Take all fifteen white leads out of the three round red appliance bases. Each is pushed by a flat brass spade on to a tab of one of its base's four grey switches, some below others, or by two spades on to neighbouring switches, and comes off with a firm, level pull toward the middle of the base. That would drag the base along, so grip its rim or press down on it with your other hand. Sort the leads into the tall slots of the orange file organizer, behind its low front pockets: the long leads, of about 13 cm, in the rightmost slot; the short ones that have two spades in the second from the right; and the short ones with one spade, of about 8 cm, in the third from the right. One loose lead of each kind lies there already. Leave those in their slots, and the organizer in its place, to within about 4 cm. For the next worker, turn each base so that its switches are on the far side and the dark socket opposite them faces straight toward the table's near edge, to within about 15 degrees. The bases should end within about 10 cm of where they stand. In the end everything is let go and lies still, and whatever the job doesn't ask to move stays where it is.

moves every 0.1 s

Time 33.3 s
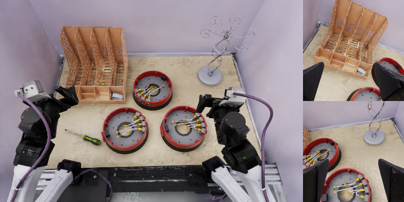C560 R558660354503510599599511495089 L415656357486508599594469516090

R495509510498500500460 L511508505497502501460
R490518519495501500460 L523515510495504501460
R485525528493501500460 L532522515492506502460
R484526532493502501479 L532526518491504502465
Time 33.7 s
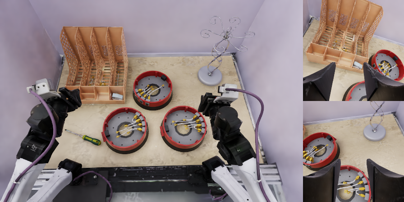C560 R556668359504519598600507495042 L423662359495514599595472509041

R484522532496502502484 L528523518492502502469
R486516531499503503494 L528519517494501501483
R486513531500503504500 L529516517495502501500
R485512532500504504500 L529514517496502500500
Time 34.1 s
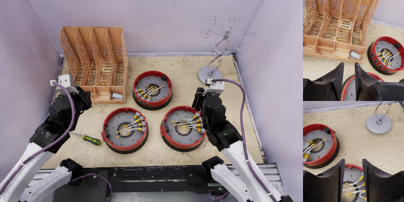C560 R551678368504529596600505494031 L434672364500527596597477507017

R485513533500504504500 L529513517496502500500
R485514532499504504500 L531511517497502500500
R485513532500504504500 L532509518497502499500
R486511532500504504500 L533506519498502499500
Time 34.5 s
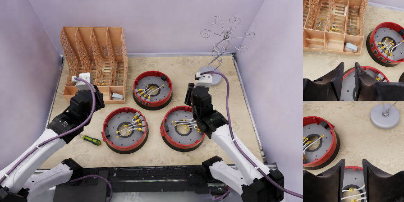C560 R546689377506539592600503492031 L444684369503539592599484504017

R485507533501504505500 L533501520499502498500
R484506535501504505500 L534496521500503497500
R483501536502504505500 L535495521500503497500
R482497539504504506500 L537497521499503497500
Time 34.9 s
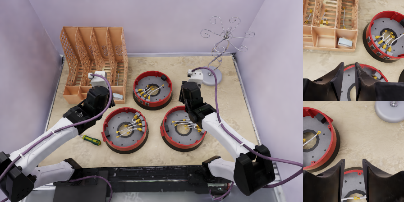C560 R542701385508548587599501490031 L454691374505547588599487501017

R482496539504504506500 L539499521498504497500
R481498539503504506500 L541500521498504497500
R481500540502504505500 L541501521498505497500
R481501540502504505500 L542502520497505498500
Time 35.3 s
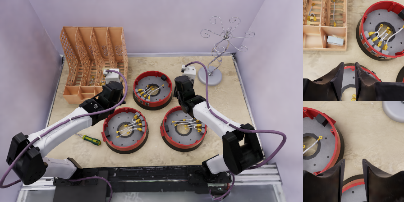C560 R537708395510553584599501488031 L464698379507554584600491498017

R482501538502503505500 L541501519498505497500
R484499534502503505500 L537498517498505497500
R486495530503503505500 L531497513498504497500
R489488523504502505500 L522492510500503497500
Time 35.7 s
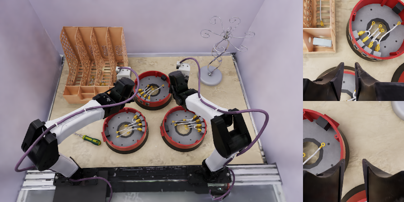C560 R533714402511557581599501486031 L473703384510559580599491494017

R490488520504502505500 L518491508500502497500
R491488518504502504500 L516493506500502498500
R491490518503502504500 L517493507500502498500
R492492516503502503500 L516494506500502498500
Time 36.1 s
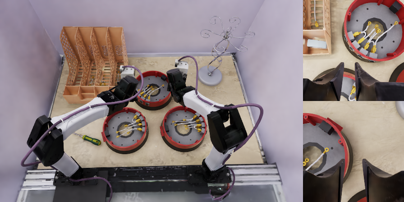C560 R531716405511558581599502485031 L477705385511560579599492493017

R494491514503502503500 L515493505500502498500
R494491514503501503500 L514491505500502498500
R494490514503501503500 L515491505
R493490515503501503500 L514491505500502498500
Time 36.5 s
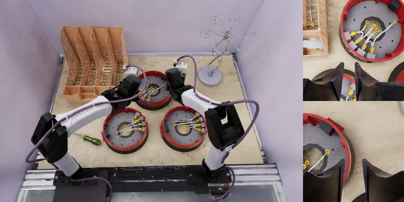C560 R530718407511559580599502485031 L479706386511562578599492491017

R494488512503501503500 L511491504
R495487510503501503500 L509489503
R496486508503501502500 L507488502
R497486508503501502500 L507487502
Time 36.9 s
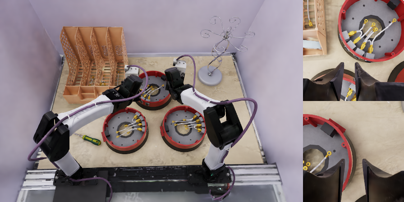C560 R529718408510559580599503485031 L480707386512563577599493491017

R497486508503501502500 L507487503502500498500
R498487507503501502500 L507486503502500498500
R498489506503501502500 L506488503502500498500
R499493503 L503493501
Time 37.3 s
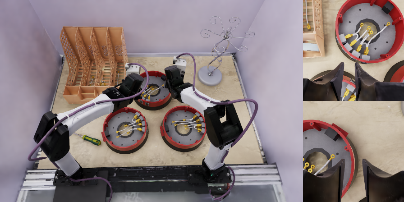C560 R528715410510558581599505485031 L482704387513561578599491490017

R500497502
R500497501
R500498501
hold
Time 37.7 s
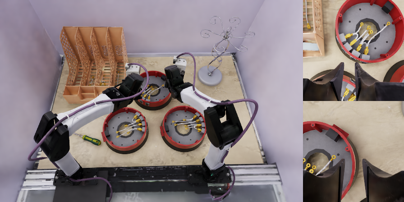C560 R528715410510557581599505485031 L482704387513562578599491490017

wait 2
R500513502497501498500
R500528504494501497500
R500537504492501496500
R501542501491501495500
R502536499492501495500
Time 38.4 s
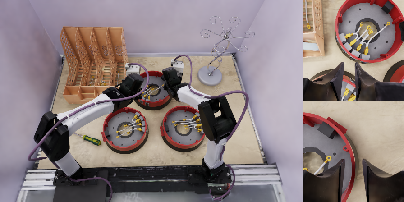C560 R528725411512563577599501484031 L482704387513562577599491490017

R502529500494500496500
R502518500497501497470
R502510500498501498470
R501503500500500499481
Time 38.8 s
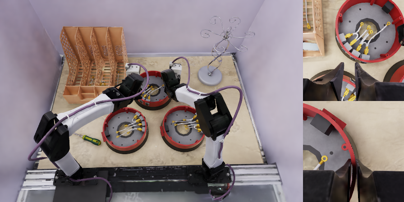C560 R527731411512566574599499485008 L482704387513562578599491490017

R503502500500501498494
R503502500500501498494
R503502500500501498494
R503502500 L511508506498502501500
R503502500 L522516512495503502500
R503489503501498499494 L531524516492505503500
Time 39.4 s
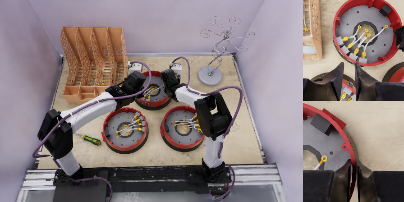C560 R527731411512566574599499485008 L485704390513562577599491490017

R503477506501495499494 L534532515490506505500
R502477512501488499494 L533535510489506505500
R501477519502481500494 L533534509489507505500
R500477526504477501494 L526537505490506504500
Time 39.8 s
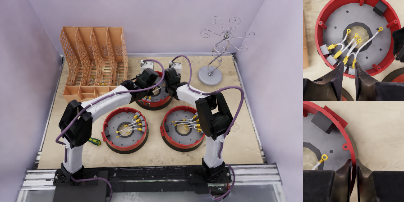C560 R528731412508569572600497493007 L496713397512568573599495488017

R496477529505474501494 L518539501491505503500
R492477526506476501494 L509535496493504502500
R486477527507473502494 L505523495494504501500
R482477527507471502494 L504511496496503499500
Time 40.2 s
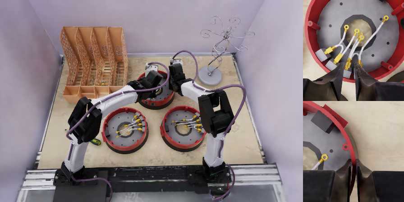C560 R530731417497570571600497508007 L498722397511572569599498486017

R482477523507474502494 L504506496497503499500
R483482517508479502494 L504506496498503499500
R485486511507485503494 L503506497498503499500
R486486509507488503495 L503506496498503499500
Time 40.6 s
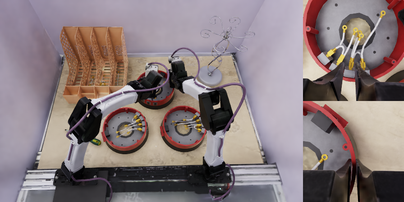C560 R529731420489570570598497518007 L499722397512572568599497486017

R487489509507489503495 L503505497498502499500
R488492509507490503495 L502505497
R488495508507490503495 L500505498
R488497508507490503494 L500505499
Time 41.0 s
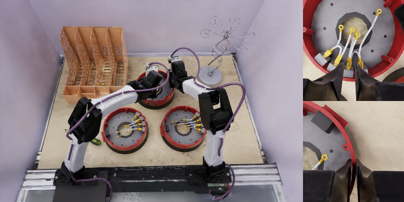C560 R528731420488570571598497520007 L500722396514573567599495484017

R489499508507491503494 L499504499
R490502507506492503494 L498505499
R491502505505492503494 L498504499
R491502504505493503494 L498504499
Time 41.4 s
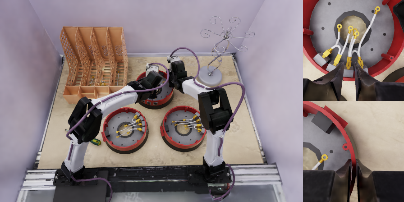C560 R527731421486568572597497522007 L500723396514573567599495484017

R492502503504494503494 L499502500
R492502503504494502494
R493502503504494502494
R492502503504494503494
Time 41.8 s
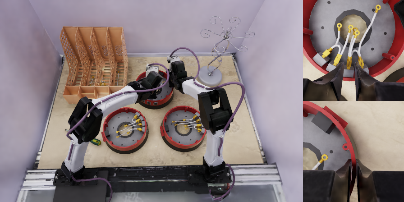C560 R527731422485567573597497523007 L500723396514573567599496484017

R493502502503494502494
R494502501502495502494
R495502499501496502494
R497503499
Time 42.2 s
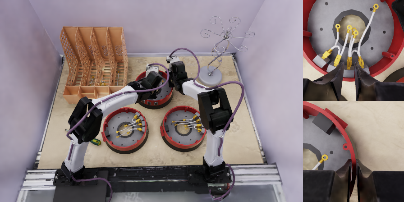C560 R526730423482564574596497527007 L500723396514573567599496484017

R498503498
R499503497
R500503497
R500503497
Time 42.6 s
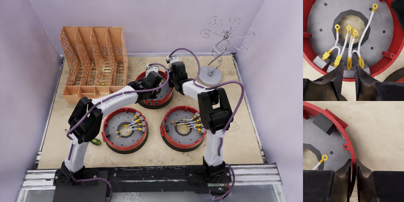C560 R526730423480563575596497528007 L500723396514573567599496484017

R500503497
R500503497
R500503497
R500503497
R500503497 L502500504
R500503497 L504502507
R500503497 L504501507
R500503497 L503500507
R500503497 L502498505501500499500
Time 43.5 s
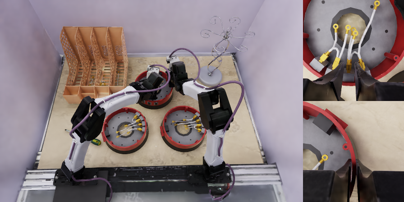C560 R526730423480563575596497528007 L500727397513574566599497484017

R500503497 L502497505
R500503497 L502499505501500500500
R500503497 L502502505
R500502497 L502504505500499500500
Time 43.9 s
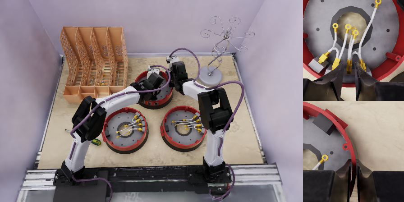C560 R526730423480563575596497528007 L500728396512575565599498483017

R500502497 L502500505
R500502497 L503496506
R500502497 L503492506
R500502497 L503489506502499498500
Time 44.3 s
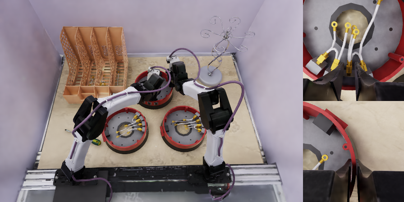C560 R526730423480563575596497528007 L500730396511576564599499483017

R500502497 L502490505
R500502497 L502490505
R500502497 L501492504
R500502497 L500495503
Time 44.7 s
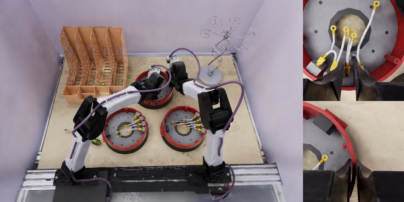C560 R526730423480563575596497528007 L501728398513575565599498483017

R500502498 L499498501
R500501498
hold
hold
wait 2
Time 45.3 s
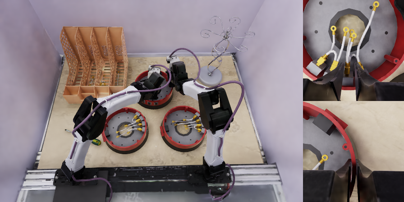C560 R526730423480563575596498528007 L501728398513575565599498483017

L500500500500500500483
L500500500500500500483
L501499500500500499490
L502500500500501499494
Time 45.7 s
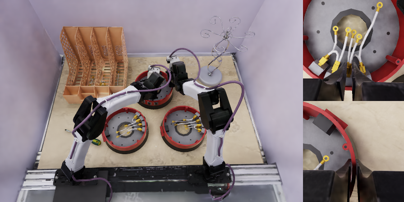C560 R526730423480563575596498528007 L500728398511575566599499484007

L502500499500501499494
L502500499500501499494
L505492509504499496494
L507485520508498493494
L510478527511497491494
L514472534514496488494
L514472537514496488494
L515472539514495488494
L515472540514495488494
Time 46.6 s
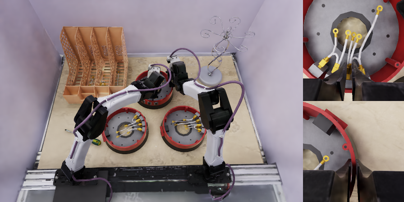C560 R526730423480564575596498527007 L501728400512573567599498485007

L514472537514496488494
L510475529512496490494
L503488515507497495494
L500494508504498498494
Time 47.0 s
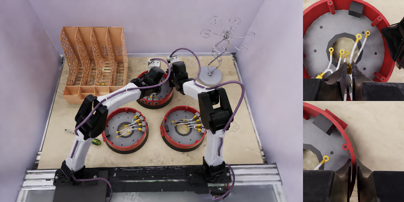C560 R526730423480564574596498527007 L505722407517566573599490486007

L499496507503498499494
L498497506503498499494
L498497505
L498498504
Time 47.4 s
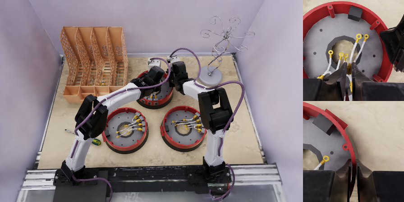C560 R526730423480564574596498527007 L505721408517564575599490487007

L497500502
L497502501
L498502500
L498503499
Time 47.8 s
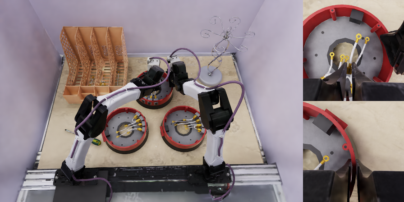C560 R526730423480564574596498527007 L505720409516563576599490488007

L499503498
L499503498
L499503498
L499503498
L499503498
L500502498
L500501498
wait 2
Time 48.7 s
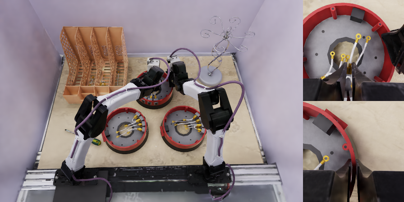C560 R526730423480564574596498527007 L504721409516563576599490488007

hold
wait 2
L492488491494500501494
L484477482488500502494
L470476483489499502494
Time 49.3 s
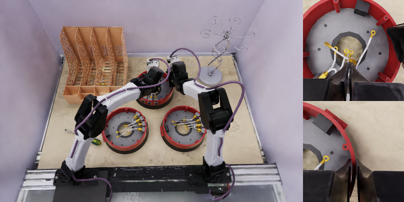C560 R526730423480564574596498527007 L502723406513569572599493489000

L461471490493498500500
L454473495497498499500
L452481496498498499500
L500500500500500500500
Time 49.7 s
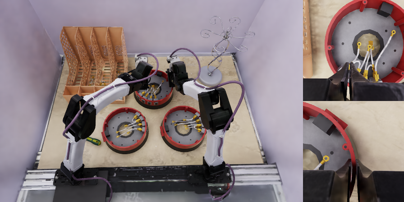C560 R526730423480564574596498527007 L487717406509571569600492496000

L500500500500500500500
L510498501
L505498499
L503497500
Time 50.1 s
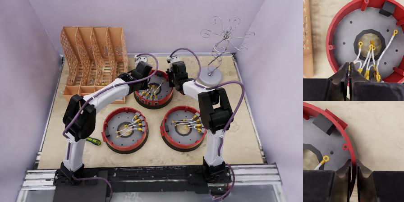C560 R526730423480564574596498527007 L488717406509572569600492495000

L502497500
L515499502499504501514
L527502504498507502510
L526501505498506501510
L529506503497508502500
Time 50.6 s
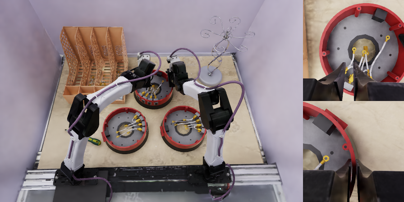C560 R526730423480564574596498527007 L492717409510571570599492494011

L526510497495509504500
L528508499496510504500
L523507498496509503500
L518510495496508503500
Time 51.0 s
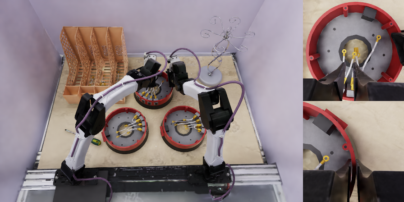C560 R526730423480564574596498527007 L499718410512572568599493489011

L514510495496507503500
L514510497497506503500
L514510497497506502500
L514511497497506502500
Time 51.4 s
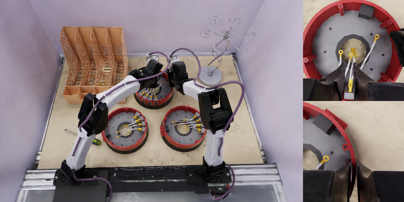C560 R526730423480564574596498527007 L501721410513574566599494487011

L514510496498506502500
L514509497498506502500
L512506497498506501500
L511503497499505501500
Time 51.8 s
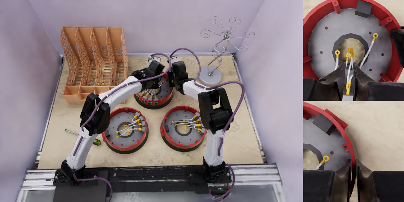C560 R526730423480564574596498527007 L502723410513574566599495486011

L509502497499505501500
L508501497499504501500
L508501497499504501500
L508501497499504501500
L507502497499504501500
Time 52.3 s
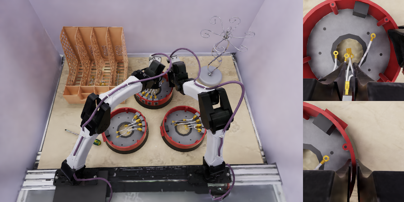C560 R526730423480564574596498527007 L503723410514574565599495484011

L505503497499503501500
L502503498
hold
hold
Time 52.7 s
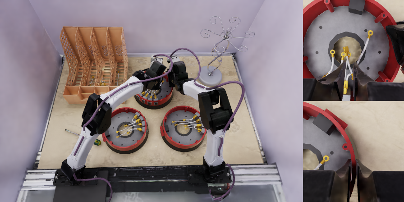C560 R526730423480564574596498527007 L504724409515575564598496482011

L499498501
L499499501
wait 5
L500504499499500500500
L500507498
L500508498498500501500
L500511498
L500514498
L500516498497500502500
L500518499497500502500
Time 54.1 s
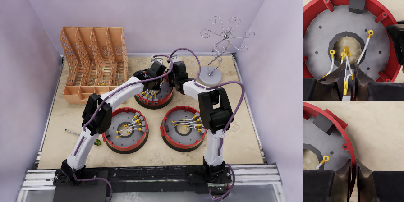C560 R526730423480564574596498527007 L504725409514576564598497482011

L500519499497500502500
L500514499
L501507499
L501504500
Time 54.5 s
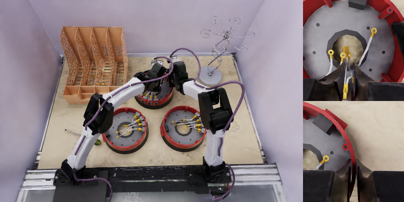C560 R526730423480564574596498527007 L504729408513577562598498482011

L501503499
L501503500
L501503500
L501503499
L501503500
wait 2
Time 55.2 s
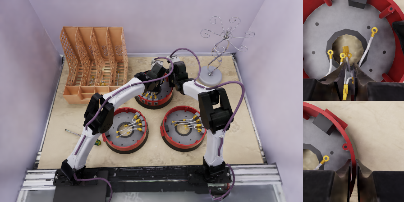C560 R526730423480564574596498527007 L504730408513578562598498482011

hold
L501498500
L501498500
L501498500
L500498500
L500498500
L500498500
L500498500
L501498500
L501499500
L501499500500500500489
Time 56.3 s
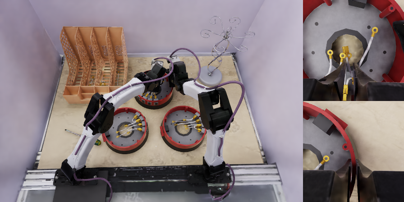C560 R526730423480564574596498527007 L504730408513578562598498482009

L501499500500500500489
L501499500500500500494
hold
hold
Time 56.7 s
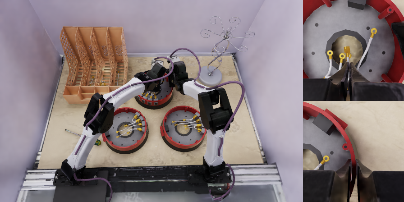C560 R526730423480564574596498527007 L505729409513577562598498481000

hold
L500493499501500499500
L499485499502500498500
L499477499503500497500
L499468499504500496500
L498469499504500496500
L498470499504500496500
L498474499503500497500
L498481498502500498500
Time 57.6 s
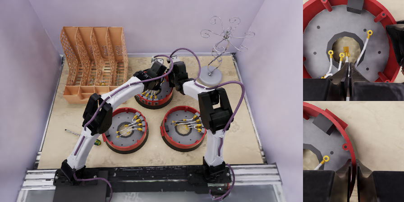C560 R526730423480564574596498527007 L505725409515576564598496481000

L497484498
L497485498
L497485498
L497489498
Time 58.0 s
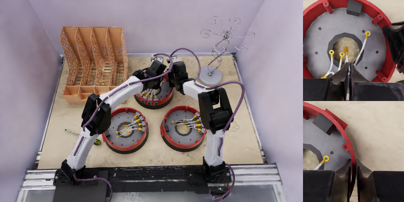C560 R526730423480564574596498527007 L505721409517574565598495481000

L497497498
L497506498
L498511499
L499509500
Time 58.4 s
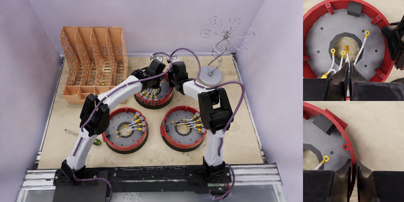C560 R526730423480564574596498527007 L505719408517574565598495481000

L500507501
L500506501
L500506501
L500506501
L500506501
L500506501
L500512500499500502514
L499518499498500502510
L499516499498500502509
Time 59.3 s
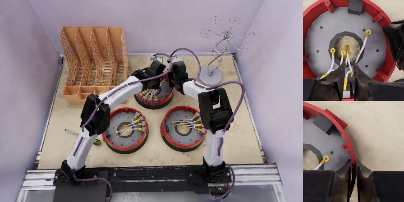C560 R526730423480564574596498527007 L504722408516575564598496481011

L499517500498500502500
L500515501
L501516501498500502500
L501513501
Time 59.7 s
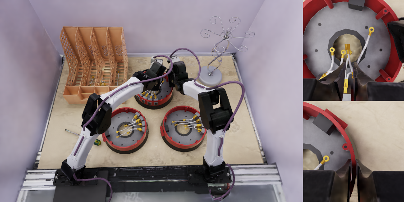C560 R526730423480564574596498527007 L504726408514577562598497481011

L501512501
L502508502
L502504502500500500500
L503506502
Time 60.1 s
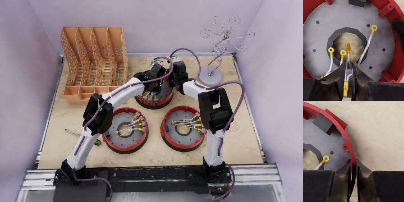C560 R526730423480564574596498527007 L504729407513578561598498481011

L503508502
L503505503
L503501503
L503499503
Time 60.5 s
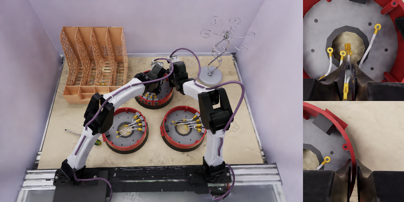C560 R526730423480564574596498527007 L504731407513579560598499481011

L503498503
L503499503
L503498503
L503498503
L503499503
L502499502
L502500501
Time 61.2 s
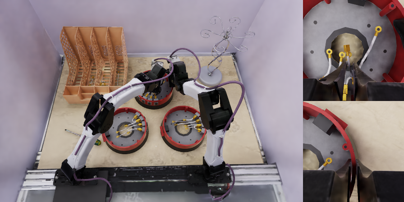C560 R526730423480564574596498527007 L504731408513578561598498481011

hold
hold
hold
hold
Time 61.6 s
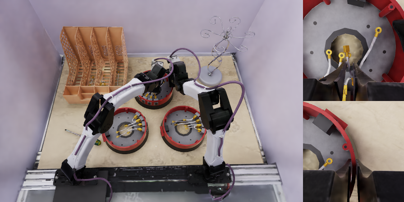C560 R526730423480564574596498527007 L504730408513578561598498481011

L500500500500500501489
L500500500500500501489
L500499500500500501495
L500498500
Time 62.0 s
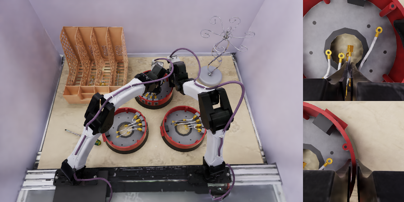C560 R526730423480564574596498527007 L504731408513578561598498481003

L500497500
L499497500
L499498499
hold
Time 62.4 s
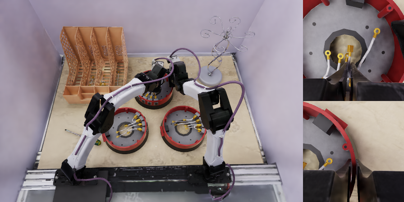C560 R526730423480564574596498527007 L505730408514578562598498481003

L498500499
L498500500
L498500500
hold
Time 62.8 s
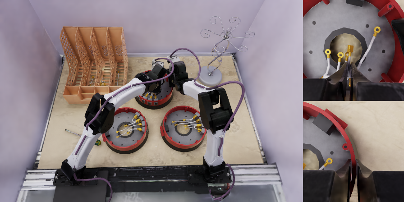C560 R526730423480564574596498527007 L505730408513578561598498481003

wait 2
L497478494
L496457488
L484449486500499500498
L472444486501498499498
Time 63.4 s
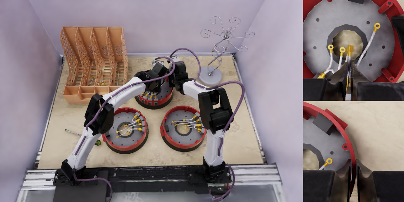C560 R526730423480564574596498527007 L503726406511579560598500481003

L459452491503496497498
L452465494503496497498
L446480501502495498498
L447488507503495498498
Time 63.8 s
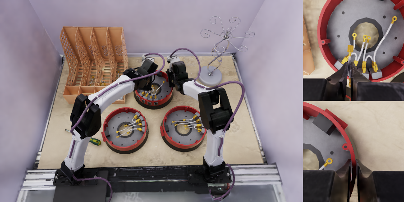C560 R526730423480564574596498527007 L490718403508579560599501486003

L451490507503497497498
L455487505504498496498
L458482505505499495498
L459481505506500495498
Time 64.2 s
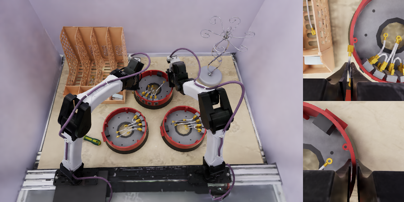C560 R526730423480564574596498527007 L474719403503580561600502492003

L458482505506500495498
L458485504505500495498
L458486504505500496498
L458487504505500496498
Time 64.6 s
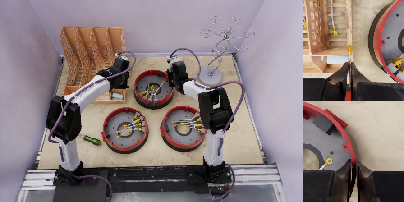C560 R526730423480564574596498527007 L459718404501578562600501497003

L458488503505501496498
L458488502505501496498
L458488503505501496498
L458488503505501496498
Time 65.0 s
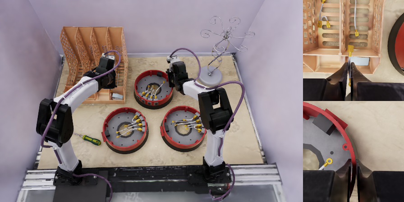C560 R526730423480564574596498527007 L445717405499578563600501501003

L459489503505501497498
L459490502505501497498
L459490501505501497498
L459490501505501497498
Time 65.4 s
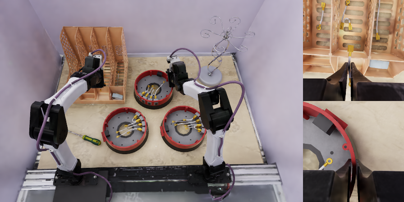C560 R526730423480564574596498527007 L430717406495577563600501506003

L459489503505501497498
L459489504505502497498
L463490511504502497498
L467491518504503498498
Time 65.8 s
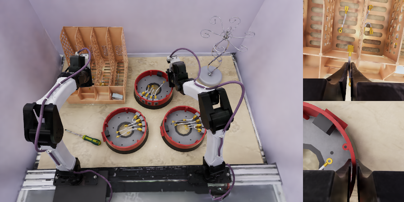C560 R526730423480564574596498527007 L415716407493577564599500511003

L480491531504505498498
L490492543503506498498
L500502546500507497498
L504510542497507497498
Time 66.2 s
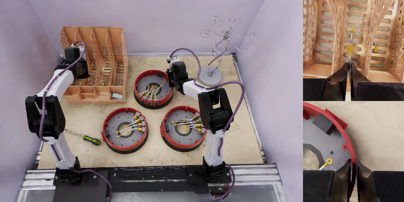C560 R526730423480564574596498527007 L411715421494575566600500509003

L504522525496506497498
L503530510495506497498
L503524499496505497498
L502524497497505497498
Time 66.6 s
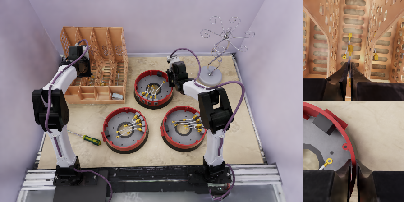C560 R526730423480564574596498527007 L411721425496578563600500507003

L502525496498505498498
L502529495498505498498
L501525496499504498498
L501521498499504497498
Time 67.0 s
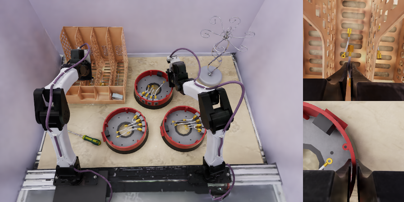C560 R526730423480564574596498527007 L412727423496580560600501505003

L502516500501504497498
L502515501501504497498
L501517499500504497498
L501517499500503497498
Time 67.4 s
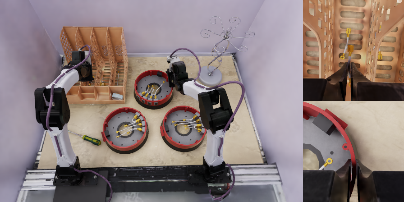C560 R526730423480564574596498527007 L412730424497580560600500504003

L501517498499503497498
L501517497499503497498
L501514498500503497498
L501512498500503497498
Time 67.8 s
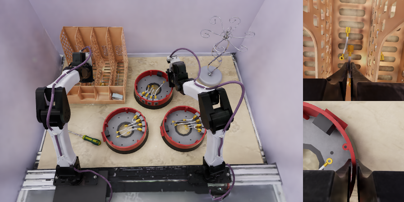C560 R526730423480564574596498527007 L412733423497580560600500504003

L501509498500503497498
L500508499500503497498
L501507499500503497498
L500508499500503497498
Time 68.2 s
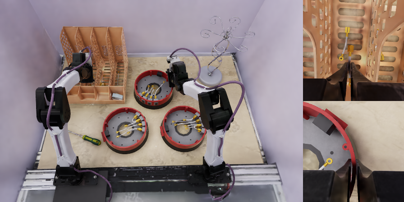C560 R526730423480564574596498527007 L412733423498580560600499504003

L500507498500503498498
L501505498
L501502499
L502499501
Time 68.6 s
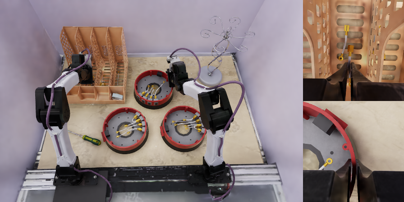C560 R526730423480564574596498527007 L412735423501580560600498501003

hold
hold
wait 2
L500500500500499500515
L500500500500499500515
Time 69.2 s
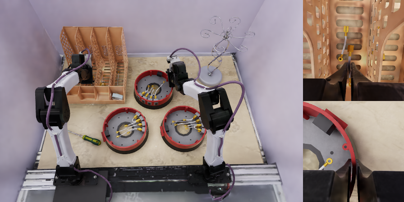C560 R526730423480564574596498527007 L412735423501580560600498501009

L500500500500499500513
hold
hold
hold
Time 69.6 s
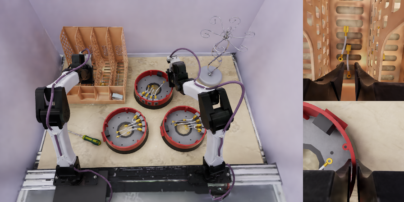C560 R526730423480564574596498527007 L412735423501580560600498501016

hold
L500478499501500500500
L500456498502500500500
L501434497
L501413499505500500500
L501420501507500500500
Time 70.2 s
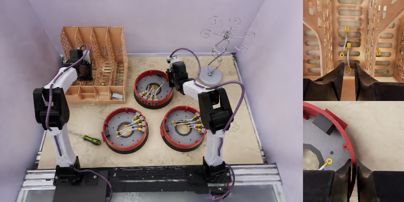C560 R526730423480564574596498527007 L412724423501580560600498501016

L514438494506502500500
L527462486503505500500
L538480482501507500500
L547485481501508500500
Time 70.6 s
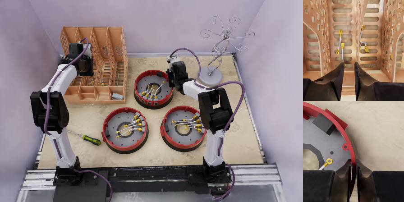C560 R526730423480564574596498527007 L419716422504578562600498496016

L546486480502508500500
L543484484504507499500
L540483487505506499500
L540482490506506499500
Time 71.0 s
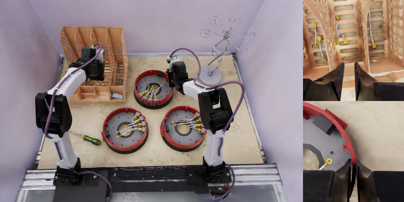C560 R526730423480564574596498527007 L434718416511580559599497486016

L541482491507506499500
L542482490507506499500
L542482490507506499500
L542481491507506499500
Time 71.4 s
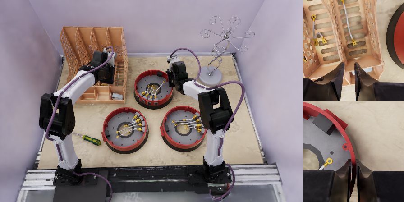C560 R526730423480564574596498527007 L448719412517579559597497477016

L541481491507506499500
L540482490507506498500
L540483490507506498500
L541483490507506498500
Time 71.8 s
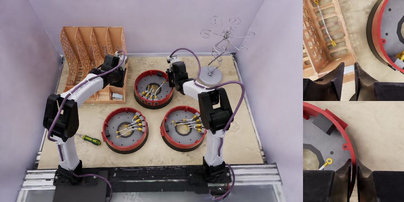C560 R526730423480564574596498527007 L461719408522578559595497468016

L541482491507506498500
L542483491506506498500
L542485491506506498500
L542487492505506498500
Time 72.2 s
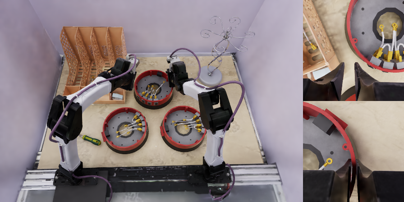C560 R526730423480564574596498527007 L474718404528576559591497460016

L543489494505506498500
L543490496505506498500
L531490501504503498500
L529490502504502497500
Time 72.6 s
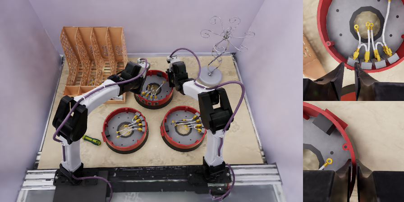C560 R526730423480564574596498527007 L486720399533576557588497452016

L526489503505502497500
L527489503505502497500
L523490503505502498500
L519493504504501498500
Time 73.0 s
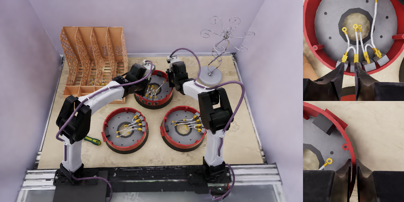C560 R526730423480564574596498527007 L492721398535575556586497449016

L513495506504500498500
L511496507504499498500
L510497507504500498500
L510498505504500498500
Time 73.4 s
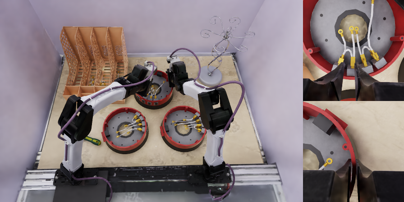C560 R526730423480564574596498527007 L494722398536574557586497449016

L510500504503500498500
L509502503503500498500
L507504502
L505503501
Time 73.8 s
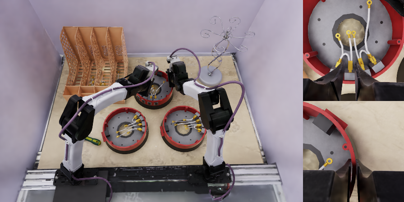C560 R526730423480564574596498527007 L495722399538572558585497448016

L503502500
L502501500
L502500500
L502500500
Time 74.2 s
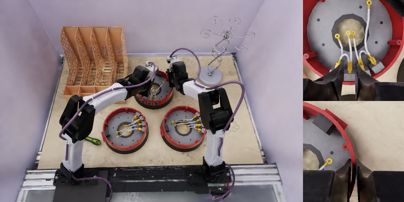C560 R526730423480564574596498527007 L496723399538572558585497448016

hold
hold
hold
hold
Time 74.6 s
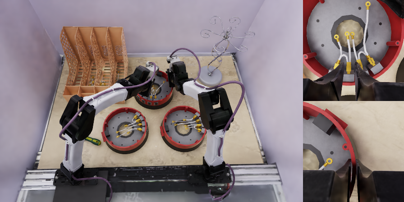C560 R526730423480564574596498527007 L496723399538572559586497449016

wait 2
L499507499499500501500
L499511498498500502500
L499514498497500502500
L500512498497500502500
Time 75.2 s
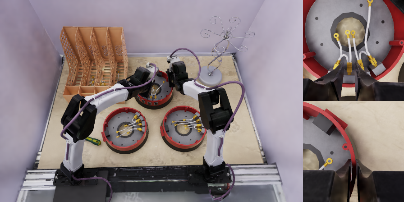C560 R526730423480564574596498527007 L496726399536573558586497449016

L500510498
L500508499498500502500
L500507499
L500508499
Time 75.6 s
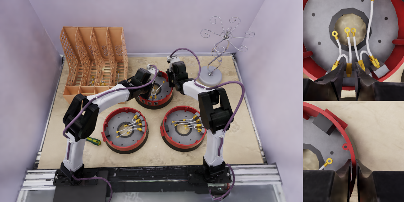C560 R526730423480564574596498527007 L496729399535575556586498449016

L500505500499501501500
L501502500
hold
hold
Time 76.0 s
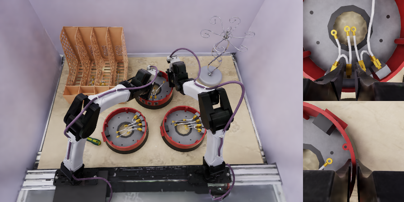C560 R526730423480564574596498527007 L496731399535576556586498449016

L501498500
L501498500
L501498500
L501498500
L501498500
L501498500
L501498500
L501498500
L501498500
L501498500
L500498501500500500484
L500498501500500500484
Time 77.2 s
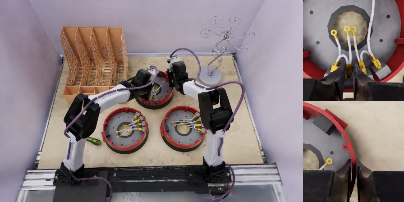C560 R526730423480564574596498527007 L496731399534576556586498449010

L500498501500500500490
L500498501500500500492
L500498501500500500492
L500498501500500500492
L509484514506499495492
L518470528513499491492
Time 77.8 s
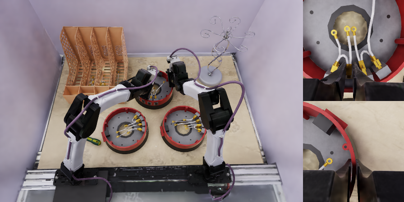C560 R526730423480564574596498527007 L496731399534576555586498449009

L524457539518498487492
L530445549524498482492
L530445548524498482492
L529446545523499482492
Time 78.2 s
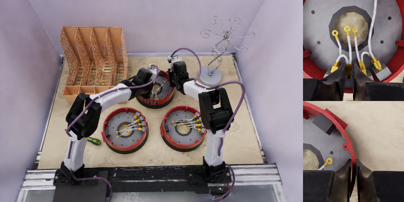C560 R528730423482564575597497525007 L497731400534576556586498449009

R495500499 L528446541522499483492
R494500499 L528446542522499483492
R493500499 L528446541522499483492
R493500499 L528446541522499483492
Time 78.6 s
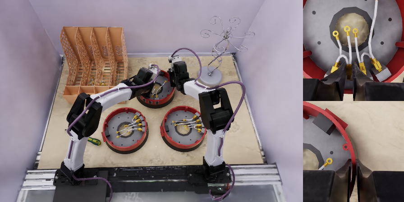C560 R528730423483564575597497524007 L497731401535575556586498449009

R492500499 L529446542522499483492
R492500498 L529446541522499483492
R492500498 L528446541522499483492
R491500498499497501494 L528446540522499483492
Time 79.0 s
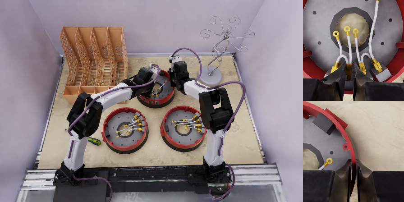C560 R529730423484564575597497524007 L498731402534575556586498449009

R490500498499497501494 L528446542523499483492
R491500498499497501494 L528446541523499483492
R491500498499497501494 L528446541523499483492
R491500498499497501494 L528446541523499482492
R491500498499497501494 L528446542523499482492
R491500498499497501494 L528446542523499482492
R491500498499497501494 L528446541523499482492
R491500498499497501494 L528446541523499483492
R491500498499497501494 L528446541523499482492
R491500498499497501494 L528446541523499482492
R491500498499497501494 L528446541523499482492
R491500498499497501494 L528446541523499482492
R491500498500497501494 L528446541523499482492
R491500498499497501494 L528446541523499483492
R491500498499497501494 L500500500500500500492
R491500498499497501494
R491500498500497501494
R491500498500497501494 L500499502
R491500498499497501494 L505489510505499496492
R491500498499497501494 L510480518509499493492
R491500498499497501494 L516471525513499490492
R491500498499497501494 L522462532517499487492
R491500498499497501494 L529446544523499482492
R491500498500497501494 L529446544523499482492
R491500498499497501494 L529446543523499483492
R491500498499497501494 L528446543523499483492
R491500498499497501494 L528447542522499483492
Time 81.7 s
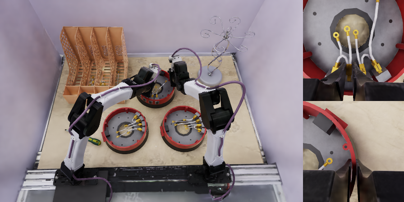C560 R529730423484564575597497524007 L498731402534575556586499449009

R491500498500497501494 L528447542522499482492
R491500498499497501494 L528447541523499482492
R491500498499497501494 L528447541523499482492
R491500498499497501494 L527447541523499482492
R491500498499497501494 L527447541523499482492
R491500498500497501494 L528446541523499482492
R491500498499497501494 L528446541523499482492
R491500498499497501494 L527447541523499482492
R491500498499497501494 L527447541523499482492
R491500498499497501494 L500500500500500500492
R491500498499497501494
R491500498499497501494
R491500498499497501494 L501498502
R491500498499497501494 L507487511506500495492
R491500498500497501494 L514475521511500491492
R492500498499497501494 L520463530516499487492
R492500498 L526452539521499483492
R492500499 L530442547525499481492
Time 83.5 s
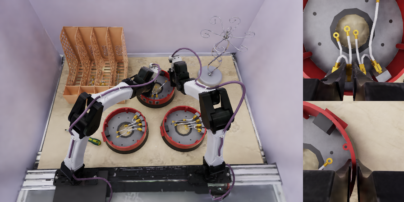C560 R529730423484564575597497524007 L498731402534576556586499449009

R492500499500497501494 L530442546525499481492
R492500498 L530442546525499481492
R492500499 L528444542523499482492
R495500499 L518453531518499486492
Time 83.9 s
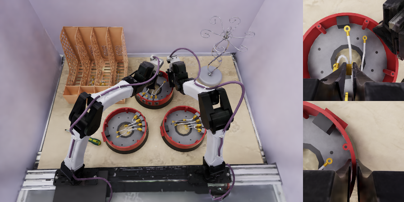C560 R526730422481565574596497528007 L505719412543559568586496449009

L512464525514498489492
R506500503500503501494 L512462527515498488492
R508500504501504501494 L511468526513498490492
R508500504501504501494 L508479523509498493492
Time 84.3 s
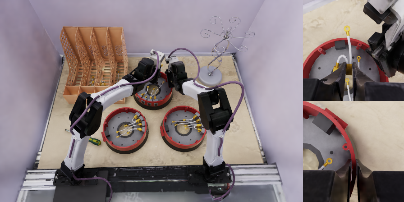C560 R525730422479565573595497530007 L510710418548547574586494449009

R508500504501504501494 L504491517505498496492
R507500504501504501494 L500498512503499498492
R507500504501504501494 L498500508
R507500504501504501494 L497498507502499498492
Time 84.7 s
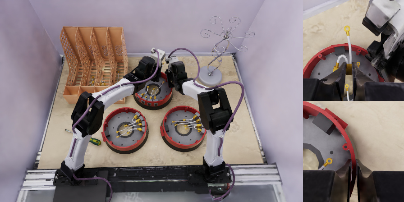C560 R525730422479565573595497530007 L511709420548545575586494449009

R507500504501504501494 L497497507502499498492
R507500504501504501494 L498498506502499498492
R507500504501504501494 L498499506
R507500504501504501494 L499500503
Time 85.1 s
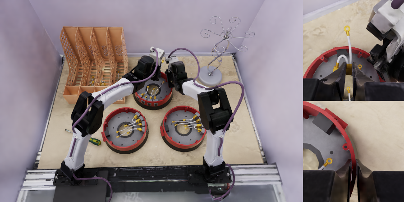C560 R525730422479565573595497530007 L510708422548543577586494449009

R507500504501504501494 L500502501
R507500504501504501494 L500503499
R507500504501504501494 L500503499
R507500504501504501494 L500504498
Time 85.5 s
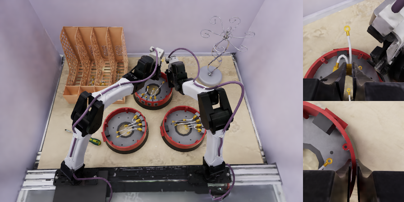C560 R525730422479565573595497530007 L510708422548542577586494450009

R507500504501504501494 L499504498
R507500504501504501494 L499504498
R507500504501504501494 L499504498
R507500504501504501494 L499504498
R507500504501504501494 L499504498
R507500504501504501494 L500504499492500505492
R507500504501504501494 L500503499485500508492
R507500504501504501494 L500502500479501512492
R507500504501504501494 L498501497476501514492
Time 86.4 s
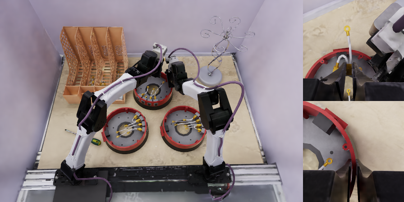C560 R525730422479565573595497530007 L512706425546550573586495450009

R507500504501504501494 L481508488475499513492
R507500504501504501494 L465518479475497513492
R507500504501504501494 L449527471477494512492
R507500504501504501494 L446517475484492508492
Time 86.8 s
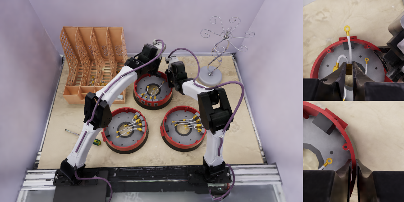C560 R525730422479565573595497530007 L505713423537569563589495454009

R507500504501504501494 L447504479491491504492
R507500503501504501494 L451481483499491500492
R507500504501504501494 L457463491505491496492
R507500504501504501494 L460459496508490494492
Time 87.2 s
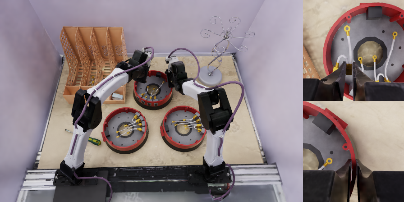C560 R525730422479565573595497530007 L489719416528577557592496461009

R507500504501504501494 L459464498508490495492
R507500504501504501494 L457473498507489497492
R507500504501504501494 L456478497506489498492
R507500504501504501494 L456479496506489498492
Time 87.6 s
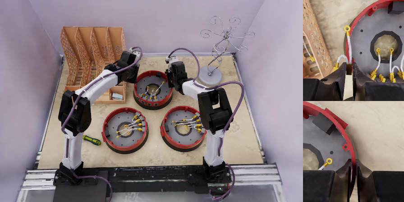C560 R525730422479565573595497530007 L475718414523576560595496469009

R507500504501504501494 L455478495506489498492
R507500504501504501494 L455477496506489499492
R507500504501504501494 L455477496506489499492
R507500504501504501494 L455478496505489499492
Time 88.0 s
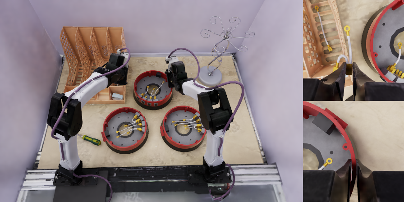C560 R525730422479565573595497530007 L462718412517576563598496478009

R507500504501504501494 L455482494505489499492
R507500504501504501494 L454482493504489499492
R507500504501504501494 L454483493504489500492
R507500504501504501494 L454483493504489500492
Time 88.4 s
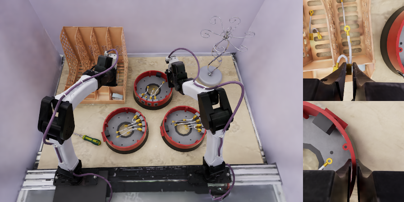C560 R525730422479565573595497530007 L448718409510576564599497488009

R507500504501504501494 L455484499504490500492
R507500504501504501494 L455486503504490500492
R507500504501504501494 L466485518503493501492
R507500504501504501494 L477487528502496501492
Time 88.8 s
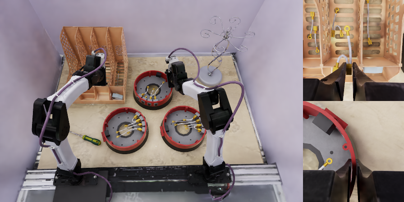C560 R525730422479565573595497530007 L434717411503576565600497499009

R507500504501504501494 L491492537500500501492
R507500504501504501494 L499501541498503501492
R507500504501504501494 L501518526495504501492
R507500504501504501494 L501528511494504501492
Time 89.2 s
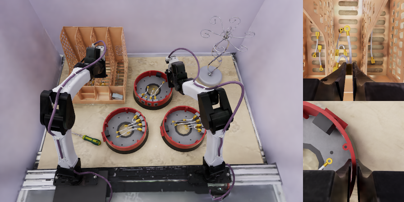C560 R525730422479565573595497530007 L433720423502575566600498499009

R507500504501504501494 L501520500495504500492
R507500504501504501494 L502516500497504500492
R507500504501504501494 L502515500498503500492
R507500504501504501494 L501519500498503500492
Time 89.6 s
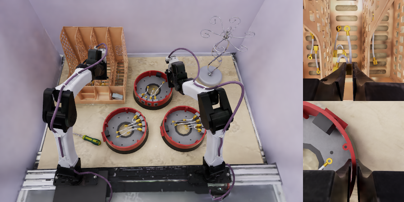C560 R525730422479565573595497530007 L433725424503577563600498497009

R507500504501504501494 L501518498497503500492
R507500504501504501494 L501516498497503500492
R507500504501504501494 L501512499
R507500504501504501494 L501511500
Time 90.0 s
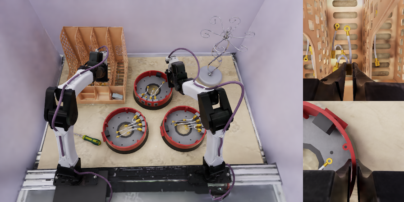C560 R525730422479565573595497530007 L434730424504579562600498496009

R507500504501504501494 L501512499
R507500504501504501494 L500513499
R507500504501504501494 L500512499498502500492
R507500504501504501494 L501512499
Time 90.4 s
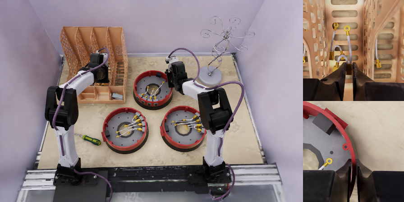C560 R525730422479565573595497530007 L434733424504579561600498496009

R507500504501504501494 L501509499
R507500504501504501494 L500506498
R507500504501504501494 L500503498
R507500504501504501494 L500502498
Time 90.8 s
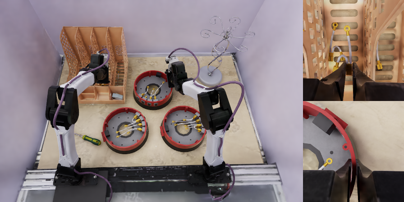C560 R525730422479565573595497530007 L434734424504579561600498495009

R507500504501504501494 L500502498
R507500504501504501494 L500502498
R507500504501504501494 L500502498
R507500504501504501494 L500502498
R507500504501504501494 L500502498
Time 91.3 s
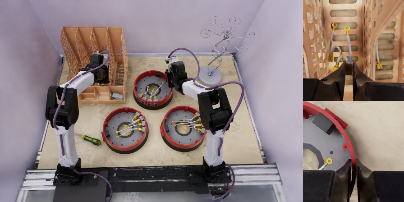C560 R525730422479565573595497530007 L434735424505579561600498494009

R507500504501504501494 L500502498
R507500503501504501494 L500502498
R507500504501504501494 L500502498
R507500504501504501494 L500502498
R507500504501504501494 L500501498499500500514
R507500504501504501494 L500501498499500500509
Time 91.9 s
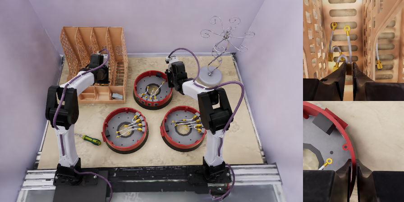C560 R525730422479565573595497530007 L434735424505579561600498494014

R507500504501504501494 L500501498499500500508
R507500504501504501494
R507500504501504501494
R507500504501504501494
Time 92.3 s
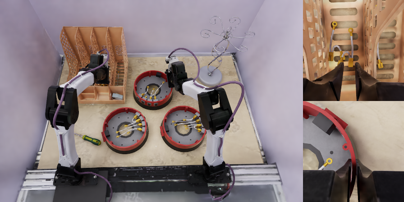C560 R525730422479565573595497530007 L434735423505580560600498494018

R507500504501504501494 L501477499
R507500504501504501494 L501455499502500500500
R507500504501504501494 L502433500503500500500
R507500504501504501494 L504411505508500499500
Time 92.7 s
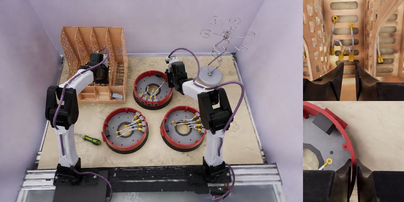C560 R525730422479565573595497530007 L433731422505583556600499494018

R507500504501504501494 L504419505509500499506
R507500504501504501494 L516434498509501499506
R507500504501504501494 L528455491507502499505
R507500504501504501494 L539472488505503499500
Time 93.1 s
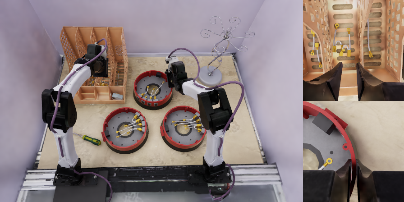C560 R525730422479565573595497530007 L437718422507580560600498492023

R507500504501504501494 L547478487505503499500
R507500504501504501494 L546479487506502499500
R507500504501504501494 L541480488506500499500
R507500504501504501494 L539479490507499499500
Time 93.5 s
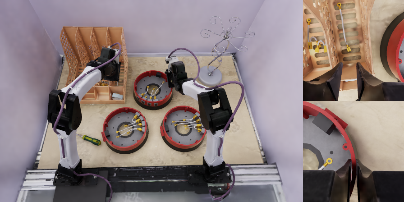C560 R525730422479565573595497530007 L452719416511581558599497484023

R507500504501504501494 L539478492508498498500
R507500503501504501494 L540478492509498498500
R507500504501504501494 L541479493509499498500
R507500504501504501494 L542479494509499497500
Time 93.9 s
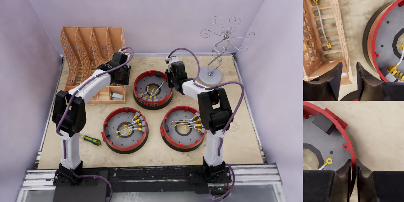C560 R525730422479565573595497530007 L465720411513581557598497481023

R507500504501504501494 L542479495509499497500
R507500504501504501494 L542481496509499497500
R507500504501504501494 L543483497509498497500
R507500504501504501494 L544485498509498497500
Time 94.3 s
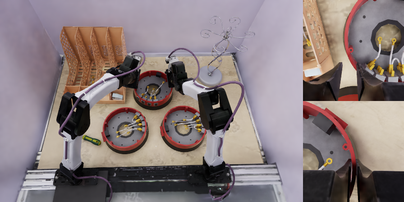C560 R525730422479565573595497530007 L478720406516580558597497477023

R507500504501504501494 L546486500509498497500
R507500504501504501494 L547487501508499497500
R507500504501504501494 L547486502508499496500
R507500504501504501494 L546487501508499496500
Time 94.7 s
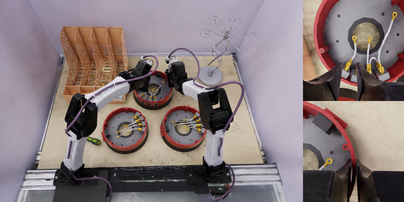C560 R525730422479565573595497530007 L492721403519578559596497473023

R507500504501504501494 L544488499508498496500
R507500504501504501494 L531488502507497497500
R507500504501504501494 L525494504507497497500
R507500504501504501494 L518498507507496497500
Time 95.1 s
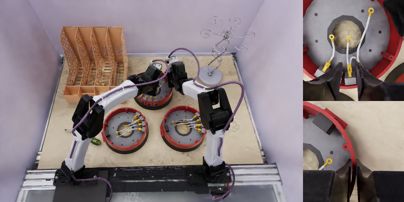C560 R525730422479565573595497530007 L501724399521578559595497470023

R507500504501504501494 L517500507507496497500
R507500504501504501494 L513498509507496497500
R507500504501504501494 L510500508505497498500
R507500504501504501494 L508501507505497498500
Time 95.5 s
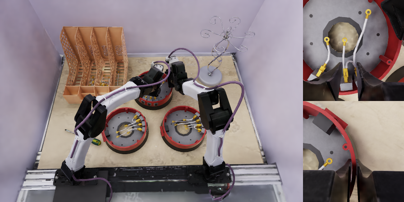C560 R525730422479565573595497530007 L503726400521577560596497471023

R507500504501504501494 L506503507504497499500
R507500504501504501494 L505504507504497499500
R507500504501504501494 L505504506503497500500
R507500504501504501494 L504504506503497500500
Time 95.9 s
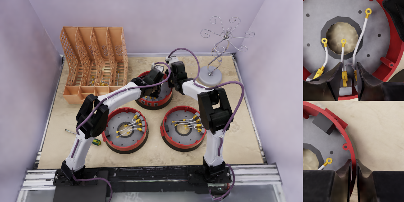C560 R525730422479565573595497530007 L504729400521578559596497471023

R507500504501504501494 L504504505503497500500
R507500504501504501494 L504501506504497500500
R507500504501504501494 L504498505504497499500
R507500504501504501494 L504497505504497499500
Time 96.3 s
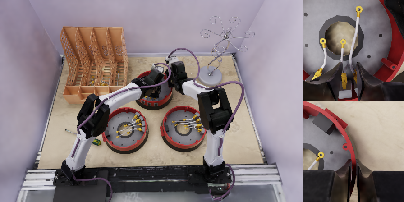C560 R525730422479565573595497530007 L504731400520578559596497471023

R507500504501504501494 L503497505503497500500
R507500504501504501494 L503497505504497500500
R507500504501504501494 L504497505504497499500
R507500504501504501494 L503497505503497499500
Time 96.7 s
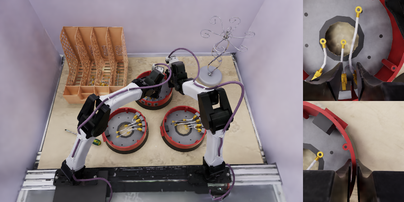C560 R525730422479565573595497530007 L504731401519577560596498472023

R507500504501504501494 L503496504503498499500
R507500504501504501494 L502497503
R507500504501504501494 L502496502
R507500504501504501494 L502496502
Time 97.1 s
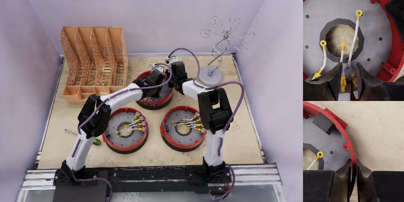C560 R525730422479565573595497530007 L504731401519576562596498474023

R507500504501504501494 L501497501
R507500504501504501494 L501498500
R507500504501504501494 L501498500
R507500504501504501494 L501498500
R507500504501504501494 L501498500
R507500504501504501494 L501498500
R507500504501504501494 L501498500
R507500504501504501494 L501498500
R507500504501504501494 L501498500
R507500504501504501494 L501498500
R507500504501504501494 L503496500
R507500504501504501494 L505495499
R507500504501504501494 L504496499
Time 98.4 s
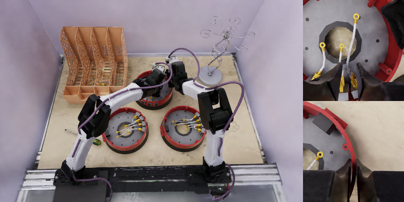C560 R525730422479565573595497530007 L506729402520575563596497473023

R507500504501504501494 L501500498
R507500504501504501494 L497505497
R507500504501504501494 L496505498
R507500504501504501494 L496505498
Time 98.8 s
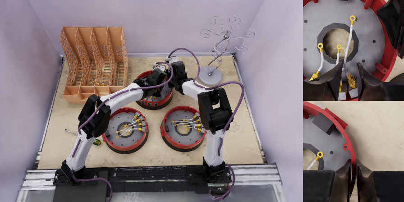C560 R525730422479565573595497530007 L507728402521574564596497473023

R507500504501504501494 L496505498
R507500504501504501494 L496505498
R507500504501504501494 L497503498
R507500504501504501494 L498501499
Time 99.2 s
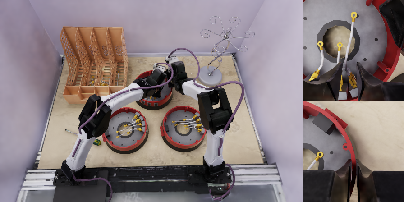C560 R525730422479565573595497530007 L506729401519576562596498473023

R507500504501504501494
R507500504501504501494
R507500504501504501494
R507500504501504501494
R507500504501504501494
R507500504501504501494
R507500504501504501494
R507500504501504501494 L500499501501500499477
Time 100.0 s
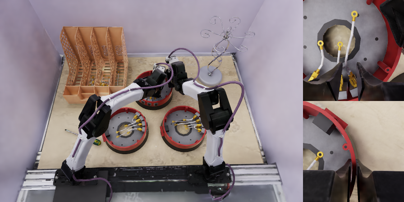C560 R525730422479565573595497530007 L506730401519576562596498473020

R507500504501504501494 L500499501501500499477
R507500504501504501494 L500499501501500499485
R507500504501504501494
R507500504501504501494
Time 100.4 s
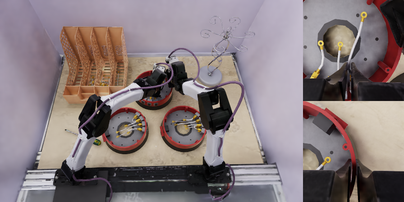C560 R525730422479565573595497530007 L506729401519576562596498473004

R507500504501504501494
R507500504501504501494 L499492513505498497497
R507500504501504501494 L497484526510495496497
R507500504501504501494 L496477535513493494497
R507500504501504501494 L495471545517491493497
R507500504501504501494 L495471547517491493497
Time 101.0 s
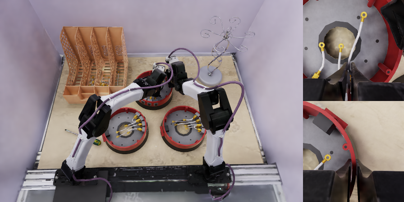C560 R525730422479565573595497530007 L506729404519574565597498475004

R507500504501504501494 L495471547516491493497
R507500504501504501494 L496475539512493494497
R507500504501504501494 L499487522507497497497
R507500504501504501494 L501497511503499499497
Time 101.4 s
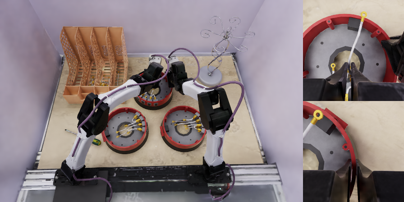C560 R525730422479565573595497530007 L504721414519564575598494481004

R507500504501504501494 L501503506
R507500504501504501494 L500504505
R507500504501504501494 L499505504
R507500504501504501494 L499504504
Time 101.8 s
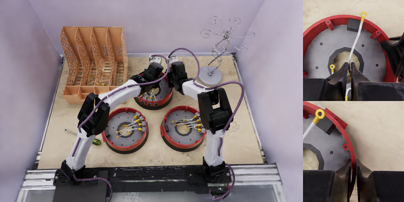C560 R525730422479565573595497530007 L505722414519564575598494481004

R507500503501504501494 L499502504
R507500504501504501494 L499499504
R507500504501504501494 L499496503
R507500504501504501494 L499496502
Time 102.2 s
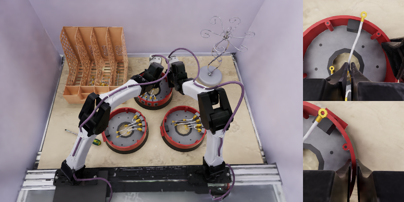C560 R525730422479565573595497530007 L505722415518564575598494481004

R507500504501504501494 L498498501
R507500504501504501494
R507500504501504501494
R507500504501504501494
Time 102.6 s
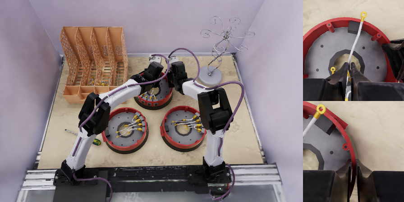C560 R525730422479565573595497530007 L505722415518563575598494481004

R507500504501504501494
R507500504501504501494
R507500504501504501494
R507500504501504501494
R507500504501504501494
R508500504501504501494
R507500504501504501494 L493489488494499502497
R507500504501504501494 L486477478488499503497
R507500504501504501494 L474475477488496502497
R507500504501504501494 L465475479491493500497
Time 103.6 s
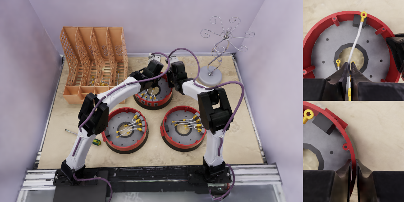C560 R525730422479565573595497530007 L501719412514569571599498483004

R507500504501504501494 L455483480494491499497
R507500504501504501494 L451487482496490498497
R507500504501504501494 L452490484497490498497
R507500504501504501494 L455491487499489498497
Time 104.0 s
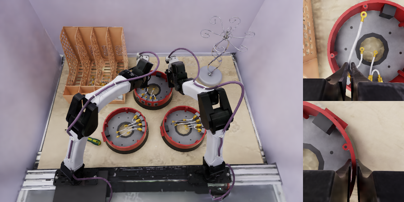C560 R525730422479565573595497530007 L486718408506574567600499492004

R507500504501504501494 L457490489500489497497
R507500504501504501494 L457489490501489497497
R507500504501504501494 L457488492502489497497
R507500504501504501494 L456487494503488497497
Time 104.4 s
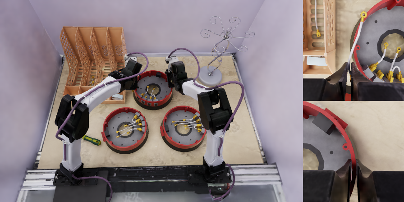C560 R525730422479565573595497530007 L472718405499576566600500502004

R507500504501504501494 L456488494503488497497
R507500504501504501494 L456489493503488497497
R507500504501504501494 L458490500502489498497
R507500504501504501494 L459490506502489498497
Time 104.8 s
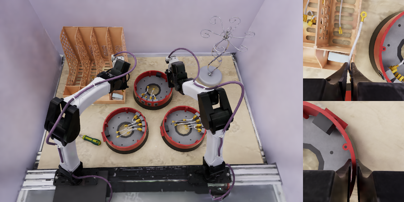C560 R525730422479565573595497530007 L458716404492575565599500512004

R507500504501504501494 L469492520501492498497
R507500504501504501494 L478494529500494498497
R507500504501504501494 L491494538
R507500504501504501494 L501499543498501498497
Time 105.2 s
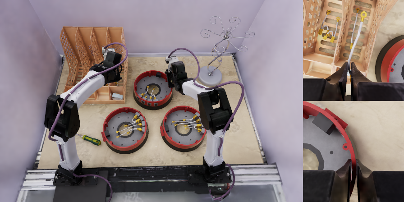C560 R525730422479565573595497530007 L450712415487573567598497521004

R507500504501504501494 L505513536495504499497
R507500504501504501494 L506521532493505499497
R507500504501504501494 L506532516492506499497
R507500504501504501494 L506537505492506499497
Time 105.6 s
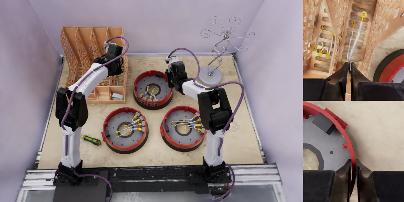C560 R525730422479565573595497530007 L450717426488575565598498519004

R507500504501504501494 L506530496494505498497
R507500504501504501494 L506529494495504498497
R507500504501504501494 L506531494496503498497
R507500504501504501494 L505532495496503498497
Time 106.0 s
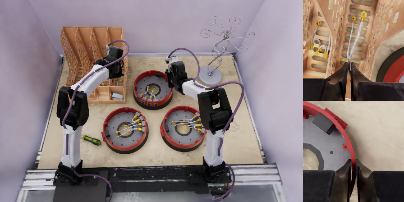C560 R525730422479565573595497530007 L450723425490578562598499517004

R507500504501504501494 L505528496497503498497
R507500504501504501494 L506525497497503498497
R507500504501504501494 L505523497497503497497
R507500504501504501494 L505522497497503497497
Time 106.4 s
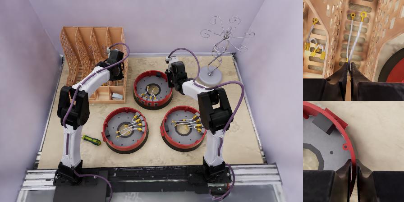C560 R525730422479565573595497530007 L451727424491578562599499516004

R507500503501504501494 L505524495497503498497
R507500504501504501494 L504524495497502498497
R507500504501504501494 L504523495497502498497
R507500504501504501494 L505522496497502498497
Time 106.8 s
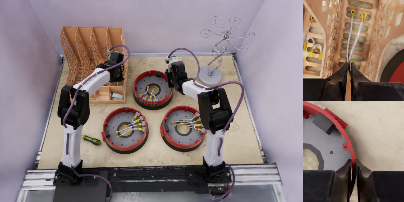C560 R525730422479565573595497530007 L451730424491579561599499516004

R507500504501504501494 L505519496497502498497
R507500504501504501494 L504517496497502498497
R507500504501504501494 L504515495497502498497
R507500504501504501494 L504514495497502498497
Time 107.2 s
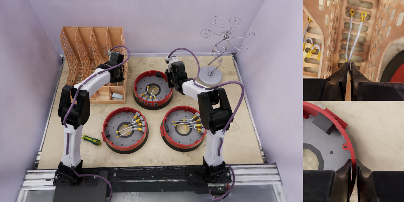C560 R525730422479565573595497530007 L451731424491579561599499516004

R507500504501504501494 L504514495497502498497
R507500504501504501494 L504514495497502498497
R507500504501504501494 L503513496498502499497
R507500504501504501494 L502509498
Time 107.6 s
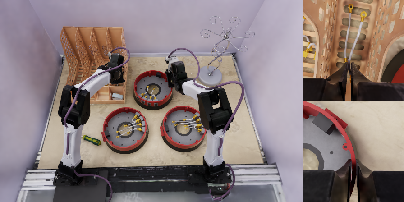C560 R525730422479565573595497530007 L451735423493580559599498514004

R507500504501504501494 L501503500
R507500504501504501494 L501498501
R507500504501504501494 L501497501
R507500504501504501494 L500497501
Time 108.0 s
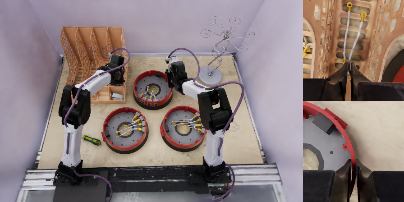C560 R525730422479565573595497530007 L452735423494580559599498514004

R507500504501504501494 L500498500
R507500504501504501494
R507500504501504501494 L500498500
R507500504501504501494 L500498500
R507500504501504501494
R507500504501504501494
R507500504501504501494
R507500504501504501494 L500498500500500500514
R507500504501504501494 L500498500500500500514
R507500504501504501494 L500498500500500500513
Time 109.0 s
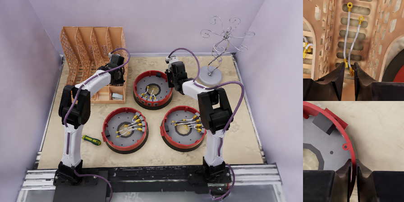C560 R525730422479565573595497530007 L452735423494580559599498514015

R507500504501504501494
R507500504501504501494
R507500504501504501494
R507500504501504501494
R507500504501504501494 L500476499
R507500504501504501494 L500453498502499500500
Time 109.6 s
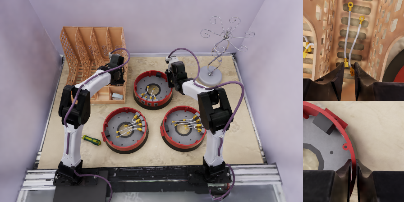C560 R525730422479565573595497530007 L451735422493581558599499514016

R507500504501504501494 L502432498503500500500
R507500504501504501494 L503416497505500499500
R507500504501504501494 L513429490505502499500
R507500504501504501494 L525451481503504500500
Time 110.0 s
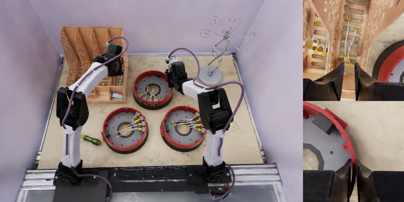C560 R525730422479565573595497530007 L453716424495578562599496513016

R507500504501504501494 L536479472500507500500
R507500504501504501494 L541496471499508501500
R507500504501504501494 L539501473500507500500
R507500504501504501494 L536500475500506500500
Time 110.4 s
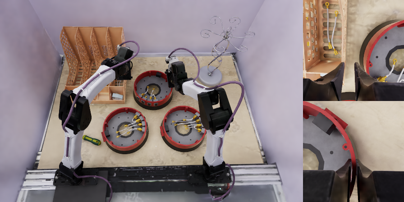C560 R525730422479565573595497530007 L467716415501580560600498502016

R507500504501504501494 L536496479502505498500
R507500504501504501494 L538493481504505498500
R507500504501504501494 L538494481504505498500
R507500504501504501494 L538495481504505498500
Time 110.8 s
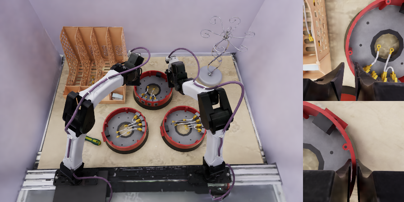C560 R525730422479565573595497530007 L479718408506581559600498493016

R507500504501504501494 L539494482504505497500
R507500504501504501494 L538495483503505497500
R507500504501504501494 L525496488503503498500
R507500504501504501494 L523499490503502498500
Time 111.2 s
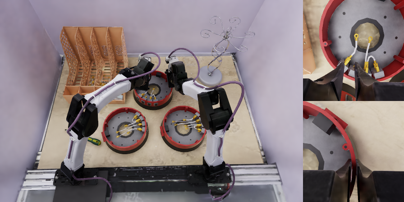C560 R525730422479565573595497530007 L490717401512580559599496485016

R507500504501504501494 L521500493503501498500
R507500504501504501494 L522502492502501498500
R507500504501504501494 L518503494
R507500504501504501494 L514508496502500499500
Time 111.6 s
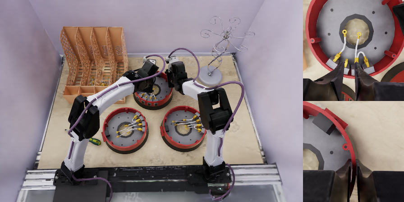C560 R525730422479565573595497530007 L496717398516579559598495481016

R507500504501504501494 L509512500
R507500504501504501494 L506515502502499500500
R507500504501504501494 L505518501
R507500504501504501494 L505518500
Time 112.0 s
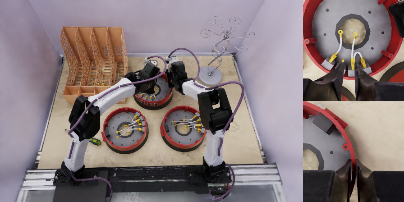C560 R525730422479565573595497530007 L498718398517578560598494480016

R507500504501504501494 L506519500
R507500504501504501494 L505521499500499501500
R507500504501504501494 L504521499
R507500504501504501494 L502518500
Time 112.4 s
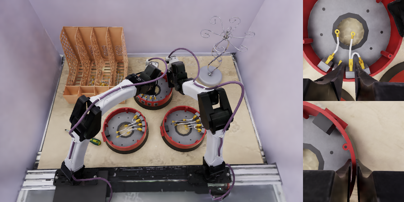C560 R525730422479565573595497530007 L499720398517578560598494480016

R507500504501504501494 L502514500
R507500504501504501494 L501512501
R507500504501504501494 L501513500
R507500504501504501494 L501513500
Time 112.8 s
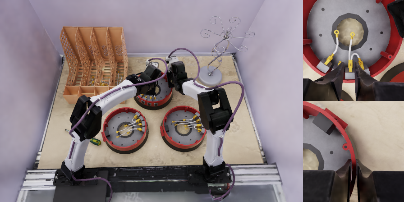C560 R525730422479565573595497530007 L499721398517578560598494480016

R507500504501504501494 L500512500
R507500504501504501494 L500508500
R507500504501504501494 L500503500
R507500504501504501494
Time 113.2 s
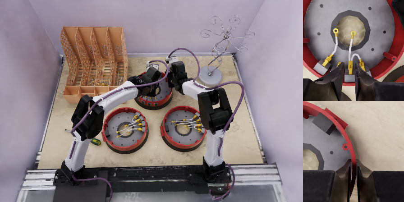C560 R525730422479565573595497530007 L499724398516579560598495481016

R507500504501504501494 L500497501
R507500504501504501494
R507500504501504501494
R507500504501504501494
R507500504501504501494
R507500504501504501494
R507500504501504501494
R507500504501504501494
R507500504501504501494
R507500504501504501494 L502501499499501500500
R507500504501504501494 L504504497
R507500504501504501494 L504510497498502502500
R507500504501504501494 L504515497498502502500
R507500504501504501494 L503518498497501503500
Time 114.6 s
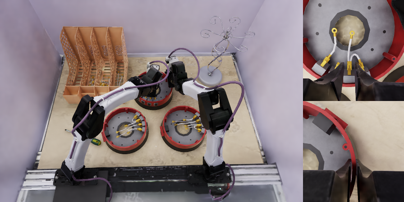C560 R525730422479565573595497530007 L500726397515579559598495481016

R507500504501504501494 L502517499497501502500
R507500504501504501494 L502515500498501502500
R507500504501504501494 L502511500
R507500504501504501494 L503510501498501501500
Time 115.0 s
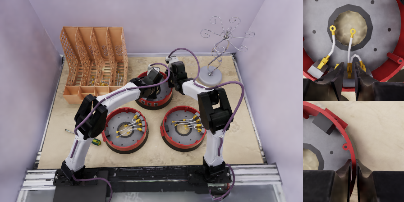C560 R525730422479565573595497530007 L500730397514581557598497481016

R507500504501504501494 L503512501
R507500504501504501494 L503511501
R507500504501504501494 L503506501
R507500504501504501494 L504501502
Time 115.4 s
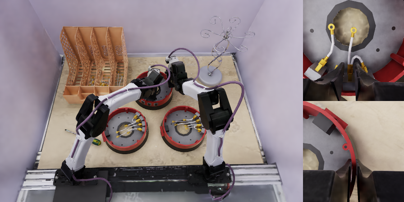C560 R525730422479565573595497530007 L499733397513582556598498481016

R507500504501504501494 L504500502
R507500504501504501494 L504500502
R507500504501504501494 L504500502
R507500504501504501494 L504500502
R507500504501504501494 L504500502
R507500504501504501494 L503499502
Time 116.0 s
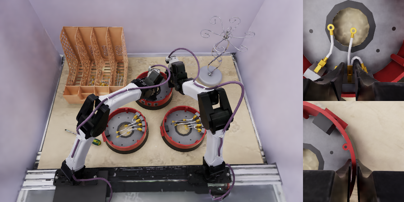C560 R525730422479565573595497530007 L500733397513582556598498481016

R507500504501504501494 L503498501
R507500504501504501494 L502497501
R507500504501504501494 L502498501
R507500504501504501494
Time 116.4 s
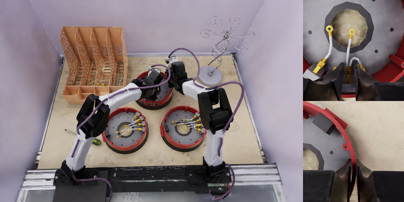C560 R525730422479565573595497530007 L500733397514582556598497480016

R507500504501504501494
R507500504501504501494
R507500504501504501494
R507500504501504501494 L499500500500500501484
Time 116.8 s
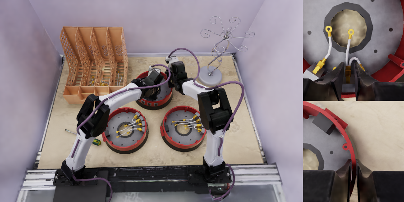C560 R525730422479565573595497530007 L500733397514582556598497480014

R507500504501504501494 L499500500500500501484
R507500504501504501494 L500500500500500501490
R507500504501504501494 L501499499500499500492
R507500503501504501494 L501499499500499500492
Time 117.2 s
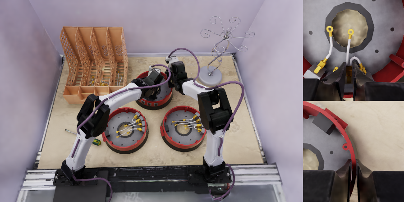C560 R525730422479565573595497530007 L500733397513582556598498480009

R507500504501504501494 L501499499500499500492
R507500503501504501494 L503492511504498497492
R507500504501504501494 L504484523509496494492
R507500504501504501494 L506476534513494492492
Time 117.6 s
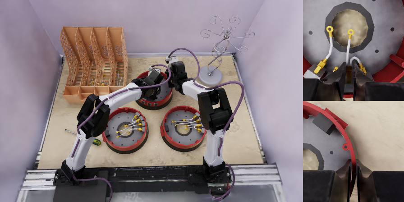C560 R525730422479565573595497530007 L500733397513582556598498480009

R507500504501504501494 L509468545518493489492
R507500504501504501494 L511461552522492487492
R507500503501504501494 L512454561526490485492
R507500503501504501494 L512454560526490485492
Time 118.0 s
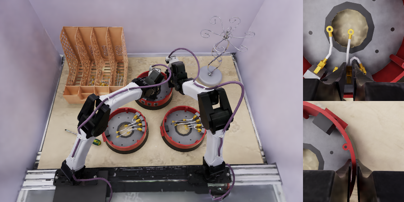C560 R525730422479565573596497530007 L500733397512582556598499480009

R507500503501504501494 L512454560525490485492
R506500503500503500494 L511454558525490485492
R505500502 L510454558525490484492
R505500502 L510454557525490484492
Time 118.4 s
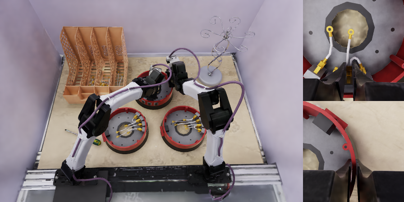C560 R525730422480564574596497529007 L501733398512582556598499479009

R505500502 L510454557525490484492
R505500502 L510454557525490484492
R505500502 L510454557525490484492
R505500502 L510454557525490484492
R505500502 L510454557525490484492
R505500502 L510454557525490484492
R505500502 L510454557525490484492
R505500502 L510454557525490484492
R505500502 L500500500500500500492
R505500502
R505500502 L500499502
R505500502 L499498503
R505500502 L500492514505497496492
R504500502 L502485524509495494492
R504500502 L504478534513494491492
R504500502 L507472543518492488492
R504500502 L508459559524489485492
R504500502 L509445575531487481492
R504500501 L509446574530487481492
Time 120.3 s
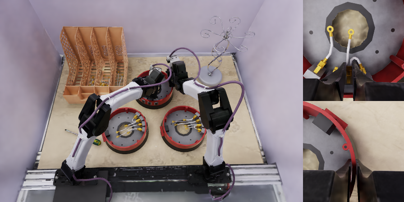C560 R526730423481564574596498527007 L501733399513582556598499480009

R502500500 L508446571530487482492
R499500497 L507447566529487483492
R496500496 L506447564528488483492
R496500496 L506447563528488483492
R496500496 L506447563528488483492
R496500496 L506447563528488483492
R496500496 L506447563528488483492
R496500496 L506447563528488483492
R496500496 L506447563528488483492
R496500496 L506447563528488483492
R496500496 L506447563528488483492
R496500496 L506447563527488483492
R496500496 L500500500500500500492
R496500496
R496500496 L500499502
R496500496 L499498503
R496500496 L500490516506497496492
R496500496 L502481529511494493492
R496500496 L505473541516492490492
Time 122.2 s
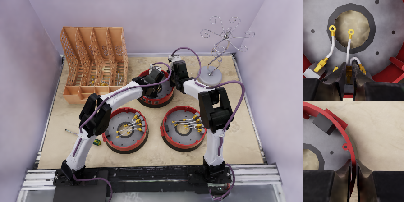C560 R528730424482564575597498524007 L501733401513581557598498480009

R496500496 L507464552520490487492
R496500496 L507455562525489484492
R496500496 L507456561525489484492
R497500496 L507456561525489484492
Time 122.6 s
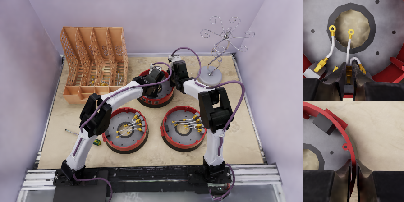C560 R528730424482564575597498524007 L501733401513581557598499480009

R496500496 L508456561525489484492
R496500496 L507456561525489484492
R496500496 L507456561525489484492
R496500496 L507456561525489484492
R496500496 L508456561525489484492
R496500496 L507456561525489484492
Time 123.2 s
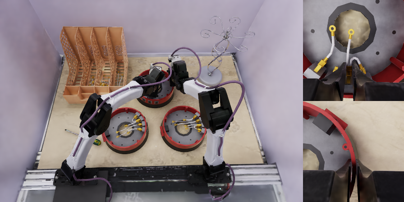C560 R528730424482564575597498524007 L501733401513581557598499480009

R496500496 L507456561525489484492
R496500496 L507456561525489484492
R496500496 L507456561525489484492
R496500496 L507456561525489484492
R496500496 L507456561526489484492
R496500496 L500500500500500500492
R496500496
R496500496 L500499502
R496500496 L499499503
R496500496 L501488519507496495492
R496500496 L502477534514494491492
R496500496 L505466548520491487492
R496500496 L508456562526489483492
R496500496 L508456561526489483492
R496500496 L508456561526489484492
R496500496 L508456560526489484492
R496500496 L508456560526489484492
R496500496 L508456560526489484492
R496500496 L508456561526489484492
R496500496 L508456560526489484492
R496500496 L508456560526489484492
R496500496 L508456561526489484492
R496500496 L508456561526489484492
R496500496 L508456560526489484492
R496500496 L508456560526489484492
R496500496 L508456561526489484492
R496500496 L500500500500500500492
R496500496
R496500496 L500499502
R497500496 L499499503
R491507488497495500494 L501491517506499497492
R485513480493492501494 L503483530512499494492
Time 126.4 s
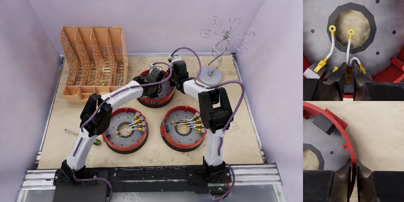C560 R528730424483564575597498524007 L501733401513582556598499480009

R486513480493492501494 L504483530512499494492
R481519471489490501494 L506475541517497491492
R476525462485487502494 L507466553522494488492
R476524462485487502494 L507466553522494487492
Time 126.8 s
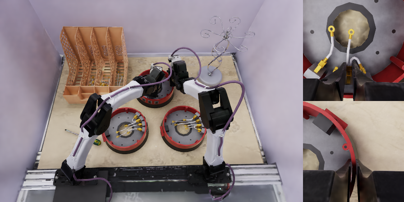C560 R528730424482564575597498524007 L501733401513582556597500478009

R472529453482485503494 L507456564527491485492
R472529454482485503494 L507456564527491484492
R472529454482485502494 L507456564526491484492
R473529454482485502494 L507456563526491484492
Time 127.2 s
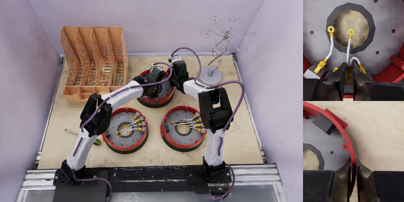C560 R528730424482564575597498524007 L502733401513582556597500477009

R473529454482485502494 L507456563526490484492
R473529454482485502494 L507456563526490484492
R473529454482485502494 L507456563526490484492
R473529454482485503494 L507456563526490484492
R472529454482485503494 L507456563526490484492
R473529454482485502494 L507456563526490484492
R473529454482485502494 L507456563526490484492
R473529454482485502494 L507456563526490484492
R473529454482485503494 L507456563526490484492
R473529454482485503494 L507456563526490484492
R500500500500500500494 L500500500500500500492
hold
L500499502
R498501498 L499499503
R499501503 L500499508
R500501507 L500499513
R501501511 L502499517
R502501516 L504498520
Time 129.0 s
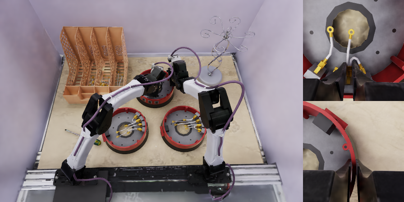C560 R528731424483565574597497525007 L502733401512583554597502476009

R499505511497497501494 L506492531507498495492
R496510505495497502494 L507485541512496492492
R493514499493496503494 L509478550516495489492
R490519493491495503494 L510471559520494487492
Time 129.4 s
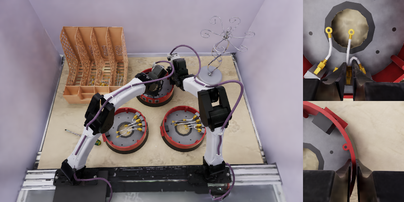C560 R527731426482566573596497527007 L502733403511584553597503476009

R487523487488493504494 L511463568524492485492
R487522485489493504494 L511464565524492484492
R484527479486491504494 L512456572528491482492
R483527477486491504494 L511457570528491482492
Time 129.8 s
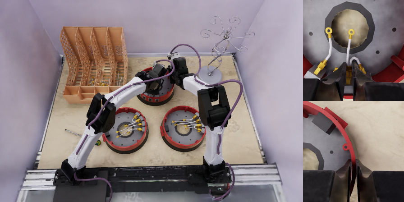C560 R528731428482566573596497527007 L502733405511584553597503475009

R483526477486491504494 L511456569528491482492
R483527476486491504494 L511456568527490482492
R483526475486491504494 L511457567527490482492
R483526475486491504494 L511457567527490482492
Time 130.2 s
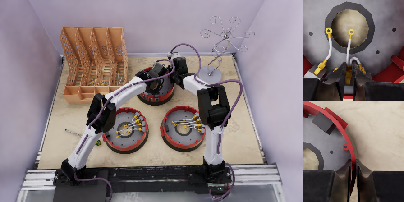C560 R528731428482566573596497527007 L502733405511584553597504475009

R483526475486491504494 L510457567528490482492
R482526475486491504494 L510457566528490482492
R483526475486491504494 L510457567528490482492
R483526475486491504494 L511456567528490482492
R482527475486491504494 L510457566528490482492
R482527475486491504494 L510457566528490482492
R483526475486491504494 L510457567528490482492
R482526475486491504494 L510457566528490482492
R500500500500500500494 L500500500500500500492
hold
L500499502
L499499504
R497504496498499500494 L499494510504497496492
R495507492496498500494 L499490517508494493492
R493509489495497501494 L500486522512492490492
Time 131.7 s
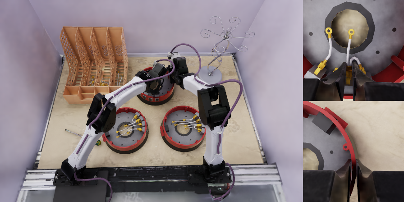C560 R528731428482566573596497527007 L502733405511584553597504475009

R492512485493496501494 L501482528515490488492
R488517478490494501494 L502473540519485485492
R485522470486492501494 L502464552523480483492
R482526463483490502494 L501454562528483482492
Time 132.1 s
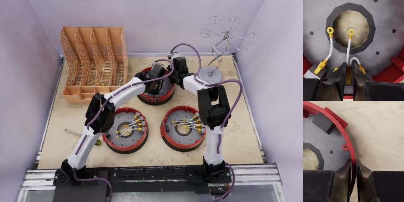C560 R528731428482566573596497527007 L502733405511583555598502478009

R482526463483490502494 L502454561528485483492
R482526464484491501494 L502455561528487484492
R483526464484491501494 L502455561528487484492
R483526464484491501494 L502455561528487484492
R482526464484491502494 L502455561528487484492
R482526464483491501494 L502455561528486484492
R483526464483491501494 L502455560528487484492
R483526464484491502494 L502455560528487484492
R482526464484491502494 L502455561528486484492
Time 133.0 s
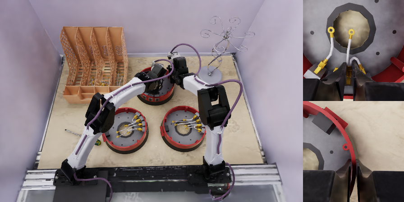C560 R528731428482566573596497527007 L502733405511583555598501479009

R482526464484491501494 L503455560528487484492
R483526464484491501494 L502455561528487484492
R482526464484491502494 L502455561528487484492
R483526464483491502494 L502455560528487484492
R500500500500500500494 L500500500500500500492
hold
L499499502
L499498503
L498496511504500497492
L498494519508502494492
L498494519508506494492
L499494518508511495492
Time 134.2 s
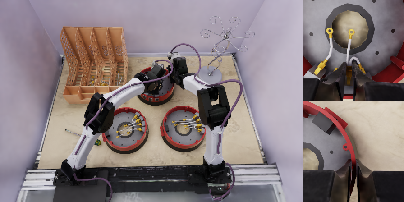C560 R528731428482566573596497527007 L503733405514582556597501475009

L499495517507501495492
L498495517506490495492
L497495517506480495492
L496495517506473495492
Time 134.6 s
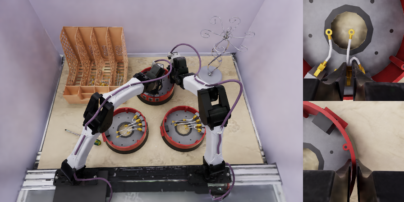C560 R528731428482566573596497527007 L503733406514582556597499476009

L497495517506484496492
L497494518507496496492
L499494518508508496492
L500494517508516497492
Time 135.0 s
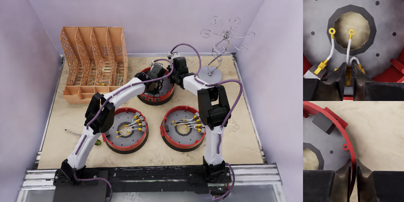C560 R528731428482566573596497527007 L502733406512582556598500479009

L500495517507506496492
L498495516506494495492
L497495516505482495492
L496495516505475495492
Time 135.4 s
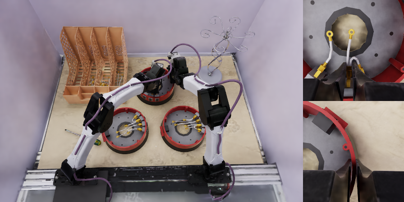C560 R528731428482566573596497527007 L503732408514580558598498479009

L496495516506485497492
L492498508503499500492
L489502502501512503492
L491501500501519504492
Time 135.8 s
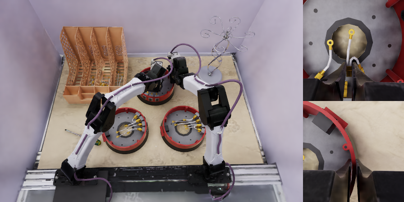C560 R528731428482566573596497527007 L504735410514579560598497481009

L494484514507511499492
L496463530514499494492
L498449540519489489492
L498441545521484487492
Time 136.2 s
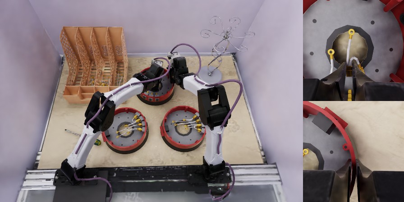C560 R528731428482566573596497527007 L504733415518575564597496477009

L497447538518485489492
L494459528513488492492
L490477517507492496492
L488487509504494498492
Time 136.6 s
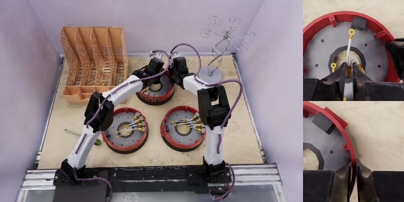C560 R528731428482566573596497527007 L506724421519566573598491483009

L489488508503495499492
L489489508503495499492
L490490507503495499492
L493490505503497499492
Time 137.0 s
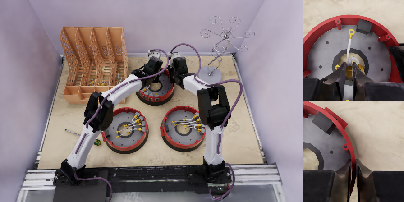C560 R528731428482566573596497527007 L504723423516565574599491487009

L497491502
L500492499
L501494497
L501496497
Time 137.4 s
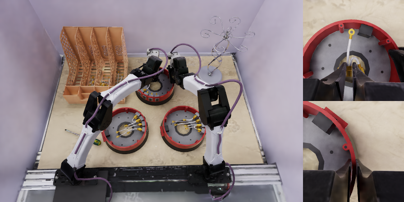C560 R528731428482566573596497527007 L503721424516563576599491488009

L501499497
L501502497
L501503498
L501503498
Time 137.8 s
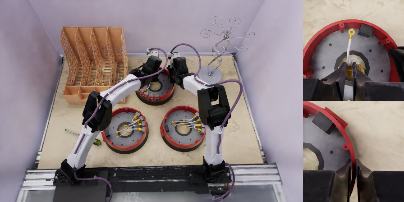C560 R528731428482566573596497527007 L503721424516563576599491488009

hold
hold
L494491491494500501492
L486481482489500502492
L474480480489499502492
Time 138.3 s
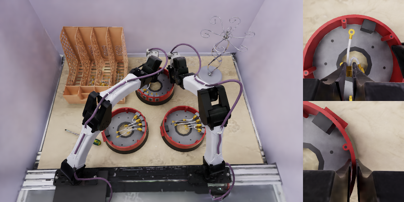C560 R528731428482566573596497527007 L501721421514567573599493488009

L465479482491498500492
L456485485494497500492
L451497488495496500492
L453506490495496501492
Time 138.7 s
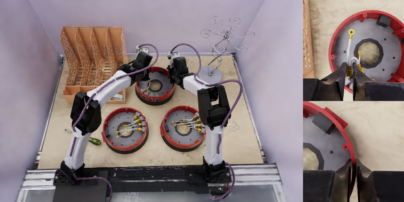C560 R528731428482566573596497527007 L488714417510570571600493493009

L458509492496497501492
L462505494
L462502495499499500492
L461498496500499499492
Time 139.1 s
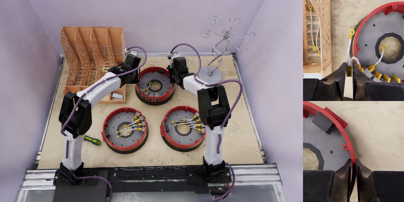C560 R528731428482566573596497527007 L474716413505573569600495499009

L461497497500499500492
L461499496500499500492
L461501495499499500492
L460504494499499501492
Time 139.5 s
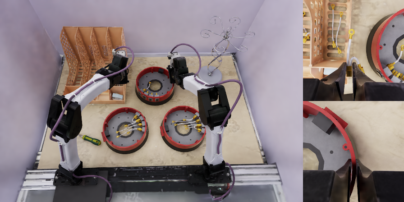C560 R528731428482566573596497527007 L460714412501572569600495504009

L460503495499499501492
L460504495
L461503495498500501492
L461503495498500501492
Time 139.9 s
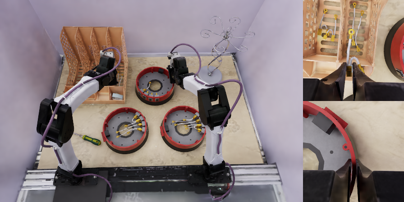C560 R528731428482566573596497527007 L446714409497572569600496509009

L461503496498500501492
L462505501497500501492
L462506507497501501492
L474507521496503500492
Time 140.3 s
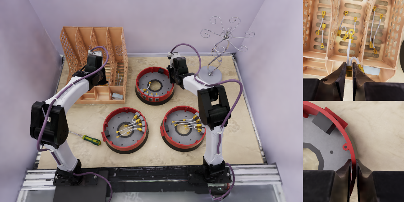C560 R528731428482566573596497527007 L433713409493573568599498513009

L485507532496504500492
L498513541495506499492
L505525541493507499492
L505543525489507500492
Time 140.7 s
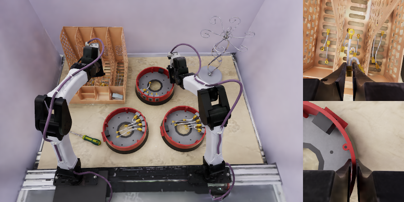C560 R528731428482566573596497527007 L430712422494571570599497512009

L504552512488506500492
L502543503490505500492
L503538502492505499492
L502536502494505499492
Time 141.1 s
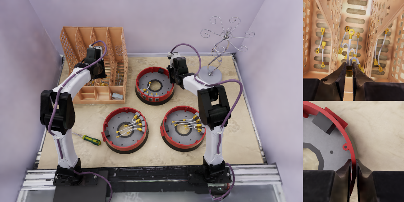C560 R528731428482566573596497527007 L431720423495575566600498509009

L501539502494504499492
L501539501494504499492
L501539500493503500492
L501536500494503500492
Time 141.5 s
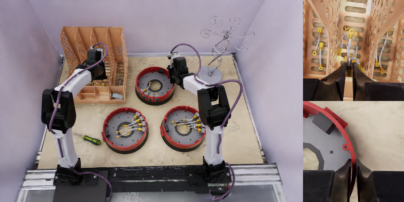C560 R528731428482566573596497527007 L431724424496576565600498508009

L501535500494503500492
L501536499494503499492
L501536499493503499492
L501537498493503499492
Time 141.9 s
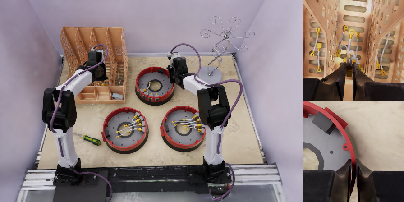C560 R528731428482566573596497527007 L431726424496576565600498508009

L501536498493503500492
L500532498494503500492
L500529498494503500492
L500527498494503499492
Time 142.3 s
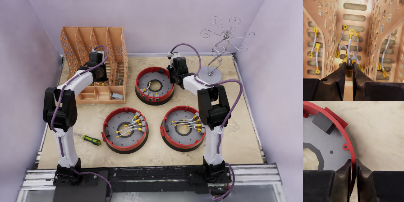C560 R528731428482566573596497527007 L431728424497577564600498507009

L500526498494503499492
L500526498494503499492
L500526498494503500492
L500524498495502500492
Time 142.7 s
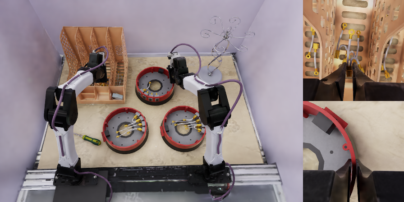C560 R528731428482566573596497527007 L431733424498579562600498506009

L501514498497502500492
L501503500
L501497501
L500497500
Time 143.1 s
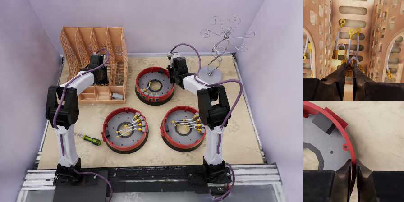C560 R528731428482566573596497527007 L431736423499580560600498504009

L500497500
L500497500
L499497500
L499497500
L499498500
L500498500
L500498499
L500497500
L500497500
L500496501
L500496501
L500496501501499499514
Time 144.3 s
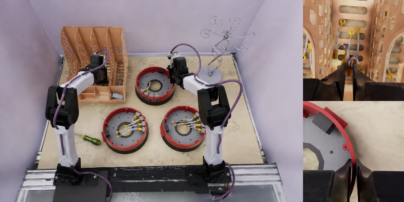C560 R528731428482566573596497527007 L431736423499580560600498504009

L500496501501499499509
L500497501500500499508
L500497500
L500497500
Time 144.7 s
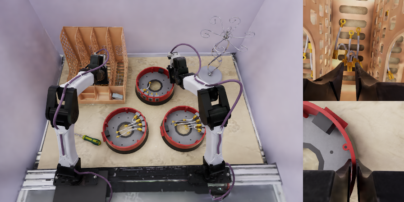C560 R528731428482566573596497527007 L431736423499580560600498505018

L500497501
L501474500501500500500
L501451499502500500500
L503430499504500500500
L505417500505501500500
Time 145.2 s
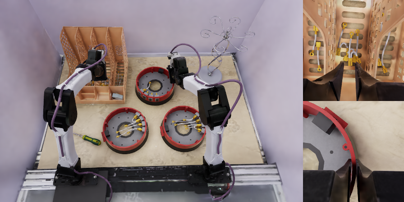C560 R528731428482566573596497527007 L431723424499578563600497505018

L518440495504504500506
L532472489500507501506
L543503484496510502505
L552517484495512502500
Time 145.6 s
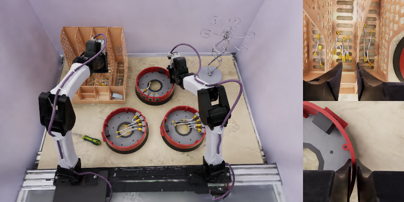C560 R528731428482566573596497527007 L438708423504574568600496499023

L553518487496512502500
L549519489497512502500
L547520491498512502500
L548521492499512502500
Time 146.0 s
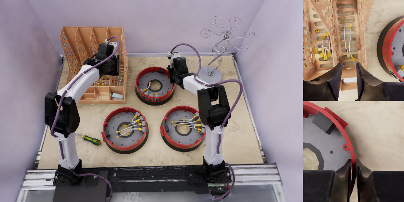C560 R528731428482566573596497527007 L453708420511574567599496488023

L549522493499512502500
L551524494499513502500
L551527494499513502500
L552528496499513502500
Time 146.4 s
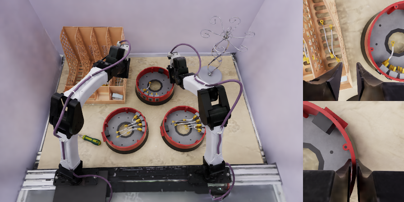C560 R528731428482566573596497527007 L467709417519572566597496477023

L552526497500513502500
L554522498501514501500
L555517499502514501500
L556514500503514500500
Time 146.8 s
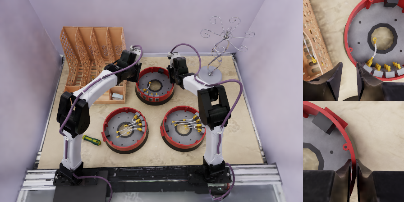C560 R528731428482566573596497527007 L480713414526572564594497466023

L555518500502513500500
L553524499502513500500
L539524500501510501500
L526532501500507502500
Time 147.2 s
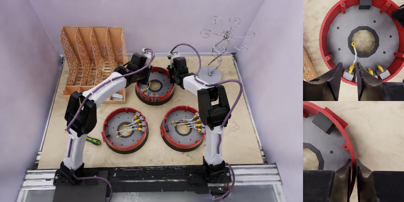C560 R528731428482566573596497527007 L493716413533571562590497456023

L516534503499505502500
L513536505499504502500
L510536503498503502500
L508538501497503503500
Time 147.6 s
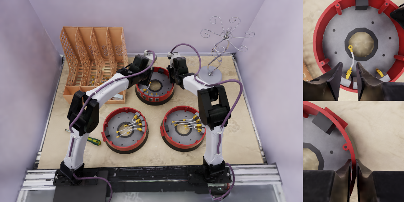C560 R528731428482566573596497527007 L495719414534570562589497455023

L507537499497503503500
L506538498496503504500
L506540497495503504500
L505541497495502504500
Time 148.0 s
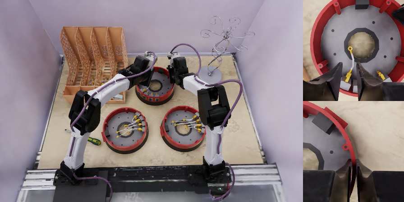C560 R528731428482566573596497527007 L495722414534571562589497455023

L505539497495502504500
L505537498496502504500
L505534498496502504500
L505531498496502503500
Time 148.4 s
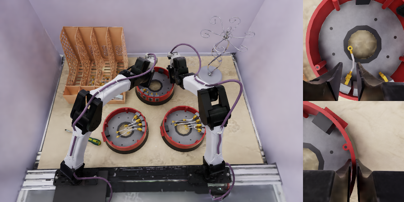C560 R528731428482566573596497527007 L495725414533573560589497455023

L505528498497502503500
L505524498497502503500
L505524498497502503500
L505524498497502503500
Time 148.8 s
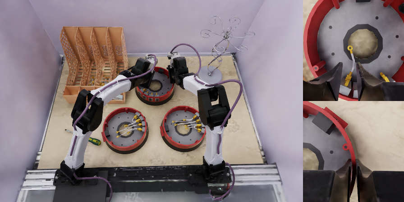C560 R528731428482566573596497527007 L495728414532574559589497455023

L505521498498502502500
L505511499
L505498500
L504494501
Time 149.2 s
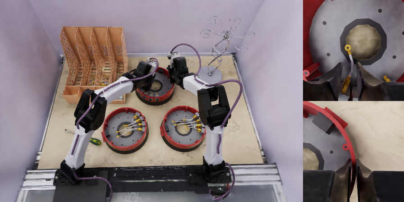C560 R528731428482566573596497527007 L496733413531576557589498454023

L502494501
L500495501
L500496500
L500496500
L499496500
L499497500
L499497500
L499497500
L500497500
L500497500
L499497500
L499497500
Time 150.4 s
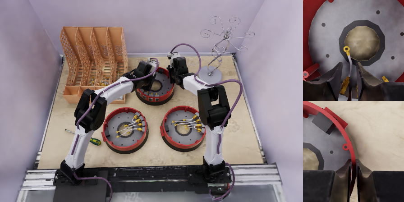C560 R528731428482566573596497527007 L496733414532575558588498453023

L500497500500500500477
L500497500500500500477
L500497500500500500485
L499497500
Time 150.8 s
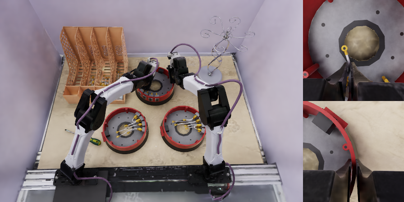C560 R528731428482566573596497527007 L496733414532575557588498453004

L499497500
L499497500
L509487508505501496497
L518476516510501492497
L526467523513502489497
L533458529517502485497
L535458531517502485497
L537459533517503485497
L537460534517503485497
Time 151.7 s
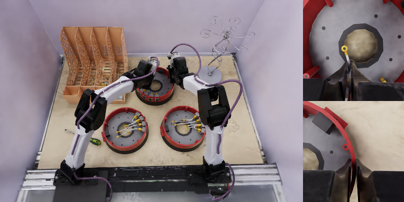C560 R528731428482566573596497527007 L499730416535572560588497453004

L535463531517502486497
L525478520512502490498
L512505506503501497498
L507513502
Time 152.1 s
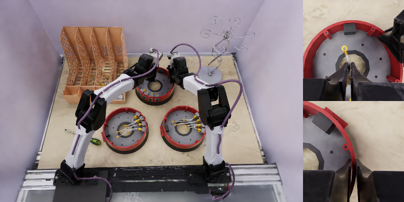C560 R528731428482566573596497527007 L505719422542560568587495451003

L505514501
L505514501
L505514501
L504514501
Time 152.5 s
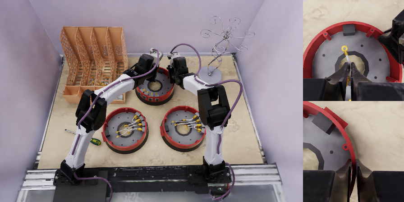C560 R528731428482566573596497527007 L506720423543559568587495451003

L503514500
L501508500
hold
L500496501
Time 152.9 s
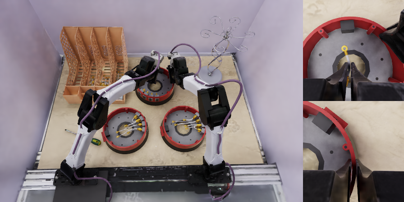C560 R528731428482566573596497527007 L506723423542561567587495450003

L500495501
L500496501
L500496501
L500497500
L499498500
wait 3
L493487492494500503498
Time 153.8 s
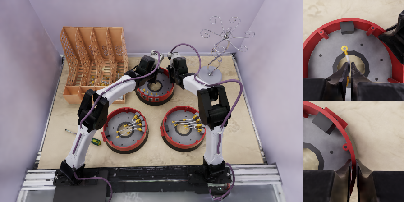C560 R528731428482566573596497527007 L506723423542561567587495450003

L487477484488500506498
L486476484488500507498
L474486482489498507498
L460505478487496508498
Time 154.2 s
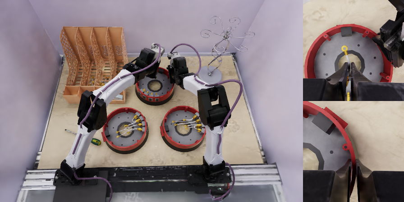C560 R528731428482566573596497527007 L506713421542564564586494450003

R499491499 L448514477488494508498
R498481499 L441505482492492506498
R499481499 L439495488496491503498
R499482499 L443489492499492501498
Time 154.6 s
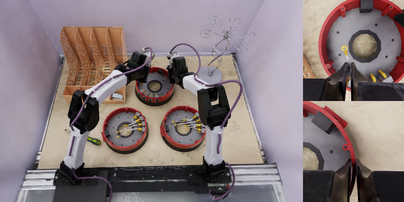C560 R527731427482568571596497528007 L490717416534573560590495456003

R500481502 L447490494501492501498
R501481504503501501494 L449493494501492501498
R502481502503504501494 L450496493501493501498
R504481499504507501494 L449497493500493501498
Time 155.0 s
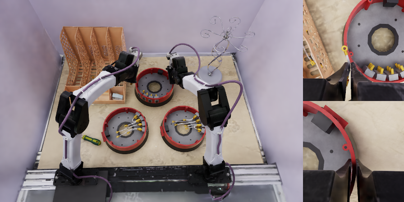C560 R527731426482570569596497528007 L476716414528573562593495464003

R506481492504515501494 L448496494501493501498
R509482486505523501495 L448495494501493502498
R511481482505529501494 L449496492501493502498
R514481483507533501495 L450497491500494502498
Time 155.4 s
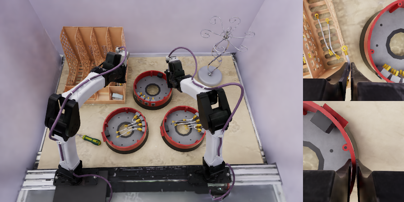C560 R525731418489572568598498518007 L462715413523573565596495473003

R516481486508536500495 L450499491500494502498
R519481488509538500495 L449500491500494503498
R520481490510540499495 L449501490500495503498
R522481490511541499495 L450501489499495503498
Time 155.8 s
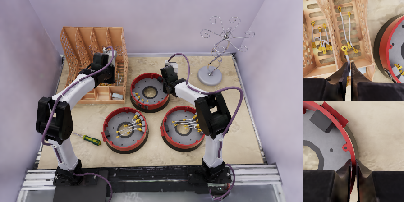C560 R523731408504575566600498496007 L447714412517573567598495481003

R522481490511542498495 L450500489499495503498
R523481491512543497495 L451500489499495503498
R523480492513544496495 L451502487499495503498
R523480493512544495495 L451503486499496503498
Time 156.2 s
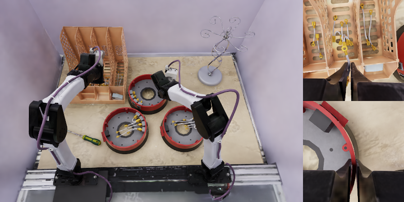C560 R520731398521577561595498470007 L433713411511573568599496488003

R522480496513544494495 L451504488498496502498
R521480499514543492495 L451503489498496502498
R520480501515543491495 L456503499498496502498
R520480502516542491494 L460504506497497503498
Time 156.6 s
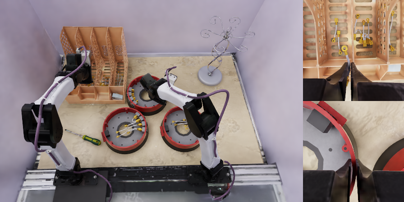C560 R516731390538579548582495443007 L418713411505573569600496496003

R523485509516533490494 L473505519496500502498
R528490516517523490494 L484506531495502502498
R530489522516515490494 L493517535493504502498
R530489526516510489494 L498528529490504502498
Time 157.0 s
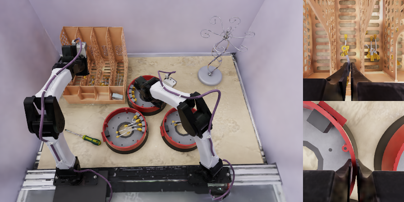C560 R515731386546578542572495430007 L413711423504571570600497496003

R529489528515509489494 L498540513489504502498
R529489528515508489494 L499546500489504502498
R529489529514507489494 L499539491490504501498
R529489529514507489494 L499537489492503501498
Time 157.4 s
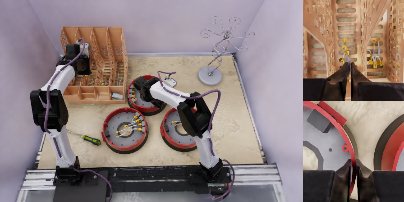C560 R515731386547578542571495429007 L413718427505574567600498495003

R528489529514507489494 L499539488492503501498
R528489528514506489494 L498543487492503501498
R528489528514506489494 L498538489493503502498
R527489528514506489494 L498535490493503502498
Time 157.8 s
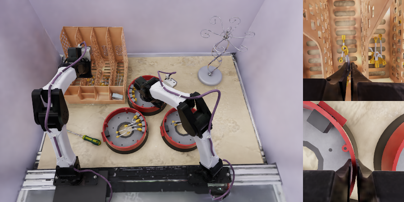C560 R515731386547578541570495429007 L414724426506576564600497494003

R528489528514506489494 L498531491494503501498
R527489528514506489494 L498530491495502501498
R525489527514505489494 L498532489494502501498
R522489525513504489494 L498532489494502501498
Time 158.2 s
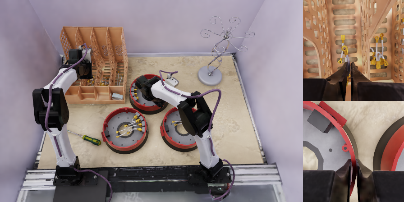C560 R518731387549577541568495427007 L414726426506576564600498493003

R518489522513503490494 L498531489494502501498
R514489519512502491494 L498531489494502501498
R512489518511501492494 L498528489494502501498
R511489517510501492494 L498525490494502501498
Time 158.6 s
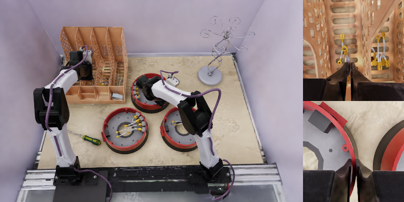C560 R519731388551575542567496426007 L414729426507577564600497493003

R511489516510501492494 L498523490494502501498
R510489516510501493494 L498522489494502501498
R510489515510501493494 L498522489494502501498
R509489515509500493494 L498521489494502501498
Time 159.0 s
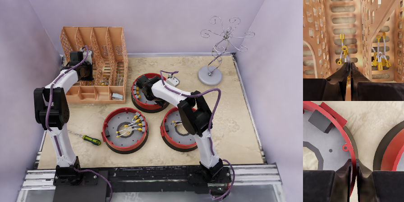C560 R519731389552574542567496426007 L414730425507577563600498492003

R510489515509500493494 L498520490494502501498
R510489515509500493494 L498514492496501501498
R510489515509500493494 L498506495
R509489515509500493494 L498501497
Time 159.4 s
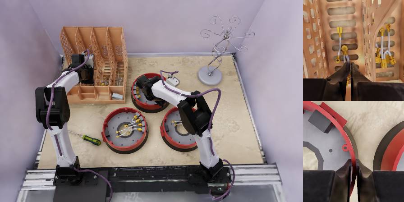C560 R519731389552574542567496426007 L414735423507580559600498490003

R509489515509500493494 L498497500
R509489515509500493494 L498496501
R509489515509500493494 L499497500
R509489515509500493494 L499497500
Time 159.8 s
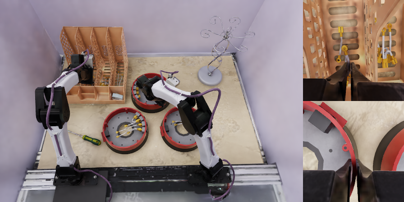C560 R519731389552574542567496426007 L413735423507580559600498491003

R509489515509500493494 L500497500
R509489515509500493494 L500497500
R509489515509500493494 L500497500
R509489515509500493494 L500497500
R509489515509500493494 L500497500
R509494515509500493494 L500497500500500500515
R509498515509500493494 L500497500500500500515
R509500515509500493494 L500482500501500500513
R509501515509500493494 L500467500
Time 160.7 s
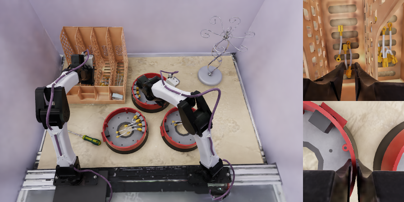C560 R520731389552574543567496426007 L413736422507581558600498491017

R510502513508500493494 L500452500
R509502512507500493524 L501437503505500500500
R508502511507500494524 L501430503507501500500
R506501510506500495521 L502434500506501500500
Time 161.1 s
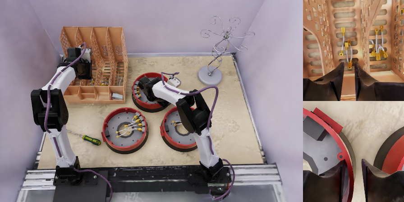C560 R524735391557571542564493424029 L413721422507579561600498491017

R495489509507498499500 L514452491504505500500
R500500500500500500500 L500500500500500500500
L500500500500500500500
L498507502
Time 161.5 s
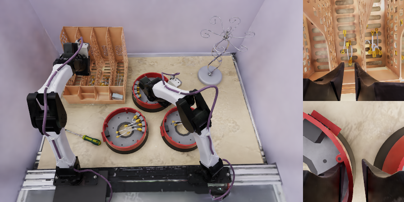C560 R524735391558570541563494422029 L413713422507577563600499490017

L501506502
L501506503
L501506503
R496489500 L513506495499505500500
R493478501 L526506487500509500500
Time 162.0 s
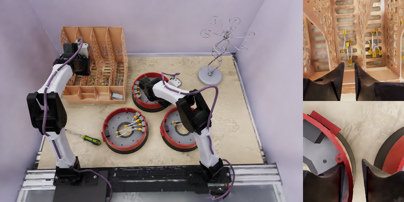C560 R524735391558570541562494422029 L413714421507578562600499490017

R493463501 L533507482500512500500
R493448501 L537500481502513500500
R493436501502497500500 L538488488505514499500
R492435506504490500500 L538483489507515499500
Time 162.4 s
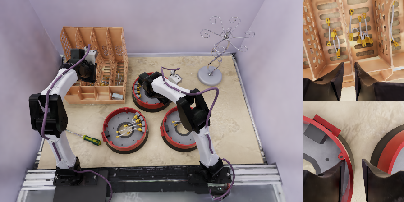C560 R524728391560571537561489421030 L422719414513580558598498480017

R491438511505483500500 L541486486507516499500
R489449516506476500500 L545491481506517499500
R485453523508470501500 L547492479505518499500
R482459527510467502500 L547491480505518499500
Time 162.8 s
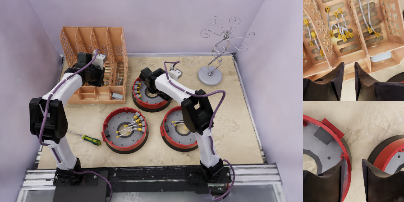C560 R526723393555572542572485432030 L434718407522580556594498466017

R478464530510465502500 L546491480505518498500
R474465533511464503500 L546492479505518498500
R470465535511463505500 L546493478505518498500
R469463535512463506500 L546493478505518498500
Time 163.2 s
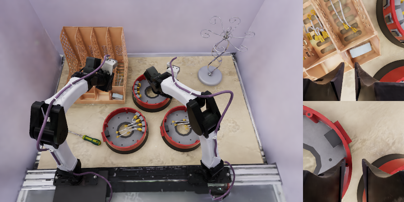C560 R526724398544572554587482454030 L446718400531579553587498451017

R468462535512463506500 L546493478505517498500
R467460535513462506500 L546493478505517498500
R465458535514462507500 L546493478505517498500
R464455535515461507500 L546494477504518498500
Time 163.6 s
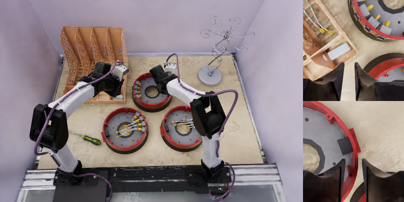C560 R524727404527575561596483479030 L459718393540578548578499438017

R464453535516461508500 L545494477504518497500
R464452535516461508500 L532494484504513497500
R464450534517461508500 L520494491503508497500
R463450535518461508500 L510493498503504498500
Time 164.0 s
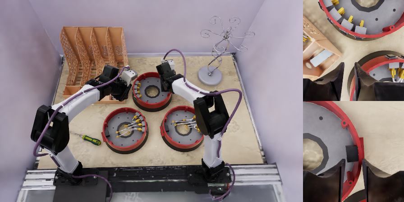C560 R523727409507576564599486506030 L468718387546578544571498429017

R462451537519461509500 L507493500503503498500
R461452537519460509500 L506493500503503498500
R460454535518460508500 L505493501503502498500
R459456534518459508500 L505493501503502498500
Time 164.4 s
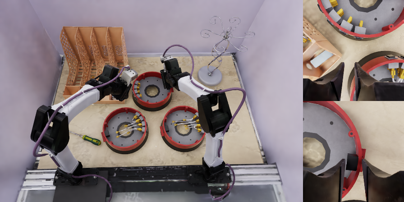C560 R522726415485575564595492531030 L468717388546577544570499429017

R458455536518459508500 L504495500502501499500
R458453536519459508500 L502498500
R459454535519459508500
R460454530519461508500 L501502498
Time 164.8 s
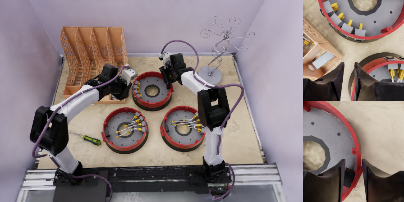C560 R519726423464573558583497556030 L468716388547575546570499428017

R463454526518464507500 L501502498
R465454521517468506500 L501502498
R467455515516474505500 L500502499
R468456512515476505500 L499502499
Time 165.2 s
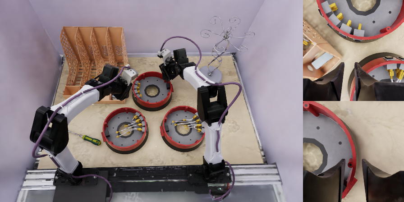C560 R517726427450570551571498571030 L469716388548575545569499428017

R469457512515477506500 L499502500
R470457516515476506500 L499502500
R471458517515476506500
R473459513515479505500
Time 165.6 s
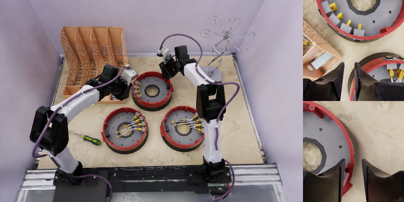C560 R515725430443569545562500579030 L469716388548575545569499428017

R473459508515483505500
R473458504514486505500
R473457506515488505500
R474457507515489505500
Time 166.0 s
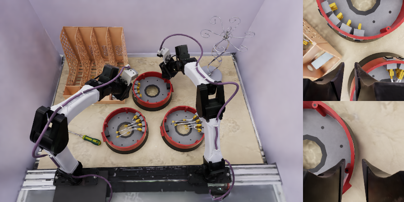C560 R515726430440569542558500582030 L469716388548575545569499428017

R474456508516490505500
R476458508515491505500
R481463508513493504500
R485467505510495503500
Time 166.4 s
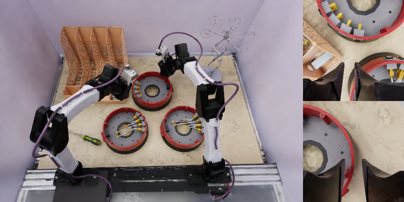C560 R511721432435563543552496585030 L469716388548575545569499428017

R490473503507498502500
R497482501504500501500
R501492501
R503502501
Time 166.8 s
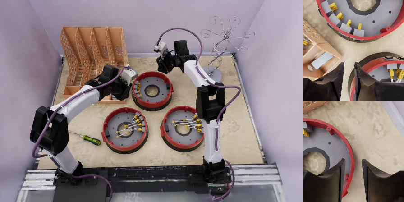C560 R509713432433559545550490586030 L469716388548575545569499428017

R503508500
R503509500497501499500
R503509500
R503509499
R503511498497501499500
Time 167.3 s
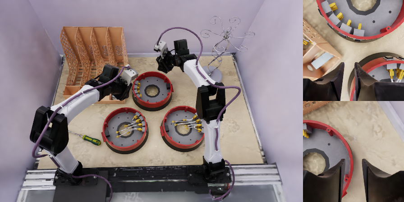C560 R509712433433558546550490586030 L469716388548575545569499428017

R502512497497501499500
R502512497497501499500
R502512497497501499500
R499523500495499498500
R497535502493497497500
R496545503491496497500
R497546503491496497500
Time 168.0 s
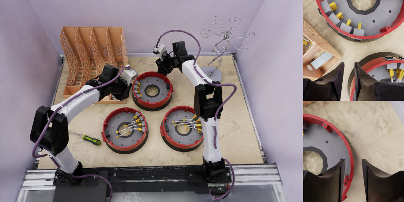C560 R508722434434563541549495587030 L469716388547576545569499428017

R498536500493496498500
R497525500496497499500
R497517500498497500500
R496516501499497500500
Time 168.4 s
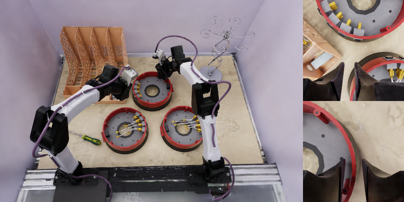C560 R509732433435567536549500587030 L469716388547576545569499428017

R497512502499498501471
R497507503500498501471
R499505505502499500481
R498506500499498501494
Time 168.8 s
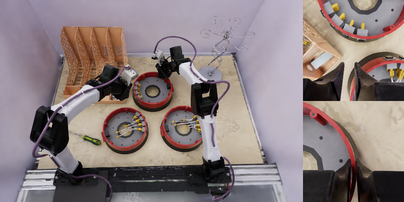C560 R508733433435567536547499588007 L469716388547576545569499428017

R498506500499498501494
R498506500499498501494
R498506500
R498506500
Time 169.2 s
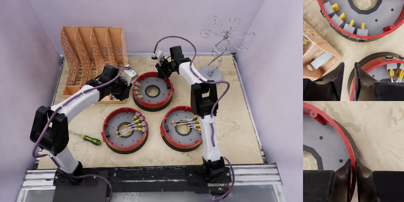C560 R508733433435567535547499588007 L469716388547576545569499428017

R501493499500502501494
R504481498500506501494
R511481495500513501494
R518482492500521501494
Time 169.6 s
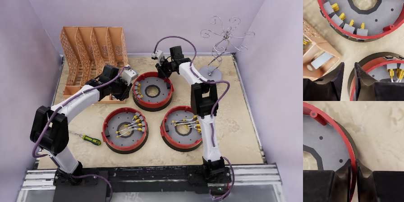C560 R508733433435567537548499588008 L469716388547576545569499428017

R524482489500528501494
R528482489499532501494
R529482490500534500494
R529481490500536500494
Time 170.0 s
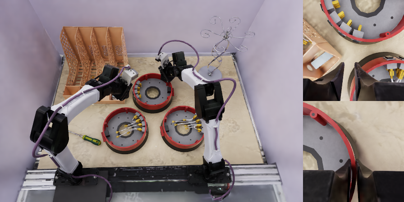C560 R513733428444567548565500576008 L469716388547576545569499428017

R529481489501537500494
R528481488501538500494
R528481487502539500494
R528481486502539500494
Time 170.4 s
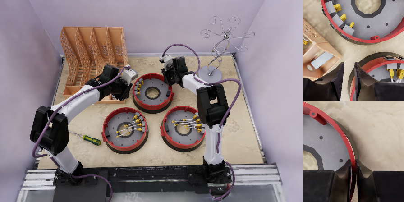C560 R519733424459569560583500556007 L469716388547576545570499428017

R527480484502539500494
R527480483503539500494
R526480482504540500494
R525480481504540500494
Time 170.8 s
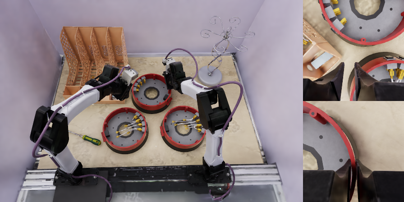C560 R522733418477570567594499533007 L469716388547576545570499428017

R525480481505540500494
R524479480505540499494
R524479478506541499494
R524479477506541498494
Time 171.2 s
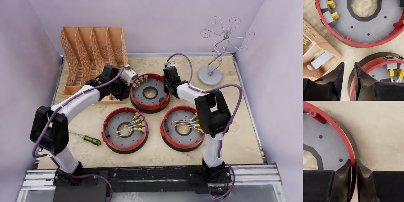C560 R522733412496571570600499507007 L469716388547576545570499428017

R524479476506541498494
R524479475506541497494
R524479475506541497494
R523479474506541496494
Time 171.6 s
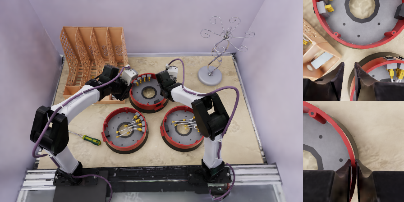C560 R522733405515572568598499480007 L469716388547576545570499428017

R521478475506541495494
R520478478506539494494
R522478486508533493494
R524482494509525492494
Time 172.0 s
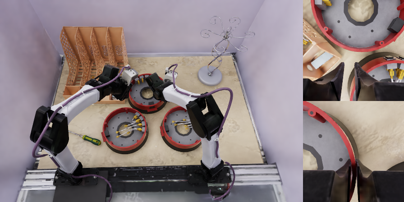C560 R519733398530574560590498457007 L469716388547576545570499428017

R527485499509518492494
R527486503509514491494
R526489504509512491494
R526492504509511491494
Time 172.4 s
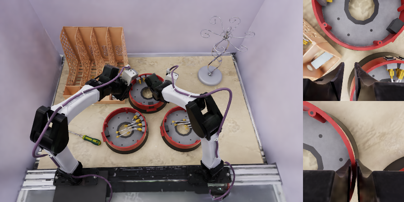C560 R520733397532574559588499453007 L469716388547576545570499428017

R526495504509511491494
R526498504509511491494
R526499504509511491494
R526499504509511491494
R526499504508511491494
R526499504508511491494
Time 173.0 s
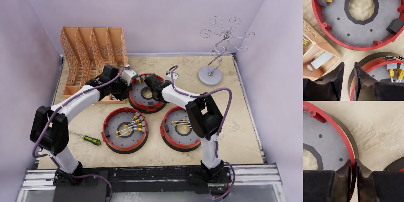C560 R520733397533574559588499453007 L469716388547576545570499428017

R526499504508511491494
R525498504508510491494
R525499504507509492494
R524499503506509492494
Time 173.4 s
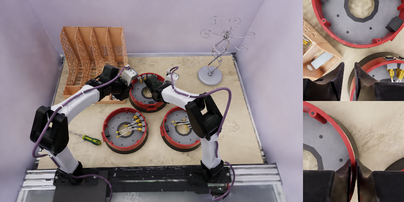C560 R521733397536571561587499450007 L469716388547576545570499428017

R522498502504507492494
R520499501503506493494
R520499501503506493494
R520499501503506493494
R519499501502505493494
R519499501502505493494
R519499501502505493494
R519499501502505493494
R519499501502505493494
R519499501502505493494
R519499501502505493494
R519499501502505493494
R519499501502505493524
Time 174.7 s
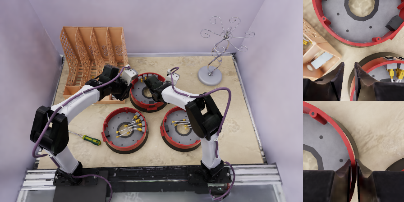C560 R521733398537570561586500448008 L469716388547576545570499428017

R519499501502505493524
R519498501502505493521
R509490500501501495500
R507490498500499495500
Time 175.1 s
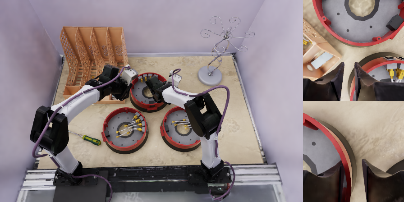C560 R524735398541569560583500444030 L469716388547576545570499428017

R507490498500499495500
R506490499500499495500
R505490499500499496500
R503491499501499497500
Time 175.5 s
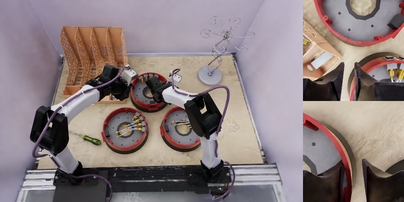C560 R526735398543567560583497444030 L469716388547576545570499428017

R501472500
R499453501
R498444493500503503500
R496440487501507508500
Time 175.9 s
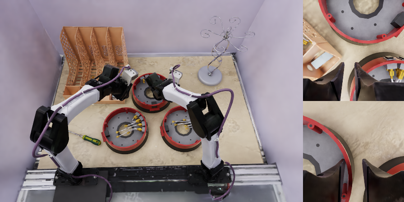C560 R528726397547565559582493443031 L469716388547576545570499428017

R496457474501512513500
R494479463499515517500
R489495459499516519500
R485503462499515520500
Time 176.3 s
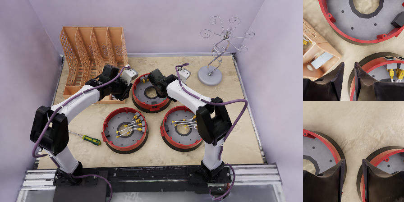C560 R533715390552566553573498431031 L469716388547576545570499428017

R483507464499512520500
R480508473498508518500
R478508477498506518500
R476508480498505518500
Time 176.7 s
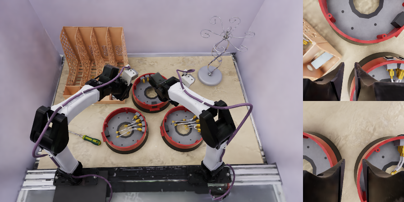C560 R535715384554568550565503424031 L469716388547576545570499428017

R475509479498504517500
R475509479497504517500
R475508480497503517500
R476509481497503516500
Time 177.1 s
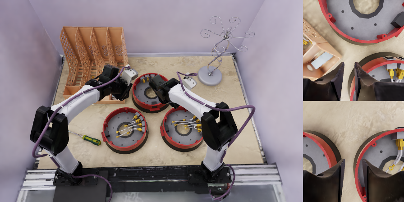C560 R535715380553570548562507421031 L469716388547576545570499428017

R477509480497503516500
R476508483497502515500
R476508485497501515500
R476509488496500514500
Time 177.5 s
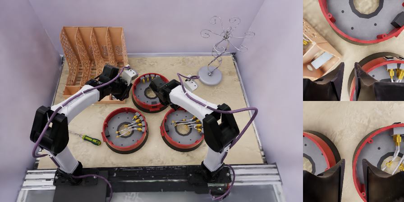C560 R535715378553571547559509420031 L469716388547576545570499428017

R476510489496500513500
R476509490496499512500
R476509491496499512500
R478509491496499511500
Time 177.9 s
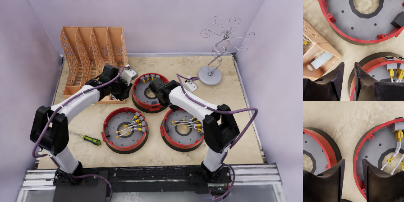C560 R532715377550573547559511420031 L469716388547576545570499428017

R483508493496499510500
R488506496497500508500
R492504498498500506500
R494502500499500504500
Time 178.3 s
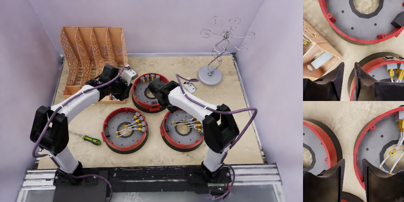C560 R530717375546577544558512419031 L469716388547576545570499428017

R497500501
hold
R500499502
R501498502
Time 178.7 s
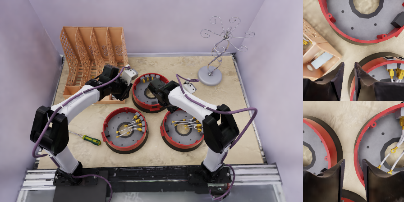C560 R529717375544578544558512419031 L469716388547576545570499428017

R501498501
R501499501
R501499501
R501499501
R502499501
R501499501
hold
R501512501498499496500
R502525502495498492500
R502533502493498491500
R503540502491498489500
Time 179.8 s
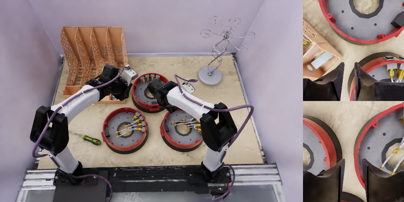C560 R528721376546578542558509419031 L469716388547576545570499428017

R503540500491498489500
R503536500492498490500
R503525500494499492470
R503517500496499494470
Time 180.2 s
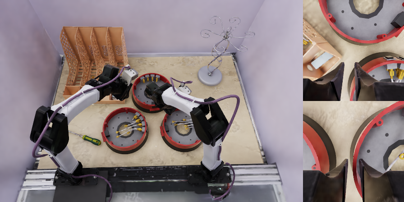C560 R529729376550578537559501419013 L469716388547576545570499428017

R503510501497499495481
R502508501498499496495
R501508501498499496495
R501508502498499496495
R502508502498499496495
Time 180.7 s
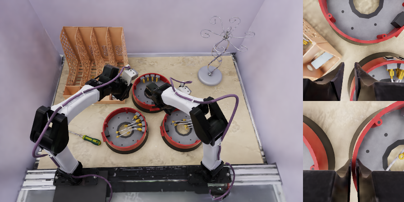C560 R529730375551578536558500419007 L469716388547576545570499428017

R502508501499498496495
R500495499499495497495
R497483497500492498495
R491483493500484498495
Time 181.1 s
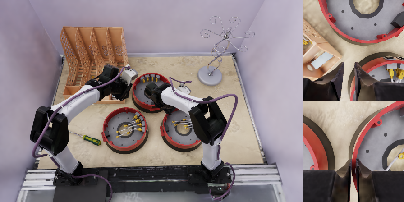C560 R528730375551578536559499419007 L469716388547576545570499428017

R484484490501477498495
R481484485501471498495
R482484482501469498495
R484484481500468499495
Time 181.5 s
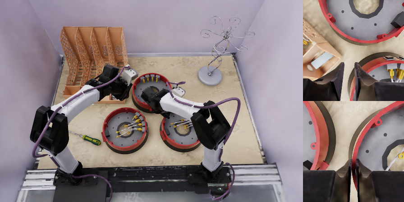C560 R523730371542577547575499434007 L469716388547576545570499428017

R485484482501468499495
R486484481501467499495
R485484481501467499495
R485485480501467499495
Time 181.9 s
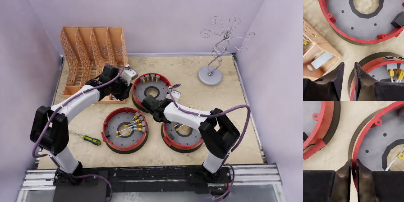C560 R519730365529578556590497456007 L469716388547576545570499428017

R485484480501467500495
R487485479501466500495
R487485479501466500495
R488485478502465501495
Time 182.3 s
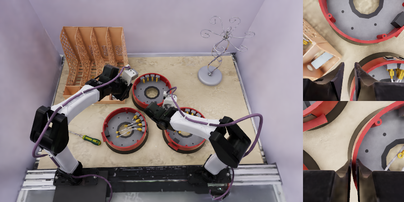C560 R518730358515578560598496481007 L469716388547576545570499428017

R487485479502465501495
R488485478503465502494
R488485479503465502494
R488485479503465503494
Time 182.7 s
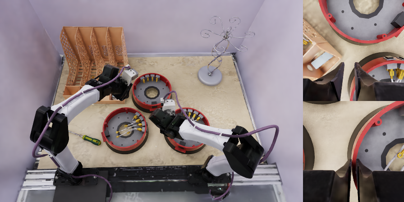C560 R518730350500580561600494508007 L469716388547576545570499428017

R489485479503464503494
R489485480504464504494 L512500492501505499500
R489485480504464504494 L524500483501510499500
R490485480504463505494 L535501476501514499500
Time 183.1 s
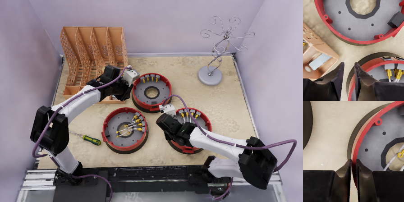C560 R520730343485581557594494534007 L472716386549576543567499426017

R490485481504463505494 L541501471501517499500
R492486481504463506494 L541501471501517499500
R494486482504463506494 L540501471501517498500
R497486484505463506494 L540502471501517498500
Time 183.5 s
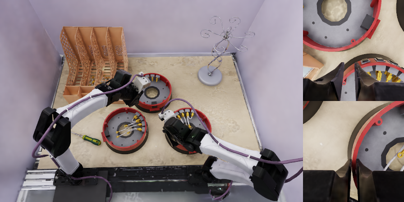C560 R522729336470582548581496558007 L484716378555576536555500417017

R498486484505463506494 L541502472501518498500
R499486484505463507495 L542503473501518498500
R499486484505462507495 L543503473501518498500
R500487485505461507495 L544500474502518497500
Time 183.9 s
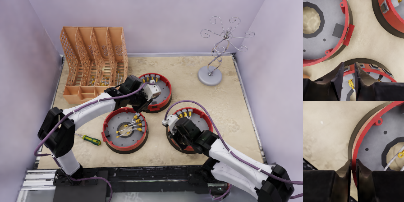C560 R528729331459583538565497576007 L495718369559576527542500409017

R500487486505460508495 L544498474502518497500
R500487487505459508495 L544497475502518497500
R500487487505458509495 L544498475501518497500
R500487486505457509495 L543499473501519497500
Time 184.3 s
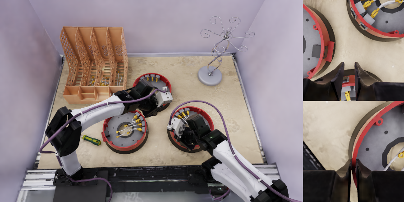C560 R534729329451583525545499589007 L508717362564574519527501404017

R502487486505456509495 L541500471500519497500
R504487486504456509495 L540502470500519498500
R503485488504456510495 L540504469499519498500
R503485490504457511495 L533515473499516499500
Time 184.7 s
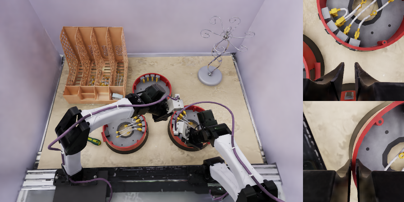C560 R541730327448585509518500598006 L520717355568573509511502401017

R501484489504458512495 L524525477499513500500
R494484490504466514495 L513524485499509500500
R494485490503467514495 L508515492499506499500
R495485490502469515495 L504508494499505498500
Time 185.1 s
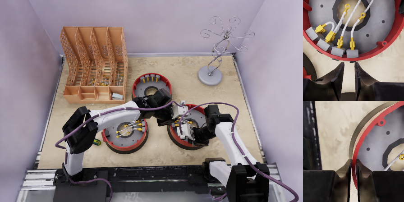C560 R547730327448585493490502599007 L524722352568574505505502400017

R493485492501474515495 L502505494499504498500
R488489493502482514494 L502506493499504499500
R483493493503488514494 L501506493499504499500
R482494492502493513494 L500507493499503500500
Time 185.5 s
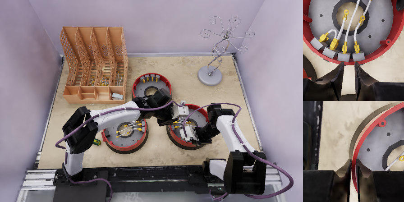C560 R549729327448584486476502597007 L525722351569572504503502400017

R482497493501494513494 L499507494
R482500493500496513494 L499504496
R482503493500496513494 L500502498
R482504493500496513494
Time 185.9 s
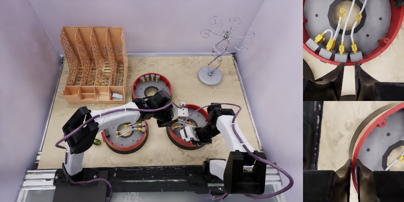C560 R549729327448584485475501597007 L525723350569573502501502400017

R482507493500496512494
R482509493501496512494
R482509493501496512494
R482508492500496512494
R482509491500496512494
R482508491500496512494
R482508491500496512494
R482508491500496512494
R482508491500496512494
R482508491500496512494
R482508491500496512494
R482508491500496512494
R482508491500496512494
R482508491500496512494
R482508491500496512494
R500500500500500500494
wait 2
R498501501
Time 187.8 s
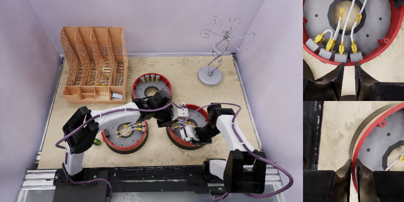C560 R549729327448584485475502597007 L525724350569573502501501400017

R498501501
R498501501
R498491501 L500495500
R497481501 L501489501500501500500
R491481498500499507494 L501488501
R484481494500499512494 L502488502500502500500
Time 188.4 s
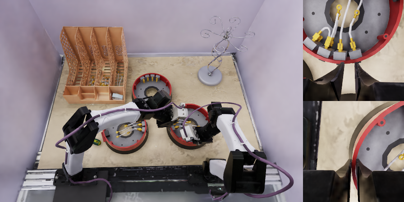C560 R551729327451586486474501597007 L524724350568574501501500400017

R474482488498499519495 L505487504501503499500
R466482485498499524495 L506489505501504498500
R466482485498499524495 L505490504501503498500
R467483486497500523495 L505492504501504498500
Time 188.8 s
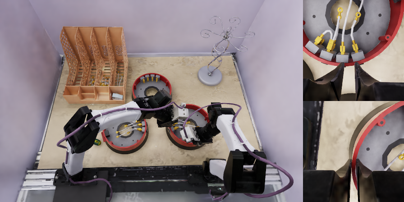C560 R550729327450585485472501596007 L524724350567574500500501400017

R468483488497501522495 L506491504501504497500
R470486489498501521495 L506492505501504497500
R471491490498501521495 L506493505501504497500
R471491490498501520495 L507491504501504497500
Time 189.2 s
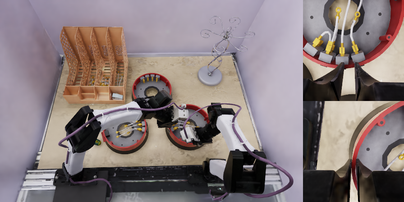C560 R550729327449584485472501596007 L524726350566575499497501400017

R471494490498501520495 L507489504501504497500
R472497490498501519495 L506490505501503497500
R473500491498501519495 L505491504500503497500
R473502491498501519495 L505492504500502497500
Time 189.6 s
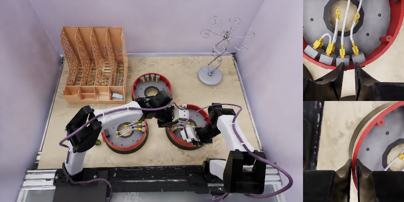C560 R550729327448584485473500596007 L525726350567575498496501400017

R473504491498501518495 L504492504500502497500
R474506492498500517495 L504492504500502497500
R474505490498500517495 L504492504500502497500
R474505491498500517495 L504492505500502497500
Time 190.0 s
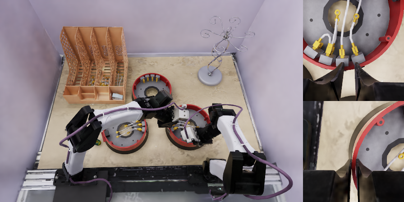C560 R550729327448584486473499596007 L525726349567574497495501400017

R474504491498500517495 L504492505
R474504491498500517495 L504492505
R474504491498500517495 L503492504
R474504491498500517495 L501493502
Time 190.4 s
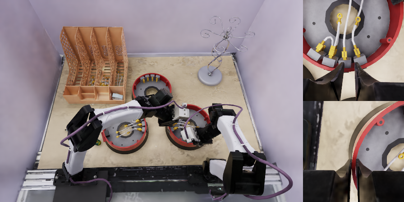C560 R550729327448584486473499596007 L526724351568573497494501400017

R474504491498500517495 L500496501
R474504491498500517495 L499498500
R474504491498500517495
R474504491498500517495
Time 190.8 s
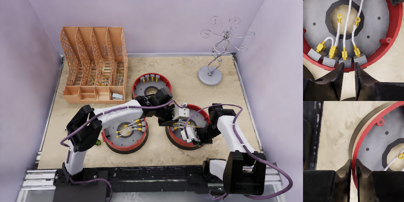C560 R550729327448584486473499596007 L526724351568573496493501400017

R474504491498500517495 L500498500
R474504491498500517495 L500498500
R474504491498500517495 L500498500
R474504491498500517495 L500498500
R474504491498500517495 L500498501
R474504491498500517495 L500498500
R474504491498500517495 L500498500
R500500500500500500495 L500500500
hold
R498495499
R498496500
R498497500
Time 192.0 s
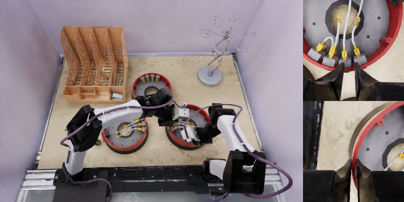C560 R550729327448584485473500596007 L526724351568573496494501400017

R498497500
R498497500 L506499502500499499500
R497497500 L510499503500498498500
R497497500 L513499504500497497500
R498497500 L516498505500497497500
R498497500 L516500506500497497500
R498497500 L516502506500497498500
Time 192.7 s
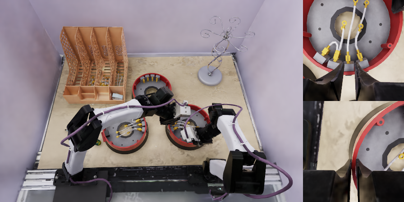C560 R550729327448584485473500596007 L529722352571570498495502400017

R498497500 L515506505499497498500
R498497500 L514508504499497499500
R498497500 L512508503499497499500
R498497500 L510507502
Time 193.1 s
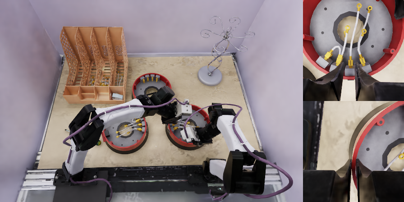C560 R550729327448584485473500596007 L531722353572569499497501400017

R498497500 L508506501
R498497500 L507507500
R498497500 L507507500
R498497500 L506507500
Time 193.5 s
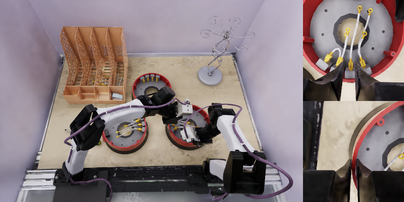C560 R550729327448584485473500596007 L532723353573569499498501400017

R498497500 L504505501
R498497500 L501502501
R498498500 L500499502
R498498500 L500498501
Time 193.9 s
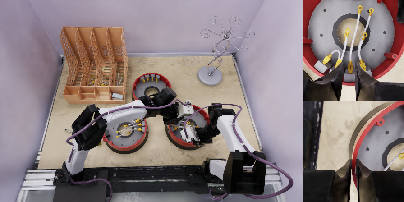C560 R550729327448584486473500596007 L533724353572569500499501400017

R498498500
R498498500
R498498500
R498498499
R498499499
R498499499 L500504499499500501500
R498499499 L501508499499501502500
R498499499 L501511498
R498499499 L501514497498501503500
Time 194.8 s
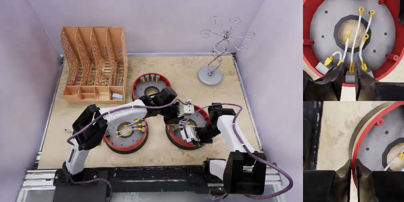C560 R550729327449585486473500596007 L533724354572569500499501400017

R498499499 L499517496498501504500
R498499499 L499517497498501504500
R498499500 L498516497498501503500
R498499500 L498515497498501503500
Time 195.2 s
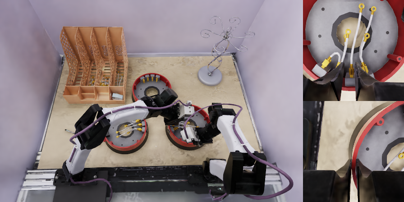C560 R550729327449585485473500596007 L534727354571570499499500400017

R498499500 L498512497498500503500
R497499500 L498510497498501503500
R497500500 L498509497
R498499500 L497508497
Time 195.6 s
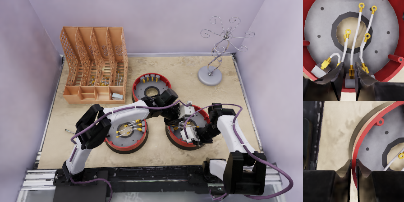C560 R550729327449585485472500596007 L534728354571571499498499400017

L497508497
L497508497
R498500500 L497508497
R498500500 L497507498
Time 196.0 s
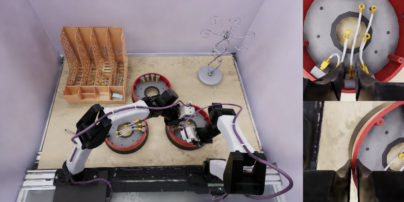C560 R550729327449585485472500596007 L534728354570571498498499400017

R498500500 L497506498
R498500500 L496506498
R498500500 L496505498
R498500500 L496505498
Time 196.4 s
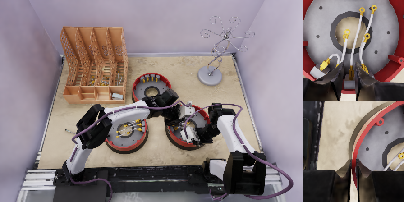C560 R550729326449584485472500596007 L534729353570571498498499400017

L496505498
L497504498
L497504498
L497504498
L498504498
L501498500
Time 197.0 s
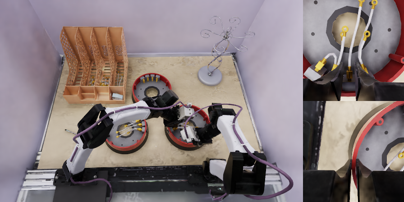C560 R549729326447583485473500596007 L533731352568574496498496400017

R502501502 L503493501502500497500
R502501502 L503494502502500497500
R502501502 L502491502502500497500
R502501502 L500488501502499497500
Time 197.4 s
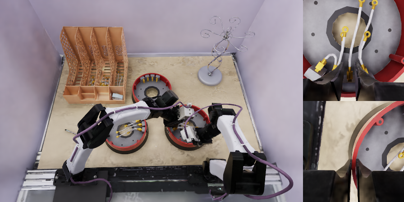C560 R549729326447583485473500596007 L533732352568573496498497400017

R502501502 L500488501502499497500
R502501502 L500488500502499497500
R502501502 L500488501
R502501502 L500488501
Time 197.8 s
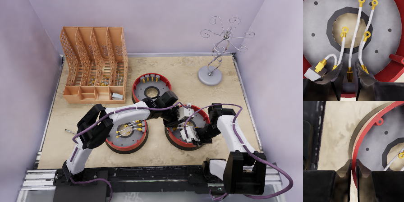C560 R549729326447583485473500596007 L533732352569573496498497400017

R502501502 L500488501
R502501501 L499488501
R502501501 L500488501
R501501501 L501489502
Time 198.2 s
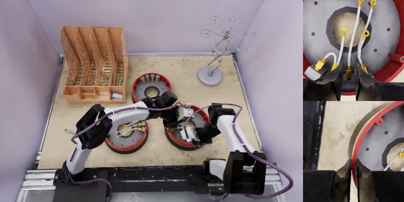C560 R549729326447583485473500596007 L532731352569572497498498400017

R501501501 L502491502
R501501501 L501495502
R502501502 L501498502
R502501502 L501499501
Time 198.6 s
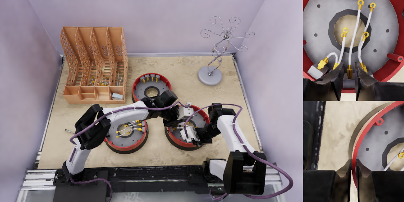C560 R549729326447583485473500596007 L532729352570572497498499400017

R502501502
R502501501
R501501501 L501498501
R501501501
R501501501
R502501501
R502501501
R502501501
hold
L501499501500501500483
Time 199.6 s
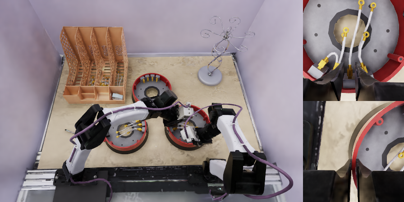C560 R549729326447583485473500596007 L532729352569572498499498400014

L501499501500501500483
L501499501500501500490
L502499500500501500492
L502499500500501500492
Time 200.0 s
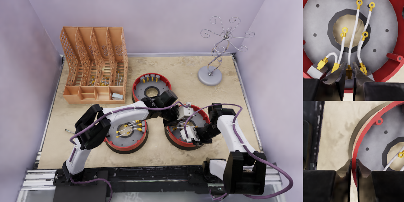C560 R549729327447584485473499596006 L532729352569572498499498400009

L502498500500501499492
L514490499502503495492
L525482497504505490492
L535475495505507486492
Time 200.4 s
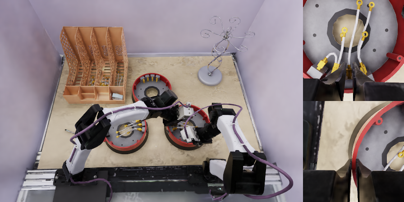C560 R549729327447584485472499596006 L532729352569573497499497400009

L543468494506509482492
L546468494506509481492
L547468493507509481492
L547468493507509481492
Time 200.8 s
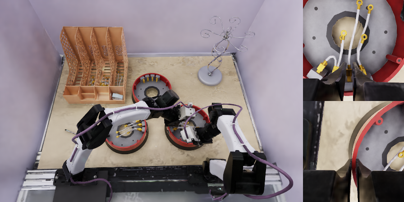C560 R550729327448584485472500596006 L534729352569572497498498400009

L544468494506508481492
R498499499 L542468494506508482492
R498499499 L526483495503506488492
R498499499 L508502496500503496492
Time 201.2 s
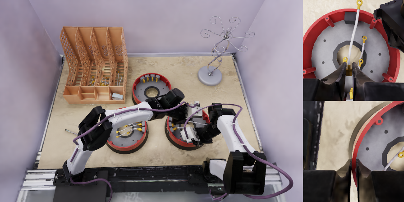C560 R550729327448584485472500596006 L545719351579561497492506401009

L503508496
L502509496
L500510497
L499511497
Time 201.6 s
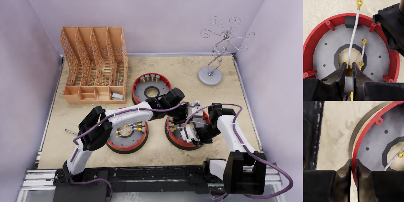C560 R550729327448584485472500596006 L546718351581559496491507401009

L497513497
L496513497498500503492
L496512498498500503492
L498508499
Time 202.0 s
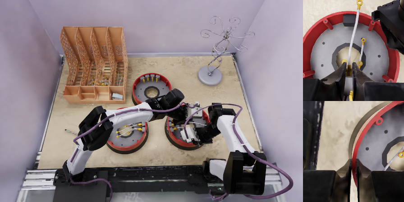C560 R550729327448584486472499596006 L546720351580559495490506401009

L498506499
L499504499
L499502500
hold
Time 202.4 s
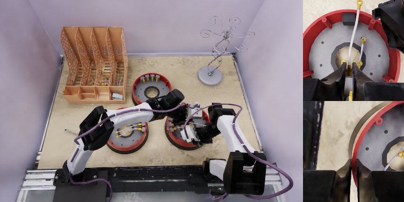C560 R550729327448584486472499596006 L546721350580560495490505401009

hold
hold
hold
hold
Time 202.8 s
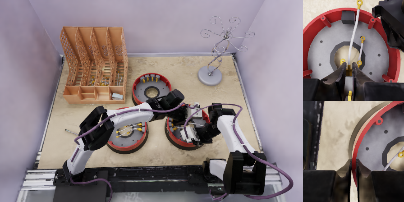C560 R550729327448584486473500596006 L545722350579560495490504401009

hold
L501498500
L501497500
L501497500
L492489503501498507492
L483480505502497514492
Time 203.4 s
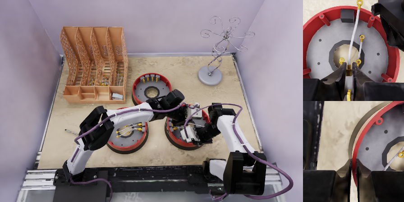C560 R550729327448584486473500596006 L545721350578563494490503401009

L472479512502490515492
L461484520502483512492
L450498522500477510492
L446496525500473507492
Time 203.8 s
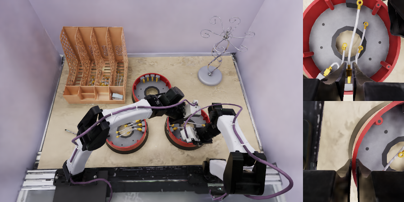C560 R550729327448584486473500596006 L536721352569572501500501400009

L448485532501470502492
L454478535503469499492
L457478535504469497492
L459479535505469497492
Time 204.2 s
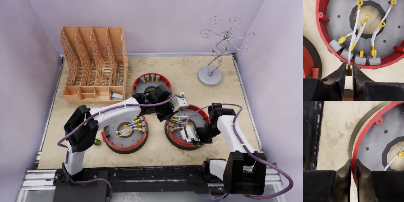C560 R550729327448584486473500596006 L522720359564575516525500403009

L458482534504469497492
L457482535504469497492
L456482535505469497492
L455482534505469497492
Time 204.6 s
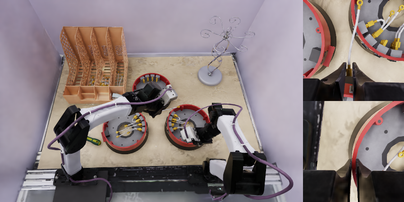C560 R550729327448584486473500596006 L510720366556576531549500413009

L455482533505469497492
L455483533505469497492
L454483533505469497492
L453484533505468497492
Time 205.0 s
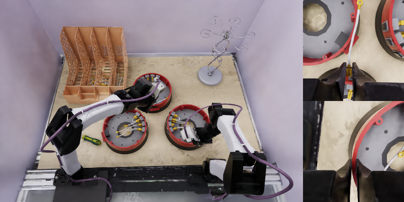C560 R550729327448584486473500596006 L498719374547577544569499427009

L452485532505468497492
L452485531505468497492
L451485530505469498492
L450485529505469498492
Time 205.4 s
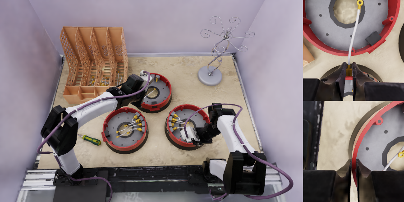C560 R550729327448584486473500596006 L486718382535576555585499448009

L449486528505469499492
L447488526504469499492
L446489525503469500492
L446489524503468500492
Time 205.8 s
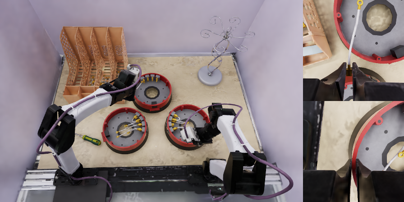C560 R550729327448584486473500596006 L474718390520576562596498471009

L446488524503468500492
L447486525504468500492
L450485529504470500492
L452486533505471501492
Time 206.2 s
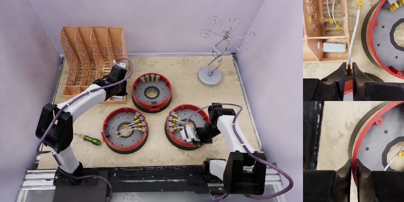C560 R550729327448584486473500596006 L461717396505576565600496496009

L461490539503476502492
L467495542502480502492
L477496545501487503492
L483495545501491503492
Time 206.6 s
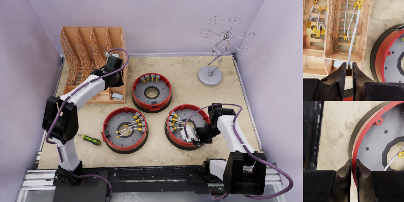C560 R550729327448584486473500596006 L454717410496576565599495511009

L488499544500494503492
L491504542499497503492
L491517529497499503492
L491527516496500503492
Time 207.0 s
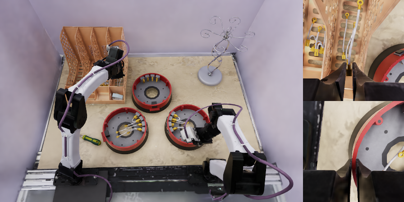C560 R550729327448584486473500596006 L453720422494577563599496514009

L492521505497500503492
L494518503499500502492
L495516503500500502492
L494519504
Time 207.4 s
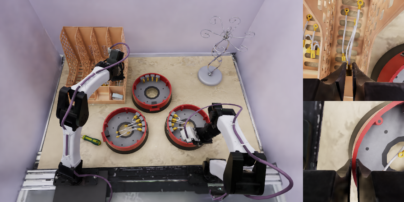C560 R550729327448584486473499596006 L453726422495579561599496513009

L493518503
L493518503500500502492
L493514503
L492512504
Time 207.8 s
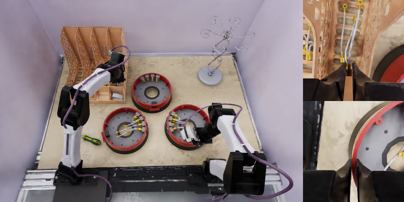C560 R550729327448584486473499596006 L454730422496580560599496512009

L492513504
L492514504501499503492
L492514504
L492514503500499503492
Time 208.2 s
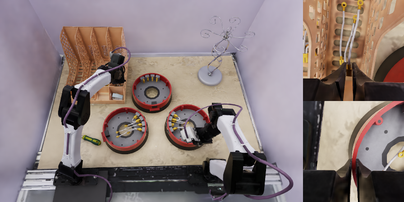C560 R550729327448584486473499596006 L454733422497580559599496511009

L491510502
L492507502
L493506502
L493505502
L493505502
L493505502
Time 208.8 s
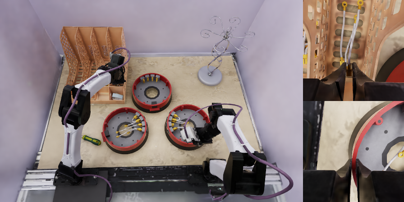C560 R550729327448584486473499596006 L453734423497581559599496511009

L493505501
L494504500
L495502500
L496500501
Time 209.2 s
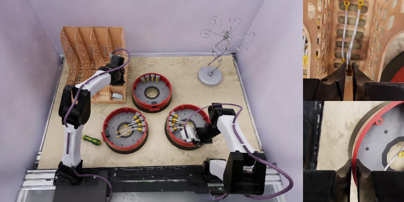C560 R550729327448584486473499596006 L452736422496581559599497511009

L497498501
L498497501
L499497501
L499498500
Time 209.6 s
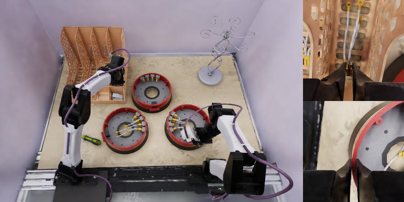C560 R550729327448584486473499596006 L452736423494580559599498512009

L500498500
L500498500
L500498500
L500498500
L500498500
hold
L500498500
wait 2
L500498500500500499514
L500498500500500499509
L500498500500500499508
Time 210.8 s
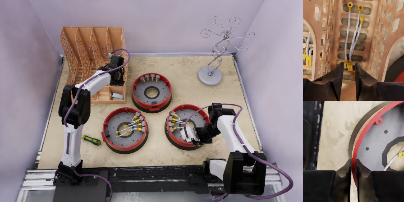C560 R550729327448584486473499596006 L451736423494580559599499513018

L502498500
L504498499
L504498499
L504476498501501499500
L503454498502501499500
L504432497503501499500
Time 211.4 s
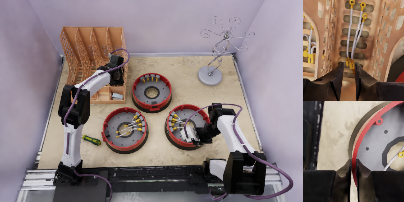C560 R550729327448584486473499596006 L450734422493581558599500513018

L505412500506501499500
L505426500506501499500
L513450488504508500500
L522477475501516502500
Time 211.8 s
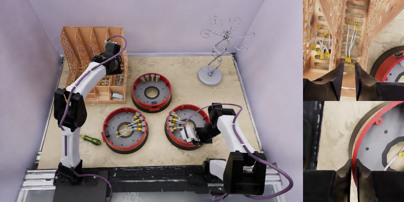C560 R550729327448584486473499596006 L452713424495577564599497511018

L533494467499523503500
L541498465500528502500
L545494472503530500500
L545492475505530499500
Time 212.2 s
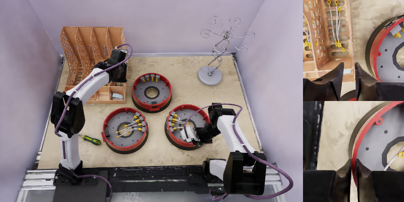C560 R550729327448584486473499596006 L461716412508580560599500487018

L545490477506530498500
L545491477506531498500
L547491476506531497500
L547491475506531497500
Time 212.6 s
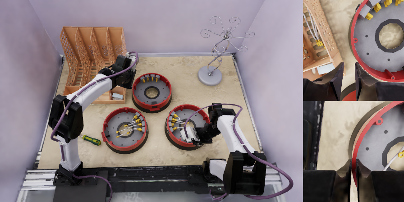C560 R550729327448584486473499596006 L473716404524579557592500461018

L547492474506531497500
L546492473506532497500
L546492472506532496500
L546492472505532496500
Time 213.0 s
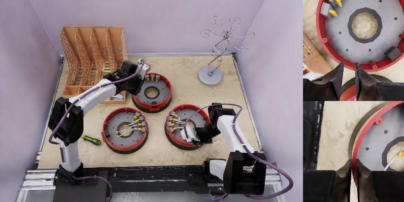C560 R550729327448584486473499596006 L484717395539577550578500438018

L546492471505532496500
L547492470505532496500
L546493469504532496500
L545495467504532496500
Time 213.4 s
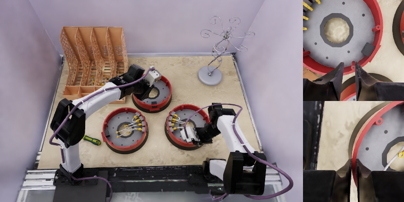C560 R550729327448584486473500596006 L496717387553575539558501419018

L545497467503532496500
L545498467502532496500
L546500467502532496500
L547501468501533496500
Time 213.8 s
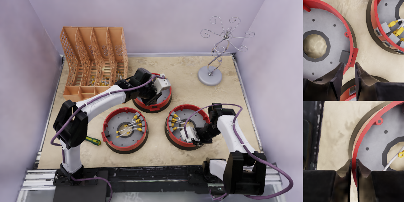C560 R550729327448584486473500596006 L507716378564573525534502406018

L546504467500533496500
L545505465499533497500
L544506464499533497500
L543505463499533497500
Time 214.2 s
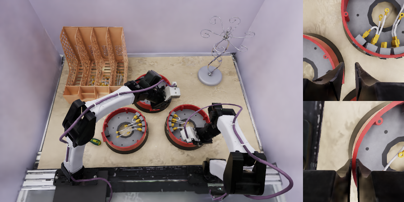C560 R550729327448584486473500596006 L519716370570571507506504400018

L532505470498525498500
L527506471498523498500
L523506473497521499500
L524505475497520498500
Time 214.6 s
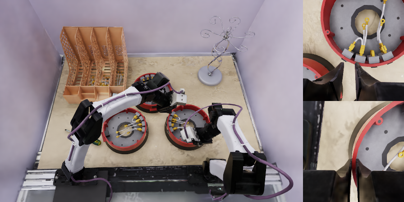C560 R550729327448584486473500596006 L526717365571571494487505401018

L521505477497517498500
L515511479496514499500
L510513483496511499500
L510514487496509499500
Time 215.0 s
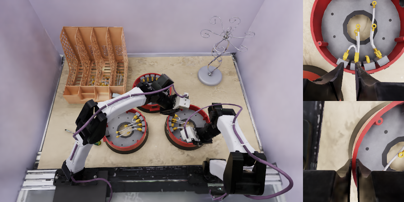C560 R550729327448584486473500596006 L529719361570570487478505403018

L510514487497508499500
L510513487497508499500
L511512487497508498500
L511513488497507498500
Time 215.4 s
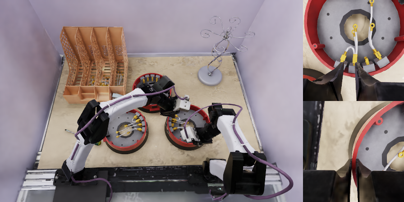C560 R550729327448584486473500596006 L530721360569571485475504403018

L510512489497507498500
L510510490497506498500
L509508490497506498500
L508507491497505498500
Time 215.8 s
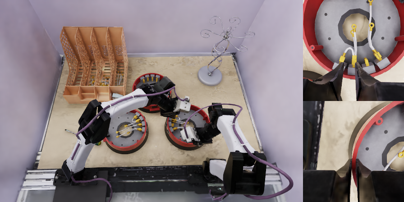C560 R550729327448584486473500596006 L530723360569571484473504404018

L509506491497505498500
L508505491497505498500
L508505492497504498500
L506500495498503498500
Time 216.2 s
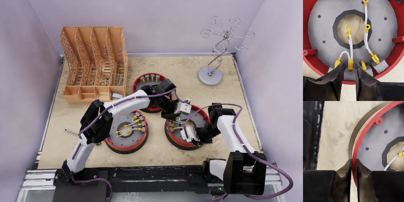C560 R550729327448584486473500596006 L531725358568570480470501405018

L504496499
L503494501
L501496502
L499499501
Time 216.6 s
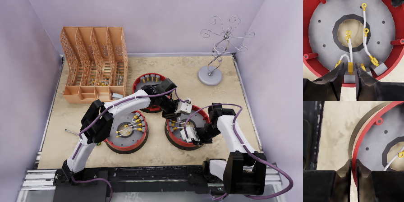C560 R550729327448584486473500596006 L533724357569569479469502405018

hold
L498501501
L498501501
L498501501
L498501501
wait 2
L498505499500499502500
L498509499
L498512499499499503500
L498513500498499503500
L497516499498499504500
L497518499498499504500
L497518500498499504500
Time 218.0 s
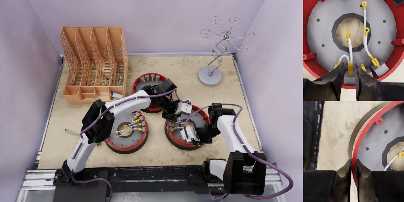C560 R550729327448584486473500596006 L533726357569569478469501405018

L498516500498499503500
L498514500498499503500
L498511500499499503500
L498508500
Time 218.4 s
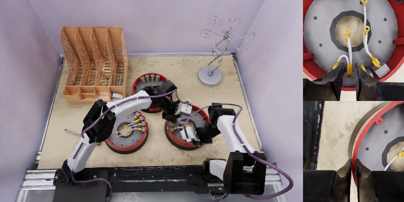C560 R550729327448584486473500596006 L532728357568570477469500405018

L498507500
L498507500
L498507500
L498506500
L498505500
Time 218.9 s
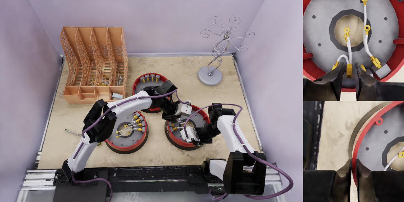C560 R550729327448584486473500596006 L532729357567570477469499405018

L499502500
L499501500
hold
hold
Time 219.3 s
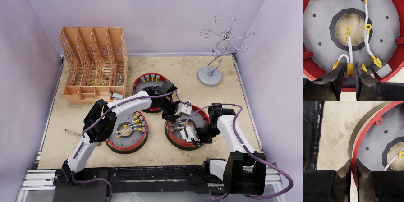C560 R550729327448584486473500596006 L532730358567571478469499405018

hold
hold
L500501499499500500482
L500501499499500500482
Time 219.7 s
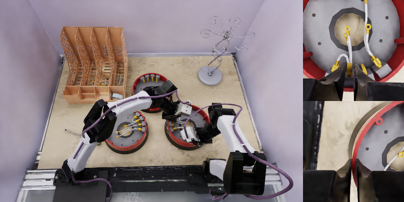C560 R550729327448584486473500596006 L532730357567571478470499405010

L500500499500500500489
L500500500500500499492
L500500501500500499492
L500500500500500500492
L505500495500505498492
L511501489499509496492
L511500489499514496492
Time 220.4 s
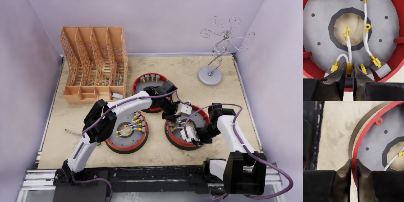C560 R550729327448584486473500596006 L532730357566571477469499405009

L510500490499518496492
L510500490499509496492
L510500490499499495492
L510500491499489495492
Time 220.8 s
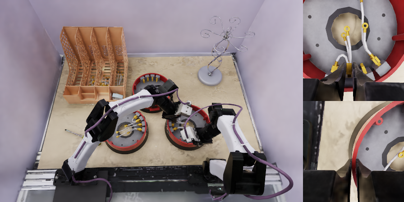C560 R550729326448584485473500596006 L532730357566571474465499406009

L510500491498482496492
L510500491498493497492
L510500490499506498492
L510501489499518499492
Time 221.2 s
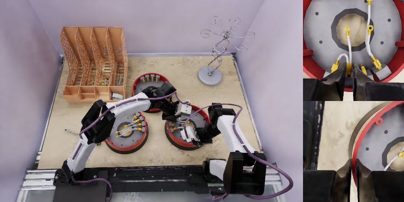C560 R550729326448584485473500596006 L532730357568570481474499404009

L510500489499525498492
L510500488499515497492
L510500489499503495492
L510500490500491494492
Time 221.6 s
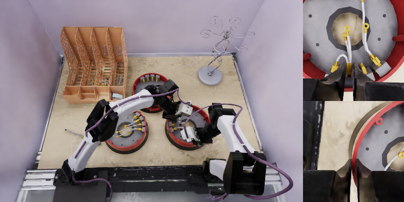C560 R550729326448584485473500596006 L532730357566571475466498406009

L511500490499484495492
L511500490499494497492
L510501489499506498492
L510501488499518498492
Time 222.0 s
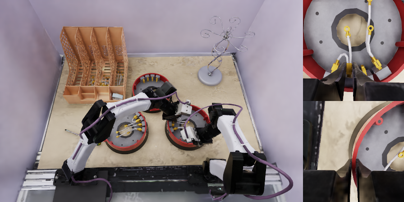C560 R550729326448584485473500596006 L533730357568570481474499404009

L510501488499525498492
L510500488499515497492
L511500488499503495492
L511500489500492494492
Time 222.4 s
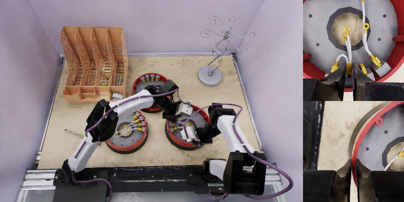C560 R550729326448584485473500596006 L532730357566571475466498406009

L512500490499485495492
L521492484499494492492
L531485478499505490492
L540477471500516485492
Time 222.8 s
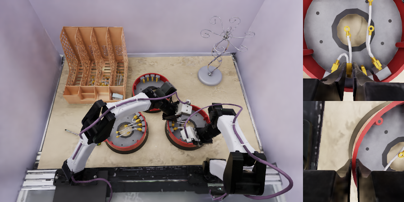C560 R550729326448584485473500596006 L533730358569570482476499403009

L550469465502524481492
L549469466502523481492
L547469467502522480492
R499500503 L544469467501519480492
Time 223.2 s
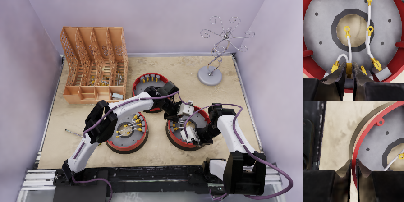C560 R550729326448584484474502596007 L534730357567571480471500404009

R499500504 L542469468500518480492
R499500504 L542469468500517480492
R499500504 L542469468500517480492
R499500504 L542469468500517480492
R499500504 L542469468500517480492
R499500504 L542470468499517480492
R499500504 L542469468500517480492
R499500504 L542469468500517480492
R499500504 L542469468499517480492
R499500504 L542470468499517480492
R499500504 L500500500500500500492
R499500504
R499500504 L502500498
R499500504 L502499498
R499500504 L504499495499504498492
R499500504 L506500492499506498492
R499500504 L508500490498508497492
R499500503 L510500488498510496492
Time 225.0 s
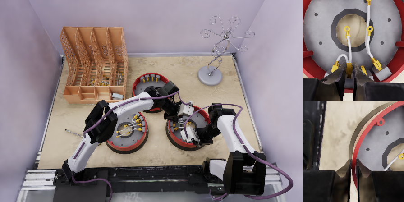C560 R550729326448584484474502596007 L534730357567571479470500405009

R499500503 L512500485497512495492
R499500503 L512500486497516495492
R499500503 L512500486497520495492
R499500503 L512500486497511494492
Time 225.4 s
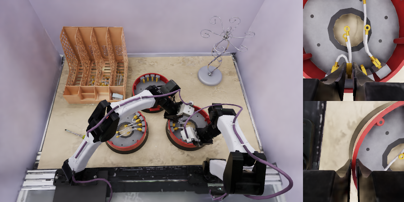C560 R550729326448584484473501596007 L534730357564572473463498407009

R499500503 L512499486498500494492
R499500503 L512500487499498493492
R499500503 L512500488498498494492
R499500503 L512500487498501496492
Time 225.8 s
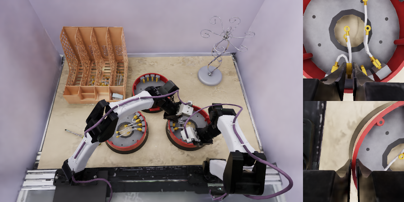C560 R550729326448584484473501596007 L534730357567570476466500406009

R499500503 L512500487498502497492
R499500503 L511500487499503497492
R499500503 L511500486499503497492
R498500503 L511500486499503497492
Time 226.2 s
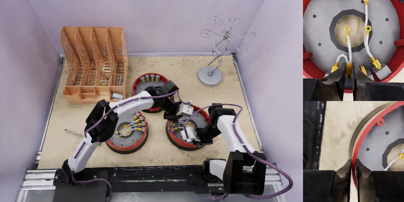C560 R550729326448584484473501596007 L534730357568570476467499405009

R498500503 L511500487499504497492
R498500503 L511500487499504497492
R499500503 L511500487499504497492
R498500502 L511500487499504497492
R498500502 L511500487499504497492
R498500503 L511500487499504497492
R498500502 L512500486499507497492
R498500502 L512500486499510496492
R498500502 L512500486500514496492
R498500502 L512500486500519496492
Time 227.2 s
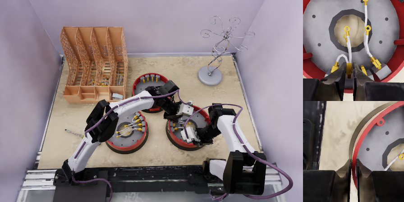C560 R550729326448584484473501596007 L534730357566570475465499406009

R498500502 L513500486499510496492
R499500502 L513500486498500495492
R498500502 L513500486499498494492
R498500502 L513500487498499495492
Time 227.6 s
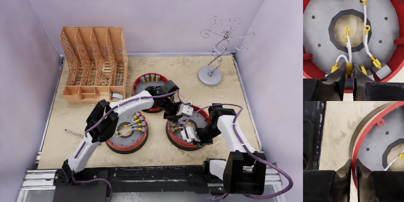C560 R550729326448584484473501596007 L534730357567570475465500406009

R498500503 L513500486498501496492
R499500502 L513500486498503497492
R498500502 L513500486499503497492
R498500502 L512500486499504497492
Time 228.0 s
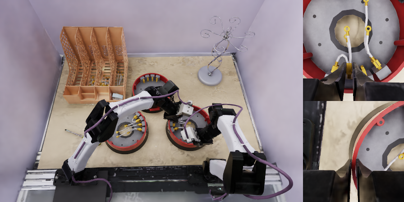C560 R550729326448584484473501596007 L534730357568570476467499405009

R498500503 L512500486499504497492
R499500502 L512500486499504496492
R498500502 L512500486499504496492
R498500502 L512500485499504497492
R498500503 L512500485499504497492
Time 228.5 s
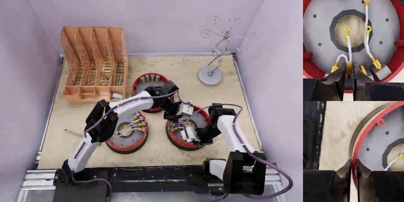C560 R550729326448584484473501596007 L534730357568570476468499405009

R499500502 L512500485499505497492
R499500502 L512500486499505497492
R498500502 L512500486499507497492
R498500503 L512500485500510496492
R499500503 L512500485500514496492
R498500502 L513500485500519496492
R498500502 L513500485499510496492
R499500502 L513500485498500495492
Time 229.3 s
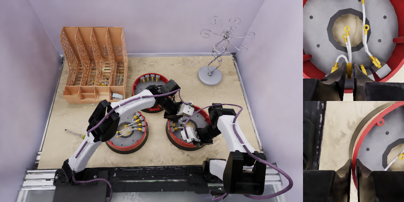C560 R550729326448584484473501596007 L534730357565571473463499407009

R498500502 L513500486498498494492
R498500502 L513500486498499495492
R499500503 L513500486498502497492
R499500503 L513500485498503497492
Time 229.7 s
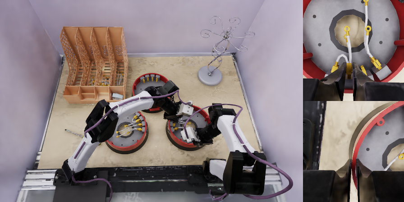C560 R550729326448584484473501596007 L534730357567570476467499406009

R498500502 L513500485499504496492
R498500503 L513500485499504496492
R498500503 L512500485499504496492
R499500502 L512500485499504497492
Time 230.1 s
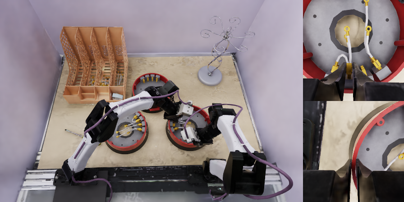C560 R550729326448584484473501596007 L534730357568570476468499405009

R499500502 L513500485499505497492
R498500502 L513500485499505497492
R498500503 L512500485499505497492
R498500503 L513500485499505497492
R499500502 L513500485499505497492
R498500502 L512500485499511496492
R498500502 L511499485498517496492
R499500502 L512499485498519496492
R498500502 L512499484498520496492
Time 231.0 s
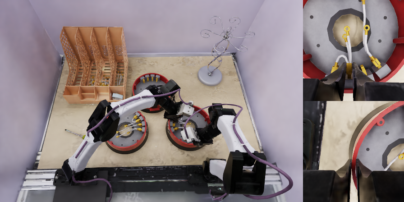C560 R550729326448584484473501596007 L534730357564571472462498407009

R498500502 L521491476498520489492
R499500503 L530484469497519484492
R498500502 L531484469497516483492
R498500502 L537480462495516481492
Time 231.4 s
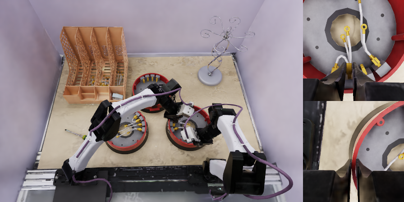C560 R550729326448584484473501596007 L534730357563572470458498409009

R498500502 L541477456494517479492
R498500502 L545475451493518477492
R498500502 L547473449493519476492
R498500502 L546473449493519477492
R498500502 L545474450493519478492
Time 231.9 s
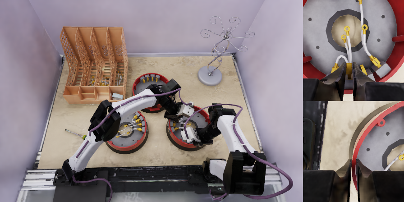C560 R550729325448584484473502596007 L535730357564571470458499409009

R498500503 L546472446493519477492
R498500503 L545472446493519478492
R498500503 L545472446493519478492
R497500504 L543472447493519479492
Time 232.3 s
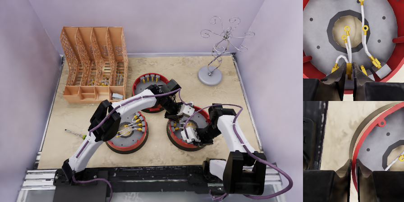C560 R551729325449584483473503596007 L536730357565570470458500409009

R497500504 L543473447493519479492
R497500504 L542473447493520479492
R497500504 L542473446493520479492
R497500504 L542473446494520479492
R497500504 L542473447494520479492
R497500504 L542473446494520479492
R497500504 L542473447493520479492
R497500504 L542473446493520479492
R497500504 L542473446493520479492
R497500504 L542472447494520479492
R497500504 L500500500500500500492
R497500504
R497500504 L502499497
R497500504 L503499496
R497500504 L509496493500501496492
R497500504 L516494490501501494492
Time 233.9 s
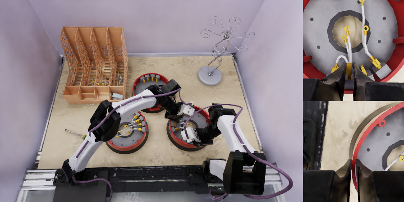C560 R551729325449584483473503596007 L536730357566569470459500409009

R497500504 L527488483501504489492
R497500504 L539482476502509484492
R497500504 L549476468503513479492
R497500504 L559470460504518474492
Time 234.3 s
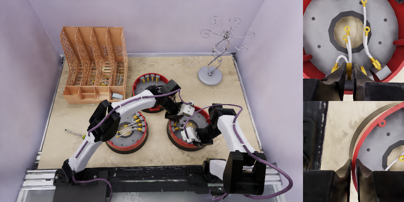C560 R551729325449584483473503596008 L536730357567569472462500408009

R497500504 L558470461504518474492
R497500505 L554471461503518476492
R497500507503500502493 L558465452503521473492
R497500507503500501493 L553462450501522474492
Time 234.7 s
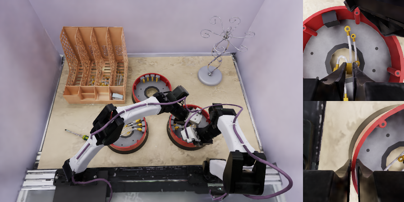C560 R550729326447583485472499596008 L551726345573558464450511414009

R499500502 L532469474501514480492
R502500497498502498494 L515458500502508483492
R503500497498503498494 L509445509504505483492
R504500497498503497494 L505450509504503486492
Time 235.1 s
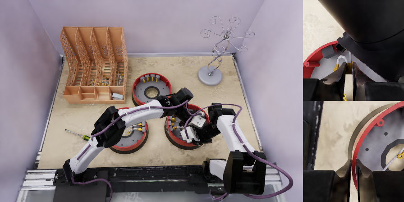C560 R549729327446583486471497596007 L556721342577549459445517418009

R504500497498503497494 L503454510504502488492
R504500497498502498494 L502459510504502490492
R504500497 L500461510503501491492
R504500497 L500461510503501491492
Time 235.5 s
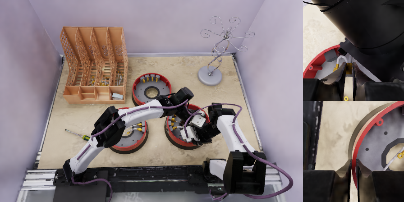C560 R549729327446583486473498596007 L557719341578547458445519419009

R503500497 L499463510504501492492
R503500497 L500464509504500492492
R503500497 L499469509503500494492
R503500497 L498481507502500496492
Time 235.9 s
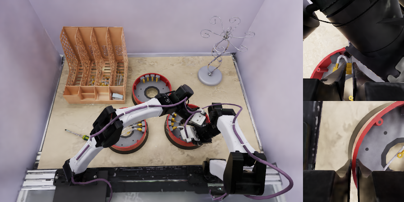C560 R549729327446583487473498596007 L557714342579545458445523420009

R503501497 L499485506501500497492
R503501497 L499486506501499497492
R503501497 L499486506501499497492
R503501497 L499487505501499497492
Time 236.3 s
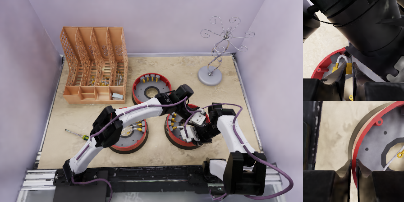C560 R549728327446583487473498596007 L557713342579545458444523420009

R502501497 L500488505501499497492
R502502497 L500489505501499497492
R502502496 L500491504
R502502496 L501492504
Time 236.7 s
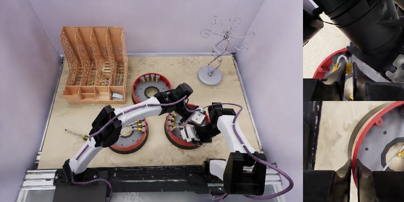C560 R549728328446583487472497596007 L557712342579544458445523420009

R502502496 L502495503
R502502496 L502496503
R502502496 L502496503
R502502496 L502497503
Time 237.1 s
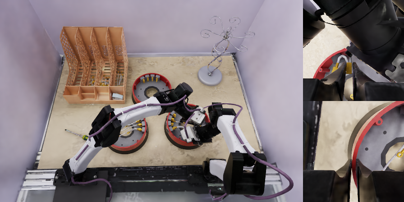C560 R549728328446583487472497596007 L557711342579544458445523420009

R501502496 L502497503
R501502496 L502498503
R501502496 L502499503
R501502496 L502500503
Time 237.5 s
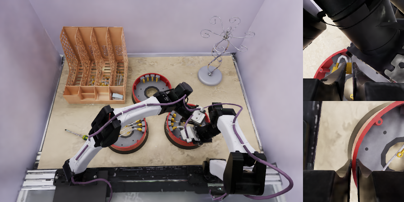C560 R549728328446583487472497596007 L557710342580543458445523420009

R501502496 L502500502
R501501496 L502501502
R501501496 L502501502
R500501496 L502501501
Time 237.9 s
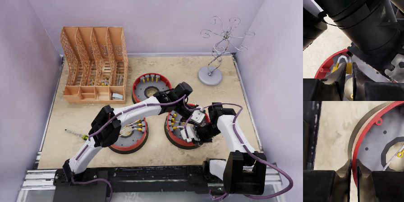C560 R549729328447584487472497596007 L557710343580543458445523420009

R500501496 L502501501
R500501496
R500501496
R499501496
R499501496 L487504504500495505492
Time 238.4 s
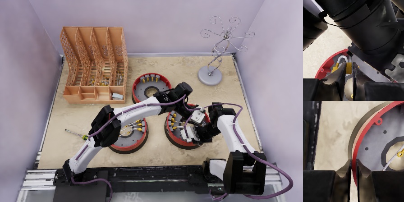C560 R550729328447584487472497596007 L557710343580543458445524420009

R499501496 L473508508499489510492
R500501497 L460512512497484515492
R500500497 L453518511494481520492
R499501500497500500495 L452532505489481523492
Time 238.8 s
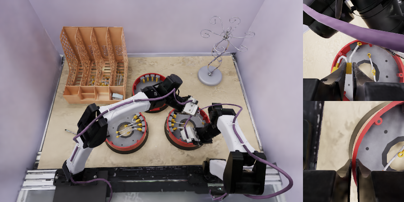C560 R550729327447584485472499596006 L548697352588541475460534415009

R499503501495500501495 L450561496483480529492
R499503501495500500495 L461582487480486530492
R499502502497500500495 L472587483480491529492
R499502501 L482578480482495525492
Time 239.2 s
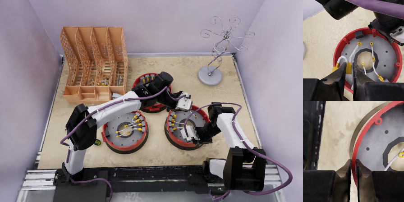C560 R550729327447583483472502596007 L541697356588545485470529409009

R500503501 L486571477484498523492
R500503501 L486571476484499523492
R500503501 L486571475484500523492
R500503501 L486568476484500522492
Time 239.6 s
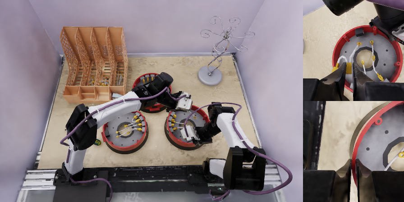C560 R550729327447583483472503596007 L540699356587547487471527408009

R500505501497500500495 L473564485484493521492
R500507501494500501495 L461557494485487519492
R500507501495500500495 L451540506487481516492
R500506502496500500495 L451512516493478509492
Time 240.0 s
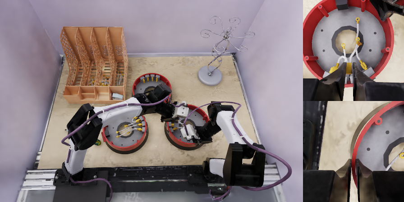C560 R550729327447582479472506596007 L531719352579560487478508403009

R499506501 L453487527498476503492
R500507501 L454481530500475501492
R500507501 L455487529499475502492
R500507501 L454497526496475504492
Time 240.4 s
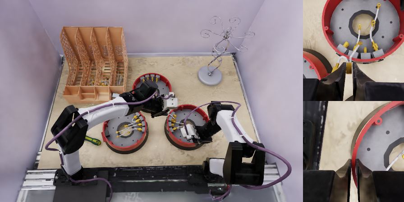C560 R550729327447582479472507596007 L518714361580560507502510400009

R500507501 L453502524495475505492
R500507501 L452502524495475504492
R500507502 L451500523496475504492
R500506502 L452498523496476503492
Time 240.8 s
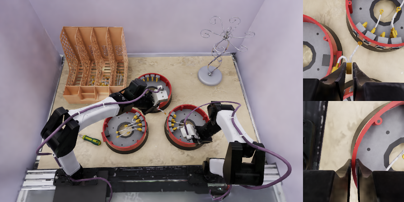C560 R550729327447582479472507596007 L506715368574563524525507403009

R500506502 L452498523496476503492
R500506502 L452500523495476503492
R500506502 L451502522495476504492
R500506502 L451502522494476504492
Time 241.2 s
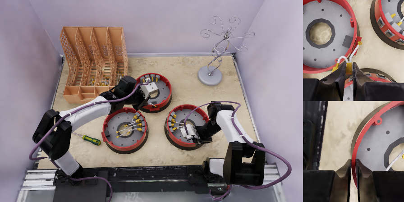C560 R550729327447582479472507596007 L493714376566564539547505412009

R500506502 L451502521494476503492
R500506502 L450503520494475503492
R500506502 L448504518494475503492
R500506502 L449505517493476503492
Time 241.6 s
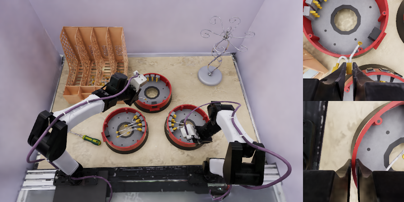C560 R550729327447582479472507596007 L481714384555565552566503425009

R500506502 L449504517493476503492
R500506502 L449504517493476503492
R500506502 L449505515492476503492
R500506502 L449504515492476503492
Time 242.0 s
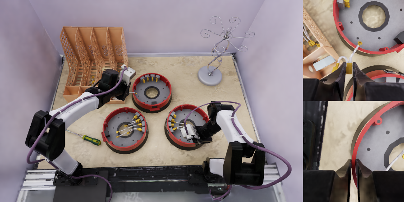C560 R550729327447582479472507596007 L468715391543566562582501442009

R500506502 L449504515492476503492
R500506502 L449503516492476502492
R500506502 L450501518493476502492
R500506502 L451500520493476501492
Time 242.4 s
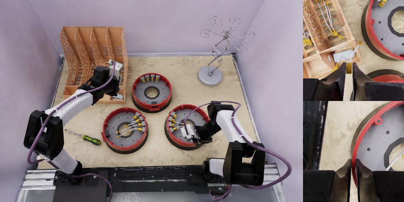C560 R550729327447582479472507596007 L454714397528567568593498463009

R500506502 L451503520492476502492
R500506502 L451508519491476502492
R500506502 L452509522490477502492
R500506502 L456509524490479502492
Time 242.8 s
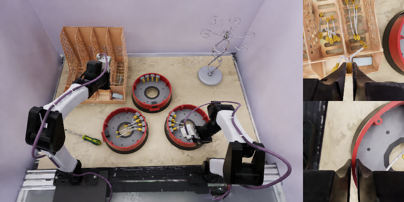C560 R550729327447582479472507596007 L442714406514569571599496484009

R500506502 L467508530490484502492
R500506502 L476509533490489502492
R500506502 L486514534489495502492
R500506502 L491520532489499503492
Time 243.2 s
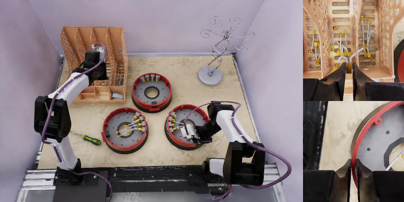C560 R550729327447582479472507596007 L437714420507570571600495495009

R500506502 L493532519488501503492
R500506502 L495541507488502503492
R500506502 L494535495489502503492
R500506502 L494533494490502503492
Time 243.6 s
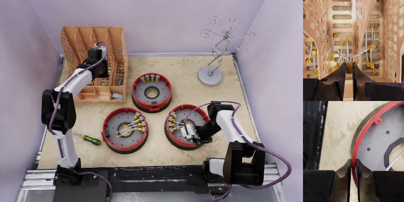C560 R550729327447582479472507596007 L436720426506572569600496496009

R500506502 L496537492489503503492
R500506502 L496542491489504503492
R500506502 L496542491488504503492
R500506502 L496547490488504503492
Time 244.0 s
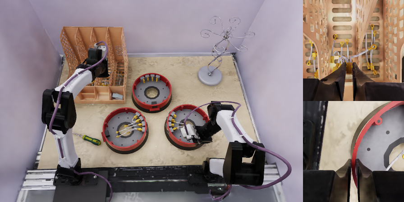C560 R550729327447582479472507596007 L436720427506571570600496496009

R500506502 L496551487487503503492
R500506502 L496554486486503503492
R500506502 L496556484485503503492
R500506502 L496559483484504503492
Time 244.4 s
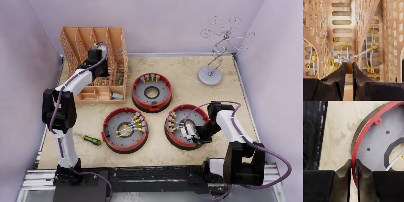C560 R550729327447582479472507596007 L436720428506570572600496495009

R500506502 L496561482483504503492
R500506502 L497563480482504503492
R500506502 L497562479482504503492
R500506502 L498560478482504503492
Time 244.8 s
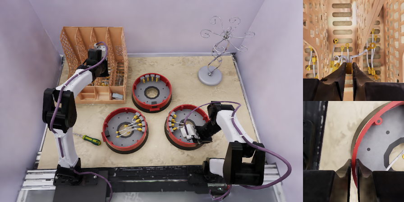C560 R550729327447582479472507596007 L436721429506569572600496495009

R500506502 L498560478482504503492
R500506502 L498560478482504503492
R500506502 L498560478482504503492
R500506502 L498560478482504503492
R500506502 L498560478482504503492
R500506502 L498559478482504503492
R500506502 L498559478482504503492
R500506502 L498559478482504503492
R500506502 L498559478482504503492
R500506502 L498559478482503503492
R500506502 L498559478482503503492
R500506502 L498559478482503503492
R500500500 L500500500500500500492
hold
L500502500
L499503499
L496494494496497500492
L494486488494494501492
L490486487492488501492
L487486486491484502492
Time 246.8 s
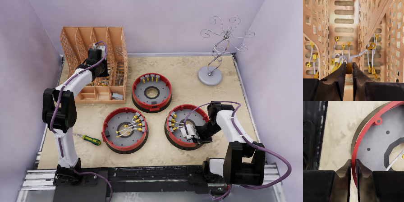C560 R550729327447582479472507596007 L435720428503571570600495501009

L486487487492483502492
L486492486492482502492
L484496486491481503492
L482498486490480503492
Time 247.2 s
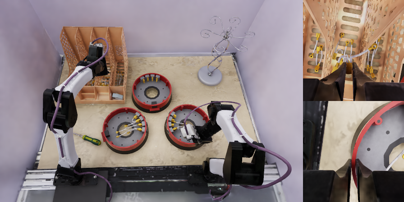C560 R550729327447582479472507596007 L433717427494573568599493516009

L484499488491484504492
L486505488492489504492
L487512488491493505492
L487513488491495505492
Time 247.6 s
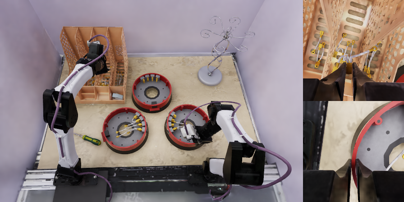C560 R550729327447582479472507596007 L433714427489573568597492524009

L488513488491496505492
L489513488491497506492
L490513488491498506492
L490511489492498505492
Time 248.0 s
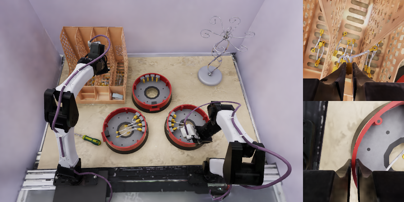C560 R550729327447582479472507596007 L433715427488574566597493525009

L489509490493498504492
L489508490494498504492
L490508490495498504492
L490508491495498503492
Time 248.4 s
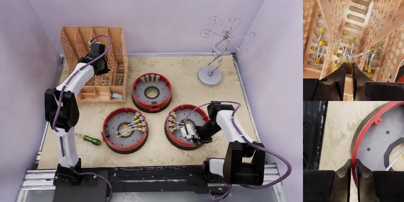C560 R550729327447582479472507596007 L433716426488575565597494525009

L490507492496498503492
L491506493496498503492
L492504496498498503492
L497501502
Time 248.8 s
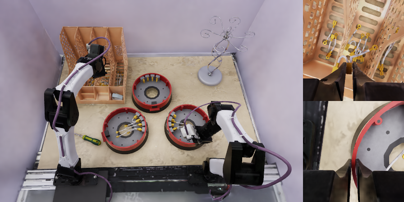C560 R550729327447582479472507596007 L426719422478579557595504532009

L512496508504504495492
L521494510505506493492
L500500500500500500492
L500500500
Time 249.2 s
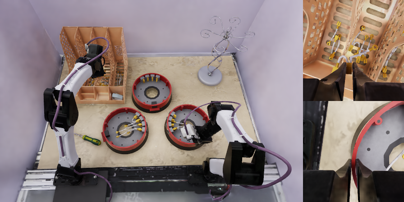C560 R550729327447582479472507596007 L425719422477579557595505532009

hold
L502500499
hold
L502500500
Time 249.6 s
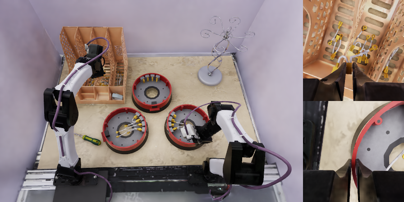C560 R550729327447582479472507596007 L424719422476579557594506533009

hold
hold
L502498501
L502496502
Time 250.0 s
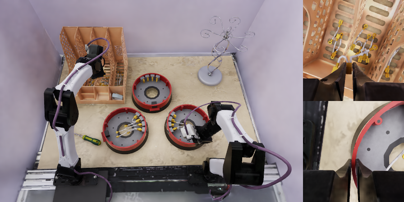C560 R550729327447582479472507596007 L424720421475579556594506533009

L502496502
L502496502
L506497503502502498492
L510498503502502496492
L513498503503503496492
L512498504503503496492
L514499504503503495492
L514500504503503494492
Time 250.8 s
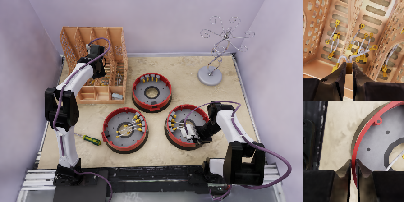C560 R550729327447582479472507596007 L426720422477579557595505531009

L515500503503504493492
L516501503503504493492
L514501502502503494492
L511502500502502495492
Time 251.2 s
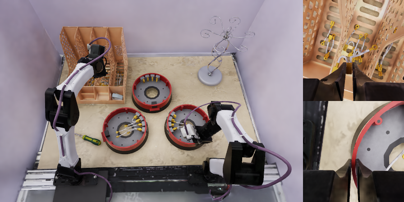C560 R550729327447582479472507596007 L428719423480579558595502530009

L509502499501502496492
L507502499501502496492
L507502499501502497492
L507502499501501497492
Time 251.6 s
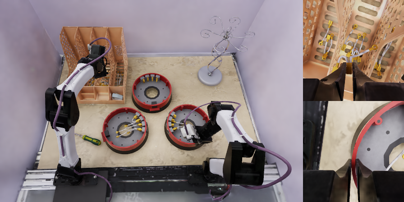C560 R550729327447582479472507596007 L429720423481579558596501529009

L506501499501501497492
L504498500
L502496501
L500494501
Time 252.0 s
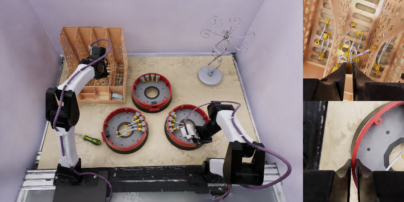C560 R550729327447582479472507596007 L430721422483579558596499529009

L500494501
L500494501
L499494501
L499494501
L499495501
L499497500
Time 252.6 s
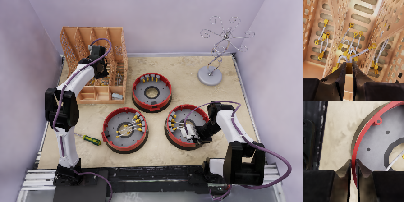C560 R550729327447582479472507596007 L431720423484579559596498528009

hold
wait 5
L497504499499499500492
L494508499500498500492
L495516500
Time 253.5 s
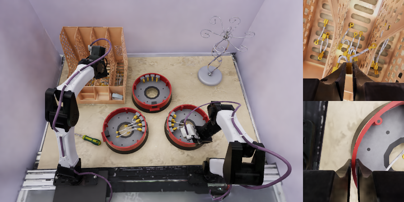C560 R550729327447582479472507596007 L431721422484579559596498528009

L498524500499499500492
L498525502
L499524505
L499526504
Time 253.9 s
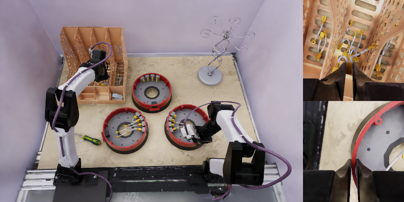C560 R550729327447582479472507596007 L431726422484579560596498529009

L499523504
L499524503
L499524503
L498527502497500500492
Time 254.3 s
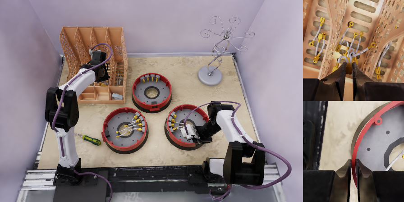C560 R550729327447582479472507596007 L431727423485577561596496529009

L498530500496500500492
L498531500495500501492
L498533499495500501492
L498530499495500501492
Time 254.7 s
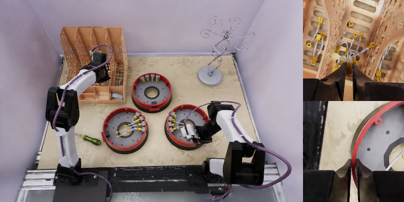C560 R550729327447582479472507596007 L431729423485577561596496529009

L498527499495500501492
L498523499495500500492
L498522499495500500492
L498522499495500500492
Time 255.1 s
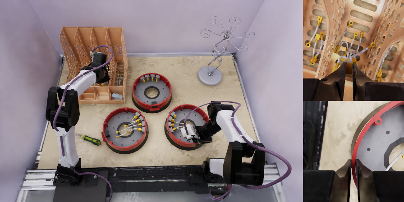C560 R550729327447582479472507596007 L431730423485578561596496529009

L498522499495500501492
L498519499496500501492
L498510500
L501503501
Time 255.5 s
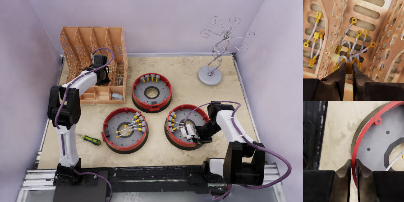C560 R550729327447582479472507596007 L430735422484580558596498529009

L502501501
L502501501
L502501501
L502501501
hold
L501500501500500500514
L500499501500500500509
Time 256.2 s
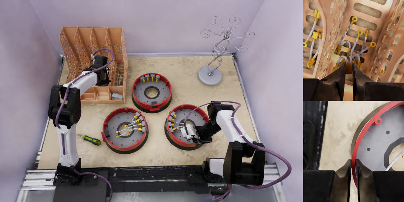C560 R550729327447582479472507596007 L429737422483580557596499529013

L500494501501500499508
L502494501
L503494501
L502494501
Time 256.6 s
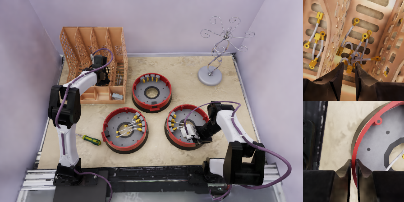C560 R550729327447582479472507596007 L429737422483580557595499530018

L502471500502500500500
L501449499
L503428498504500501500
L504414495505501501500
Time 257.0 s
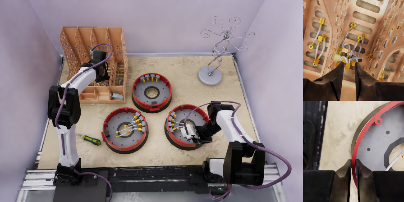C560 R550729327447582479472507596007 L430727424484579559596498529018

L513431483505507501506
L522456472503512502506
L530485463500517503505
L535503461497521504500
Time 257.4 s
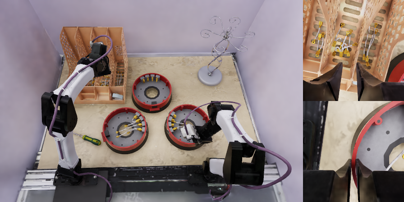C560 R550729327447582479472507596007 L438711419491576564598495519023

L536508466499522504500
L535504471502522503500
L535498473504522502500
L537493475506523501500
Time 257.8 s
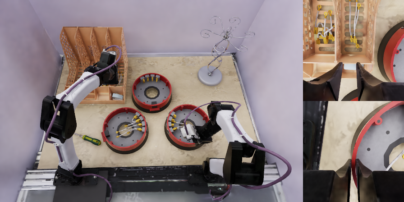C560 R550729327447582479472507596007 L450715409503578563600498498023

L538493476507523501500
L538495475506523501500
L537497474506523501500
L537498474505523500500
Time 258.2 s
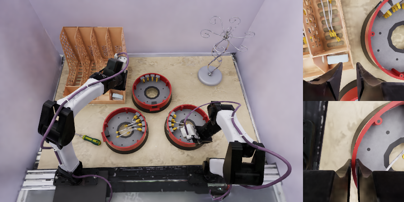C560 R550729327447582479472507596007 L463715401517576563597498477023

L536498473505523500500
L537498473506523500500
L538498473506523500500
L538498472506523500500
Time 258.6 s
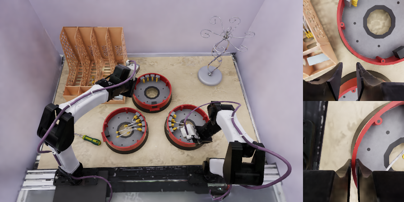C560 R550729327447582479472507596007 L475715392531574559590498456023

L538498473506523499500
L537498472505523499500
L536499472505523499500
L537498472505523498500
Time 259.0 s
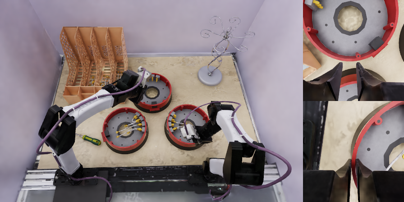C560 R550729327447582479472507596007 L488715384544573553579498438023

L537500471505523498500
L537501471505523498500
L537502471504523498500
L537503471504524498500
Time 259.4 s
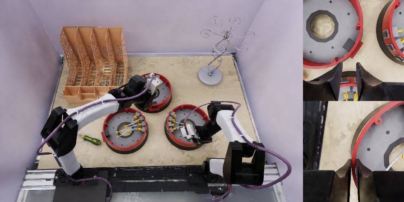C560 R550729327447582479472507596007 L500714376556570545564498423023

L537506471503524499500
L538508471503524499500
L540509472503524499500
L542506474504524498500
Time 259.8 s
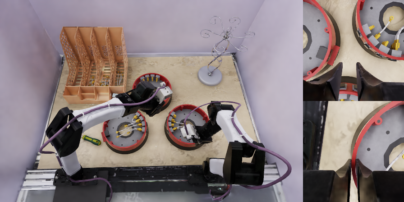C560 R550729327447582479472507596007 L510717366564570532546498411023

L544501475504524496500
L544500476504524496500
L543501475504524496500
L542503474503524496500
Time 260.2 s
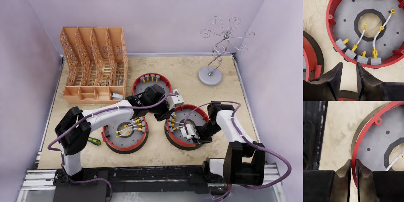C560 R550729327447582479472507596007 L523717358572567519526499403023

L541504472503525496500
L540505472502524497500
L529504479502519498500
L521512483501515499500
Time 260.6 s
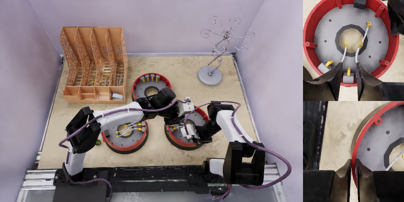C560 R550729327447582479472507596007 L535717352576564505507500400023

L513519486501512499500
L511524488500511500500
L509519491501509499500
L507517493501507500500
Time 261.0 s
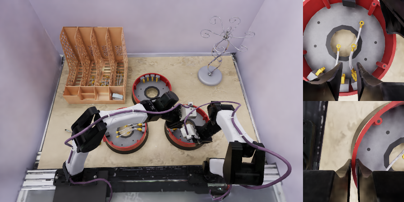C560 R550729327447582479472507596007 L537723349576565499500499400023

L505514496501505499500
L504514498500504499500
L503516498500504500500
L502517498500504501500
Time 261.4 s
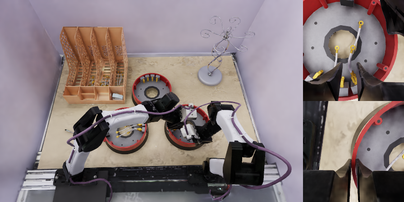C560 R550729327447582479472507596007 L538725348575566498499499400023

L501516498500503501500
L501515498500503501500
L502513498500503500500
L502511498500503500500
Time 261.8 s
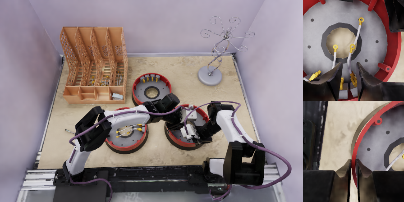C560 R550729327447582479472507596007 L537728348574567497499498400023

L502508499500503499500
L502506498501503499500
L502505498501503499500
L502505498501503499500
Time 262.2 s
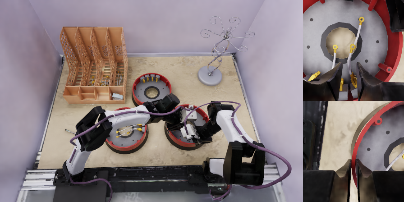C560 R550729327447582479472507596007 L538729348574567497499498400023

L501505498501503499500
L501505498
L500505498
L499506498
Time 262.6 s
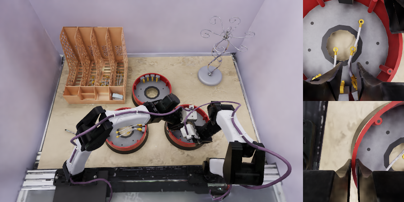C560 R550729327447582479472507596007 L539729349575566497496499400023

L498505498
L497505498
L497504498
L497504498
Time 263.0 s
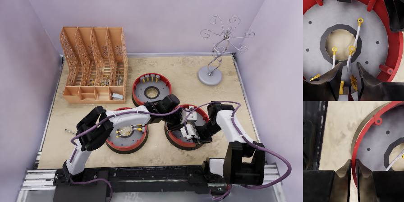C560 R550729327447582479472507596007 L538730348575566496496499400023

L498502499
hold
hold
hold
hold
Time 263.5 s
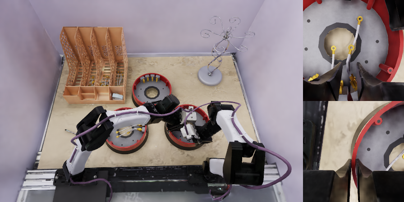C560 R550729327447582479472507596007 L538730348575566496496499400023

L500499500500500500477
L500499500500500500477
L500499500500500500485
hold
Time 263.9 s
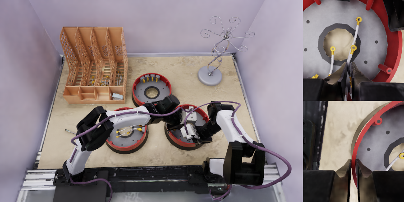C560 R550729327447582479472507596007 L538730348575566495495498400005

L499499502
L499499502
L509490504502500496496
L519481507505501491496
L527473509507502487496
L535465511510502484496
L538465512510502483496
L540465513510502483496
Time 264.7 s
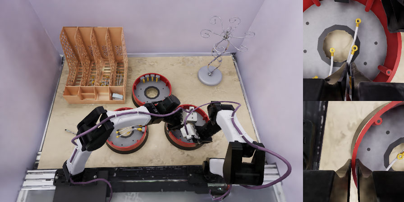C560 R550729327447582479472507596007 L539730347575566495495499400005

L540465514510502483496
L536466513509502484496
L525472509507501488496
L515481506504501493497
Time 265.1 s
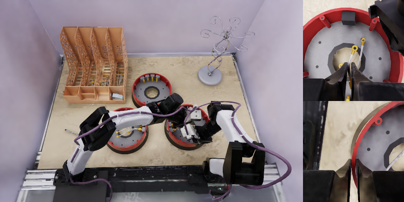C560 R550729327447582479472507596007 L547725350582558498494506400005

L511487504503501495497
L510488504503501496496
L510488504503501496497
L509489503502501496497
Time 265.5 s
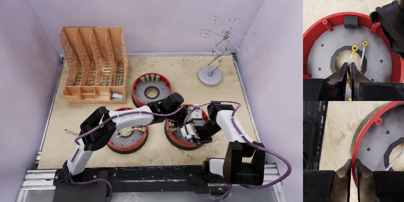C560 R550729327447582479472507596007 L548723351583556499494507400005

L506492502501501497497
L503497500
hold
hold
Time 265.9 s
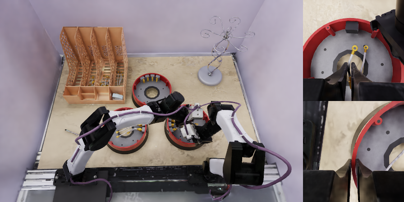C560 R550729327447582479472507596007 L549722351584554499493508401004

hold
hold
hold
L494493501501499508497
L489487501501498516497
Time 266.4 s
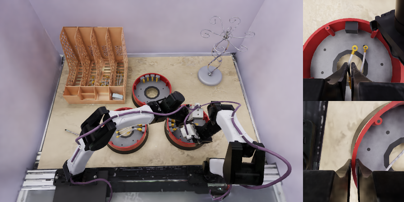C560 R550729327447582479472507596007 L550720351583555498492508401004

L477484505501494520497
L462491508500490523497
L445509511498485521497
L437512515497481518497
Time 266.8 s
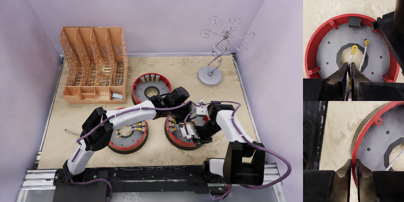C560 R550729327447582479472507596007 L545717352575567502496508400004

L437502519498480511497
L438491525499477506497
L441487527500476502497
L443489526500476501497
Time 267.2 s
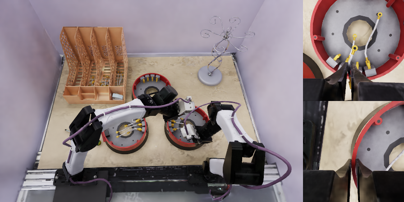C560 R550729327447582479472507596007 L529718357568572512511506401004

L446491524500477500497
L448491525500477500497
L448492525501477500497
L448492525501477500497
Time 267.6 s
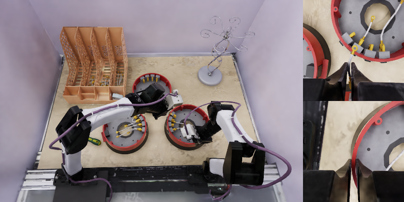C560 R550729327447582479472507596007 L516718362565573523528505404004

L447492524501477500497
L447493524500477500497
L446493523500477500497
L446494522500477500497
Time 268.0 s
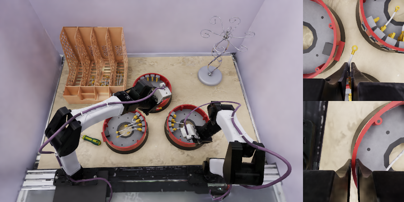C560 R550729327447582479472507596007 L503717369560573533545504411004

L445495521500477500497
L445496520500477500497
L445497520500477500497
L445497519500477500497
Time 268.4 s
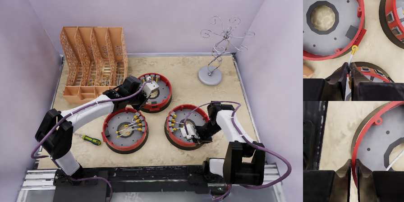C560 R550729327447582479472507596007 L490716375554573542560503420004

L445497519500477500497
L445497518500477501497
L445498518500477501497
L445499516500478501497
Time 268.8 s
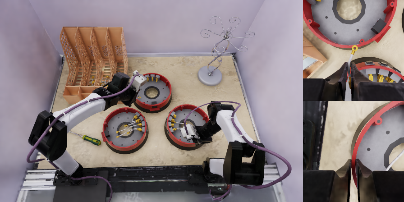C560 R550729327447582479472507596007 L478715381546573551573502431004

L444500515499478501497
L443500514499478501497
L444499514499477500497
L444500512499477501497
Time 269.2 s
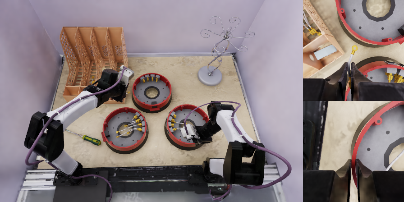C560 R550729327447582479472507596007 L464715388538573558583500445004

L444501512499478501497
L444501511499478501497
L443502510499478501497
L444501510498477501497
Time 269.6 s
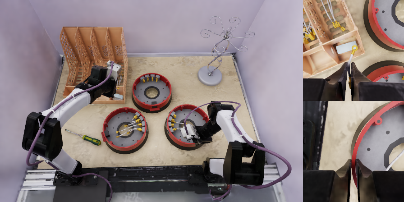C560 R550729327447582479472507596007 L451715394528573563592500460004

L445501510498478501497
L445501510498478501497
L445501511498478501497
L446501513498477501497
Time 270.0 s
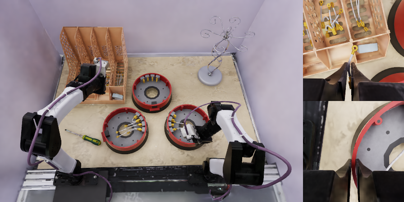C560 R550729327447582479472507596007 L437715398517573567597499476004

L446501514498477500497
L446502514498477500497
L447503514497478501497
L448503516497478501497
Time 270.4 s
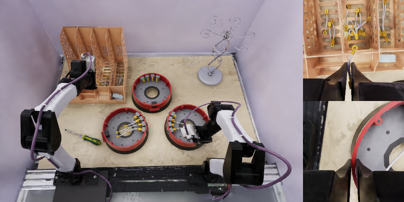C560 R550729327447582479472507596007 L424714405507572569600497494004

L455503522496481501497
L459503526496483501497
L469504531495487501497
L478505532495490501497
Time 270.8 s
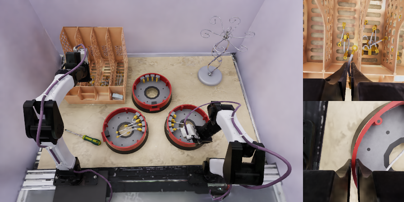C560 R550729327447582479472507596007 L415714416500573569600496504004

L485511531494493501497
L488517528493495501497
L489528513492495501497
L489536501491496501497
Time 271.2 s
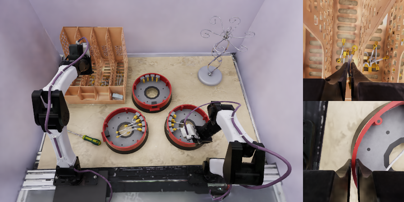C560 R550729327447582479472507596007 L415718427500574567600496505004

L489530491492496502497
L488528489494496502497
L488528488495496502497
L488531488495497502497
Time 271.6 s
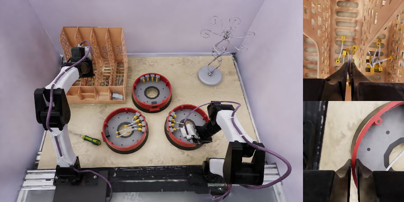C560 R550729327447582479472507596007 L415724427500577564600496505004

L488526489495497502497
L489524491496497502497
L489522491496497502497
L489522490496497502497
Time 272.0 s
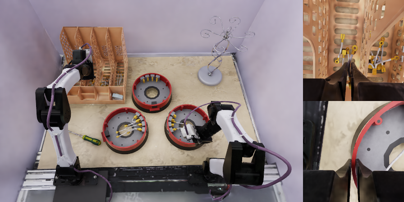C560 R550729327447582479472507596007 L415728426500578563600496505004

L489523490496497502497
L489523489496497502497
L489522489496498502497
L489521489496498502497
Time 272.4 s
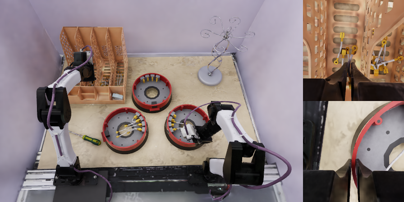C560 R550729327447582479472507596007 L415732426500578563600497505004

L489518490496498502497
L490516490496497501497
L490514490496497501497
L490513490496497501497
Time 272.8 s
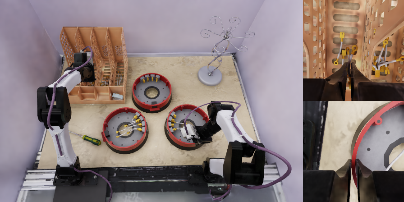C560 R550729327447582479472507596007 L415733426500578562600497505004

L490513490496497501497
L490512490496497501497
L491511491496497501497
L493507494497498501497
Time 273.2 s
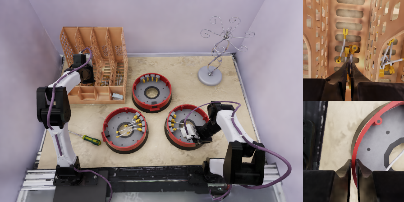C560 R550729327447582479472507596007 L413735424499580561600497506004

L496504496
L498502497
L499501497
hold
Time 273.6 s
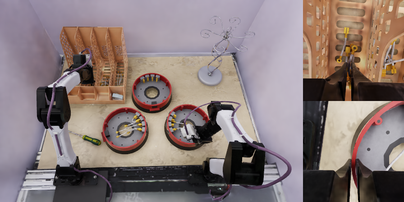C560 R550729327447582479472507596007 L412736423499580560600497506004

hold
L500500499500500501514
L499500499500500501514
L500500499500500501512
hold
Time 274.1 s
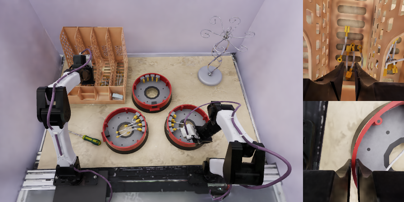C560 R550729327447582479472507596007 L412736423498580559600498507016

hold
L501498501
hold
L501476500501500500500
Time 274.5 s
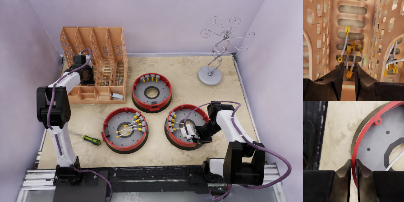C560 R550729327447582479472507596007 L412736423498581559600498507016

L501454500502500500500
L502432499504501500500
L503409503508501500500
L503419505509501500508
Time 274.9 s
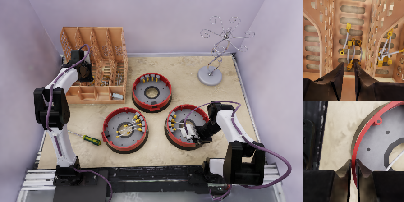C560 R550729327447582479472507596007 L412729421497582557600498507016

L514438497508506500508
L526463487504511500506
L537482479502516500500
L546488476502519500500
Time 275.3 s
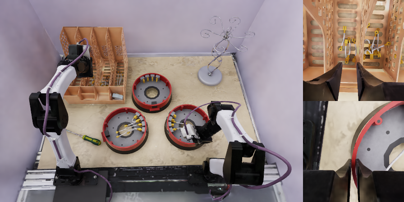C560 R550729327447582479472507596007 L417716419500579561600500500024

L549488477503521499500
L549484482506521498500
L548482486508521497500
L548481486509521497500
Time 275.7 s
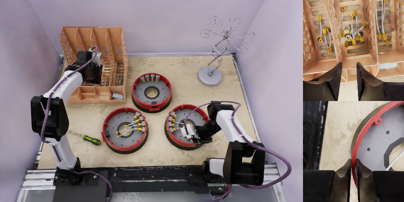C560 R550729327447582479472507596007 L429718410510581558598500482024

L549481487509521497500
L550482486509522496500
L550482486508522496500
L550483485508522496500
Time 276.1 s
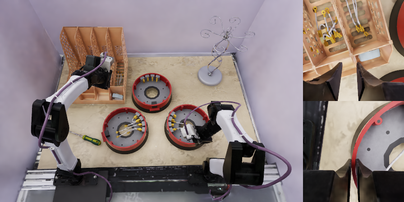C560 R550729327447582479472507596007 L442718404521579557593500464024

L550483485508521496500
L551484483508522495500
L550484483507522495500
L550484483507522494500
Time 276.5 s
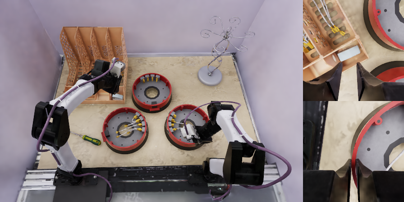C560 R550729327447582479472507596007 L455718398532578553585501447024

L550484483507521494500
L550484482507522494500
L551484481507522494500
L551484481506522494500
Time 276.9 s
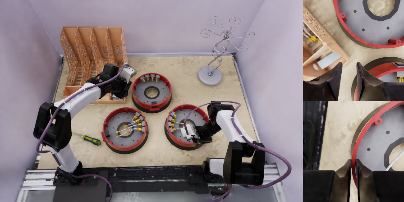C560 R550729327447582479472507596007 L467719392542577547574501433024

L550484480506522494500
L550485479506522493500
L550486479505522493500
L551487479505522493500
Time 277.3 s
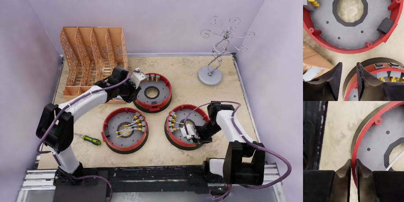C560 R550729327447582479472507596007 L480718385552575540560501420024

L551489479504522493500
L552490479504522493500
L552492481503522494500
L553491482503522494500
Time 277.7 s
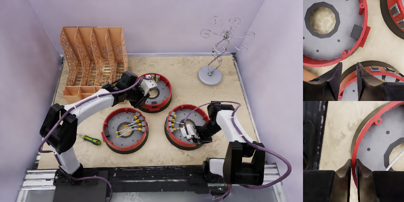C560 R550729327447582479472507596007 L492719378559574531545501410024

L555489483503522493500
L554488481503522492500
L553489479502523493500
L553489478502523493500
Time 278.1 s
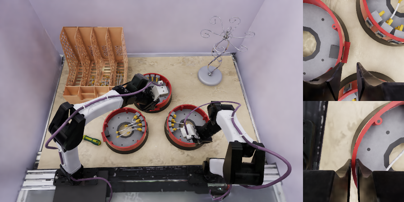C560 R550729327447582479472507596007 L505720372566573520527502404024

L553489478502523493500
L552490475501523493500
L550492474500523494500
L550492473499523494500
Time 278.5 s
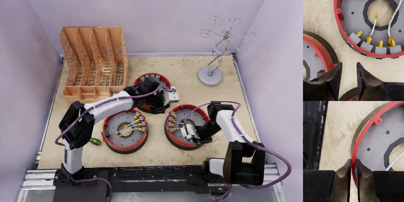C560 R550729327447582479472507596007 L518720367571570509509504400024

L549493473499523495500
L548493471498523495500
L546497471498523495500
L544502470498522495500
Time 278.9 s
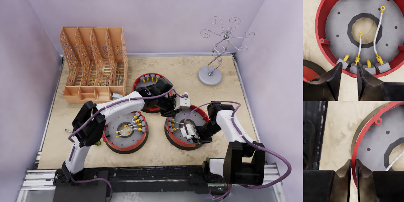C560 R550729327447582479472507596007 L531720361572569496491505401024

L531501476497517496500
L519509482497512497500
L511511488496508497500
L509513492497506497500
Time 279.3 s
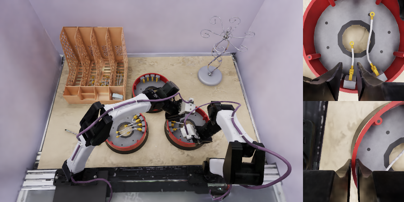C560 R550729327447582479472507596007 L536724358571569490482503402024

L508512493497505497500
L508514493496505498500
L507513493496505498500
L507512493496505498500
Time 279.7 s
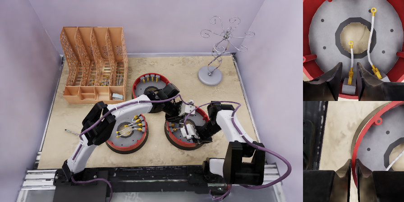C560 R550729327447582479472507596007 L536729357570570488482502402024

L507509493496504498500
L508506494496504497500
L508506494497504497500
L508506494496504497500
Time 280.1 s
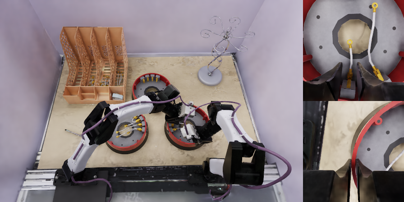C560 R550729327447582479472507596007 L536732357569571487481500402024

L508504494497504497500
L508501495497504496500
L508500495497504496500
L508500495497504496500
L509500495497504496500
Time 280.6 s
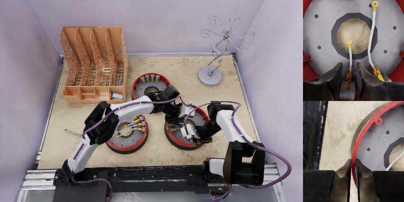C560 R550729327447582479472507596007 L536733357569572486481500402024

L509500495497504496500
L508500495498504496500
L507499496498503497500
L507499496499502498500
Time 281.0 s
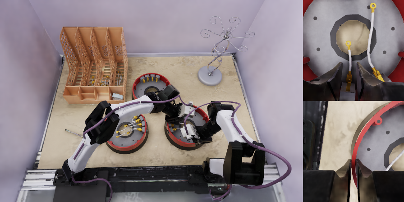C560 R550729327447582479472507596007 L536733357570570484479498402022

L506499497
L505499497
L505499497
L505499498
L505499498
L505499498
L505499498
L504499498
L505499498
L504499498
L505499498
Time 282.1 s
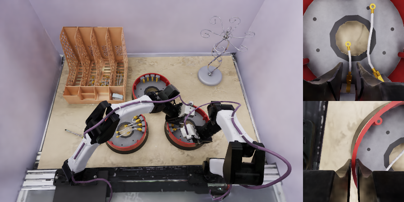C560 R550729327447582479472507596007 L536733357570570483479497402022

L505499498501501499478
L504499498501501499478
L503498498501500499485
L500495499
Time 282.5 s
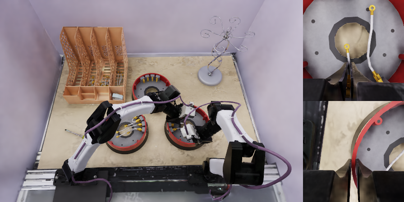C560 R550729327447582479472507596007 L537734356570569482478497403003

L500495499
L500496499
L511489495502502495498
L521482492503505491498
L529476488504507488498
L537471485505509485498
L540471485505509484498
L542471484505509484498
L544471485505509484498
R498501503 L541471486505509484498
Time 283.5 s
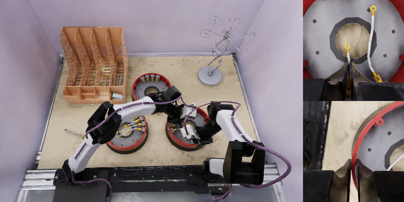C560 R550729325449582476473510596008 L539734355570569482477498403003

R498501504 L539471486505509485498
R497501506503500502493 L536471487504508485498
R496501506503500503493 L536471487504508485498
R496501507503500503493 L535471487504508485498
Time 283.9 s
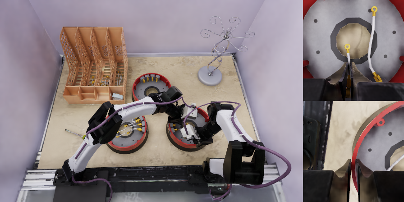C560 R551729325449583476473512596008 L540734355571568482476498403003

R496501507503500503493 L535471487504508485498
R496501507503500503493 L535471487504508485498
R496501507503500503493 L535471487504508485498
R496501507503500503493 L535471487504508485498
R496501507504500503493 L535471487504508485498
R496501507504500503493 L535471487504508485498
R496501507503500503493 L535471487504508485498
R496501507503500503493 L535471487504508485498
R496501507503500503493 L500500500500500500498
R496501507504500503493
R496501507504500503493
R496501507503500503493 L502499498
R496501507503500503493 L514489492502504495498
R496501507504500503493 L525479485503507490498
R496501507504500503493 L535472481504509486498
R496501507504500503493 L544465477505511482498
R496501507503500503493 L547465477506512482498
R496501507504500503493 L549465477506512481498
R496501508504500503493 L550465477506512481498
R495501511506500504493 L546465478505511482498
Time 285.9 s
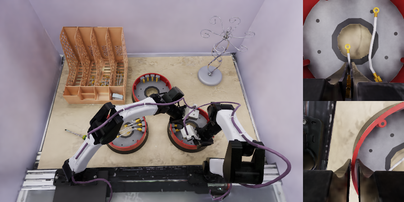C560 R551729323450582473474515595009 L542734355571568481475500403003

R494501512506499504493 L544466479505510482498
R494501513507499504492 L542465479505510482498
R494501513507499504492 L541466479505510483498
R494501513507499504492 L541466479505510483498
R494501514507499504492 L541466479504510483498
R494501514507499504492 L540466479504510483498
R494501514507499504492 L540466479504510483498
R493501514508499504492 L540466479504510483498
R494501514508499504492 L540466479504510483498
R494501514507499504492 L540466479504510483498
R494501514508499504492 L540466479504510483498
R494501514508499504492 L540466479505510483498
R493501514507499504492 L500500500500500500498
R494501514507499504492
R493501514508499504492 L501499499
R493501514508499504492 L502499498
R493501514508499504492 L518485489502504493498
R494501514508499504492 L533472479503508487498
R494501514508499504492 L545462473505512481498
R494501514507499504492 L545462474505512481498
R494501514508499504492 L544463475505511482498
R493501514508499504492 L544463475505511482498
R493501514508499504492 L544463475505511482498
R493501514508499504492 L543463475504511482498
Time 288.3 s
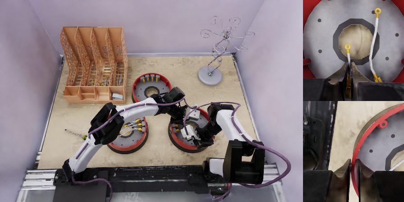C560 R551729323450582473474516595009 L543734355571568481474501403003

R493501514508499504492 L543463475504511482498
R493501515508498504492 L543463475504511482498
R493501515508498504492 L543463475504511482498
R493501515508498504492 L542463475504511482498
R493501515508498504492 L542463475504511482498
R493501515508498505492 L542463475504511482498
R493501515508498505492 L542463475504511482498
R493501515508498504492 L542463475504511482498
R493501515508498504492 L542463475504511482498
R493501515508498504492 L542463475504511482498
R493501515508498505492 L500500500500500500498
R493501515508498505492
R493501515508498504492 L502499498
R493501515508498504492 L502499497
R493501515508498504492 L512490492501503495498
R493501515508498504492 L522482486502506491498
R493501515508498504492 L531474481503508487498
R493501515508498505492 L540466475504510483498
R493501515508498504492 L548460471505512480498
R493501515508498504492 L547460472505512480498
R493501515508498505492 L547460472505512480498
R493501515508498505492 L546460473505512480498
R493501516509498505492 L545460473504512480498
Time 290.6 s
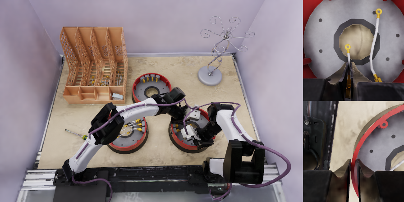C560 R552729322450582472475517595009 L544734354572567482474501403003

R493501516509498505492 L545460473504512481498
R493501516509498505492 L545460473504512481498
R493501516509498505492 L545460473504512481498
R493501516509498505492 L545460473504512481498
R493501517509498505492 L544460473504512481498
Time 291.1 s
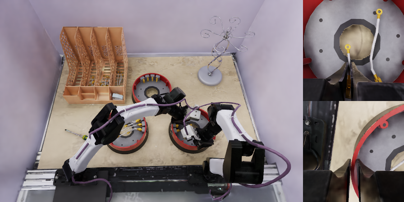C560 R552729322450582472475518595010 L544734354572567482474502404003

R493501517509498505492 L544460473504512481498
R493501517510497505492 L544460473504512481498
R493501517510498505492 L544460473504512481498
R493501517510498505492 L544460473504512481498
R493501517510498505492 L544460473504512481498
R493501517510498505492 L544460473504512481498
R493501517510497505492 L544460473504512481498
R493501517510497505492 L543460473504512481498
R493501517510498505492 L500500500500500500498
R493501517510498505492
R493501517510498505492 L502499498
R493501517510497505492 L502499498
R493501517509497505492 L503498492498508498498
R493501517510498505492 L504497487496515496498
R493501517509498505492 L507495484496516495498
R493501517509498505492 L510493482496515494498
R493501517509498505492 L515490478496514491498
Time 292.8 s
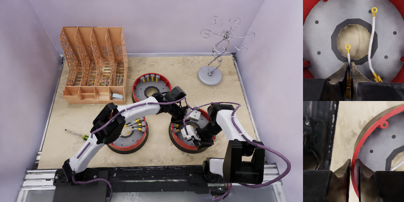C560 R552729322450582472475518595010 L544734354570567476467501406003

R493501517509498505492 L519487474496513490498
R493501517509498505492 L522484471496514488498
R493501517510497505492 L524483469495514488498
R493501517510497505492 L525482469495514487498
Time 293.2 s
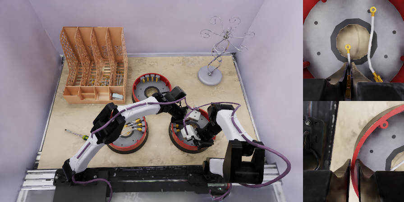C560 R552729322450582472475518595010 L544734354570567476466502406003

R493501517509498505492 L526481467495515487498
R493501517509498505492 L528480465495515486498
R493501517510498505492 L529479463495516485498
R493501517509498505492 L531477461494516484498
R493501517509498505492 L533476459494517484498
R493501517509498505492 L533476459494517484498
R493501517510498505492 L532476459494517484498
R493501517510498505492 L532476459494517484498
R493501517509497505492 L532476459494517484498
R493501517509497505492 L532476459494517484498
R493501517510498505492 L532476459494517484498
R493501517509498505492 L532476459494517484498
R493501517509497505492 L532476459494517484498
R493501517510498505492 L532476459494517484498
R493501517510498505492 L532476459494517484498
R493501517510498505492 L532476459494517484498
R493501517509498505492 L532476459494517484498
R493501517509498505492 L532476459494517484498
R493501517509497505492 L532476459494517484498
R493501517510498505492 L500500500500500500498
R493501517510498505492
R493501517510497505492 L501500498
R493501517509498505492 L502499497
R493501517509498505492 L502500497500501499518
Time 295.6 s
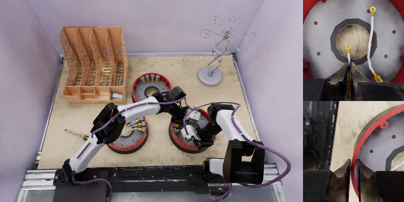C560 R552729322450582472475518595010 L544734354570567475465502406003

R493501517510498505492 L502499497500501499518
R493501517510497505492 L502500497500501500516
R493501517510498505492 L496502500
R493501517509498505492 L491503506498498503500
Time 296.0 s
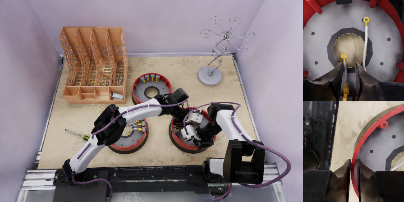C560 R552729322450582472475518595010 L547733350571566474462504408020

R500500500500500500492 L500500500500500500500
L500500500
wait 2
R500496501 L497485504500499500500
R499491501 L494471506500498500500
R499490501 L493468507
R499487503501500501492 L487469514501495499500
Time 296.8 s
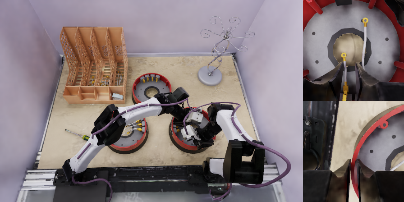C560 R552729322450582472475518595010 L547731351570566473462503407020

R498483504502500502492 L480473520501492499500
R495484509505500503492 L474475523501491499500
R493485512507500505492 L473476524502490499500
R492485513508499506492 L480477520503491498500
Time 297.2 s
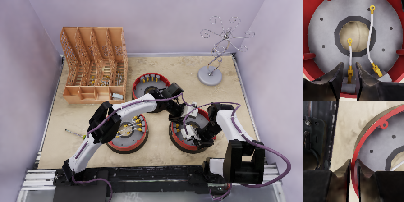C560 R552729322450582472475518595010 L540729356571567477468502405020

R490487517510499507492 L489480514503494498500
R488488521512499509492 L495482509503495498500
R487489521512499509492 L497483507503496498500
R487492521512499509492 L497484507503496499500
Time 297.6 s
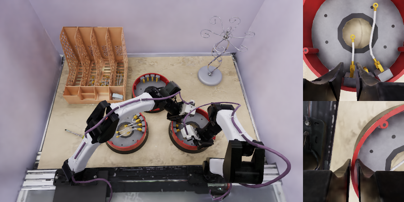C560 R551729322450582472475517595010 L539728357572566478469502405020

R488495520512499509492 L496484506503496499500
R489497519512499508492 L496484506503497499500
R489499519511499508492 L496485506503497499500
R489502519511499508492 L497489506502497499500
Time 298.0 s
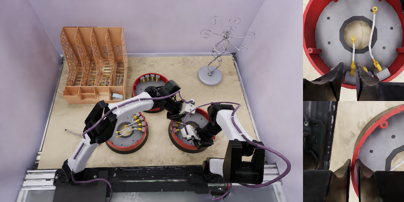C560 R551729323449582473475517595009 L539724358573565480471504404020

R490504519511499508492 L498496505
R490504519511499508492 L498503503
R489504519511499508492 L499506501
R489504519511499508492 L500506499
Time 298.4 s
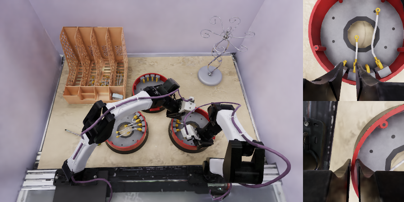C560 R551729323449582473476517596009 L538723359574565483473505404020

R490504519511499507492 L500506499
R490504519511499507492 L500505499
R489504519511499508492 L500504499
R489504518511499508492 L500504499
R490504519511499507492 L500504499
R490504519511499507492 L500504499
R490504519511499507492 L501504499
R489504519511499508492 L501504499
R490504519511499508492 L501504499
R490504518511499507492 L501503499
R489504519511499507492 L500503499
R489504519511499507492 L500503499
R490504519511499507492 L500503499
R500500500500500500492 L500500500
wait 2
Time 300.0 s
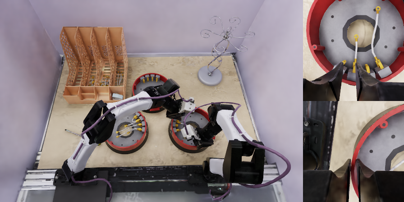C560 R551729323449582473476517596009 L538724359573566482473504404020

L500497500
L500497500
L500497500
R499501501504501503492 L510501492500503501500
R499502501508502504492 L518504485499506502500
R499503501508502505492 L519504485499506502500
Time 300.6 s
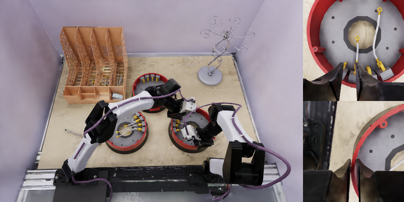C560 R551729323448582476477514596009 L540725359573566481472504404020

R498504501510502506492 L517510483499507503500
R498504500509501505493 L512512483499506503500
R498505500509500505493 L511512487499506502500
R498505500507499504493 L508509490499505502500
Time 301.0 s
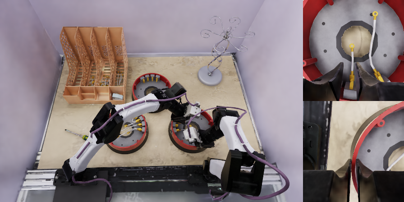C560 R551729323443581484480505598008 L544730356569568477468501405020

R498505500505499503494 L506507492499504501500
R498505500503498502494 L505504493500503501500
R498505500502498502494 L504504493500503500500
R498505500502498502494 L504505493500503500500
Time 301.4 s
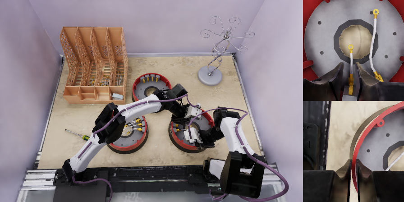C560 R551729323443581486480503598007 L544732355568569476467499406020

R499505500502498502494 L504507494
R498505501502498502494 L504509495499503501500
R498505500502498501494 L503508496
R498505501502498501494 L502508497
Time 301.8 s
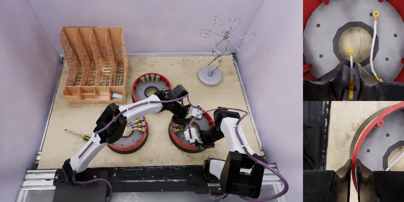C560 R551729323442580486481503598007 L545733355568569475466499406020

R499504501503498501494 L499506496
R499505500 L498505496
R498505500 L498505495
R498505500 L499505495
R498505500 L498505496
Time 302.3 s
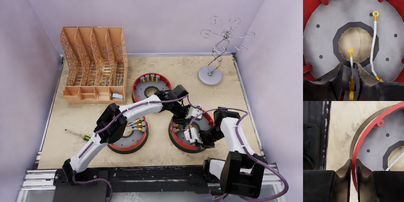C560 R551729323442580486480503598007 L546734355568569474465499406020

R499505500 L498505496
R498505500 L498504497
R498505500 L497503497
R499505500 L497503498
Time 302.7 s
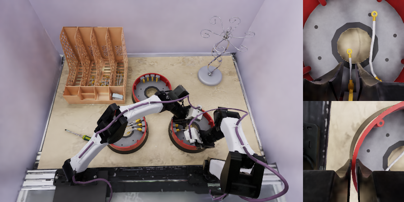C560 R551729323442580486480503598007 L546734354568569474464499407020

R499505500 L498503498
R498505500 L498503499
R498505500 L498503499
R498505500 L498502499
R499505500 L498502499
R499505500 L498502499
R498505500 L498502500
R498505500 L498502500
R498505500 L498502500
R499505500 L498502499
R499505500 L498502499
R498505500 L498502499
R498505500 L499502500
R498505500 L499502500
R499505500 L498505500
R499505500 L498508500499499501500
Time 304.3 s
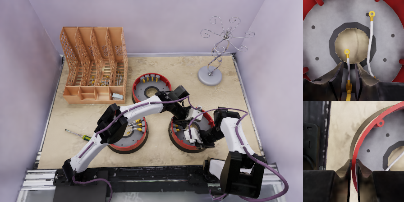C560 R551729323442580486480503598007 L545735353567569473464498407020

R498505500 L499507500
R498505500 L500506502
R499505500 L500505504
R499505500 L500505504
R498505500 L500505504
R498505500 L500505504
R498505500 L500505504
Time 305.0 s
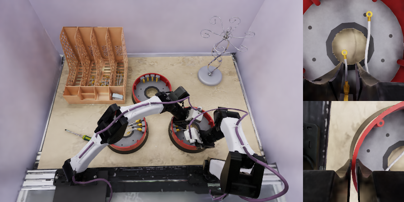C560 R551729323442580486480503598007 L545735352566569472463497407020

R498505500 L500505504
R499505500 L500505504
R499505500 L499504504
R498505500 L499504504
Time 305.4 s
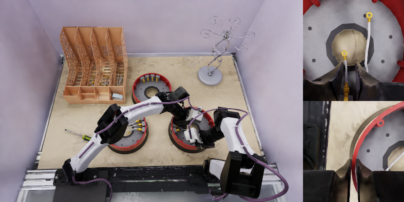C560 R551729323442580486480503598007 L546735352567569472463497407020

R498505500 L498504504
R498505500 L498504504
R499505500 L498504504
R499505500 L498503503
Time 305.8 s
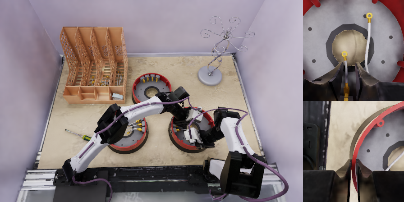C560 R551729323442580486480503598007 L546735352567568471463497407020

R498505500 L498503503
R498505500 L497504504
R499505500 L497506506501499502500
R499505500 L497506506501499502480
R499505500 L497506505501499502480
R498505500 L496505504500499502488
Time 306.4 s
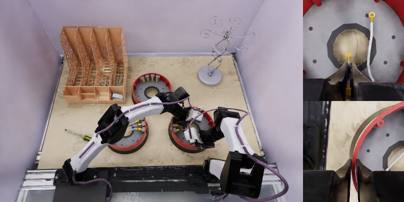C560 R551729323442580486480503598007 L546736352567568472464498407004

R499505500 L496502503
R499505500 L496502503
R498505500 L496502503
R498505500 L506496495500502498498
R499505500 L514492489500504495498
R499505500 L518489486500506493498
R499505500 L523486483500507491498
R499505500 L526484482501508490498
R498505500 L528482481501509489498
R498505500 L530480479501509488498
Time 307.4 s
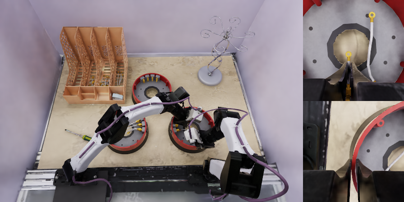C560 R551729323442580486480503598007 L546736352567569472464497407003

R499505500 L532479477501510487498
R499505500 L534478476501511486498
R499505500 L537478474501511485498
R498505500 L539478473502512485498
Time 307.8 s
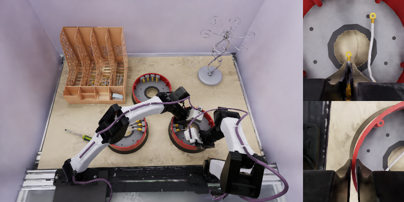C560 R551729323442580486480503598007 L547736353567568472464497407003

R498505500 L540478471502512485498
R498505500 L540478472502512485498
R499505500 L540478472503512484498
R499505500 L540478472503513484498
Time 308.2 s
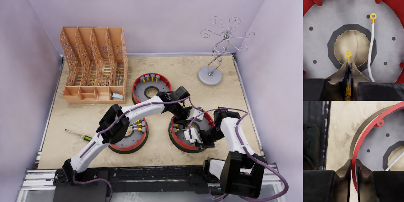C560 R551729323442580486480503598007 L547736353567569471465495407003

R498505500 L540478472504513483498
R499505500 L540478472504513483498
R499505500 L540478472504513483498
R499505500 L540478472504513483498
R499505500 L540478472504513483498
R498505500 L540478472504513483498
R498505500 L540478472504513483498
R499505500 L540478472504513483498
R499505500 L540478472504513483498
R498505500 L540478472504513483498
R499505500 L500500500500500500498
R499505500
R498505500 L501499498
R499505500 L503499495
R499505500 L509496491500503496498
R499505500 L515492487500505494498
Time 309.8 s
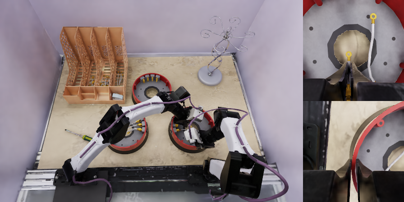C560 R551729323442580486480503598007 L547736353567569471465495406003

R498505500 L525484480501508488498
R499505500 L535477473501511482498
R499505500 L543469468501514477498
R499505500 L552461460501518472498
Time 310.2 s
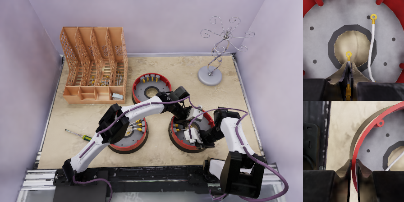C560 R551729323442580486480503598007 L547736352568568471466494406003

R499505500 L551461461502518473498
R499505500 L550460462503517473498
R499505500 L548460463503517474498
R498505500 L555450456503520468498
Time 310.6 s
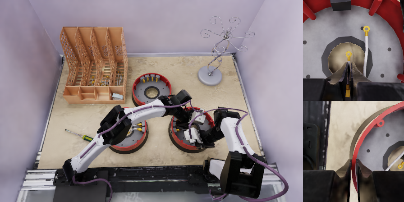C560 R551729323442580486480503598007 L552737347571562467460496408003

R499505500 L543448467503517473498
R499505500 L540439469502517471498
R499505500 L523427485502514475498
R499505500 L518430487502513477498
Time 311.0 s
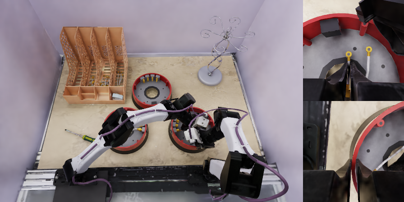C560 R551729323442580486480503598007 L558735342574554461453501412003

R498505500 L504421499502511481498
R499505500 L505423498503510482498
R499505500 L505424499504509482498
R499505500 L511423496505508481498
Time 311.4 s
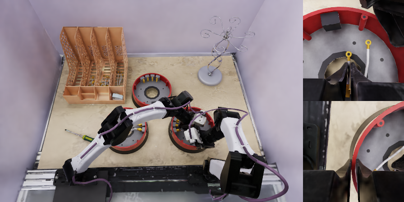C560 R551729323442580486480503598007 L555735344574554459453498412003

R499505500 L515423491505509480498
R498505500 L516423488505509480498
R498505500 L516423488506509480498
R499505500 L516426490506508481498
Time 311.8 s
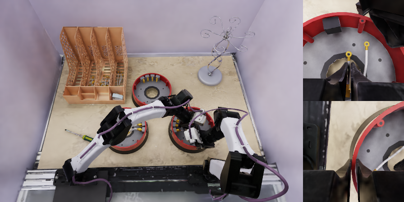C560 R551729323442580486480503598007 L556729344575550458451500413003

R499505500 L514435494506507483498
R498505500 L510453495504505488498
R499505500 L505479494501503494498
R499505500 L501502495
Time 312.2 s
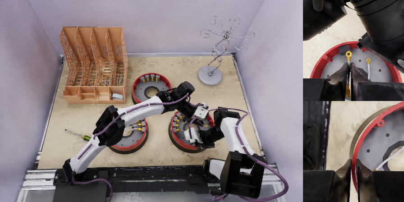C560 R551729323442580486480503598007 L560712343580540456447514416003

R499505500 L499514498498500504498
R499505500 L497517500498499505498
R499505500 L497516501498499505498
R499505500 L497516501498499504498
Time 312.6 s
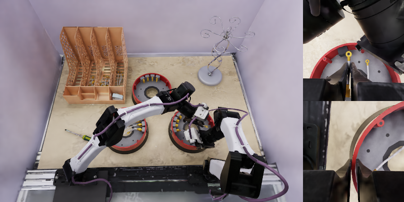C560 R551729323442580486480503598007 L560711343580540455447513417003

R498505500 L498515501499499504498
R499505500 L498514502499499503498
R499505500 L498514502499499503498
R499505500 L499512502499499503498
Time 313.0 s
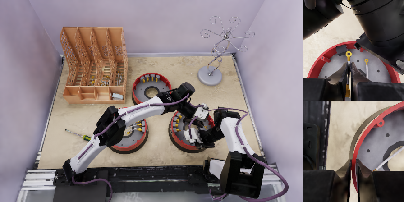C560 R551729323442580486480503598007 L560713342579541455446512416003

R499505500 L499509502
R499505500 L499504502
R499505500 L500500502
R498505500 L500497502
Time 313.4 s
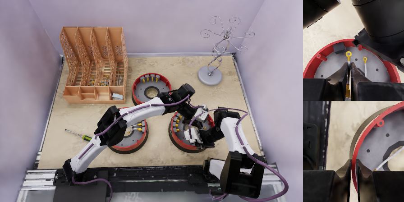C560 R551729323442580486480503598007 L559716342578542454446509416003

R498505500 L501497502
R499505500 L500497502
R499505500 L501497501
R499505500 L500497501
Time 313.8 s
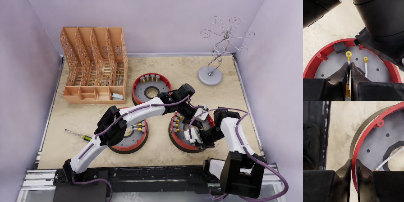C560 R551729323442580486480503598007 L559716342578543455447510416003

R499505500 L501497500
R499505500 L500496500
R499505500 L500496500
R499505500 L500497500
R498505500 L488497508501496503498
R499505500 L476498516501492507498
R499505500 L464498523502488510498
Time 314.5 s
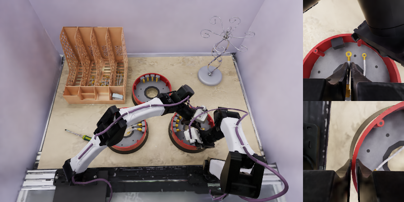C560 R551729323442580486480503598007 L556719343577546457449506414003

R499505500 L457489529502486510498
R499505500 L454483531503484509498
R499505500 L454483529503483507498
R499505500 L453488524501482506498
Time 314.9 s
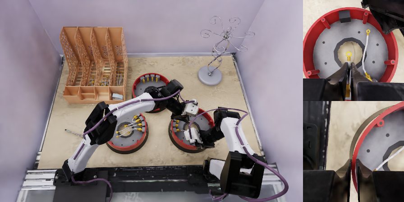C560 R551729323442580486480503598007 L543718351578555469461504408003

R499505500 L454491522500481505498
R499505500 L457490524501479503498
R499505500 L459488526502478501498
R499505500 L460486526502478499498
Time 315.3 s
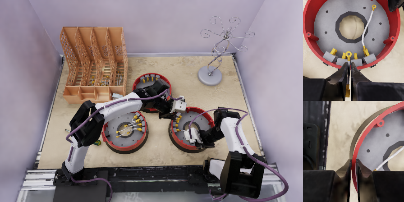C560 R551729323442580486480503598007 L528719356578561483478500402003

R498505500 L461485527502478498498
R499505500 L461485528502477498498
R499505500 L460486528502477499498
R499505500 L460487527501477499498
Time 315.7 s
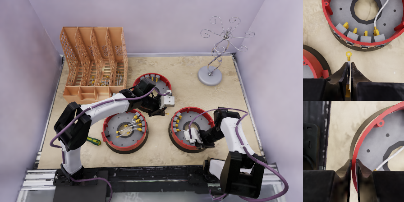C560 R551729323442580486480503598007 L515718362578562499498501400003

R499505500 L459488526501477499498
R499505500 L458490526501477499498
R499505500 L457491525501477499498
R498505500 L458490525501477499498
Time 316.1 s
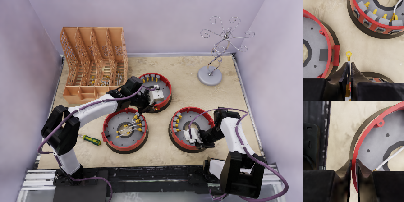C560 R551729323442580486480503598007 L501718368575564515519501402003

R498505500 L458490525501478499498
R499505500 L458490525501478499498
R499505500 L457492525500478500498
R499505500 L456493524500477500498
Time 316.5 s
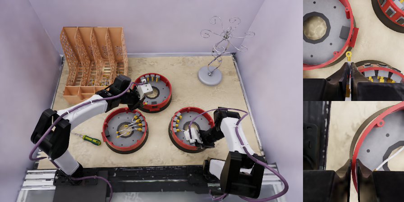C560 R551729323442580486480503598007 L488717374570565530538501408003

R499505500 L455494523500477500498
R499505500 L454495522499477500498
R498505500 L454494522499477500498
R499505500 L454494523499477500498
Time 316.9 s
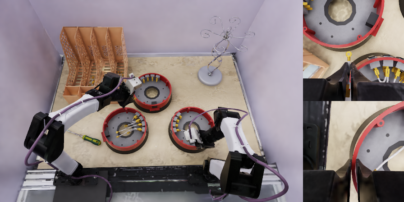C560 R551729323442580486480503598007 L475716381561566543557501418003

R499505500 L454496521499478500498
R499505500 L453498519498478500498
R499505500 L452499518498478500498
R499505500 L452498517497478500498
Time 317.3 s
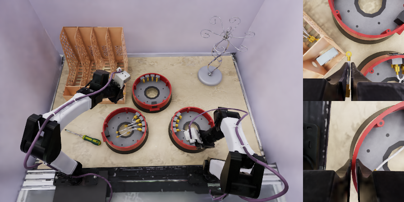C560 R551729323442580486480503598007 L461715387551567554572501431003

R499505500 L452498516497478500498
R499505500 L453498516497478500498
R498505500 L453497517497478500498
R499505500 L453496518498477500498
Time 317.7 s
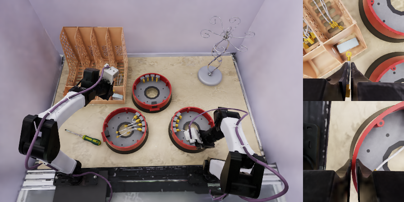C560 R551729323442580486480503598007 L447717392539570560585499447003

R499505500 L453494520498477500498
R499505500 L453492522499477499498
R499505500 L453491524499477499498
R499505500 L453495525499477499498
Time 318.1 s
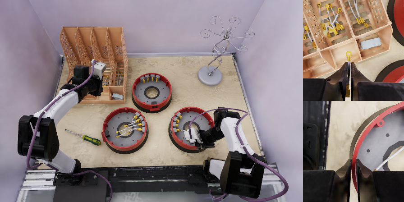C560 R551729323442580486480503598007 L434715397525571566594499465003

R499505500 L453499524497478499498
R499505500 L454500524497478499498
R499505500 L454499525497478499498
R499505500 L459497532498481499498
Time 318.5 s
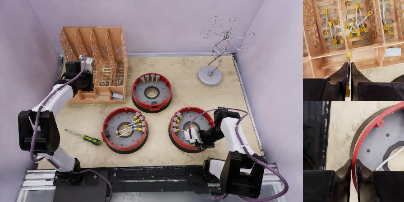C560 R551729323442580486480503598007 L421716403513573567599498484003

R499505500 L464498537497483499498
R499505500 L476499544497488500498
R499505500 L485500546497492500498
R499505500 L493505544496496500498
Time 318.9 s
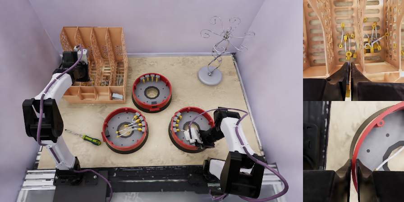C560 R551729323442580486480503598007 L414715417507574567600498493003

R499505500 L496510542496498500498
R499505500 L497522527495498500498
R499505500 L498532513495499500498
R499505500 L498527502496499500498
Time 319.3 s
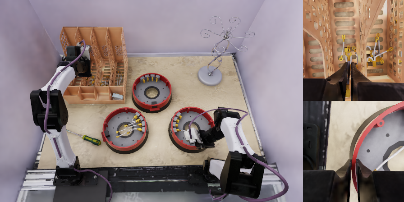C560 R551729323442580486480503598007 L414721425507577564600497493003

R499505500 L498526500497499500498
R499505500 L498527500498499500498
R499505500 L498530501498500500498
R499505500 L498526502
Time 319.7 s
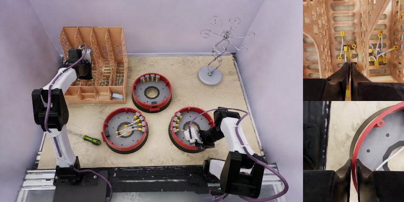C560 R551729323442580486480503598007 L414726424507578562600497493003

R499505500 L498523503
R499505500 L498519503
R499505500 L498518503500500501498
R499505500 L498518503
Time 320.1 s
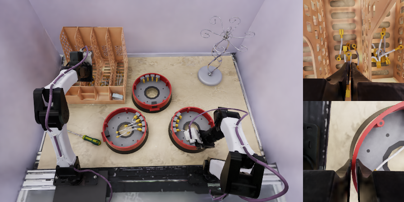C560 R551729323442580486480503598007 L414730423507579561600497493003

R498505500 L498518503
R499505500 L498518502
R499505500 L498519501499501501498
R499505500 L498516502
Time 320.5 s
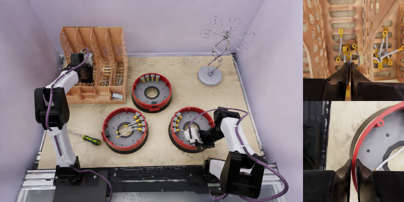C560 R551729323442580486480503598007 L414733423507579561600497493003

R499505500 L498513503
R499505500 L499510503
R499505500 L499508503
R499505500 L499508503
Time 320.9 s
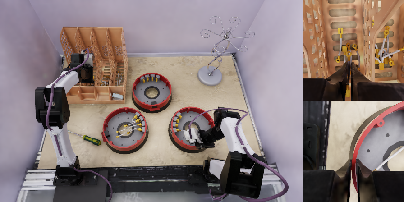C560 R551729323442580486480503598007 L414734423507580560600497492003

R499505500 L498508503
R498505500 L499508502
R499505500 L499505501
R499505500 L499502500
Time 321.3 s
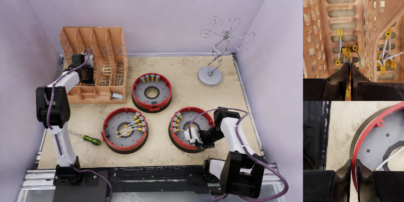C560 R551729323442580486480503598007 L414736424507580560600498492003

R499505500
R499505500
R499505500
R498505500
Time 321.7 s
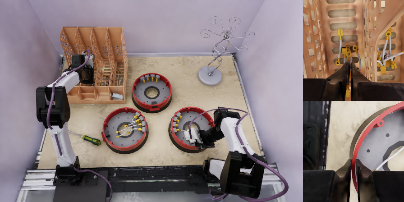C560 R551729323442580486480503598007 L414736424507580560600498492003

R499505500
R499505500
R499505500 L499499500500499500515
R499505500 L499499500500499500515
R499505500 L499499500500499500513
R499505500
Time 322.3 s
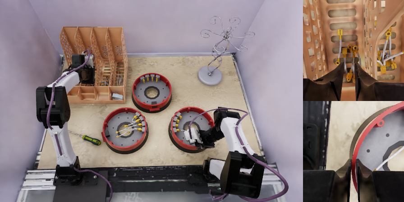C560 R551729323442580486480503598007 L414736424507580560600498492017

R499505500
R499505500
R499505500
R499505500 L500477499
R499505500 L500455498502500499500
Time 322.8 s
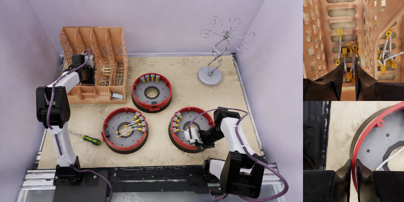C560 R551729323442580486480503598007 L414736423507580559600498492017

R499505500 L501433498
R499505500 L501412500506501499500
R499505500 L501421502507500500507
R499505500 L514441491506505500507
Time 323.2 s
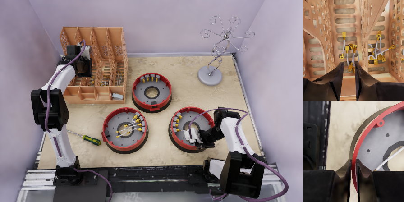C560 R551729323442580486480503598007 L413719425506578563600498492020

R499505500 L526466480503509500506
R499505500 L538484473501513500500
R499505500 L546490470501517500500
R499505500 L552489473503519499500
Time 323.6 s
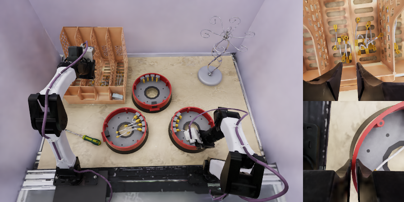C560 R551729323442580486480503598007 L420717417511579560599499485023

R499505500 L551486477505520498500
R498505500 L549484480507520498500
R499505500 L549483481508520498500
R499505500 L550484481508520498500
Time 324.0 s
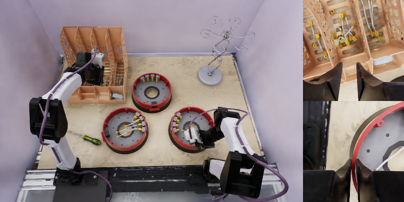C560 R551729323442580486480503598007 L433717409520579558595498469023

R499505500 L551484481508520497500
R499505500 L550485480507520497500
R499505500 L549485479507519497500
R499505500 L549485479507519497500
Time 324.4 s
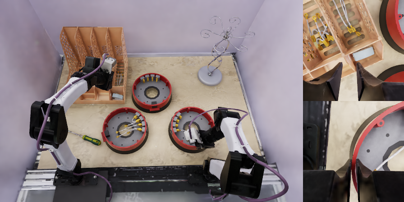C560 R551729323442580486480503598007 L445717402530577556589499454023

R499505500 L550486478507520497500
R499505500 L550486478507520496500
R499505500 L550487477506520496500
R499505500 L549487477506520496500
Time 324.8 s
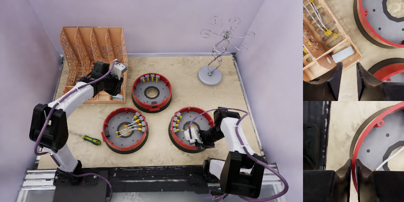C560 R551729323442580486480503598007 L458717395539576552581499441023

R499505500 L549487476506520496500
R499505500 L549487476506519496500
R499505500 L549487475506519495500
R499505500 L549487475506519495500
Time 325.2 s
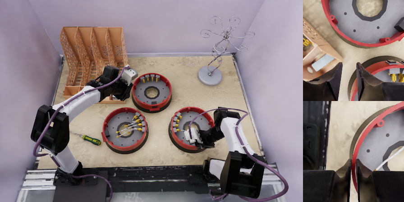C560 R551729323442580486480503598007 L470718389548574547570499429023

R498505500 L549487474506520495500
R499505500 L549487474505520495500
R499505500 L549487474505520495500
R499505500 L548489473504520495500
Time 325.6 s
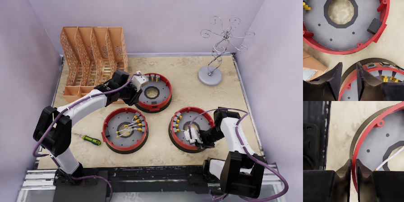C560 R551729323442580486480503598007 L483718381556572540558500418023

R499505500 L548490474504520495500
R499505500 L549491474504520495500
R499505500 L550493474503520495500
R499505500 L551495475503520495500
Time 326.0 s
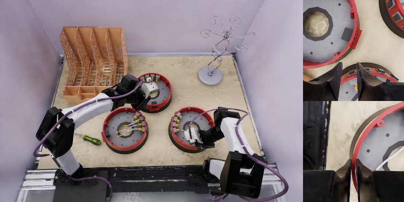C560 R551729323442580486480503598007 L494718373563571532544501410023

R499505500 L552494476503520495500
R499505500 L553490477503520494500
R499505500 L554487477504520493500
R499505500 L554487477504520493500
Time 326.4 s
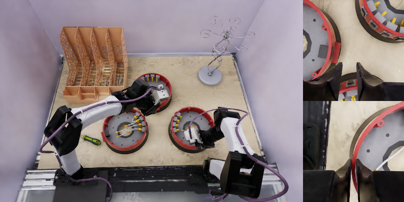C560 R551729323442580486480503598007 L506719366568570522530501405023

R499505500 L553489476503520493500
R499505500 L553490475502520493500
R498505500 L552490474502520493500
R499505500 L552490472502521493500
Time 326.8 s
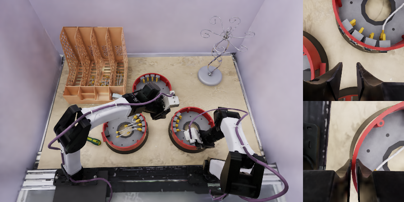C560 R551729323442580486480503598007 L519720360572568512515501401023

R499505500 L552489471502521494500
R499505500 L552490470502521494500
R499505500 L550492469501521494500
R499505500 L546498468500520496500
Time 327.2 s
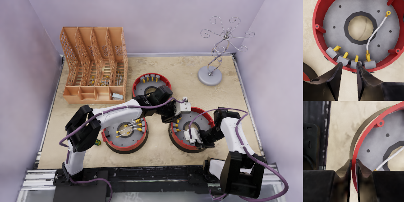C560 R551729323442580486480503598007 L533719354576565502499504400023

R499505500 L543504468499520496500
R499505500 L531503474499516497500
R498505500 L519510480498512498500
R499505500 L511513486498508499500
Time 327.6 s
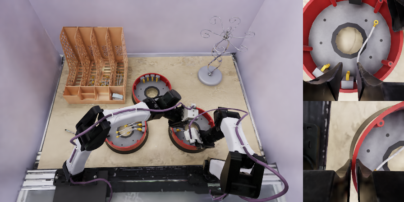C560 R551729323442580486480503598007 L540723349576565493488503401023

R499505500 L509515490498507499500
R499505500 L509512491498506499500
R499505500 L509512490498506499500
R499505500 L509509491498505499500
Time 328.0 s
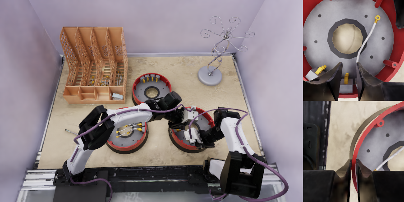C560 R551729323442580486480503598007 L540728349574566492487501401023

R499505500 L509508491498505498500
R499505500 L509508491498505498500
R499505500 L509507491498505498500
R499505500 L509507490498505499500
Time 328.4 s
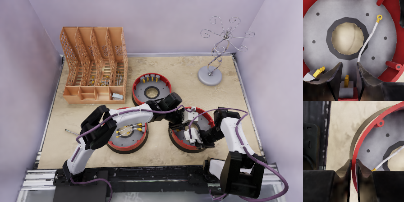C560 R551729323442580486480503598007 L540731349574566491487501401023

R499505500 L507509490497505500500
R499505500 L507508490497505500500
R499505500 L505507489497505500500
R499505500 L504506489497505501500
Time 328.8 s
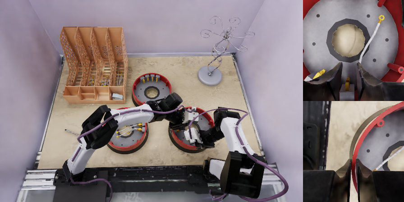C560 R551729323442580486480503598007 L541731350575566491487501401023

R499505500 L503506489497505501500
R499505500 L503506489497505501500
R499505500 L503506489497505501500
R499505500 L503505489497504501500
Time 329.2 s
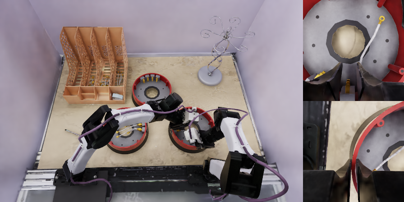C560 R551729323442580486480503598007 L542732350575565490486501401023

R499505500 L501504489497504501500
R499505500 L500503490497503502500
R499505500 L499503490498502502500
R499505500 L499503491498502502500
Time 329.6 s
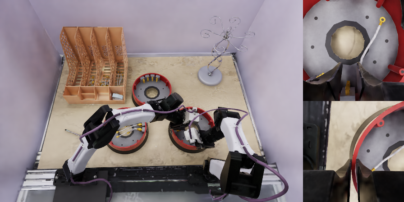C560 R551729323442580486480503598007 L543732349575566489484501401023

R499505500 L499503491
R499505500 L499503491
R499505500 L498503492
R499505500 L498502492
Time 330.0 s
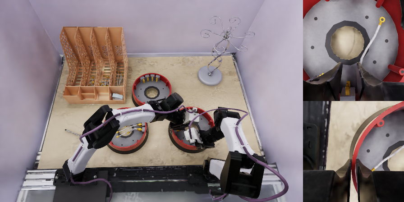C560 R551729323442580486480503598007 L543732349575566489484502401023

R499505500 L498502492
R499505500 L498502492
R499505500 L498502493
R499505500 L498502493
R499505500 L499502494
R499505500 L499502494
R499505500 L499502494
R499505500 L499502494
R499505500 L499502494
R499505500 L499502494
R499505500 L499502494
R499505500 L499502494
R499505500 L499502494
R499505500 L499502494
R499505500 L499493495499500499500
R499505500 L499484496500500498500
R499505500 L499482492500501497500
R499505500 L499479488500502497500
R499505501 L500480489500501497500
R500505503 L501480491500501497500
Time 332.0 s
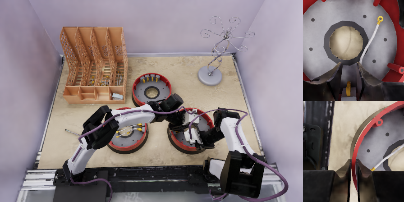C560 R551729321441579484480505598007 L541732347573567487483500401023

R500505505504498500494 L503480495501501496500
R501505506504499499494 L503480496501501495500
R501505506504499499494 L503480496501501495500
R501505506504499499494 L503480496501501495500
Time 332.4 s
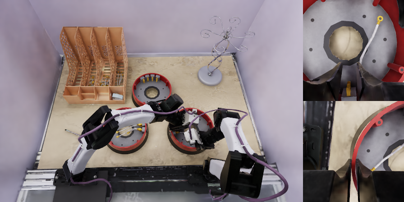C560 R551729321441579484480505598007 L541732347573567487483500401023

R501505506504499499494 L504480497501501495500
R501505507504499499494 L505481498501500495500
R502505508504499499494 L505484499501500496500
R502505508504499499494 L504491505502499497500
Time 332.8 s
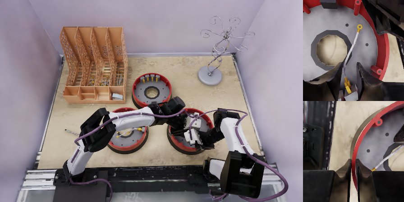C560 R550729321441579483479504598007 L542728338573565480478496403023

R502505508504500499494 L500497527505495497500
R502504508504501499494 L500499529507495497500
R502504508504501499494 L501499526506496497500
R502505508504501499494 L501499524506496498500
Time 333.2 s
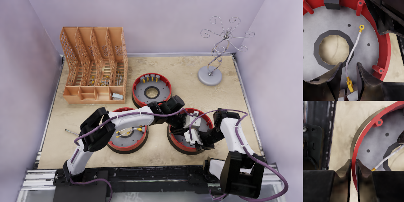C560 R550729321441579483478504598007 L542727341575564482479497402023

R502505508504501499494 L502500518505497499500
R502505508504501499494 L503501511504498499500
R502505508503501499494 L504501506503498500500
R502505508503501499494 L503502504
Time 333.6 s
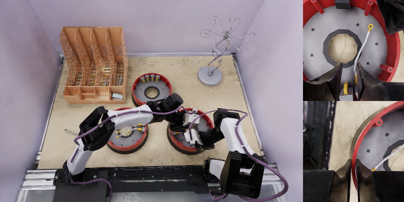C560 R550729321441579483478504598007 L542727344576563485481500402023

R502505508503501499495 L502502502
R502505508504501499494 L502502500
R502504508504501499494 L502502499
R502505508504500499494 L501502499
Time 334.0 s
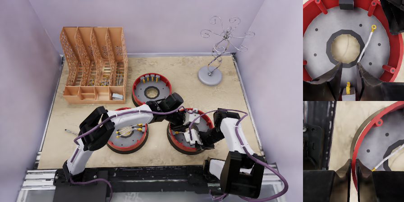C560 R550729321441579483478504598007 L543726345576563487482502402023

R502505508504501499494 L500504499
R502505508504501499494 L499505499
R502505508504501499494 L499504498
R502505508503501499494 L499502498
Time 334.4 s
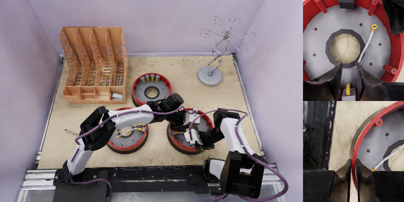C560 R550729321441579483478504598007 L543727345576564487482501402023

R502505508503501499495
R502505508504501499494
R502505508504501499494 L497502492497502502500
R502505508504501499494 L495504487494504504500
R502505508503501499494 L494505484493505505500
R502505508504501499494 L495508486493505505500
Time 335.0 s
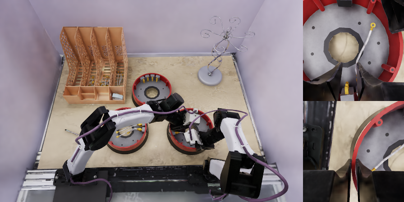C560 R550729321441579483478504598007 L542728345574565485481499402023

R502505508504501499494 L496511487494504504500
R502505508504501499494 L497513489496504503500
R502505508503501499494 L498511490497504502500
R502505508503501499494 L498510490497504502500
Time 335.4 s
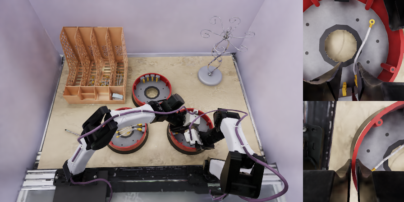C560 R550729321441579483478504598007 L541730344572567483481496402023

R502505508504501499494 L499510490498503501500
R502505508504501499494 L499511490498503501500
R502505508504501499494 L499510491498503501500
R502505508503501499494 L499509491498503501500
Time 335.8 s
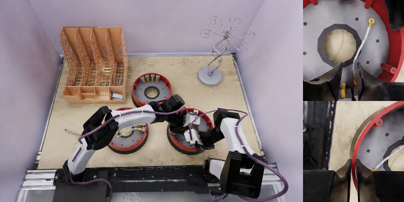C560 R550729321441579483478504598007 L541731344572567483481496402023

R502505508504501499494 L498508492498503501500
R502505508504501499494 L499506492498503501500
R502505508504501499495 L499505492498503500500
R502505508503501499494 L499505492498503500500
R502505508503501499494 L499504492499503500500
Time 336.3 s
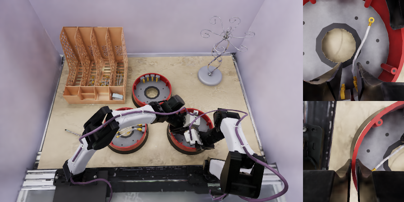C560 R550729321441579483478504598007 L541732343572568482480495402023

R502505508504501499494 L499504493499503500500
R502505508504501499494 L498504494
R502505508504501499494 L498504497
R502505508503501499494 L498503499
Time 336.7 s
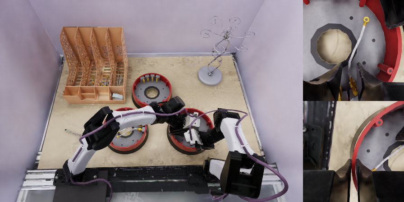C560 R550729321441579483478504598007 L541733341571567480478494403023

R502505508504501499494
R502505508504501499494
R502505508504501499495
R502505508503501499494 L500500501500499500477
R502505508503501499494 L500500501500499500477
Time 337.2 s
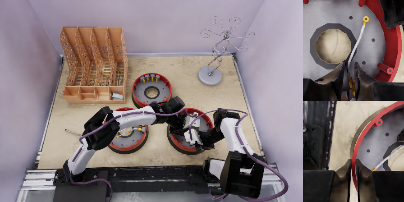C560 R550729321441579483478504598007 L541733341571567480478494403010

R502505508504501499494 L499500501500499500485
R502505508504501499494
R502505508504500499494
R502505508503501499494
R502505508504501499494 L505495503502500498497
R502505508504501499494 L510490506504500495497
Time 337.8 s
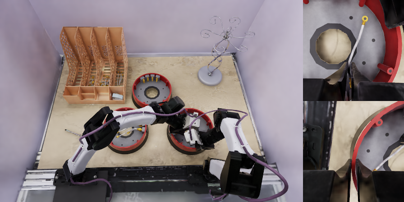C560 R550729321441579483478504598007 L541733341571567480478494403004

R502505508504501499494 L520479510507501489497
R502505508503501499494 L530469514511502484497
R502505508504501499494 L539457517514502478497
R502505508504501499494 L547446520518503473497
R502505508504501499495 L547446520518503473497
R502505508503501499494 L546447520517503473497
R502505508503500499494 L543448520516502475497
R502505508504500499494 L527459515511501483497
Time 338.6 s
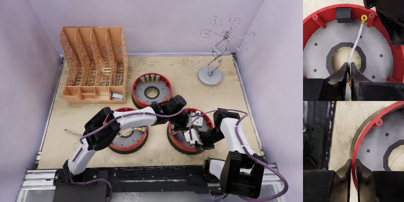C560 R550729321441579484478504598007 L550727344581557485476507403004

R502504508504500499494 L517469509507501490497
R502504508504500499494 L513473507506501492497
R502505508504500499495 L510477505504500494497
R502505508504500499494 L506484503503500496497
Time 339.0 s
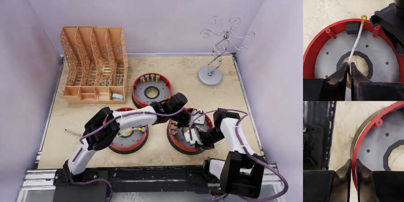C560 R550729321441579484478504598007 L553722347585552487476514404004

R502504508504500499494 L502492501
R502504508504500499494 L500495499
R502504508504500499494 L499495499
R502504508504500499494 L499496499
R502504508504500499494 L499496499
R502505508504500499494 L499496500
R502504508504500499494 L499496500
R502504508504500499494 L499497500
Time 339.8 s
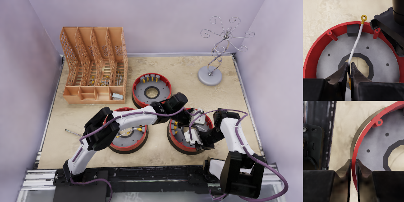C560 R550729321441579484478504598007 L554721347585551487476515404004

R502505508504500499494 L499497500
R502505508504500499494
R502505508504500499494
R502504508504500499494 L499503500
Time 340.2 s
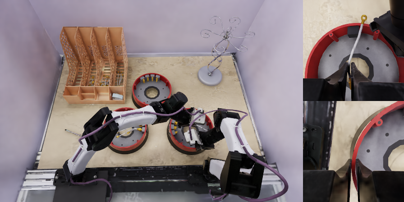C560 R550729321441579484478504598007 L554720347585550487476516404004

R502504508504500499494 L499503500
R502504508504500499494 L499503501
R502504508504500499494 L499503501
R502504508504500499495 L499502501
R502504508504500499494 L500502501
R502504508504501499495 L500502501
R502505508504500499495
R502505508504500499495 L486497504498499506497
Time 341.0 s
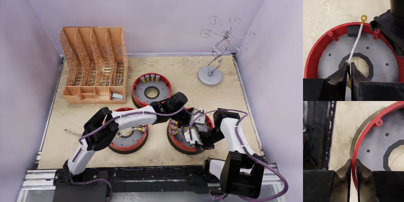C560 R550729321441579484478504598007 L553720347585551487476515404004

R502505508504500499494 L472493507496499511497
R502504508504500499494 L460490512496496514497
R502504508504500499494 L453485516496494515497
R501493504504500499494 L450489522496486512497
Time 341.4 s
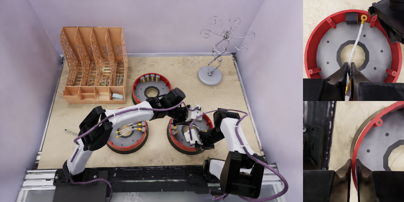C560 R550729321441579484478504598007 L545717348579560488478509403004

R500481501504500499495 L450496525497480509497
R500481501504501499494 L450504524496475507497
R500482501503500499495 L449512524495472506497
R500483500 L454512528496470504497
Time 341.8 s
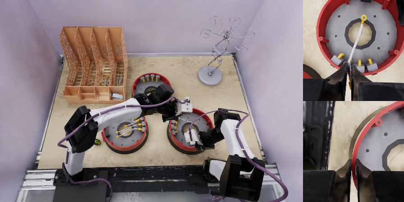C560 R550728321441580486479502598007 L530714354576565503498506400004

R499485500 L456509532497469502497
R496485500500503499495 L457507533497468501497
R493485500500506499495 L457505533497468501497
R486485501501514500495 L456505533497468500497
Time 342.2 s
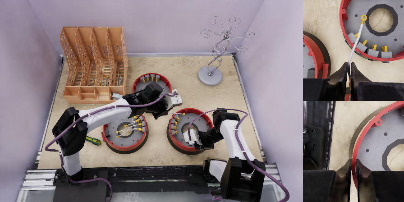C560 R549727321442580486481503598006 L518714362571567522525505403004

R480487502501520501495 L455506532497468501497
R475489505501526502495 L454508530497468501497
R472492510502529504495 L454508530497468500497
R472492517502532504495 L453509529497468500497
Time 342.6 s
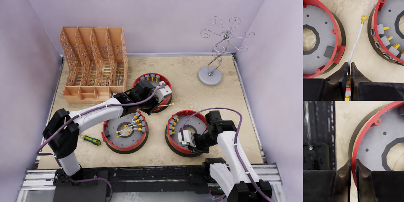C560 R543726318442581495496503600006 L506713369561569539551504414004

R474492523503535504495 L452509529497468500497
R475491528503537503495 L452508530497468500497
R477492532503539502495 L452509529497468500497
R478491535503541502495 L451510527496468500497
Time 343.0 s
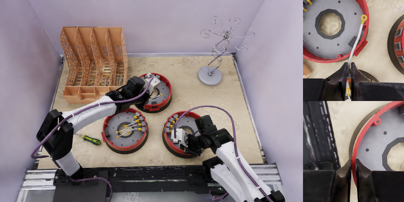C560 R535726318441581504514505599006 L494712378549568554573502432004

R479491539504543502495 L449513525496467501497
R481490543505545502495 L447514523495467501497
R483490546505547502495 L446515522495468502497
R484490548506548502495 L445515521494468501497
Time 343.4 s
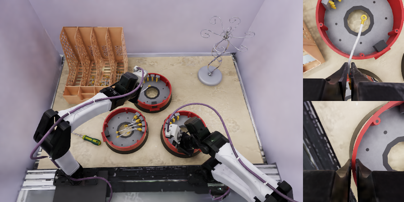C560 R528726320444582515536507593007 L482712386533569564589500455004

R484489551507548502495 L445514521494468501497
R485488552508548502495 L446512522495468501497
R486485555510548503494 L448509523496468500497
R486480557512548504494 L450507525497468500497
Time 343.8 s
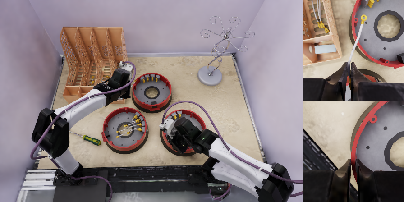C560 R524729325455585526559507580008 L467712392514571568598498481004

R486478559513548505493 L451508526497467500497
R488479559513548505493 L454513529495470501497
R490480559514547505493 L456518532494472501497
R493485554514538505493 L466520537493479502497
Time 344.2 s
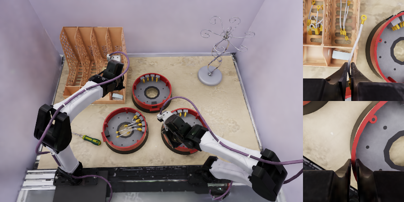C560 R520729333467587537580505560008 L456710402498572570600496507004

R495490549515530505494 L473520540494484502497
R497490542515523505494 L483519542494490502497
R499490538514519504494 L489520542494494502497
R500490535513517504494 L491525541493497502497
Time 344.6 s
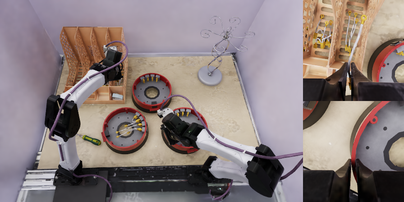C560 R519729336469586541585505553008 L453710416492572569599495516004

R501490533513516503494 L493530540492499502497
R501490533513516503494 L494544525491501502497
R501490533513516503494 L495554511490502502497
R501490533513516503494 L495550499490502502497
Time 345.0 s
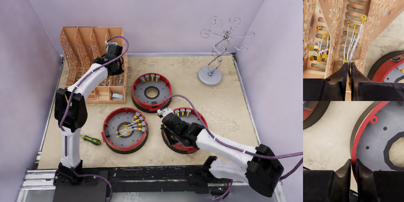C560 R519729336469586541585505553008 L452715425492574566598495517004

R501490533513516503494 L496549496492502502497
R501489533513516503494 L495550496493502502497
R501490533513516503494 L495552496493502502497
R501490533513516503494 L495545497494501502497
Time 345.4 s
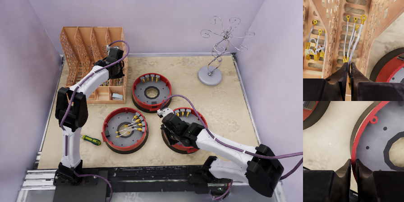C560 R519729336469586541585505553008 L453721424493577564599496515004

R501490533513516503494 L495541499495501501497
R501490533513516503494 L495539499495501501497
R501490533513516503494 L495540498494501501497
R501490533513516503494 L494540498494501501497
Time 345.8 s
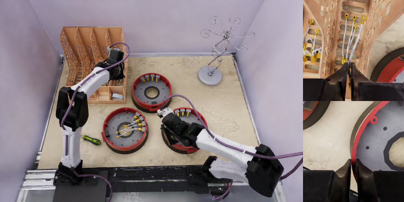C560 R519729336469586541585505553008 L453724424494577564599496514004

R501490533513516503494 L493541497494500502497
R501490533513516503494 L493542496494500502497
R501490533513516503494 L493541496494500502497
R501490533513516503494 L493538496494500502497
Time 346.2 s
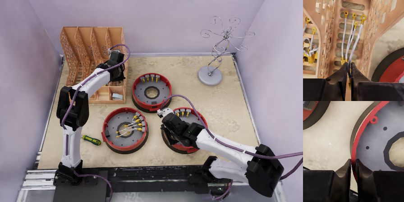C560 R519729336469586541585505553008 L453727423494577563599496514004

R501490533513516503494 L493534497495500502497
R501490533513516503494 L493532497495500502497
R501490533513516503494 L493531497495500502497
R501490533513516503494 L493531496495500502497
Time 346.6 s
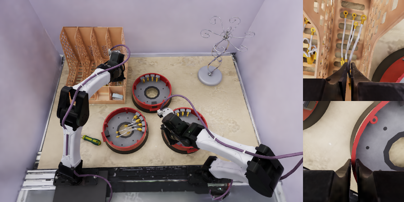C560 R519729336469586541585505553008 L453728424495577563599496514004

R501490533513516503494 L492531496495500502497
R501490533513516503494 L493529496495500502497
R501490533513516503494 L495519497496500501497
R501490533513516503494 L498505500
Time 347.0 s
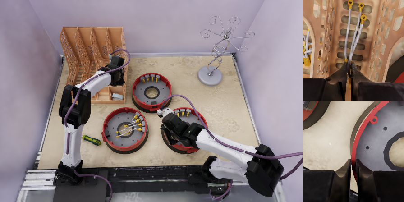C560 R519729336470586541585505553008 L451737422493581558599499514004

R501490533513516503494 L501495502
R501490533513516503494 L501494502
R501490533513516503494 L501494501
R501490533513516503494 L501494501
R501490533513516503494 L501494501
R501490533513516503494 L501495501
R501490533513516503494 L500495501
R501490533513516503494 L501495501
R501490533513516503494 L501495501
R500500500500500500494 L500500500
hold
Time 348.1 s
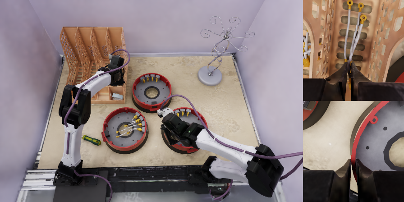C560 R519729336469586541585505553008 L451737422493581559599498514004

hold
R501499503
R501499504
R501500503
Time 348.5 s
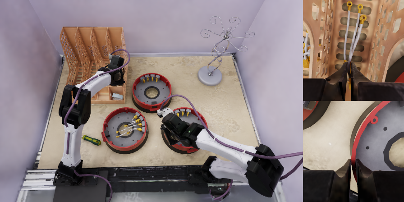C560 R519729336469586541585505553008 L451737423493580559599498514004

R501499503
R501500502
R501500502 L500498500
R501500502 L500497500
R501500502 L500497500
R498491508501508500494 L500497500500500500514
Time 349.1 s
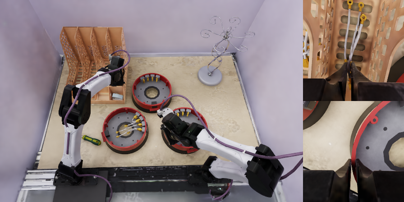C560 R519729336469586541585505553008 L451738422493580559599498514004

R495482513501515500494 L500498500500500500514
R492481517500520501494 L500484500500500500513
R492480523502524501494 L500469499
R493480526505526502494 L500455499501500501500
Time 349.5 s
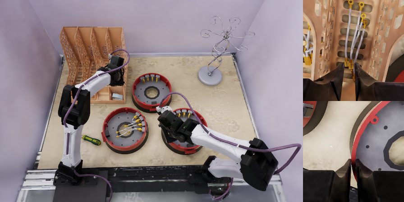C560 R517729337477589539590505542008 L451735422493581559599498514016

R495480524507521503494 L501458501
R496480526508521503494 L501456500
R495480528509521503494 L500459496500501501500
R493479532509523503494 L500457493499501502500
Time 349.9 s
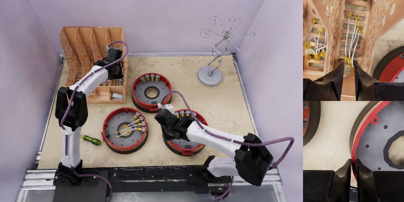C560 R517729340485590541596503529007 L452721423494578562599497514016

R492479529510519504494 L499467493
R493479530510520504494 L500476480500509503500
R493479532511522504494 L501488467500517504500
R493479531510519504494 L502499454499524504500
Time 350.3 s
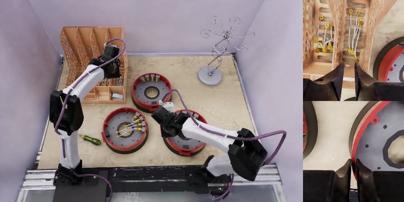C560 R517729343492590542599501515007 L450714416497579562600498507016

R493479527511515505494 L505501457501527503500
R495479523511511505494 L508500476503522501500
R495482517511504505494 L510502483503521501500
R495485513510499506494 L511504486503519501500
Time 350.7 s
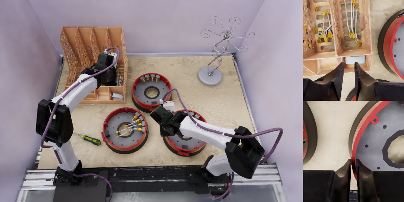C560 R516729344495590543599500511007 L449713405508578563599500487016

R495488510510495506494 L509508482501518501500
R496489507510493506494 L508506483501516501500
R496490507509493505494 L508502491502512500500
R496492505508492504494 L508502497502509500500
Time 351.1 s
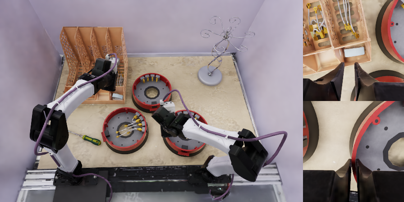C560 R516729343490589545599503516007 L450713399515577562597501475016

R497494504507491503495 L507504500501506500500
R497496502507490503495 L506505501500504500500
R498498500506489503495 L506506500499503500500
R499500497505488502495 L506506500
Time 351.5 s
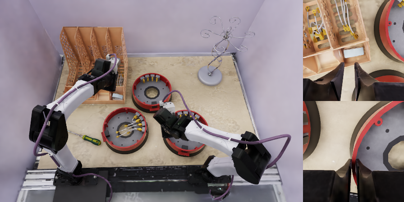C560 R516729343486587546598504522007 L450713399517576562596502472016

R500501496504488502495 L504506500
R500501497503490501495 L503506501
R500501499503492500495 L502506500
R499501500503493500495 L502506500
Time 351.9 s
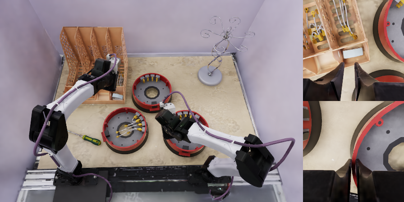C560 R517729342483587547597505525007 L451713400518576562596501471016

R499501500503494500495 L501506500
R500501500503494500495 L501506500
R500501501503494500495 L501505500
R500501501502495499494 L501503500
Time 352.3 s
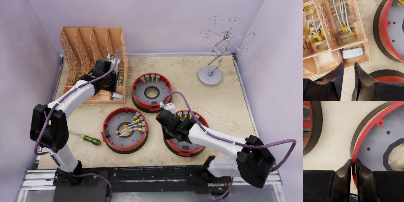C560 R517729342481586548596506527007 L451714400518577561596501471016

R500501501501496499494
R500502500501497498494
R500502501501497499494
hold
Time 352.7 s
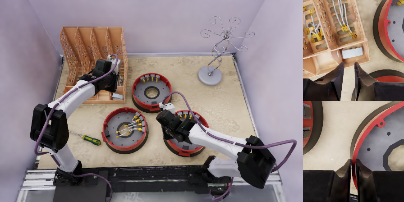C560 R517729342480585548595505530007 L451715399518577561596501471016

hold
hold
hold
R500502500500500499524 L486499501500497499500
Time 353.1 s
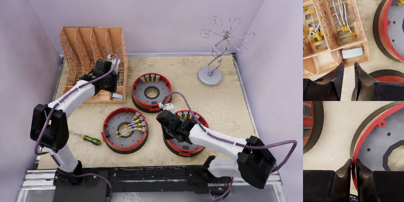C560 R517729342480585548595505531008 L451715399518577561596501471016

R500502500500500499524 L473499502501494499500
R500501501500501500521 L461498502501492499500
R496494505501504502500 L452498502502491499500
R494476506502504503500 L456491502503492498500
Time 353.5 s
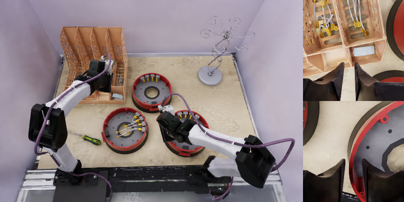C560 R518731340481587545594502534030 L441718400513579560598501478016

R494461506502504503500 L464486502505493498500
R494447507502504503500 L470484502505495498500
R487448505501511504500 L467487501505494498500
R484456501498518504500 L460489500504493498500
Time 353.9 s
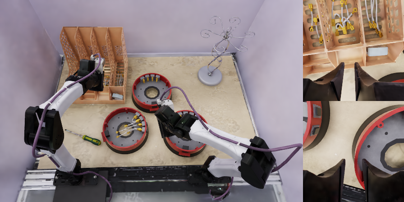C560 R514720342480587546595505532030 L431716401510577563599500485016

R480474498495525503500 L455490500504492499500
R479489498493529502500 L454489501504492499500
R479497499493533502500 L456488501505492499500
R478496500495534504500 L457489501505493499500
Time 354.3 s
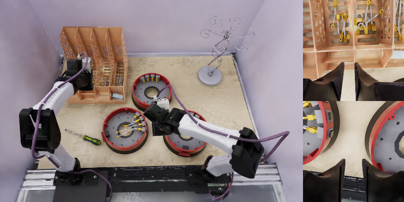C560 R507718340489590541599507511030 L417716402504577564600499495016

R475492502496535506500 L471489500504495499500
R474490503497535507500 L484489499504498499500
R476491504498534506500 L496489499504500499500
R479492504499531505500 L499489499504501499500
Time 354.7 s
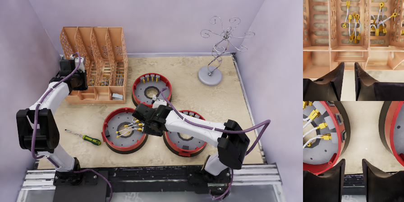C560 R499718340496593537598511484030 L412716402502576565600498499016

R483493503500527505500 L500489499504501500500
R491492504501520503500 L499490498503501500500
R493491504502517503500 L499491498
R493491505502515503500 L499494500
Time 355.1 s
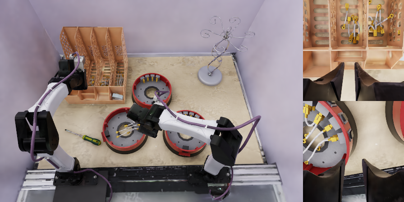C560 R495718339499594535594514467030 L412714402503574567600498498016

R491491505502515502500 L498499500
R490492505502514502500 L498502499
R490492504502514502500 L498503499
R491493504502513502500 L498502499
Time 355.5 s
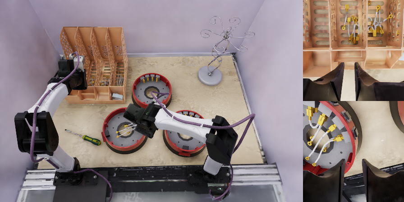C560 R492718339500594534590515458030 L412713402503574567600498498017

R495492504503511501500 L499502500
R497492505503508501500
R500492505503506500500
R500491505503504500500
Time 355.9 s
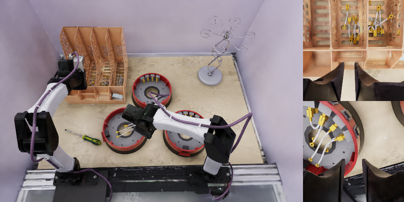C560 R491719339501594534587515454030 L412713402503574567600498498017

R500491505503504500500
R500491505503504500500
R500493505503503500500
R501496503503502499500
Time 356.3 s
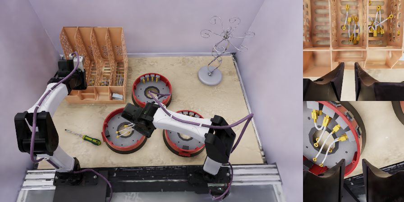C560 R490717340502594535586517451030 L412713402503574567600498498017

R502499502
hold
hold
hold
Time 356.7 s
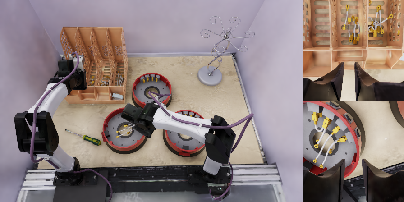C560 R491716340503593537586517451030 L412713402503574567600498498017

hold
hold
R499514496497498496500
R499528491494496492500
R499537491493496489500
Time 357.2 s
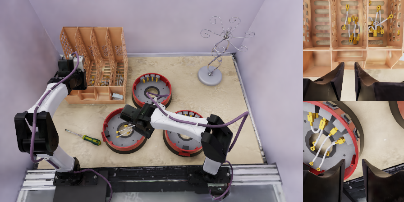C560 R491721340507594535587512451030 L412713402503574567600498498017

R499538492493497489500
R500533495494497491500
R499528497495498492500
R498517498496498496470
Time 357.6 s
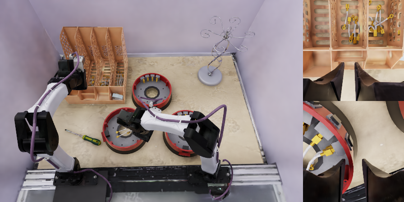C560 R491732338518594529588498452025 L412714402503574567600498498017

R497508499498498499470
R498501498499498501481
R500499497498499500495
R500499497498499500495
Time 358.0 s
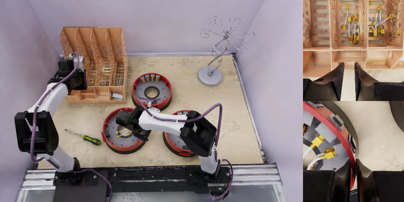C560 R491733339518594529588497453007 L412714402503574567600498498017

R500499497499499501494
R500499497
R500500497
R502485500499497501494
R504471502499494502494
R508471508500486502495
R512472515500480502495
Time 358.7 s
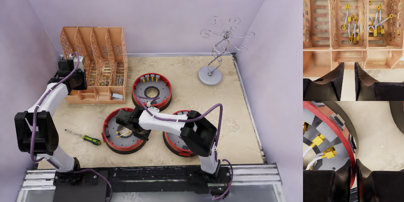C560 R491732339518594529591496458007 L412714402503574567600498498017

R514473520501473502495
R513476522502470503495
R510479522502468504495
R506480521502466505495
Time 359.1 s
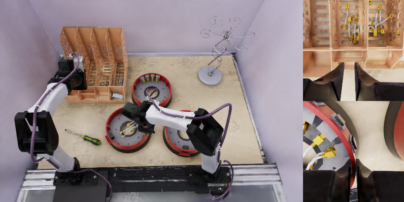C560 R496730346513594531597494478007 L412714402503574567600498498017

R503481521501465505495
R500482521501464505495
R497482520501464505495
R496482519502464505495
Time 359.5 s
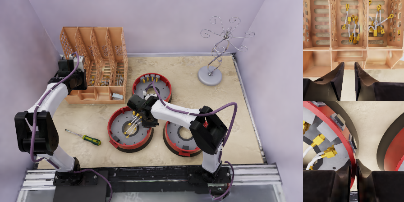C560 R498730353505595532600493504007 L412714402503574567600498498017

R494482518502463505495
R493482518501463505495
R491483517501463505495
R488483518501463505495
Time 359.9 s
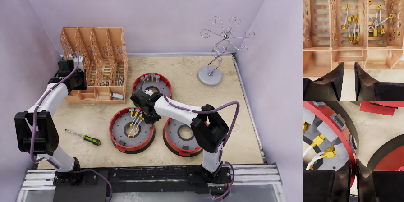C560 R499730358497595531595493531007 L412714402503574567600498498017

R483482520502463506495
R478482522502464506495
R472483524502464507495
R469483524502465508495
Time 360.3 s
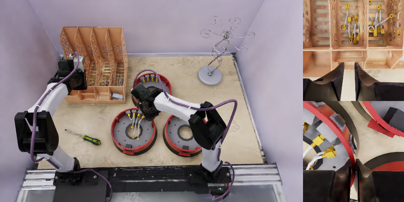C560 R496730363489596527582493557007 L412714402503574567600498498017

R467484522502465508495
R467483519501465508495
R467482516501465507495
R467482514501465507495
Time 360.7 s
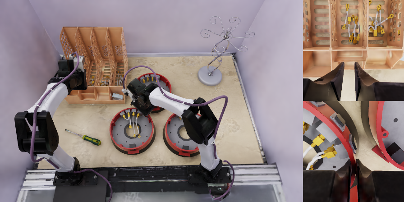C560 R489730368482596522563495577007 L412714402503574567600498498017

R469481511501465507495
R469481509500465507495
R469480507500465506495
R468479506500465506495
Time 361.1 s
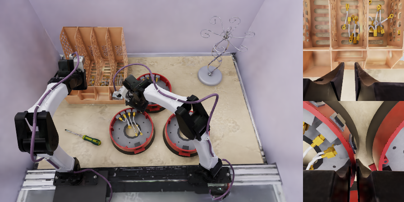C560 R482731372476596514540496592007 L412714402503574567600498498017

R468478503500466507495
R469478500500466507495
R468477497500466507495
R467476494500465507495
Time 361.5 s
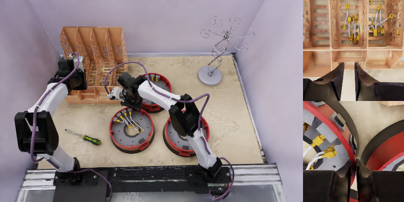C560 R475732375473596507514497599007 L412714402503574567600498498017

R473481493500473507495
R482486492500481507495
R489486493500488507495
R494488496500494507495
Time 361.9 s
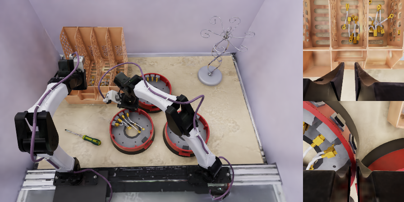C560 R472732373472596502499498600007 L412714402503574567600498498017

R497491496499498506495
R499493497499501506495
R500492498500503506495
R501495497500504506495
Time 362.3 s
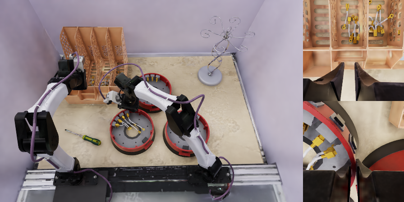C560 R472733373471596503500497600007 L412714402503574567600498498017

R502497497500505506495
R502498497499505505495
R501497496498504504495
R501497496497504503495
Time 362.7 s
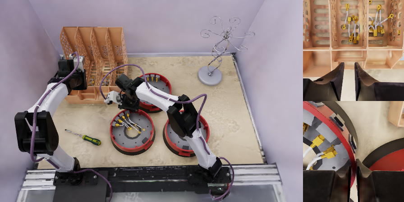C560 R472733373469595504501496600007 L412714402503574567600498498017

R500498496497504503495
R500498496497504503495
R501498496497504503495
R500498497497503503495
R500498497498503503495
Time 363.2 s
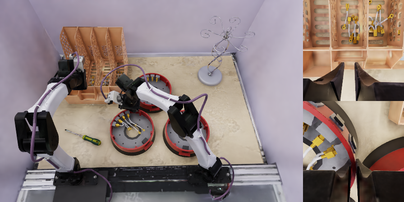C560 R473733372469595505503496600007 L412714402503574567600498498017

R499498498498502502495
R499498498498501502495
R498498498
R498498498
R498498499
R498498499
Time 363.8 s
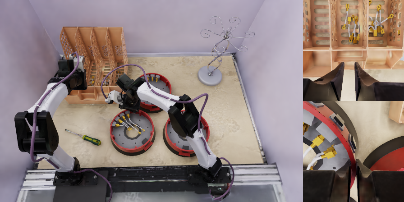C560 R473733372468595504504497600007 L412714402503574567600498498017

R498498499499500501525
R498498499499500501525
R498498499500499501522
R500498504504498499500
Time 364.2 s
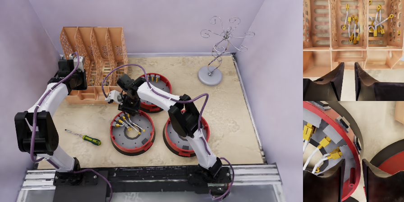C560 R472733370465594500507503600030 L412714402503574567600498498017

R501498507505497498500
R501498507505497498500
R501498507505498498500
R501498507505498498500
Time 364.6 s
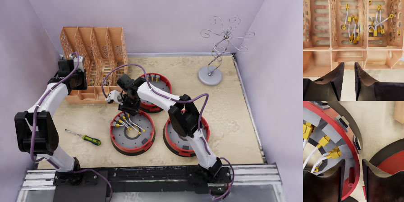C560 R472733371466594501506501600030 L412714402503574567600498498017

R500498505504499499500
R500483504 L507500492500505500500
R499469502 L514501484501511501500
R499459501 L518502478501514501500
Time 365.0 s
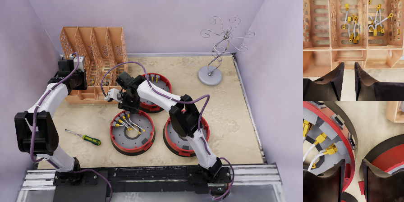C560 R472727373466594504505497600030 L412714400504575566600499496017

R499460488500500504500 L526503467501520501500
R502468474498501506500 L533500464502525500500
R503482459497502509500 L538500462503528500500
R497490451497502513500 L539501461503529500500
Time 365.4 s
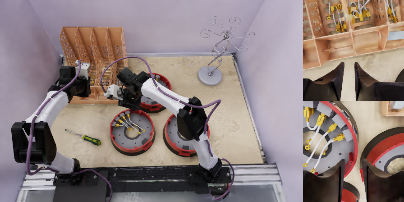C560 R474717368462592507505495600030 L420714391516574565597500477017

R488498450498502518500 L539504459502530500500
R480500454499503521500 L539506458502530500500
R478501458499504523500 L538507457502530500500
R476499459500504524500 L538508455501530500500
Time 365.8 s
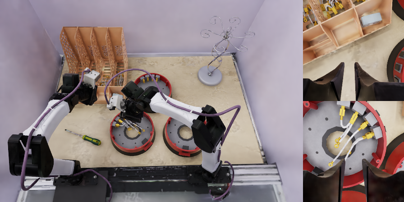C560 R474717353450587508507495600030 L430714381531573561588502453017

R476498460500504524500 L538508454501531500500
R476496459500504524500 L538509453500531500500
R477496459500504524500 L537511452500531500500
R478497460500504524500 L536511452499530500500
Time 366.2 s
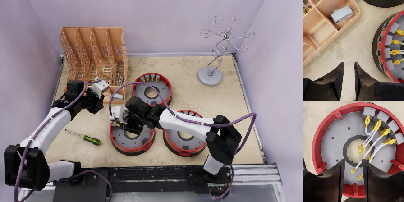C560 R472716339436576510509495599030 L440714370545572553573505432017

R482497473500504519500 L526511462498522499500
R483496478500504517500 L516510473498515499500
R484496481501505516500 L508510482498508499500
R488501478500504515500 L505510485497506499500
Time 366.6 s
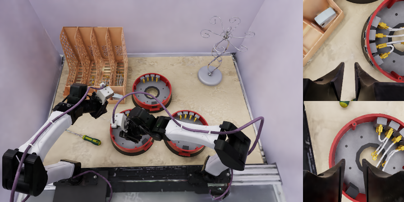C560 R469715331426567512512494599030 L444714365551572548564506424017

R490501481500503511500 L504509486497505498500
R490499487500504511500 L504508487498505498500
R491499491500504510500 L504507487498504498500
R494502488499503509500 L504506489498504499500
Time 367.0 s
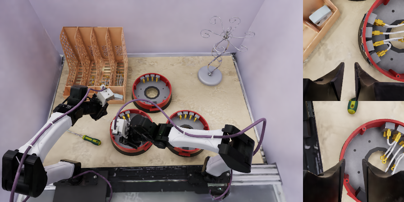C560 R467715326422561514513494599030 L444716363552572546562504422017

R495503488499503508500 L503503494
R494502489499503508500 L502502497
R495502490499503507500 L501502498
R495502490499502507500 L500502499
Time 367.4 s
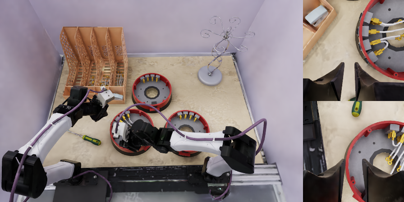C560 R467715323419557515514494599030 L445716362554572544561503420017

R496502491499502507500
R497503493499502505500
R498504496499502504500
R498504498498502503500
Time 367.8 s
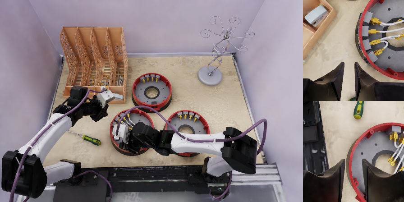C560 R466714322418555515514494599030 L445716362554572544560503420017

R498504498498502503500
R499505498498501503500
R499505498498501503500
R499505498
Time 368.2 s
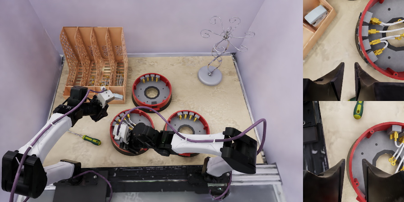C560 R466715321417554516516495599030 L445716362554572544560503420017

R498502498
R497500499
R498500499
R500502499
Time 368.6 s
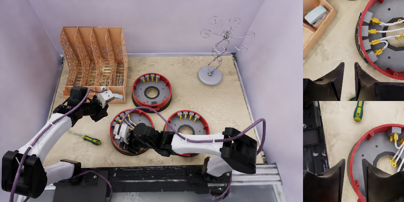C560 R466714321416551516516496599030 L445716362554572544560503420017

R501504498
R501504498
R501504499
R501503500
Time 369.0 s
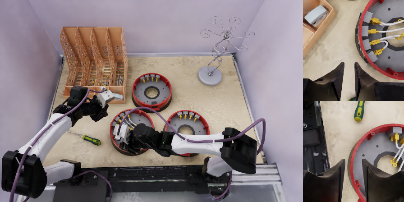C560 R466714321416552516516496599030 L445716362554572544560503420017

R501503500
R501503500
R501518500499501494500
R500532499498501490500
R500541499497500487500
R500541499497501487500
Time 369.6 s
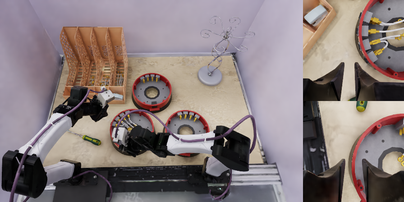C560 R466724320421560514515497599030 L445716362554572544560503420017

R500531501498501490500
R498524502498501492500
R497513503499501495470
R495504503500501498470
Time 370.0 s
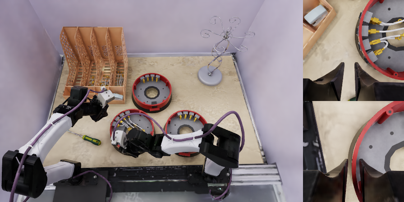C560 R466732320426566513515498599014 L445716362554572544560503420017

R497499502500501499481
R499499504501501498494
R499499504501501498494
R499499504501501498494
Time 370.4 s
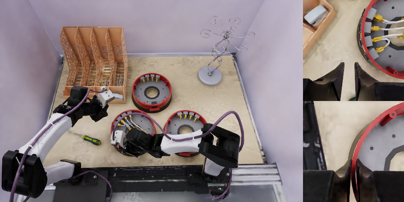C560 R466732320426566512515499599008 L445716362554572544560503420017

R499499504
R499499503
R501484502502497500494
R504470501502493502494
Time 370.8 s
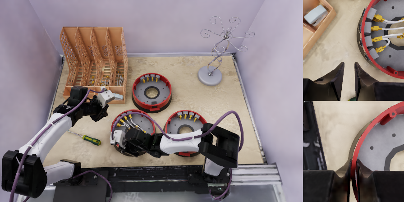C560 R466732320428568512516499599008 L445716362554572544560503420017

R511470499502485502494 L509500488501507499500
R516471495502477504494 L517501475502514499500
R517471495502472507494 L524502463503521499500
R514471494502468510494 L527501457504525497500
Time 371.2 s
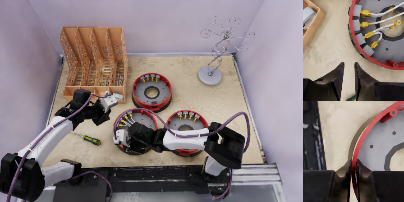C560 R474732321432574502503500600007 L449718355558572538551504414017

R513472492502465511494 L529500456504527496500
R513473489502462512494 L529502456503528496500
R511472487501460513495 L525513462502524496500
R509471488500459514494 L519523470502519496500
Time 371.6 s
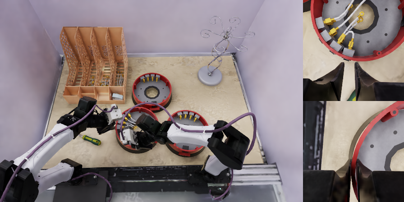C560 R482733322436576485479502598007 L456721344566571525530506405017

R508470491499459515494 L511520482502512496500
R507471493498459515495 L509507493503507496500
R505472496497459516495 L509493502505505495500
R505473497496459517495 L509491503505504495500
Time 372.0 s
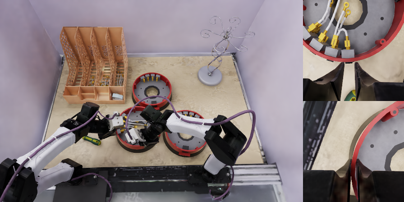C560 R490731324446577466451504587007 L457726340567572520525505403017

R505474498495460517494 L507492502504504495500
R507474497494461516495 L507493501503504495500
R507475496492462516495 L506493501503503496500
R507475495491463516494 L504495502502502497500
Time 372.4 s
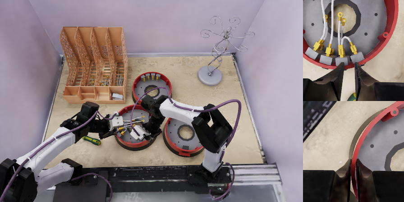C560 R494731331459576450425504566007 L458724340570569520522506403017

R501474489491473516494 L502497501
R499478482490482514494
R497482477490491512495
R495481476489495511495 L499501499
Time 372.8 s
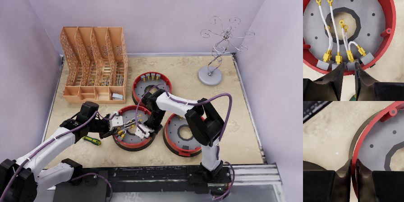C560 R496732333466575443415501552007 L459724341571568520521507402017

R492484477489499510495 L498501500
R491487476489502510495 L498501499
R491489475489503510495 L499501499
R490492475489504510495
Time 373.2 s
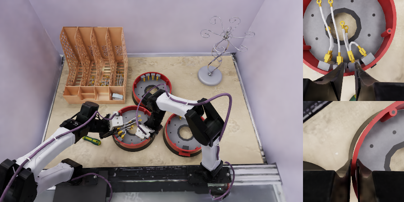C560 R496732333465575443414500552007 L459724341571568520521507402017

R490493475489505509495
R490496476489504509495 L498501500
R490498477489503508495 L498501500
R491498477489503508495
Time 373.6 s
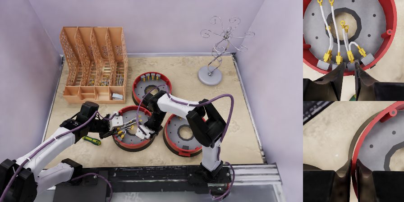C560 R496732332463574444416499554007 L459724340571568520521507402017

R492498477489502508494
R492498476488502507495
R492498477488502507494
R492498477488502507494
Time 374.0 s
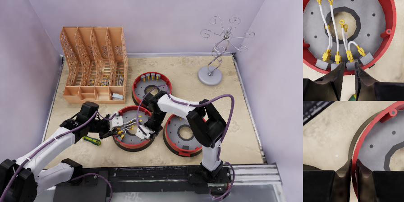C560 R496732332463574444416498554007 L459724340571568520521506402017

R492498477488501507494
R493498478489501507494
R493498478489501507494
R493498478489501507494
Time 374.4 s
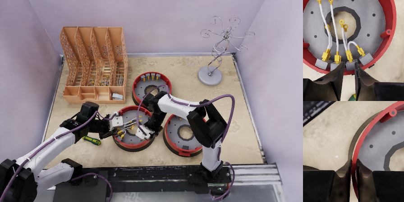C560 R496732332462574444416498555007 L459724340571568519521506402017

R493498478489501506494
R493498478489500506494
R493498478489500506494
R493498478489500506494
R493498479489500506494
R493498479489500506494
R493498479489500506494
R492498479489500506494
R492498479489500507494
R492498480489500507494
R492498480489500507494
R500500500500500500494 L500500500
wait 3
R500501499 L503500506500501500500
R500502499 L505501511
R500503499 L507500515500502501500
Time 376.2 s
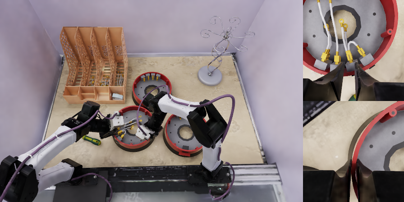C560 R496732332462574444416498555007 L459725341570570517520504402017

R500503499 L507497514
R500503499 L507494514503502499500
R500504498 L507494513503502499500
R501504498 L507496513503502499500
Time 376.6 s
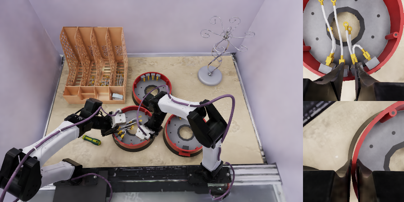C560 R496732332462574444416498555007 L460726344569570516519504402017

R501505498 L507496514503502499500
R501505498 L507495513503501498500
R501505498 L507495513503501498500
R501505498 L506494510503501498500
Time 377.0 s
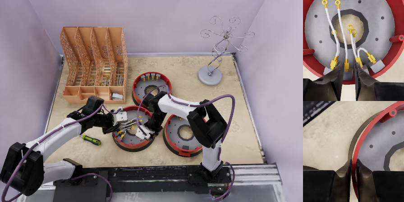C560 R496732332462574444416498555007 L461726346569571516518504402017

R501505498 L505494508502501498500
R501505498 L504494506502501498500
R501505498 L504495505
R501505498 L503496504
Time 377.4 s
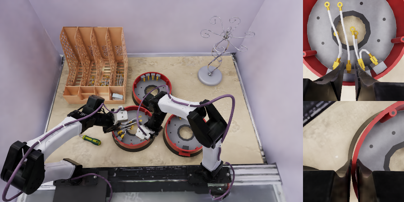C560 R496732332462574444416498555007 L462726347569571516518505402017

R501505498 L503496503
R501505498 L503496503
R501505498 L503496503
R501505498 L502497502
R501505498
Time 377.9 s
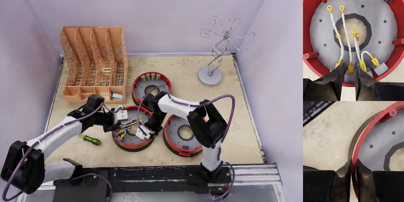C560 R496732332462574444416498555007 L463725348570570516517506402017

R501506498
R501505498
R501505498
R501505498 L499505499498500501500
R501506498 L499509499497500502500
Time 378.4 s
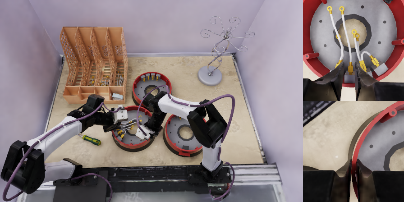C560 R496732332462574444416498555007 L463725348570569516517505402017

R501505498 L499512499496500502500
R501505498 L499510499497500502500
R501505498 L500508500497500502500
R501506498 L500508500497500502500
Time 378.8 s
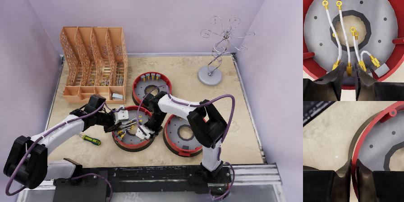C560 R496732332462574444416498555007 L462728348569571513517501401017

R501505498 L500509500496500502500
R501505498 L500508499497500502500
R501505498 L499505499
R501505498 L499502499
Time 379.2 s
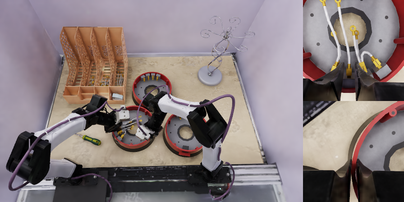C560 R496732332462574444416498555007 L462730348568573511517499401017

R501505498
R501505498
R501506498
R501505498
R501505498
R501505498
R501505498
R501505498
R501505498
R501506498
R501505498
R501505498 L500501500500499501483
R501505498 L500501500499499501483
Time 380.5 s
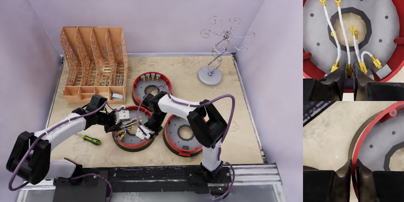C560 R496732332462574444416498555007 L462730348568573511517499401010

R501505498 L500501500499499501490
R501505498 L499501500500499501492
R501505498 L499501500500499500492
R501506498 L499501500500499500492
R501506498 L504496503502501498492
R501505498 L510491505504502495492
R501506498 L520482509507505490492
R501505498 L529473514511508485492
R501505498 L537464516514511481492
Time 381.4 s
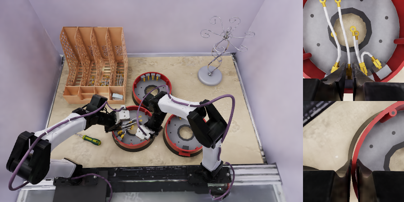C560 R496732332462574444416498555007 L463730348568572511516499401009

R501505498 L544455518517513477492
R501505498 L541455518516512478492
R501505498 L532460515514510481492
R501505498 L518476506507507488492
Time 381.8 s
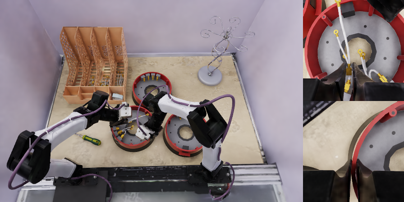C560 R496732332462574444417498555007 L471722353579560513510509401009

R501505498 L511485499503505492492
R501506498 L509488498502504494492
R501505498 L508489498502504495492
R501505498 L506491499502503496492
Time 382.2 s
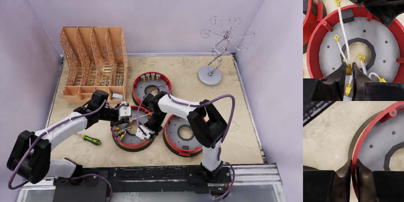C560 R496732332462574444417498555007 L473721353581557512508510401009

R501505498 L504492499502502497492
R501506498 L503494500
R501505498 L502496500
R501505498
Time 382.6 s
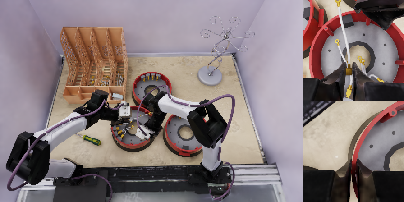C560 R496732332462574444417498555007 L474719353583555512506512401009

R501505498
R501506498
R501505498 L499502500
R501505498
R501505498
R501505498
R501505498
R501505498
R501505498
R501506498 L485497500497499505492
R501506498 L471492499494498509492
R501505498 L462490505492493511492
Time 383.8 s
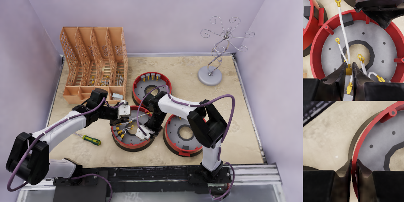C560 R496732332462574444417498555007 L472717354581557512507510401009

R501505498 L458491508491489512492
R501505498 L466501511491483510492
R501505498 L475507515491478509492
R501505498 L481509522492474507492
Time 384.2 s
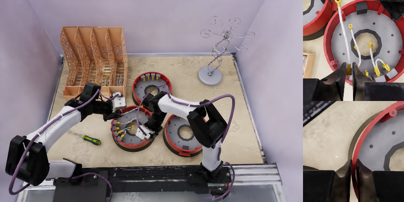C560 R496732332462574444417498555007 L464714358575563519520506402009

R501505498 L484506529493470505492
R501505498 L486504535496468504492
R501505498 L487503539497467503492
R501505498 L487503541497467503492
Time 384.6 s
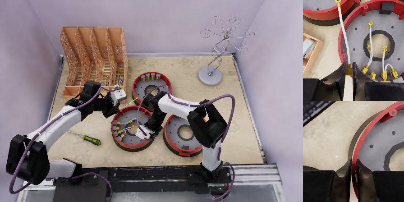C560 R496732332462574444417498555007 L461715365565567535546502411009

R501505498 L487503542497467502492
R501505498 L488501542497467502492
R501505498 L488501541497467502492
R501506498 L487501541497467502492
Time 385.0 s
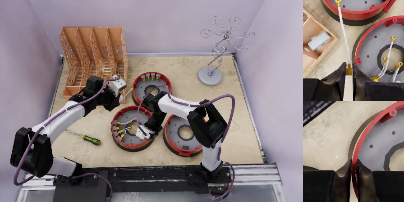C560 R496732332462574444417498555007 L459715376552570549568500427009

R501505498 L487502540498466502492
R501505498 L486503540498466502492
R501505498 L485503539498466501492
R501505498 L485502539498466501492
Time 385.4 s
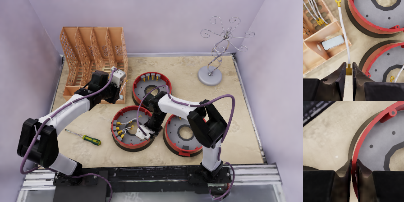C560 R496732332462574444417498555007 L457715386537572559586498449009

R501505498 L484501539498466501492
R501506498 L484502540498467501492
R501505498 L483504539497467502492
R501505498 L483508540496473503492
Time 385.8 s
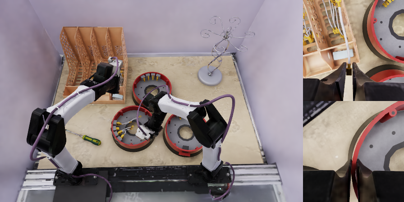C560 R496732332462574444417498555007 L456713399521572567596496474009

R501505498 L484509542495478503492
R501505498 L486510543495485503492
R501506498 L487510543495490504492
R501505498 L484515542495494505492
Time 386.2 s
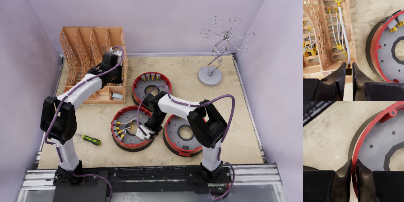C560 R496732332462574444417498555007 L457713413515572567599495484009

R501505498 L484520540494496505492
R501505498 L486533527493498505492
R501505498 L488543514492500505492
R501505498 L489538502493500505492
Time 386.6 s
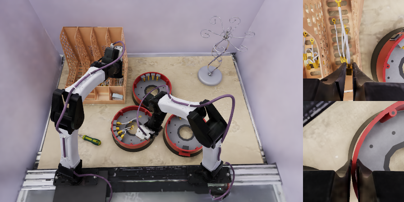C560 R496732332462574444417498555007 L456719422512575565599496487009

R501506498 L491535500494501504492
R501505498 L491532500496501504492
R501505498 L491534501496501504492
R501506498 L490533500496500504492
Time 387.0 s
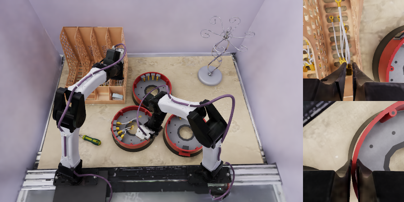C560 R496732332462574444417498555007 L456723423512577563599496486009

R501505498 L489534499496500504492
R501505498 L489532498496500503492
R501506498 L489530499497500503492
R501505498 L490529499497500503492
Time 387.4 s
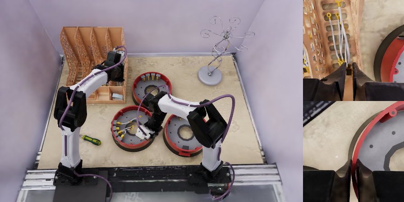C560 R496732332462574444417498555007 L457727423512577562599496485009

R501505498 L489529499496500504492
R501505498 L489529499496500504492
R501505498 L489529498496500504492
R501506498 L489525499497500503492
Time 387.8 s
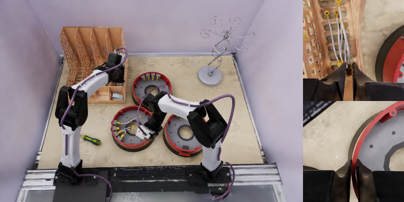C560 R496732332462574444417498555007 L457731423512578561599496485009

R501505498 L489522499497500503492
R501505498 L488520498497500503492
R501505498 L488520498497500503492
R501505498 L488520497497500503492
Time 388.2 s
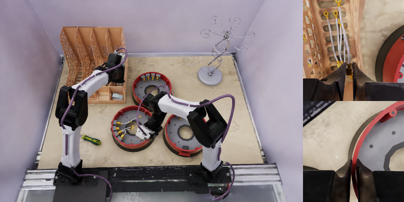C560 R496732332462574444417498555007 L457731423513578561599496484009

R501505498 L488520497497499504492
R501505498 L489518497497499503492
R501505498 L493513498498499503492
R501505498 L496504499
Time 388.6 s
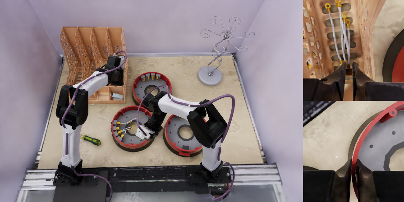C560 R496732332462574444417498555007 L454737422511581558599497485009

R501505498 L499498501
R501505498 L500496502
R501505498 L500497501
R501505498 L500497501
R501505498 L499497501
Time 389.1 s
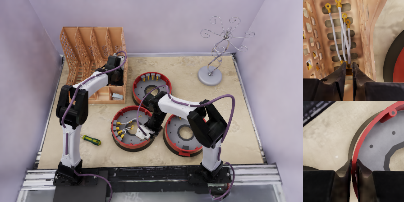C560 R496732332462574444417498555007 L454737422511580559599498485009

R501505498 L500497500
R501505498 L500497500
R501506498 L501497500
R501505498 L501498500
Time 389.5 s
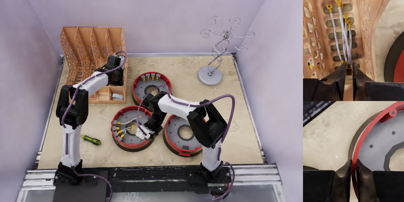C560 R496732332462574444417498555007 L454737422510580559599499485009

R501505498 L501497500
R501505498 L501498500
R501505498 L501498500500500499514
R501505498 L501498500500500499509
R501505498 L501498500500500499508
R501505498 L501498500
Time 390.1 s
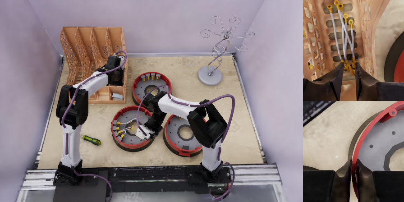C560 R496732332462574444417498555007 L454737422510580559599499485018

R501505498 L501498500
R501505498 L501498500
R501505498 L501476499501501499500
R501506498 L501455498502501499500
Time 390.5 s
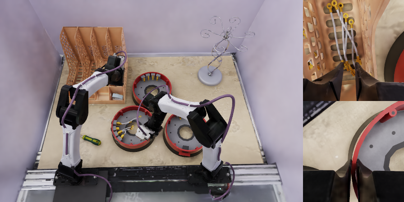C560 R496732332462574444417498555007 L454736422510581558599499485018

R501505498 L501433497503501499500
R501506498 L502415499505501499500
R501505498 L503426486506505499500
R501506498 L503451469505509499500
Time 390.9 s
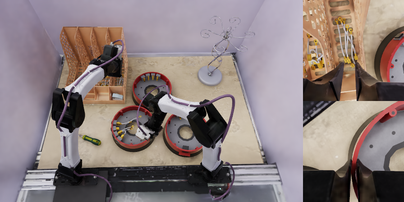C560 R496732332462574444417498555007 L454715422512576564599498485018

R501506498 L503482453501513501500
R501505498 L507502448500517502500
R501505498 L513506455502519501500
R501505498 L515504459505520499500
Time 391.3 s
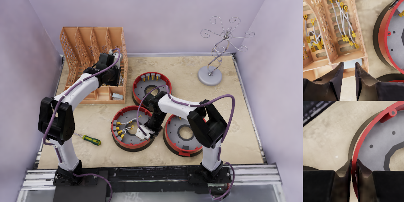C560 R496732332462574444417498555007 L453715406517578560596500473018

R501505498 L515498462507520498500
R501505498 L515495463508520497500
R501505498 L516494463508520497500
R501505498 L516496462508520497500
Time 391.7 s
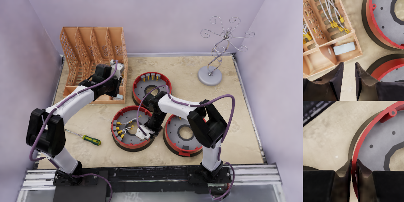C560 R496732332462574444417498555007 L455715392528575560591500458018

R501505498 L516499460507520497500
R501505498 L515500460506520497500
R501505498 L515500460506520497500
R501505498 L515501459506520497500
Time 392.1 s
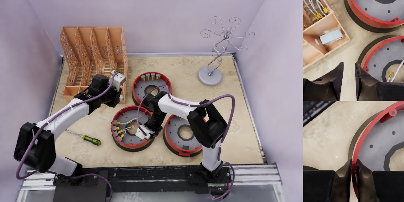C560 R496732332462574444417498555007 L457716379538572558583501444018

R501505498 L515502458506521497500
R501506498 L515503457505521497500
R501505498 L515503457504521497500
R501505498 L515504456504520497500
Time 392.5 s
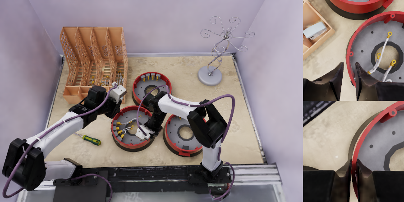C560 R496732332462574444417498555007 L459716366549568554573502431018

R501505498 L514506455504520497500
R501505498 L513507455503520497500
R501505498 L511505468502516497500
R501505498 L511506472501515497500
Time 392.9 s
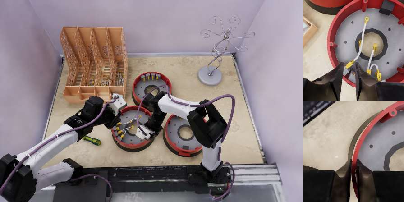C560 R496732332462574444417498555007 L462716354558565549562504422018

R501505498 L510509473500514498500
R501505498 L509512470500513499500
R501506498 L508508476500511499500
R501505498 L507510482500509499500
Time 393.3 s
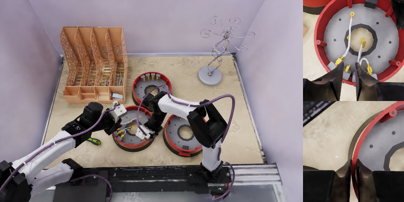C560 R496732332462574444417498555007 L463717348563563545555505417018

R501505498 L505514487499507499500
R501505498 L504518488498507500500
R501505498 L505516490499506499500
R501505498 L506511492500506498500
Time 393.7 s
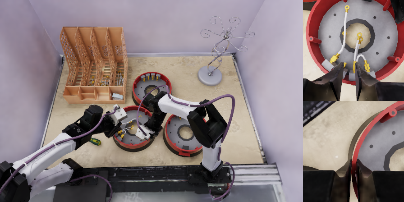C560 R496732332462574444417498555007 L463721345564564543553504415018

R501505498 L507511492501506498500
R501505498 L507510492500506498500
R501505498 L507508493500506499500
R501505498 L506505495500505499500
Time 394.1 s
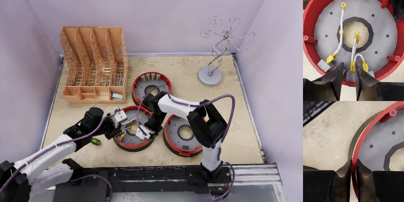C560 R496732332462574444417498555007 L463723344565563542552504415018

R501505498 L505504495500505499500
R501505498 L505505495500505499500
R501505498 L504505495499504499500
R501505498 L504505495499504499500
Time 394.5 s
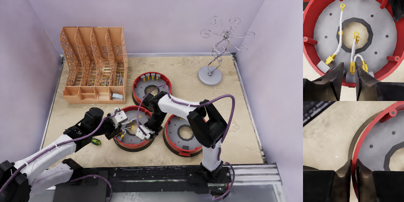C560 R496732332462574444417498555007 L464724344566563542551504414018

R501506498 L504504496499504499500
R501505498 L503503497
R501505498 L502503498
R501505498 L500503499
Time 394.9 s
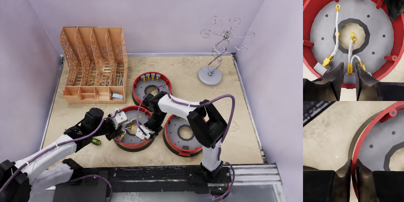C560 R496732332462574444417498555007 L465724343568562540548503412018

R501505498 L500502499
R501505498
R501505498
R501505498
R501505498 L499505501498499502500
R501505498 L499509501497499503500
R501505498 L499511501496499503500
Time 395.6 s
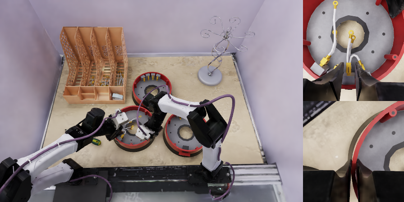C560 R496732332462574444417498555007 L464727343567565537548502412018

R501506498 L499507502497499502500
R501505498 L500504503498499502500
R501505498 L500504503498499502500
R501505498 L500505504498499502500
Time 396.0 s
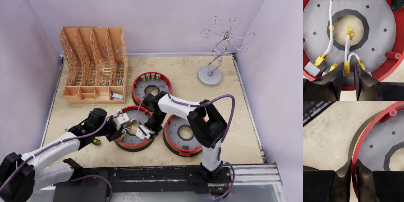C560 R496732332462574444417498555007 L464730342565568535548499412018

R501505498 L501502505
R501505498 L500500504
R501505498 L499499502
R501505498 L499498502
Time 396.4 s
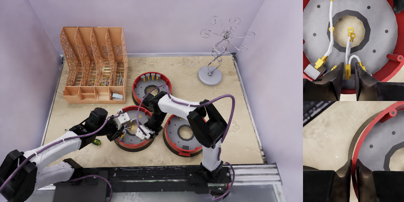C560 R496732332462574444417498555007 L465731343565568535547499412018

R501505498 L499498501
R501505498 L499498502
R501505498 L499498501
R501505498 L499498502
R501505498 L499498501
R501505498 L499498502
R501505498 L499498502
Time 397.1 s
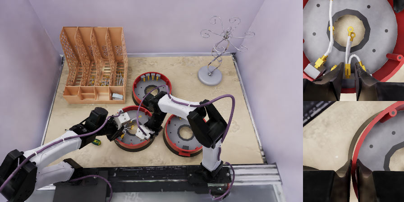C560 R496732332462574444417498555007 L464730343564569534548499412018

R501505498 L499499502
R501506498 L500499502
R501505498 L500499502
R501505498 L500499502500499500482
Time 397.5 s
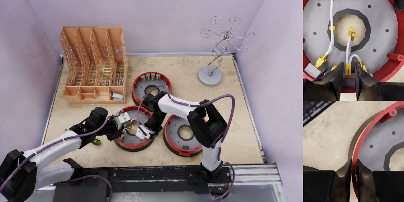C560 R496732332462574444417498555007 L464730343564569534548499412015

R501505498 L500499501500499500482
R501506498 L500499501500500500489
R501506498 L501499500500500500492
R501505498 L501499501500500500492
R501505498 L501499501500500500492
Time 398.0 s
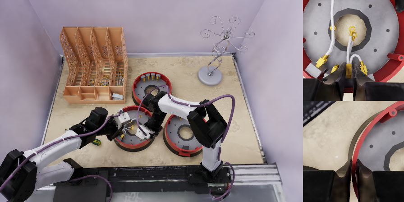C560 R496732332462574444417498555007 L464730343563569534548499412009

R501505498 L505493505502500498492
R501505498 L508488509505501495492
R501505498 L516475517511502491492
R501505498 L524463525516503487492
R501505498 L531449531522504483492
R501505498 L538436538527505479492
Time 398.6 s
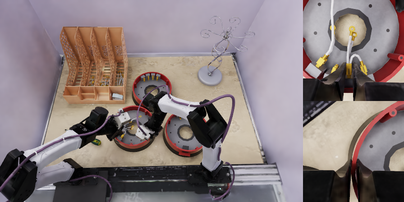C560 R496732332462574444417498555007 L464730343563569534548499412009

R501505498 L537436538527505479492
R501505498 L537436537526505479492
R500505498 L536437536526505479492
R500505498 L536437535526505479492
R500505498 L536437535526505479492
R500505498 L536437535526505479492
R500505498 L536437535526505479492
R500505498 L536437535526505479492
R500505498 L536437535526505479492
R500505498 L536437535526505479492
R500505498 L536437535526505480492
R500505498 L536437535526505479492
R500505498 L536437535526505479492
R500505498 L500500500500500500492
R500505498
R500505498
R500505498 L501498501
R500505498497498507495 L505493506504501497492
R501506498494498514495 L509487511506501495492
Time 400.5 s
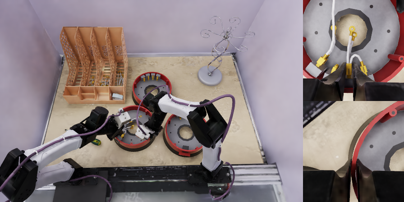C560 R496732332461573444417498556007 L464730344563569535548500412009

R501506498495498514495 L516476518511502492492
R499506496495497512494 L522464526517502488492
R500506496497498507494 L525460528518503487492
R500506496497498504493 L531447534523503483492
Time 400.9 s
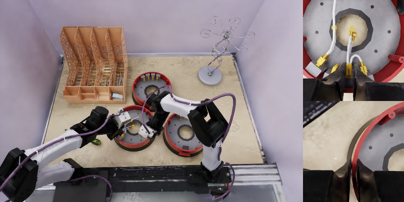C560 R496732332456569442417493556008 L464730344563569535549500413009

R500506496497498504493 L536435540528504480492
R500506496498498504493 L536435539528504480492
R500506496498498504493 L535436538527504480492
R500506497499497503493 L534436536526505480492
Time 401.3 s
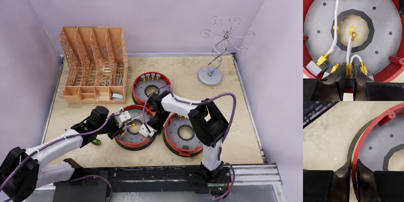C560 R496732332454567442418493557008 L465730345563568537549502413009

R500507497499497503493 L534437534526505480492
R500506497499497503493 L534437534526505480492
R500506497499497503493 L534437534526505480492
R500507497499497503493 L534437534526505481492
R500506497499497503493 L533438534525505481492
R500507497499497503493 L533437534525505481492
R500507497499497503493 L533438534525505481492
R500507497500497503493 L533438533525505481492
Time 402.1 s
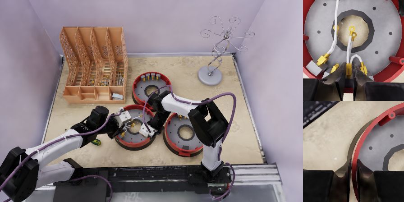C560 R496732332454567442418493558008 L465730346563568537549502413009

R500507497500496502493 L533438533525504481492
R500507496500496502493 L533438533525504481492
R500500500500500500493 L500500500500500500492
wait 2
L501498501
L501498501501500499514
L501498501501500499509
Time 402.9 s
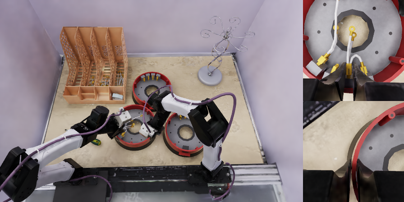C560 R496732332454567442418493557008 L466729346564567538549503413014

L501498501501500499508
L497505497
L493515491495500503500
L492517490495500504500
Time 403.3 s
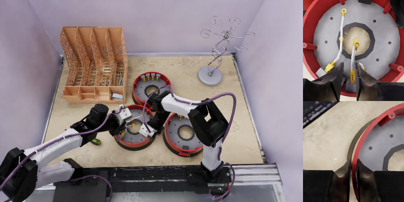C560 R496732332454567442418493557008 L468725349566563540548505413019

R500491500 L492503490500500500500
R500482500 L492488490505499497500
R492480493499507499493 L491485492505505498500
R484479485499514499493 L491486496503511500500
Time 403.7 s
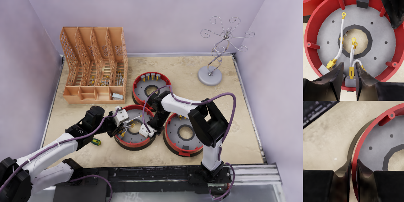C560 R496732332454567443419495559008 L467721347570558542547509412019

R476479479498521498493 L490502496498517505500
R470479476498524500494 L489508497496521507500
R466479480498526501494 L492505497497524506500
R465479484498526503494 L493504495498525505500
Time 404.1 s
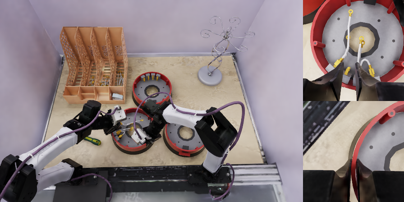C560 R491732324448570451432500573007 L463722348572562530532509406019

R472479491498521504494 L495503493498521504500
R479484499499515505494 L496506492498518503500
R484489505500510505494 L497508492498516503500
R487489506500507505495 L497507494498511502500
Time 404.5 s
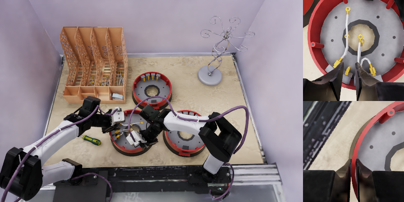C560 R487732321443570457441502581007 L462724347574565518516509402019

R490493506501504505495 L498504495498507501500
R492496506501503505495 L499500496498504500500
R493499506501501505495 L499499497498502500500
R494502505501500505495 L499499498
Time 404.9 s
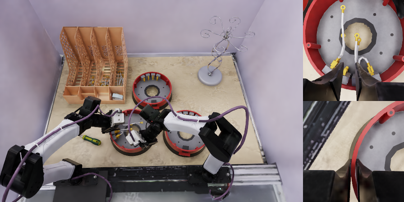C560 R486732321443570457442502581007 L462724346574565515512510401019

R494504505501499505495 L498499498
R495507505501499505495 L499499499
R495507505501499505495
R495507505501499505495
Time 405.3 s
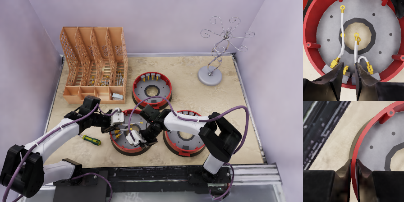C560 R486732321442569457442502581007 L461724346574565514511508401019

R495507505501499504495
R495507505502499504495
R495507505502499504495
R495507505502499504495
R495507505502499504495
R495507505502499504495
R495507505502499504495
R495507505502499503495
R495507505502499503495
R495507505502499503495
R495507505502499503495
R495507505502499504495 L499501495500497500500
R495507505502499503495 L498503491499495499500
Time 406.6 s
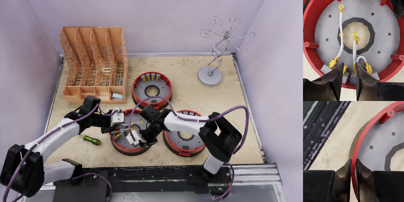C560 R486732321442569457442501581007 L461724346574565514511508401019

R495507505502499503495 L498503490499494499500
R495507505502499503495 L497510491497495501500
R495507505502499503495 L497515494495496503500
R495507505502499503495 L498518496495497504500
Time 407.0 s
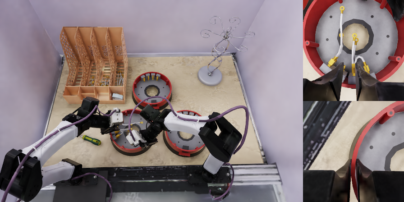C560 R486732321442569457442501581007 L461723345575564515515506401019

R495507505502499503495 L498520495494498505500
R495507505502499503495 L497520496495498505500
R495507505502499503495 L497519496495498505500
R495507505502499503495 L497518497495498505500
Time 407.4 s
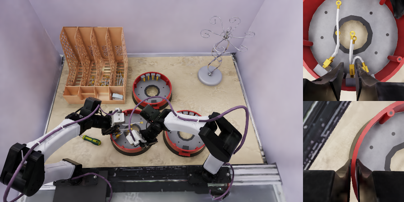C560 R486732321442569457442501581007 L461727344574566512515501401019

R495507505502499503495 L497514498497498504500
R495507505502499503495 L497510498498498503500
R495507505502499503495 L498507499500498503500
R495507505502499503495 L498506499500498503500
R495507505502499503495 L497506499500498503500
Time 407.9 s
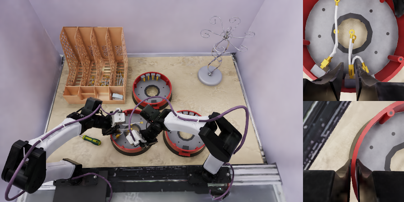C560 R486732321442569457442501581007 L461728344573567511515500401019

R495507505502499503495 L497506498500498503500
R495507505502499503495 L498506498
R495507505502499503495 L498506498
R495507505502499503495 L498505498
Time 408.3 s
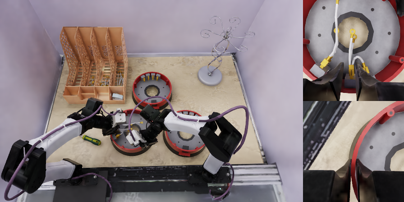C560 R486732321442569457442501581007 L461729344572569512516500401019

R495507505502499503495 L498503498
R495507505502499503495 L499501498
R495507505502499503495
R495507505502499503495
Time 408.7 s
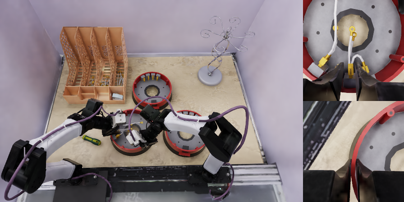C560 R486732321442569457442501581007 L461730344571569512517500401019

R495507505502499503495
R495507505502499503495
R495507505502499503495
R495507505502499503495
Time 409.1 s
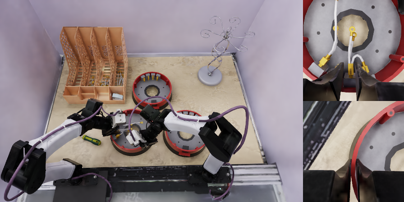C560 R486732321442569457442501581007 L461730344571569512517500401019

R495507505502499503495
R495507505502499503495
R495507505502499503495 L500500500500501499482
R495507505502499503495 L500500500500501500482
R495507505502499503495 L500500501500501500489
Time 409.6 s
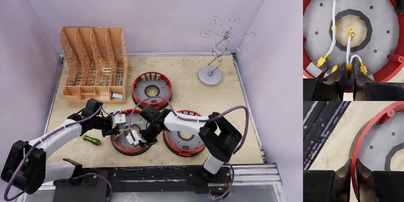C560 R486732321442569457442501581007 L461730343571569511517499401009

R495507505502499503494 L500500501501501500492
R495507505502499503494 L500500502501500500492
R495507505502499503494 L500499502501501500492
R495507505502499503494 L505495503503502497492
R495507505502499503494 L510490505505504495492
R495507505502499503494 L521480508509507490492
R495507505502499503495 L530469513513510484492
R495507505502499503494 L539458516517513479492
R495507505502499503495 L548447518521517474492
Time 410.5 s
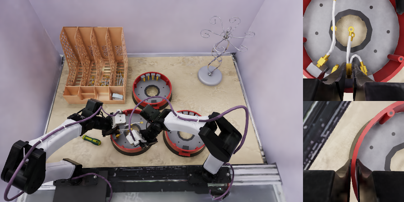C560 R486732321442569457442502581007 L461730343572569511516500401009

R495507504502499503494 L547447518520516474492
R495507504502499503494 L554435518523520470492
R495507504502499503494 L553435517522519470492
R495507504503499503494 L551436515521519471492
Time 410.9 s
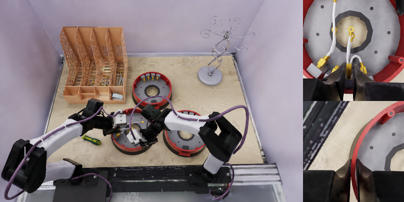C560 R486732322441568457443502582007 L462730345572568512514503401009

R495507504503498503494 L551436514521518471492
R495507503503498503494 L550436513520518471492
R495507503503498503494 L550436513520518471492
R495507503503498503494 L550436513520518471492
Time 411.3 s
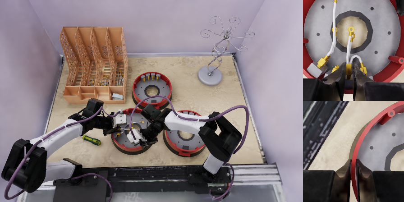C560 R486732322440568457443502582007 L462730345572568513514504401009

R495507503503498503494 L550436513519518471492
R495507503503498503494 L550436512519518471492
R495507503503498503494 L550436512519518471492
R495507503503498503494 L550436512519518471492
R495507503503498503494 L550436512519518471492
R495507503503498503494 L550436512519518471492
R495507503503498503494 L550436512519518471492
R495507503503498503494 L500500500500500500492
R495507503503498503494
R495507503503498503494 L502498500
R495507503503498503494 L503498500
R495509503503498503494 L508492503503501496492
R495512503503498503494 L514486506505501493492
R495512503503498503494 L524476509510503488492
R495512503503498502494 L534465513514506483492
R495512503503498502494 L543454515518509478492
R495512503503498502494 L551442517521512474492
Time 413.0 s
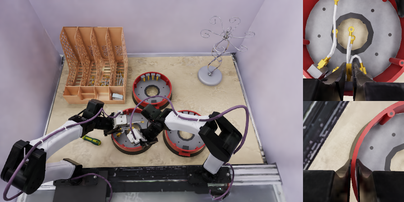C560 R486732322440567457443502582007 L464729345574565515514507401009

R495512503503498502494 L549443517521512475492
R495512503503498502494 L548437516522513474492
R497512503503498501494 L534447510516511479492
R497512503503498501494 L528454506513510483492
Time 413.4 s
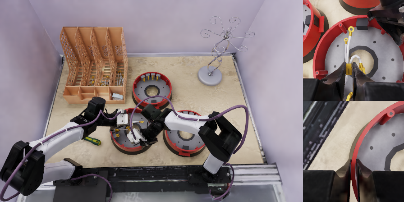C560 R486732322440567457443501582007 L475718349587547516505523403009

R497512503503498501494 L517458504509508487492
R497512503503498501494 L507462504506505491492
R497512503503498501494 L500465504504503493492
R497512503503498501494 L497470503502502495492
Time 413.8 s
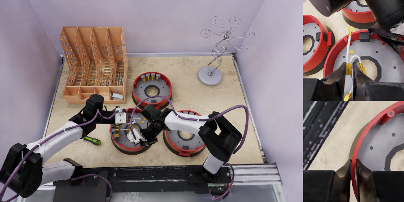C560 R486732322440567457443501582007 L477710350591539514503529404009

R497512503503498501494 L494477502501502497492
R497512503503498501494 L495482500
R497512503503498501494 L495483500
R497512503503498501494 L495482500
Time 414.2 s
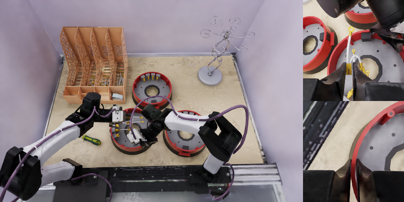C560 R486732322440567457443501582007 L475708350591539514502529404009

R497512503503498501494 L495482500
R497512503503498501494 L497484500
R497512503503498501494 L499486499
R497512503503498501494 L500488500
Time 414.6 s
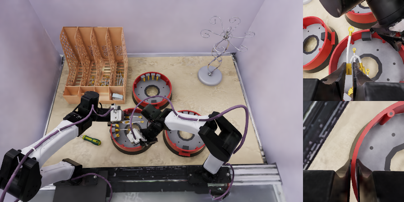C560 R486732322440567457443501582007 L474706350591539513502529404009

R497512503503498501494 L501488501
R497512503503498501494 L501488501
R497512503503498501494 L501488501
R497512503503498501494 L501489501
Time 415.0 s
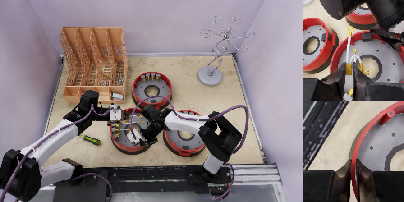C560 R486732322440567457443501582007 L474705350592538513501530405009

R497512503503498501494 L500493500
R497512503503498501494 L500497499
R497512503503498501494
R497512503503498501494
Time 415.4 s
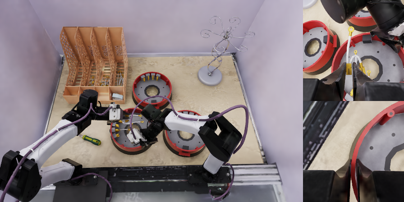C560 R486732322440567457443501582007 L474703350592537513501530405009

R497512503503498501494
R497512503503498501494
R497512503503498501494 L486501501495497506492
R497512503503498501494 L471501501491496512492
R497512503503498501494 L458501501487494517492
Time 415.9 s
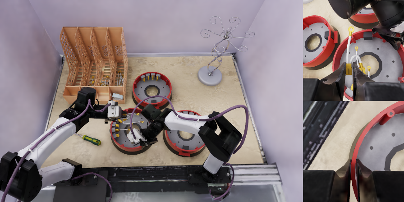C560 R486732322440567457443501582007 L470700352590541515504527404009

R497512503503498501494 L453507497485495520492
R497512503503498501494 L458519498483491519492
R497512503503498501494 L463529503482485517492
R497512503503498501494 L470530512485479513492
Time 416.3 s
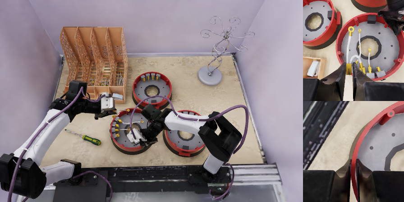C560 R486732322440567457443501582007 L459700354583553518511517402009

R497512503503498501494 L475525521489475510492
R497512503503498501494 L478520529491472508492
R497512503503498501494 L479519534493470506492
R497512503503498501494 L478520537493469506492
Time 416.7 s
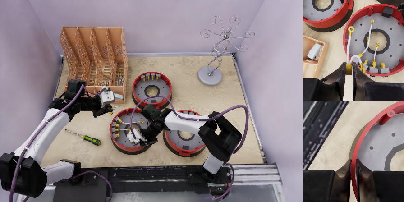C560 R486732322440567457443501582007 L454702360574559531531511406009

R497512503503498501494 L478521538494468505492
R497512503503498501494 L477522538494467505492
R497512503503498501494 L477520539494467504492
R497512503503498501494 L477520539494466504492
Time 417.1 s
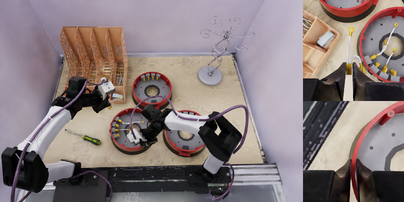C560 R486732322440567457443501582007 L450705369562564546555506417009

R497512503503498501494 L477519539495466503492
R497512503503498501494 L476514540496466503492
R497512503503498501494 L477509542498466503492
R497512503503498501494 L477506544499466502492
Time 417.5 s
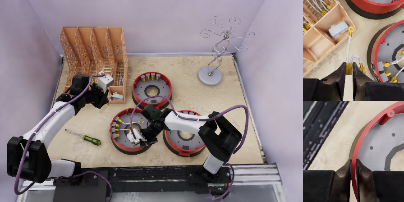C560 R486732322440567457443501582007 L445710378546569555576501435009

R497512503503498501494 L477504544500466502492
R497512503503498501494 L477505543500467502492
R497512503503498501494 L477505542500467502492
R497512503503498501494 L476505542500466501492
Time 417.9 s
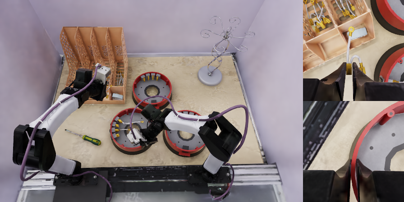C560 R486732322440567457443501582007 L440712388529572563591500458009

R497512503504498501494 L476506541500466501492
R497512503504498501494 L475506540500466501492
R497512503503498501494 L475506539500466501492
R497512503503498501494 L475507541499468501492
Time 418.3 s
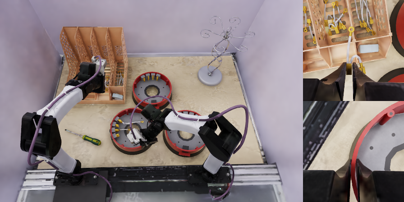C560 R486732322440567457443501582007 L437713399513574566599497484009

R497512503503498501494 L475508543498470501492
R497512503504498501494 L478508545497477502492
R497512503503498501494 L482509545497483503492
R497512503503498501494 L486514541496489504492
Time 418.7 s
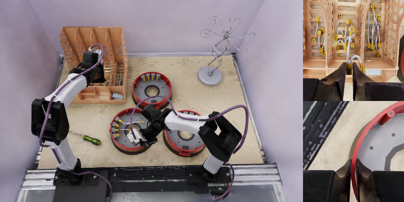C560 R486732322440567457443501582007 L434714414503575566600495502009

R497512503503498501494 L489519538496494504492
R497512503503498501494 L490531525495496504492
R497512503504498501494 L491540514494498504492
R497512503504498501494 L492534504495498504492
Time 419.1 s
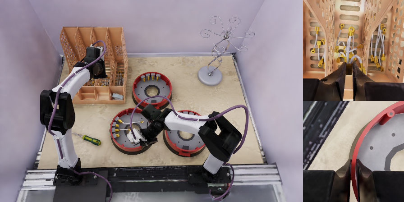C560 R486732322440567457443501582007 L432721422501578563600495505009

R497512503503498501494 L495531503497499504492
R497512503503498501494 L495528504499499504492
R497512503504498501494 L495529504499500503492
R497512503503498501494 L495529502499500503492
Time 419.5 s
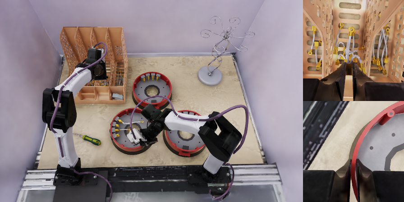C560 R486732322440567457443501582007 L433725423501579562600495505009

R497512503503498501494 L495531500498500504492
R497512503503498501494 L495529499498500504492
R497512503504498501494 L495527501499500504492
R497512503504498501494 L495527500498500504492
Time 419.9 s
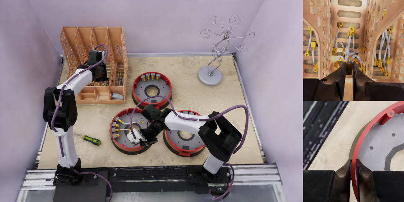C560 R486732322440567457443501582007 L433728423501579561600495504009

R497512503503498501494 L495527499498500504492
R497512503503498501494 L495527499498500504492
R497512503504498501494 L495527499498500504492
R497512503504498501494 L495524498499500504492
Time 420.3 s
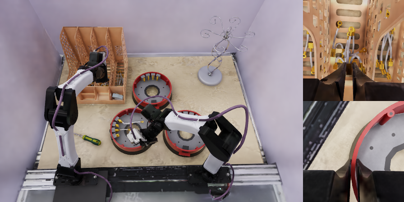C560 R486732322440567457443501582007 L433731423501580560600495504009

R497512503503498501494 L494521498499500504492
R497512503503498501494 L494519498499500504492
R497512503504498501494 L494516499499500504492
R497512503503498501494 L494516499499500504492
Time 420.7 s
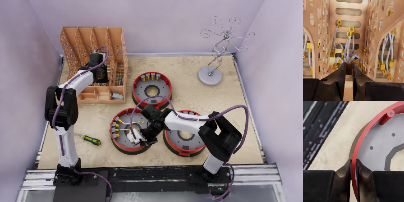C560 R486732322440567457443501582007 L433732423502580560600495504009

R497512503503498501494 L494516499499500504492
R497512503504498501494 L494515498499500504492
R497512503504498501494 L495511498499499503492
R497512503503498501494 L496504500
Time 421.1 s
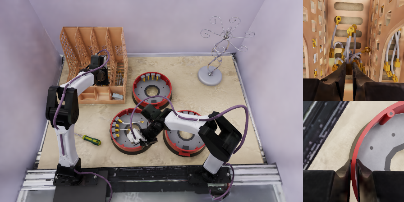C560 R486732322440567457443501582007 L432737422501581559600497503009

R497512503503498501494 L497498502
R497512503503498501494 L497497502
R497512503503498501494 L498498501
R497512503504498501494 L499498500
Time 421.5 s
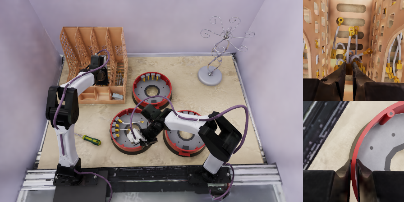C560 R486732322439567457443501582007 L432737422499580559600498504009

R497512503504498501494
R497512503503498501494
R497512503503498501494
R497512503503498501494
R497512503504498501494
R497512503504498501494
R497512503504498501494
R497512503503498501494
R497512503503498501494 L501499500500500500514
R497512503504498501494 L501499500500500500509
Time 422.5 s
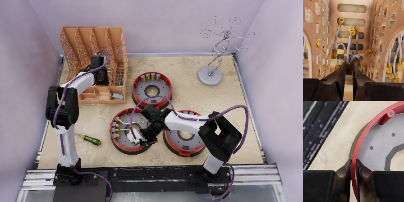C560 R486732322439567457443501582007 L432737422499580559600498504014

R497512503504498501494 L501499500500500500508
R497512503503498501494
R497512503503498501494
R497512503503498501494
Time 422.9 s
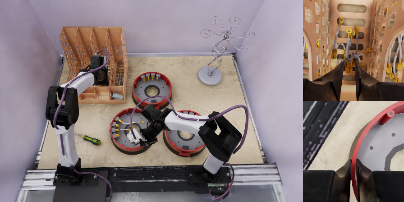C560 R486732322439567457443501582007 L432737422499580559600498504018

R497512503504498501494 L500477499
R497512503504498501494 L500454498502500500500
R497512503503498501494 L501433498503501500500
R497512503503498501494 L501414499506501500500
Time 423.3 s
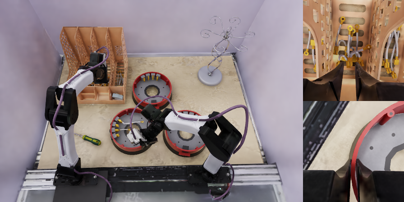C560 R486732322439567457443501582007 L431730422499581558600499504018

R497512503504498501494 L501428499506501500506
R497512503504498501494 L507450486504509500506
R497512503503498501494 L513476472501516501505
R497512503503498501494 L519494462499524502500
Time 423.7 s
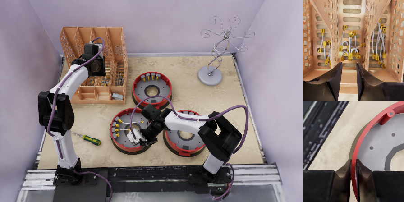C560 R486732322439567457443501582007 L431714420501578563600499499023

R497512503504498501494 L524499459500529501500
R497512503504498501494 L529496463504532500500
R497512503503498501494 L533493468507533499500
R497512503503498501494 L535491470508534498500
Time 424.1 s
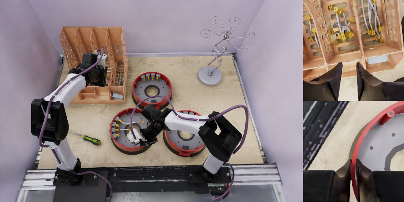C560 R486732322439567457443501582007 L435717406514579559597501475023

R497512503504498501494 L535490471508535497500
R497512503504498501494 L534492470508535497500
R497512503503498501494 L534493468507535497500
R497512503503498501494 L535495466507535497500
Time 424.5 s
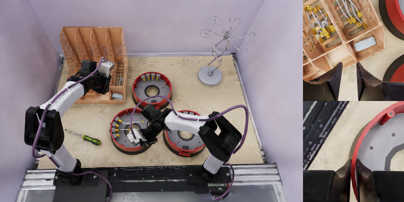C560 R486732322439567457443501582007 L442717396531577555586502450023

R497512503504498501494 L535495465506535496500
R497512503504498501494 L535496464506535496500
R497512503504498501494 L534496463506535495500
R497512503503498501494 L534497461505535495500
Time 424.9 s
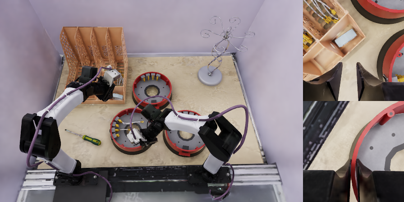C560 R486732322439567457443501582007 L448717387546575547569503428023

R497512503503498501494 L533498459505535495500
R497512503504498501494 L533498458504536495500
R497512503504498501494 L532500455502536495500
R497512503504498501494 L531501453501536495500
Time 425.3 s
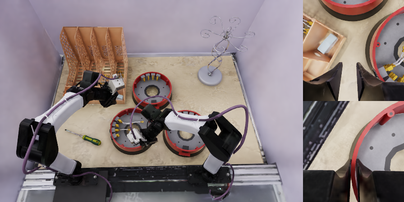C560 R486732322439567457443501582007 L455716378559572536546506412023

R497512503504498501494 L530503450500535494500
R497512503503498501494 L530503448500535494500
R497512503503498501494 L529503448500535494500
R497512503504498501494 L529502448499535494500
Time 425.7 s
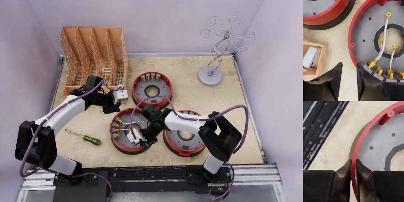C560 R486732322439567457443501582007 L461718368568571519519508402023

R497512503504498501494 L528502448499535493500
R497512503504498501494 L523510453497530493500
R497512503503498501494 L519516459497524494500
R497512503503498501494 L514521466496519494500
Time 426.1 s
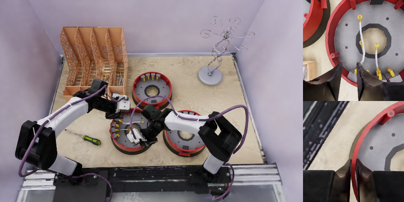C560 R486732322439567457443501582007 L466720358571570504496510401023

R497512503504498501494 L512516474495513495500
R497512503504498501494 L511514482494510495500
R497512503504498501494 L510513486493507496500
R497512503503498501494 L509514487492506496500
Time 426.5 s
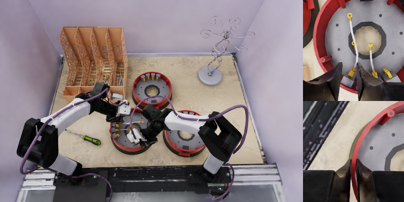C560 R486732322439567457443501582007 L466724356571570499490508401023

R497512503504498501494 L509514487492505496500
R497512503504498501494 L509512487492505496500
R497512503503498501494 L509512487492505496500
R497512503503498501494 L509512487492505496500
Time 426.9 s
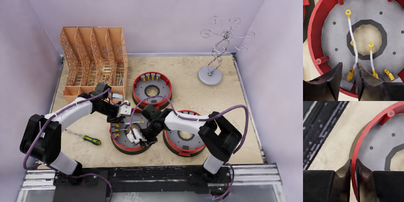C560 R486732322439567457443501582007 L466727356570571496490504401023

R497512503504498501494 L509510487493505496500
R497512503504498501494 L509506487494504496500
R497512503504498501494 L509504487494504495500
R497512503503498501494 L508503487494504495500
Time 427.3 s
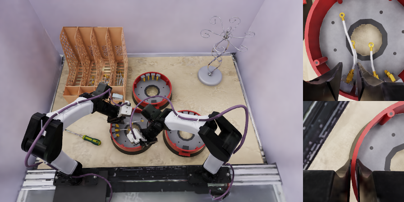C560 R486732322439567457443501582007 L466729356570571495490503401023

R497512503503498501494 L508504487494504495500
R497512503504498501494 L508504487494504496500
R497512503504498501494 L507503488495504496500
R497512503504498501494 L505501490496503497500
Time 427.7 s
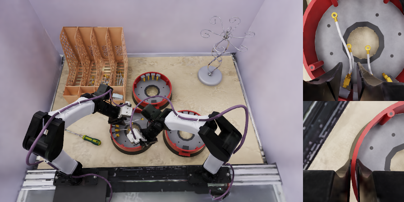C560 R486732322439567457443501582007 L468730354572569491487500401023

R497512503504498501494 L503499494498502498500
R497512503504498501494 L501499496
R497512503503498501494 L500500497
R497512503503498501494 L499501498
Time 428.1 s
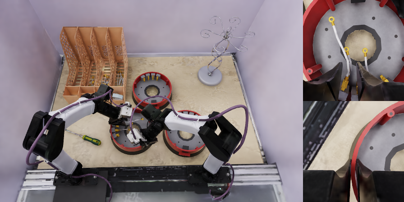C560 R486732322439567457443501582007 L469729353573568489486500401023

R497512503504498501494 L498501499
R497512503504498501494 L498501499
R497512503504498501494
R497512503503498501494
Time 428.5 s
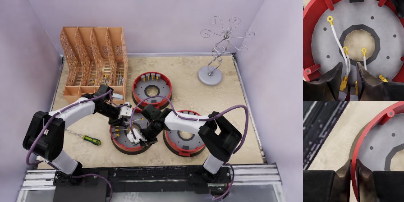C560 R486732322439567457443501582007 L469729353573568489486499401023

R497512503503498501494
R497512503504498501494
R497512503504498501494 L498501501
R497512503504498501494 L497502500499499501500
R497512503503498501494 L498502501
R497512503504498501494 L498502501
R497512503504498501494 L498502501
R497512503504498501494 L498501501
R497512503503498501494 L499502501
R497512503504498501494 L499502501
R497512503504498501494 L499501501
R497512503504498501494 L499501501
R497512503503498501494
R497512503503498501494
R497512503504498501494
R497512503504498501494
R497512503504498501494
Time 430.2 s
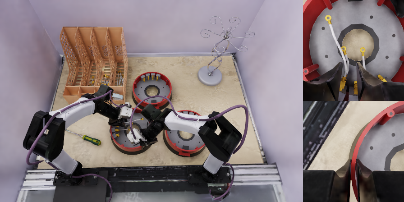C560 R486732322439567457443501582007 L468730352572568488486498401023

R497512503503498501494 L499500501500500500477
R497512503503498501494 L499500501501500500477
R497512503504498501494 L500500501501500500485
R497512503504498501494
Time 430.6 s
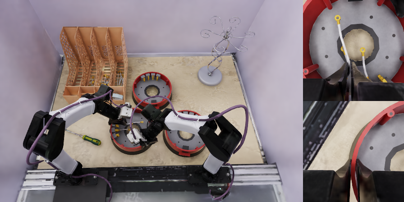C560 R486732322439567457443501582007 L469730352572568488486498401004

R497512503503498501494
R497512503503498501494
R497512503504498501494 L505498495498501497497
R497512503504498501494 L510495490496503495497
R497512503504498501494 L514492483494505492497
R497512503503498501494 L517490480492506490497
R497512503504498501494 L520488476491507488497
R497512503504498501494 L520487475490507488497
R497512503503498501494 L521486474490507487497
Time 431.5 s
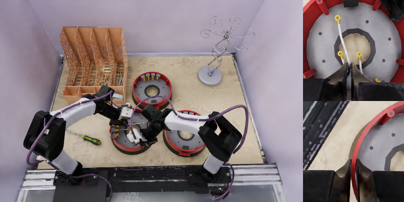C560 R486732322439567457443501582007 L471729350575565484482496402004

R497512503504498501494 L518486476490506488497
R497512503504498501494 L514488481491504490497
R497512503504498501494 L512488484492504491497
R497512503504498501494 L512489484492504492497
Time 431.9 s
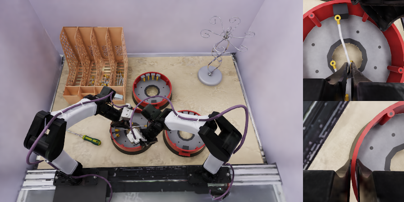C560 R486732322439567457443501582007 L474727346578559478479492403004

R497512503503498501494 L511489484492504492497
R497512503503498501494 L510490486493503493497
R497512503504498501494 L508492489494502494497
R497512503504498501494 L507493491495502495497
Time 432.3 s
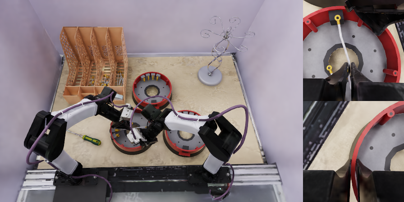C560 R486732322439567457443501582007 L475726344579556475477490403004

R497512503503498501494 L506494492496502496497
R497512503503498501494 L506494492496502496497
R497512503504498501494 L506494492496502496497
R497512503504498501494 L504495494497501496497
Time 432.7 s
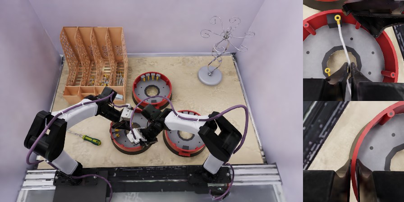C560 R486732322439567457443501582007 L476725343580554474476489404004

R497512503504498501494 L503496496497501498497
R497512503503498501494 L501498498
R497512503504498501494
R497512503504498501494
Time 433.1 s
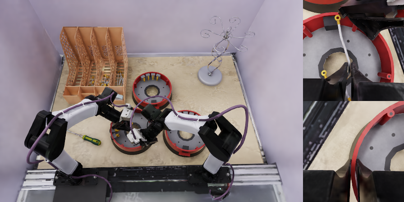C560 R486732322439567457443501582007 L476725342581552471475486404004

R497512503504498501494 L501498502
R497512503504498501494 L501498503
R497512503504498501494 L501498503
R497512503504498501494 L501498503
R497512503504498501494 L501498503
R497512503504498501494 L501498503
R497512503503498501494 L501499503
R497512503504498501494 L500499502
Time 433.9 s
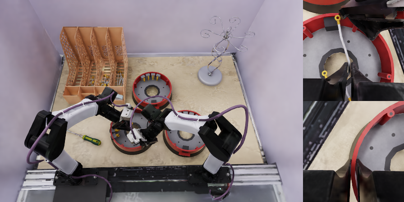C560 R486732322439567457443501582007 L477724342581552472475487404004

R497512503504498501494
R497512503503498501494
R497512503504498501494
R497512503504498501494 L489492504503500503497
R497512503503498501494 L478483507506500507497
R497512503504498501494 L467476510508499510497
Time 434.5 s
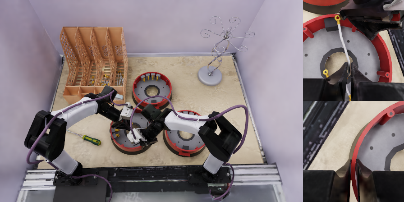C560 R486732322439567457443501582007 L475722343580553471474487404004

R497512503504498501494 L459473512510498512497
R497512503504498501494 L462480516508491512497
R497512503504498501494 L469488519505484511497
R497512503504498501494 L477498523502478509497
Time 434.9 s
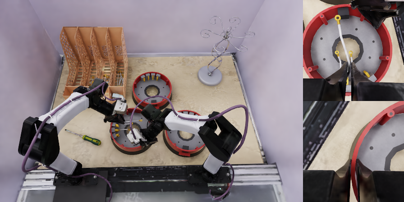C560 R486732322439567457443501582007 L467714348577561482483493402004

R497512503504498501494 L481501528501473508497
R497512503504498501494 L484504532501470506497
R497512503504498501494 L485506533501468506497
R497512503504498501494 L485505536501467505497
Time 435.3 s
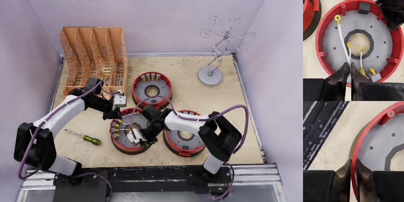C560 R486732322439567457443501582007 L465714355577564500507492401004

R497512503503498501494 L486504539502467505497
R497512503504498501494 L485503541502466505497
R497512503504498501494 L484503541503465505497
R497512503504498501494 L484502541503465504497
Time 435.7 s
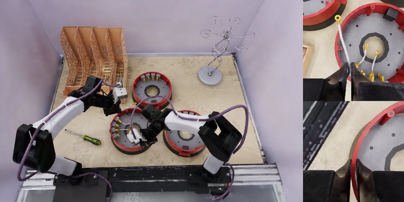C560 R486732322439567457443501582007 L463715364571568519534491406004

R497512503504498501494 L484501541503465504497
R497512503504498501494 L484499541503465504497
R497512503504498501494 L484500541503465504497
R497512503504498501494 L484500542503465504497
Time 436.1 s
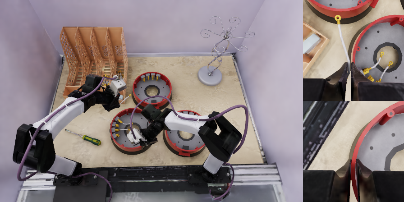C560 R486732322439567457443501582007 L460715373560571537559492420004

R497512503504498501494 L486499544504465504497
R498512503503498501494 L486497546504465504497
R497512503504498501494 L486492548506465503497
R497512503504498501494 L486490549506464503497
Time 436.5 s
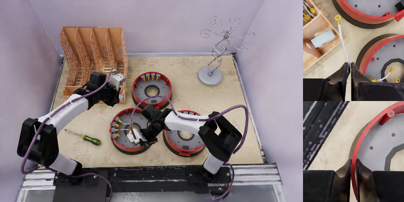C560 R486732322439567457443501582007 L458717381545574550579493439004

R497512503504498501494 L485491547506464503497
R497512503504498501494 L485492546505464503497
R497512503504498501494 L484492545505464503497
R497512503504498501494 L483492548505467503497
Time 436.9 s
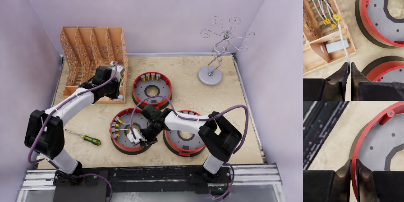C560 R486732322439567457443501582007 L457716393528575560593494463004

R497512503503498501494 L483493550504469503497
R497512503504498501494 L484495552503476503497
R497512503504498501494 L485496552502481504497
R497512503504498501494 L486497551501487504497
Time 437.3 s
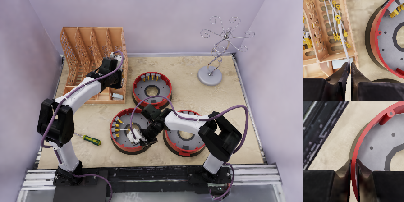C560 R486732322439567457443501582007 L458716407517576563598495479004

R497512503504498501494 L485497551501491504497
R497512503504498501494 L483503549501493504497
R497512503503498501494 L484509546500495504497
R497512503504498500494 L486522530499497504497
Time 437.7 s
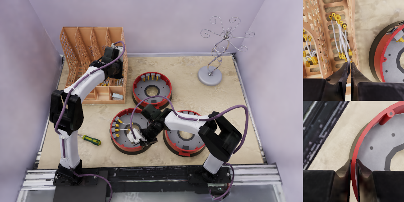C560 R486732322439567457443501582007 L457717421514576563599495484004

R497512503504498501494 L488530517498499504497
R497512503504498501494 L489524506499499504497
R497512503503498501494 L490522505501500503497
R497512503504498501494 L490524504501499503497
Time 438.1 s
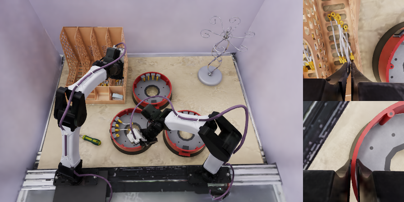C560 R486732322439567457443501582007 L457723422514579560598496483004

R497512503504498501494 L490528503501499503497
R497512503504498500494 L490522505502499503497
R497512503504498501494 L490519507503499503497
R498512503503498501494 L491515508503499503497
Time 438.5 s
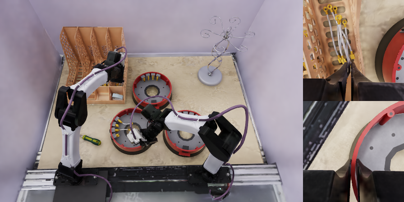C560 R486732322439567457443501582007 L456729421514581558598496482004

R497512503504498500494 L491515508503499503497
R497512503504498501494 L491516506503499503497
R497512503504498501494 L490517505502499503497
R498512503504498501494 L490517505502498503497
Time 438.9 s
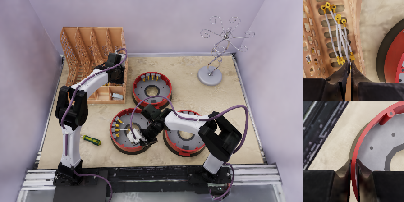C560 R486732322439567457443501582007 L457732421514581557598496482004

R497512503504498501494 L491515506503498502497
R497512503503498500494 L491513506503498502497
R497512503504498501494 L491510506503498502497
R497512503504498501494 L491507507503498502497
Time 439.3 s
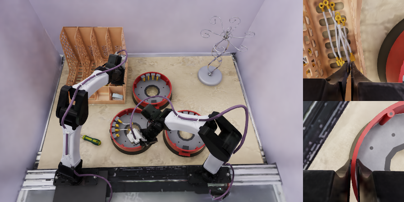C560 R486732322439567457443501582007 L457734420514581557598496481004

R497512503504498501494 L491506507504498502497
R497512503503498500494 L490506507503498503497
R497512503504498500494 L490506507503498503497
R498512503504498500494 L490505506503498503497
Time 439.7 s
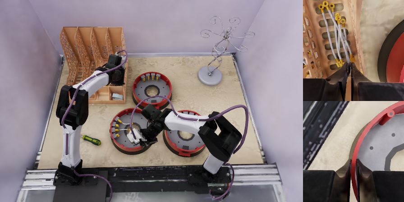C560 R486732322439567457443501582007 L457735421514581557598496481004

R497512503504498501494 L491504505503498502497
R497512503504498501494 L493502503502498502497
R498512503504498500494 L496499503
R498512503504498500494 L498497502
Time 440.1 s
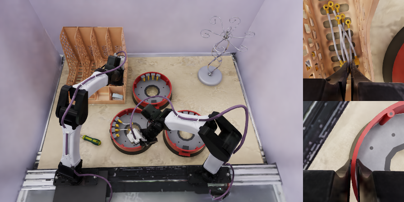C560 R486732322439567457443501582007 L455736422512580559598498482004

R498512503504498500494 L500497501
R498512503503498500494 L501498500
R498512503504498500494 L501498500
R497512503504498500494 L501498500
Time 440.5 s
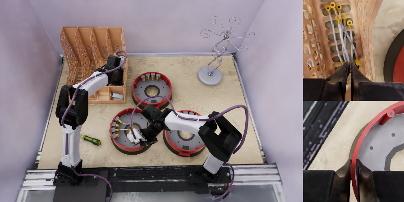C560 R486732322439567457443501582007 L454736422511580559599499483004

R497512503504498501494 L502498500
R498512503504498501494 L502498500
R498512503504498500494 L502498500
R498512503504498500494 L502498500
R498512503503498500494 L501498500
R497512503504498501494 L501498500
R498512503504498500494 L501498500500500500514
R497512503504498500494 L501498500500501500514
R498512503504498501494 L501498500500500499512
R497512503504498501494
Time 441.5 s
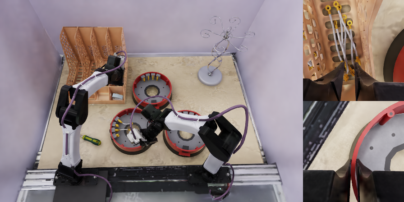C560 R486732322439567457443501582007 L454736422511580559599499483016

R497512503504498500494
R497512503504498500494
R498512503504498501494
R498512503503498500494 L501477499501501499500
R498512503504498500494 L501455498
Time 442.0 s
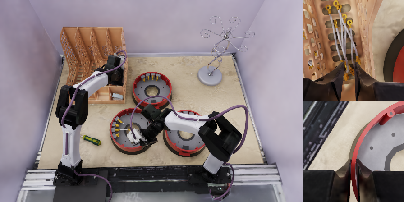C560 R486732322439567457443501582007 L454735422511580558599499483016

R497512503504498500494 L501434498503501499500
R498512503504498500494 L501419496505501499500
R498512503504498501494 L502432480505507500508
R497512503504498501494 L503451466505514501508
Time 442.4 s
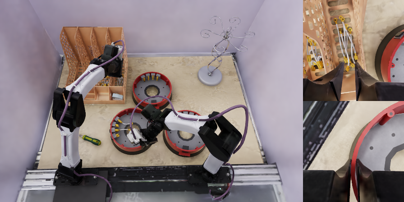C560 R486732322439567457443501582007 L454716422513577563598499482020

R497512503504498500494 L505478453503520502506
R497512503504498500494 L510499447502525502500
R498512503504498500494 L515506451503527501500
R497512503504498501494 L517503455505528500500
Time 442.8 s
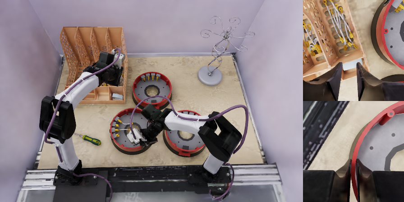C560 R486732322439567457443501582007 L454716406522579558593501463023

R497512503504498500494 L517497459508529499500
R498512503504498500494 L518494459509529498500
R498512503503498500494 L518494458509530497500
R498512503504498500494 L518497457509530497500
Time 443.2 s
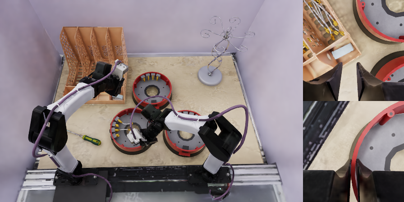C560 R486732322439567457443501582007 L457716393536577553581503442023

R497512503504498501494 L518499456508530497500
R497512503504498501494 L518501455508530497500
R497512503504498501494 L518501454507530496500
R498512503504498500494 L517502453507530496500
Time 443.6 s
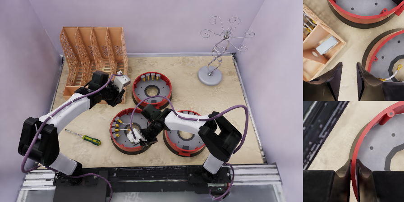C560 R486732322439567457443501582007 L460716380549574546564505423023

R498512503503498500494 L517502452506530496500
R498512503504498500494 L517503451506530496500
R497512503504498501494 L517504450505530495500
R498512503504498500494 L516507448504531495500
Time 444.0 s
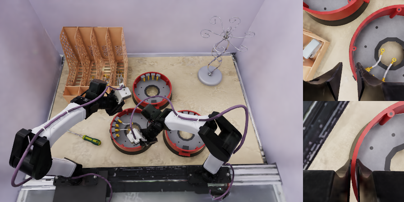C560 R486732322439567457443501582007 L463716367561570536544509410023

R498512503504498500494 L515508446503531495500
R498512503504498500494 L514509444502531496500
R498512503503498500494 L513514443501530496500
R497512503504498500494 L511519444500528496500
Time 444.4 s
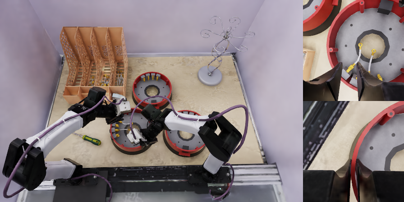C560 R486732322439567457443501582007 L466717355570567523520513403023

R498512503504498500494 L508518456499521497500
R498512503504498500494 L505525469496515498500
R498512503504498500494 L504527481495509499500
R498512503504498500494 L503531485494506499500
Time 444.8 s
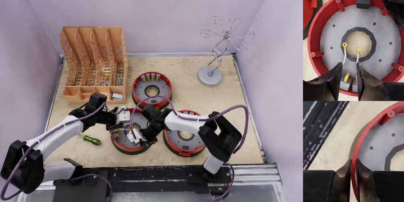C560 R486732322439567457443501582007 L467722348573567514508512401023

R498512503504498500494 L503528487494505499500
R498512503504498500494 L503523489494504499500
R497512503504498500494 L504518491494504499500
R497512503504498500494 L504519491493504499500
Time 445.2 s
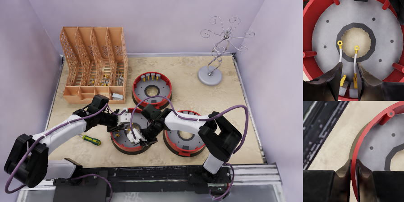C560 R486732322439567457443501582007 L467728348571569511508508401023

R498512503504498501494 L504519490493504500500
R498512503504498500494 L504516491493504499500
R497512503504498500494 L504513492494504499500
R498512503504498500494 L504512492494504499500
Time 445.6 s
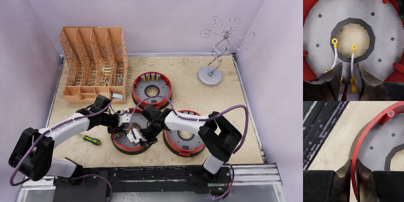C560 R486732322439567457443501582007 L466732347569572507507502400023

R498512503504498500494 L505508493496504498500
R497512503504498500494 L505504494497503497500
R498512503504498500494 L505502494498503497500
R498512503504498500494 L505501494498503497500
R498512503503498500494 L505501494498503497500
R497512503504498500494 L505502494498503497500
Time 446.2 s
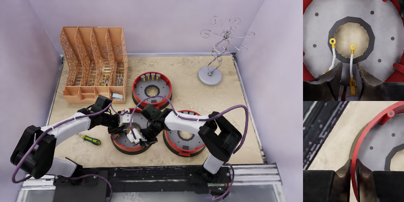C560 R486732322439567457443501582007 L467734347569572505506501400023

R498512503504498500494 L505501495498503497500
R498512503504498500494 L503501495498502498500
R498512503504498500494 L502501496
R498512503504498501494 L501501497
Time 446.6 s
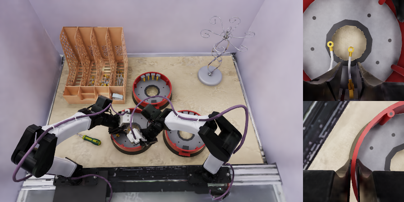C560 R486732322439567457443501582007 L468733346571570503504499400023

R498512503504498500494 L500501498
R497512503504498500494 L499502499
R498512503504498500494 L498502499
R498512503504498500494 L498502499
R497512503504498500494 L498502499
R498512503504498500494 L498502499
R498512503504498500494 L498502499
R498512503504498500494 L498502499
R498512503504498500494 L499502499
R497512503504498501494 L498502499500500501477
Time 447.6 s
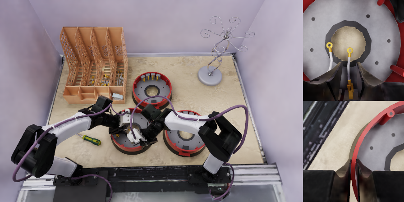C560 R486732322439567457443501582007 L468733345571570502504499400020

R497512503504498500494 L499502499500500500477
R498512503504498500494 L499501500500500500485
R498512503504498500494
R498512503503498500494
R498512503504498500494
R497512503504498500494 L506496501502502497498
R498512503504498500494 L513490503503504494498
R498512503504498500494 L523480505506507488498
R498512503504498500494 L533470508509510483498
R497512503504498501494 L542460509512513478498
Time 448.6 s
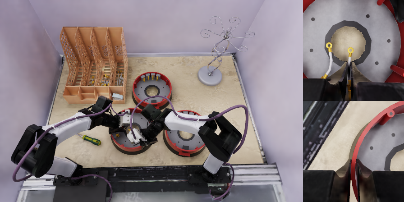C560 R486732322439567457443501582007 L468734345572570502503500400003

R498512503504498500494 L551450510515517473498
R498512503504498500494 L547451509515515474498
R498512503504498500494 L537457510513512479498
R497512503504498500494 L520469510509506488498
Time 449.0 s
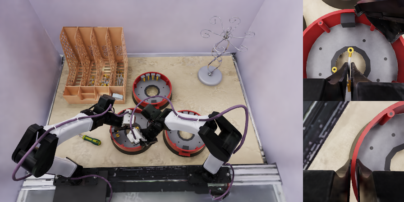C560 R486732322439567457443501582007 L478727346583556498492508401003

R497512503504498500494 L513476509506503492498
R498512503504498500494 L510480508505502494498
R498512503504498500494 L509481508505502495498
R498512503504498500494 L507483508504501496498
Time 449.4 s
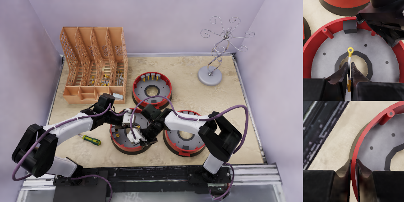C560 R486732322439567457443501582007 L480724347585552498491511401003

R497512503504498500494 L505487506503501497498
R497512503504498500494 L502493502
R497512503504498501494 L500497500
R498512503504498500494
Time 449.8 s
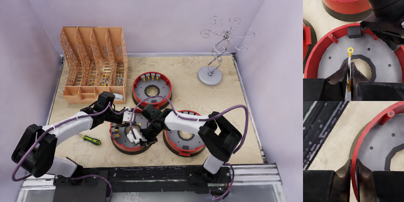C560 R486732322439567457443501582007 L481721348586550498490514401003

R498512503504498500494
R498512503504498500494
R498512503504498500494
R498512503504498500494
R498512503504498500494 L486495501498499505498
R498512503504498500494 L473490502496498510498
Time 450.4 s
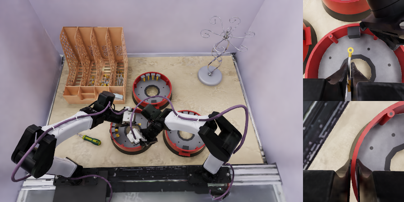C560 R486732322439567457443501582007 L480720348586551498489514402003

R497512503504498500494 L462486504494496514498
R497512503504498500494 L454488505493494516498
R498512503504498500494 L453501507491487515498
R498512503504498500494 L454511510490481513498
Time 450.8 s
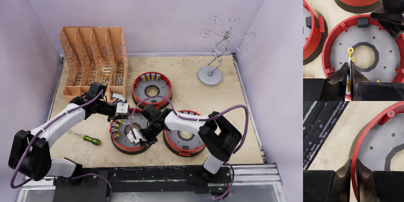C560 R486732322439567457443501582007 L471712353582558503495512401003

R498512503504498500494 L456515515490476511498
R498512503504498500494 L459513521492472509498
R498512503504498500494 L461513524492470507498
R498512503504498500494 L462513526493468506498
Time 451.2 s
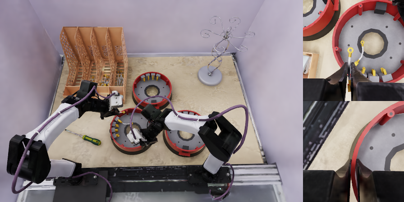C560 R486732322439567457443501582007 L461712360576562518517508402003

R498512503504498500494 L462514529493468505498
R498512503504498500494 L462515529493467505498
R498512503504498500494 L462515530493467504498
R498512503504498500494 L462514531494466504498
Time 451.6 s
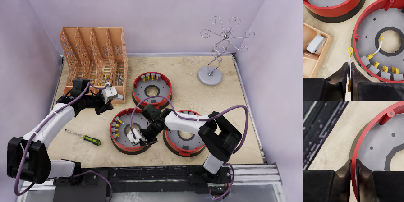C560 R486732322439567457443501582007 L452711368568564535542505409003

R498512503504498500494 L461514532494466503498
R498512503504498500494 L460514533494465503498
R498512503504498500494 L460515534494465503498
R498512503504498500494 L460514535494465503498
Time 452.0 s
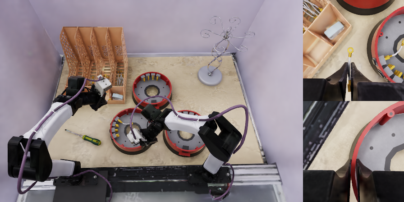C560 R486732322439567457443501582007 L443713376556567549565502424003

R497512503504498500494 L460511537495465502498
R498512503504498500494 L459505540496465502498
R498512503504498500494 L458503541498465502498
R498512503504498500494 L457504540498464502498
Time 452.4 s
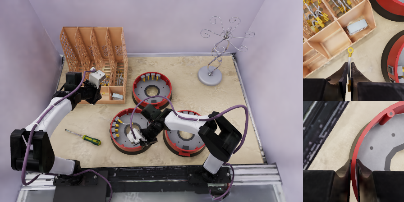C560 R486732322439567457443501582007 L435713385540570560583500444003

R497512503504498500494 L457505538497464501498
R498512503504498500494 L456506537497464501498
R498512503504498500494 L456505537498464501498
R498512503504498500494 L455505536498464501498
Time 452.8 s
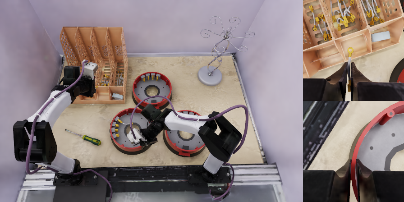C560 R486732322439567457443501582007 L426714394523572566595498469003

R497512503504498500494 L456505536498464501498
R497512503504498500494 L456505537498464501498
R498512503504498500494 L461506540497469501498
R498512503504498500494 L466508541496473501498
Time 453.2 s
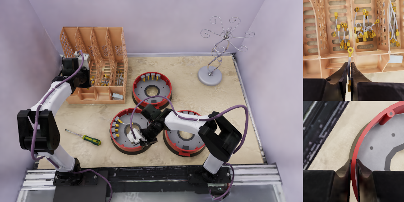C560 R486732322439567457443501582007 L418712407507572569600497494003

R498512503504498500494 L473510542495480502498
R497512503504498500494 L479512541495486502498
R498512503504498500494 L484519537494490502498
R498512503504498500494 L486525535493493502498
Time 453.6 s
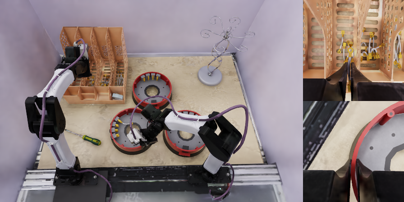C560 R486732322439567457443501582007 L415712422502573569600496501003

R498512503504498500494 L487537521492494502498
R498512503504498500494 L487546508492495503498
R498512503504498500494 L487540498493495503498
R498512503504498500494 L487538495495495503498
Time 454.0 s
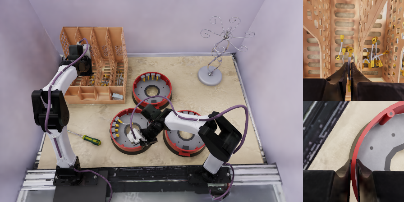C560 R486732322439567457443501582007 L415719426502576565600496501003

R498512503504498500494 L487539495496495503498
R497512503504498500494 L487542495496495503498
R498512503504498500494 L487536497496495503498
R498512503504498500494 L487533499497496503498
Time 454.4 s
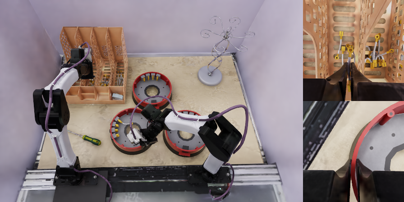C560 R486732322439567457443501582007 L415725424502578563600496502003

R498512503504498500494 L487530498497496503498
R498512503504498500494 L487531497497496503498
R498512503504498500494 L488532496497496503498
R498512503504498500494 L488533496496496503498
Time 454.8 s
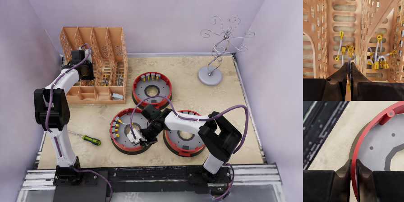C560 R486732322439567457443501582007 L415727424502578563600496502003

R498512503504498500494 L489532496496497503498
R498512503504498500494 L489531496497497503498
R498512503504498500494 L489528496497497503498
R497512503504498500494 L489525496497496503498
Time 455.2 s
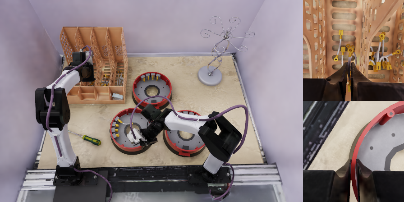C560 R486732322439567457443501582007 L415730424502578562600496502003

R498512503504498500494 L489522497497496503498
R497512503504498501494 L489521497497496503498
R498512503504498500494 L489521497498496503498
R498512503504498500494 L489521497498496503498
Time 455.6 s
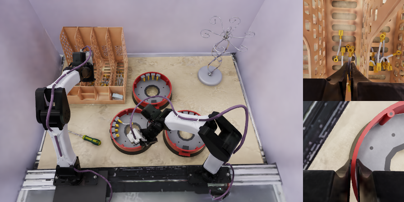C560 R486732322439567457443501582007 L415731424502578562600496502003

R498512503504498500494 L489519496497497503498
R498512503504498500494 L491513497498497502498
R498512503504498500494 L493504499499498502498
R498512503504498500494 L497499500
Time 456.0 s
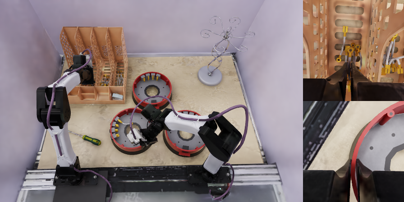C560 R486732322439567457443501582007 L413736423499580560600498504003

R498512503504498500494 L499497501
R498512503504498500494 L500497501
R497512503504498500494 L501497501
R498512503503498500494 L502498501
R498512503504498500494 L501497501
R498512503504498500494 L501497501
R498512503504498500494 L501497501
R498512503504498500494 L501498500
R498512503504498500494 L501498500
R498512503504498500494 L501498500501500500515
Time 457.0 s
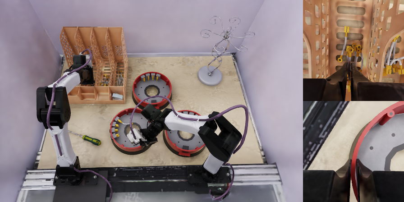C560 R486732322439567457443501582007 L412736423499580560600498505004

R498512503504498500494 L501498501501500500515
R498512503504498500494 L501498500501500500513
R498512503504498500494 L501498500
R498512503504498500494 L501498500
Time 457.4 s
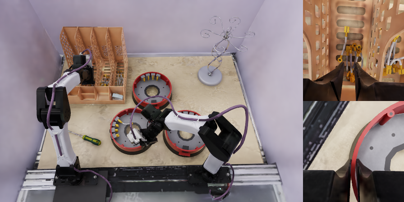C560 R486732322439567457443501582007 L412736423499580560600498505017

R498512503504498500494 L501498500
R498512503504498500494 L501498500
R498512503503498500494 L500476500
R498512503504498500494 L500455499502500500500
R498512503504498500494 L500434497503500500500
R498512503504498500494 L501415498505500500500
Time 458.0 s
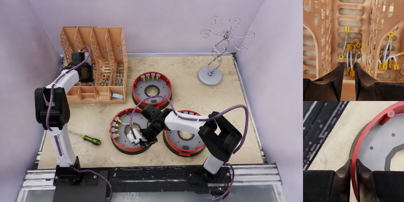C560 R486732322439567457443501582007 L412728423498580561600498505017

R497512503504498500494 L509428488505508500507
R497512503504498500494 L518452475503515501507
R498512503504498500494 L526484462500522502506
R498512503504498500494 L533505456497527502500
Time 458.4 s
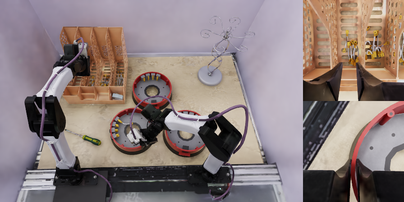C560 R486732322439567457443501582007 L414711418503575566600501495023

R498512503504498500494 L538512458498530501500
R498512503504498500494 L539506465501531500500
R498512503504498500494 L538500468504531499500
R497512503504498500494 L539495470506532499500
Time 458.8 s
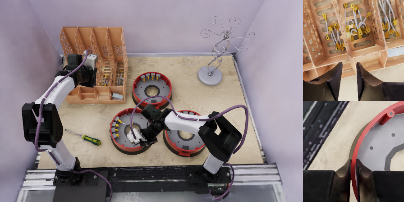C560 R486732322439567457443501582007 L423715405518577561595502469023

R498512503504498500494 L539496469506532499500
R498512503504498500494 L540498467506532498500
R498512503504498500494 L540501466505532498500
R498512503504498500494 L539502465504533497500
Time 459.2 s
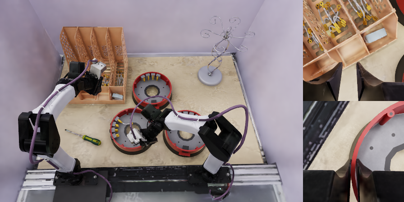C560 R486732322439567457443501582007 L432715395534575557583505445023

R498512503504498500494 L539501465504533497500
R498512503504498500494 L539502464504533497500
R498512503504498500494 L539503461503532497500
R498512503504498500494 L540503460503533496500
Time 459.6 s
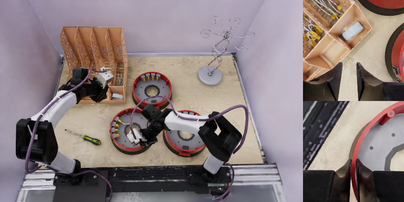C560 R486732322439567457443501582007 L442716386548572549564508424023

R498512503504498500494 L539504458502532496500
R497512503504498500494 L538506456500532496500
R498512503504498500494 L537507453499532496500
R498512503504498500494 L536507452498533496500
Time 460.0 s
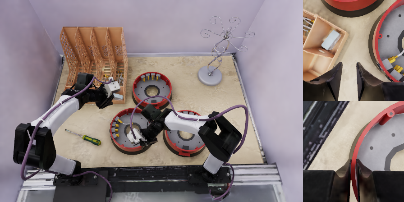C560 R486732322439567457443501582007 L451716377561570537541512410023

R498512503504498500494 L535508451498532496500
R498512503504498500494 L535508450498532495500
R498512503504498500494 L535508449497532495500
R498512503504498500494 L534507449496532495500
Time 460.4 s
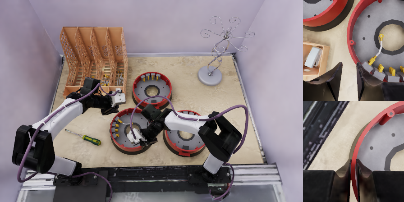C560 R486732322439567457443501582007 L460717366569569521514515402023

R498512503504498500494 L532511450496531495500
R498512503504498500494 L530516451495530495500
R498512503504498500494 L521515460494522496500
R498512503504498500494 L513523470491514497500
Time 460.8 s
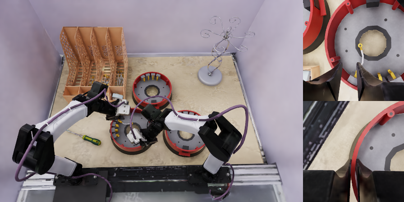C560 R486732322439567457443501582007 L467719358574568506491518402023

R498512503504498500494 L506528479489508498500
R498512503504498500494 L504533482488505499500
R498512503503498500494 L504527485489504499500
R498512503504498500494 L505520488490503498500
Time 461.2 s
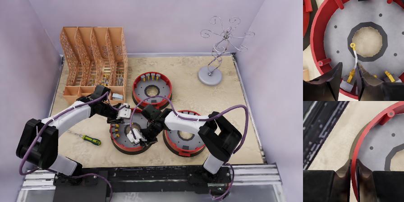C560 R486732322439567457443501582007 L467726356572569500488513402023

R498512503504498500494 L505517489490503498500
R498512503504498500494 L505517488489503498500
R498512503504498500494 L505517487489503498500
R497512503504498500494 L505515488489503498500
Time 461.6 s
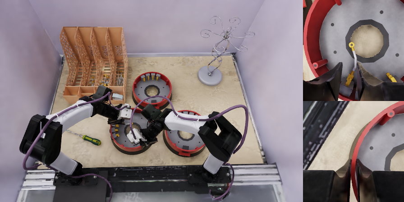C560 R486732322439567457443501582007 L467730356571570497488509401023

R498512503504498500494 L505513489490503498500
R498512503504498500494 L505514488489503498500
R498512503504498500494 L505511489490502498500
R498512503504498500494 L505507490492502498500
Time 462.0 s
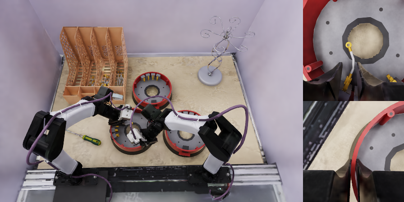C560 R486732322439567457443501582007 L467734355570571494487505401023

R498512503504498500494 L505503491493502497500
R498512503504498500494 L505501491494502497500
R498512503504498500494 L505501491493502497500
R498512503504498500494 L505501491493502497500
R498512503504498500494 L505501491494502497500
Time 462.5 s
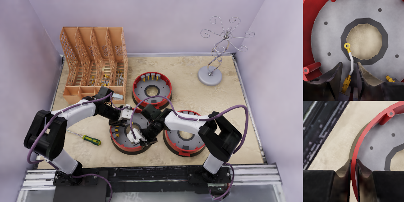C560 R486732322439567457443501582007 L468734354571570492487503401023

R498512503504498500494 L504500493495502498500
R498512503504498500494 L502498495497501499500
R498512503504498500494 L501498497
R498512503504498500494 L501499499
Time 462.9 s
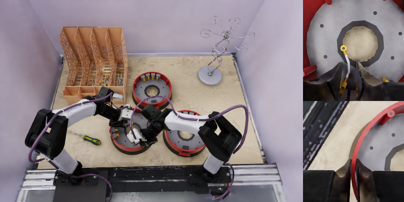C560 R486732322439567457443501582007 L468734353572568489486499401023

R498512503504498500494
R497512503504498500494
R498512503503498500494
R498512503504498500494
R498512503504498500494 L499500501500500500477
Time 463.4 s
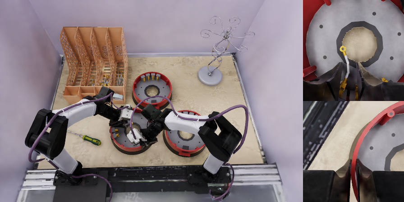C560 R486732322439567457443501582007 L469734353572568489485500401020

R498512503504498500494 L499500501500500500477
R498512503504498500494 L499501499500500500484
R498512503503498500494 L498502498
R498512503504498500494 L498502498
R498512503504498500494 L498502498
R498512503504498500494 L503499492497501498497
R498512503503498500494 L508497486495503496497
R498512503503498500494 L514493479492505492497
R498512503504498500494 L518490474490506490497
R498512503504498500494 L522488469488508488497
R498512503503498500494 L523488468488508487497
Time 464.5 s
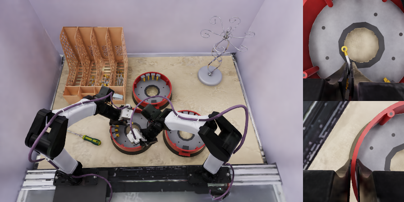C560 R486732322439567457443501582007 L469733353573568489485501401004

R498512503504498500494 L525486465486509486497
R498512503504498500494 L526484463485509485497
R498512503504498500494 L526483461484509484497
R498512503504498500494 L528482461484510483497
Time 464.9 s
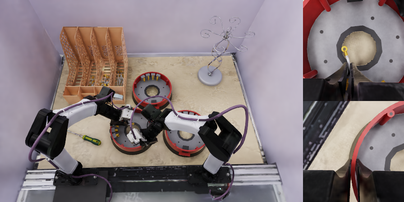C560 R486732322439567457443501582007 L472732350575564484481498402004

R498512503504498500494 L527481460484510483497
R498512503503498500494 L515488474489506489497
R498512503503498500494 L508493483491503493497
R498512503504498500494 L505496488493501496497
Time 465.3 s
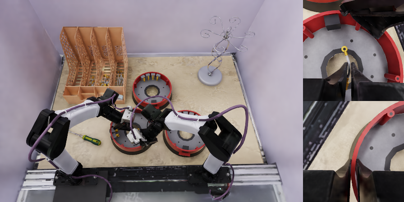C560 R486732322439567457443501582007 L478728343580552472473491404004

R498512503504498500494 L502499491495500497497
R498512503504498500494 L501500493496500499497
R498512503503498500494 L501501494497500499497
R498512503504498500494 L500501495
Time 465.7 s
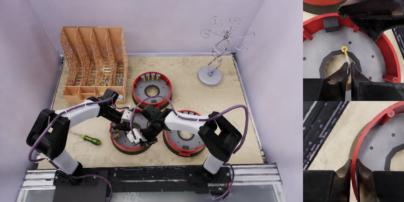C560 R486732322439567457443501582007 L478727342581551471473490404004

R498512503504498500494 L500502495
R498512503504498500494 L500502495
R498512503504498500494 L500501496
R498512503504498500494
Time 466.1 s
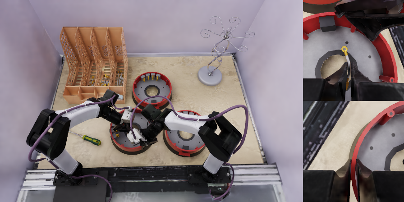C560 R486732322439567457443501582007 L478728340581550470473487405004

R498512503503498500494
R498512503504498500494 L501499502
R498512503504498500494 L501499502
R498512503504498500494
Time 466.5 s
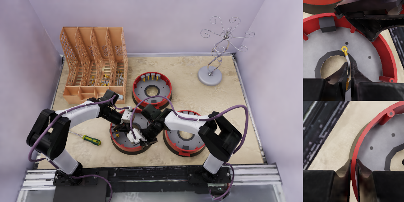C560 R486732322439567457443501582007 L478728340581550470473487405004

R498512503503498500494
R498512503504498500494
R498512503504498500494
R498512503504498500494 L490489503503500503497
R498512503504498500494 L479479506505501507497
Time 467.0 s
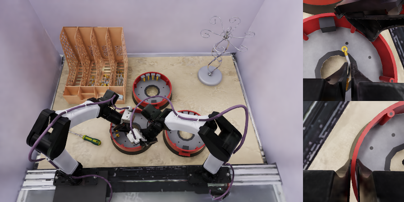C560 R486732322439567457443501582007 L478727340581550469472486405004

R498512503504498500494 L470469509507501510497
R498512503504498500494 L464463517510499511497
R498512503504498500494 L458466517511497513497
R498497502504498500494 L456480519507489513497
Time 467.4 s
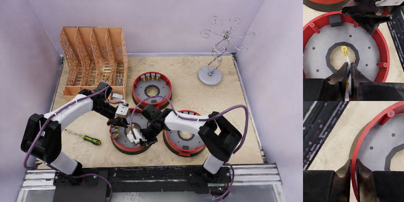C560 R486732322439567457443501582007 L470717345579556475475492404004

R498482501504498500494 L457489523504483512497
R498482501504498500494 L468496519503486510497
R498483501504498500494 L471499523502482508497
R497483502503499501494 L471501526501479508497
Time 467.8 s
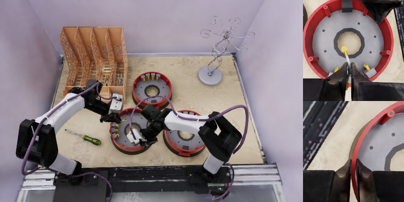C560 R486732322440568457442501582007 L463715350579560487489492401004

R493481500503502502494 L467500533502474507497
R490480499503505502494 L464501537502470507497
R484480495502513502494 L464502537502470507497
R477480493502520503494 L464502539501469507497
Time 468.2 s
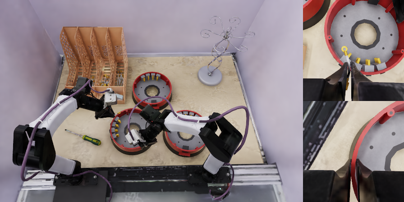C560 R485732321440570460446502584007 L455715358578562506514492401004

R472479493501526505494 L464501541502469507497
R468479497501530505494 L463500541502468507497
R465479503501533506495 L463500541502468507497
R463479508501535506495 L462499541502467507497
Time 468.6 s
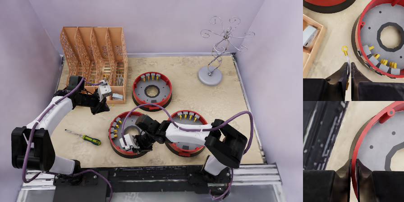C560 R479732316435571473464502593007 L447715368572565525540491409004

R463478513501537507495 L461498543502467507497
R464478517501538507495 L460499543502466507497
R464478521502539507495 L459499543501466507497
R463478524502540508495 L458499544501465507497
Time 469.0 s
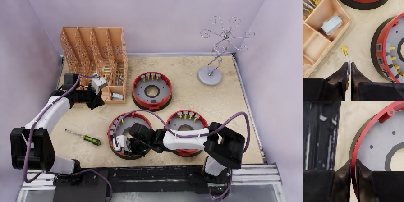C560 R472732314431572490487502599007 L440715376561568542563491423004

R462478527502541508495 L457499545501465507497
R462477531502541508495 L456497548502464507497
R462477534503542508495 L455492551503464507497
R465477535503542508495 L454488553504464507497
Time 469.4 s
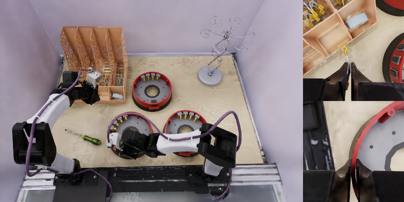C560 R464732316431572509515502599007 L432718385545572553582490443004

R468477537504542507495 L453488552504464507497
R470478538504542507495 L452488550504464507497
R473477539504542507495 L452489550504464507497
R476478540504541507495 L451488550503464507497
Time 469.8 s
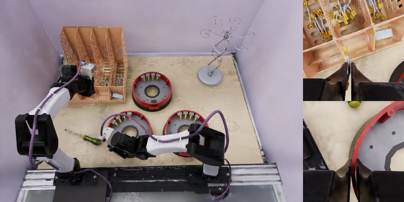C560 R456732321436572528542502591007 L424718396527575561594492467004

R480477541505541506495 L456488554503468507497
R482477541505541506495 L461487556503473507497
R485478541505541505495 L468489555502480506497
R488477542505541505495 L474492552501485506497
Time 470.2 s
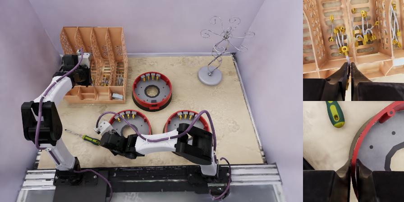C560 R450732328447572545566502575007 L418716412514575565599494485004

R494479535506533505495 L479499548500490506497
R499482528506525505495 L481505545499493506497
R505488517507513504495 L483517530498495506497
R506494512507507504495 L484525518497496506497
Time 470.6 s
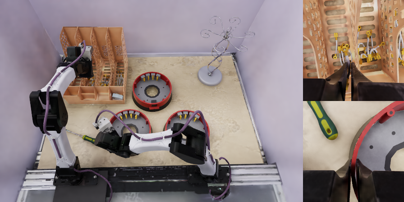C560 R448732331453571552575502566007 L417720423513577563599494488004

R506494511507505504495 L484519507498495506497
R506493512506506503495 L484517506500496506497
R505493511505506502494 L484517505501496506497
R505494509504505501494 L484520504501496506497
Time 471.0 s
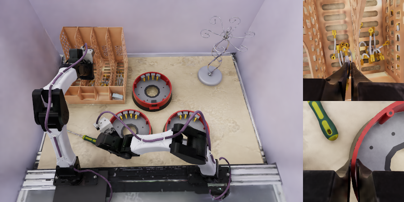C560 R448732331451569553575502566007 L417725423513579560599493488004

R505494509504505501494 L484518505501496506497
R505494509504506501494 L484516506502497506497
R505494509504505501494 L484512507503497506497
R505494509504505501494 L485511507503497507497
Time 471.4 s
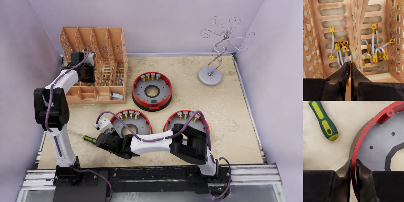C560 R448732331451569553575502566007 L417731421513580559599493488004

R505494509504505501494 L485511507502497507497
R505494509503505501494 L485511508502497507497
R505494508503505500494 L485512507502497507497
R504494508503505500494 L485512506502498507497
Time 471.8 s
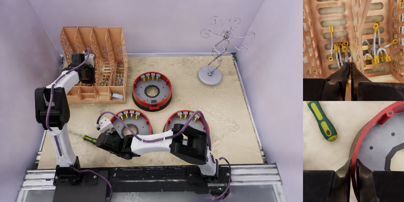C560 R448732332451568555576502565007 L417733421513580558599493488004

R504495506502504500494 L485509506502498507497
R503495505 L485506507503497506497
R502495504 L485504507503497506497
R501495503 L485503507503497506497
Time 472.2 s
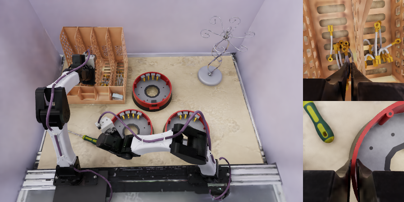C560 R449732333453567557578501562007 L417735421513580558599493487004

R500495502 L485502507502497506497
R500495502 L485502506502497506497
R499495502 L486502506502497506497
R499495501 L488501505502497505497
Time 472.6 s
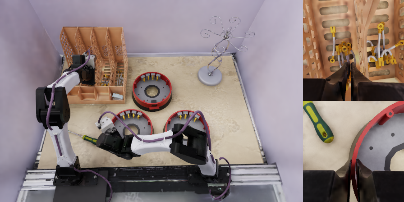C560 R449732333453567557578501562007 L416736422510580559599496488004

R499495502 L491499504502498503497
R499496501 L494499502
R499495501 L498500500
R499496501
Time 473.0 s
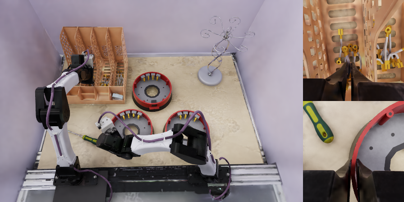C560 R449732333453567557578501562007 L413735423507579561599499490004

R499496501 L502501498
R499496501 L502501498
R499496501 L502500499
R499496501 L502499499
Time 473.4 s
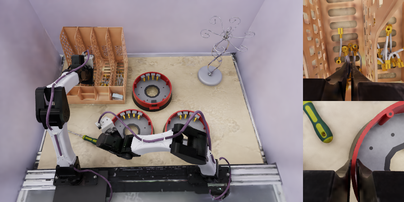C560 R450732333454567558578501562007 L413736423507579560599499490004

R498496501
R498496500
R497496500
R497496500
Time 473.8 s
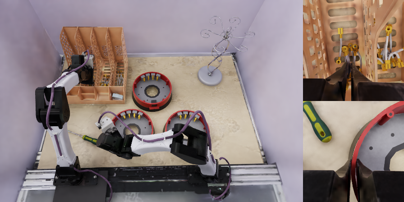C560 R450732333454568558578500562007 L413736423507579560599499490004

R496496500
R496496500
R496496500
R496500500 L501499500500500500514
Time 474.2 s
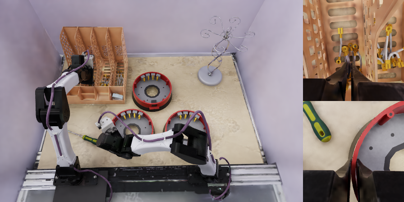C560 R450732333455568558578499562007 L413736423507579560599499490004

R496503500 L501499500500500500514
R496504500 L501484499500500500512
R496506500 L501469499
R496507500 L500454499502500500500
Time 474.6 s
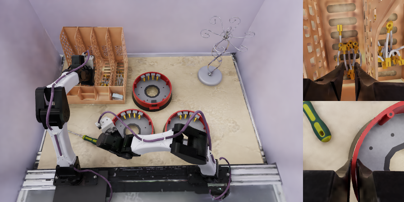C560 R450732333455568558578499562007 L413736422507581558599499490016

R496507500 L500452502504500500500
R496507500500500503524 L500441503506500500500
R496507500500500502524 L501437501506500500500
R495507500500500503521 L501434500506500500500
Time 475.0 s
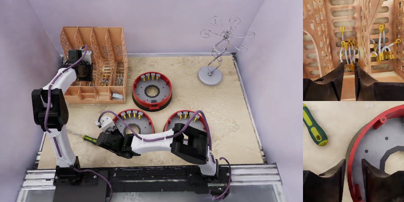C560 R451730336456565562579496561029 L413725422507580560599499490016

R494511492496498503500 L501445499505500500500
R494514486494496502500 L500453486507500499500
R497516485494496500500 L500460472509500499500
R499517485494496499500 L500471473507500499500
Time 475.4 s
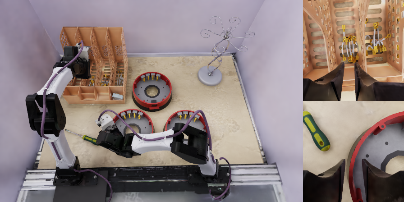C560 R449730337453563562579499561030 L414715416507578562599499490016

R502502487494497498500 L500472477509500499540
R502484491496498498500 L499473485511500498540
R502468494497499498500 L499482479510500498540
R510455498499501499500 L499479473511500498535
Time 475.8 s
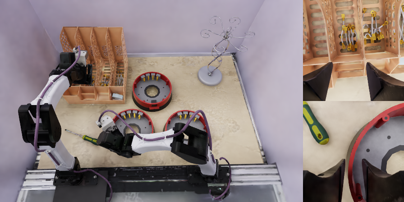C560 R450730335455567558578499562030 L413712407507575565599500490065

R517444502500503502500 L499472473514500498531
R519452503501504502500 L500473481514501498517
R528463506501505501540 L500476493511501498500
R535476508502507499540 L500483504508501498500
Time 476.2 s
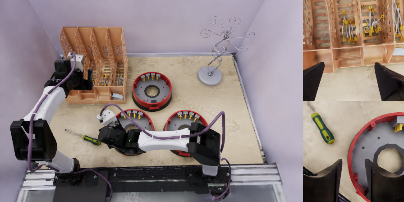C560 R454716334452565559579503561054 L413707400507569572600501490088

R545484511502509498540 L500491507505501498500
R552485515503511497522 L501493505504501498500
R549484517503511498517 L501494505503501498500
R543484516503510498507 L501495504503501498500
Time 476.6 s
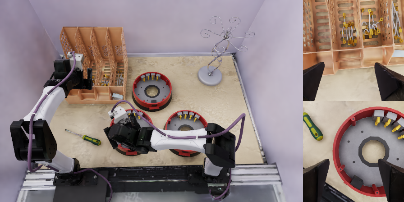C560 R465711337455564563583503556088 L413706400507568573599500490088

R538488514503509498500 L501495503502501498500
R529494510503507496500 L500496503
R526497509502507496500 L501497501
R523497508502506496500 L500497501
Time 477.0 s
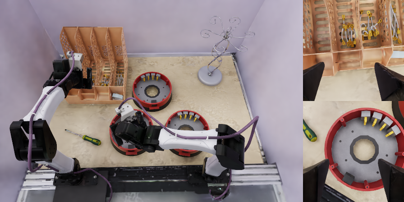C560 R471708338457562565585503553088 L413705401509567574599499489088

R524497509502506496500 L500498501
R524495509502506496500 L500498501
R522495509502506497500 L500498501
R521496508502506497500 L500498501
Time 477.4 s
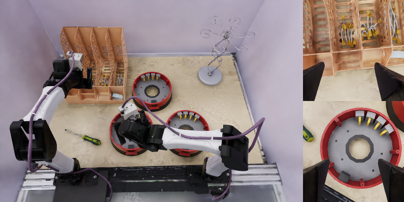C560 R474707339458562566586503551088 L413705401509567574599499489088

R522498508502506496500 L500498501
R521498507502505496500 L500498501
R518498507502505496500 L500498501
R516499506502504496500 L499498501
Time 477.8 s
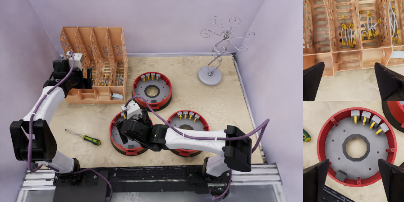C560 R477706340459562567587503550088 L413705401509567574599499489088

R513500506502504496500 L500498501
R512501506501504496500 L500498501
R512501506501504496500 L499498501
R512501506501504496500 L499498501
R510500505501503497500
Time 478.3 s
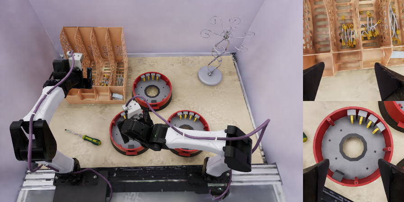C560 R479707341462563568588501548088 L413705401509567574599499489088

R507499503501502498500
R503498501
R501498500
hold
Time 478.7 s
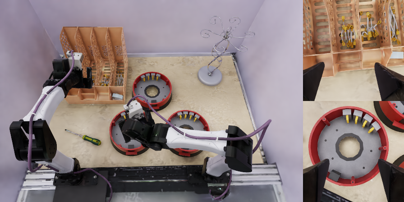C560 R480706341464563569588499547088 L413705401509566574599499489088

hold
R498499500
R498499500
R498499500
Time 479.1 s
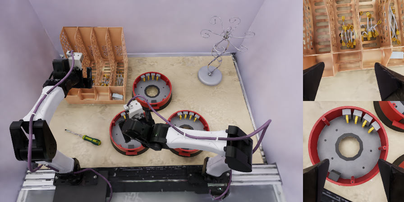C560 R480706341464563569588499547088 L413705401509566574599499489088

R498499500
R498499500
R498499500
hold
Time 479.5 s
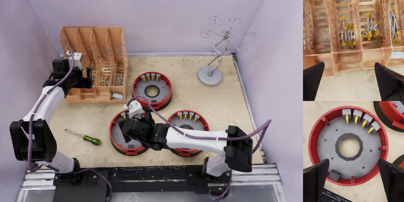C560 R480706341464563569588499547088 L413705401509566574599499489088

R498499500
R498499500
hold
hold
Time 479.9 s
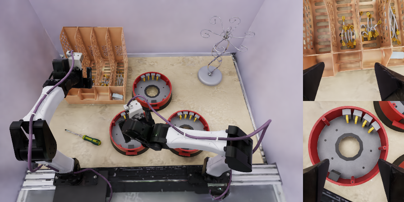C560 R480706341464563569588499547088 L413705401509566574599499489088

done
